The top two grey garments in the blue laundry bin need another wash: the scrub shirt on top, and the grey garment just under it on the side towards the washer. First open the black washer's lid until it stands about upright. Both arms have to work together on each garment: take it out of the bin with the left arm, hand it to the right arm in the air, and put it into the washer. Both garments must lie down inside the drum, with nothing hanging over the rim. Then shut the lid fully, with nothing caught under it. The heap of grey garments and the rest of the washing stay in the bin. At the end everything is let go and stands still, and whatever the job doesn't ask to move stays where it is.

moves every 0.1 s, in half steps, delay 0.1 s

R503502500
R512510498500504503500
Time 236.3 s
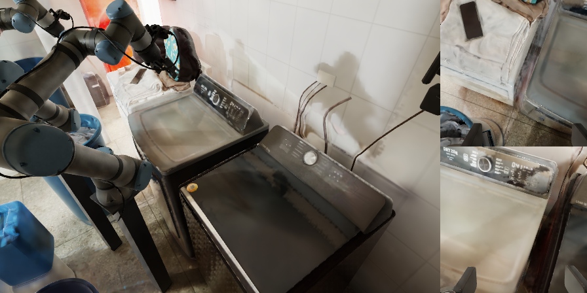C540 R440606498529588539580499441088 L301607597529588538581499441088

R525520496501510504500
R539534492502518509500
R551544487502522512500
R565556479502528516500
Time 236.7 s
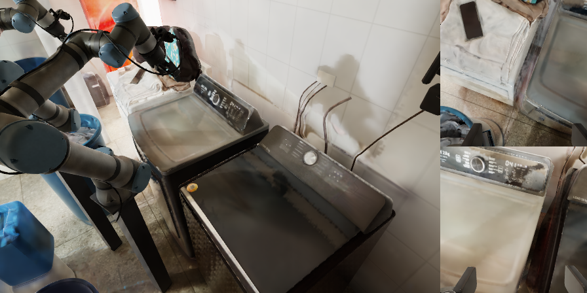C540 R448612497528589536573504432088 L301607597529588538581499441088

R576564467505532516500
R588574456506538518500
R596582441508540519500
R602590426509544521500
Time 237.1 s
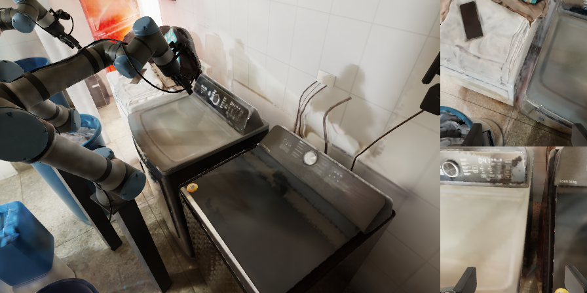C540 R463626488526591534555515418088 L301607597529588538581499441088

R603596405515546522500
R600602388516550520500
R595606369519550521500
R587606352521552519500
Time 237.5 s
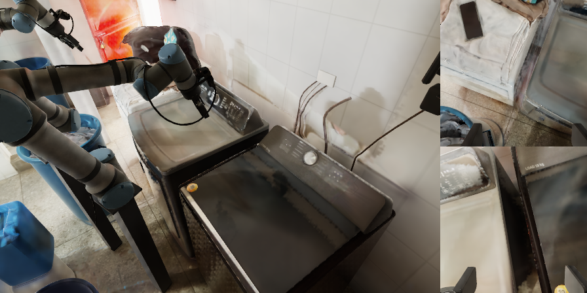C540 R479641471525590535529527408088 L301607597529588538581499441088

R573606335522554518500
R556606323524556517500
R535604316524556514500
R517600313527554512500
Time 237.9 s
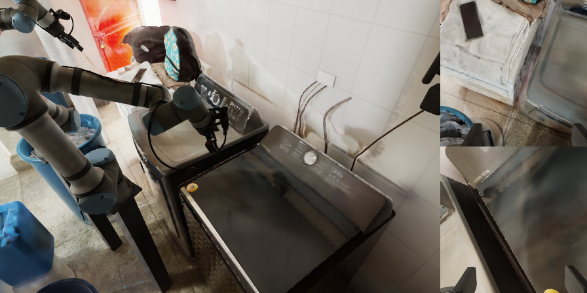C540 R490660440528588539493542410088 L301607597529588538581499441088

R496594314526554507500
R479588320528552506500
R461580329525550503500
R450572341527548502500
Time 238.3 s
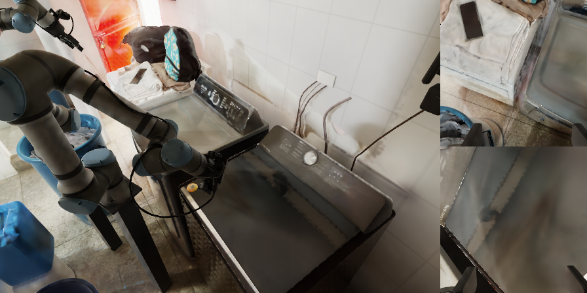C540 R488676407538582543464555425088 L301607597529588538581499441088

R440564356523546500500
R435556373522542498500
R433548390519538498500
R434540407518532496500
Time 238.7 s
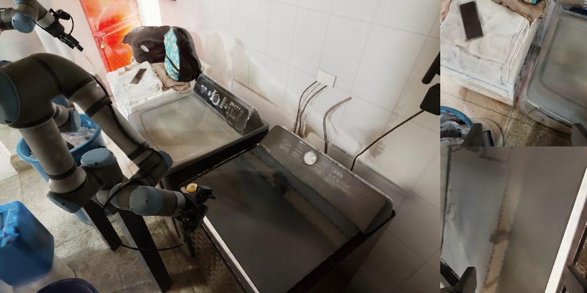C540 R477687383550576542447565446088 L301607597529588538581499441088

R440532425515528496500
R450526443512522496500
R463518460508518497500
R477512477506510498500
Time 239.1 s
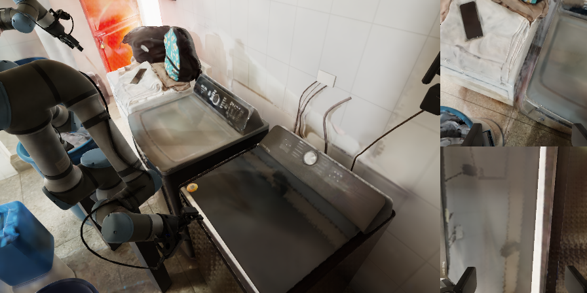C540 R467692371558571539441570460088 L301607597529588538581499441088

R490504490
R498502497
hold
hold
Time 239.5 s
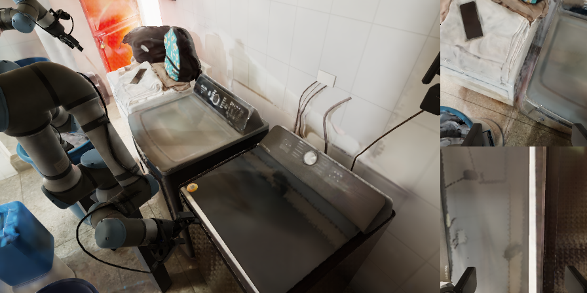C540 R466693371559571539441571462088 L301607597529588538581499441088

hold
R505502496
R513506494502502496500
R527516492504502492500
R538524490507504487500
R544534491510504484500
R545542492511504481500
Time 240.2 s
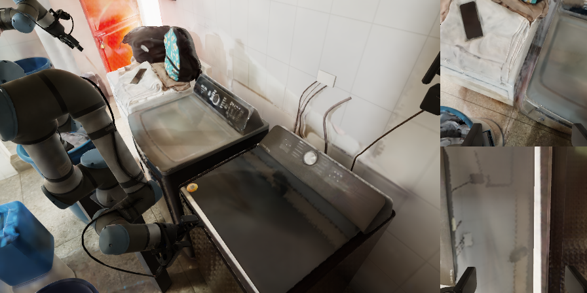C540 R472696369565565540445576465088 L301607597529588538581499441088

R543552496512504480500
R535558503514502479500
R526560510515502478500
R514560517514500479500
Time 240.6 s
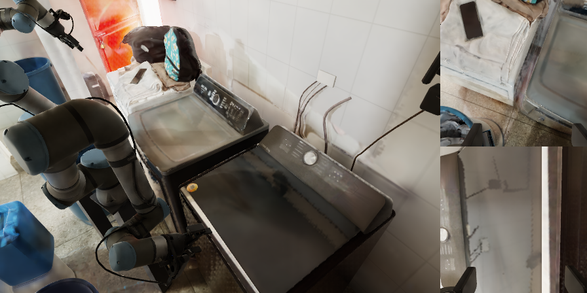C540 R479707370574550545457586474088 L301607597529588538581499441088

R503562523512498480500
R492558529512498483500
R486552531512496483500
R484544531510498487500
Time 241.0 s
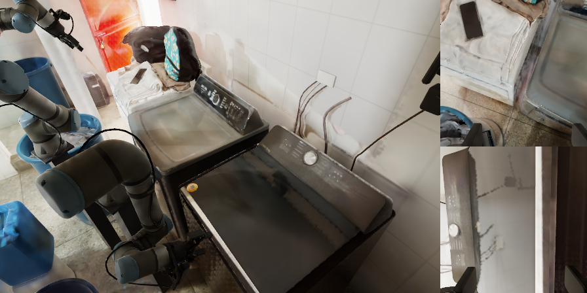C540 R478717375578538549467592480088 L301607597529588538581499441088

R484534525507498489500
R488522517503498495500
R495510507
hold
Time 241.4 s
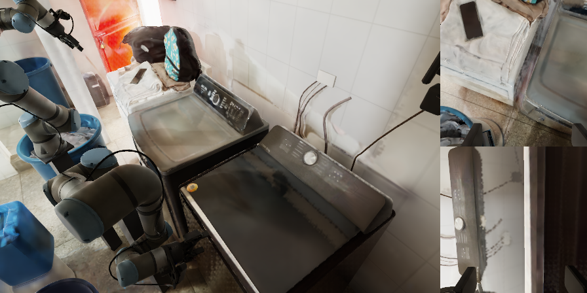C540 R476721377579534551471594481088 L301607597529588538581499441088

hold
hold
hold
R507506505
R516514510
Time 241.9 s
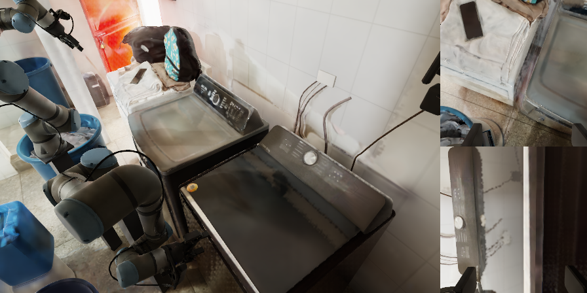C540 R476721377579534551471594481088 L301607597529588538581499441088

R522520515
R524522514
R522522515
R520520512
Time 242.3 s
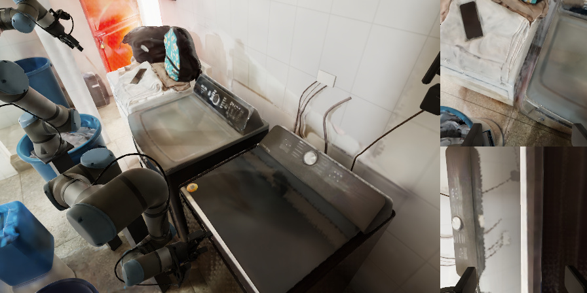C540 R481725380579534551471594481088 L301607597529588538581499441088

R521512514
R524504514
R528500519
R526500517
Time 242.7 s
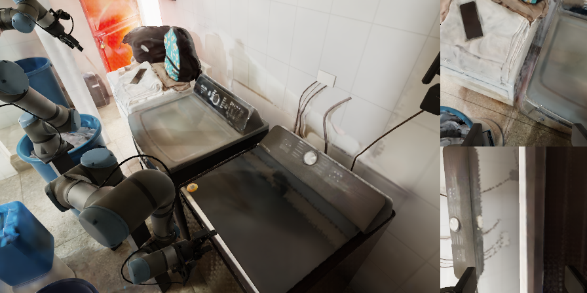C540 R485726383579534551471594481088 L301607597529588538581499441088

R525500516
R525498516
R517498512
R511496507
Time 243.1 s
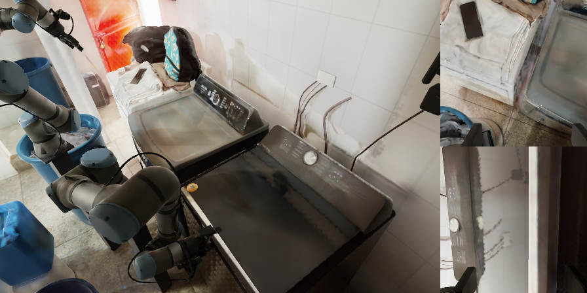C540 R489725385579534551471594481088 L301607597529588538581499441088

R503494500
R501490502
R500490500
R500490500
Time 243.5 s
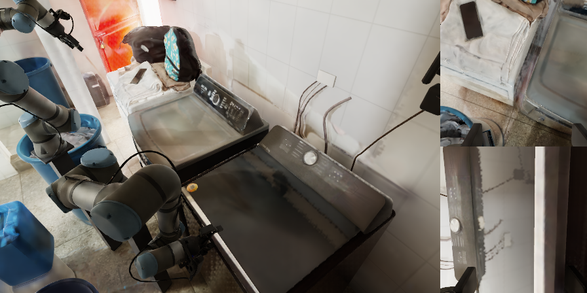C540 R489724385579534551471594481088 L301607597529588538581499441088

R500490500
R500488500
R499488498
R499486498
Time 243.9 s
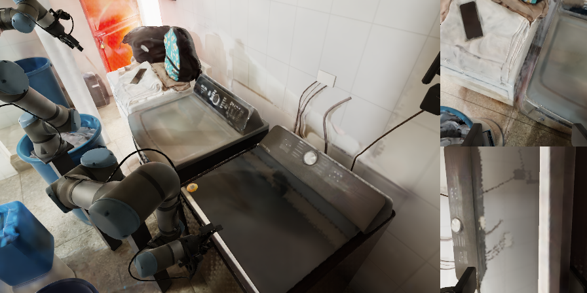C540 R489723385579535551471594481088 L301607597529588538581499441088

R499486498
R500484500
R500482500
R500480500
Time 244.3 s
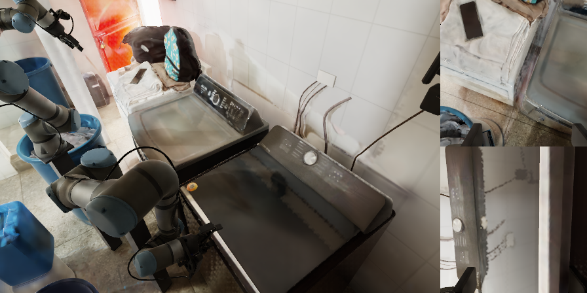C540 R489721385579535551471594481088 L301607597529588538581499441088

R500476500
R500474500
R500476500 L491508502498496501500
R500480500 L482516504497494500500
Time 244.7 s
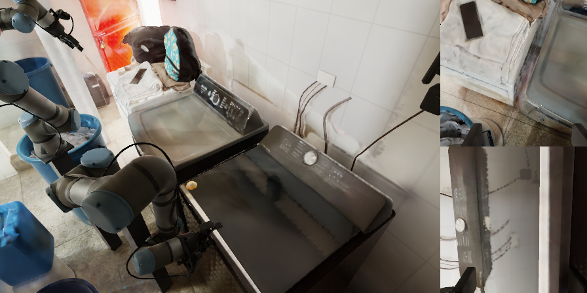C540 R488718385579535551470594482088 L301607597529588538581499441088

R500484500 L475524504497490500500
R500482500 L475524504497490500500
R501484502 L478524505497490500500
R501476502 L478520505497492500500
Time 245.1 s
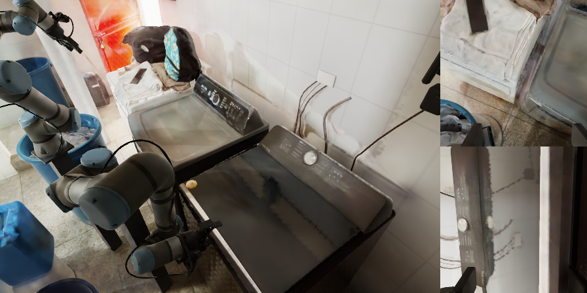C540 R488716385579535551471594481088 L296611597527588538584498446088

R501468502 L482516504497494500500
R501462502498500501500 L484514502497494500500
R504462502 L485516504497494500500
R504462502 L484518502497494500500
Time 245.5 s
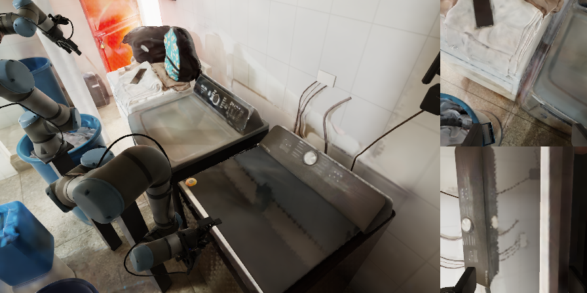C540 R489710385579536550470593481088 L293614598526589538586496450088

R504462502498498501500 L485514504497494500500
R502460503 L484514502497494500500
R502462503 L484514502497494500500
R504464502498500501500 L484516502497494500495
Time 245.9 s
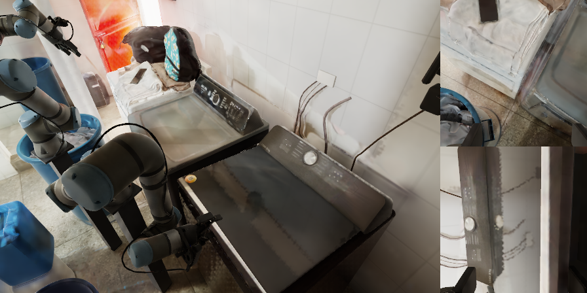C540 R489704385578537551469593480088 L291617599525590537588495453088

R505464503 L484514502498494501495
R505462503 L485516504498494501495
R505462503497500500500 L484516502498494501500
R507462505 L484516502497494500500
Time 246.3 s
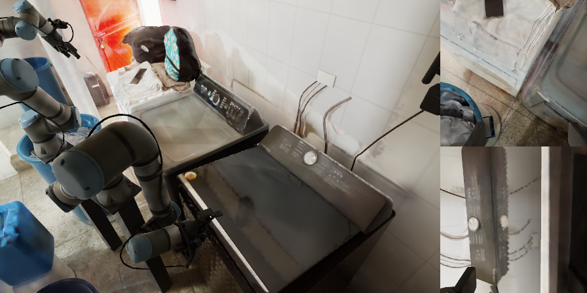C540 R490698386577538550467592480088 L288620599523590537590495456082

R507462505497500502500 L482514504497494500500
R507462505 L484514505497494500500
R505462503 L485516504497494500500
R507464505497500500500 L484516502497494500500
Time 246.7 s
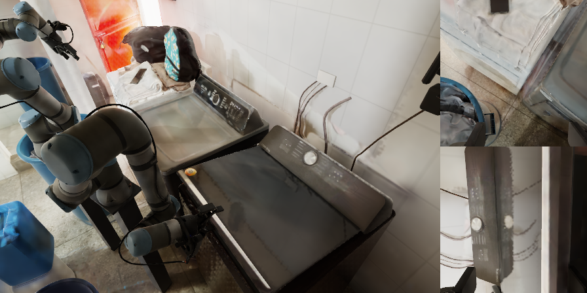C540 R490693386577540550466592479088 L286622600522591536591494459082

R507464505 L484516502497494500500
R508464507497500502500 L484514502497494500500
R508464507 L485516504497494500500
R508462507 L484516502497494500500
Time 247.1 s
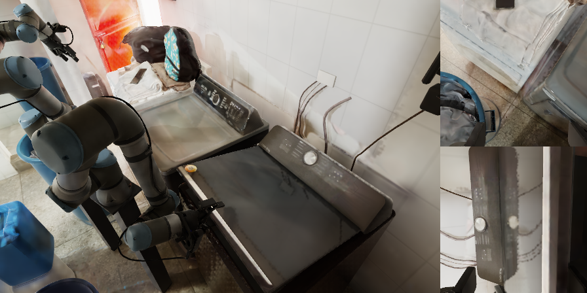C540 R492687387576542549465591478088 L283624600521591536592494462082

R508462507 L482516504497494500500
R508462507498498501500 L484516502498494501500
R508464507 L485516504498494501500
R509464508 L485516504497494500500
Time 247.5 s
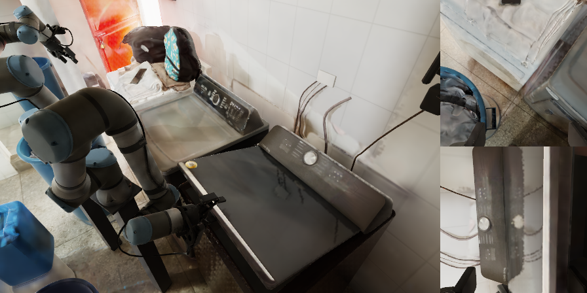C540 R493681388576543550464590477088 L280627601519592535594493466082

R511464507497500500500 L484514502497494500500
R512462508 L484516502497494500500
R513462507498500501500 L484516502497494500500
R513464507 L485514504497494500500
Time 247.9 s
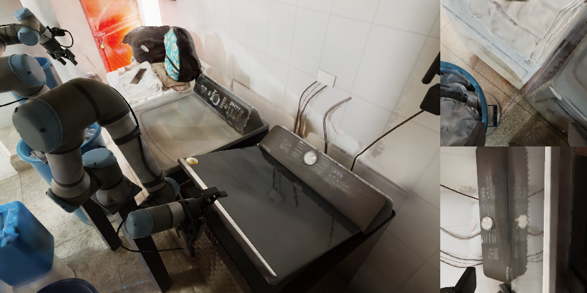C540 R494676389575544549463590477088 L278629601518592534595493469082

R513464507498500501500 L484514502497494500500
R512464508 L484516502497494500500
R512462508496500501500 L482516504497494500500
R507474505 L490512503
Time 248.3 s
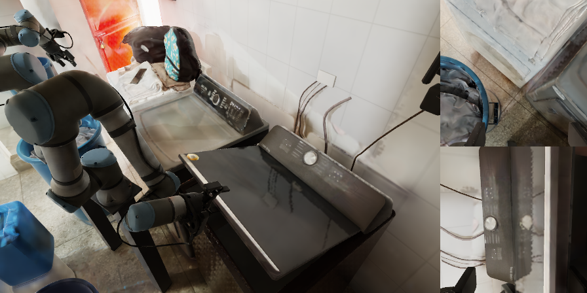C540 R496670390575545549461589476088 L275632602518593533596492472082

R509472505 L490510503498496501494
R511474507 L488512502500496500494
R515464509498500501500 L484516502497494500494
R515464509 L484516502497494500500
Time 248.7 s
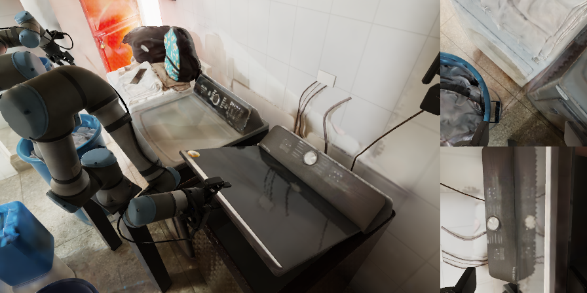C540 R498666391575546548461589476088 L273634602517593533596492475076

R515464509 L485514504497494500500
R515464509 L485514504498494501500
R516464510498498501500 L484516502497494500500
R516464510 L484516502497494500500
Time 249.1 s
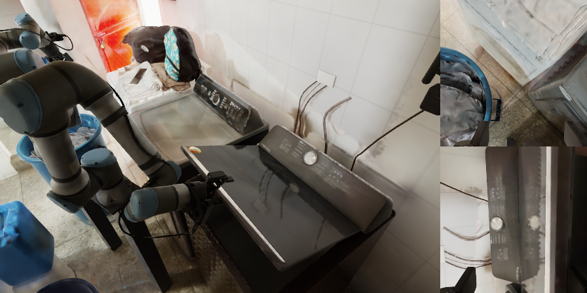C540 R500661392574547548460588475088 L270636603515593532597492478076

R511474507 L488510502
R511476507 L491510502500496500500
R513474507497500500500 L490512503498496501500
R517466512 L484516502497494500500
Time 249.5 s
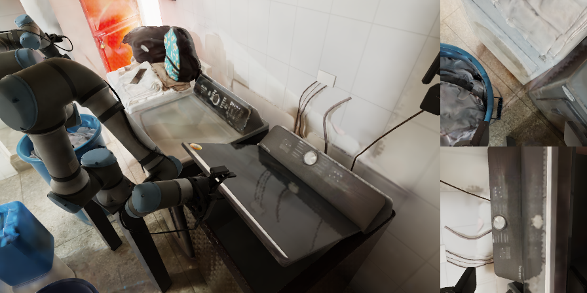C540 R502657394573548548459588474088 L268638603514594532598491481076

R517466512497500502500 L484516502497494500500
R517466512 L484514502497494500500
R517466512 L485516504497494500500
R517466512 L484516502497494500500
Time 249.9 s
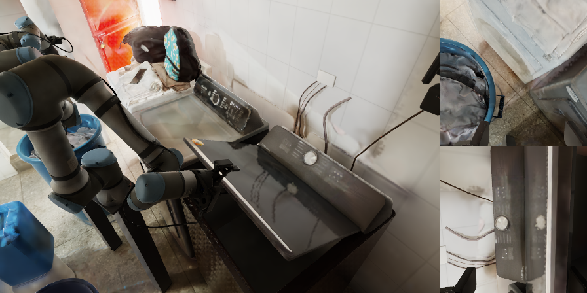C540 R504652395572550547457586474088 L266641604513594531598491485076

R517466512497500500500 L484516502497494500500
R512476508 L490510500
R513476510 L490510503498496501500
R515474509 L487510503500494500500
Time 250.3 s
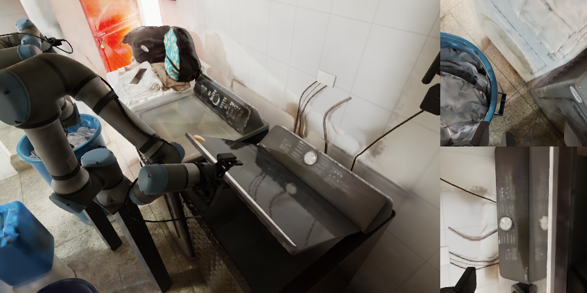C540 R506648397572551547457586473088 L264643604513595530599491487076

R520468512498500501500 L484514502497494500500
R520468512 L484516502497494500500
R518468513 L487516503497494500500
R518468513498500501500 L485514504498494501500
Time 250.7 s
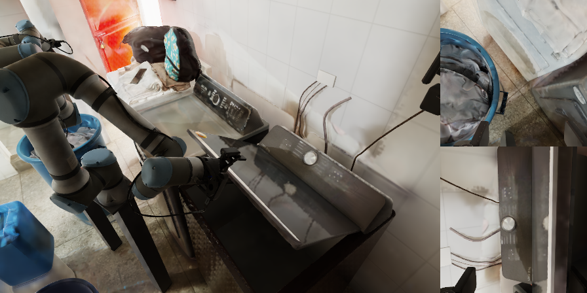C540 R510644399572552546456585472088 L261645604512595529599491491076

R518468513 L484514502497494500500
R520466515 L484516502497494500500
R513476510 L488512502
R514478512 L490512503499496498495
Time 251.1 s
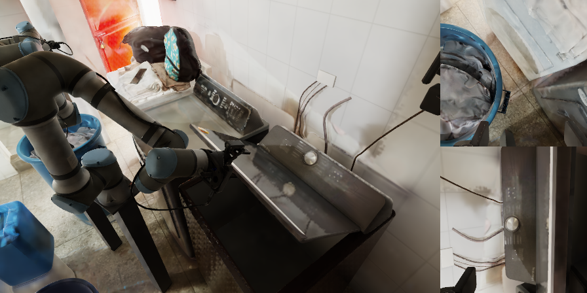C540 R513639401571553546455585472088 L259648605511595528599490495076

R516478510498498501500 L488512502498496501495
R522470515 L484516502497494500495
R521470514 L484514502497494500500
R521470514497500500500 L484514502497494500500
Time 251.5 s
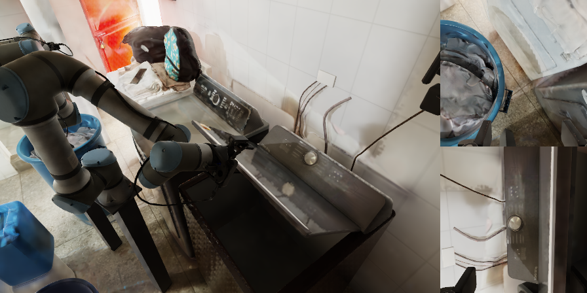C540 R516635403570554546454584471088 L256650605510596527599490498072

R520472515 L487514503497494500500
R520470515498500501500 L486516501497494500500
R520470515 L484516502497494500500
R514478512 L488512502
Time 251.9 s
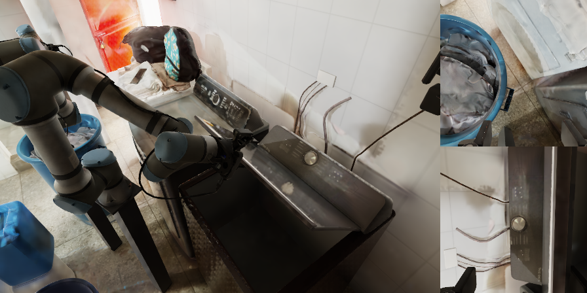C540 R519632405569556546453583471088 L254652606509596526599490501072

R514480512497500500500 L490512503498496501500
R517480512 L488512502500496500500
R524472517 L484516502497494500500
R524472517498500501500 L484514502497494500500
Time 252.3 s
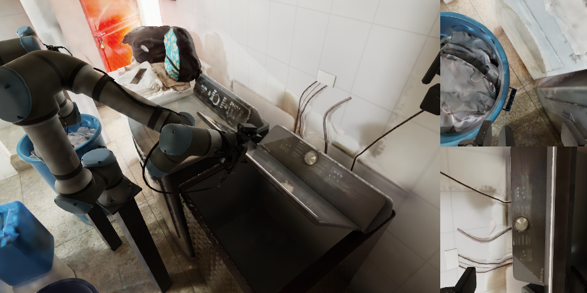C540 R522628407569556545453583470088 L252654606508596526599490504072

R524474517 L485514504497494500500
R522476515 L485512504498494501500
R521476517498500501500 L484516502497494500500
R522476515 L486516501497494500500
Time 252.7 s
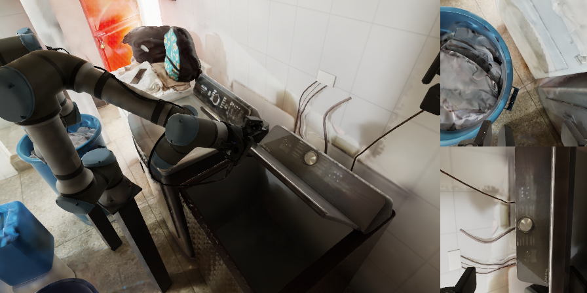C540 R526625409569557544452582469088 L249657607507597525599491508072

R514482512 L490510500
R516482513 L490510500500496500500
R518482513498500501500 L488512502498494501500
R525476519 L484516502497494500500
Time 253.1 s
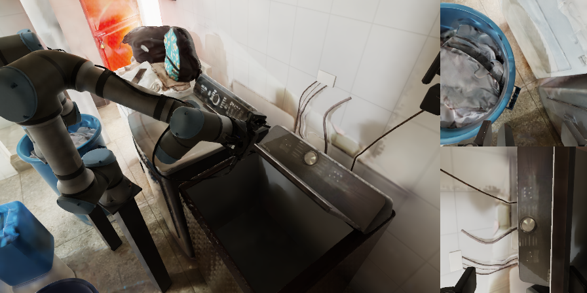C540 R529622411568558544451581469088 L247659607507597524599490511072

R524478517 L485516504497494500500
R524480517498498501500 L484516502497494500500
R524480517 L485514504497494500500
R525480519 L484516502497494500500
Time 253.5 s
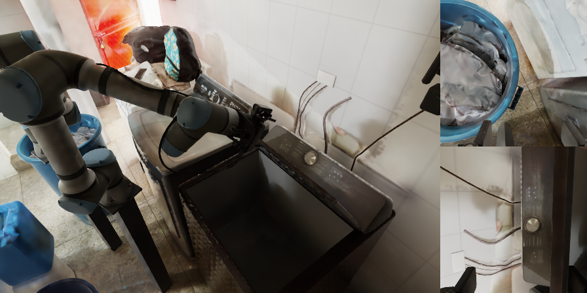C540 R533618414567560544450580467088 L244662608506597522598490515072

R524480517500500503500 L484514502497494500500
R517486512 L488508502
R517488512 L490510500497496500494
R520486515 L488510502500496500494
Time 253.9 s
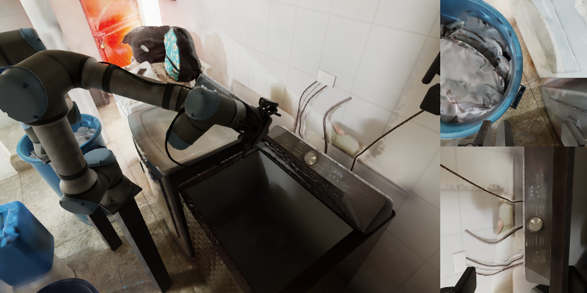C540 R537615416566561544449579467088 L242664608506598521598491518069

R525482519498500501500 L484514502498494501494
R525482519 L484516502498494501500
R525484519 L484516502497494500500
R528482519498500501500 L485516504497494500500
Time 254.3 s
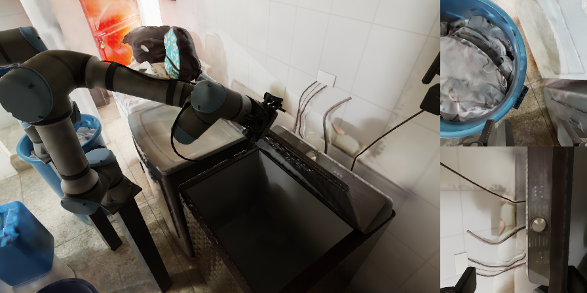C540 R541612419566562543448579467088 L240666609505598521597491521066

R525484519 L484514502497494500500
R525482519 L484516502497494500500
R525484519498500501500 L484514502499494498500
R528484519 L484516502497494500500
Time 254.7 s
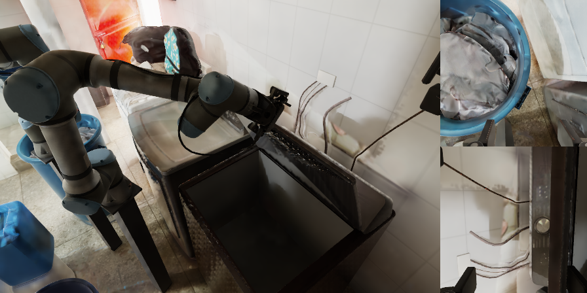C540 R545610421565563542447578466088 L237668609504598519597491524066

R528486519497500502500 L484514502497494500500
R528486519 L484514502497494500500
R526486520 L485512504498494501500
R525486519500500503500 L485514504498494501500
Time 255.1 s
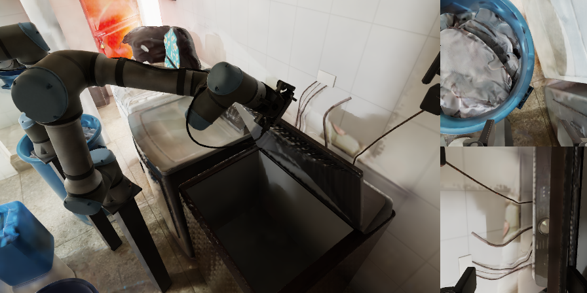C540 R550607424565564541446577465088 L235671609504598518596491528066

R525486519 L484514502498494501500
R526486520 L486516501497494500500
R526486520498500501500 L484516502497494500500
R528488519 L484516502497494500500
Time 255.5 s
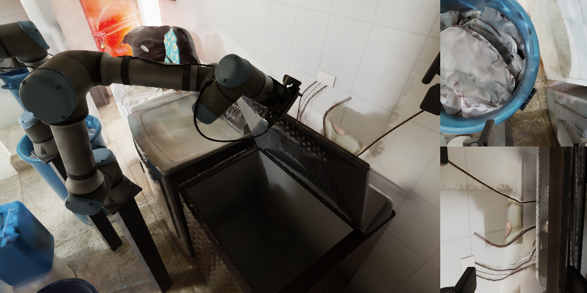C540 R554605427564565541445576465088 L232674610503599517595492531066

R529488520 L482514504497494500500
R529488520498500501500 L484512502497494500500
R526490520 L485514504497494500500
R526490520498500504500 L482512504498494501500
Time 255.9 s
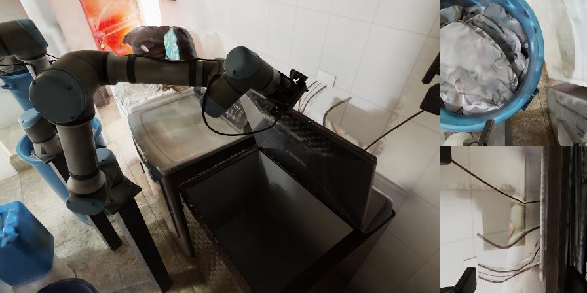C540 R559603430563566540444575464088 L230676610503599515593492535066

R526490520 L482514504498494501500
R529488520 L482512504498494501500
R518492513 L490510503
R518494513 L490508503499496498495
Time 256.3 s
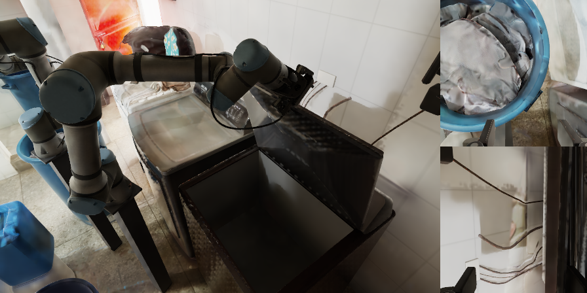C540 R564601433562567540443574464088 L227679611502599514592493538066

R520494515498500501500 L487510503499496498495
R529492520 L482512504497494500495
R529492520497500502500 L484514502498494501500
R528492519 L482512504498494501500
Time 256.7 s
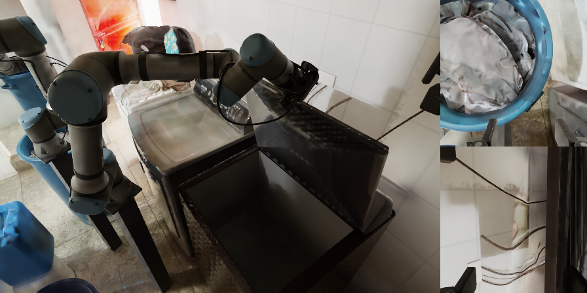C540 R567600436562568540443573463088 L225681611502599513591493541060

R526494520498500504500 L485514504497494500500
R528492519 L484516502497494500500
R529492520 L484514502497494500500
R518494513 L488508502
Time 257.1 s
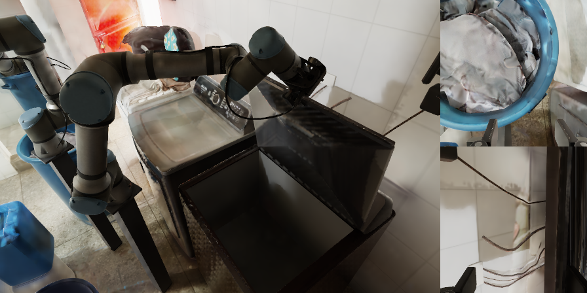C540 R572599439560570539441572463088 L222683612501599512590494544060

R518496513 L491510502497496500500
R520498515498500501500 L487510503498496501500
R529496520 L484514502498494501500
R527496522498500504500 L482514504498494501500
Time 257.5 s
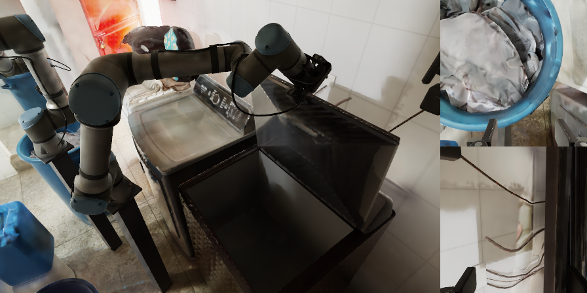C540 R576598441560570539441571462088 L220685612501599511588494546060

R529496520 L484514502497494500500
R529498520 L484514502497494500500
R529498520498498501500 L484512502499494498500
R527498522 L484514505500494500500
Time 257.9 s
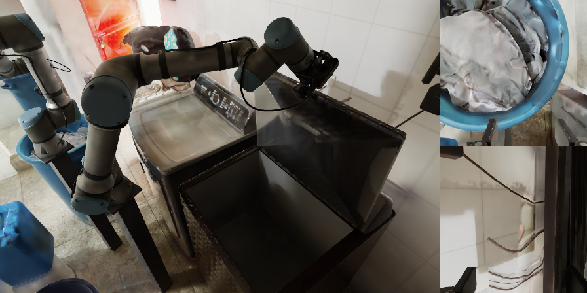C540 R581597445559571538440570462088 L218688612501600509587495550060

R518498513 L488508504
R498496501 L488510504498494501500
R481492489 L486512501497494500500
R472488484 L480516503497492500500
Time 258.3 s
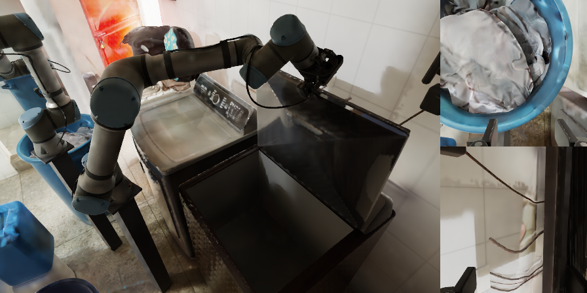C540 R582597446558572538440570461088 L216690613501600508585495553060

R472486481 L480516503497494500500
R474488483 L481516505497492500500
R474488483 L481516505497494500500
R476488486 L482514504497494500500
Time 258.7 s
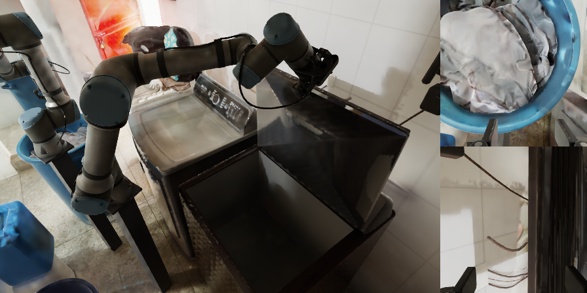C540 R577595442558572538440570461088 L213693614501600507583496556060

R475488484 L482514504498494501494
R474488483 L481516502498492501494
R471486482 L480516503498492501494
R471488482 L481518502496492501500
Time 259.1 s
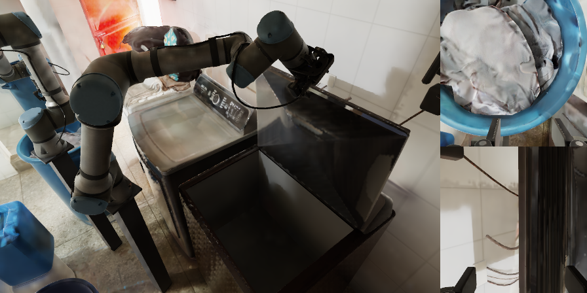C540 R573593439558572538440570461088 L210696614500600505580497559054

R472488484 L481516505497494500500
R475490484 L482516504497494500500
R476490486 L482514504497494500500
R484492490 L488508504
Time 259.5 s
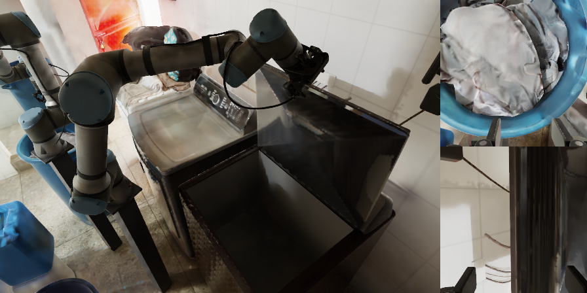C540 R569591437558572538440570461088 L207698615500600503578498562054

R485492491 L490508503
R485494491 L491508502500496500500
R481492489 L488510502
R483494491 L488510502497496500500
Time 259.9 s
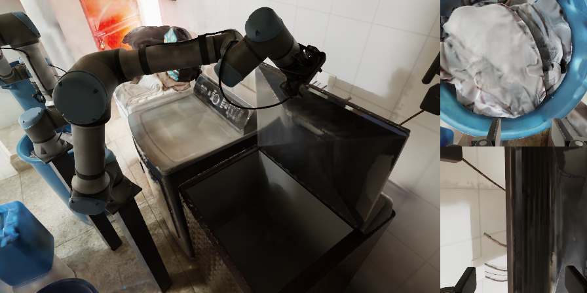C540 R566590435558572538440570461088 L205700615500600502576498564054

R485492491 L488508502497498500500
R487494493 L490508503497496500500
R488494492 L493506501
R488496494 L491506502
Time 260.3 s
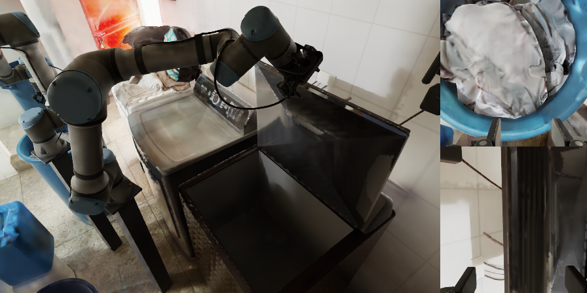C540 R564589434558572538440570461088 L204701615500600501575499566054

R491496495 L493504501
R491496495 L493506501500498500500
R492496496 L494504502
R492496496 L494504502
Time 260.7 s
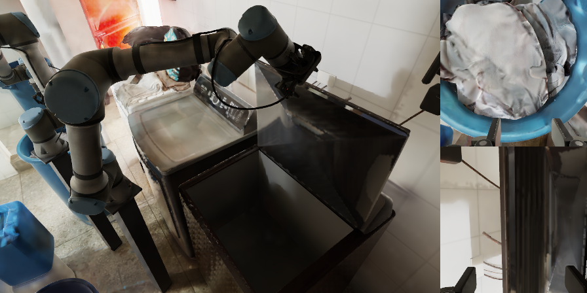C540 R563588433558572538440570461088 L203702615500600501575499566054

R492498496 L494504502498498501500
R492498496 L494504502
R492498496 L496502501
R493496498 L496502501
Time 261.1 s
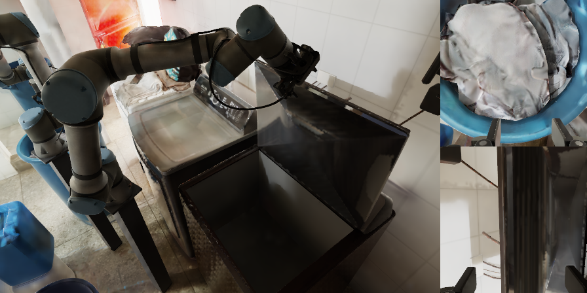C540 R561588432558572538440570461088 L202703616500600500574500567054

R495496497 L496502501500498500500
R495498497 L496502501
R495498497 L496502501
R493498498 L496502501
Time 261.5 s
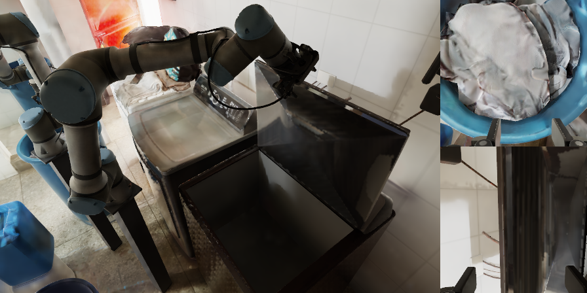C540 R561588432558572538440570461088 L202703616500600500574500568054

R493496498 L494504502
R493498498 L494504502500498500500
R495498497 L494504502
R496498498
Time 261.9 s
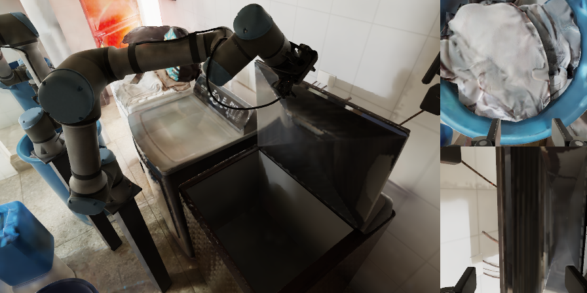C540 R560588431558572538440570461088 L201704616500600500573500568054

R496498498
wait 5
L500508503498498501500
L498530517494496502500
L498564532488494504500
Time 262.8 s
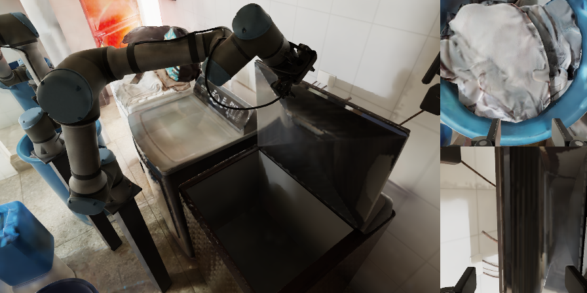C540 R559587431558572538440570461088 L200706617499600499572501569055

L500600548483492508500
L507632553480490511500
L516658559478490515500
L525674554478490517500
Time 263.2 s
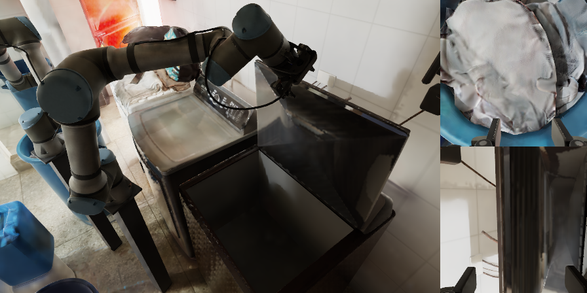C540 R559587431558572538440570461088 L201727626494599488568513572055

L536680545481492521500
L542672530483492521500
L543656519487494518500
L536624510490496516500
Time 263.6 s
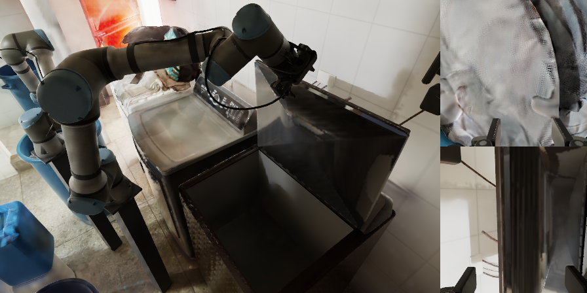C540 R559587431558572538440570461088 L208758633482596477561529574055

L525580503493498511500
L513536500497498505500
L504510499
hold
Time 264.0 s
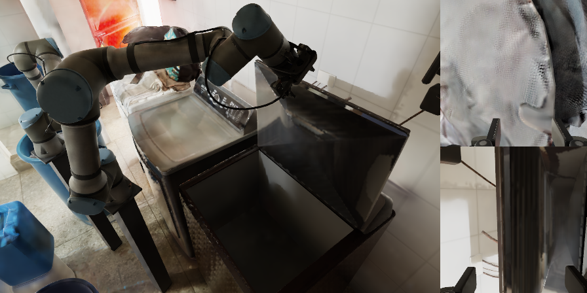C540 R559587431558572538440570461088 L211768633478594474559534574055

hold
hold
R492502503499496498500 L502512499
R488504507498492497500 L499524498
R480506511496490495500 L498534501
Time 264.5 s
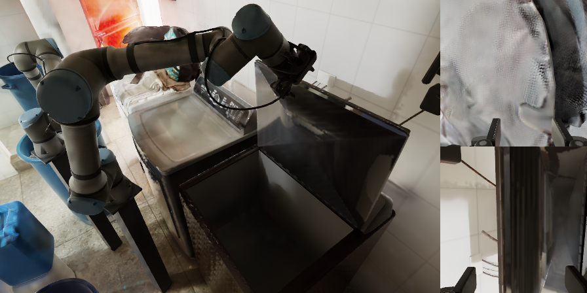C540 R558588431558571539441570459088 L211770633478594473559534573055

R480504511498488494500 L497532500
R480504511497488492500 L498532501
R482504512497488492500 L497532500
R486504508496492495500 L498526501
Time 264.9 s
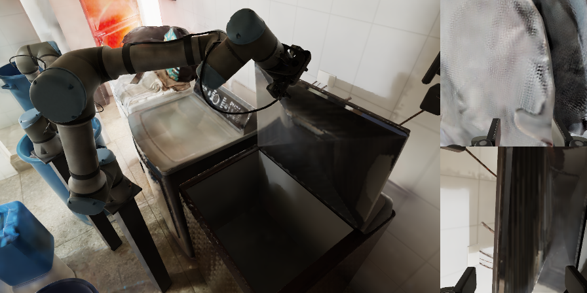C540 R555588433558570542447572454088 L210776633478594473559534573055

R483504511499490496500 L497526500
R480506511498486494500 L498528501
R474508513497484492500 L497534500
R474506513495484491500 L497534500
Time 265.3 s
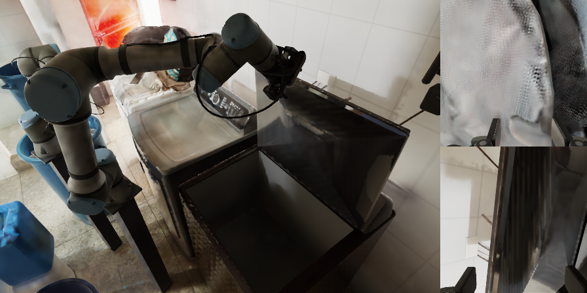C540 R551590435557568545454573449088 L210781633478594473559534573055

R474506513497486492500 L497532500
R476506514497486492500 L498526501
R477506513497486492500 L498518501
R479506512497486492500 L498514501
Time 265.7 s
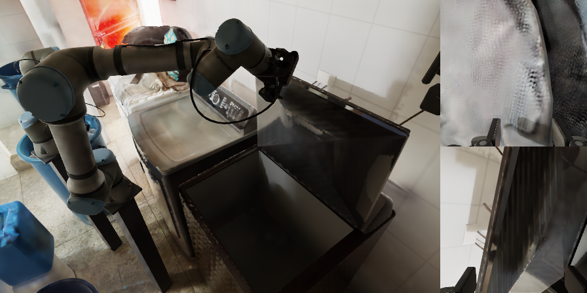C540 R547591438556566549463573443088 L210786633479594473559534573055

R479506512498488494500 L498512501
R482506509496490495500 L498512501
R483504508496490495500 L498510501
R488504507498492497500 L498508501
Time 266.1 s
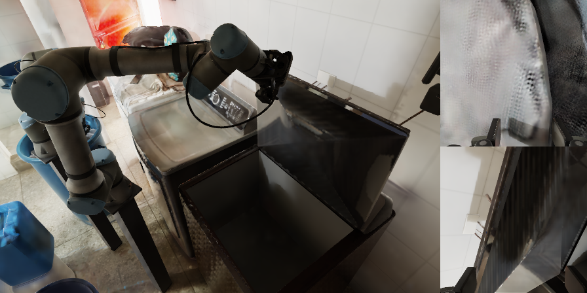C540 R544592439555566551469573440088 L210788633479594473559534573055

R488504507500492497500 L498506501
R489504506500494497500 L498504501
R489502506499492496500 L498504501
R489502506498494497500 L500504500
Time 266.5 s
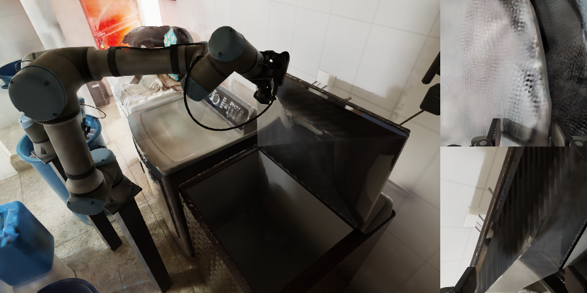C540 R541592440554565554473574438088 L210789633479594473559534573055

R491502505498494497500 L498504501
R491504505 L498504501
R494504505499496498500
R494502505499496498500 L500502500
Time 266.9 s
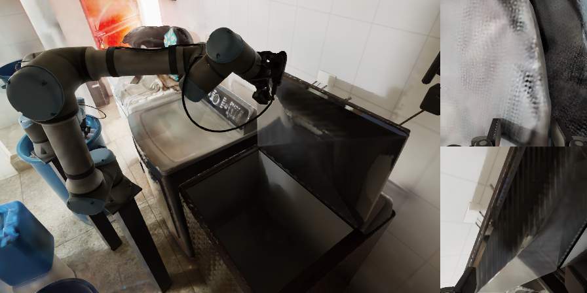C540 R540593441554564554476573437088 L210790633479594473559534573055

R494502505 L500502500
R492502503499496498500
R495502504 L500502500
R495502504500496497500 L498502501
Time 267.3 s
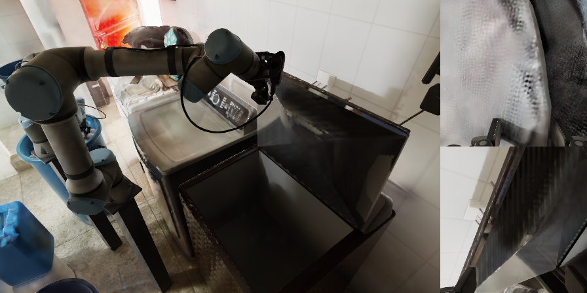C540 R539593441553564555479573435088 L210790633478594473559534573055

R497502502 L498504501
R495502504499496498500
R497500502
R495502504499496498500 L500502500
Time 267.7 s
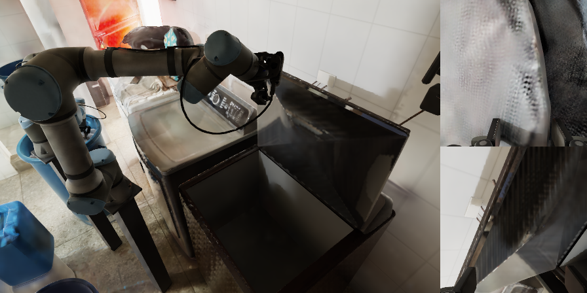C540 R538593442553564556480573435088 L210790633478594473559534573055

R495500504
R494502505500496497500
R494500502 L500502500
hold
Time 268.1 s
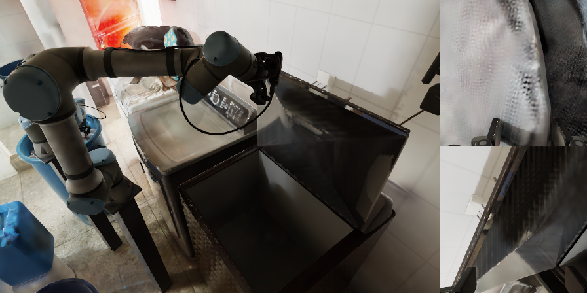C540 R537593442553563557483573434088 L210791633478594473559534573055

hold
hold
hold
L500500500500502500460
L500500500500502500460
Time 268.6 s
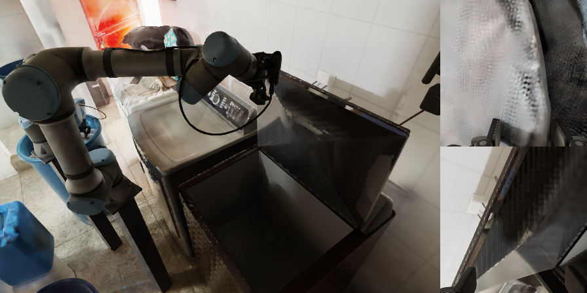C540 R537593442553563557483574434088 L210791633478594473559534573054

L500500500500502500460
L502502496499500498461
L503502498499500498478
L503502498499500498486
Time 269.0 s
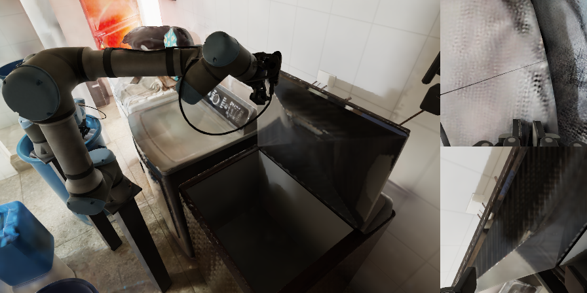C540 R537593442553563557483573434088 L209791633478594473559534573011

L503500500500500500490
L503500500500500500490
L503500500500500500490
hold
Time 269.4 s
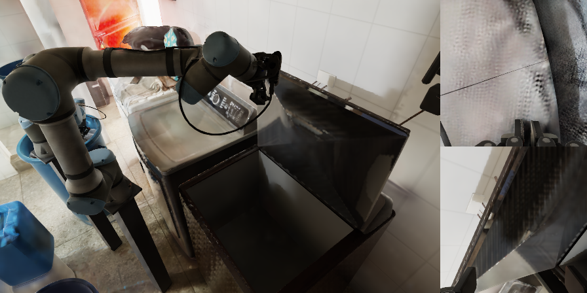C540 R537593442553563557483573434088 L210791633478594473559534573010

hold
hold
hold
hold
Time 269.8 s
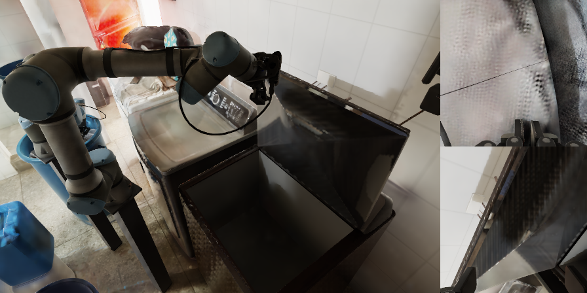C540 R537593442553563557483573434088 L210791633478594473559534573010

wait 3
R491504505498494497500 L502490499502500499490
R482506509496488495500 L502478499503500498490
R473506514497484492500 L502466499
R473504514497484492500 L497462502505500496490
R474504513497486492500 L497466502
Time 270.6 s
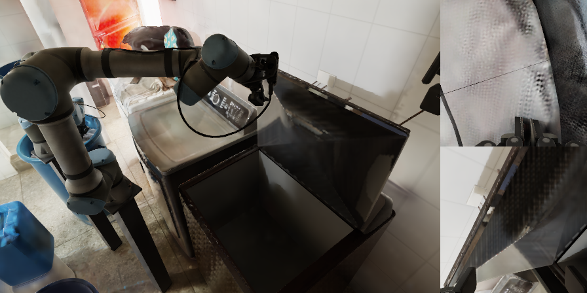C540 R533595444550563560491573432088 L210786633479595475559532574010

R474504513495484491500 L496468498506500495490
R473504514495484491500 L495468497508500494490
R471504515497482490500 L493464495509500493490
R471504515497484490500 L492464496508500494490
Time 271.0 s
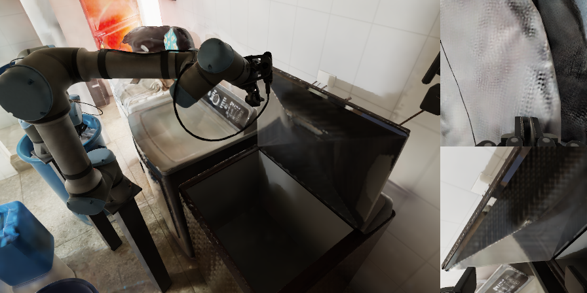C540 R528596447547561564503571429088 L209780632484597479561526575010

R476504514497486492500 L495470497508500497490
R476504511497486492500 L495470497509500495490
R473504514497484492500 L495470497509500493490
R468504515497482490500 L491466495509500493490
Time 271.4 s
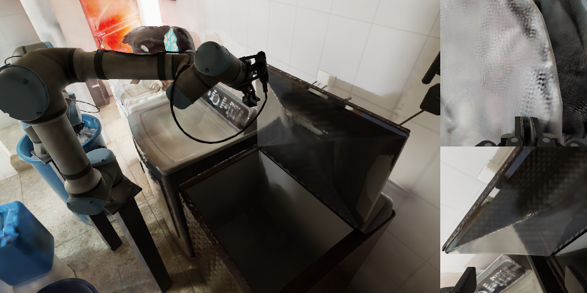C540 R524597449544561566511569429088 L208776631487598484561521576010

R468504515495482491500 L491466495509500493490
R477504513497486492500 L493474495508500497490
R477504513497486492500 L495472497508500494490
R474504513497486492500 L493472495508502494490
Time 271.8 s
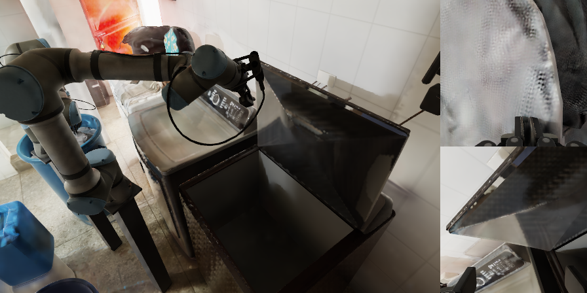C540 R520599451541560569521567429088 L207771630491599488562515577010

R471504515495484491500 L492464493509500493490
R470506516495482491500 L492466493511500494490
R477504513497486492500 L495474497509500495490
R476504511497486492500 L493474495508502494490
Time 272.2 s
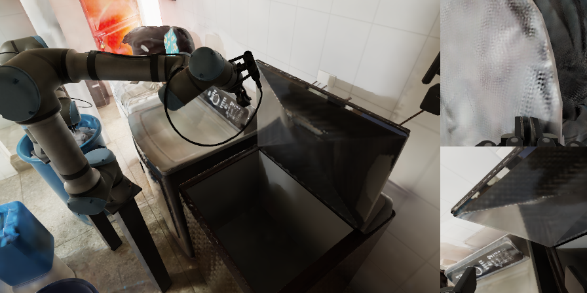C540 R515600453536560571532564430088 L206766628495600494563508578010

R476504511497486492500 L493472495508500494490
R470506516497482490500 L491464492509500493490
R470506516497482490500 L492466493509500493490
R476504511497488492500 L493474495506500495490
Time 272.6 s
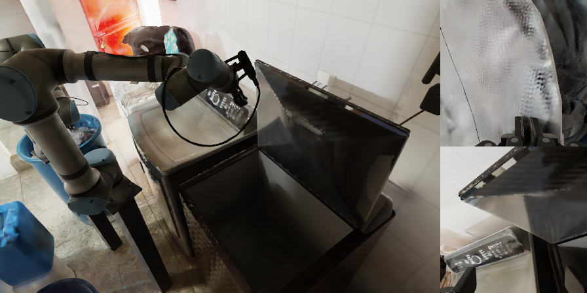C540 R510601456532560573543560432088 L205760627500600500563500578010

R476504511497488492500 L493474495506500495490
R476504511497486492500 L494472492508500494490
R471506515495482491500 L490466490509500493490
R471504515495482491500 L491466492509500493490
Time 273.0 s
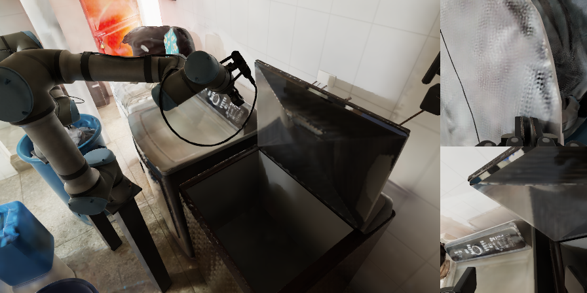C540 R505602458529560575552556435088 L204756626504600504563494578010

R474504513497486492500 L492474493508500494490
R476504511497486492500 L494474492508500494490
R474506513497486492500 L493474491509500495490
R471506515495484491500 L491466492511500494490
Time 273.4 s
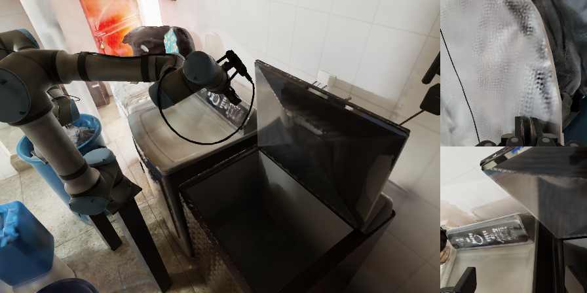C540 R501603460525561576559552438088 L203752624507599509562489577010

R471506515497484492500 L491466492511500494490
R476504511497486492500 L492472493508500494490
R476504511497486492500 L493474491506500495490
R474504513497484492500 L493472491508500494490
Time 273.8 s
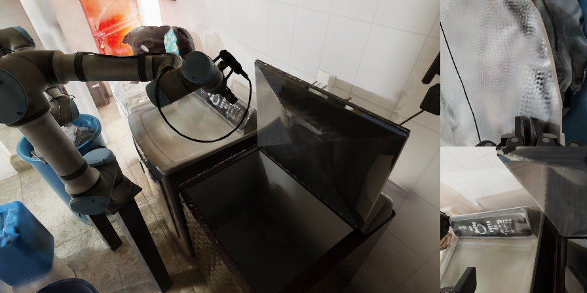C540 R497605462521561576566548443088 L201747623511598514562482577010

R471506515497482492500 L491468489509500493490
R471506515497482490500 L491468489509502493490
R474504513498486491500 L491474492506502495490
R476504511497486492500 L490472490506500495490
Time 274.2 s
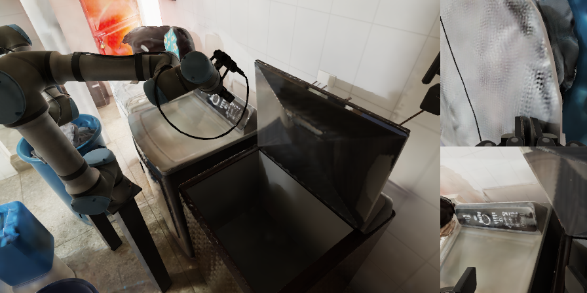C540 R492606464516562577575543449088 L200742621516597519561476575010

R474506513497486492500 L491472489508500494490
R471506515495484491500 L490468487509500493490
R470506514495484491500 L491468489509500493490
R476506511497486492500 L491472492508500494490
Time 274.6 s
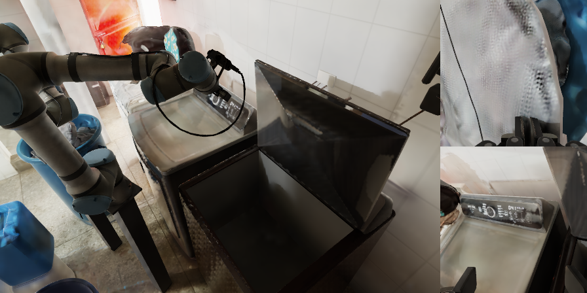C540 R487607466512563577581539456088 L198737619520595524560469574010

R476506511497486492500 L491472489508500494490
R476506511497486492500 L491474489508500494490
R472506512495484491500 L490470487508500494490
R472508512495484491500 L490470487511500494490
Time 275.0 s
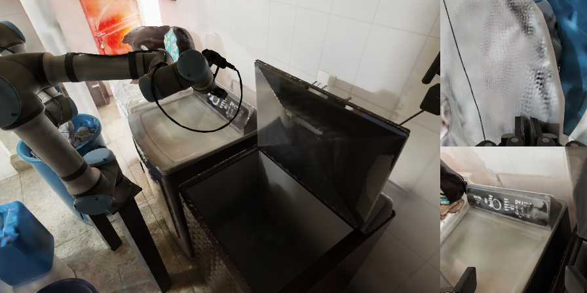C540 R483608468508564576586534462088 L196732617523593528558463573010

R476506511497486492500 L491472489509500495490
R476506511497486492500 L491472489508500494490
R476506511497484492500 L491472489508500494490
R472506512495484491500 L487468487508500494490
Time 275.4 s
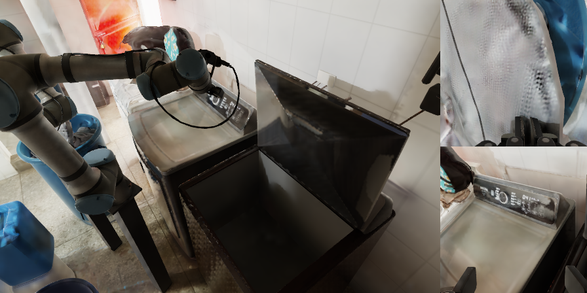C540 R479610470504565576591529470088 L195728615527590533557457571010

R473506514495484491500 L487468487509500495490
R476504511495486491500 L490472490508500494490
R476506511497484492500 L490472490508500494490
R475506510497484492500 L491472489508500494490
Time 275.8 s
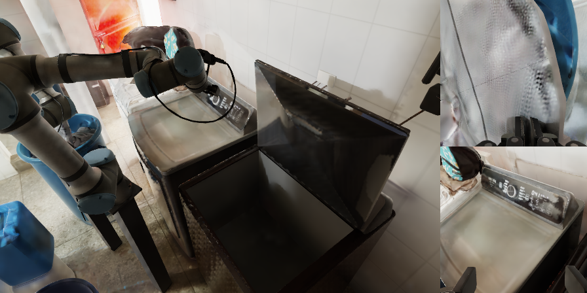C540 R474611473500567574595524478088 L193723613531587537555452568010

R472508512497484492500 L487468487509500495490
R472508512495484491500 L486468488511500494490
R476506511497486492500 L490472487508500494490
R476506511497486492500 L488472489508500494490
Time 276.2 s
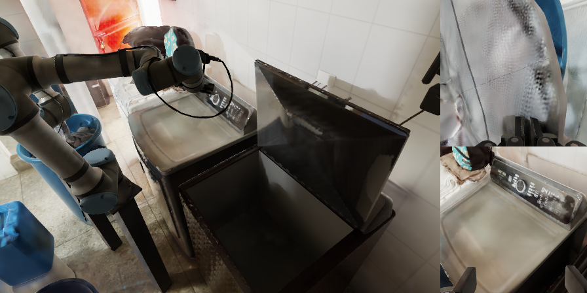C540 R469612475496569572597519487088 L191718610534584542553446566010

R476506511497486492500 L488472489508500494490
R472508512495484491500 L486470488508500494490
R472506512497484490500 L487468487508500494490
R474506513497486492500 L488470489508500497490
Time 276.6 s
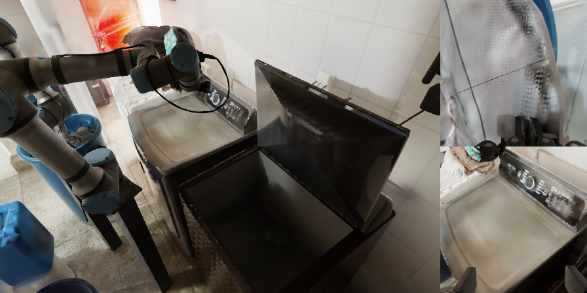C540 R465614477493571570599514496088 L189713608538581546550441563010

R476506511497486492500 L488472489508500497490
R477506510497486492500 L490472490
R477506510497486492500 L490472490503500498490
R479506509497488492500 L491474492503500498490
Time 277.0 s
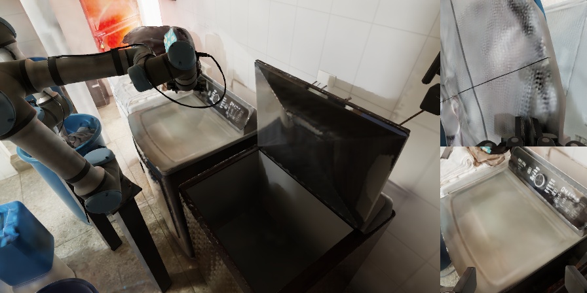C540 R461615479490572568599509504088 L188708606539578548549438561010

R482506509497488492500 L491478492
R482504506498490494500 L491480492504500499490
R488502507499492496500 L493482495
R488502504498494497500 L493484495
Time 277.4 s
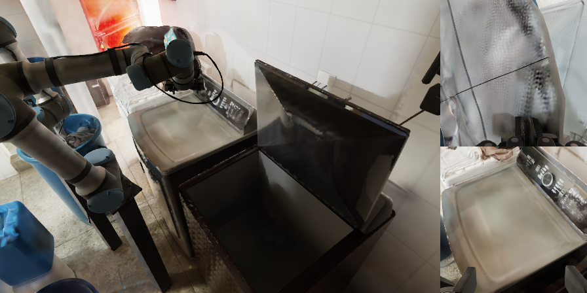C540 R458616480488574567599506510088 L187705604540577550548436560010

R489502506499492496500 L495484497
R488502504499492496500 L493484495
R488502504499494496500 L495486497
R488502504498494497500 L495488497
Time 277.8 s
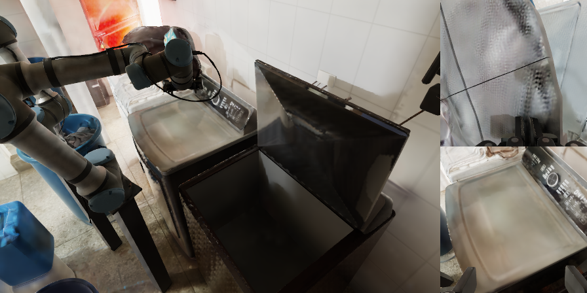C540 R456616481487574566599504514088 L186703604540577550548436560010

R491502505498496497500 L495488497
R492502503498496497500 L495490497
R495500504500496497500 L496490495
R494502502 L498492497
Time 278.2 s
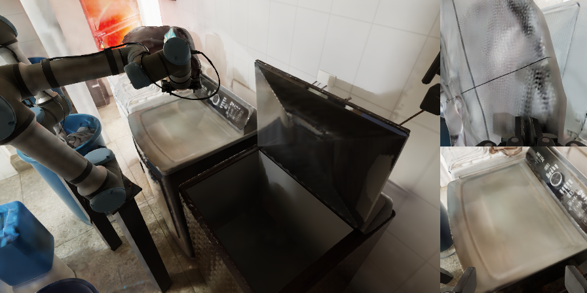C540 R454617482487575564599503517088 L185702603540577550548436560010

R494500502499496498500 L498490497
R494500502 L496492498
R495500504498496497500 L496492498
R497498502 L496492498
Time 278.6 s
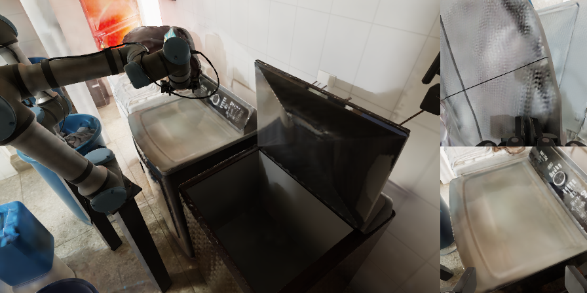C540 R453617482486576564598502519088 L185700603540577550548436560010

R497500502 L497492500
R496500501500498497500 L496492498
R494502502 L496494498
R494500502499496498500 L498492497
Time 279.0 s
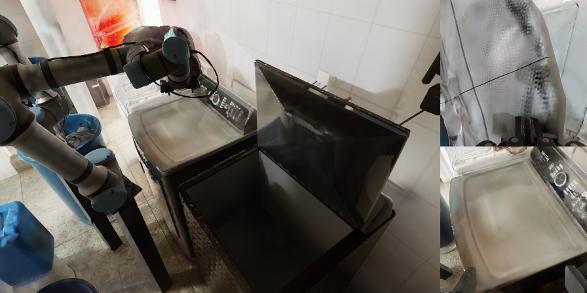C540 R452617483486576563598501520088 L185699602540577550548436560010

R497500502 L498492497
R497500502499496498500 L498492497
R497500502 L496494498
L497494500
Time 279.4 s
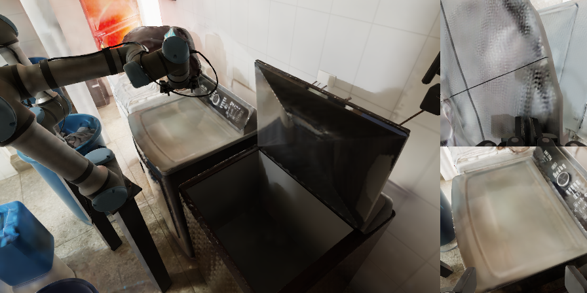C540 R452617483485577563597501522088 L185699602540577550548436560010

L498496501
hold
hold
hold
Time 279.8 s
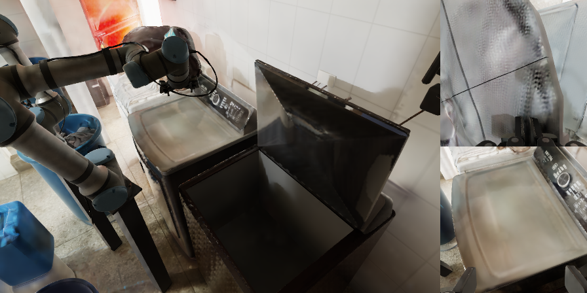C540 R452617483485577563597500522088 L184698602540577550548436560010

hold
L498494501500502500491
L498484507500506500491
L497468515500512500491
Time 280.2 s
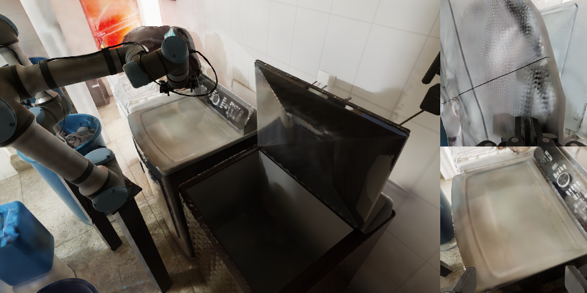C540 R452617483485577563597500522088 L184697602541577550549436559010

L497450525500516500491
L499430531498520501491
L506412536498524501491
L512394541498530501491
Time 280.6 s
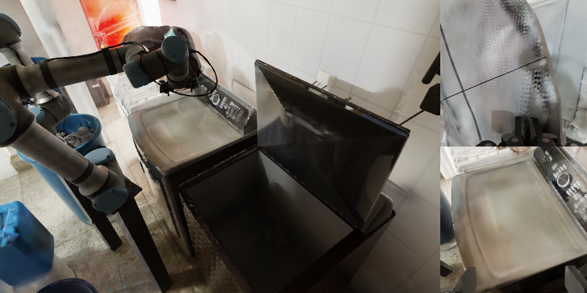C540 R452617483485577563597500522088 L184686608546577544555436554010

L522380544500532500491
L533364545500536500491
L548352541500536500491
L560342537500538500491
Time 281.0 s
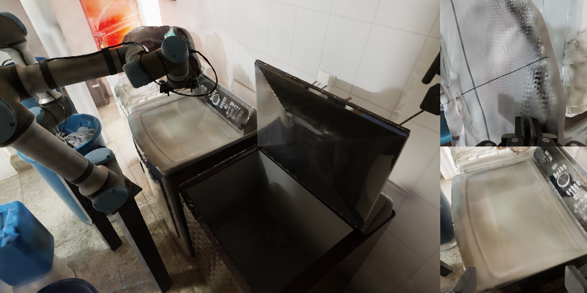C540 R452617483485577563597500522088 L189662616554577533566436541010

L572338527500538500491
L583336518500538500491
L591338509500536500491
L598346501500534500491
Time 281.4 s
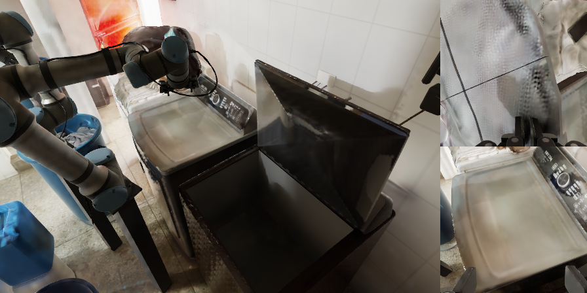C540 R452617483485577563597500522088 L203633619561577519573436524010

L598356491500532500491
L594372484502530499491
L585388478502526499491
L572410478502520499491
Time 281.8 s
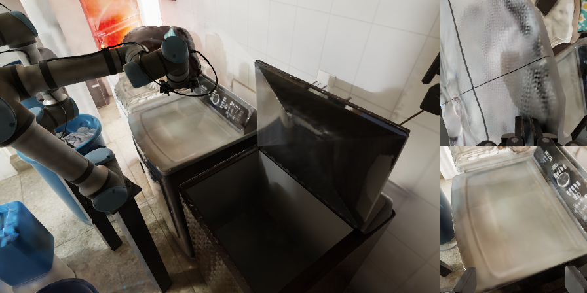C540 R452617483485577563597500522088 L220609617564577508576436510010

L555434482500514500491
L534460488499510498491
L516482495
L503496498
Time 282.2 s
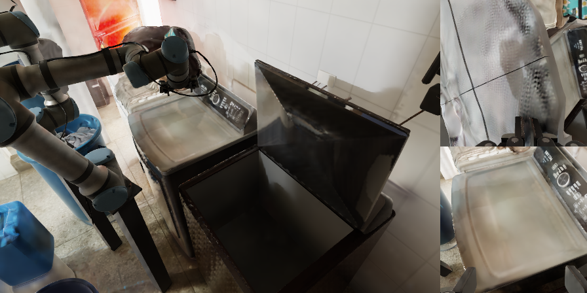C540 R452617483485577563597500522088 L228600615564577503576436504010

hold
hold
hold
hold
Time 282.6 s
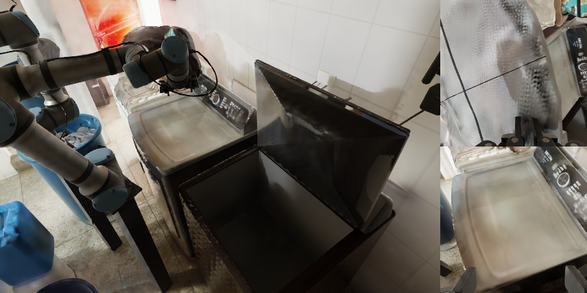C540 R452617483485577563597500522088 L228600615564577503576436504010

L507502502
L526502507500508500491
L556504516500518500491
L588504524501530502491
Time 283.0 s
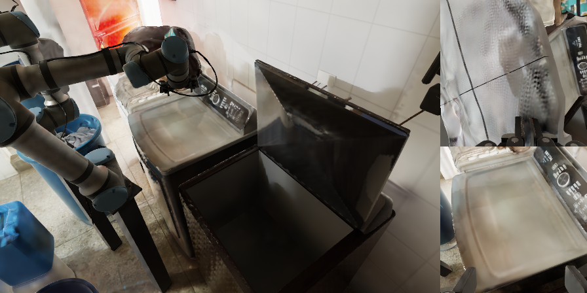C540 R452617483485577563597500522088 L232600616564576500576436501010

L615506526500538500491
L641506523500546500491
L663508516500552500491
L681508507500558500491
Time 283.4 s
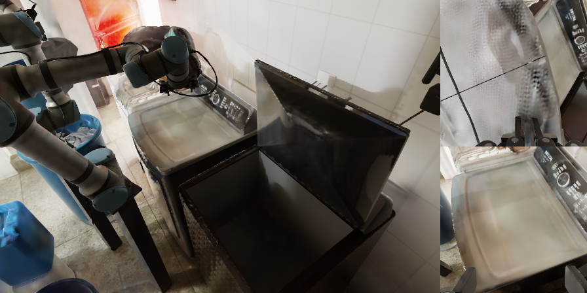C540 R452617483485577563597500522088 L255602620562576483574435481010

L696510493500562500491
L703510476500564500491
L707510455500566500491
L704510438501566502491
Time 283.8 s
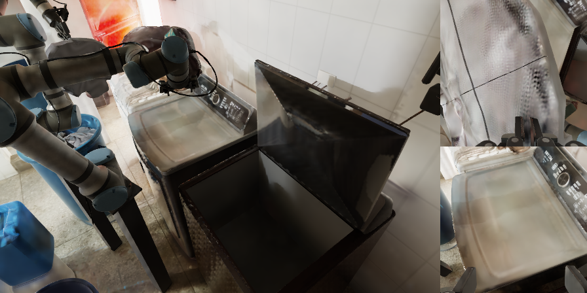C540 R452617483485577563597500522088 L291603617551576461561435454010

L698512422500566500491
L687512408500564500491
L672510399500562500491
L652508392500558500491
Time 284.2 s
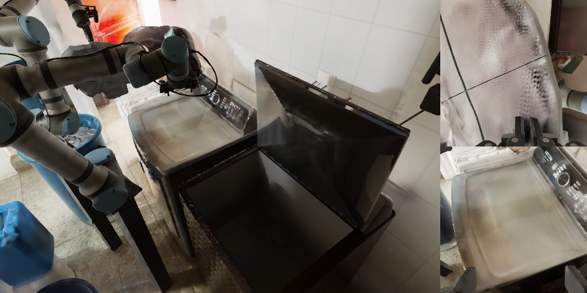C540 R452617483485577563597500522088 L325606601531576444538436433010

L630508394500552500491
L607508403500544500491
L584506416500536500491
L560506434500526500491
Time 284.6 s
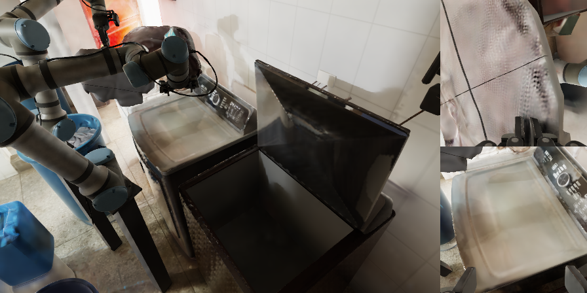C540 R452617483485577563597500522088 L346607583513576437517436425010

L536504459500516500491
L516502482500508500491
L505500496
hold
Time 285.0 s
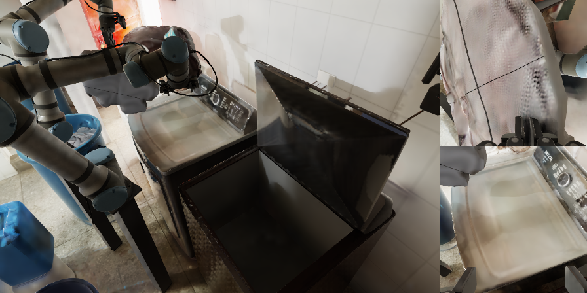C540 R452617483485577563597500522088 L351608578509576436511435424010

hold
hold
hold
hold
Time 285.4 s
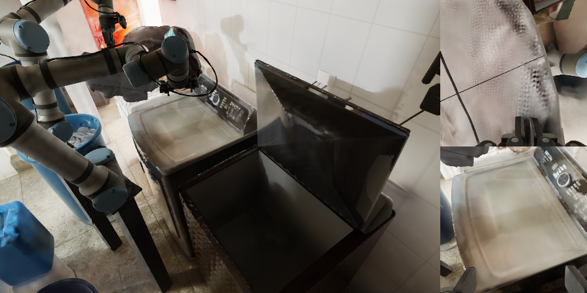C540 R452617483485577563597500522088 L351607578509576436511435424010

hold
hold
hold
hold
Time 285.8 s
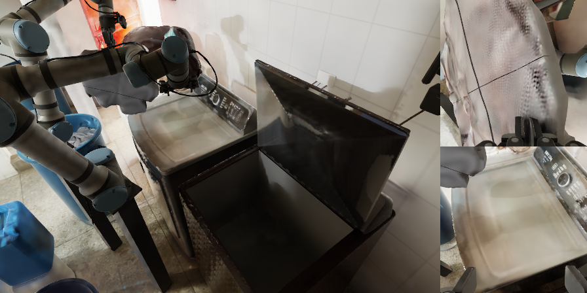C540 R452617483485577563597500522088 L351607578509576436511435424010

hold
hold
hold
hold
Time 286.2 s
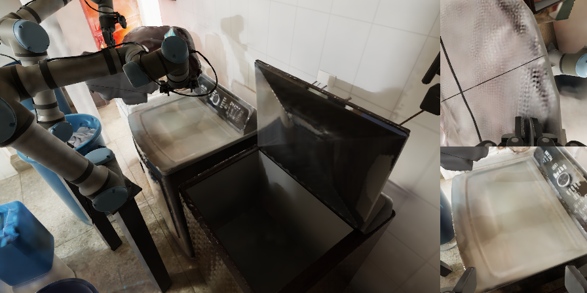C540 R452617483485577563597500522088 L351607578509576436511435424010

hold
hold
hold
hold
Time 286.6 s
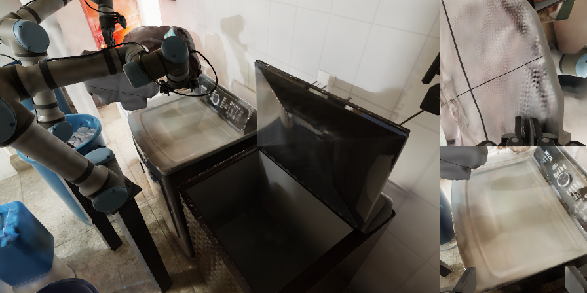C540 R452617483485577563597500522088 L351607578509576436511435424010

hold
hold
hold
hold
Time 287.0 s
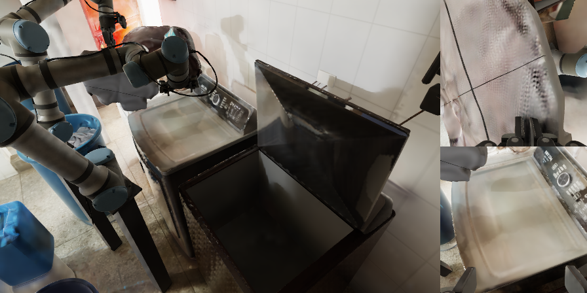C540 R452617483485577563597500522088 L351607578509576436511435424010

hold
hold
hold
hold
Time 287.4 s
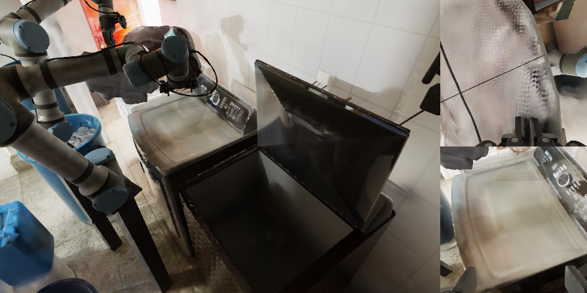C540 R452617483485577563597500522088 L351607578509576436511435424010

hold
hold
hold
hold
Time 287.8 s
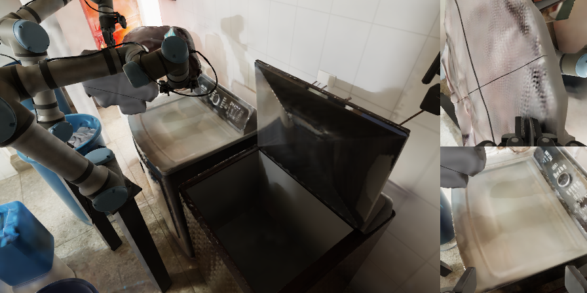C540 R452617483485577563597500522088 L351607578509576436511435424010

hold
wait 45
R499498508500496497500
R495494535501484494500
R488488576500468487500
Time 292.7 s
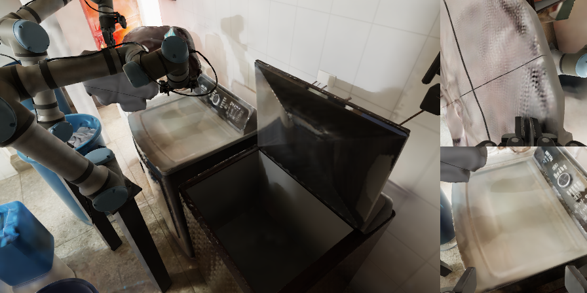C540 R451617485485577562597499525088 L351607578509576436511435424010

R478482617500454484500
R459480650501440479500
R436478676504430476500
R409476695506422472500
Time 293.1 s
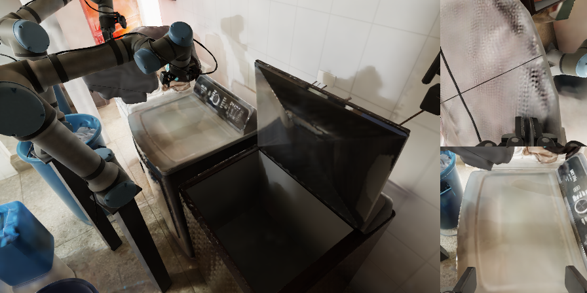C540 R444614509473579556582488556088 L351607578509576436511435424010

R381478704509420473500
R354480703512418473500
R333484689513420474500
R320484669514424476500
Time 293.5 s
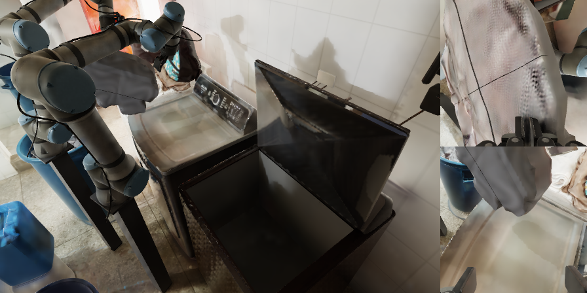C540 R420610545461581544541473587088 L351607578509576436511435424010

R320488640512432480500
R335492611513442484500
R369496579510456490500
R415498547508472494500
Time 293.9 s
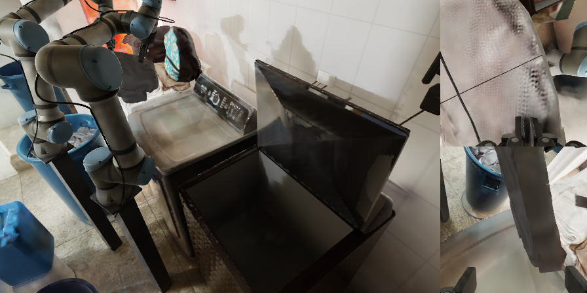C540 R390608567455582534503463593088 L351607578509576436511435424010

R462498523502488496500
R492500506
hold
hold
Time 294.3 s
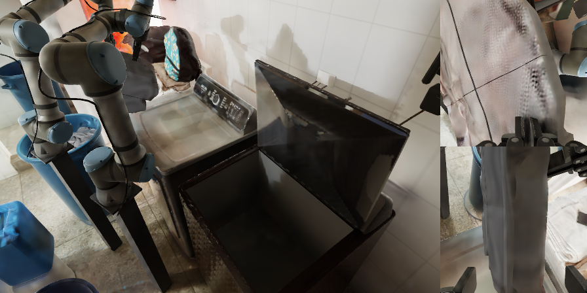C540 R385608569454583532497462593088 L351607578509576436511435424010

hold
hold
hold
hold
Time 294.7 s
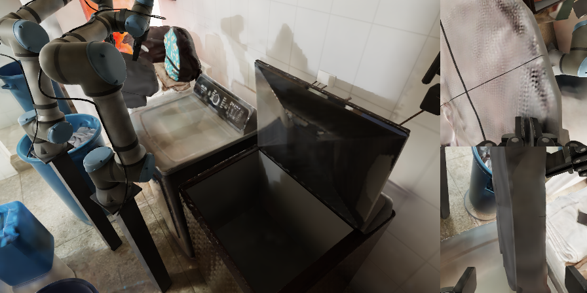C540 R385608569454583532497462593088 L351607578509576436511435424010

hold
hold
hold
hold
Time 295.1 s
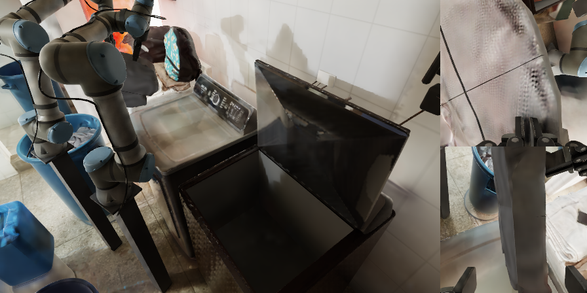C540 R385608569454583532497462593088 L351607578509576436511435424010

hold
hold
hold
hold
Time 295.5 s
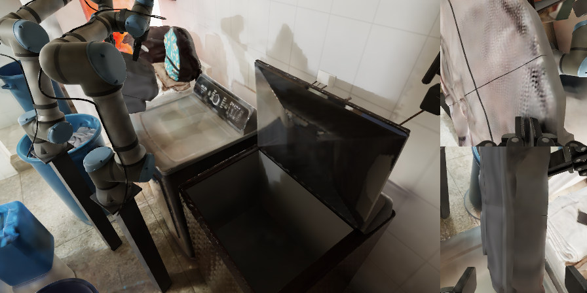C540 R385608569454583532497462593088 L351607578509576436511435424010

hold
hold
hold
hold
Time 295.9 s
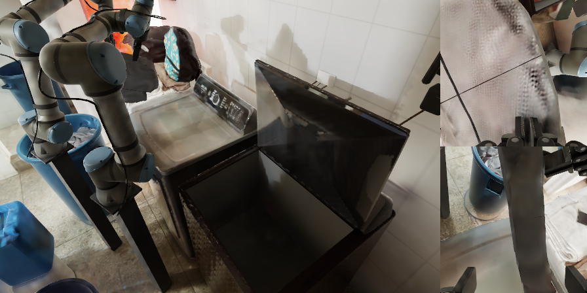C540 R385608569454583532497462593088 L351607578509576436511435424010

hold
hold
hold
hold
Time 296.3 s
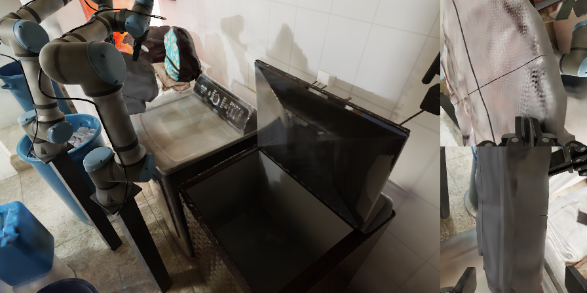C540 R385608569454583532497462593088 L351607578509576436511435424010

hold
hold
hold
hold
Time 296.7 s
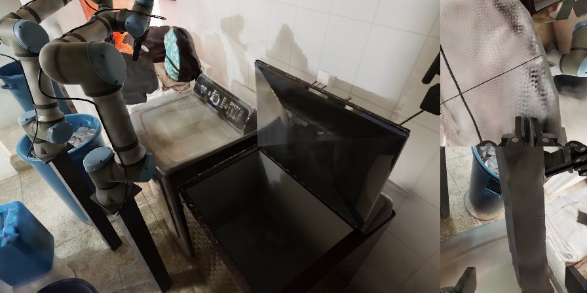C540 R385608569454583532497462593088 L351607578509576436511435424010

hold
hold
hold
hold
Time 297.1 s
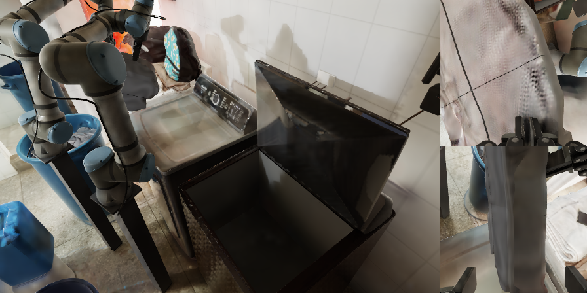C540 R385608569454583532497462593088 L351607578509576436511435424010

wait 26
R494508505
R489518509
R484528512
R484530512
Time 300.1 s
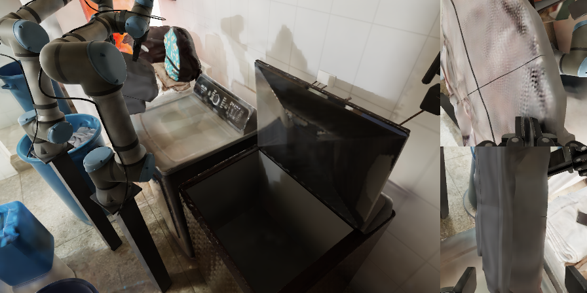C540 R384610571454583533497462592088 L351607578509576436511435424009

R483530514
R486524511
R486524511
R486524511
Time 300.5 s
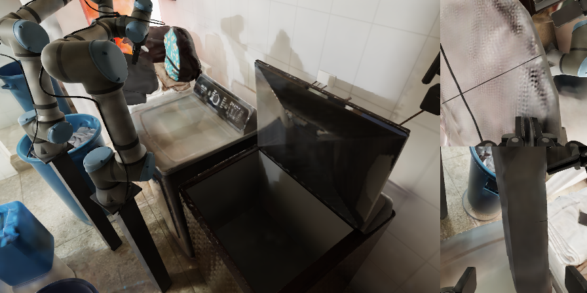C540 R381615573454583533497462592088 L351607578509576436511435424009

R483528511
R485526510
R487524510
R487522510
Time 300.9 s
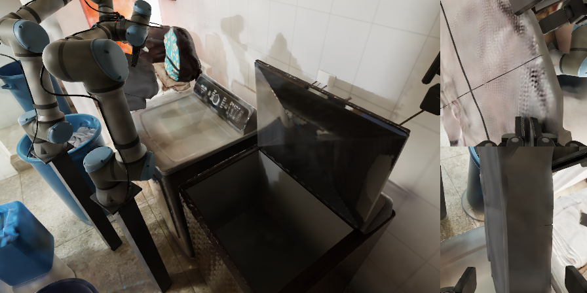C540 R379619575454583533497462592088 L351607578509576436511435424009

R491520507
R489518506
R492516506
R492516506
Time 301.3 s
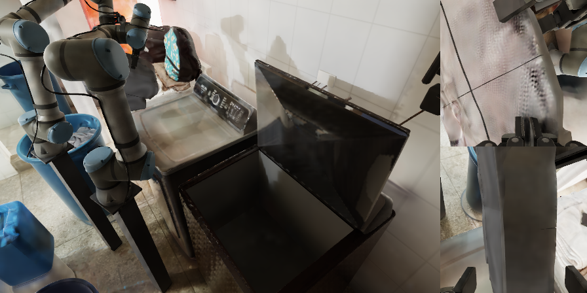C540 R377621577454583533497462592088 L351607578509576436511435424009

R494514505
R492514503
R492512503
R492512503
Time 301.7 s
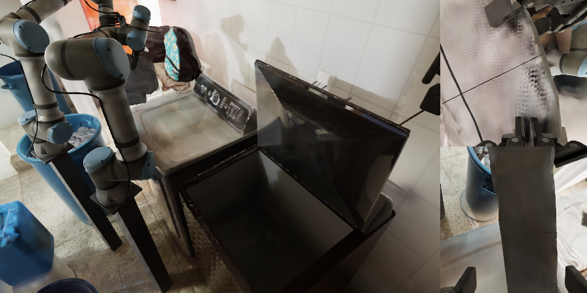C540 R376623578454583533497462592088 L351607578509576436511435424009

R495510504
R494510502
R495510504
R494510502
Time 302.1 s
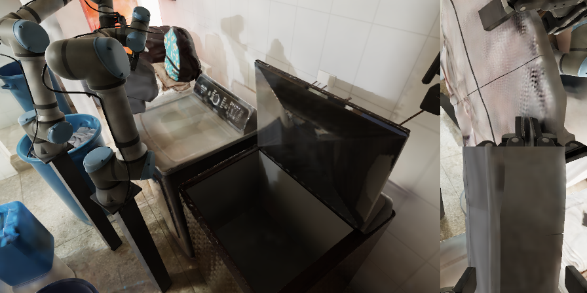C540 R375625578454583533497462592088 L351607578509576436511435424009

R497508502
R496508501
R496508501
R496508501
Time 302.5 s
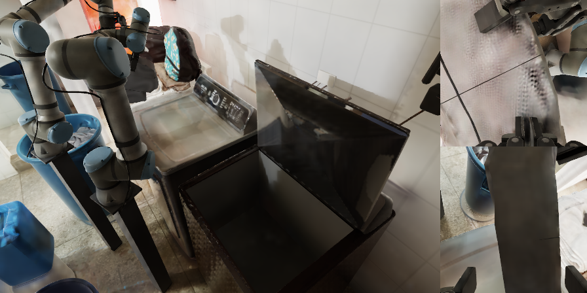C540 R375626579454583533497462592088 L351607578509576436511435424009

R497506500
R497506502
R496508501
R497508502
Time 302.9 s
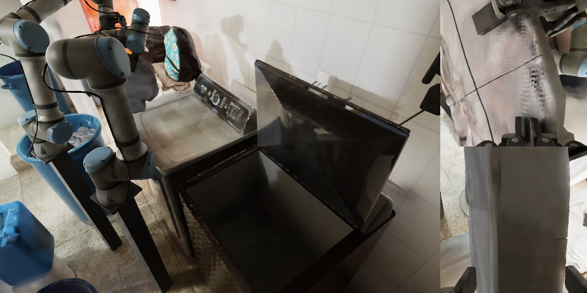C540 R374626579454583533497462593088 L351607578509576436511435424009

R496506501
R497506502
R496506501
R497506500500500500460
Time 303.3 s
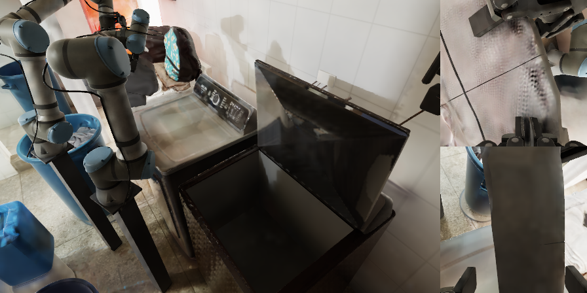C540 R374627580454583533497462592088 L351607578509576436511435424009

R499504498500500500460
R499502498500500500460
R499500498500500500460
R499500498500500500460
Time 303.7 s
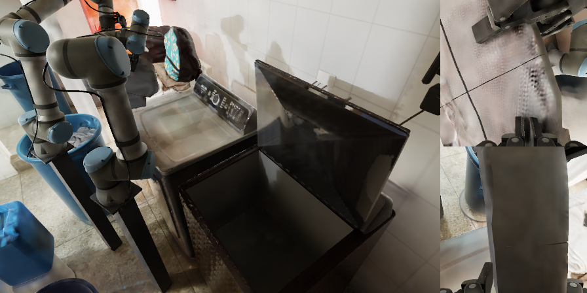C540 R374627580454583533497462592041 L351607578509576436511435424009

R500500500500500500460
R500500500500500500467
R500500500500500500472
R500500500500500500473
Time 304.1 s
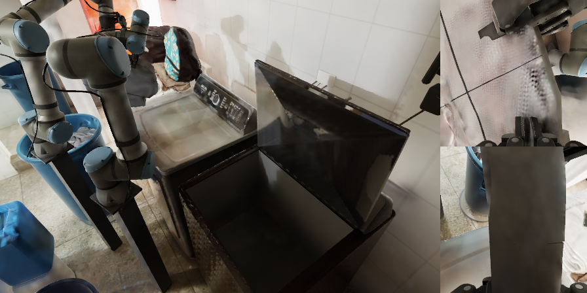C540 R374627580454583533497462592028 L351607578509576436511435424009

R500500500500500500473
hold
hold
hold
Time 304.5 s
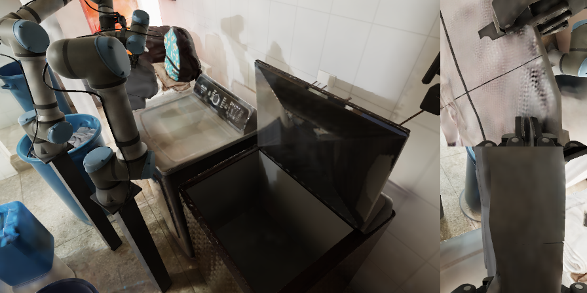C540 R374627580454583533497462592028 L351607578509576436511435424009

hold
hold
hold
hold
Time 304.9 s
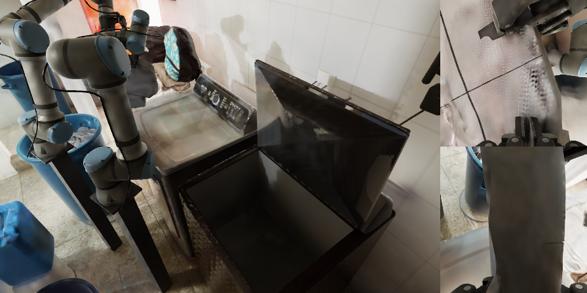C540 R374627580454583533497462592028 L351607578509576436511435424010

hold
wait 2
L500500500500500500533
L500500500500500500533
L500500500500500500533
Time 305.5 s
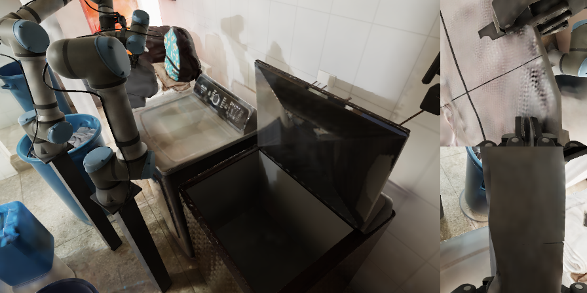C540 R374627580454583533497462592028 L351607578509576436511435424020

L500500500500500500522
L500500500500500500509
hold
hold
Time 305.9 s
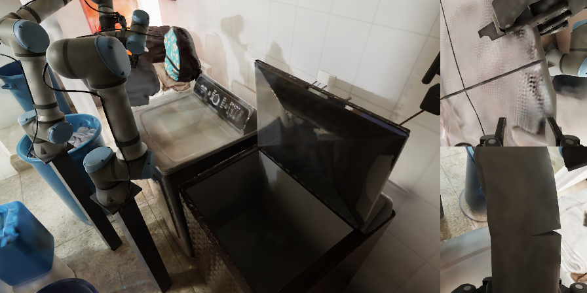C540 R374627580454583533497462592028 L351607578509576436511435424042

hold
hold
hold
hold
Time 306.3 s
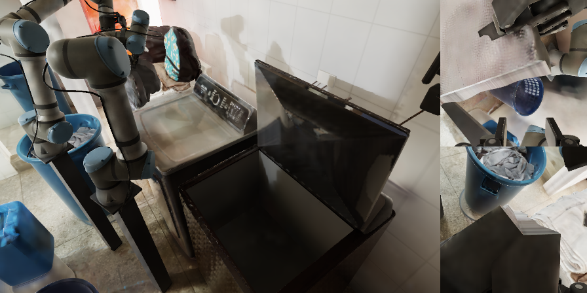C540 R374627580454583533497462592028 L351607578509576436511435424042

hold
L495490504507500499500
L491480507514500502500
L486472511520500502500
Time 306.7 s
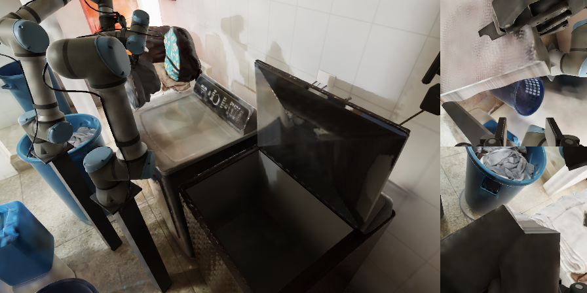C540 R374627580454583533497462592028 L350606579508580440511439421042

L487476510517500502500
L489476509517500502500
L487474510517500502500
L487468513520500502500
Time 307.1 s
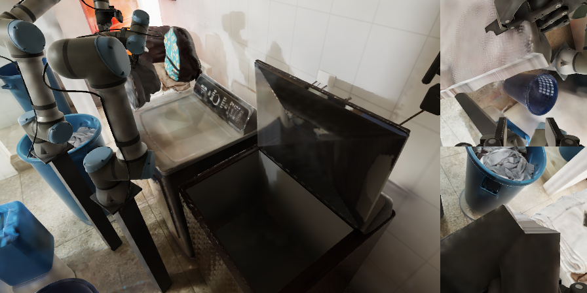C540 R374627580454583533497462592028 L348601581507585449512448415042

L489474509517500502500
L490474510517500502500
L489474509517500502500
L487470513518500503500
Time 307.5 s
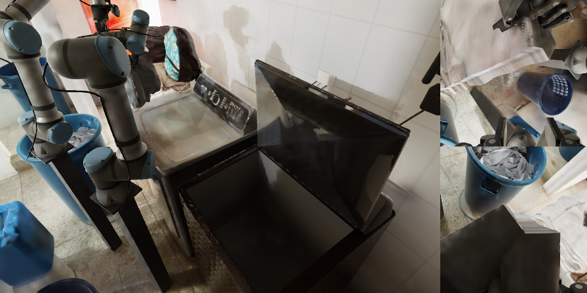C540 R374627580454583533497462592028 L346597582506590457513456411042

L489474509515500503500
L494484505508500501500
L498494501
hold
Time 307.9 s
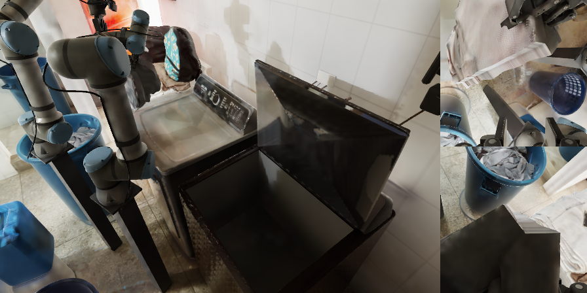C540 R374627580454583533497462592028 L345594583505593462513462408042

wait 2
R516500498499502498490
R559504491499510493490
R628508480496520485490
R695512460495532478490
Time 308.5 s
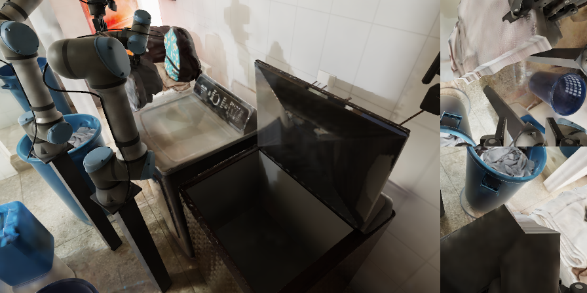C540 R383628578459585534501463593028 L345594583505593462513462408042

R752514428490542472490
R792510388487550464490
R698508414490534475490
R706504383487536474490
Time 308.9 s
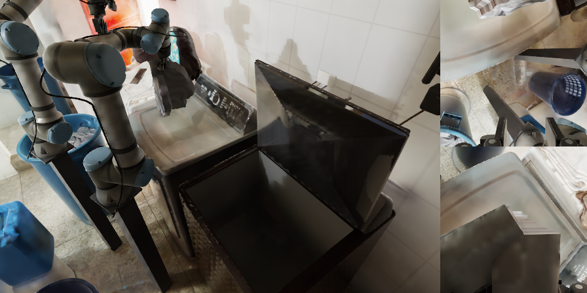C540 R429630562486592535520468593028 L345594583505593463513462408042

R730502333480542472490
R710500346482538474490
R695496315477540475490
R696486268473544473490
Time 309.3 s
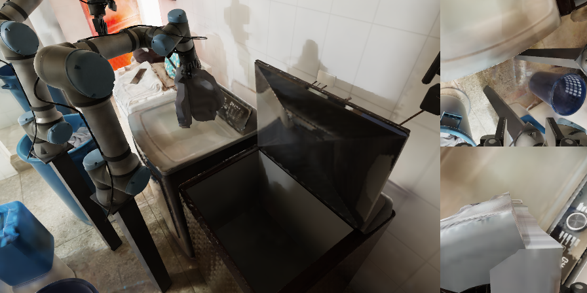C540 R460631539505596527534473590028 L345594583505593463513462408042

R674490285477542477490
R642484270474538480490
R623478231469542481490
R610478256471538482490
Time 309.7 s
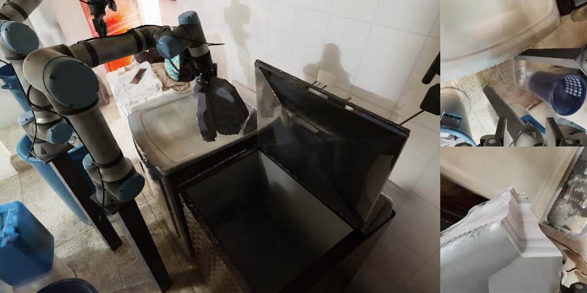C540 R493628492525597505555482581028 L345594583505593463513462408042

R574472262473536486490
R550472248468536489490
R542472270471534490490
R515472297474528493490
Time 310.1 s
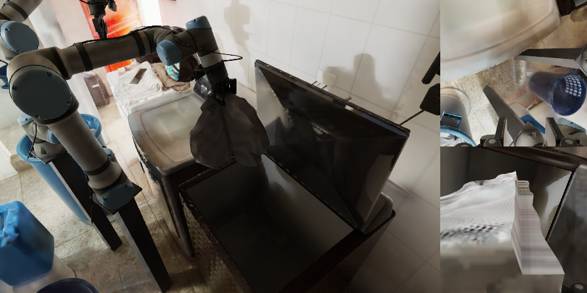C540 R504623445531593479572491568028 L345594583505593463513462408042

R498470305475528494490
R489462258468534495490
R481470321476526499490
R483482391486516498490
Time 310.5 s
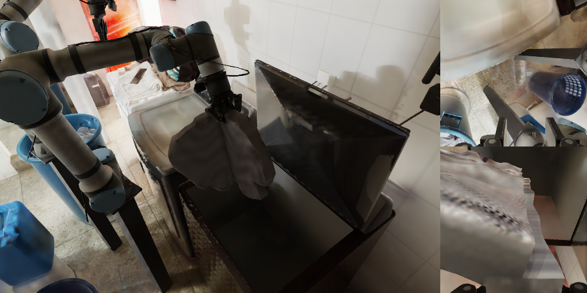C540 R502617411528587460583499556028 L345594583505593463513462408042

R491490451494506499490
R498494488
hold
hold
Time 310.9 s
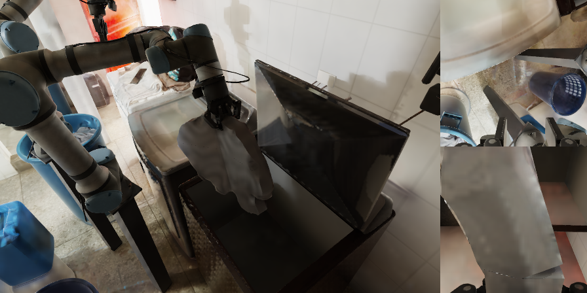C540 R501617407527587458584500554028 L345594583505593463513462408042

hold
hold
hold
hold
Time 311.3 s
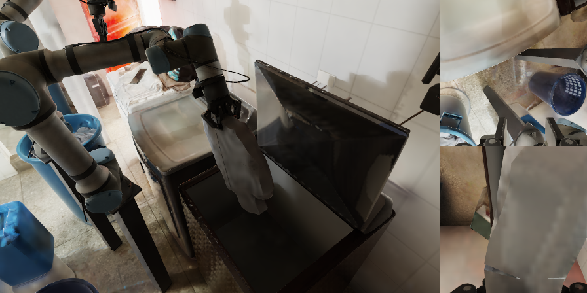C540 R501616407527587458584500554028 L345594583505593463513462408042

hold
hold
hold
hold
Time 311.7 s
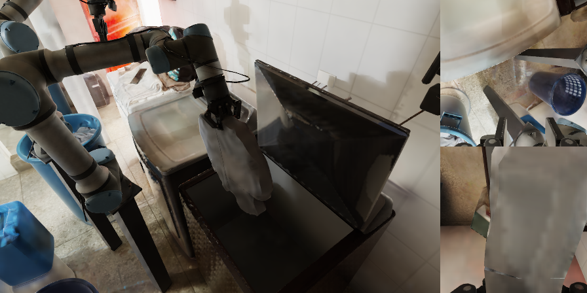C540 R501616407527587458584500554028 L345594583505593463513462408042

hold
hold
hold
hold
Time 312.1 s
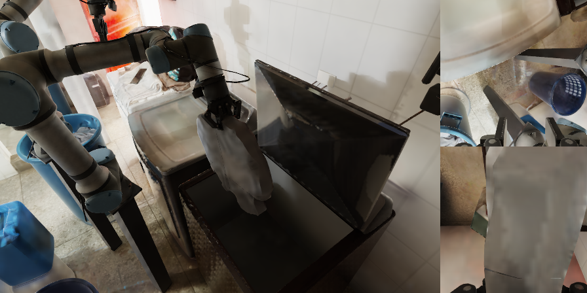C540 R501616407527587458584500554028 L345594583505593463513462408042

R507508502
R526530507502500503490
R552566515505500506490
R579606519507500509490
R597642523510500510490
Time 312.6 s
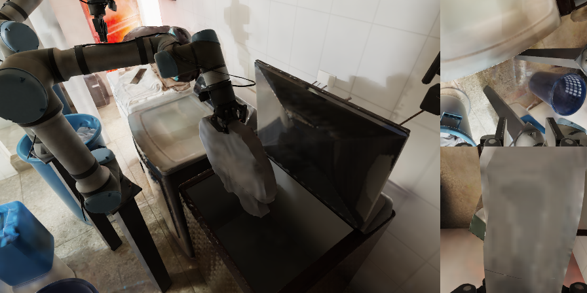C540 R509626409525588460584501554028 L345594583505593463513462408042

R609678518513502513490
R610714513514502514490
R607744502517500515490
R593768495518500513490
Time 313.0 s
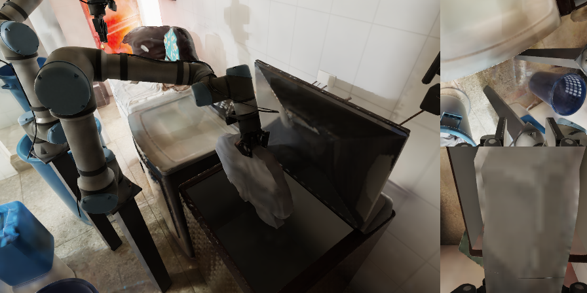C540 R531667411517594469584503554028 L345594583505593463513462408042

R573786483518500513490
R550796476518500513490
R524798469520500512490
R498790466519500511490
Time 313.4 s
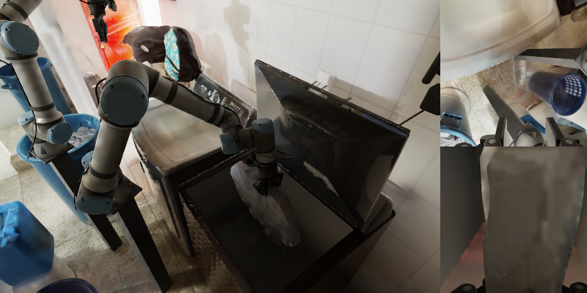C540 R540713408510597479584503554028 L345594583505593463513462408042

R477770465519500508490
R458744467516500508490
R448712470516500508490
R447674475512500506490
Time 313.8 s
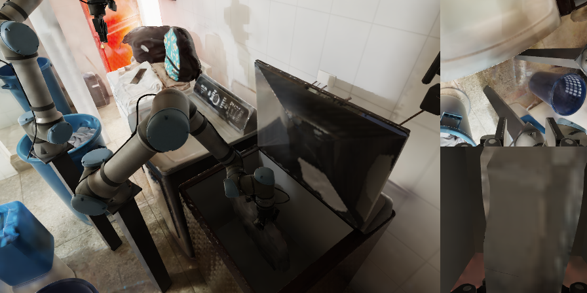C540 R535758402505599489584501554028 L345594583505593463513462408042

R455628482511500504490
R470578491507500502490
R485534497
R497508500
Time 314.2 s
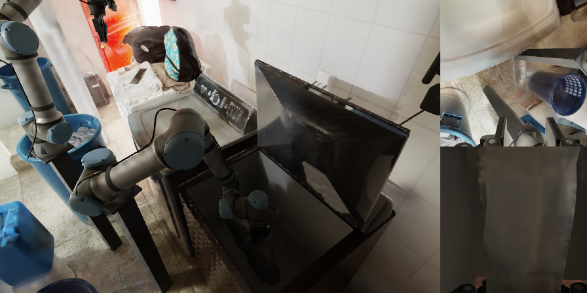C540 R529775399503600494584500554028 L345594583505593463513462408042

hold
hold
hold
R508508507
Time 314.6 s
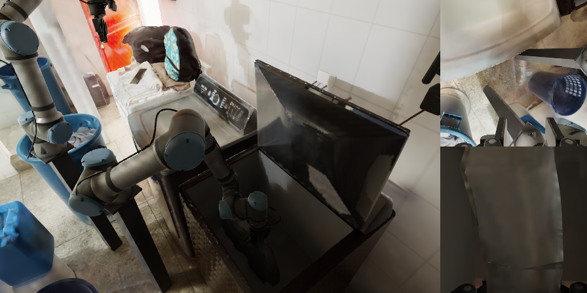C540 R529775399503600494584500554028 L345594583505593463513462408042

R516514510
R522518515
R521516517
R521518517
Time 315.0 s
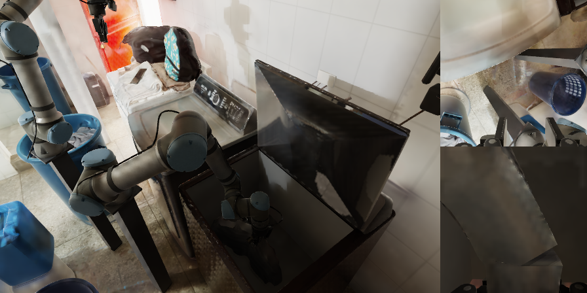C540 R533778401504600494584500554028 L345594583505593463513462408042

R521518517
R522520515
R521516517
R521518514
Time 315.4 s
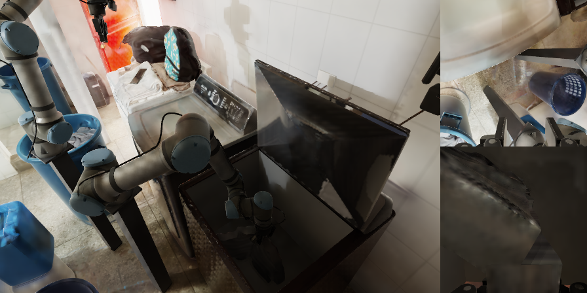C540 R536781404504600494584500554028 L345594583505593463513462408042

R521518517
R522522515
R520520515
R520520512
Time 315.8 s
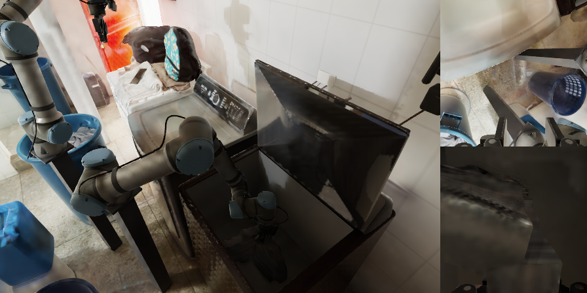C540 R540784406504600494584500554028 L345594583505593463513462408042

R516524513
R514528514
R508532514
R512540511
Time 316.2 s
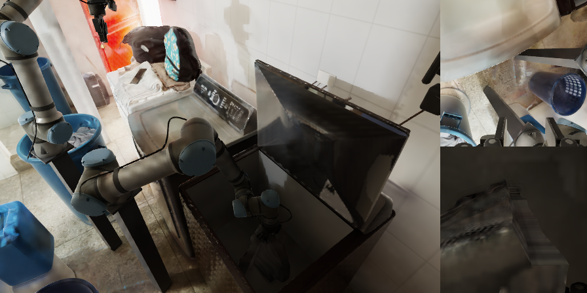C540 R546785409505600495584498554031 L345594583505593463513462408042

R500500500500500500470
R500500500500500500471
R477468490500500503466
R478482492500500503472
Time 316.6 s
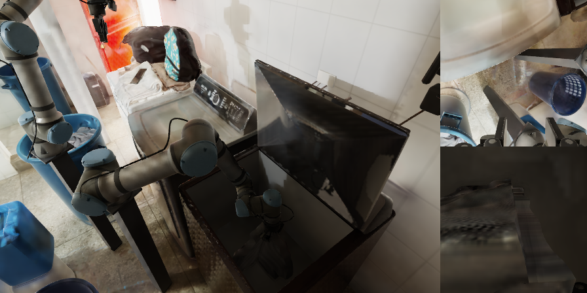C540 R544784409504600495584500554028 L345594583505593463513462408042

R498490497500500500473
R500498500499500498473
hold
hold
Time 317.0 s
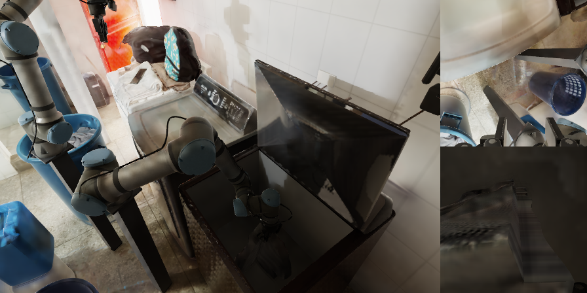C540 R544783409504600494584499554028 L345594583505593463513462408042

hold
hold
hold
hold
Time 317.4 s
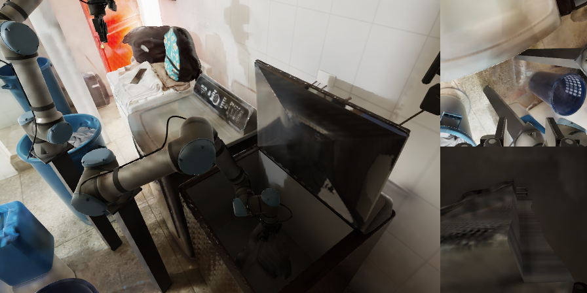C540 R544783409504600494584499554028 L345594583505593463513462408042

hold
R504488499498500497490
R506476498493500495490
R509466498491500495490
R508466497491500495490
R509468495491500495490
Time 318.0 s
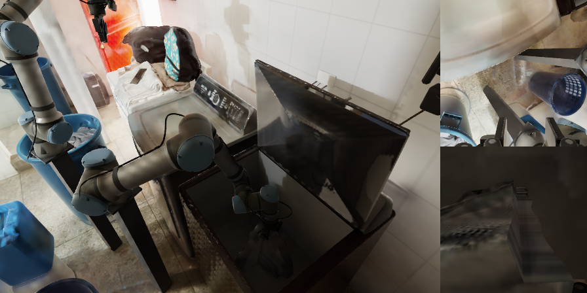C540 R545778408508599489584499554028 L345594583505593463513462408042

R508468497489500493490
R506478498492500496490
R508482494484500490490
R514484489475500484490
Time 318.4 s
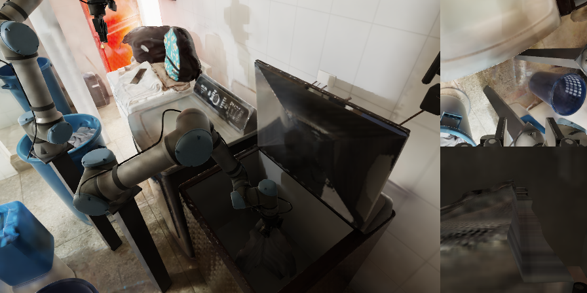C540 R546774407511598484584500554028 L345594583505593463513462408042

R519478485467500478490
R519478485467500478490
R510490490479500486490
R502500496491500495490
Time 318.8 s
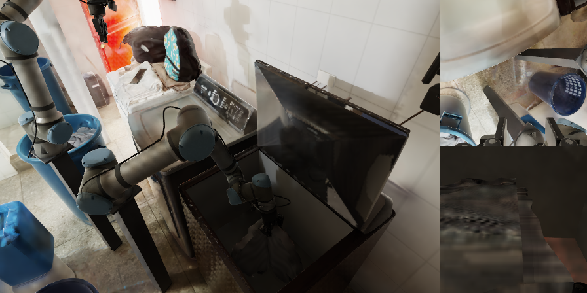C540 R550770405524591465584499555028 L345594583505593463513462408042

R497506500
R497504500
R499504498
R499504498
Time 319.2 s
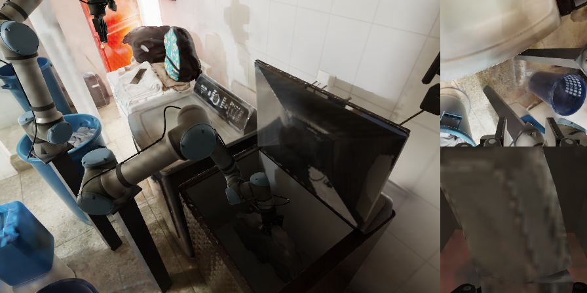C540 R550770405524591465584499555028 L345594583505593463513462408042

hold
hold
hold
hold
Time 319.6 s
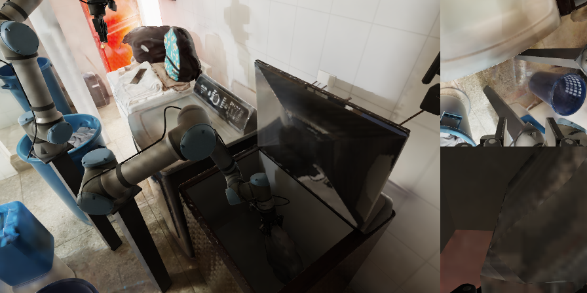C540 R549770405523591465584499554028 L345594583505593463513462408042

hold
hold
hold
hold
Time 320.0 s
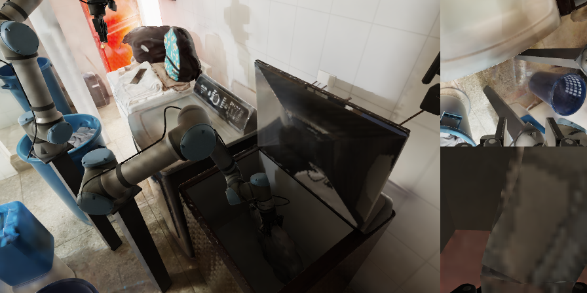C540 R550770405523591465584499554028 L345594583505593463513462408042

hold
hold
hold
hold
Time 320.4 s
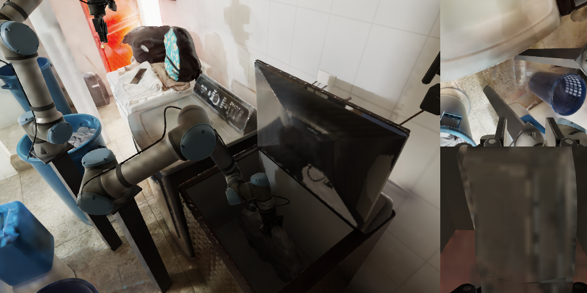C540 R550770405523591465584499554028 L345594583505593463513462408042

hold
hold
hold
hold
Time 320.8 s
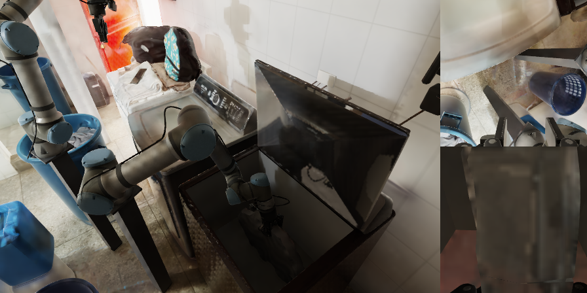C540 R549770405523591465584499554028 L345594583505593463513462408042

hold
hold
R501512502
R502524503
R504532502
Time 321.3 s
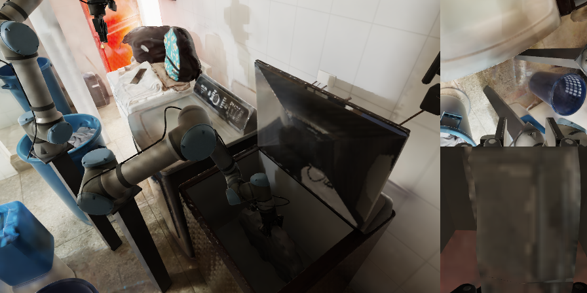C540 R550772405523591465584500554028 L345594583505593463513462408042

R505530503
R507528505501500502490
R508530507
R508530507
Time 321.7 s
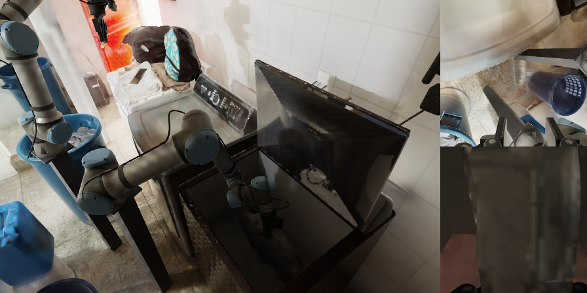C540 R551778406522591465584500555028 L345594583505593463513462408042

R512530508503500500490
R516526510
R513516510
R511516507
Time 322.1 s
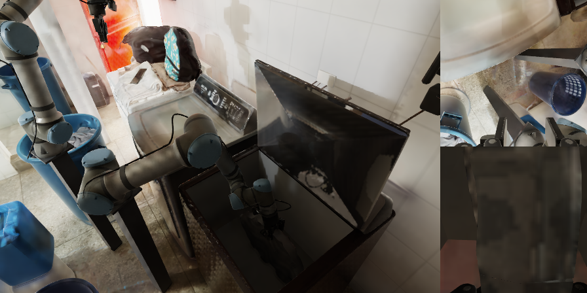C540 R553783407522592467584499555028 L345594583505593463513462408042

R513516510
R520524515
R517526515
R511532514501500504490
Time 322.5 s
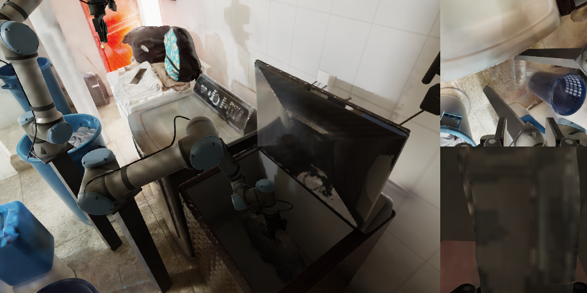C540 R556785409523591466584499554028 L345594583505593463513462408042

R510532513
R513518510
R509522508
R509526508503500500490
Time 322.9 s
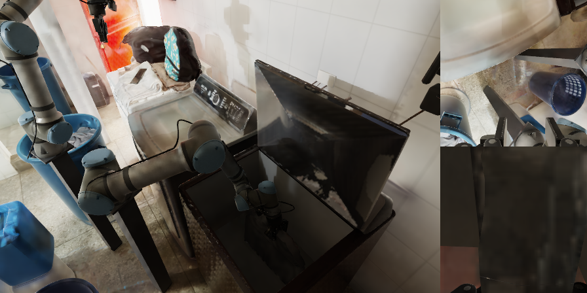C540 R558790410521592467584500554028 L345594583505593463513462408042

R510532510
R508524507
R507524505
R507526505501500502490
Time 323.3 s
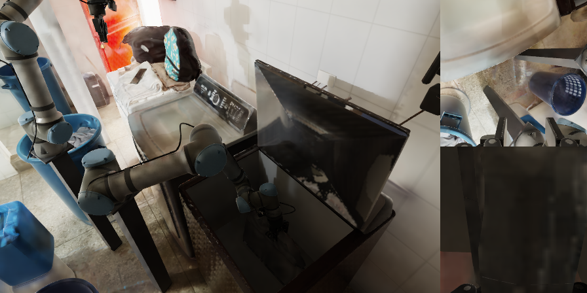C540 R560794412521592468584500554028 L345594583505593463513462408042

R508532507
R508530507504500502490
R504518505
R504516505
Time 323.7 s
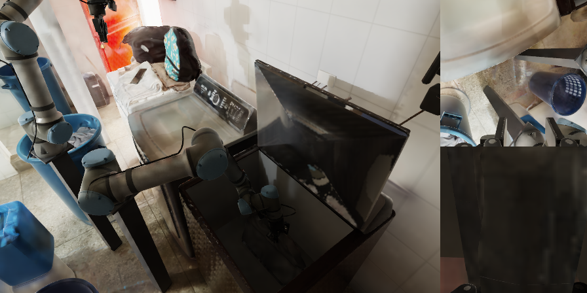C540 R561800413520593470584499554028 L345594583505593463513462408042

R504516505
R507522505
R505520506
R505518503
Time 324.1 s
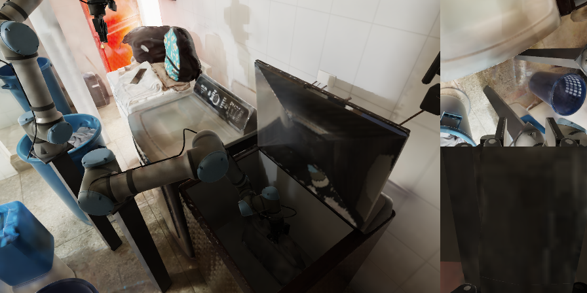C540 R562803413520593470584499554028 L345594583505593463513462408042

R504516505501500502490
R502512503
R502512503
R504512502
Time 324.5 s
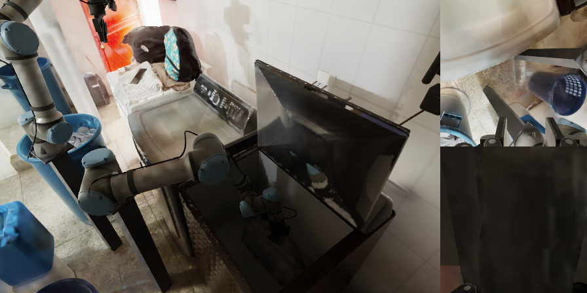C540 R562805414520593470584500554028 L345594583505593463513462408042

R504512502
R502510503
R501508502
R502508503
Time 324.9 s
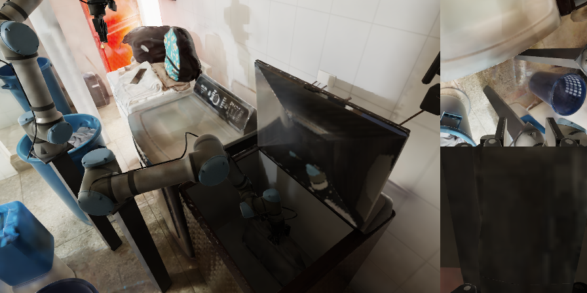C540 R563807414520593470584500554028 L345594583505593463513462408042

R502508503501500502490
R502506503
R500506503
R500506500
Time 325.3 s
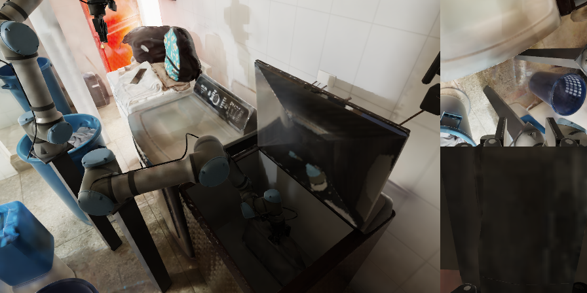C540 R563808414519594471584500554028 L345594583505593463513462408042

R501506502
R504504502
R501506502
R501506502
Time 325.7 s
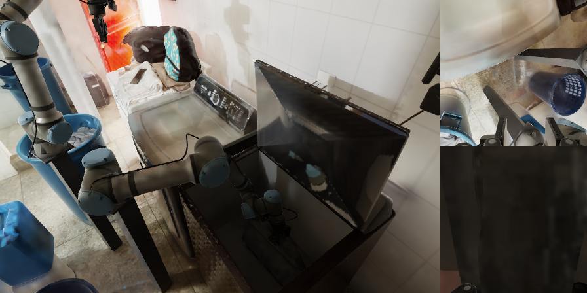C540 R564809414519594471584500554028 L345594583505593463513462408042

R501506502
R501504502
R501506502
R501506502
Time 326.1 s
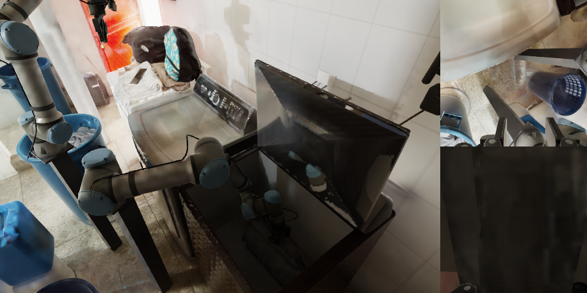C540 R564810414519594471584500554028 L345594583505593463513462408042

R501504502
hold
hold
hold
R500500503503500500540
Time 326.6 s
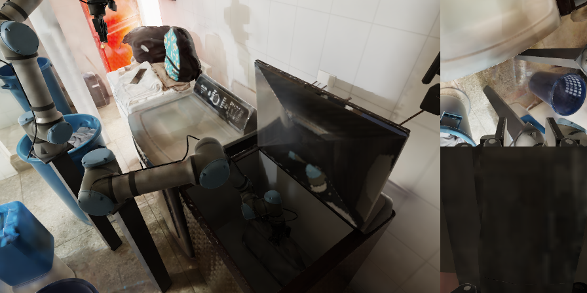C540 R564811414519594471584500554028 L345594583505593463513462408042

R500500503503500500540
R500500500500500500540
R500498497500500500540
R502498499500500500540
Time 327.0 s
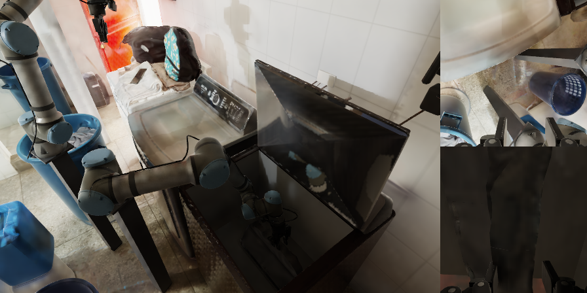C540 R564811414519594471584500554059 L345594583505593463513462408042

R500500503500500500529
R502498499500500500517
R502498499500500500505
hold
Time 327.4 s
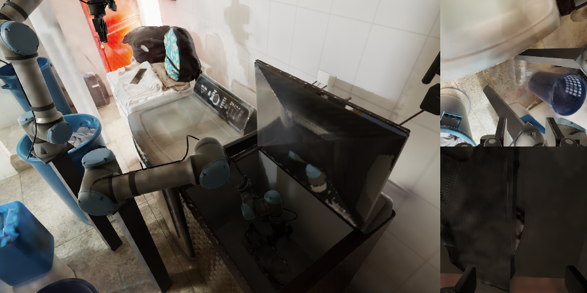C540 R564811415519594471584500554088 L345594583505593463513462408042

hold
hold
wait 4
R496488501
R491478502504500502500
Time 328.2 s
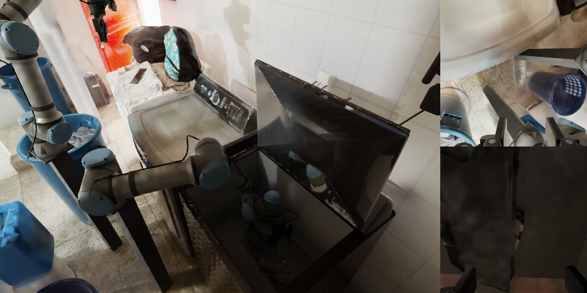C540 R564809415519594472584500554088 L345594583505593463513462408042

R487470503
R485470504505500503500
R483470501504500505500
R484470502505500503500
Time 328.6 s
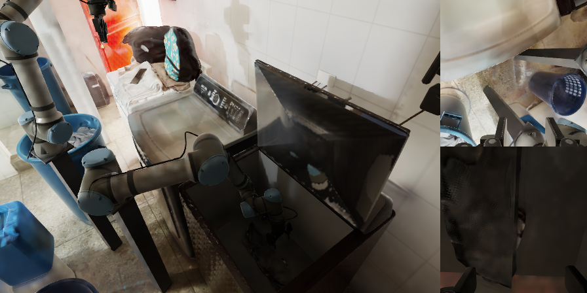C540 R562804415517595474584500554088 L345594583505593463513462408042

R484472500505500503500
R486472501
R490480500
R493490501
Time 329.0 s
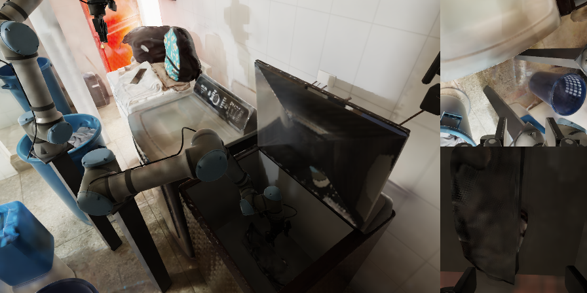C540 R559799415516596476584500554088 L345594583505593463513462408042

hold
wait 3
R498492501501500502500
R501466504504500502500
R503428508507500505500
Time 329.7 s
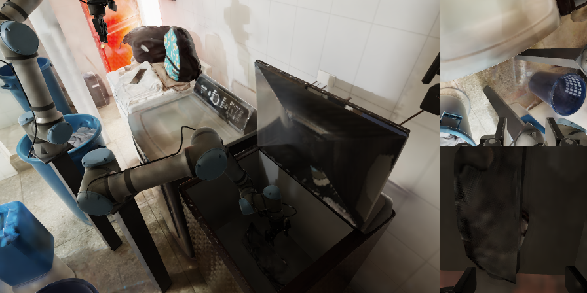C540 R559797416515596477584500554088 L345594583505593463513462408042

R503386510508500507500
R497350512509500508500
R486320514512500508500
R470298514516498510500
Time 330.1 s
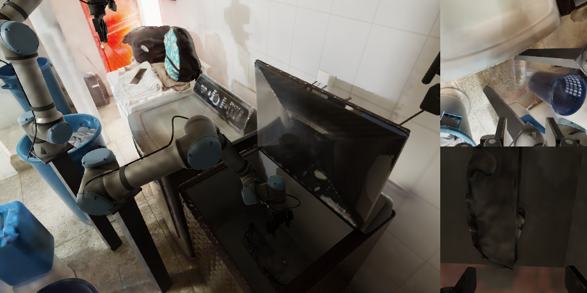C540 R559773418511598483584500554088 L345594583505593463513462408042

R450284511516498510500
R429276510517500512500
R409276508517500512500
R390282506517500512500
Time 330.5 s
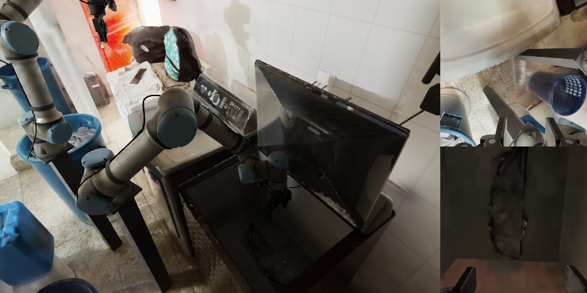C540 R548733420504600493584501555088 L345594583505593463513462408042

R374296503516500510500
R364314503516502510500
R362336503517502509500
R364360503515500509500
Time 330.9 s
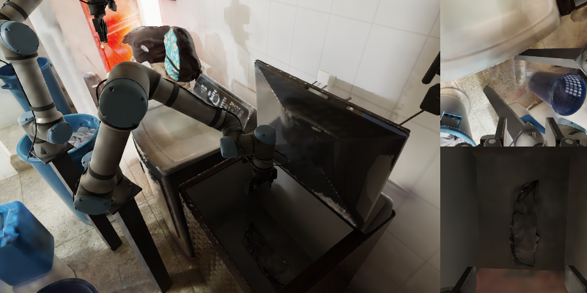C540 R524699421497600504584501554088 L345594583505593463513462408042

R373386501513500507500
R392410502511500507500
R416438500509502505500
R449464500
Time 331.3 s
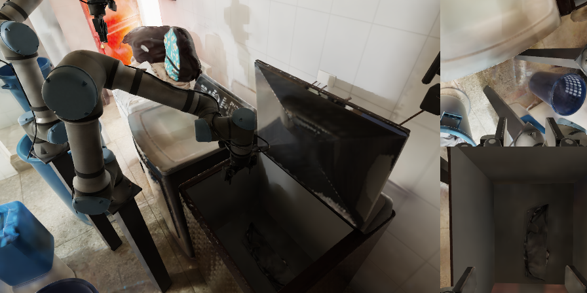C540 R504681422493599511584500554088 L345594583505593463513462408042

R476486499
R493498498
hold
hold
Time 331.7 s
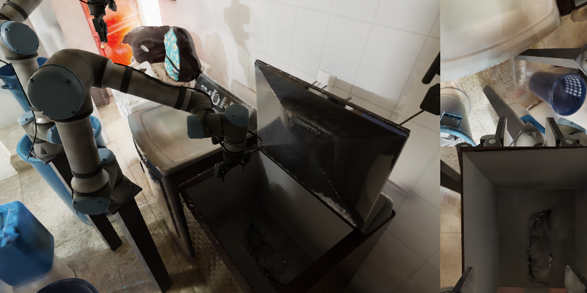C540 R501679421493599512584500554088 L345594584505593463513462408042

hold
L498502504501498502500
L493512521501492502500
L486526544502482506500
L479544570502470506500
L470558590503460510500
L456572609503452510500
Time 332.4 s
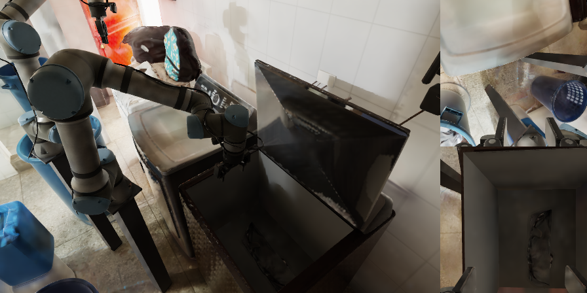C540 R501679421493599512584500554088 L341600594508594465529465411042

L442584623504444515500
L425596634504436515500
L409608639504430518500
L390618641502424516500
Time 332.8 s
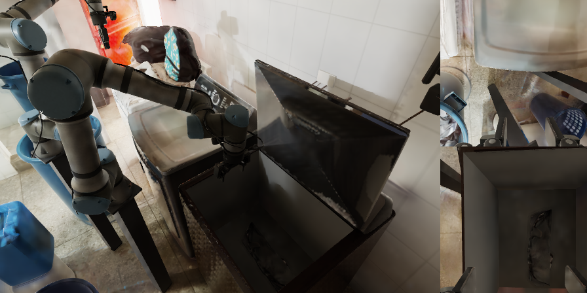C540 R501679421492599512584500554088 L329617617511595472563471428042

L371626640504418518500
L352632633504414518500
L337638622502410519500
L323642605501408517500
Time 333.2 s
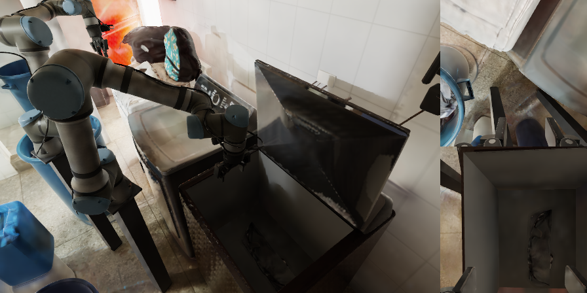C540 R501679421492599512584500554088 L300643644513597482596483477042

L312644588501406517500
L303644567501406517500
L298642548500404516500
L299638527501404514500
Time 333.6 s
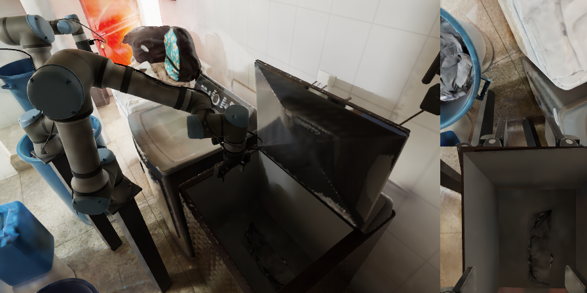C540 R501679421492599512584500554088 L269665655512599489596492528042

L303632506500406513500
L311626487500410513500
L321620471499412511500
L337612459502416512500
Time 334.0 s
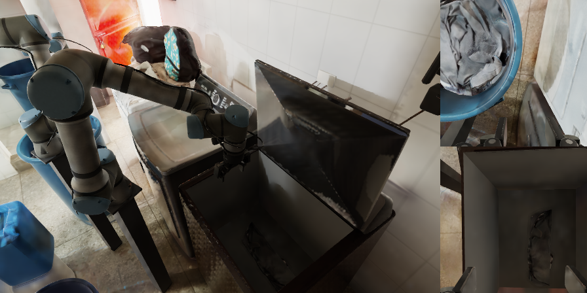C540 R501679421492599512584500554088 L234688655508600496565498576042

L351600450500422510500
L368590444500428510500
L384578441501436507500
L403568442501442507500
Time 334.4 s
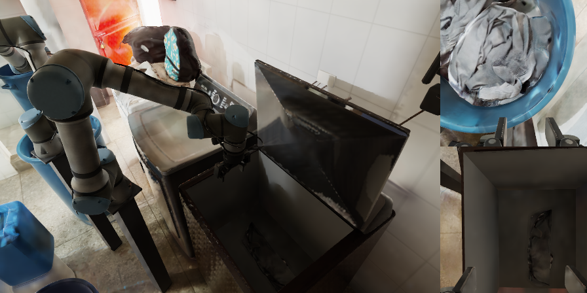C540 R501679421492599512584500554088 L210704645503600499524500597042

L419556447501452504500
L438546454500460503500
L457534465500472503500
L475520479500482503500
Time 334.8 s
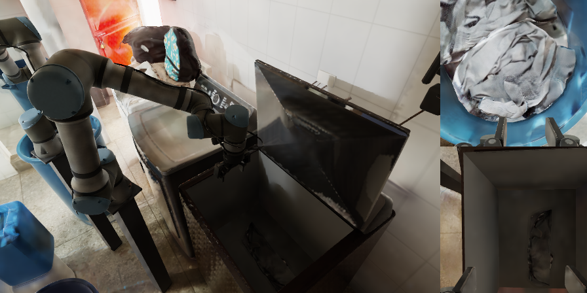C540 R501679421492599512584500554088 L197713637500600500497500600042

L490510490498492501500
L498504497
hold
hold
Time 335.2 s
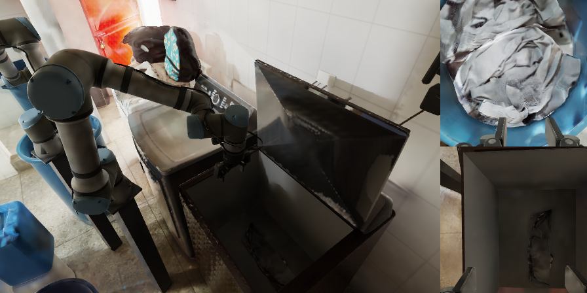C540 R501679421492599512584500554088 L196714636500600500494500600042

hold
L495506504500498500500
L481522521499488498500
L462548543496474495500
L444576565494460492500
L436604574491450492500
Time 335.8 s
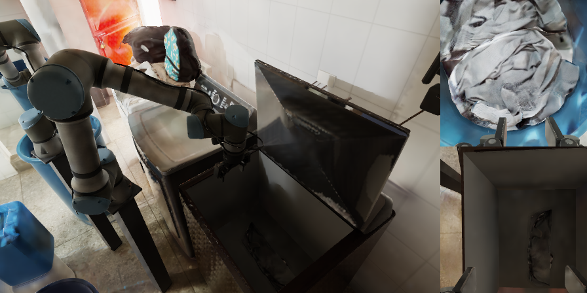C540 R501679421492599512584500554088 L190721642502600498481503598042

L429628577488442492500
L430648573487438490500
L435662567485436491500
L447666555487440493500
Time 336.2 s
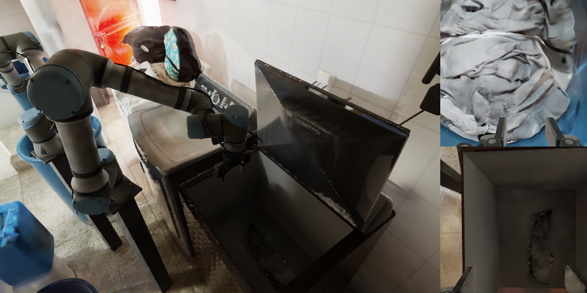C540 R501679421492599512584500554088 L176750657510599492443513581042

L458660544485444494500
L470642529488452494500
L479614519489462496500
L489574509493476498500
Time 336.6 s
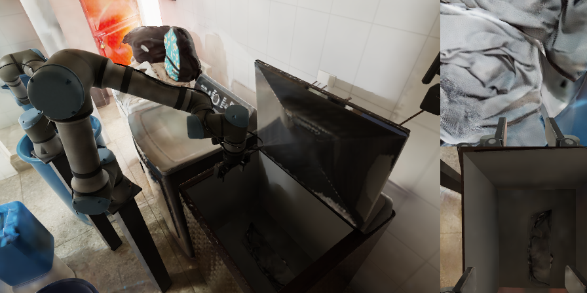C540 R501679421492599512584500554088 L171772662515598488424519562042

L495534504496490498500
L500510500
hold
hold
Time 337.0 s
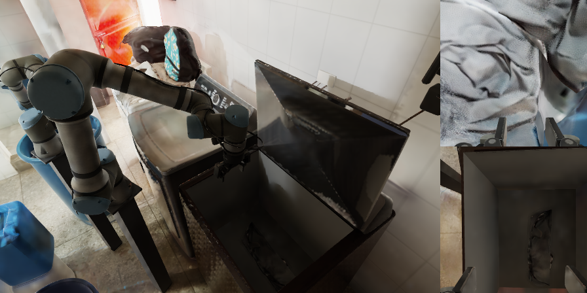C540 R501679421492599512584500554088 L171776663517598487421521558042

hold
L499512498
L499524498500498500500
L498534497
L499534498500496500500
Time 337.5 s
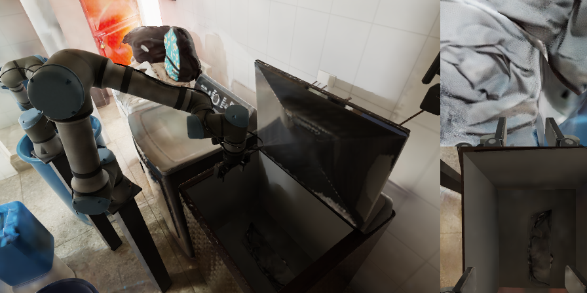C540 R501679421492599512584500554088 L171779663517598488421521558042

L498534497
L497532500
L497524500500498500500
L497522500
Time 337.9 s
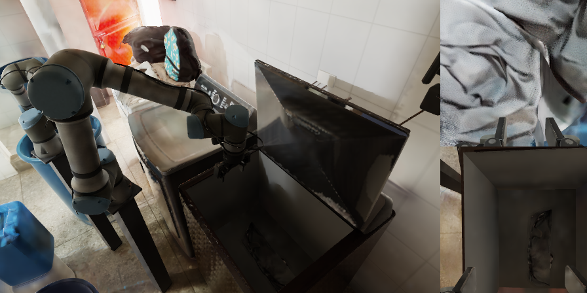C540 R501679421492599512584500554088 L170785662517598488420521557042

L499522498
L499526498500498500500
L497522500
L497520500
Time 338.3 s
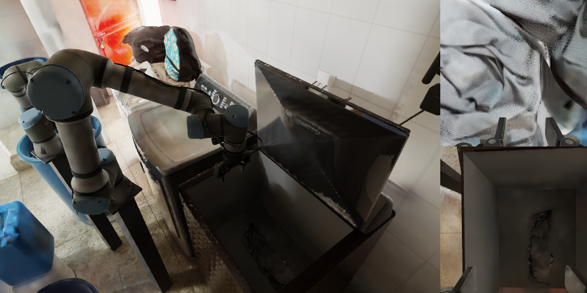C540 R501679421492599512584500554088 L170789662518598488420521556042

L497518500501498502500
L500518500
L500514500
L502514499
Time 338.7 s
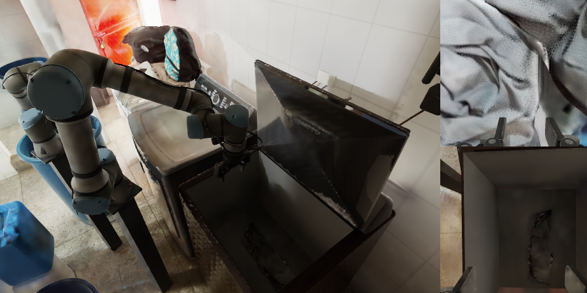C540 R501679421492599512584500554088 L170792661517598488419521555042

L498510501
L498510501
L498510501
L498510501
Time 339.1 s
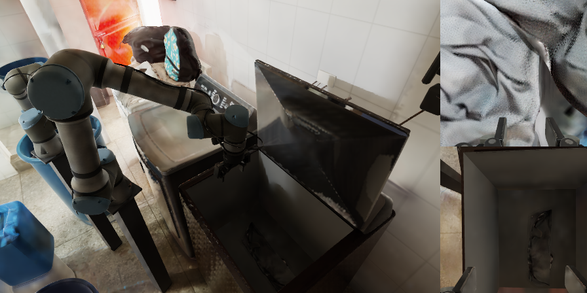C540 R501679421492599512584500554088 L170794662517598488419521555042

L498508501
L500506500500498500500
L500506500
L498506501
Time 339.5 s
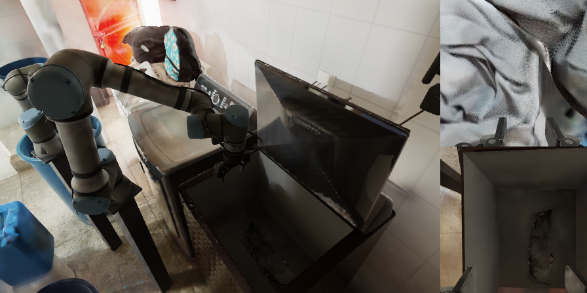C540 R501679421492599512584500554088 L170796661517598488419521554042

L498506501
L498504501
L500504500
L498504501
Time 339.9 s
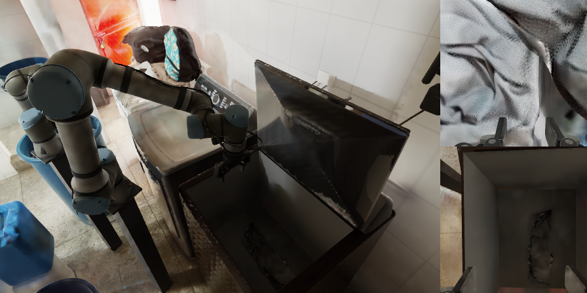C540 R501679421492599512584500554088 L170797661517598488419521554042

L498506501
L500506500
L500506500
L500506500
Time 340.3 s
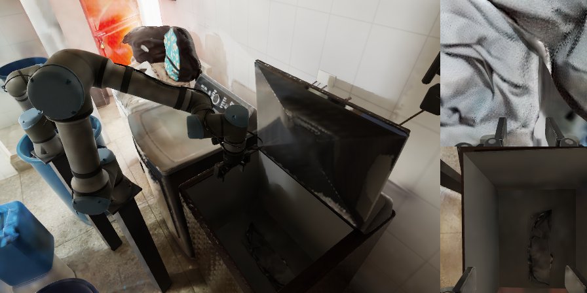C540 R501679421492599512584500554088 L170797662517598488419521554042

L500506500
L498504501
hold
hold
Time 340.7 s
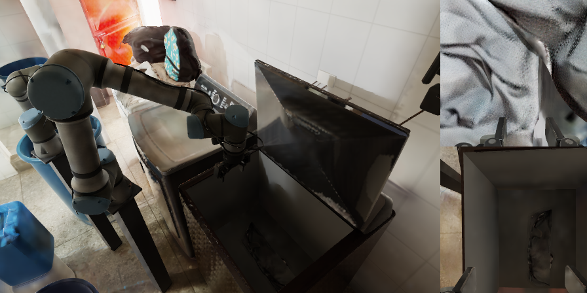C540 R501679421492599512584500554088 L170798661517598488419521554042

hold
hold
L500500500500500500460
L500500500500500500460
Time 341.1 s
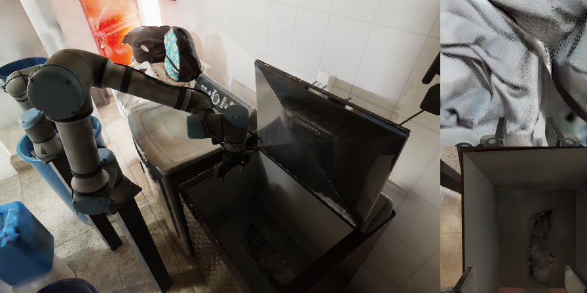C540 R501679421492599512584500554088 L170798662517598488419521554034

L500500500500500500460
L500500500500500500474
L503500498499500498490
L503500498499500498491
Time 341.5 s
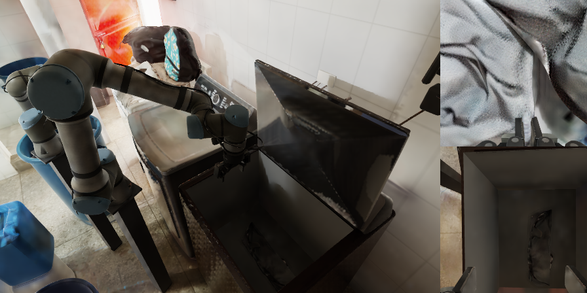C540 R501679421492599512584500554088 L169798662517598489419521554010

L502500499500500500491
L500500500500500500491
hold
hold
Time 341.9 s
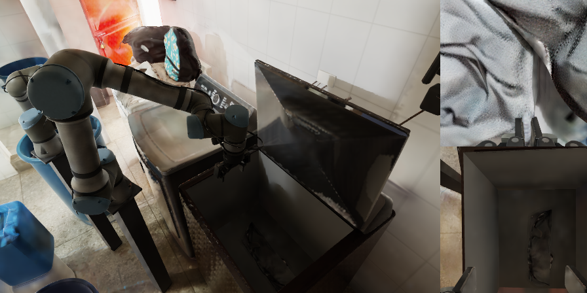C540 R501679421492599512584500554088 L170798661518598488419521554010

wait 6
R493496511503500500500 L500490500501500502491
R487490518504502502500 L500480500502500503491
R480486526507502502500 L502470499504500505491
R480486526505504503500 L500466500
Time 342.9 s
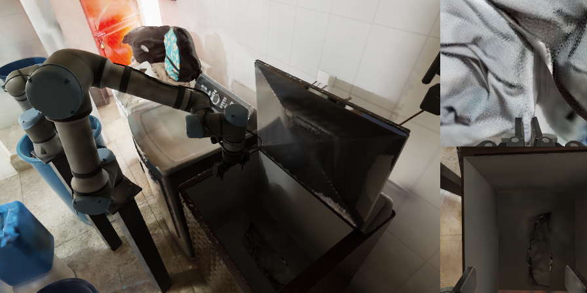C540 R499678424492599514585500553088 L170796661516598489418519554010

R480488526507504502500 L503466500502500506491
R481486528507504502500 L501468502
R480486526507502502500 L503468500502500506491
R481486525504502502500 L500470500
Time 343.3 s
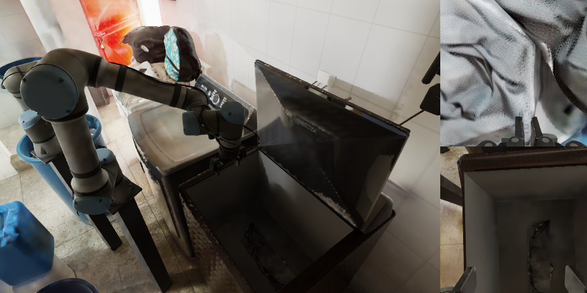C540 R496676428491598518586499551088 L170791661514599490418517555010

R480488523504504502500 L503468498505500506491
R480488526507504502500 L504468499506500508491
R478486527507504502500 L506468498506500508491
R478486527507502502500 L506468498506500508491
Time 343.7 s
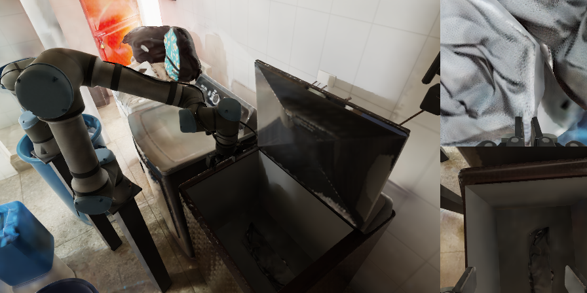C540 R493674433490597522587498549088 L171786660510599493417512555010

R480486526505502503500 L506468498506500508491
R480488526507502502500 L508466497505500509491
R480486526507504502500 L506468498505500509491
R481486525506504501500 L506470498503500508491
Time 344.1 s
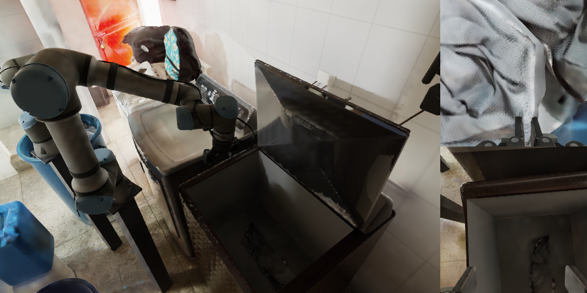C540 R489671437489596525588497548088 L173781659505600496417506555010

R483486524504504502500 L506470498506500508491
R481488525505502503500 L506470498505500506491
R480488526507504502500 L508468497506500508491
R478488527507504502500 L506468498506500508491
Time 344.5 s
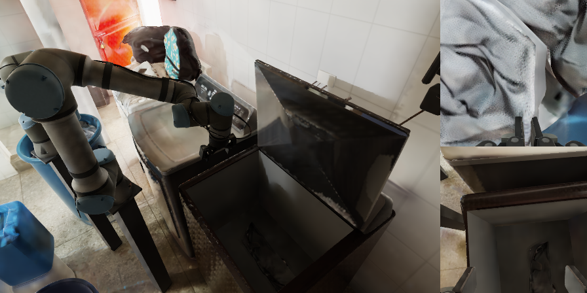C540 R486669441488595529589497546088 L174776659501600499417501555010

R480486526507504502500 L508468497506500508491
R480486526507502502500 L505468496505500509491
R480486526507502502500 L508468497505500509491
R480488523 L506470498505500509491
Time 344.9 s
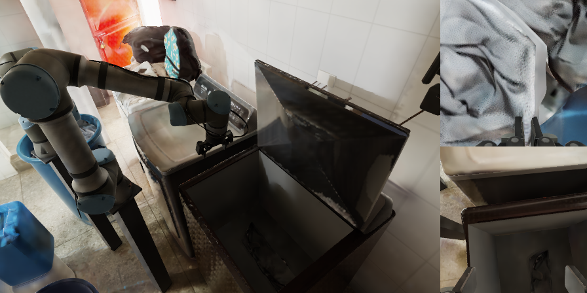C540 R482667446488594533590497544088 L175771658496600502417495555010

R481486525504504502500 L508470497505500506491
R480488523505504503500 L508470497505500506491
R478486527507504502500 L509468495506500508491
R480488526507502502500 L509470495506500508491
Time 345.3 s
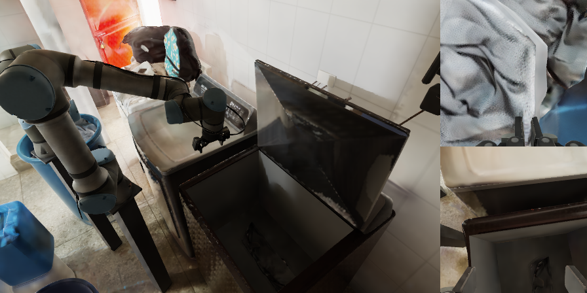C540 R479665450487592536591497542088 L177767657492599505417490555010

R478486527507504502500 L509470495506500508491
R480486526507504502500 L508468497506500508491
R480486526507504502500 L508468497505500509491
R483488524506502501500 L508470497503500508491
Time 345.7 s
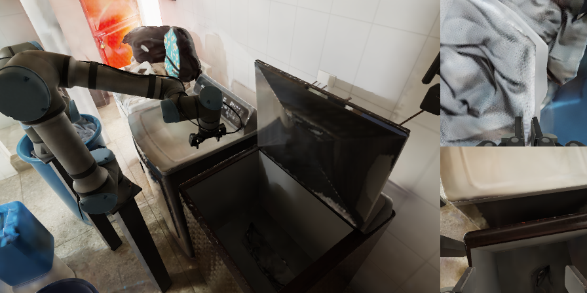C540 R476662455487591540592496540088 L178762656487599509418484555010

R483488524505502503500 L509472495503500508491
R481488525505502503500 L509472495506500508491
R480486526505504503500 L509470495506500508491
R480486526507504502500 L509470495506500508491
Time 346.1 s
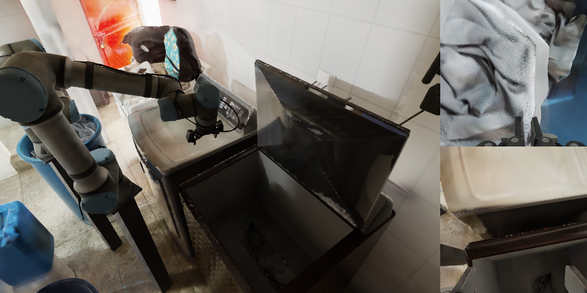C540 R473660459486589543592496538088 L180758655482598512419479554010

R480486526507504502500 L509468495506500508491
R480486526507502502500 L511470494506500508491
R480486526506504501500 L511470494506500508491
R480488523506502501500 L509472495503500508491
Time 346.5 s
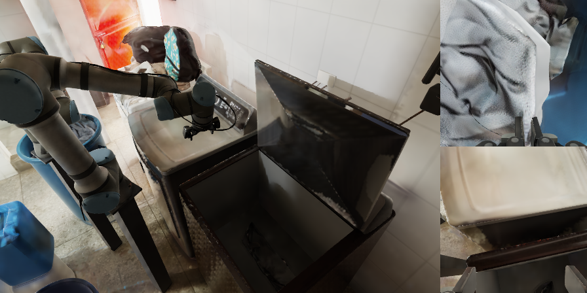C540 R469658463486587547593496536088 L182753653478596515420473553010

R480488523507504502500 L509472495503500508491
R481488525507502502500 L509470495503500508491
R480486526507504502500 L512470493506500508491
R480486526504502502500 L511470494506500508491
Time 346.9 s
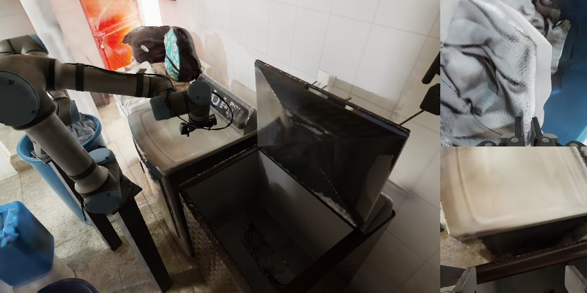C540 R466656467486585550594496534088 L183748652474595517421469553010

R480486526505504503500 L512470493506500508491
R480486526507504502500 L511470494505500506491
R480488526507504502500 L512470493505500506491
R480488523506502501500 L508472494505500506491
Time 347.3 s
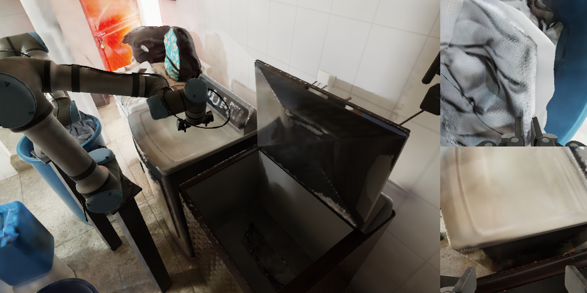C540 R463653472486583554595496531088 L186744651470593520422464552010

R481488525505502503500 L511472494505500509491
R481486525507502502500 L511472494505500509491
R480486526507504502500 L512472493506500508491
R480486526506504501500 L511470494505500506491
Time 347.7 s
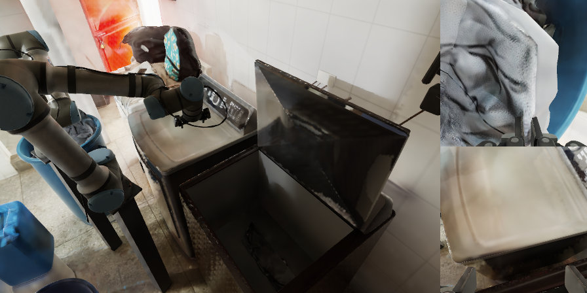C540 R460651476486581557595496530088 L187739650465591523424458551010

R480486526505504503500 L512470493505500506491
R480486526507502502500 L512470493503500508491
R479488525507502502500 L511472491506500508491
R480488523506502501500 L511474494506500508491
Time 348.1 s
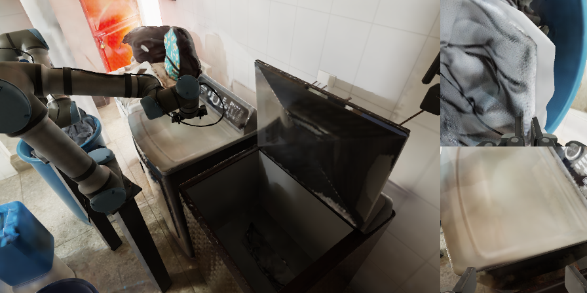C540 R456649481486579560596496527088 L190735648462589525426454549010

R481488525505504503500 L511474494505500506491
R481486525505504503500 L512472493503500508491
R480486526507504502500 L512470493505500506491
R479486525507502502500 L512470493506500508491
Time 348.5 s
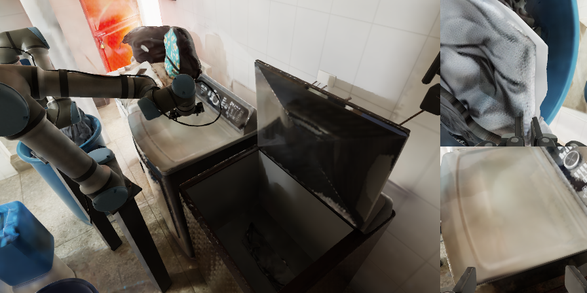C540 R453646486486576563597497525088 L192730647458586528428449548010

R479488525507502502500 L512472493506500508491
R479488525505502503500 L512472493505500509491
R480486526507504502500 L514472492505500506491
R483488524507504502500 L512472493505500506491
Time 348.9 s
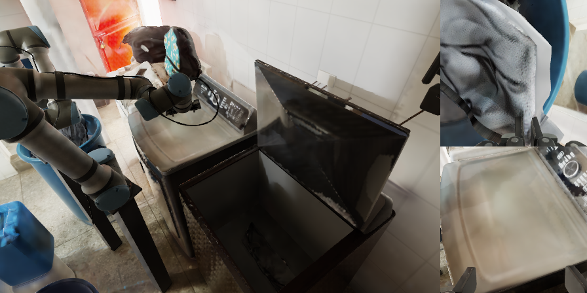C540 R449644490486574566597497523088 L194725645454583531431445546010

R483488524507504502500 L512472493505500506491
R480488523 L512472493503500508491
R477486526504502502500 L512472493505500506491
R479486525507502502500 L512472493505500506491
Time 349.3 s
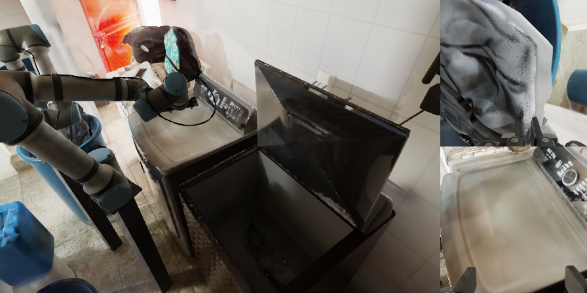C540 R446642494487572568598498521088 L196721644451581532433441545010

R481488525507504502500 L512472493505500506491
R480486526507504502500 L512470493504500505491
R480486526505504503500 L512472493504500505491
R482488522505502503500 L512472493504500505491
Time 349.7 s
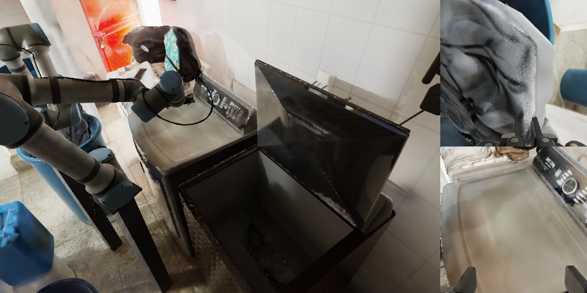C540 R443640498488569572598498519088 L198717642449579534434438544010

R482490519504502502500 L511476494
R484490518506502501500 L509476495
R485492517 L506478495
R487492516504502502500 L508480494
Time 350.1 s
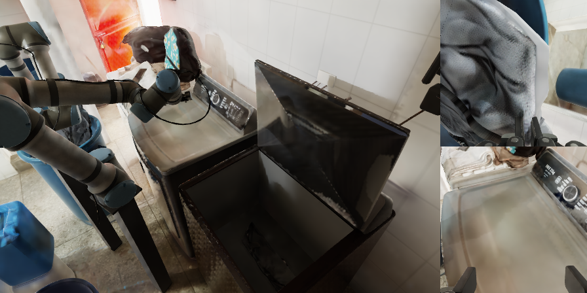C540 R441638502488566574598499517088 L200713642447577535436437543010

R487492516 L506484495
R490494513504502502500 L508486497
R492494512 L505486496
R492496509 L505486496
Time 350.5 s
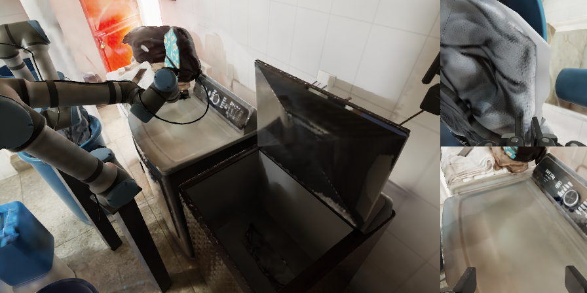C540 R439637504488565575599499516088 L201711641447577535436437543010

R492494509503502500500 L505488496
R493496508 L505488496
R493496508 L505490496501500502491
R493496508 L503490498
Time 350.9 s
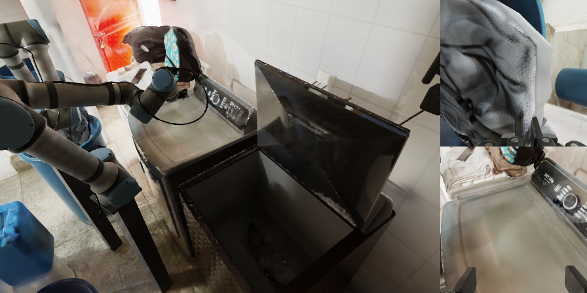C540 R438636506489564576599499515088 L201709640447577535436437543010

R494496505 L504492499
R494496505501500502500 L504492499
R497496505 L503492498
R497498505 L502492499
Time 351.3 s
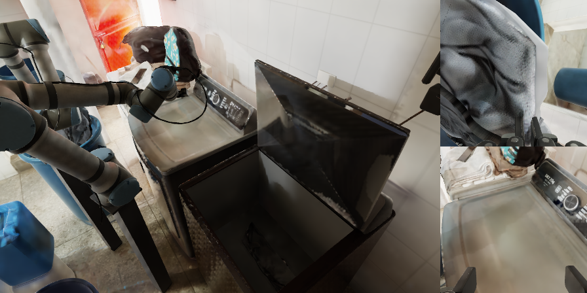C540 R437635507488563576599500515088 L202708640447577536436436543010

R497498505503500500500 L502494499
R495498504 L502494499
R494498505 L502494499
R494498505 L503494498
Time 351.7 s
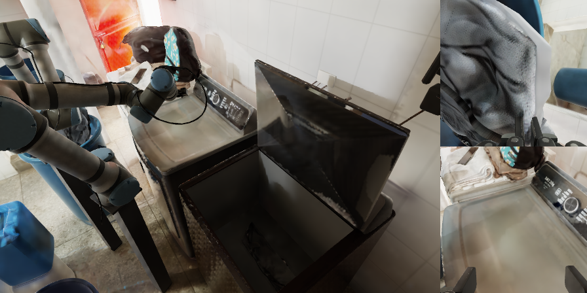C540 R436635507488562577599500515088 L202707640447577536436436543010

R497498505 L503494498
R498498504501502502500 L503492498
R497496505 L502492499
R495498504 L503492498
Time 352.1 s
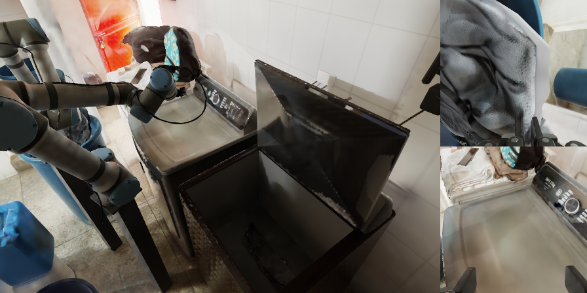C540 R436635508489562578599500514088 L203706639447577536436436543010

R495498504 L503494498
L502496499
hold
hold
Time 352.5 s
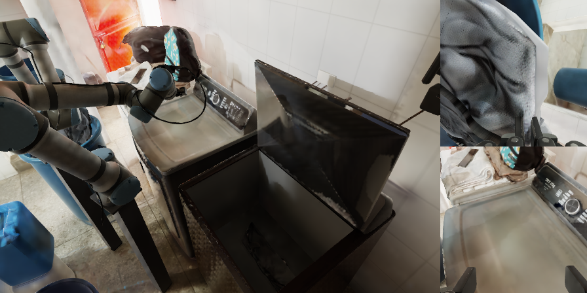C540 R435635509488562578599501514088 L203706639447577536436436543010

hold
hold
hold
L501498502
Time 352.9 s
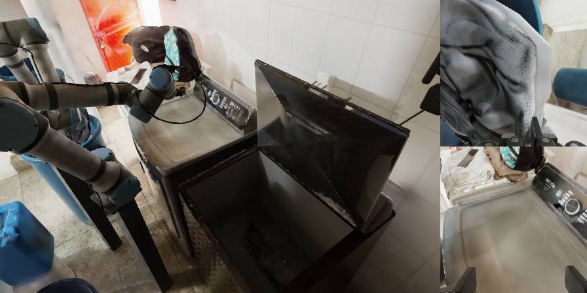C540 R435634509488562578599501514088 L203706639447577536436436543010

L499498506500498500491
L499494511500494497491
L498490520499492496491
L499484524499490493491
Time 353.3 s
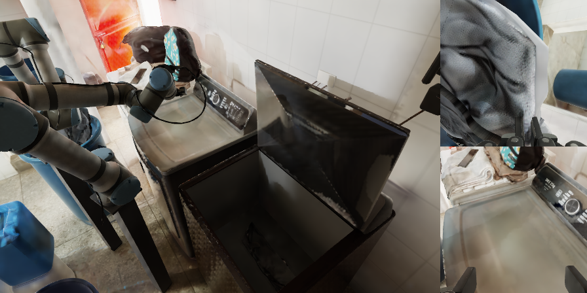C540 R435634509489562578599501514088 L203705641447578533433438541010

L500478528499488493491
L499472531501484492491
L500466536500482490491
L501458537500482490491
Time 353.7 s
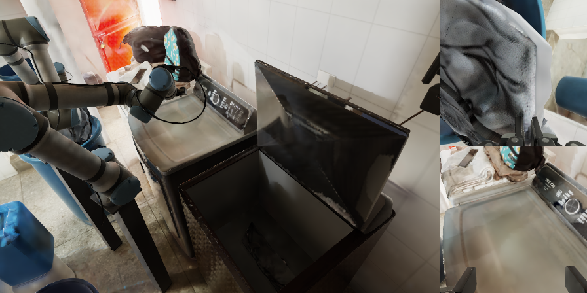C540 R435634509489562578599501514088 L203701646448581529427441535010

L506450536498480488491
L510440535498478491491
L513430533498476491491
L515420529498474491491
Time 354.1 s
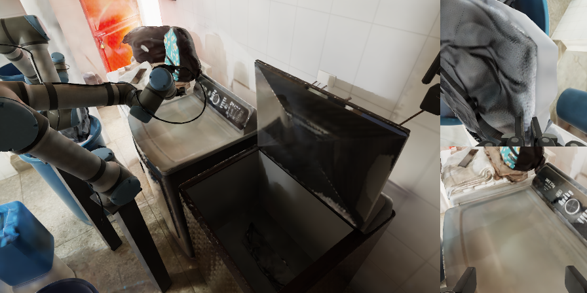C540 R435634509489562578599501514088 L204691653450584521420446525010

L519412523498474491491
L522402518498472491491
L529394510498474494491
L530386502498472494491
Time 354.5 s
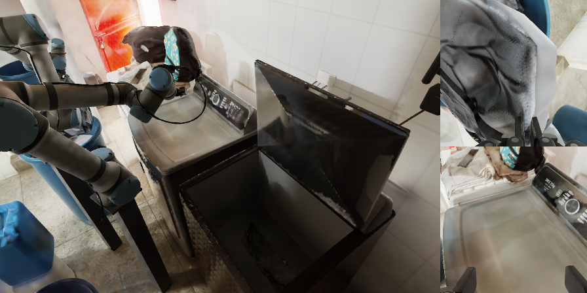C540 R435634509489562578599501514088 L208674656452587511414451512010

L535382493498472497491
L536378484498472497491
L539374475497474500491
L537372466497474500491
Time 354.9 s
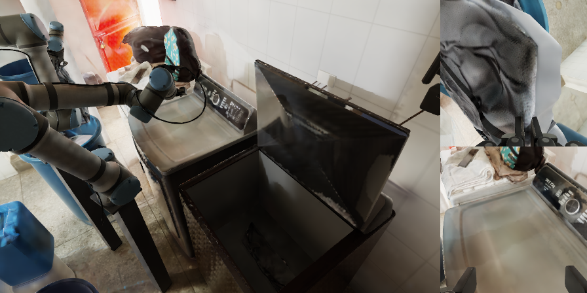C540 R435634509489562578599501514088 L215652653453588501412453498010

L539374459496474501491
L538376452497476502491
L539380446497478502491
L538386442498478504491
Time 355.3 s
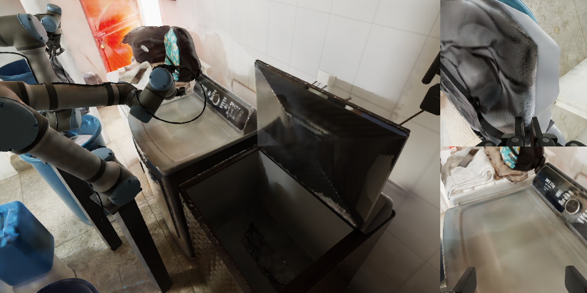C540 R435634509489562578599501514088 L222630645452587492414451486010

L535394441498480504491
L532402441499482506491
L528410442499484506491
L525422444500486503491
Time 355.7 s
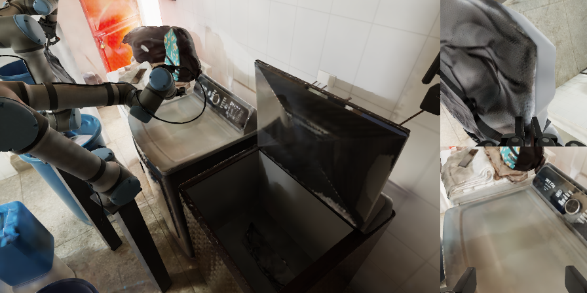C540 R435634509489562578599501514088 L228611634451586485418449476010

L520436451500488503491
L516448459500492503491
L513462472500494503491
L506476482
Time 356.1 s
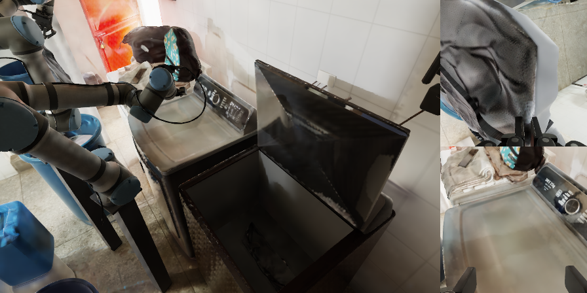C540 R435634509489562578599501514088 L231601626450585482420447471010

L502490493
hold
hold
hold
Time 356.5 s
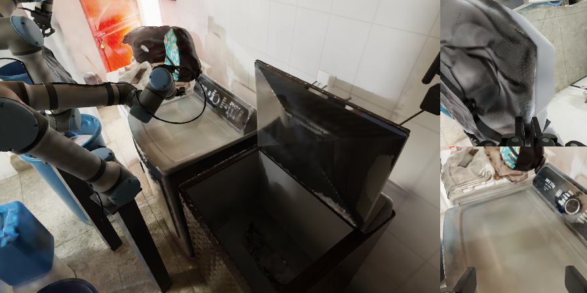C540 R435634509489562578599500514088 L231600625450585482420447471010

hold
hold
L507502502
L524506504500496497491
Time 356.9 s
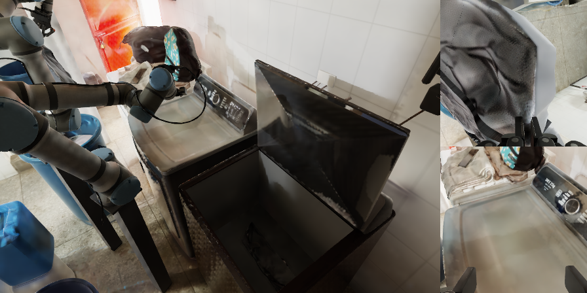C540 R435634509489562578599500514088 L231600625450585482420447471010

L553510509502494496491
L581516512504490492491
L608520511504488492491
L630524506501482489491
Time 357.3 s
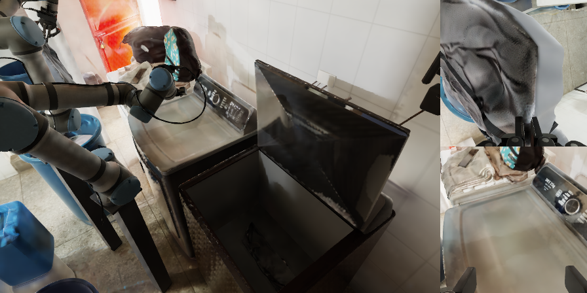C540 R435634509489562578599500514088 L244602627455587481420451466010

L652524499501480489491
L668524489498476488491
L681522474498474491491
L687520459495472494491
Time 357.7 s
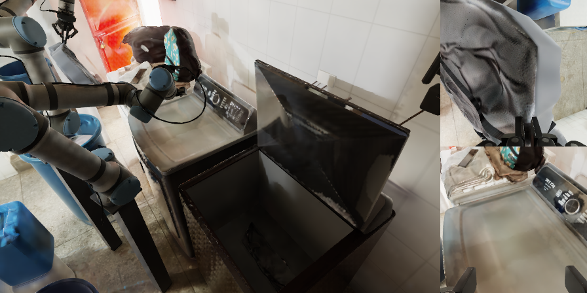C540 R435634509489562578599500514088 L277607624465590474423456453010

L690518444493470498491
L689514429490468500491
L683510416488468504491
L675506405488468507491
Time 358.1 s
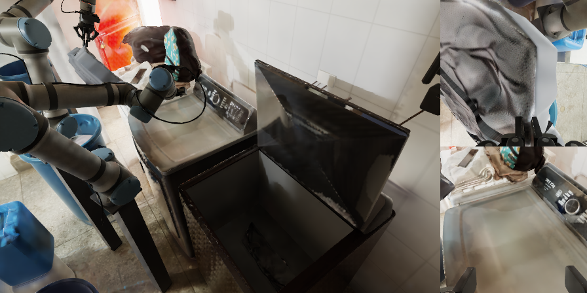C540 R435634509489562578599500514088 L307609613470588464432454443010

L661502397486470511491
L646500394488470514491
L628496394488472517491
L611496399489476519491
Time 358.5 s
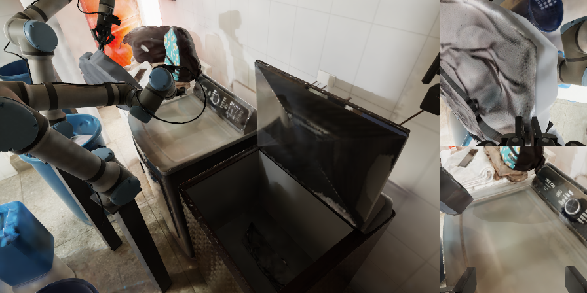C540 R435634509489562578599500514088 L334609595471583452448444435010

L592494409491480517491
L574496423494484515491
L551496442496488511491
L531498462496492508491
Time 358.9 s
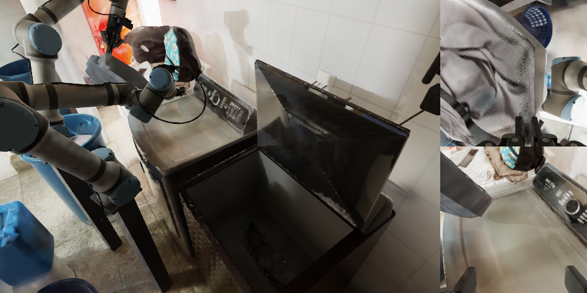C540 R435634509489562578599500514088 L349607579469577444462437433010

L513500484
L505502496
hold
hold
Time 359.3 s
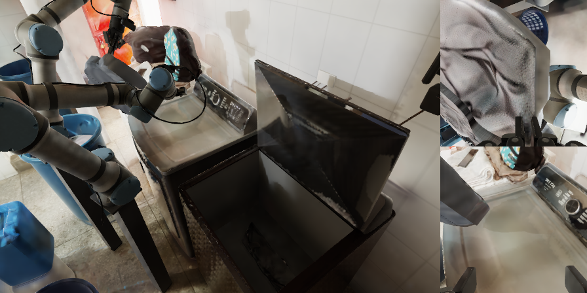C540 R435634509489562578599500514088 L350607578469577444463436433010

hold
hold
hold
hold
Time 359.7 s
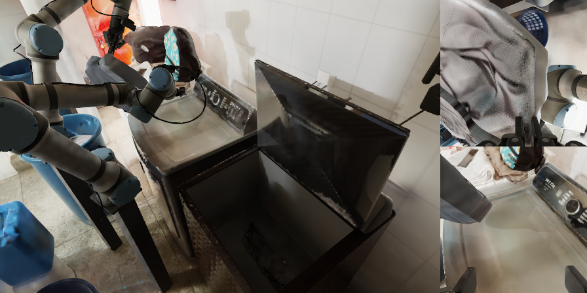C540 R435634509489562578599500514088 L350607578469576444464436433010

hold
hold
hold
hold
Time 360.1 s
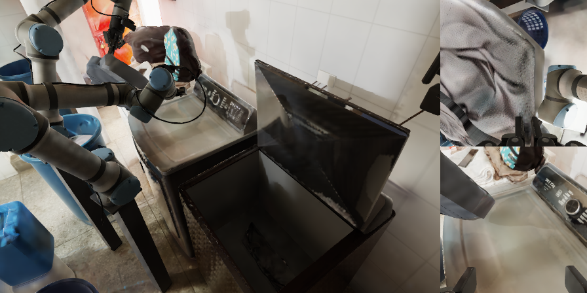C540 R435634509489562578599500514088 L350608578469576444464436433010

hold
hold
hold
hold
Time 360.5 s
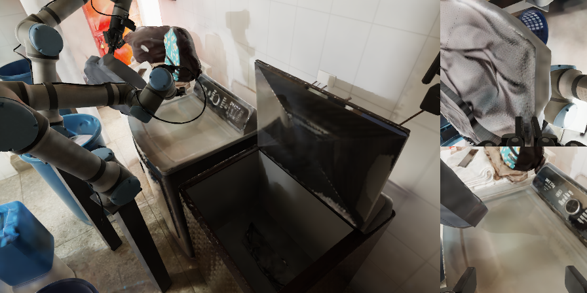C540 R435634509489562578599500514088 L350608578469576444464436433010

hold
hold
hold
hold
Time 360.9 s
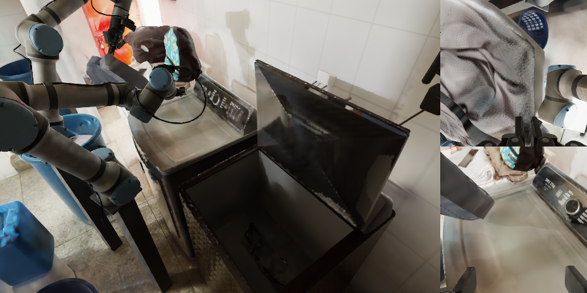C540 R435634509489562578599500514088 L350608578469576444464436433010

hold
hold
hold
hold
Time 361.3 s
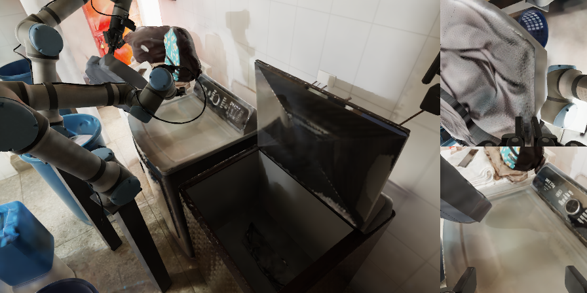C540 R435634509489562578599500514088 L350608578469576444464436433010

hold
hold
hold
hold
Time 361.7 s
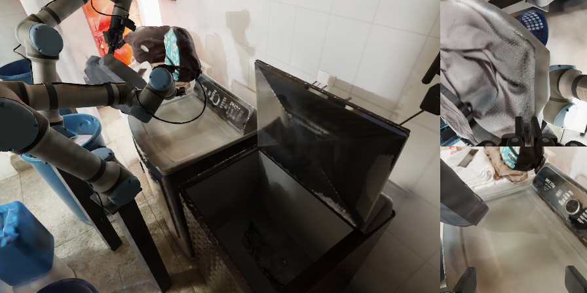C540 R435634509489562578599500514088 L350608578469576444464436433010

hold
hold
hold
hold
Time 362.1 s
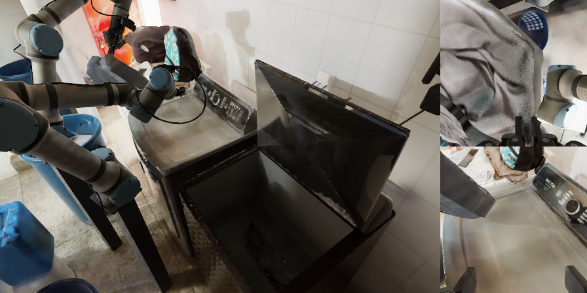C540 R435634509489562578599500514088 L350608578469576444464436433010

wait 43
R500500503502500499500
R499502511503498498500
R496502524506494495500
R494504538508492491500
R489504550511488488500
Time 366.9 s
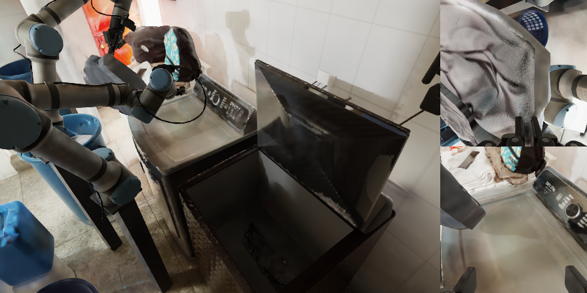C540 R435634512488560579598497517088 L350608578469576444464436433010

R486506560513486487500
R479508567516484488500
R470506572519482485500
R460508575520482484500
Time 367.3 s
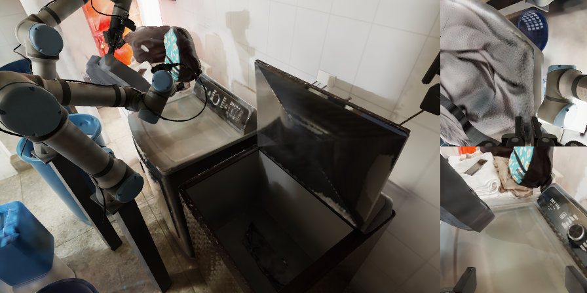C540 R430635525485551584595485527088 L350608578469576444464436433010

R453506573522480483500
R444508570523480484500
R435506567524478486500
R429506562524478486500
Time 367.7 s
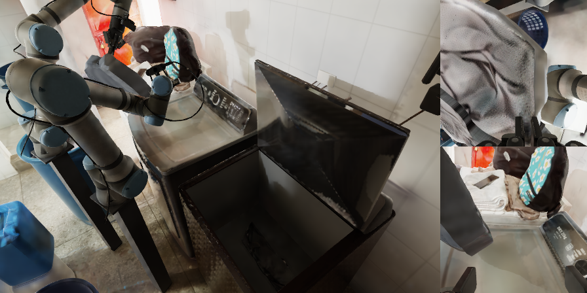C540 R421636537479542588590473534088 L350608578469576444464436433010

R425504554527478486500
R420504543527478486500
R418504535527480489500
R419502526525480490500
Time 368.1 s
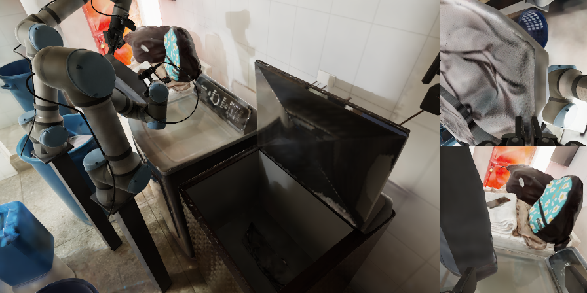C540 R406636546469527591581457540088 L350608578469576444464436433010

R424502520524482491500
R427502512522482493500
R433502505519484495500
R443502502516488495500
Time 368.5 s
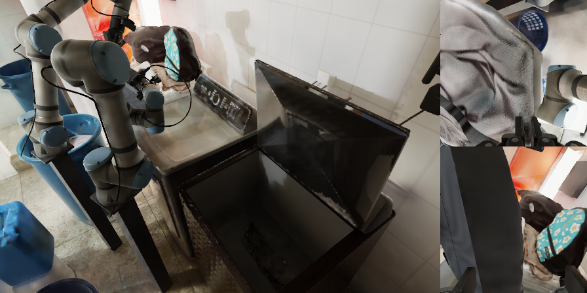C540 R394636548461517590575449542088 L350608578469576444464436433010

R453502499513490497500
R465502497510492497500
R480502498506494498500
R490500497
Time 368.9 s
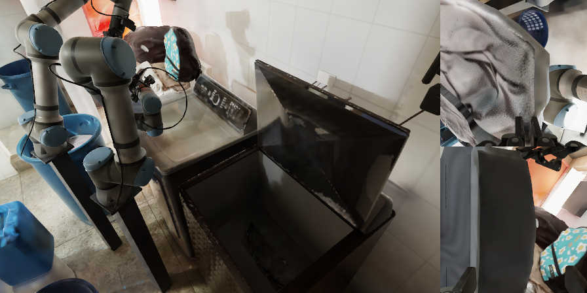C540 R387636548456511589572445542088 L350608578469576444464436433010

hold
hold
hold
hold
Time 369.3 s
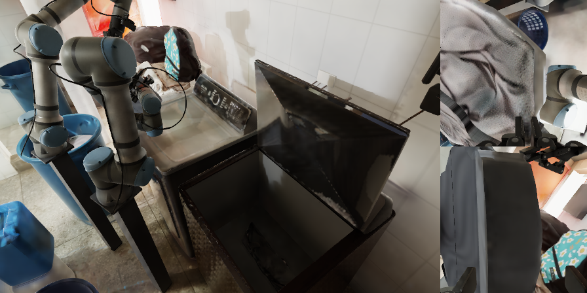C540 R387636548456511589571444543088 L350608578469576444464436433010

hold
hold
hold
hold
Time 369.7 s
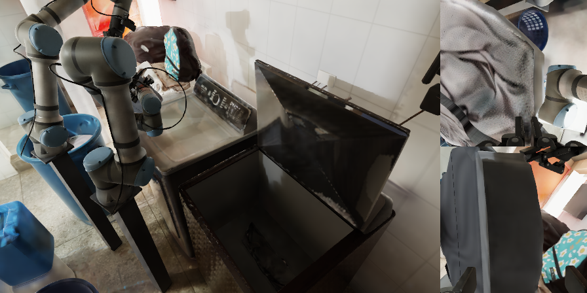C540 R387636548456511589571444543088 L350608578469576444464436433010

hold
hold
hold
hold
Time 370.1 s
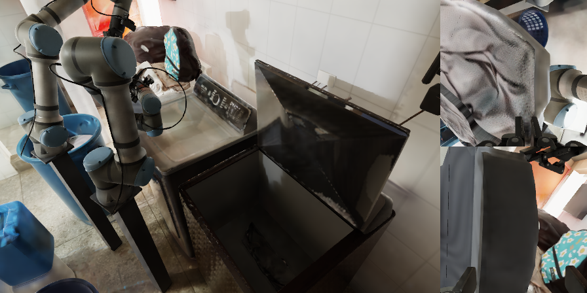C540 R387636548456511589571444543088 L350608578469576444464436433010

hold
hold
hold
hold
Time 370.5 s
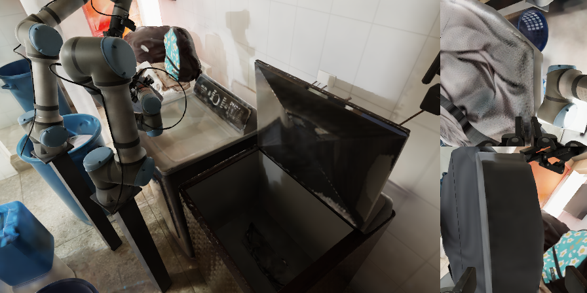C540 R387636548456511589571444543088 L350608578469576444464436433010

hold
hold
hold
hold
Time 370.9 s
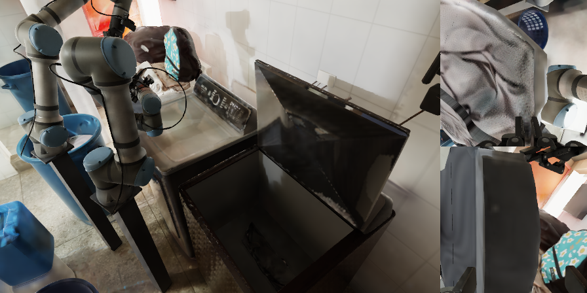C540 R387636548456511589571444543088 L350608578469576444464436433010

hold
hold
hold
hold
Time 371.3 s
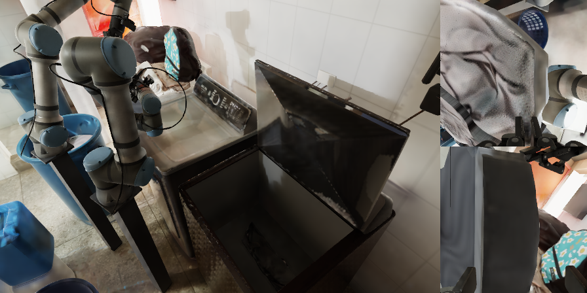C540 R387636548456511589571444543088 L350608578469576444464436433010

hold
hold
hold
hold
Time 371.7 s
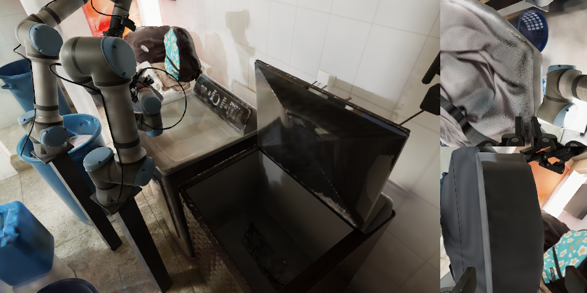C540 R387636548456511589571444543088 L350608578469576444464436433010

hold
hold
hold
hold
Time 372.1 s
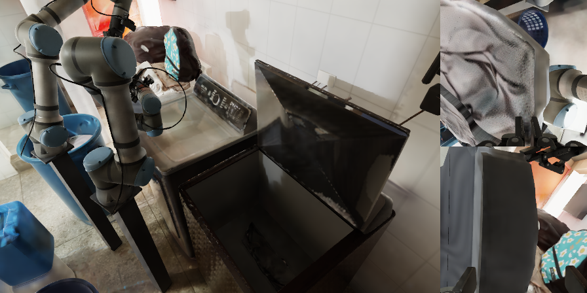C540 R387636548456511589571444543088 L350608578469576444464436433010

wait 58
R492504509
R482508516
R476512521
R476512521
R486508514
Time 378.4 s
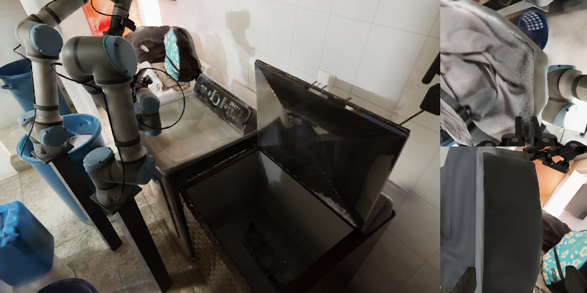C540 R384638550456511589571444543088 L350608578469576444464436433010

R484508515
R482508516
R476510524
R476510524
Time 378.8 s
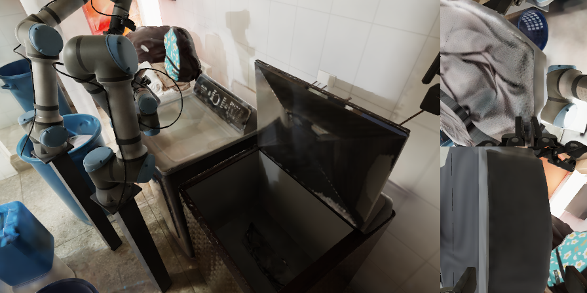C540 R380639553456511589571444543088 L350608578469576444464436433010

R484508515
R484508515
R482508516
R476512521
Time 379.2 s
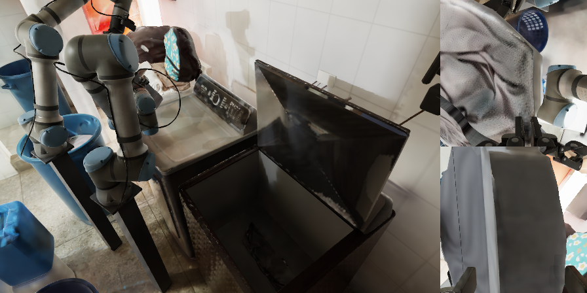C540 R377641556456511589571444543088 L350608578469576444464436433010

R476512521
R477510523
R477510526
R479510525
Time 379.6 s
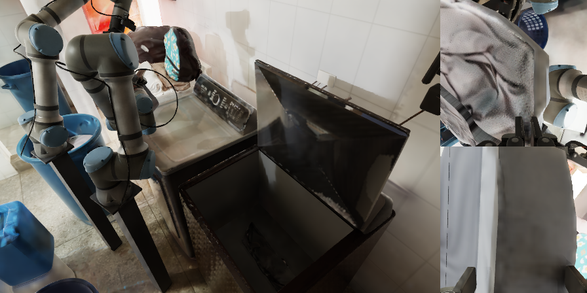C540 R373643560456511589571444543088 L350608578469576444464436433010

R482508519
R494500518
R504494518
R509492518
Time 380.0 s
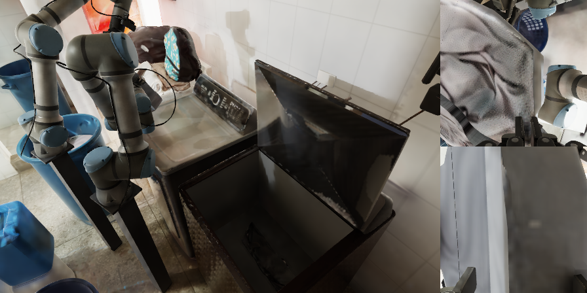C540 R372643564456511589571444542088 L350608578469576444464436433010

R507492515
R507492515
R506492513
R507492512
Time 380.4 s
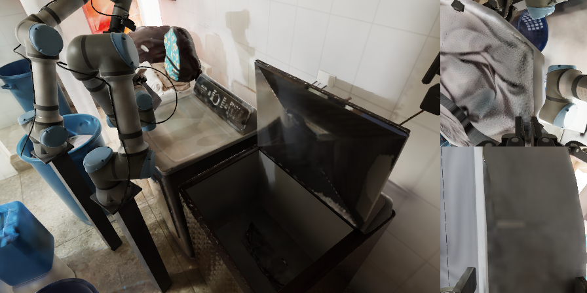C540 R373642566456511589571444543088 L350608578469576444464436433010

R506494511
R506492511
R505494509
R503494508
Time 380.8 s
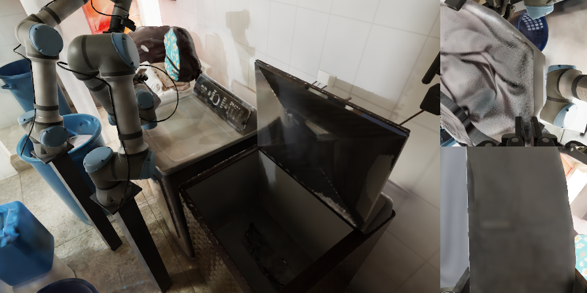C540 R374641568456512589571444543088 L350608578469576444464436433009

R503496508
R503496508
R502496506
R501498504
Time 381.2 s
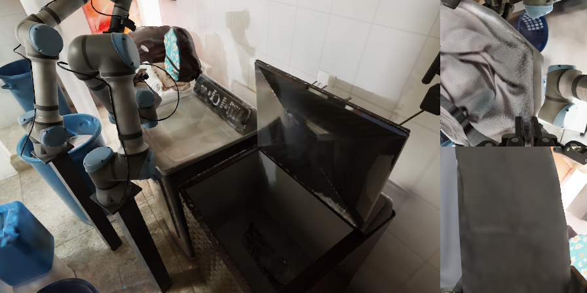C540 R375640569456511589571444543088 L350608578469576444464436433010

R501498504
R502496506
R502496506
R502496506
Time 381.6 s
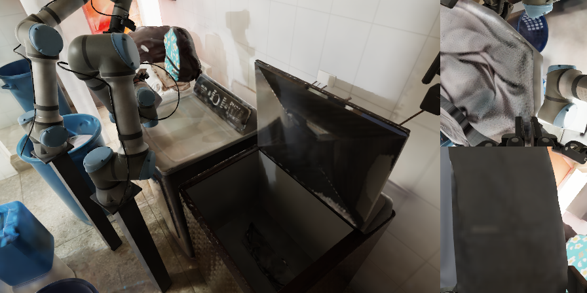C540 R375639570456512589571444543088 L350608578469576444464436433010

R501496504
R501496504
R501498504
R502498506
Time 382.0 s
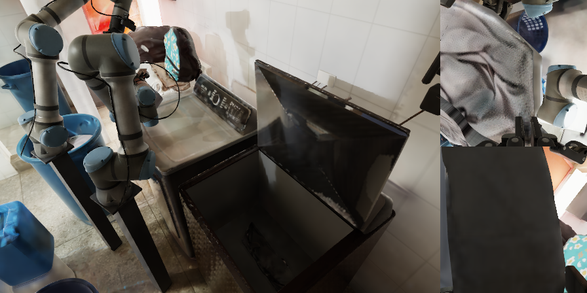C540 R376639571456511589571444543088 L350608578469576444464436433010

R502498506
R502498506
R501498504
hold
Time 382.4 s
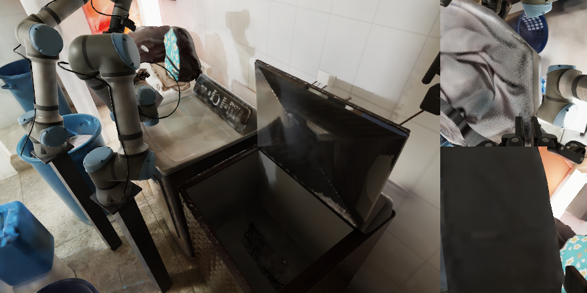C540 R376639572456511589571444543088 L350608578469576444464436433010

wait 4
R498500501
R497502502
R495502504
R494504505498498501500
R497504505
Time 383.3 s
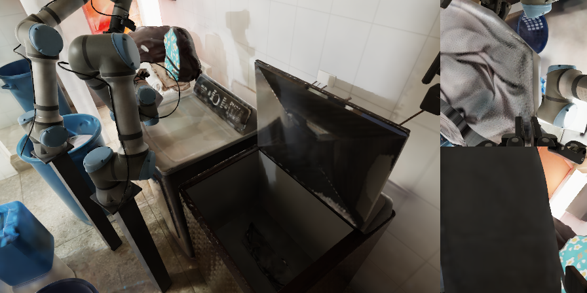C540 R376638572456511589571444543088 L350608578469576444464436433010

R495504504
R498504504
R497504502
R497504502497500500500
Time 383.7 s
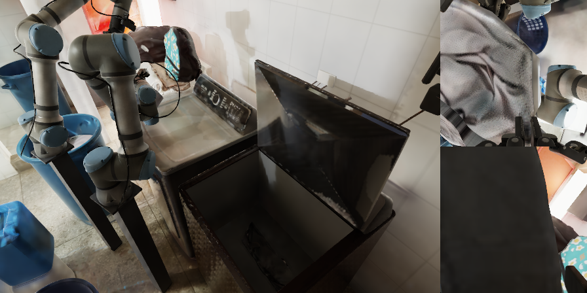C540 R375639573455512588571445544088 L350608578469576444464436433010

R495504504
R495504504497498500500
R495502504
R495502504
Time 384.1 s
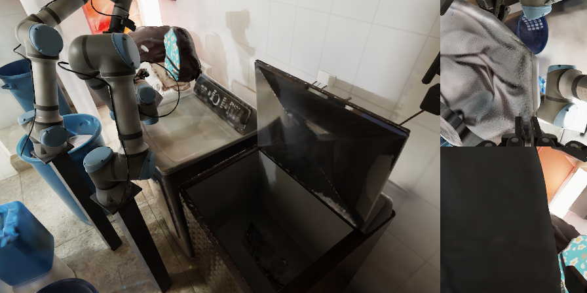C540 R374639573454513588571445545088 L350608578469576444464436433010

R497504505
R498504504
hold
hold
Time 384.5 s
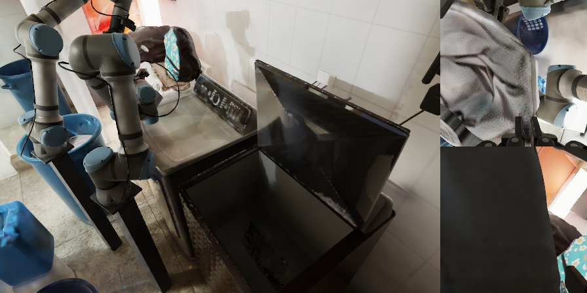C540 R374639574454513588570445545088 L350608578469576444464436433010

hold
R492508496492488496500
R483514495485476494500
R478514492479468493500
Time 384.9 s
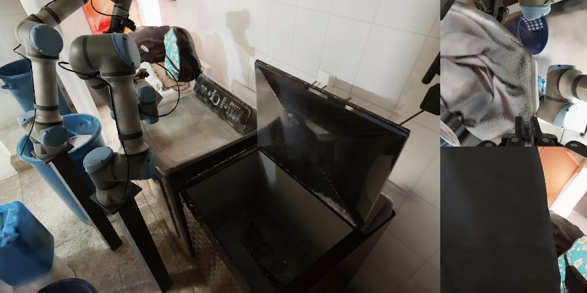C540 R373641573449518584566446552088 L350608578469576444464436433010

R478512495481470495500
R486506496488482497500
R488506497492484496500
R488508497492486496500
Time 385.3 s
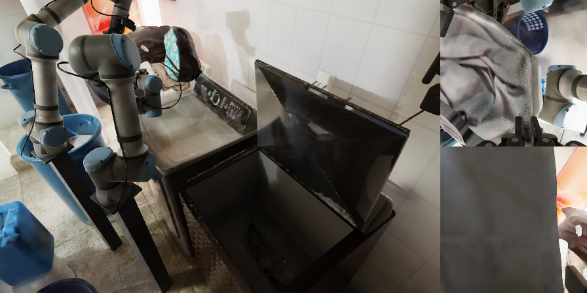C540 R370643573438526574557450565088 L350608578469576444464436433010

R485508497490484497500
R486506501493490498500
R488504504497492500500
R488504507499494498500
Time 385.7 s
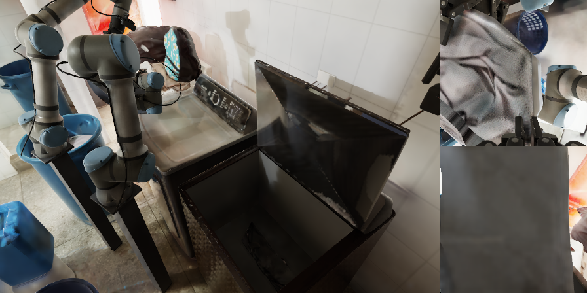C540 R367645573433531568551452572088 L350608578469576444464436433010

R489504506
R492504506497498500500
R493504508
R493502508
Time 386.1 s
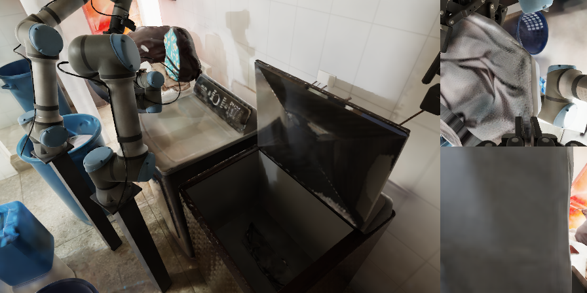C540 R366645574432532566549453573088 L350608578469576444464436433010

R491502505
R494502505
R494502505499498498500
R497502505
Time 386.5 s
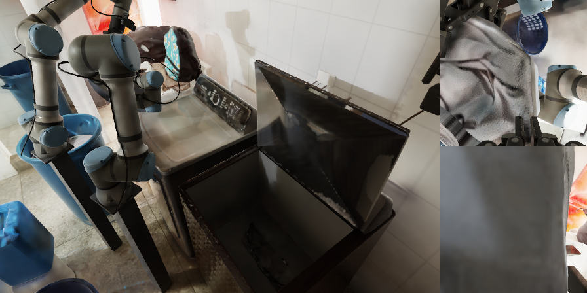C540 R364646575432532566549453574088 L350608578469576444464436433010

R495502504
R497500502
R495502504
R497502505
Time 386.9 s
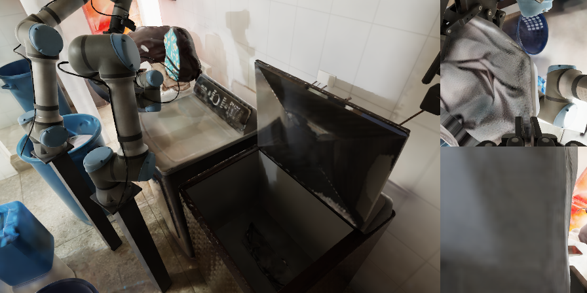C540 R364646575431533565548453574088 L350608578469576444464436433010

R495502504
R495500504
R495502504
R495502504498498501500
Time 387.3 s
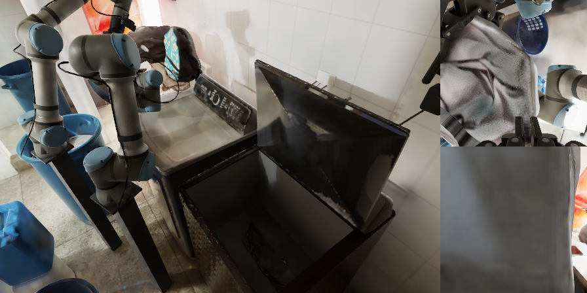C540 R363646576431533565548453574088 L350608578469576444464436433010

R497502502
R497502502
hold
hold
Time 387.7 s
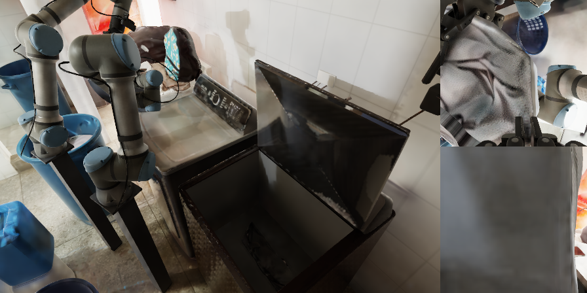C540 R362647577431533564548454575088 L350608578469576444464436433010

hold
hold
hold
hold
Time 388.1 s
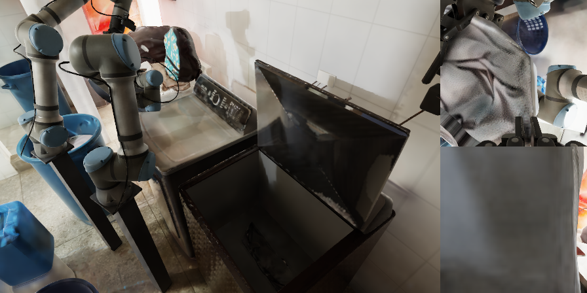C540 R362647577431533564548454575088 L350608578469576444464436433010

hold
hold
R498500501500500500487
R496502501500500500487
R496502501500500500487
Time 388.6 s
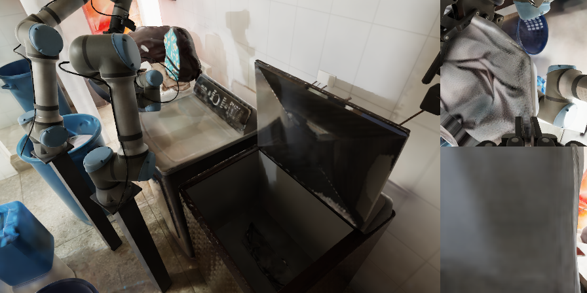C540 R362647577431533564548454575077 L350608578469576444464436433010

R494504499
R494504499
R493506498
R496504498
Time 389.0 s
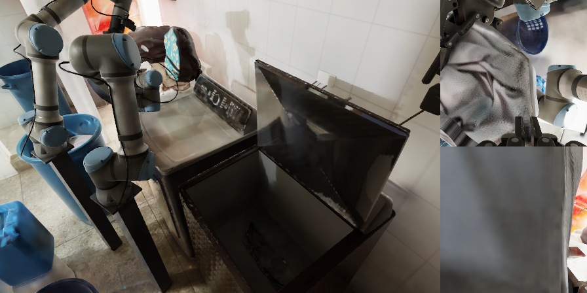C540 R361647577431533564548454575075 L350608578469576444464436433010

R496504498500500500460
R496506498500500500460
R496506498500500500460
R498504497
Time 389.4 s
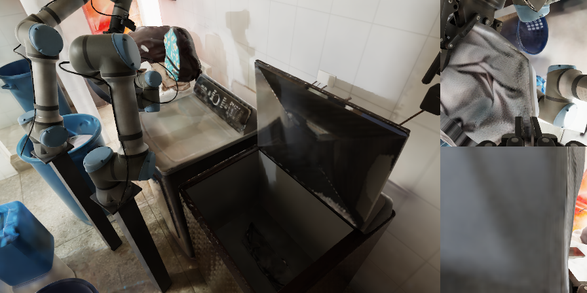C540 R361647577431532565548454574075 L350608578469576444464436433010

R499504496
R499504496
R499504496
R499504498
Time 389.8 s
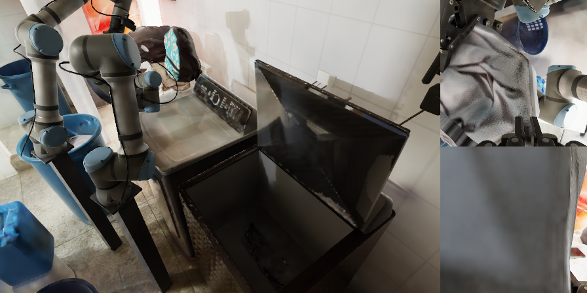C540 R361647577431532565548454574075 L350608578469576443464436433010

hold
hold
hold
hold
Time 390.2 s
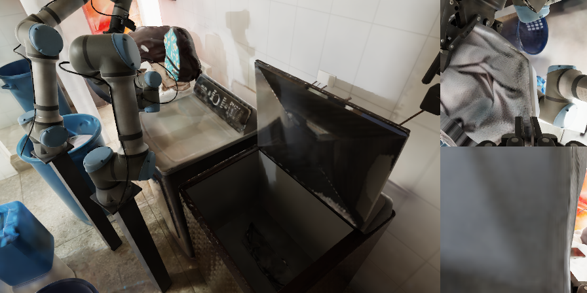C540 R360647577431532565548454574075 L350608578469576443464436433010

hold
hold
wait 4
L500500500500500500533
L500498500500500500533
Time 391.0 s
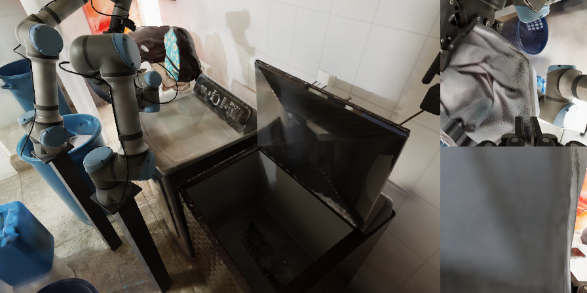C540 R360647577431532565548454574075 L350608578469576444464436433010

L500498500500500500533
L500500500500500500522
R500500497500500500460 L500502500500500500509
R500498500500500500460
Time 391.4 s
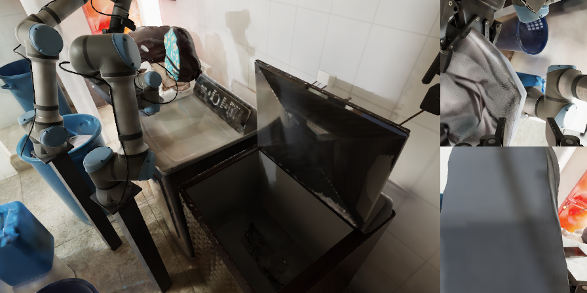C540 R360648577431533564548454575072 L350607578469576444464436433043

R500498500500500500460
hold
hold
hold
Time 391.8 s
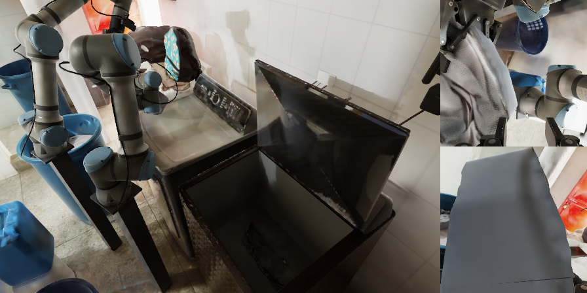C540 R360648577431533564548454575071 L350608578469576444464436433042

hold
hold
L495488504506500495500
L491478507512500493500
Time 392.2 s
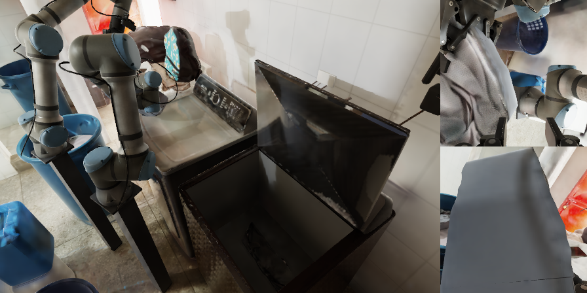C540 R360648577431533564548454575071 L350607578469577444463436432042

L486470511515500490500
L490478510513500494500
L490478510514500492500
L490476510515500493500
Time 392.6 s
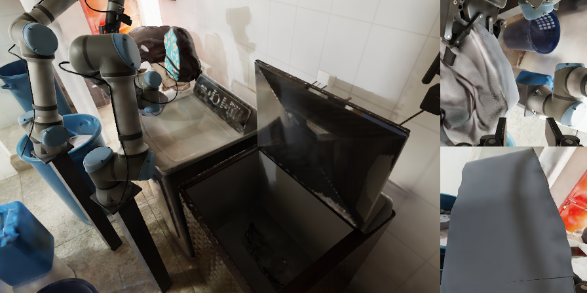C540 R360648577431533564548454575071 L348603580473583451460444427042

L486470511515500490500
L487476510513500494500
L487476510514500492500
L490476510515500493500
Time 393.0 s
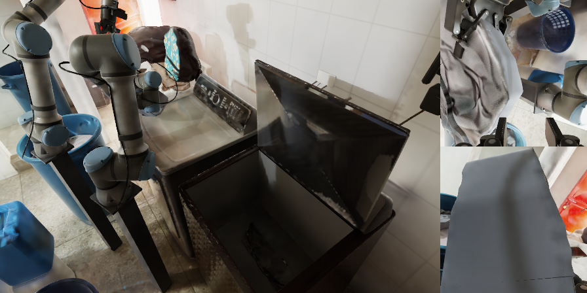C540 R360648577431533564548454575071 L345598582478589460457455422042

L489472512517500489500
L490476510514500492500
L492486506509500495500
L497496502
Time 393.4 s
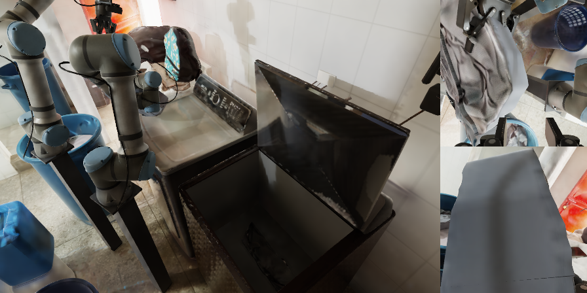C540 R360648577431533564548454575071 L344594583482593467455462419042

hold
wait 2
R503500500
R508500501496502498490
R517498505493504498490
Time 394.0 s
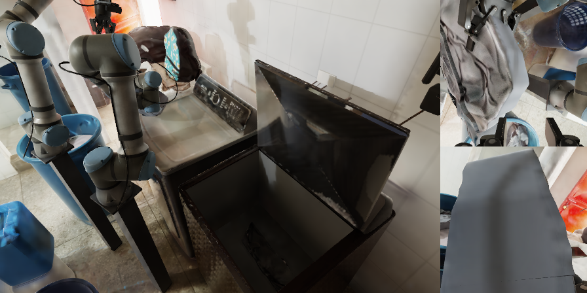C540 R361648577431533564548454575070 L344594584482593467456463419042

R527496509489508496490
R539494510488510494490
R546494507484514492490
R554494503481514492490
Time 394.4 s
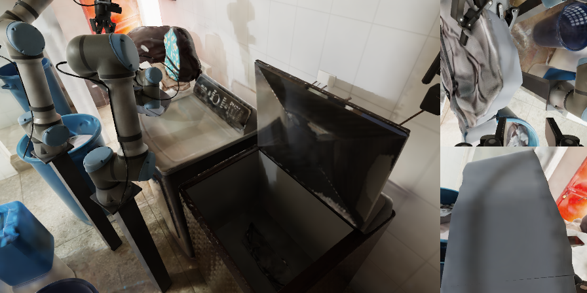C540 R368647578437542566551459575070 L344594584482593467456463419042

R560494498477516490490
R567492491474516490490
R569490481473518488490
R573490470473518488490
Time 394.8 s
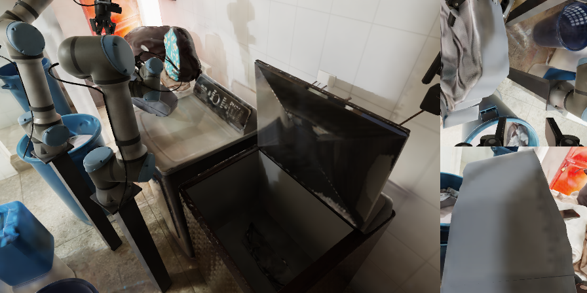C540 R378646577445554564556467576070 L344594584482593467456463419042

R576490460470518488490
R576490447470518488490
R574490436467518488490
R571490423469516486490
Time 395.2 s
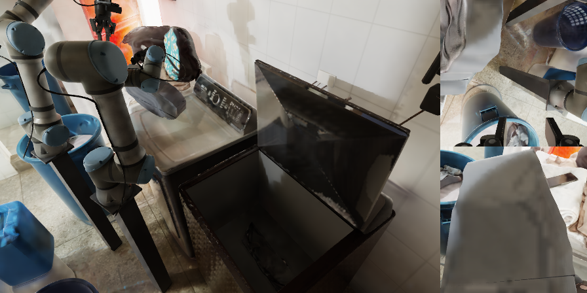C540 R391644568457569558562476574070 L344594584482593467456463419042

R568488412467516488490
R564486403470514488490
R558486396468514489490
R552484392470510488490
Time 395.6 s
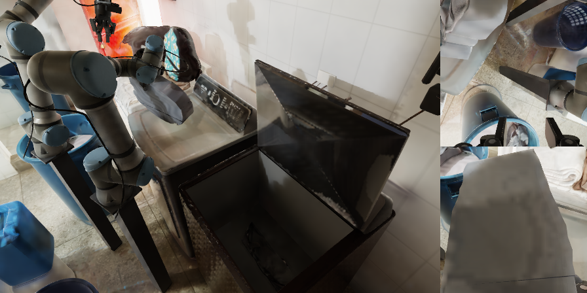C540 R403641551467582546568486572070 L344594584482593467456463419042

R545486390471510490490
R539484392473508491490
R533486397475508491490
R528486406477506493490
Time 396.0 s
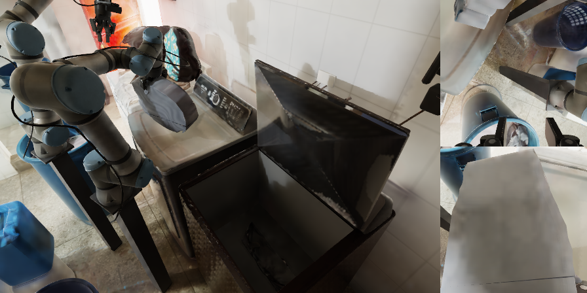C540 R410639532475591533571495570070 L344594584482593467456463419042

R521490417482504494490
R516490431485504497490
R510494448489502496490
R507496467492502499490
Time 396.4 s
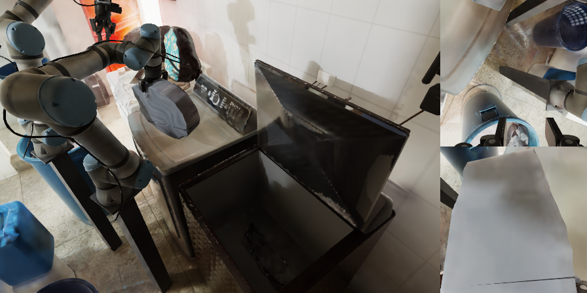C540 R413637518479595523573500569070 L344594584482593467456463419042

R503500485
R502500496
hold
hold
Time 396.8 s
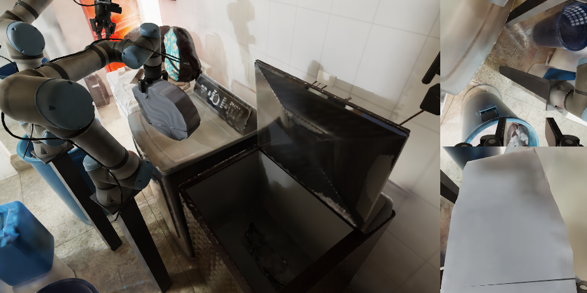C540 R414636517479595523573500568070 L344594584482593467456463419042

hold
hold
R509500498499500498490
R535498495499502496490
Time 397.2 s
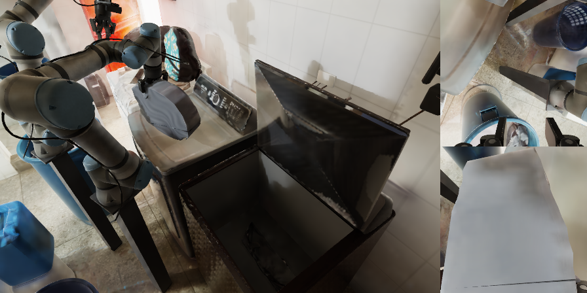C540 R414636517478595522573500568070 L344594584482593467456463419042

R578496489499504493490
R623494479500506490490
R660492460497508487490
R688492438496510485490
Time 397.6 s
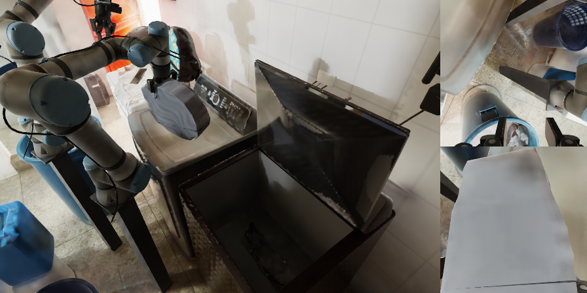C540 R432635514485596523575496566070 L344594584482593467456463419042

R710494410493510485490
R722498377490510487490
R725502342487510487490
R716506308486510488490
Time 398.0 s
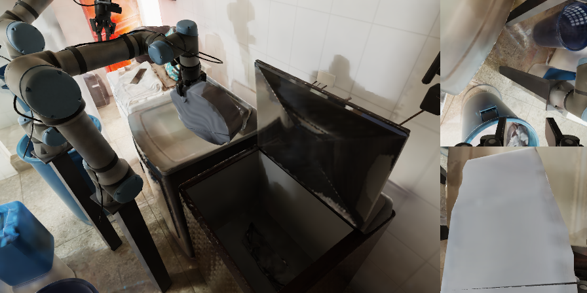C540 R471634494494598518579493562070 L344594584482593467456463419042

R699510281485510491490
R674512262486510496490
R645514252486508498490
R612516255487508500490
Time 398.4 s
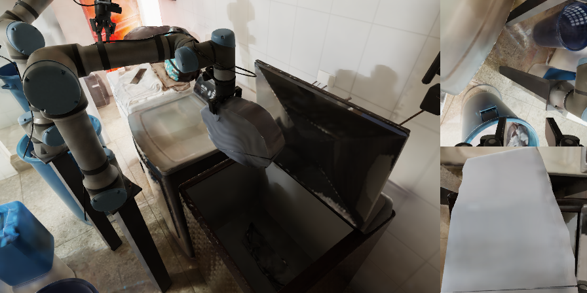C540 R507636447499600509582495557070 L344594584482593467456463419042

R582518272488506502490
R554516304491506502490
R533514349492504503490
R517508405
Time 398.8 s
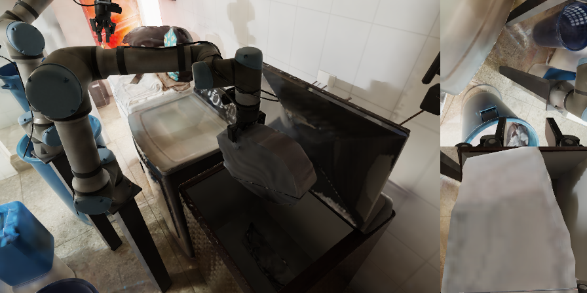C540 R516639416499600504584499554070 L344594584482593467456463419042

R506506457
R501502489
hold
hold
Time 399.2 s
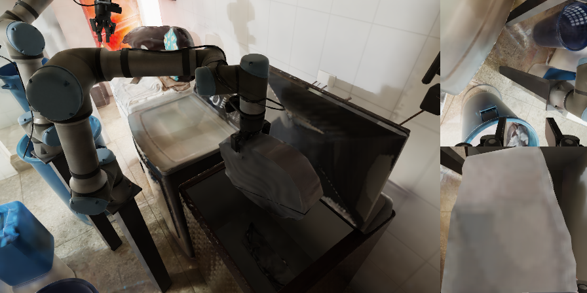C540 R517639411498600503584500554070 L344594584482593467456463419042

hold
hold
hold
hold
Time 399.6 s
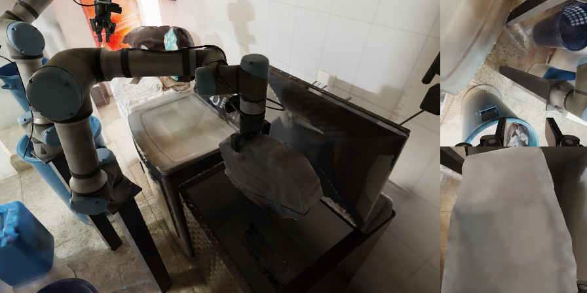C540 R517639411498600503584500554070 L344594584482593467456463419042

hold
hold
hold
hold
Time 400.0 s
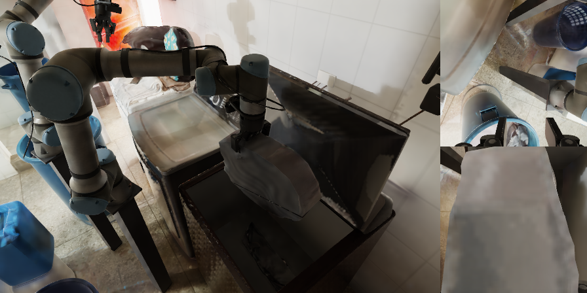C540 R517639411498600503584500554070 L344594584482593467456463419042

hold
hold
hold
hold
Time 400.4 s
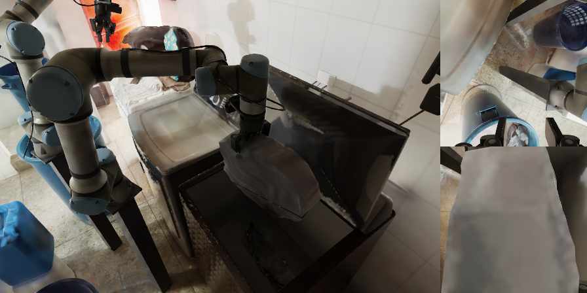C540 R517639411498600503584500554070 L344594584482593467456463419042

hold
hold
hold
hold
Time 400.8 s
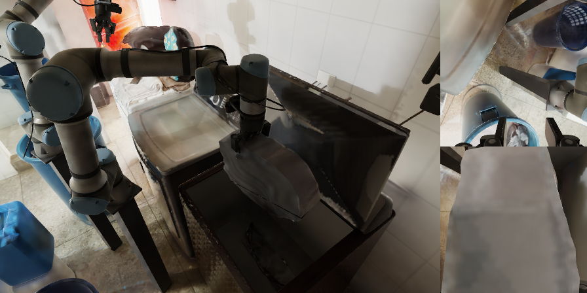C540 R517639411498600503584500554070 L344594584482593467456463419042

hold
hold
hold
hold
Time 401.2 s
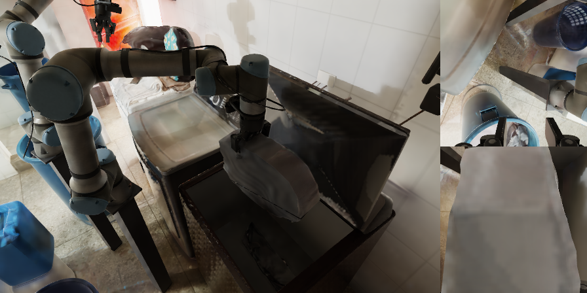C540 R517639411498600503584500554070 L344594584482593467456463419042

hold
hold
hold
hold
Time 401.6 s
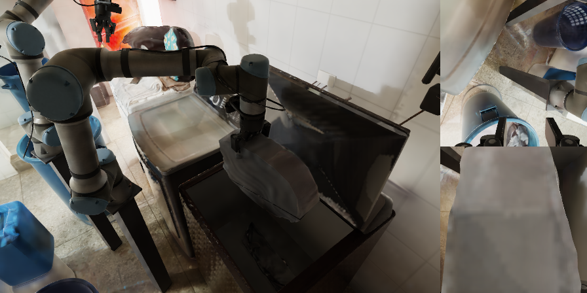C540 R517639411498600503584500554070 L344594584482593467456463419042

hold
hold
hold
hold
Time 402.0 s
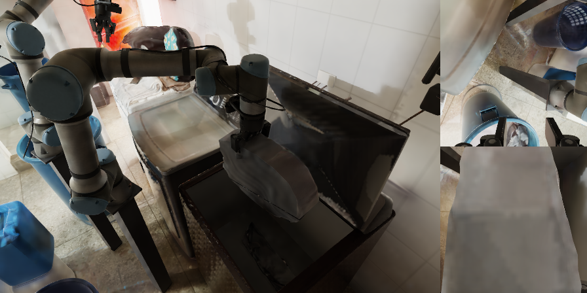C540 R517639411498600503584500554070 L344594584482593467456463419042

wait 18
R507516502
R530562509504500505490
R555632518509500511490
R574702526514500517490
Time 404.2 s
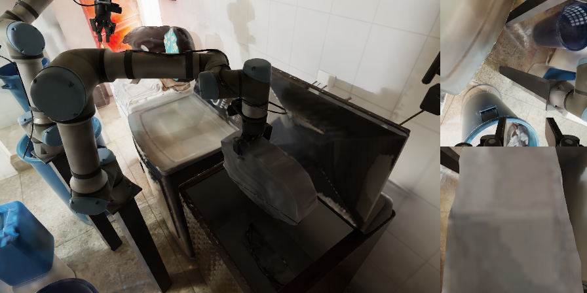C540 R521649412495600505584501554069 L344594584482593467456463419042

R574758528516500520490
R559800530519500523490
R531704519512500516490
R511712517514500517490
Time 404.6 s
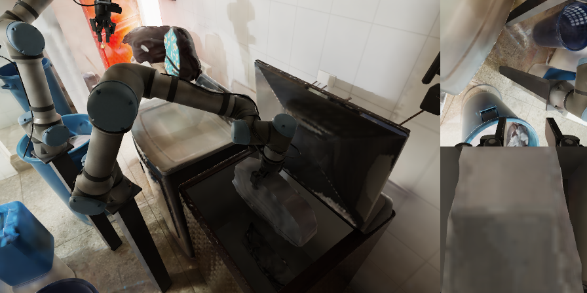C540 R532698417482597515584507554069 L344594584482593467456463419042

R494730518514502517490
R491708515512502516490
R477686513513502513490
R466676512513502513490
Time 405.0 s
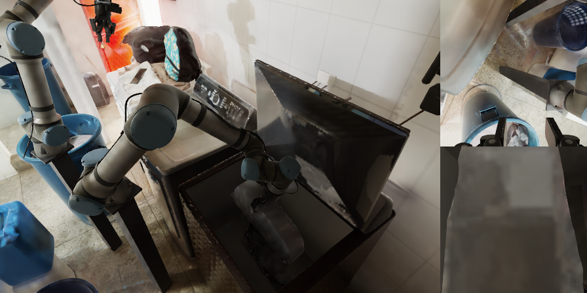C540 R531728419475594522583510554069 L344594584482593467456463419042

R452706513514502514490
R463630509507502509490
R481556502
R496514501
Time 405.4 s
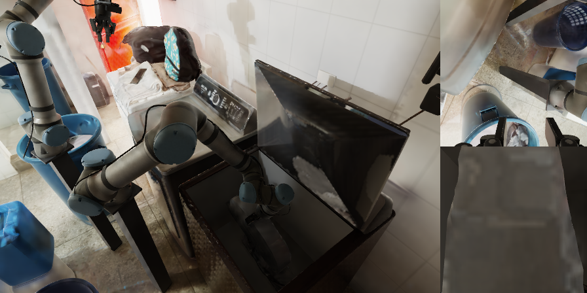C540 R524757421468591528583513554069 L344594584482593467456463419042

hold
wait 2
R509506505
R515516509
R516520510
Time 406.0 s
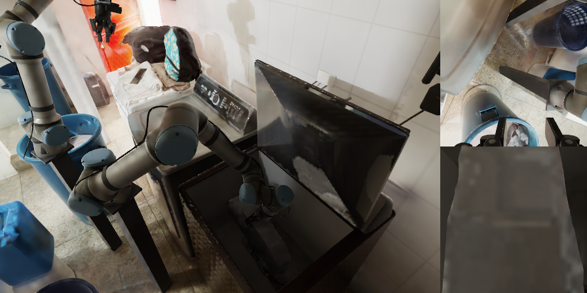C540 R526757422469591528583512554069 L344594584482593467456463419042

R514522512
R517522512
R516520510
R514522512
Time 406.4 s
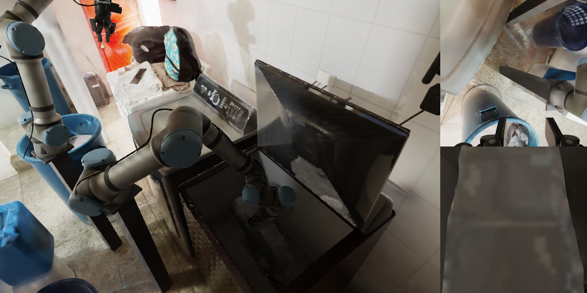C540 R528761424469591528583512554069 L344594584482593467456463419042

R514522512
R514522512
R514520512
R514522512
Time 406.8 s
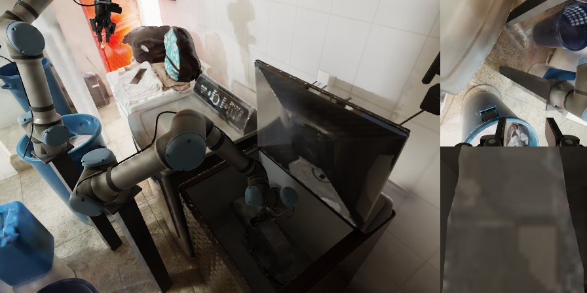C540 R531764425469591528583512554069 L344594584482593467456463419042

R514522512
R513522510
R514522512
R514522512
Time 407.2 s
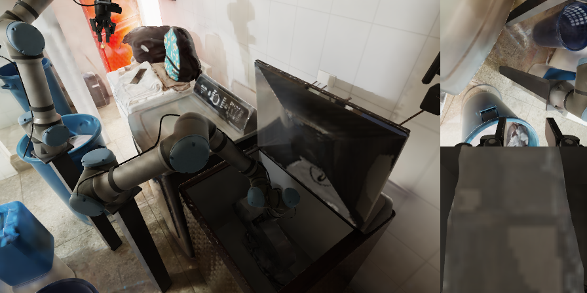C540 R534768427469591528583512554069 L344594584482593467456463419042

R513520510
R510518510
R510518510
R509516508
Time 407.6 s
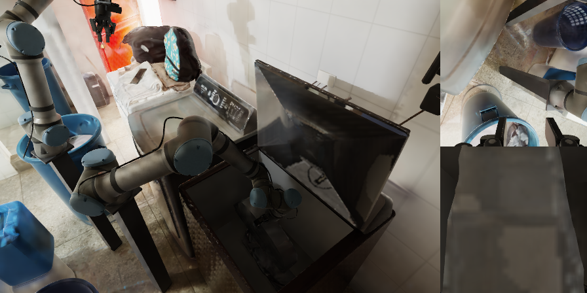C540 R536771429469591528583512554069 L344594584482593467456463419042

R509514508
R508512507
R506512508
R505512506
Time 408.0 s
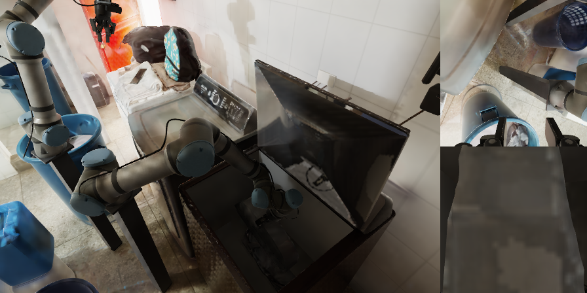C540 R538773430469591528583512554069 L344594584482593467456463419042

R505512506
R505510506
R504510505
R504508505
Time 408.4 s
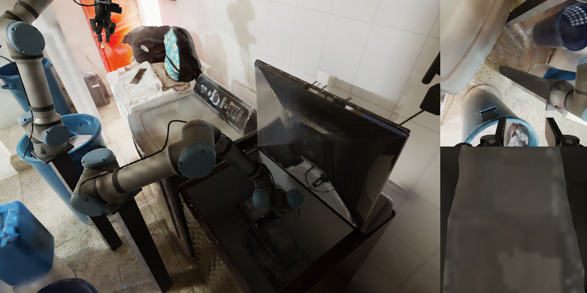C540 R539774431469591528583512554069 L344594584482593467456463419042

R502508503
R502508503
R501508504
R501508504
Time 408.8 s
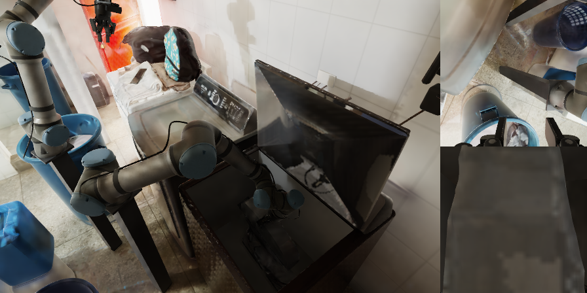C540 R540775431469591528583512554069 L344594584482593467456463419042

R501506504
R502506503
R502506503
R502506503
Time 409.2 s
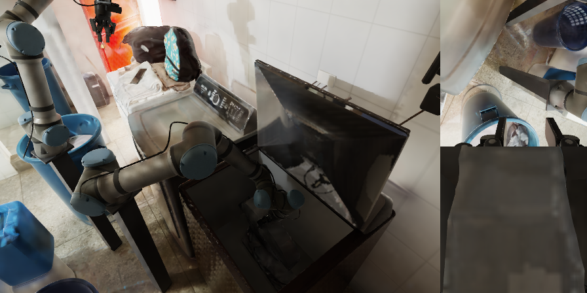C540 R540776431469591528583512554069 L344594584482593467456463419042

R501506504
R501506504
R501508504
R502508503
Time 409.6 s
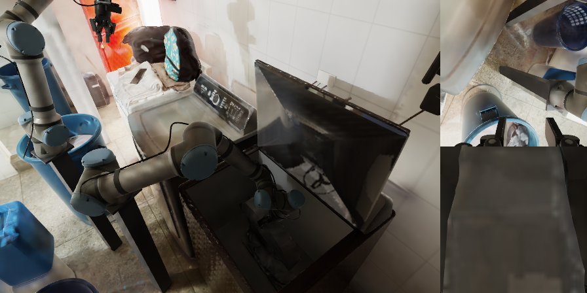C540 R541777432469591528583512554069 L344594584482593467456463419042

R502506503
R501504502
hold
hold
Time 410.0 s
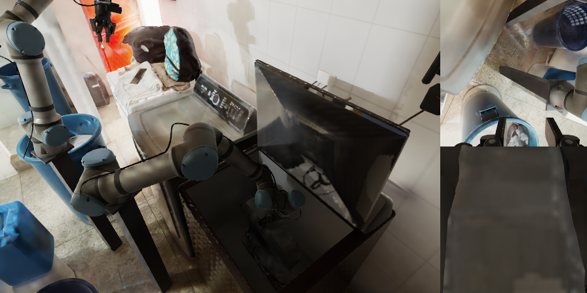C540 R541777432469591528583512554069 L344594584482593467456463419042

hold
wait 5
R500500500500500500520
R500500500500500500520
R500500500500500500520
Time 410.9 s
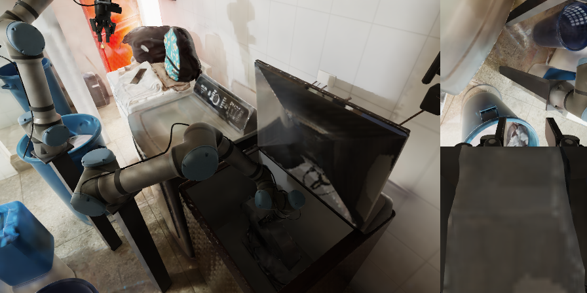C540 R541778432469591528583512554080 L344594584482593467456463419042

R500500500500500500514
hold
hold
hold
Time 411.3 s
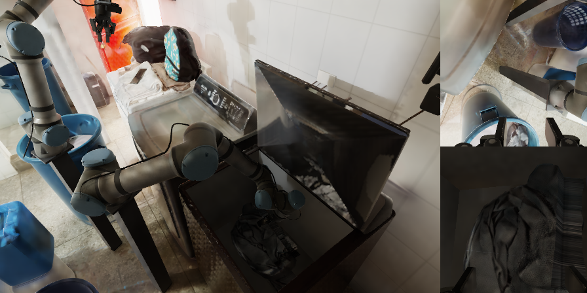C540 R541778432469591528583512554088 L344594584482593467456463419042

hold
hold
hold
hold
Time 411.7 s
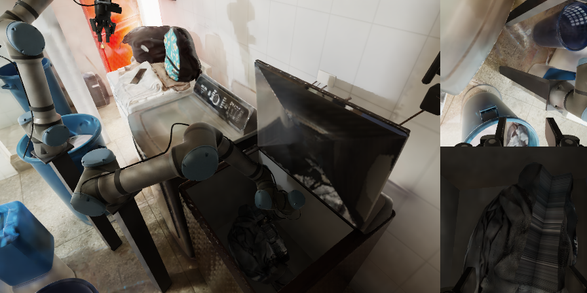C540 R541778432469591528583512554088 L344594584482593467456463419042

hold
R503488498
R508478494
R511468491
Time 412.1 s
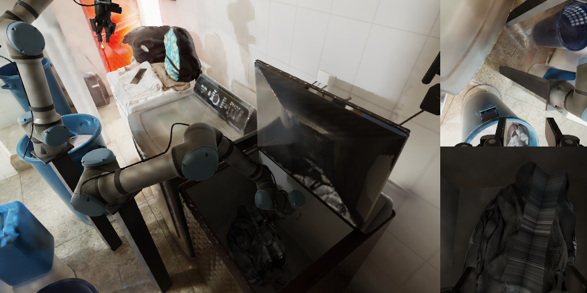C540 R542776432468591528583513554088 L344594584482593467456463419042

R514464489
R511468488
R513468487
R514468489
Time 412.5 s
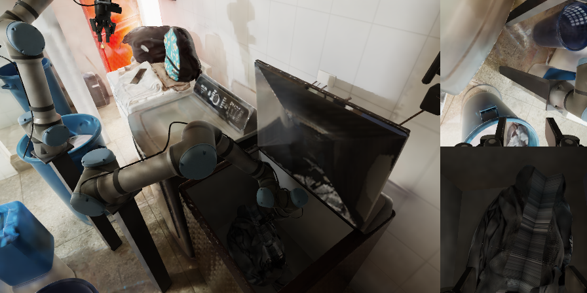C540 R543772430468591528583513554088 L344594584482593467456463419042

R514466489
R514466489
R511470488
R509480493
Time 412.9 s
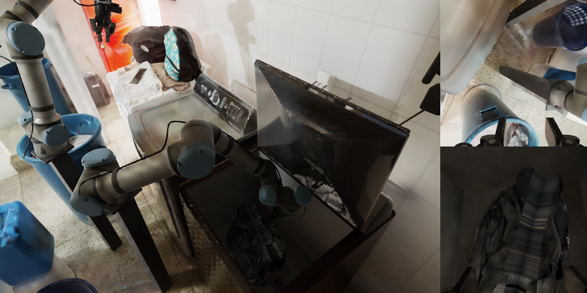C540 R545766429468591528583513554088 L344594584482593467456463419042

R505490496
R503494498
R502496499
R502496499
R502496499
R502496499
hold
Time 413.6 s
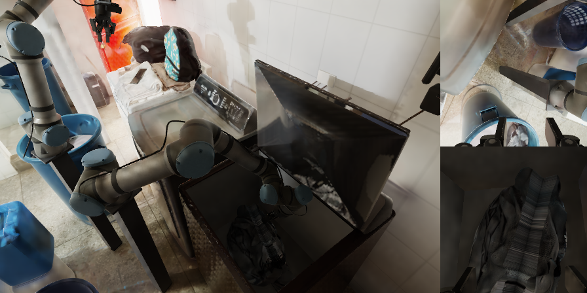C540 R546765428468591528583512554088 L344594584482593467456463419042

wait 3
R500490497
R501460494
R500414487500502497500
R496366482499502496500
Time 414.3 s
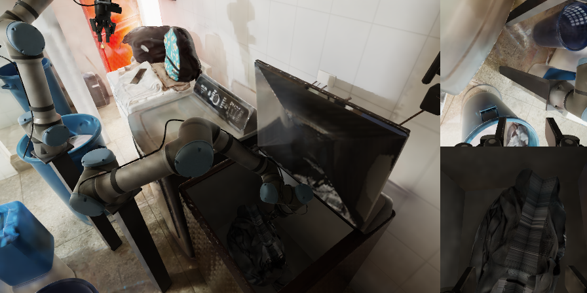C540 R546756427469591528584512554088 L344594584482593467456463419042

R489328476497504492500
R476300473497504492500
R458280467497504490500
R439268464498504491500
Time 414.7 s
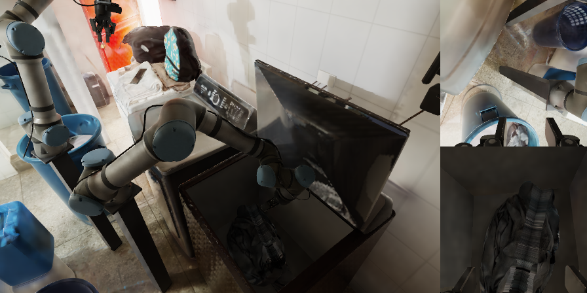C540 R542725423474593527585509552088 L344594584482593467456463419042

R417268463495504491500
R400276464495504491500
R383290465495504491500
R373308466497504490500
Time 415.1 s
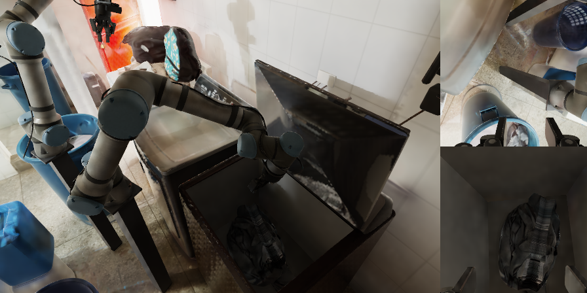C540 R525684416480595525587505549088 L344594584482593467456463419042

R368332469497504490500
R371360472497504492500
R380388478498502494500
R397416482496502495500
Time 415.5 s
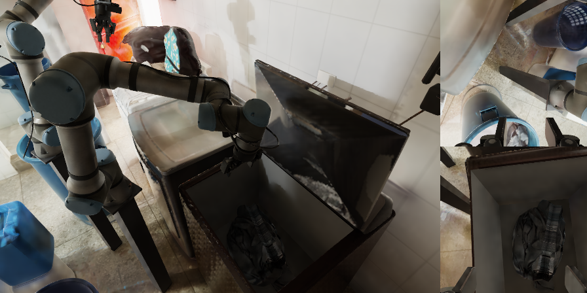C540 R499655411486596524588501547088 L344594584482593467456463419042

R420440489
R451464493498502497500
R478486497
R494498499
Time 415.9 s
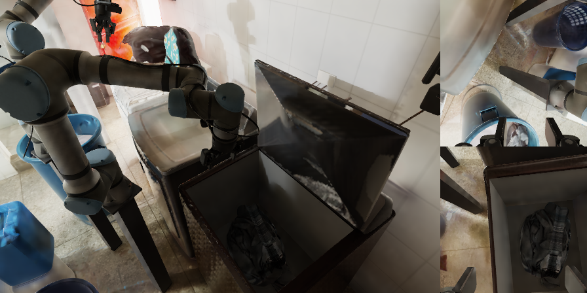C540 R491649409488597523588500547088 L344594584482593467456463419042

hold
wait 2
R514494504
R548472513498502491500
R597440525495502484500
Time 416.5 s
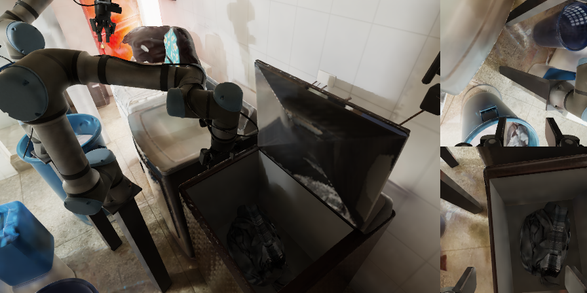C540 R493648410489597522589499546088 L344594584482593467456463419042

R643406542492504473500
R674378561492506468500
R689356580495510461500
R691342596498510458500
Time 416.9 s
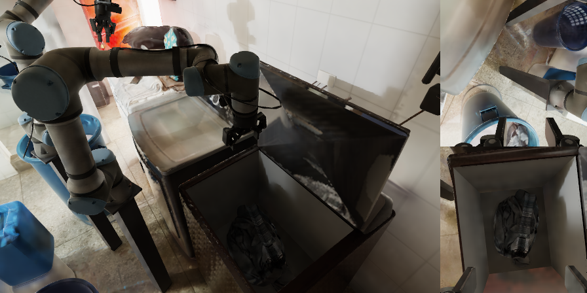C540 R522627420509598518589484543088 L344594584482593467456463419042

R680336607499510457500
R660338611503510459500
R633346609506510462500
R606366598508508468500
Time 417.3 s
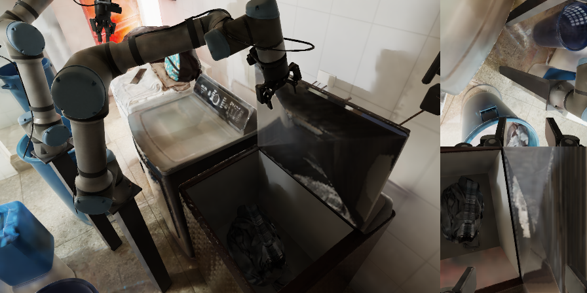C540 R554595441537591518583459537088 L344594584482593467456463419042

R573398580506506475500
R545436551505504483500
R519474523502502493500
R508494507
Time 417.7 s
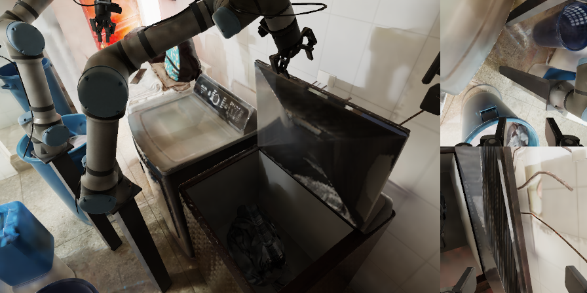C540 R561583450546586519580450534088 L344594584482593467456463419042

hold
hold
hold
hold
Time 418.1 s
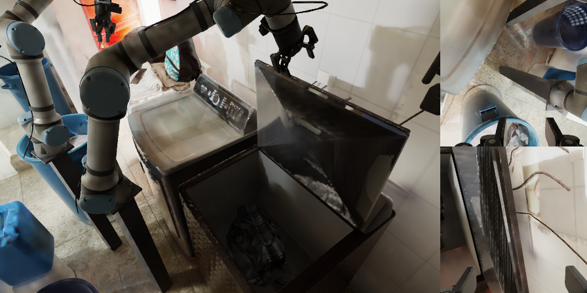C540 R562583450546587519580450534088 L344594584482593467456463419042

R508508507500500500460
R517514512500500500460
R524518517500500500460
R525518516500500500460
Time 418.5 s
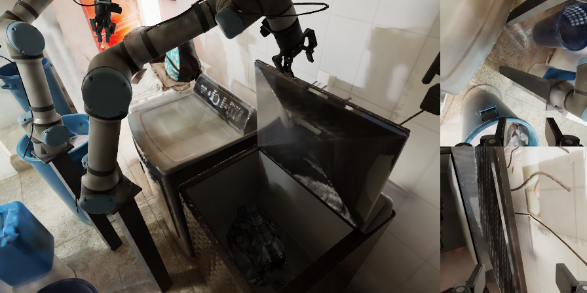C540 R564586452546587519580450534053 L344594584482593467456463419042

R520514512500500500460
R522514511500500500460
R520516512500500500467
R524518514500500500481
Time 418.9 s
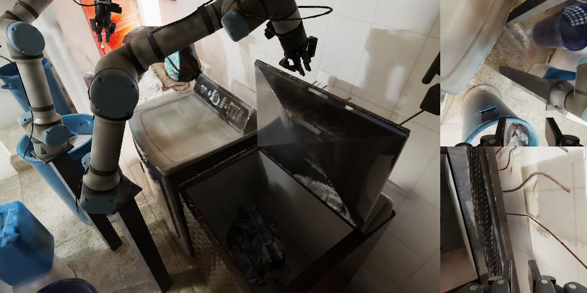C540 R567588454546587520580450534008 L344594584482593467456463419042

R524518514500500500493
R523516513
R516520510
R515524509
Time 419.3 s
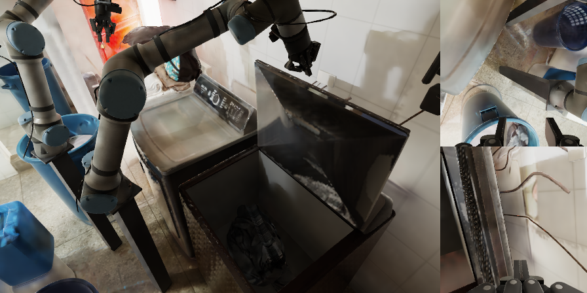C540 R571591456546587520580450534001 L344594584482593467456463419042

R513530507
R515532509
R513532507
R513532507
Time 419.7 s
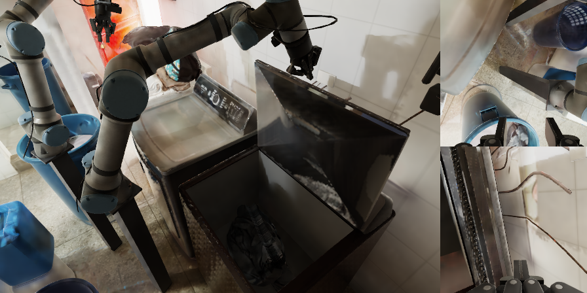C540 R573596458546587520580450534001 L344594584482593467456463419042

R513532507
R511528507
R504518502
R495508497
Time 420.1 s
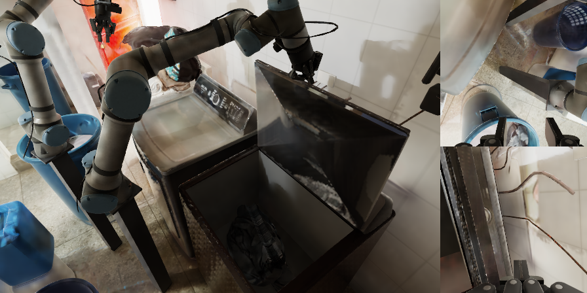C540 R575601459546587520580450534001 L344594584482593467456463419042

R489502493
R488498492
R488500489
R488502489
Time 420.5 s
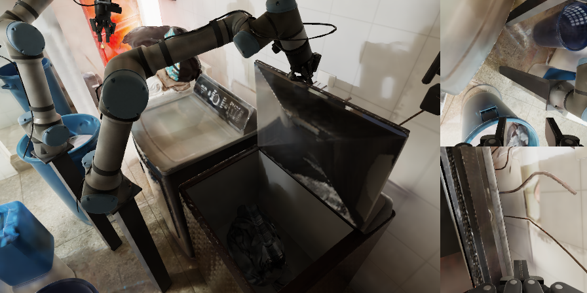C540 R574601458546587520580450534000 L344594584482593467456463419042

R487502487
R486502488
R484502487
R483502485
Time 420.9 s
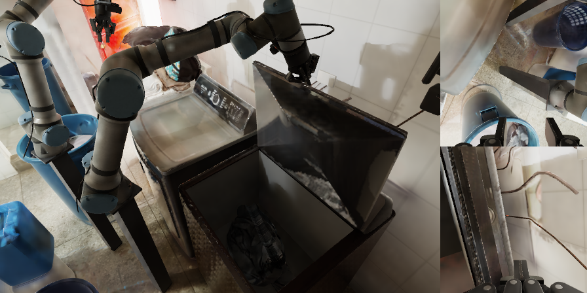C540 R572601457546587520580450534000 L344594584482593467456463419042

R478504482
R474504480
R470506478
R471506477
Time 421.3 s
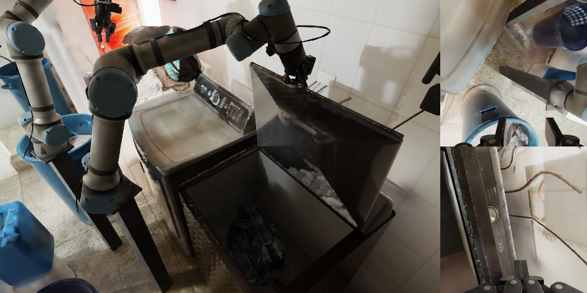C540 R568602454546587520580450534000 L344594584482593467456463419042

R471506477
R471506477
R470506478
R473506478
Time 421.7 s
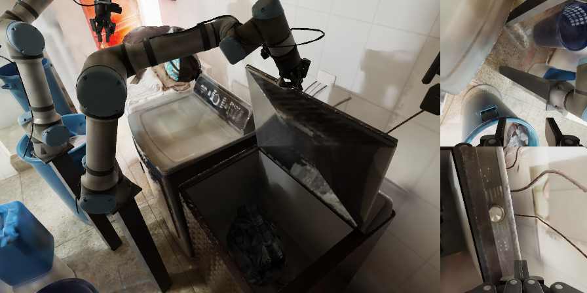C540 R562603451546587520580450534000 L344594584482593467456463419042

R474506480
R474508480
R470510478
R470510478
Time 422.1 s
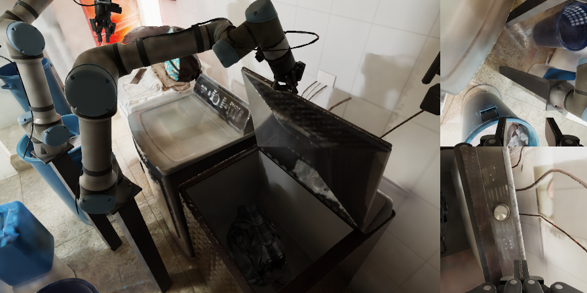C540 R558604448546587520580450534000 L344594584482593467456463419042

R470510478
R473510478
R473510478
R474508480
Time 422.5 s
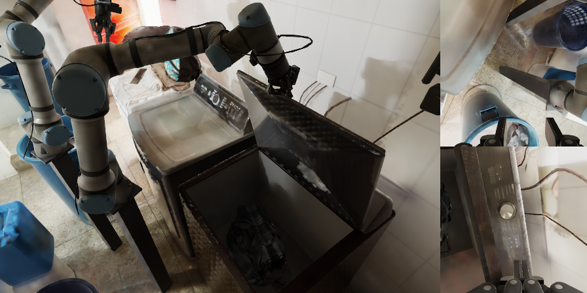C540 R553606445546587520580450534000 L344594584482593467456463419042

R474508480
R474510480
R471512480
R471512480
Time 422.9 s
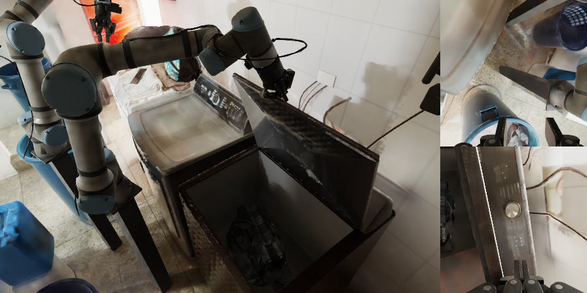C540 R549608442546587520580450534000 L344594584482593467456463419042

R471512480
R472512481
R471512480
R475510481
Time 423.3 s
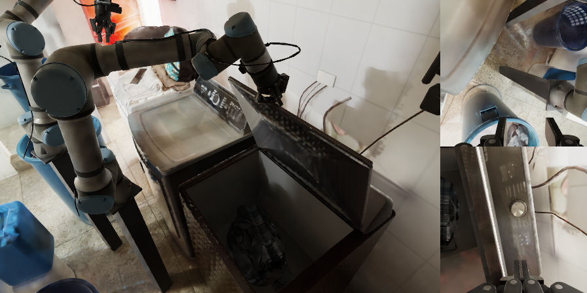C540 R544610439546587520580450534000 L344594584482593467456463419042

R475512481
R475512481
R472516481
R472514481
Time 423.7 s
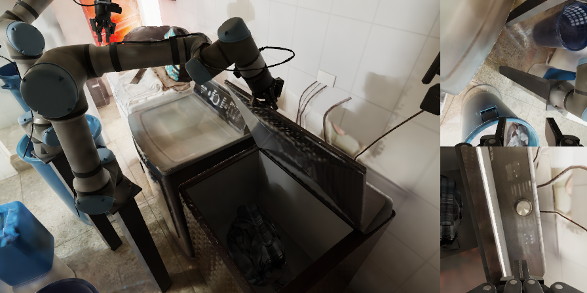C540 R540612436546587520580450534000 L344594584482593467456463419042

R472514481
R472514481
R474516480
R475514481
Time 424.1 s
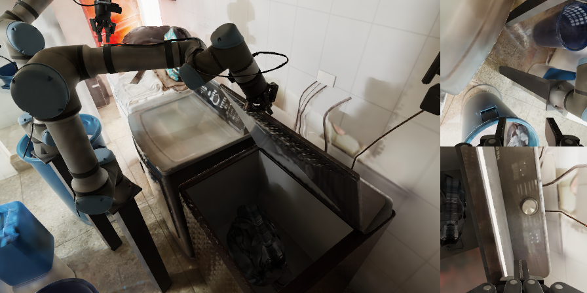C540 R535614433546587520580450534001 L344594584482593467456463419042

R475514481
R476516483
R475518481
R474518483
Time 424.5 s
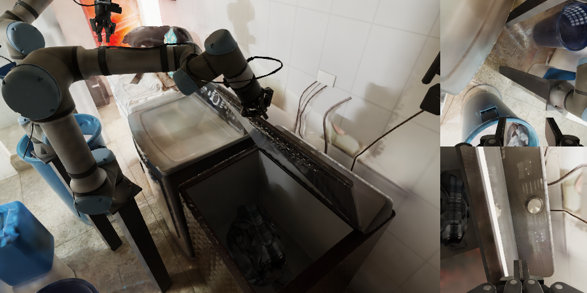C540 R531617430546587520580450534001 L344594584482593467456463419042

R474518483
R474518483
R475518481
R476516483
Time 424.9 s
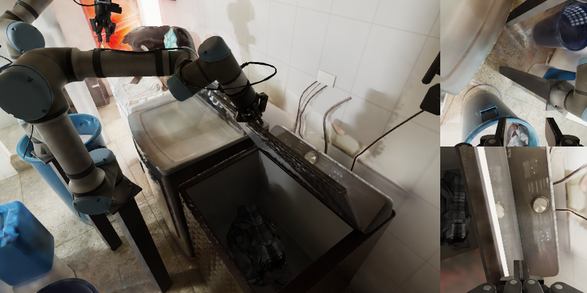C540 R526621427546587520580450534001 L344594584482593467456463419042

R476516483
R476518483
R476520483
R476520483
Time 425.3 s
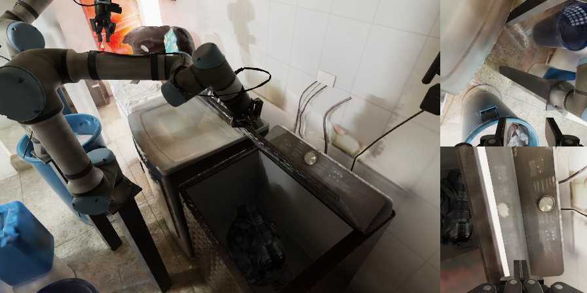C540 R523623425546587520580450534001 L344594584482593467456463419042

R476520483498500501500
R474522483
R476520483
R478520485500500503500
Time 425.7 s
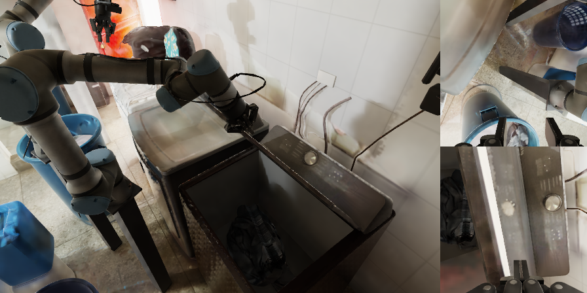C540 R518627422545587519580451534001 L344594584482593467456463419042

R479520486
R479522486
R476524483
R478522485
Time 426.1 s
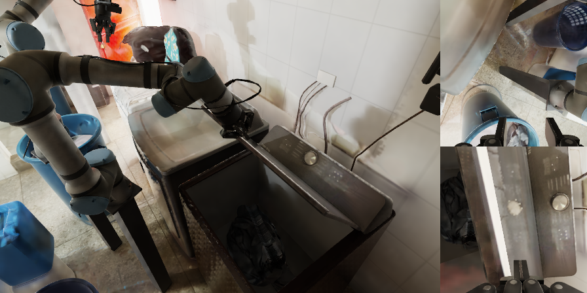C540 R515630420544587519581452534001 L344594584482593467456463419042

R478524485498500501500
R478524485
R478524485
R478520485
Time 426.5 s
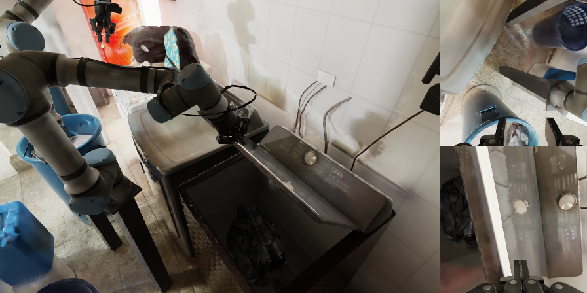C540 R511635417544588519581452534001 L344594584482593467456463419042

R480520488498500501500
R480522488
R480526485
R480526485500502503500
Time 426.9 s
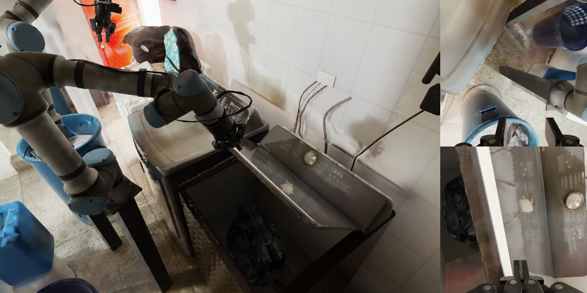C540 R508638415543588518581453535001 L344594584482593467456463419042

R480526485
R479526486
R479528486
R481522489
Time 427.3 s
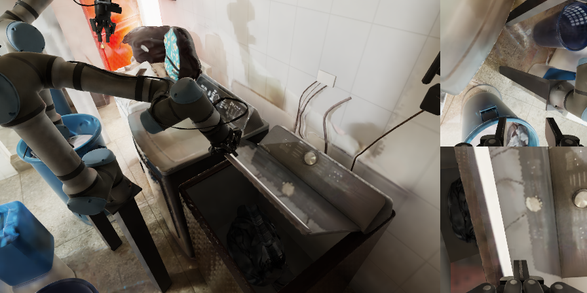C540 R505643413542589518582454534001 L344594584482593467456463419042

R483524488498500501500
R483524488
R482528487
R482528487
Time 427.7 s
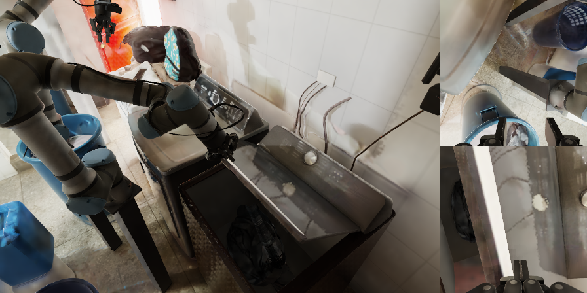C540 R502647411542589517582455534001 L344594584482593467456463419042

R480528488500500503500
R480528488
R481526489
R483526488
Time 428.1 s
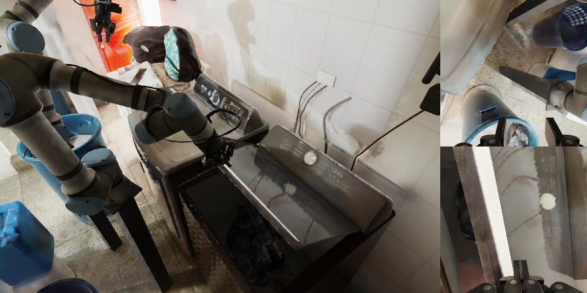C540 R498652409541590517583456534001 L344594584482593467456463419042

R484524490
R484528490
R484530490498500501500
R484530490
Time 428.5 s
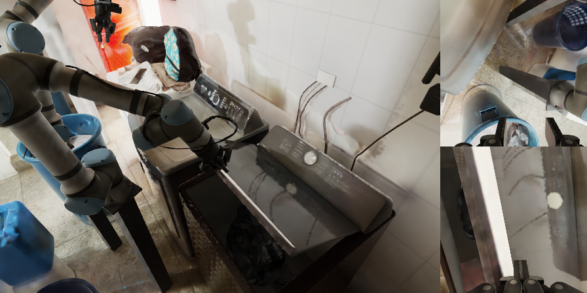C540 R496657408541590517583456534001 L344594584482593467456463419042

R484530490
R483530488500500503500
R484530490
R485528491
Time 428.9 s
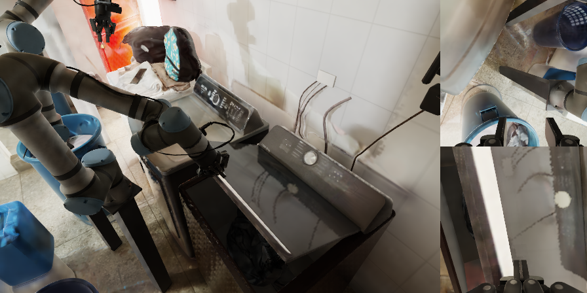C540 R493662406540590517583457535001 L344594584482593467456463419042

R485530491
R488530492
R487532490498500501500
R488532492
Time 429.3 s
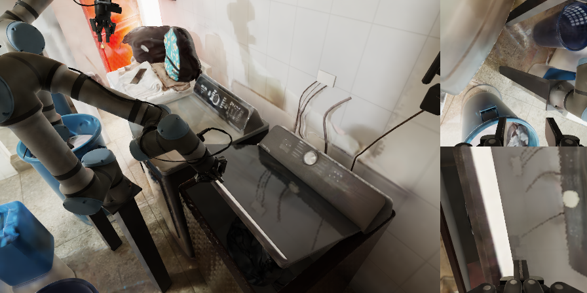C540 R491667405539590517583457535001 L344594584482593467456463419042

R485532491
R485532491500500503500
R485532491
R488530492
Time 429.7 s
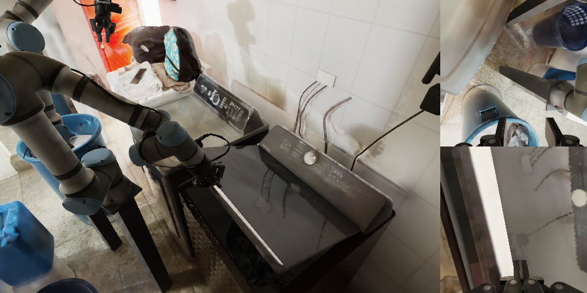C540 R489673403538591516584458535001 L344594584482593467456463419042

R488530492
R489530493
R488532492498500501500
R489534493
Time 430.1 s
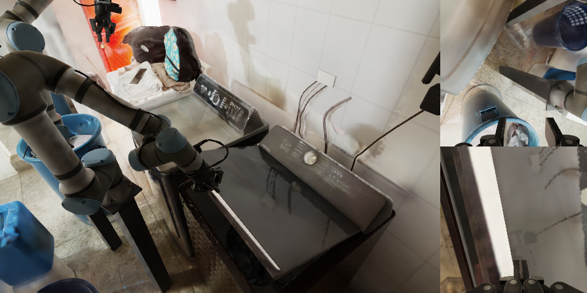C540 R487677402538591516584459535001 L344594584482593467456463419042

R488532492
R488534492500500503500
R488534492
R491530495
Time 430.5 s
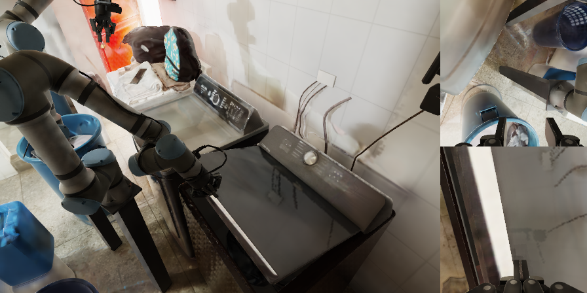C540 R486683401537592516585460535001 L344594584482593467456463419042

R489530496
R491530495
R491536495498500501500
R491534495
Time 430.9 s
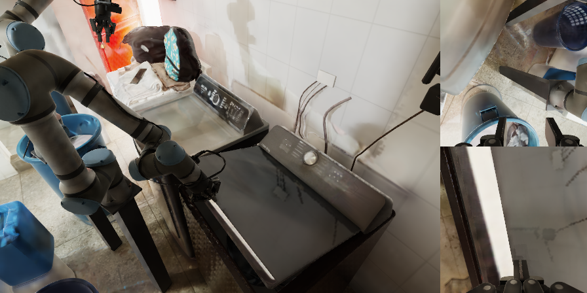C540 R484688400537592516585460535001 L344594584482593467456463419042

R491534495
R491534495500500503500
R492534493
R492530496
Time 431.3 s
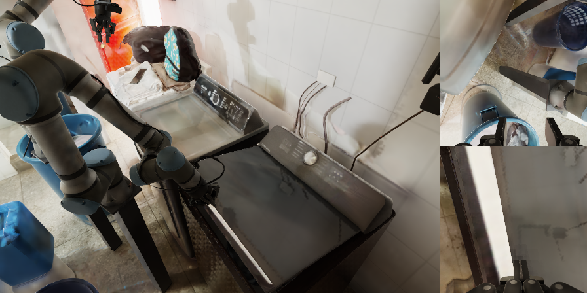C540 R483694399536592515585461536001 L344594584482593467456463419042

R492530496
R493532498
R495536497498500501500
R495534497
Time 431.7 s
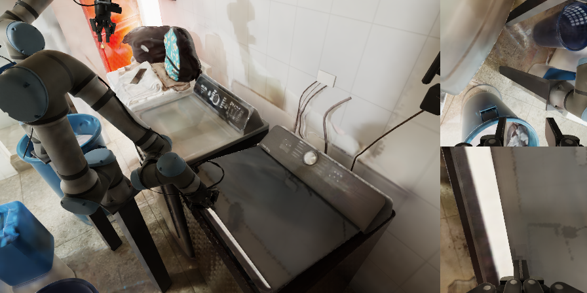C540 R482700399536592515585461536001 L344594584482593467456463419042

R493534495
R492534496500500503500
R492536496
R495532497
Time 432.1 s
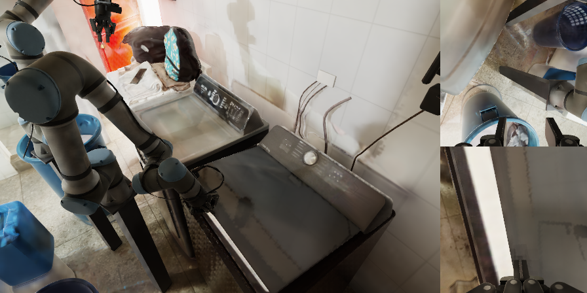C540 R481706398534593515586463536001 L344594584482593467456463419042

R495532497
R496532498498500501500
R494534499
R496534498
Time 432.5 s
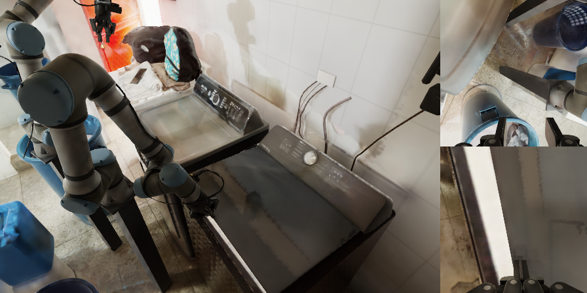C540 R481711398534593514586463536001 L344594584482593467456463419042

R496532498
R496532498500500503500
R496528498
R496526498
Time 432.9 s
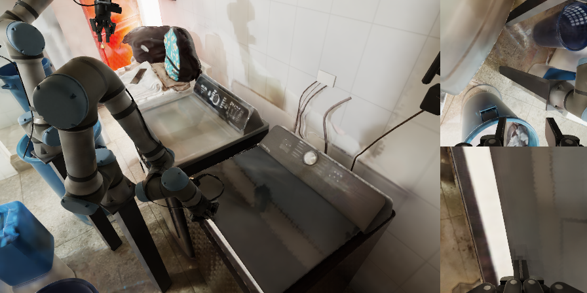C540 R480717398533593514586464536001 L344594584482593467456463419042

R500520497
R499516498
R498514497
R499514498
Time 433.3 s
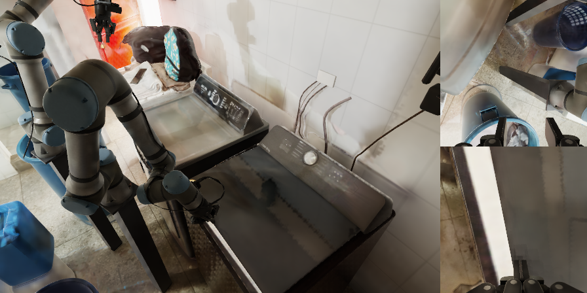C540 R481720398533593514586464536001 L344594584482593467456463419042

R499516498498500501500
R497514500
R497512500
R499512498
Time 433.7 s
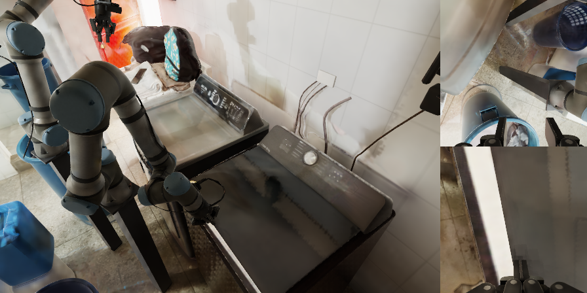C540 R480722397533594514586465536001 L344594584482593467456463419042

R499512498500500503500
R499510498
R500506500
R500508500
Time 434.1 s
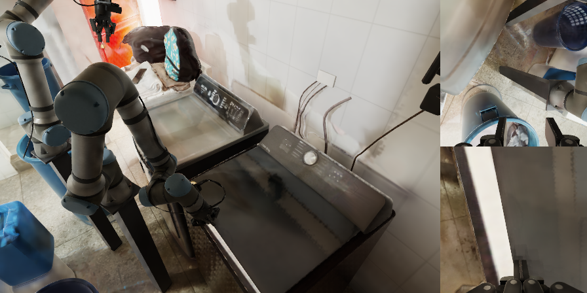C540 R480724397531594514587466536001 L344594584482593467456463419042

R500506500
R499508498
R499506498
R499506498
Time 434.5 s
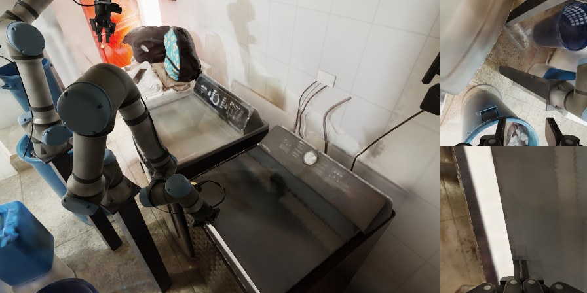C540 R480725398531594514587466536001 L344594584482593467456463419042

R499504498
R500506500
R500506500
R500506500
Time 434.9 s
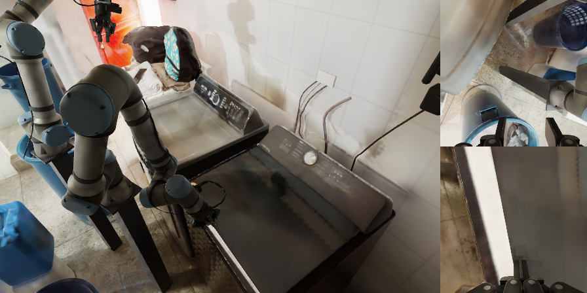C540 R480726398531594514587466536001 L344594584482593467456463419042

R499504498
R500504500
R500506500
R500506500
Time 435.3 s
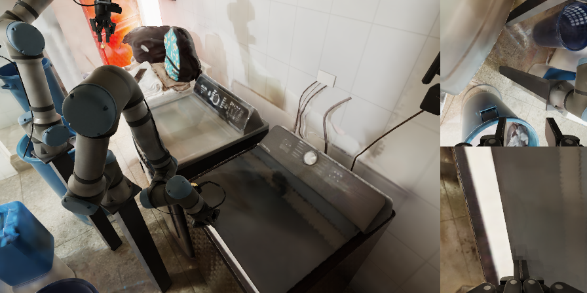C540 R480727398531594514587466536001 L344594584482593467456463419042

R499504498
hold
hold
hold
R498490497500500500514
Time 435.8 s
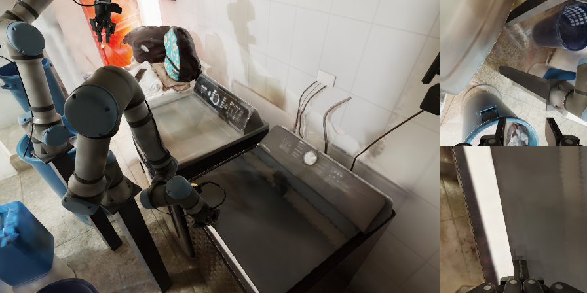C540 R481727398532594514587466536001 L344594584482593467456463419042

R495478497500500500513
R493468495500500500513
R492466496
R493466495
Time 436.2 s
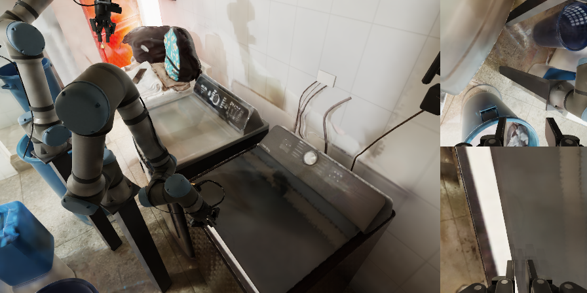C540 R480722397531594514587466536014 L344594584482593467456463419042

R493466495
R493466495
R495470497
R493470498500500500539
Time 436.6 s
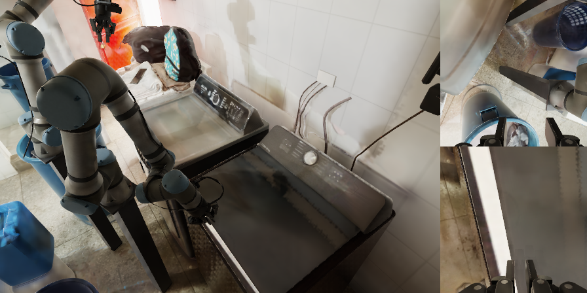C540 R479717396531594514587466536014 L344594584482593467456463419042

R492470496500500500539
R492466496500500500539
R492468493500500500527
R493468495500500500515
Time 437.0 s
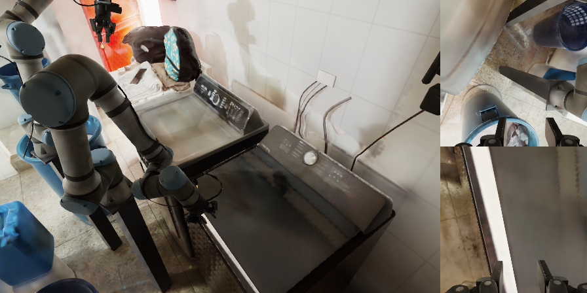C540 R477711396531594514587466536052 L344594584482593467456463419042

R495466494
R493464495
R493468495
R498480497
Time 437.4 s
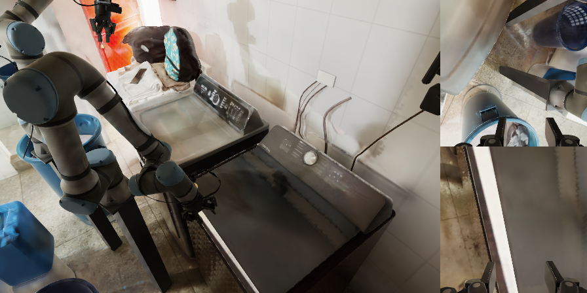C540 R476706395531594514587466536053 L344594584482593467456463419042

R500492500
hold
hold
hold
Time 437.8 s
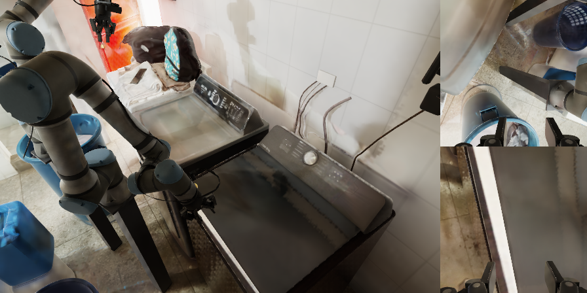C540 R476705395531594514587466536053 L344594584482593467456463419042

hold
hold
hold
hold
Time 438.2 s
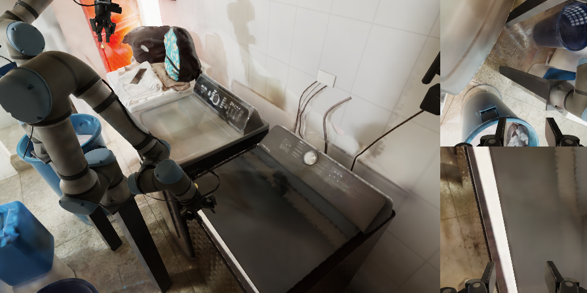C540 R476705395531594514587466536053 L344594584482593467456463419042

hold
hold
hold
hold
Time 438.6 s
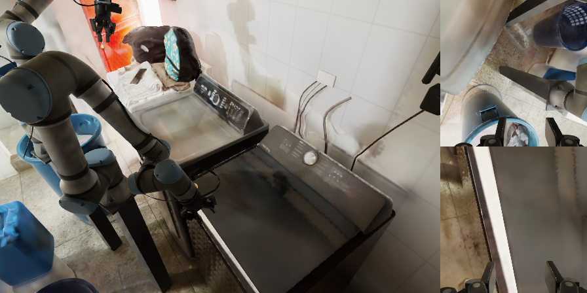C540 R476705395531594514587466536053 L344594584482593467456463419042

hold
hold
hold
hold
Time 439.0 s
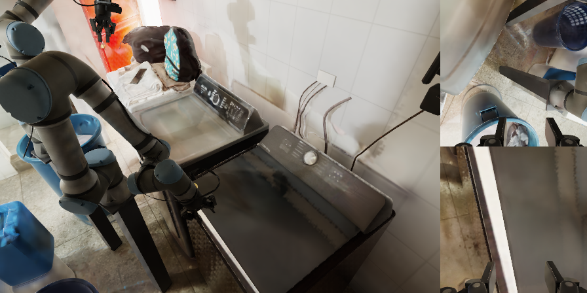C540 R476705395531594514587466536053 L344594584482593467456463419042

done
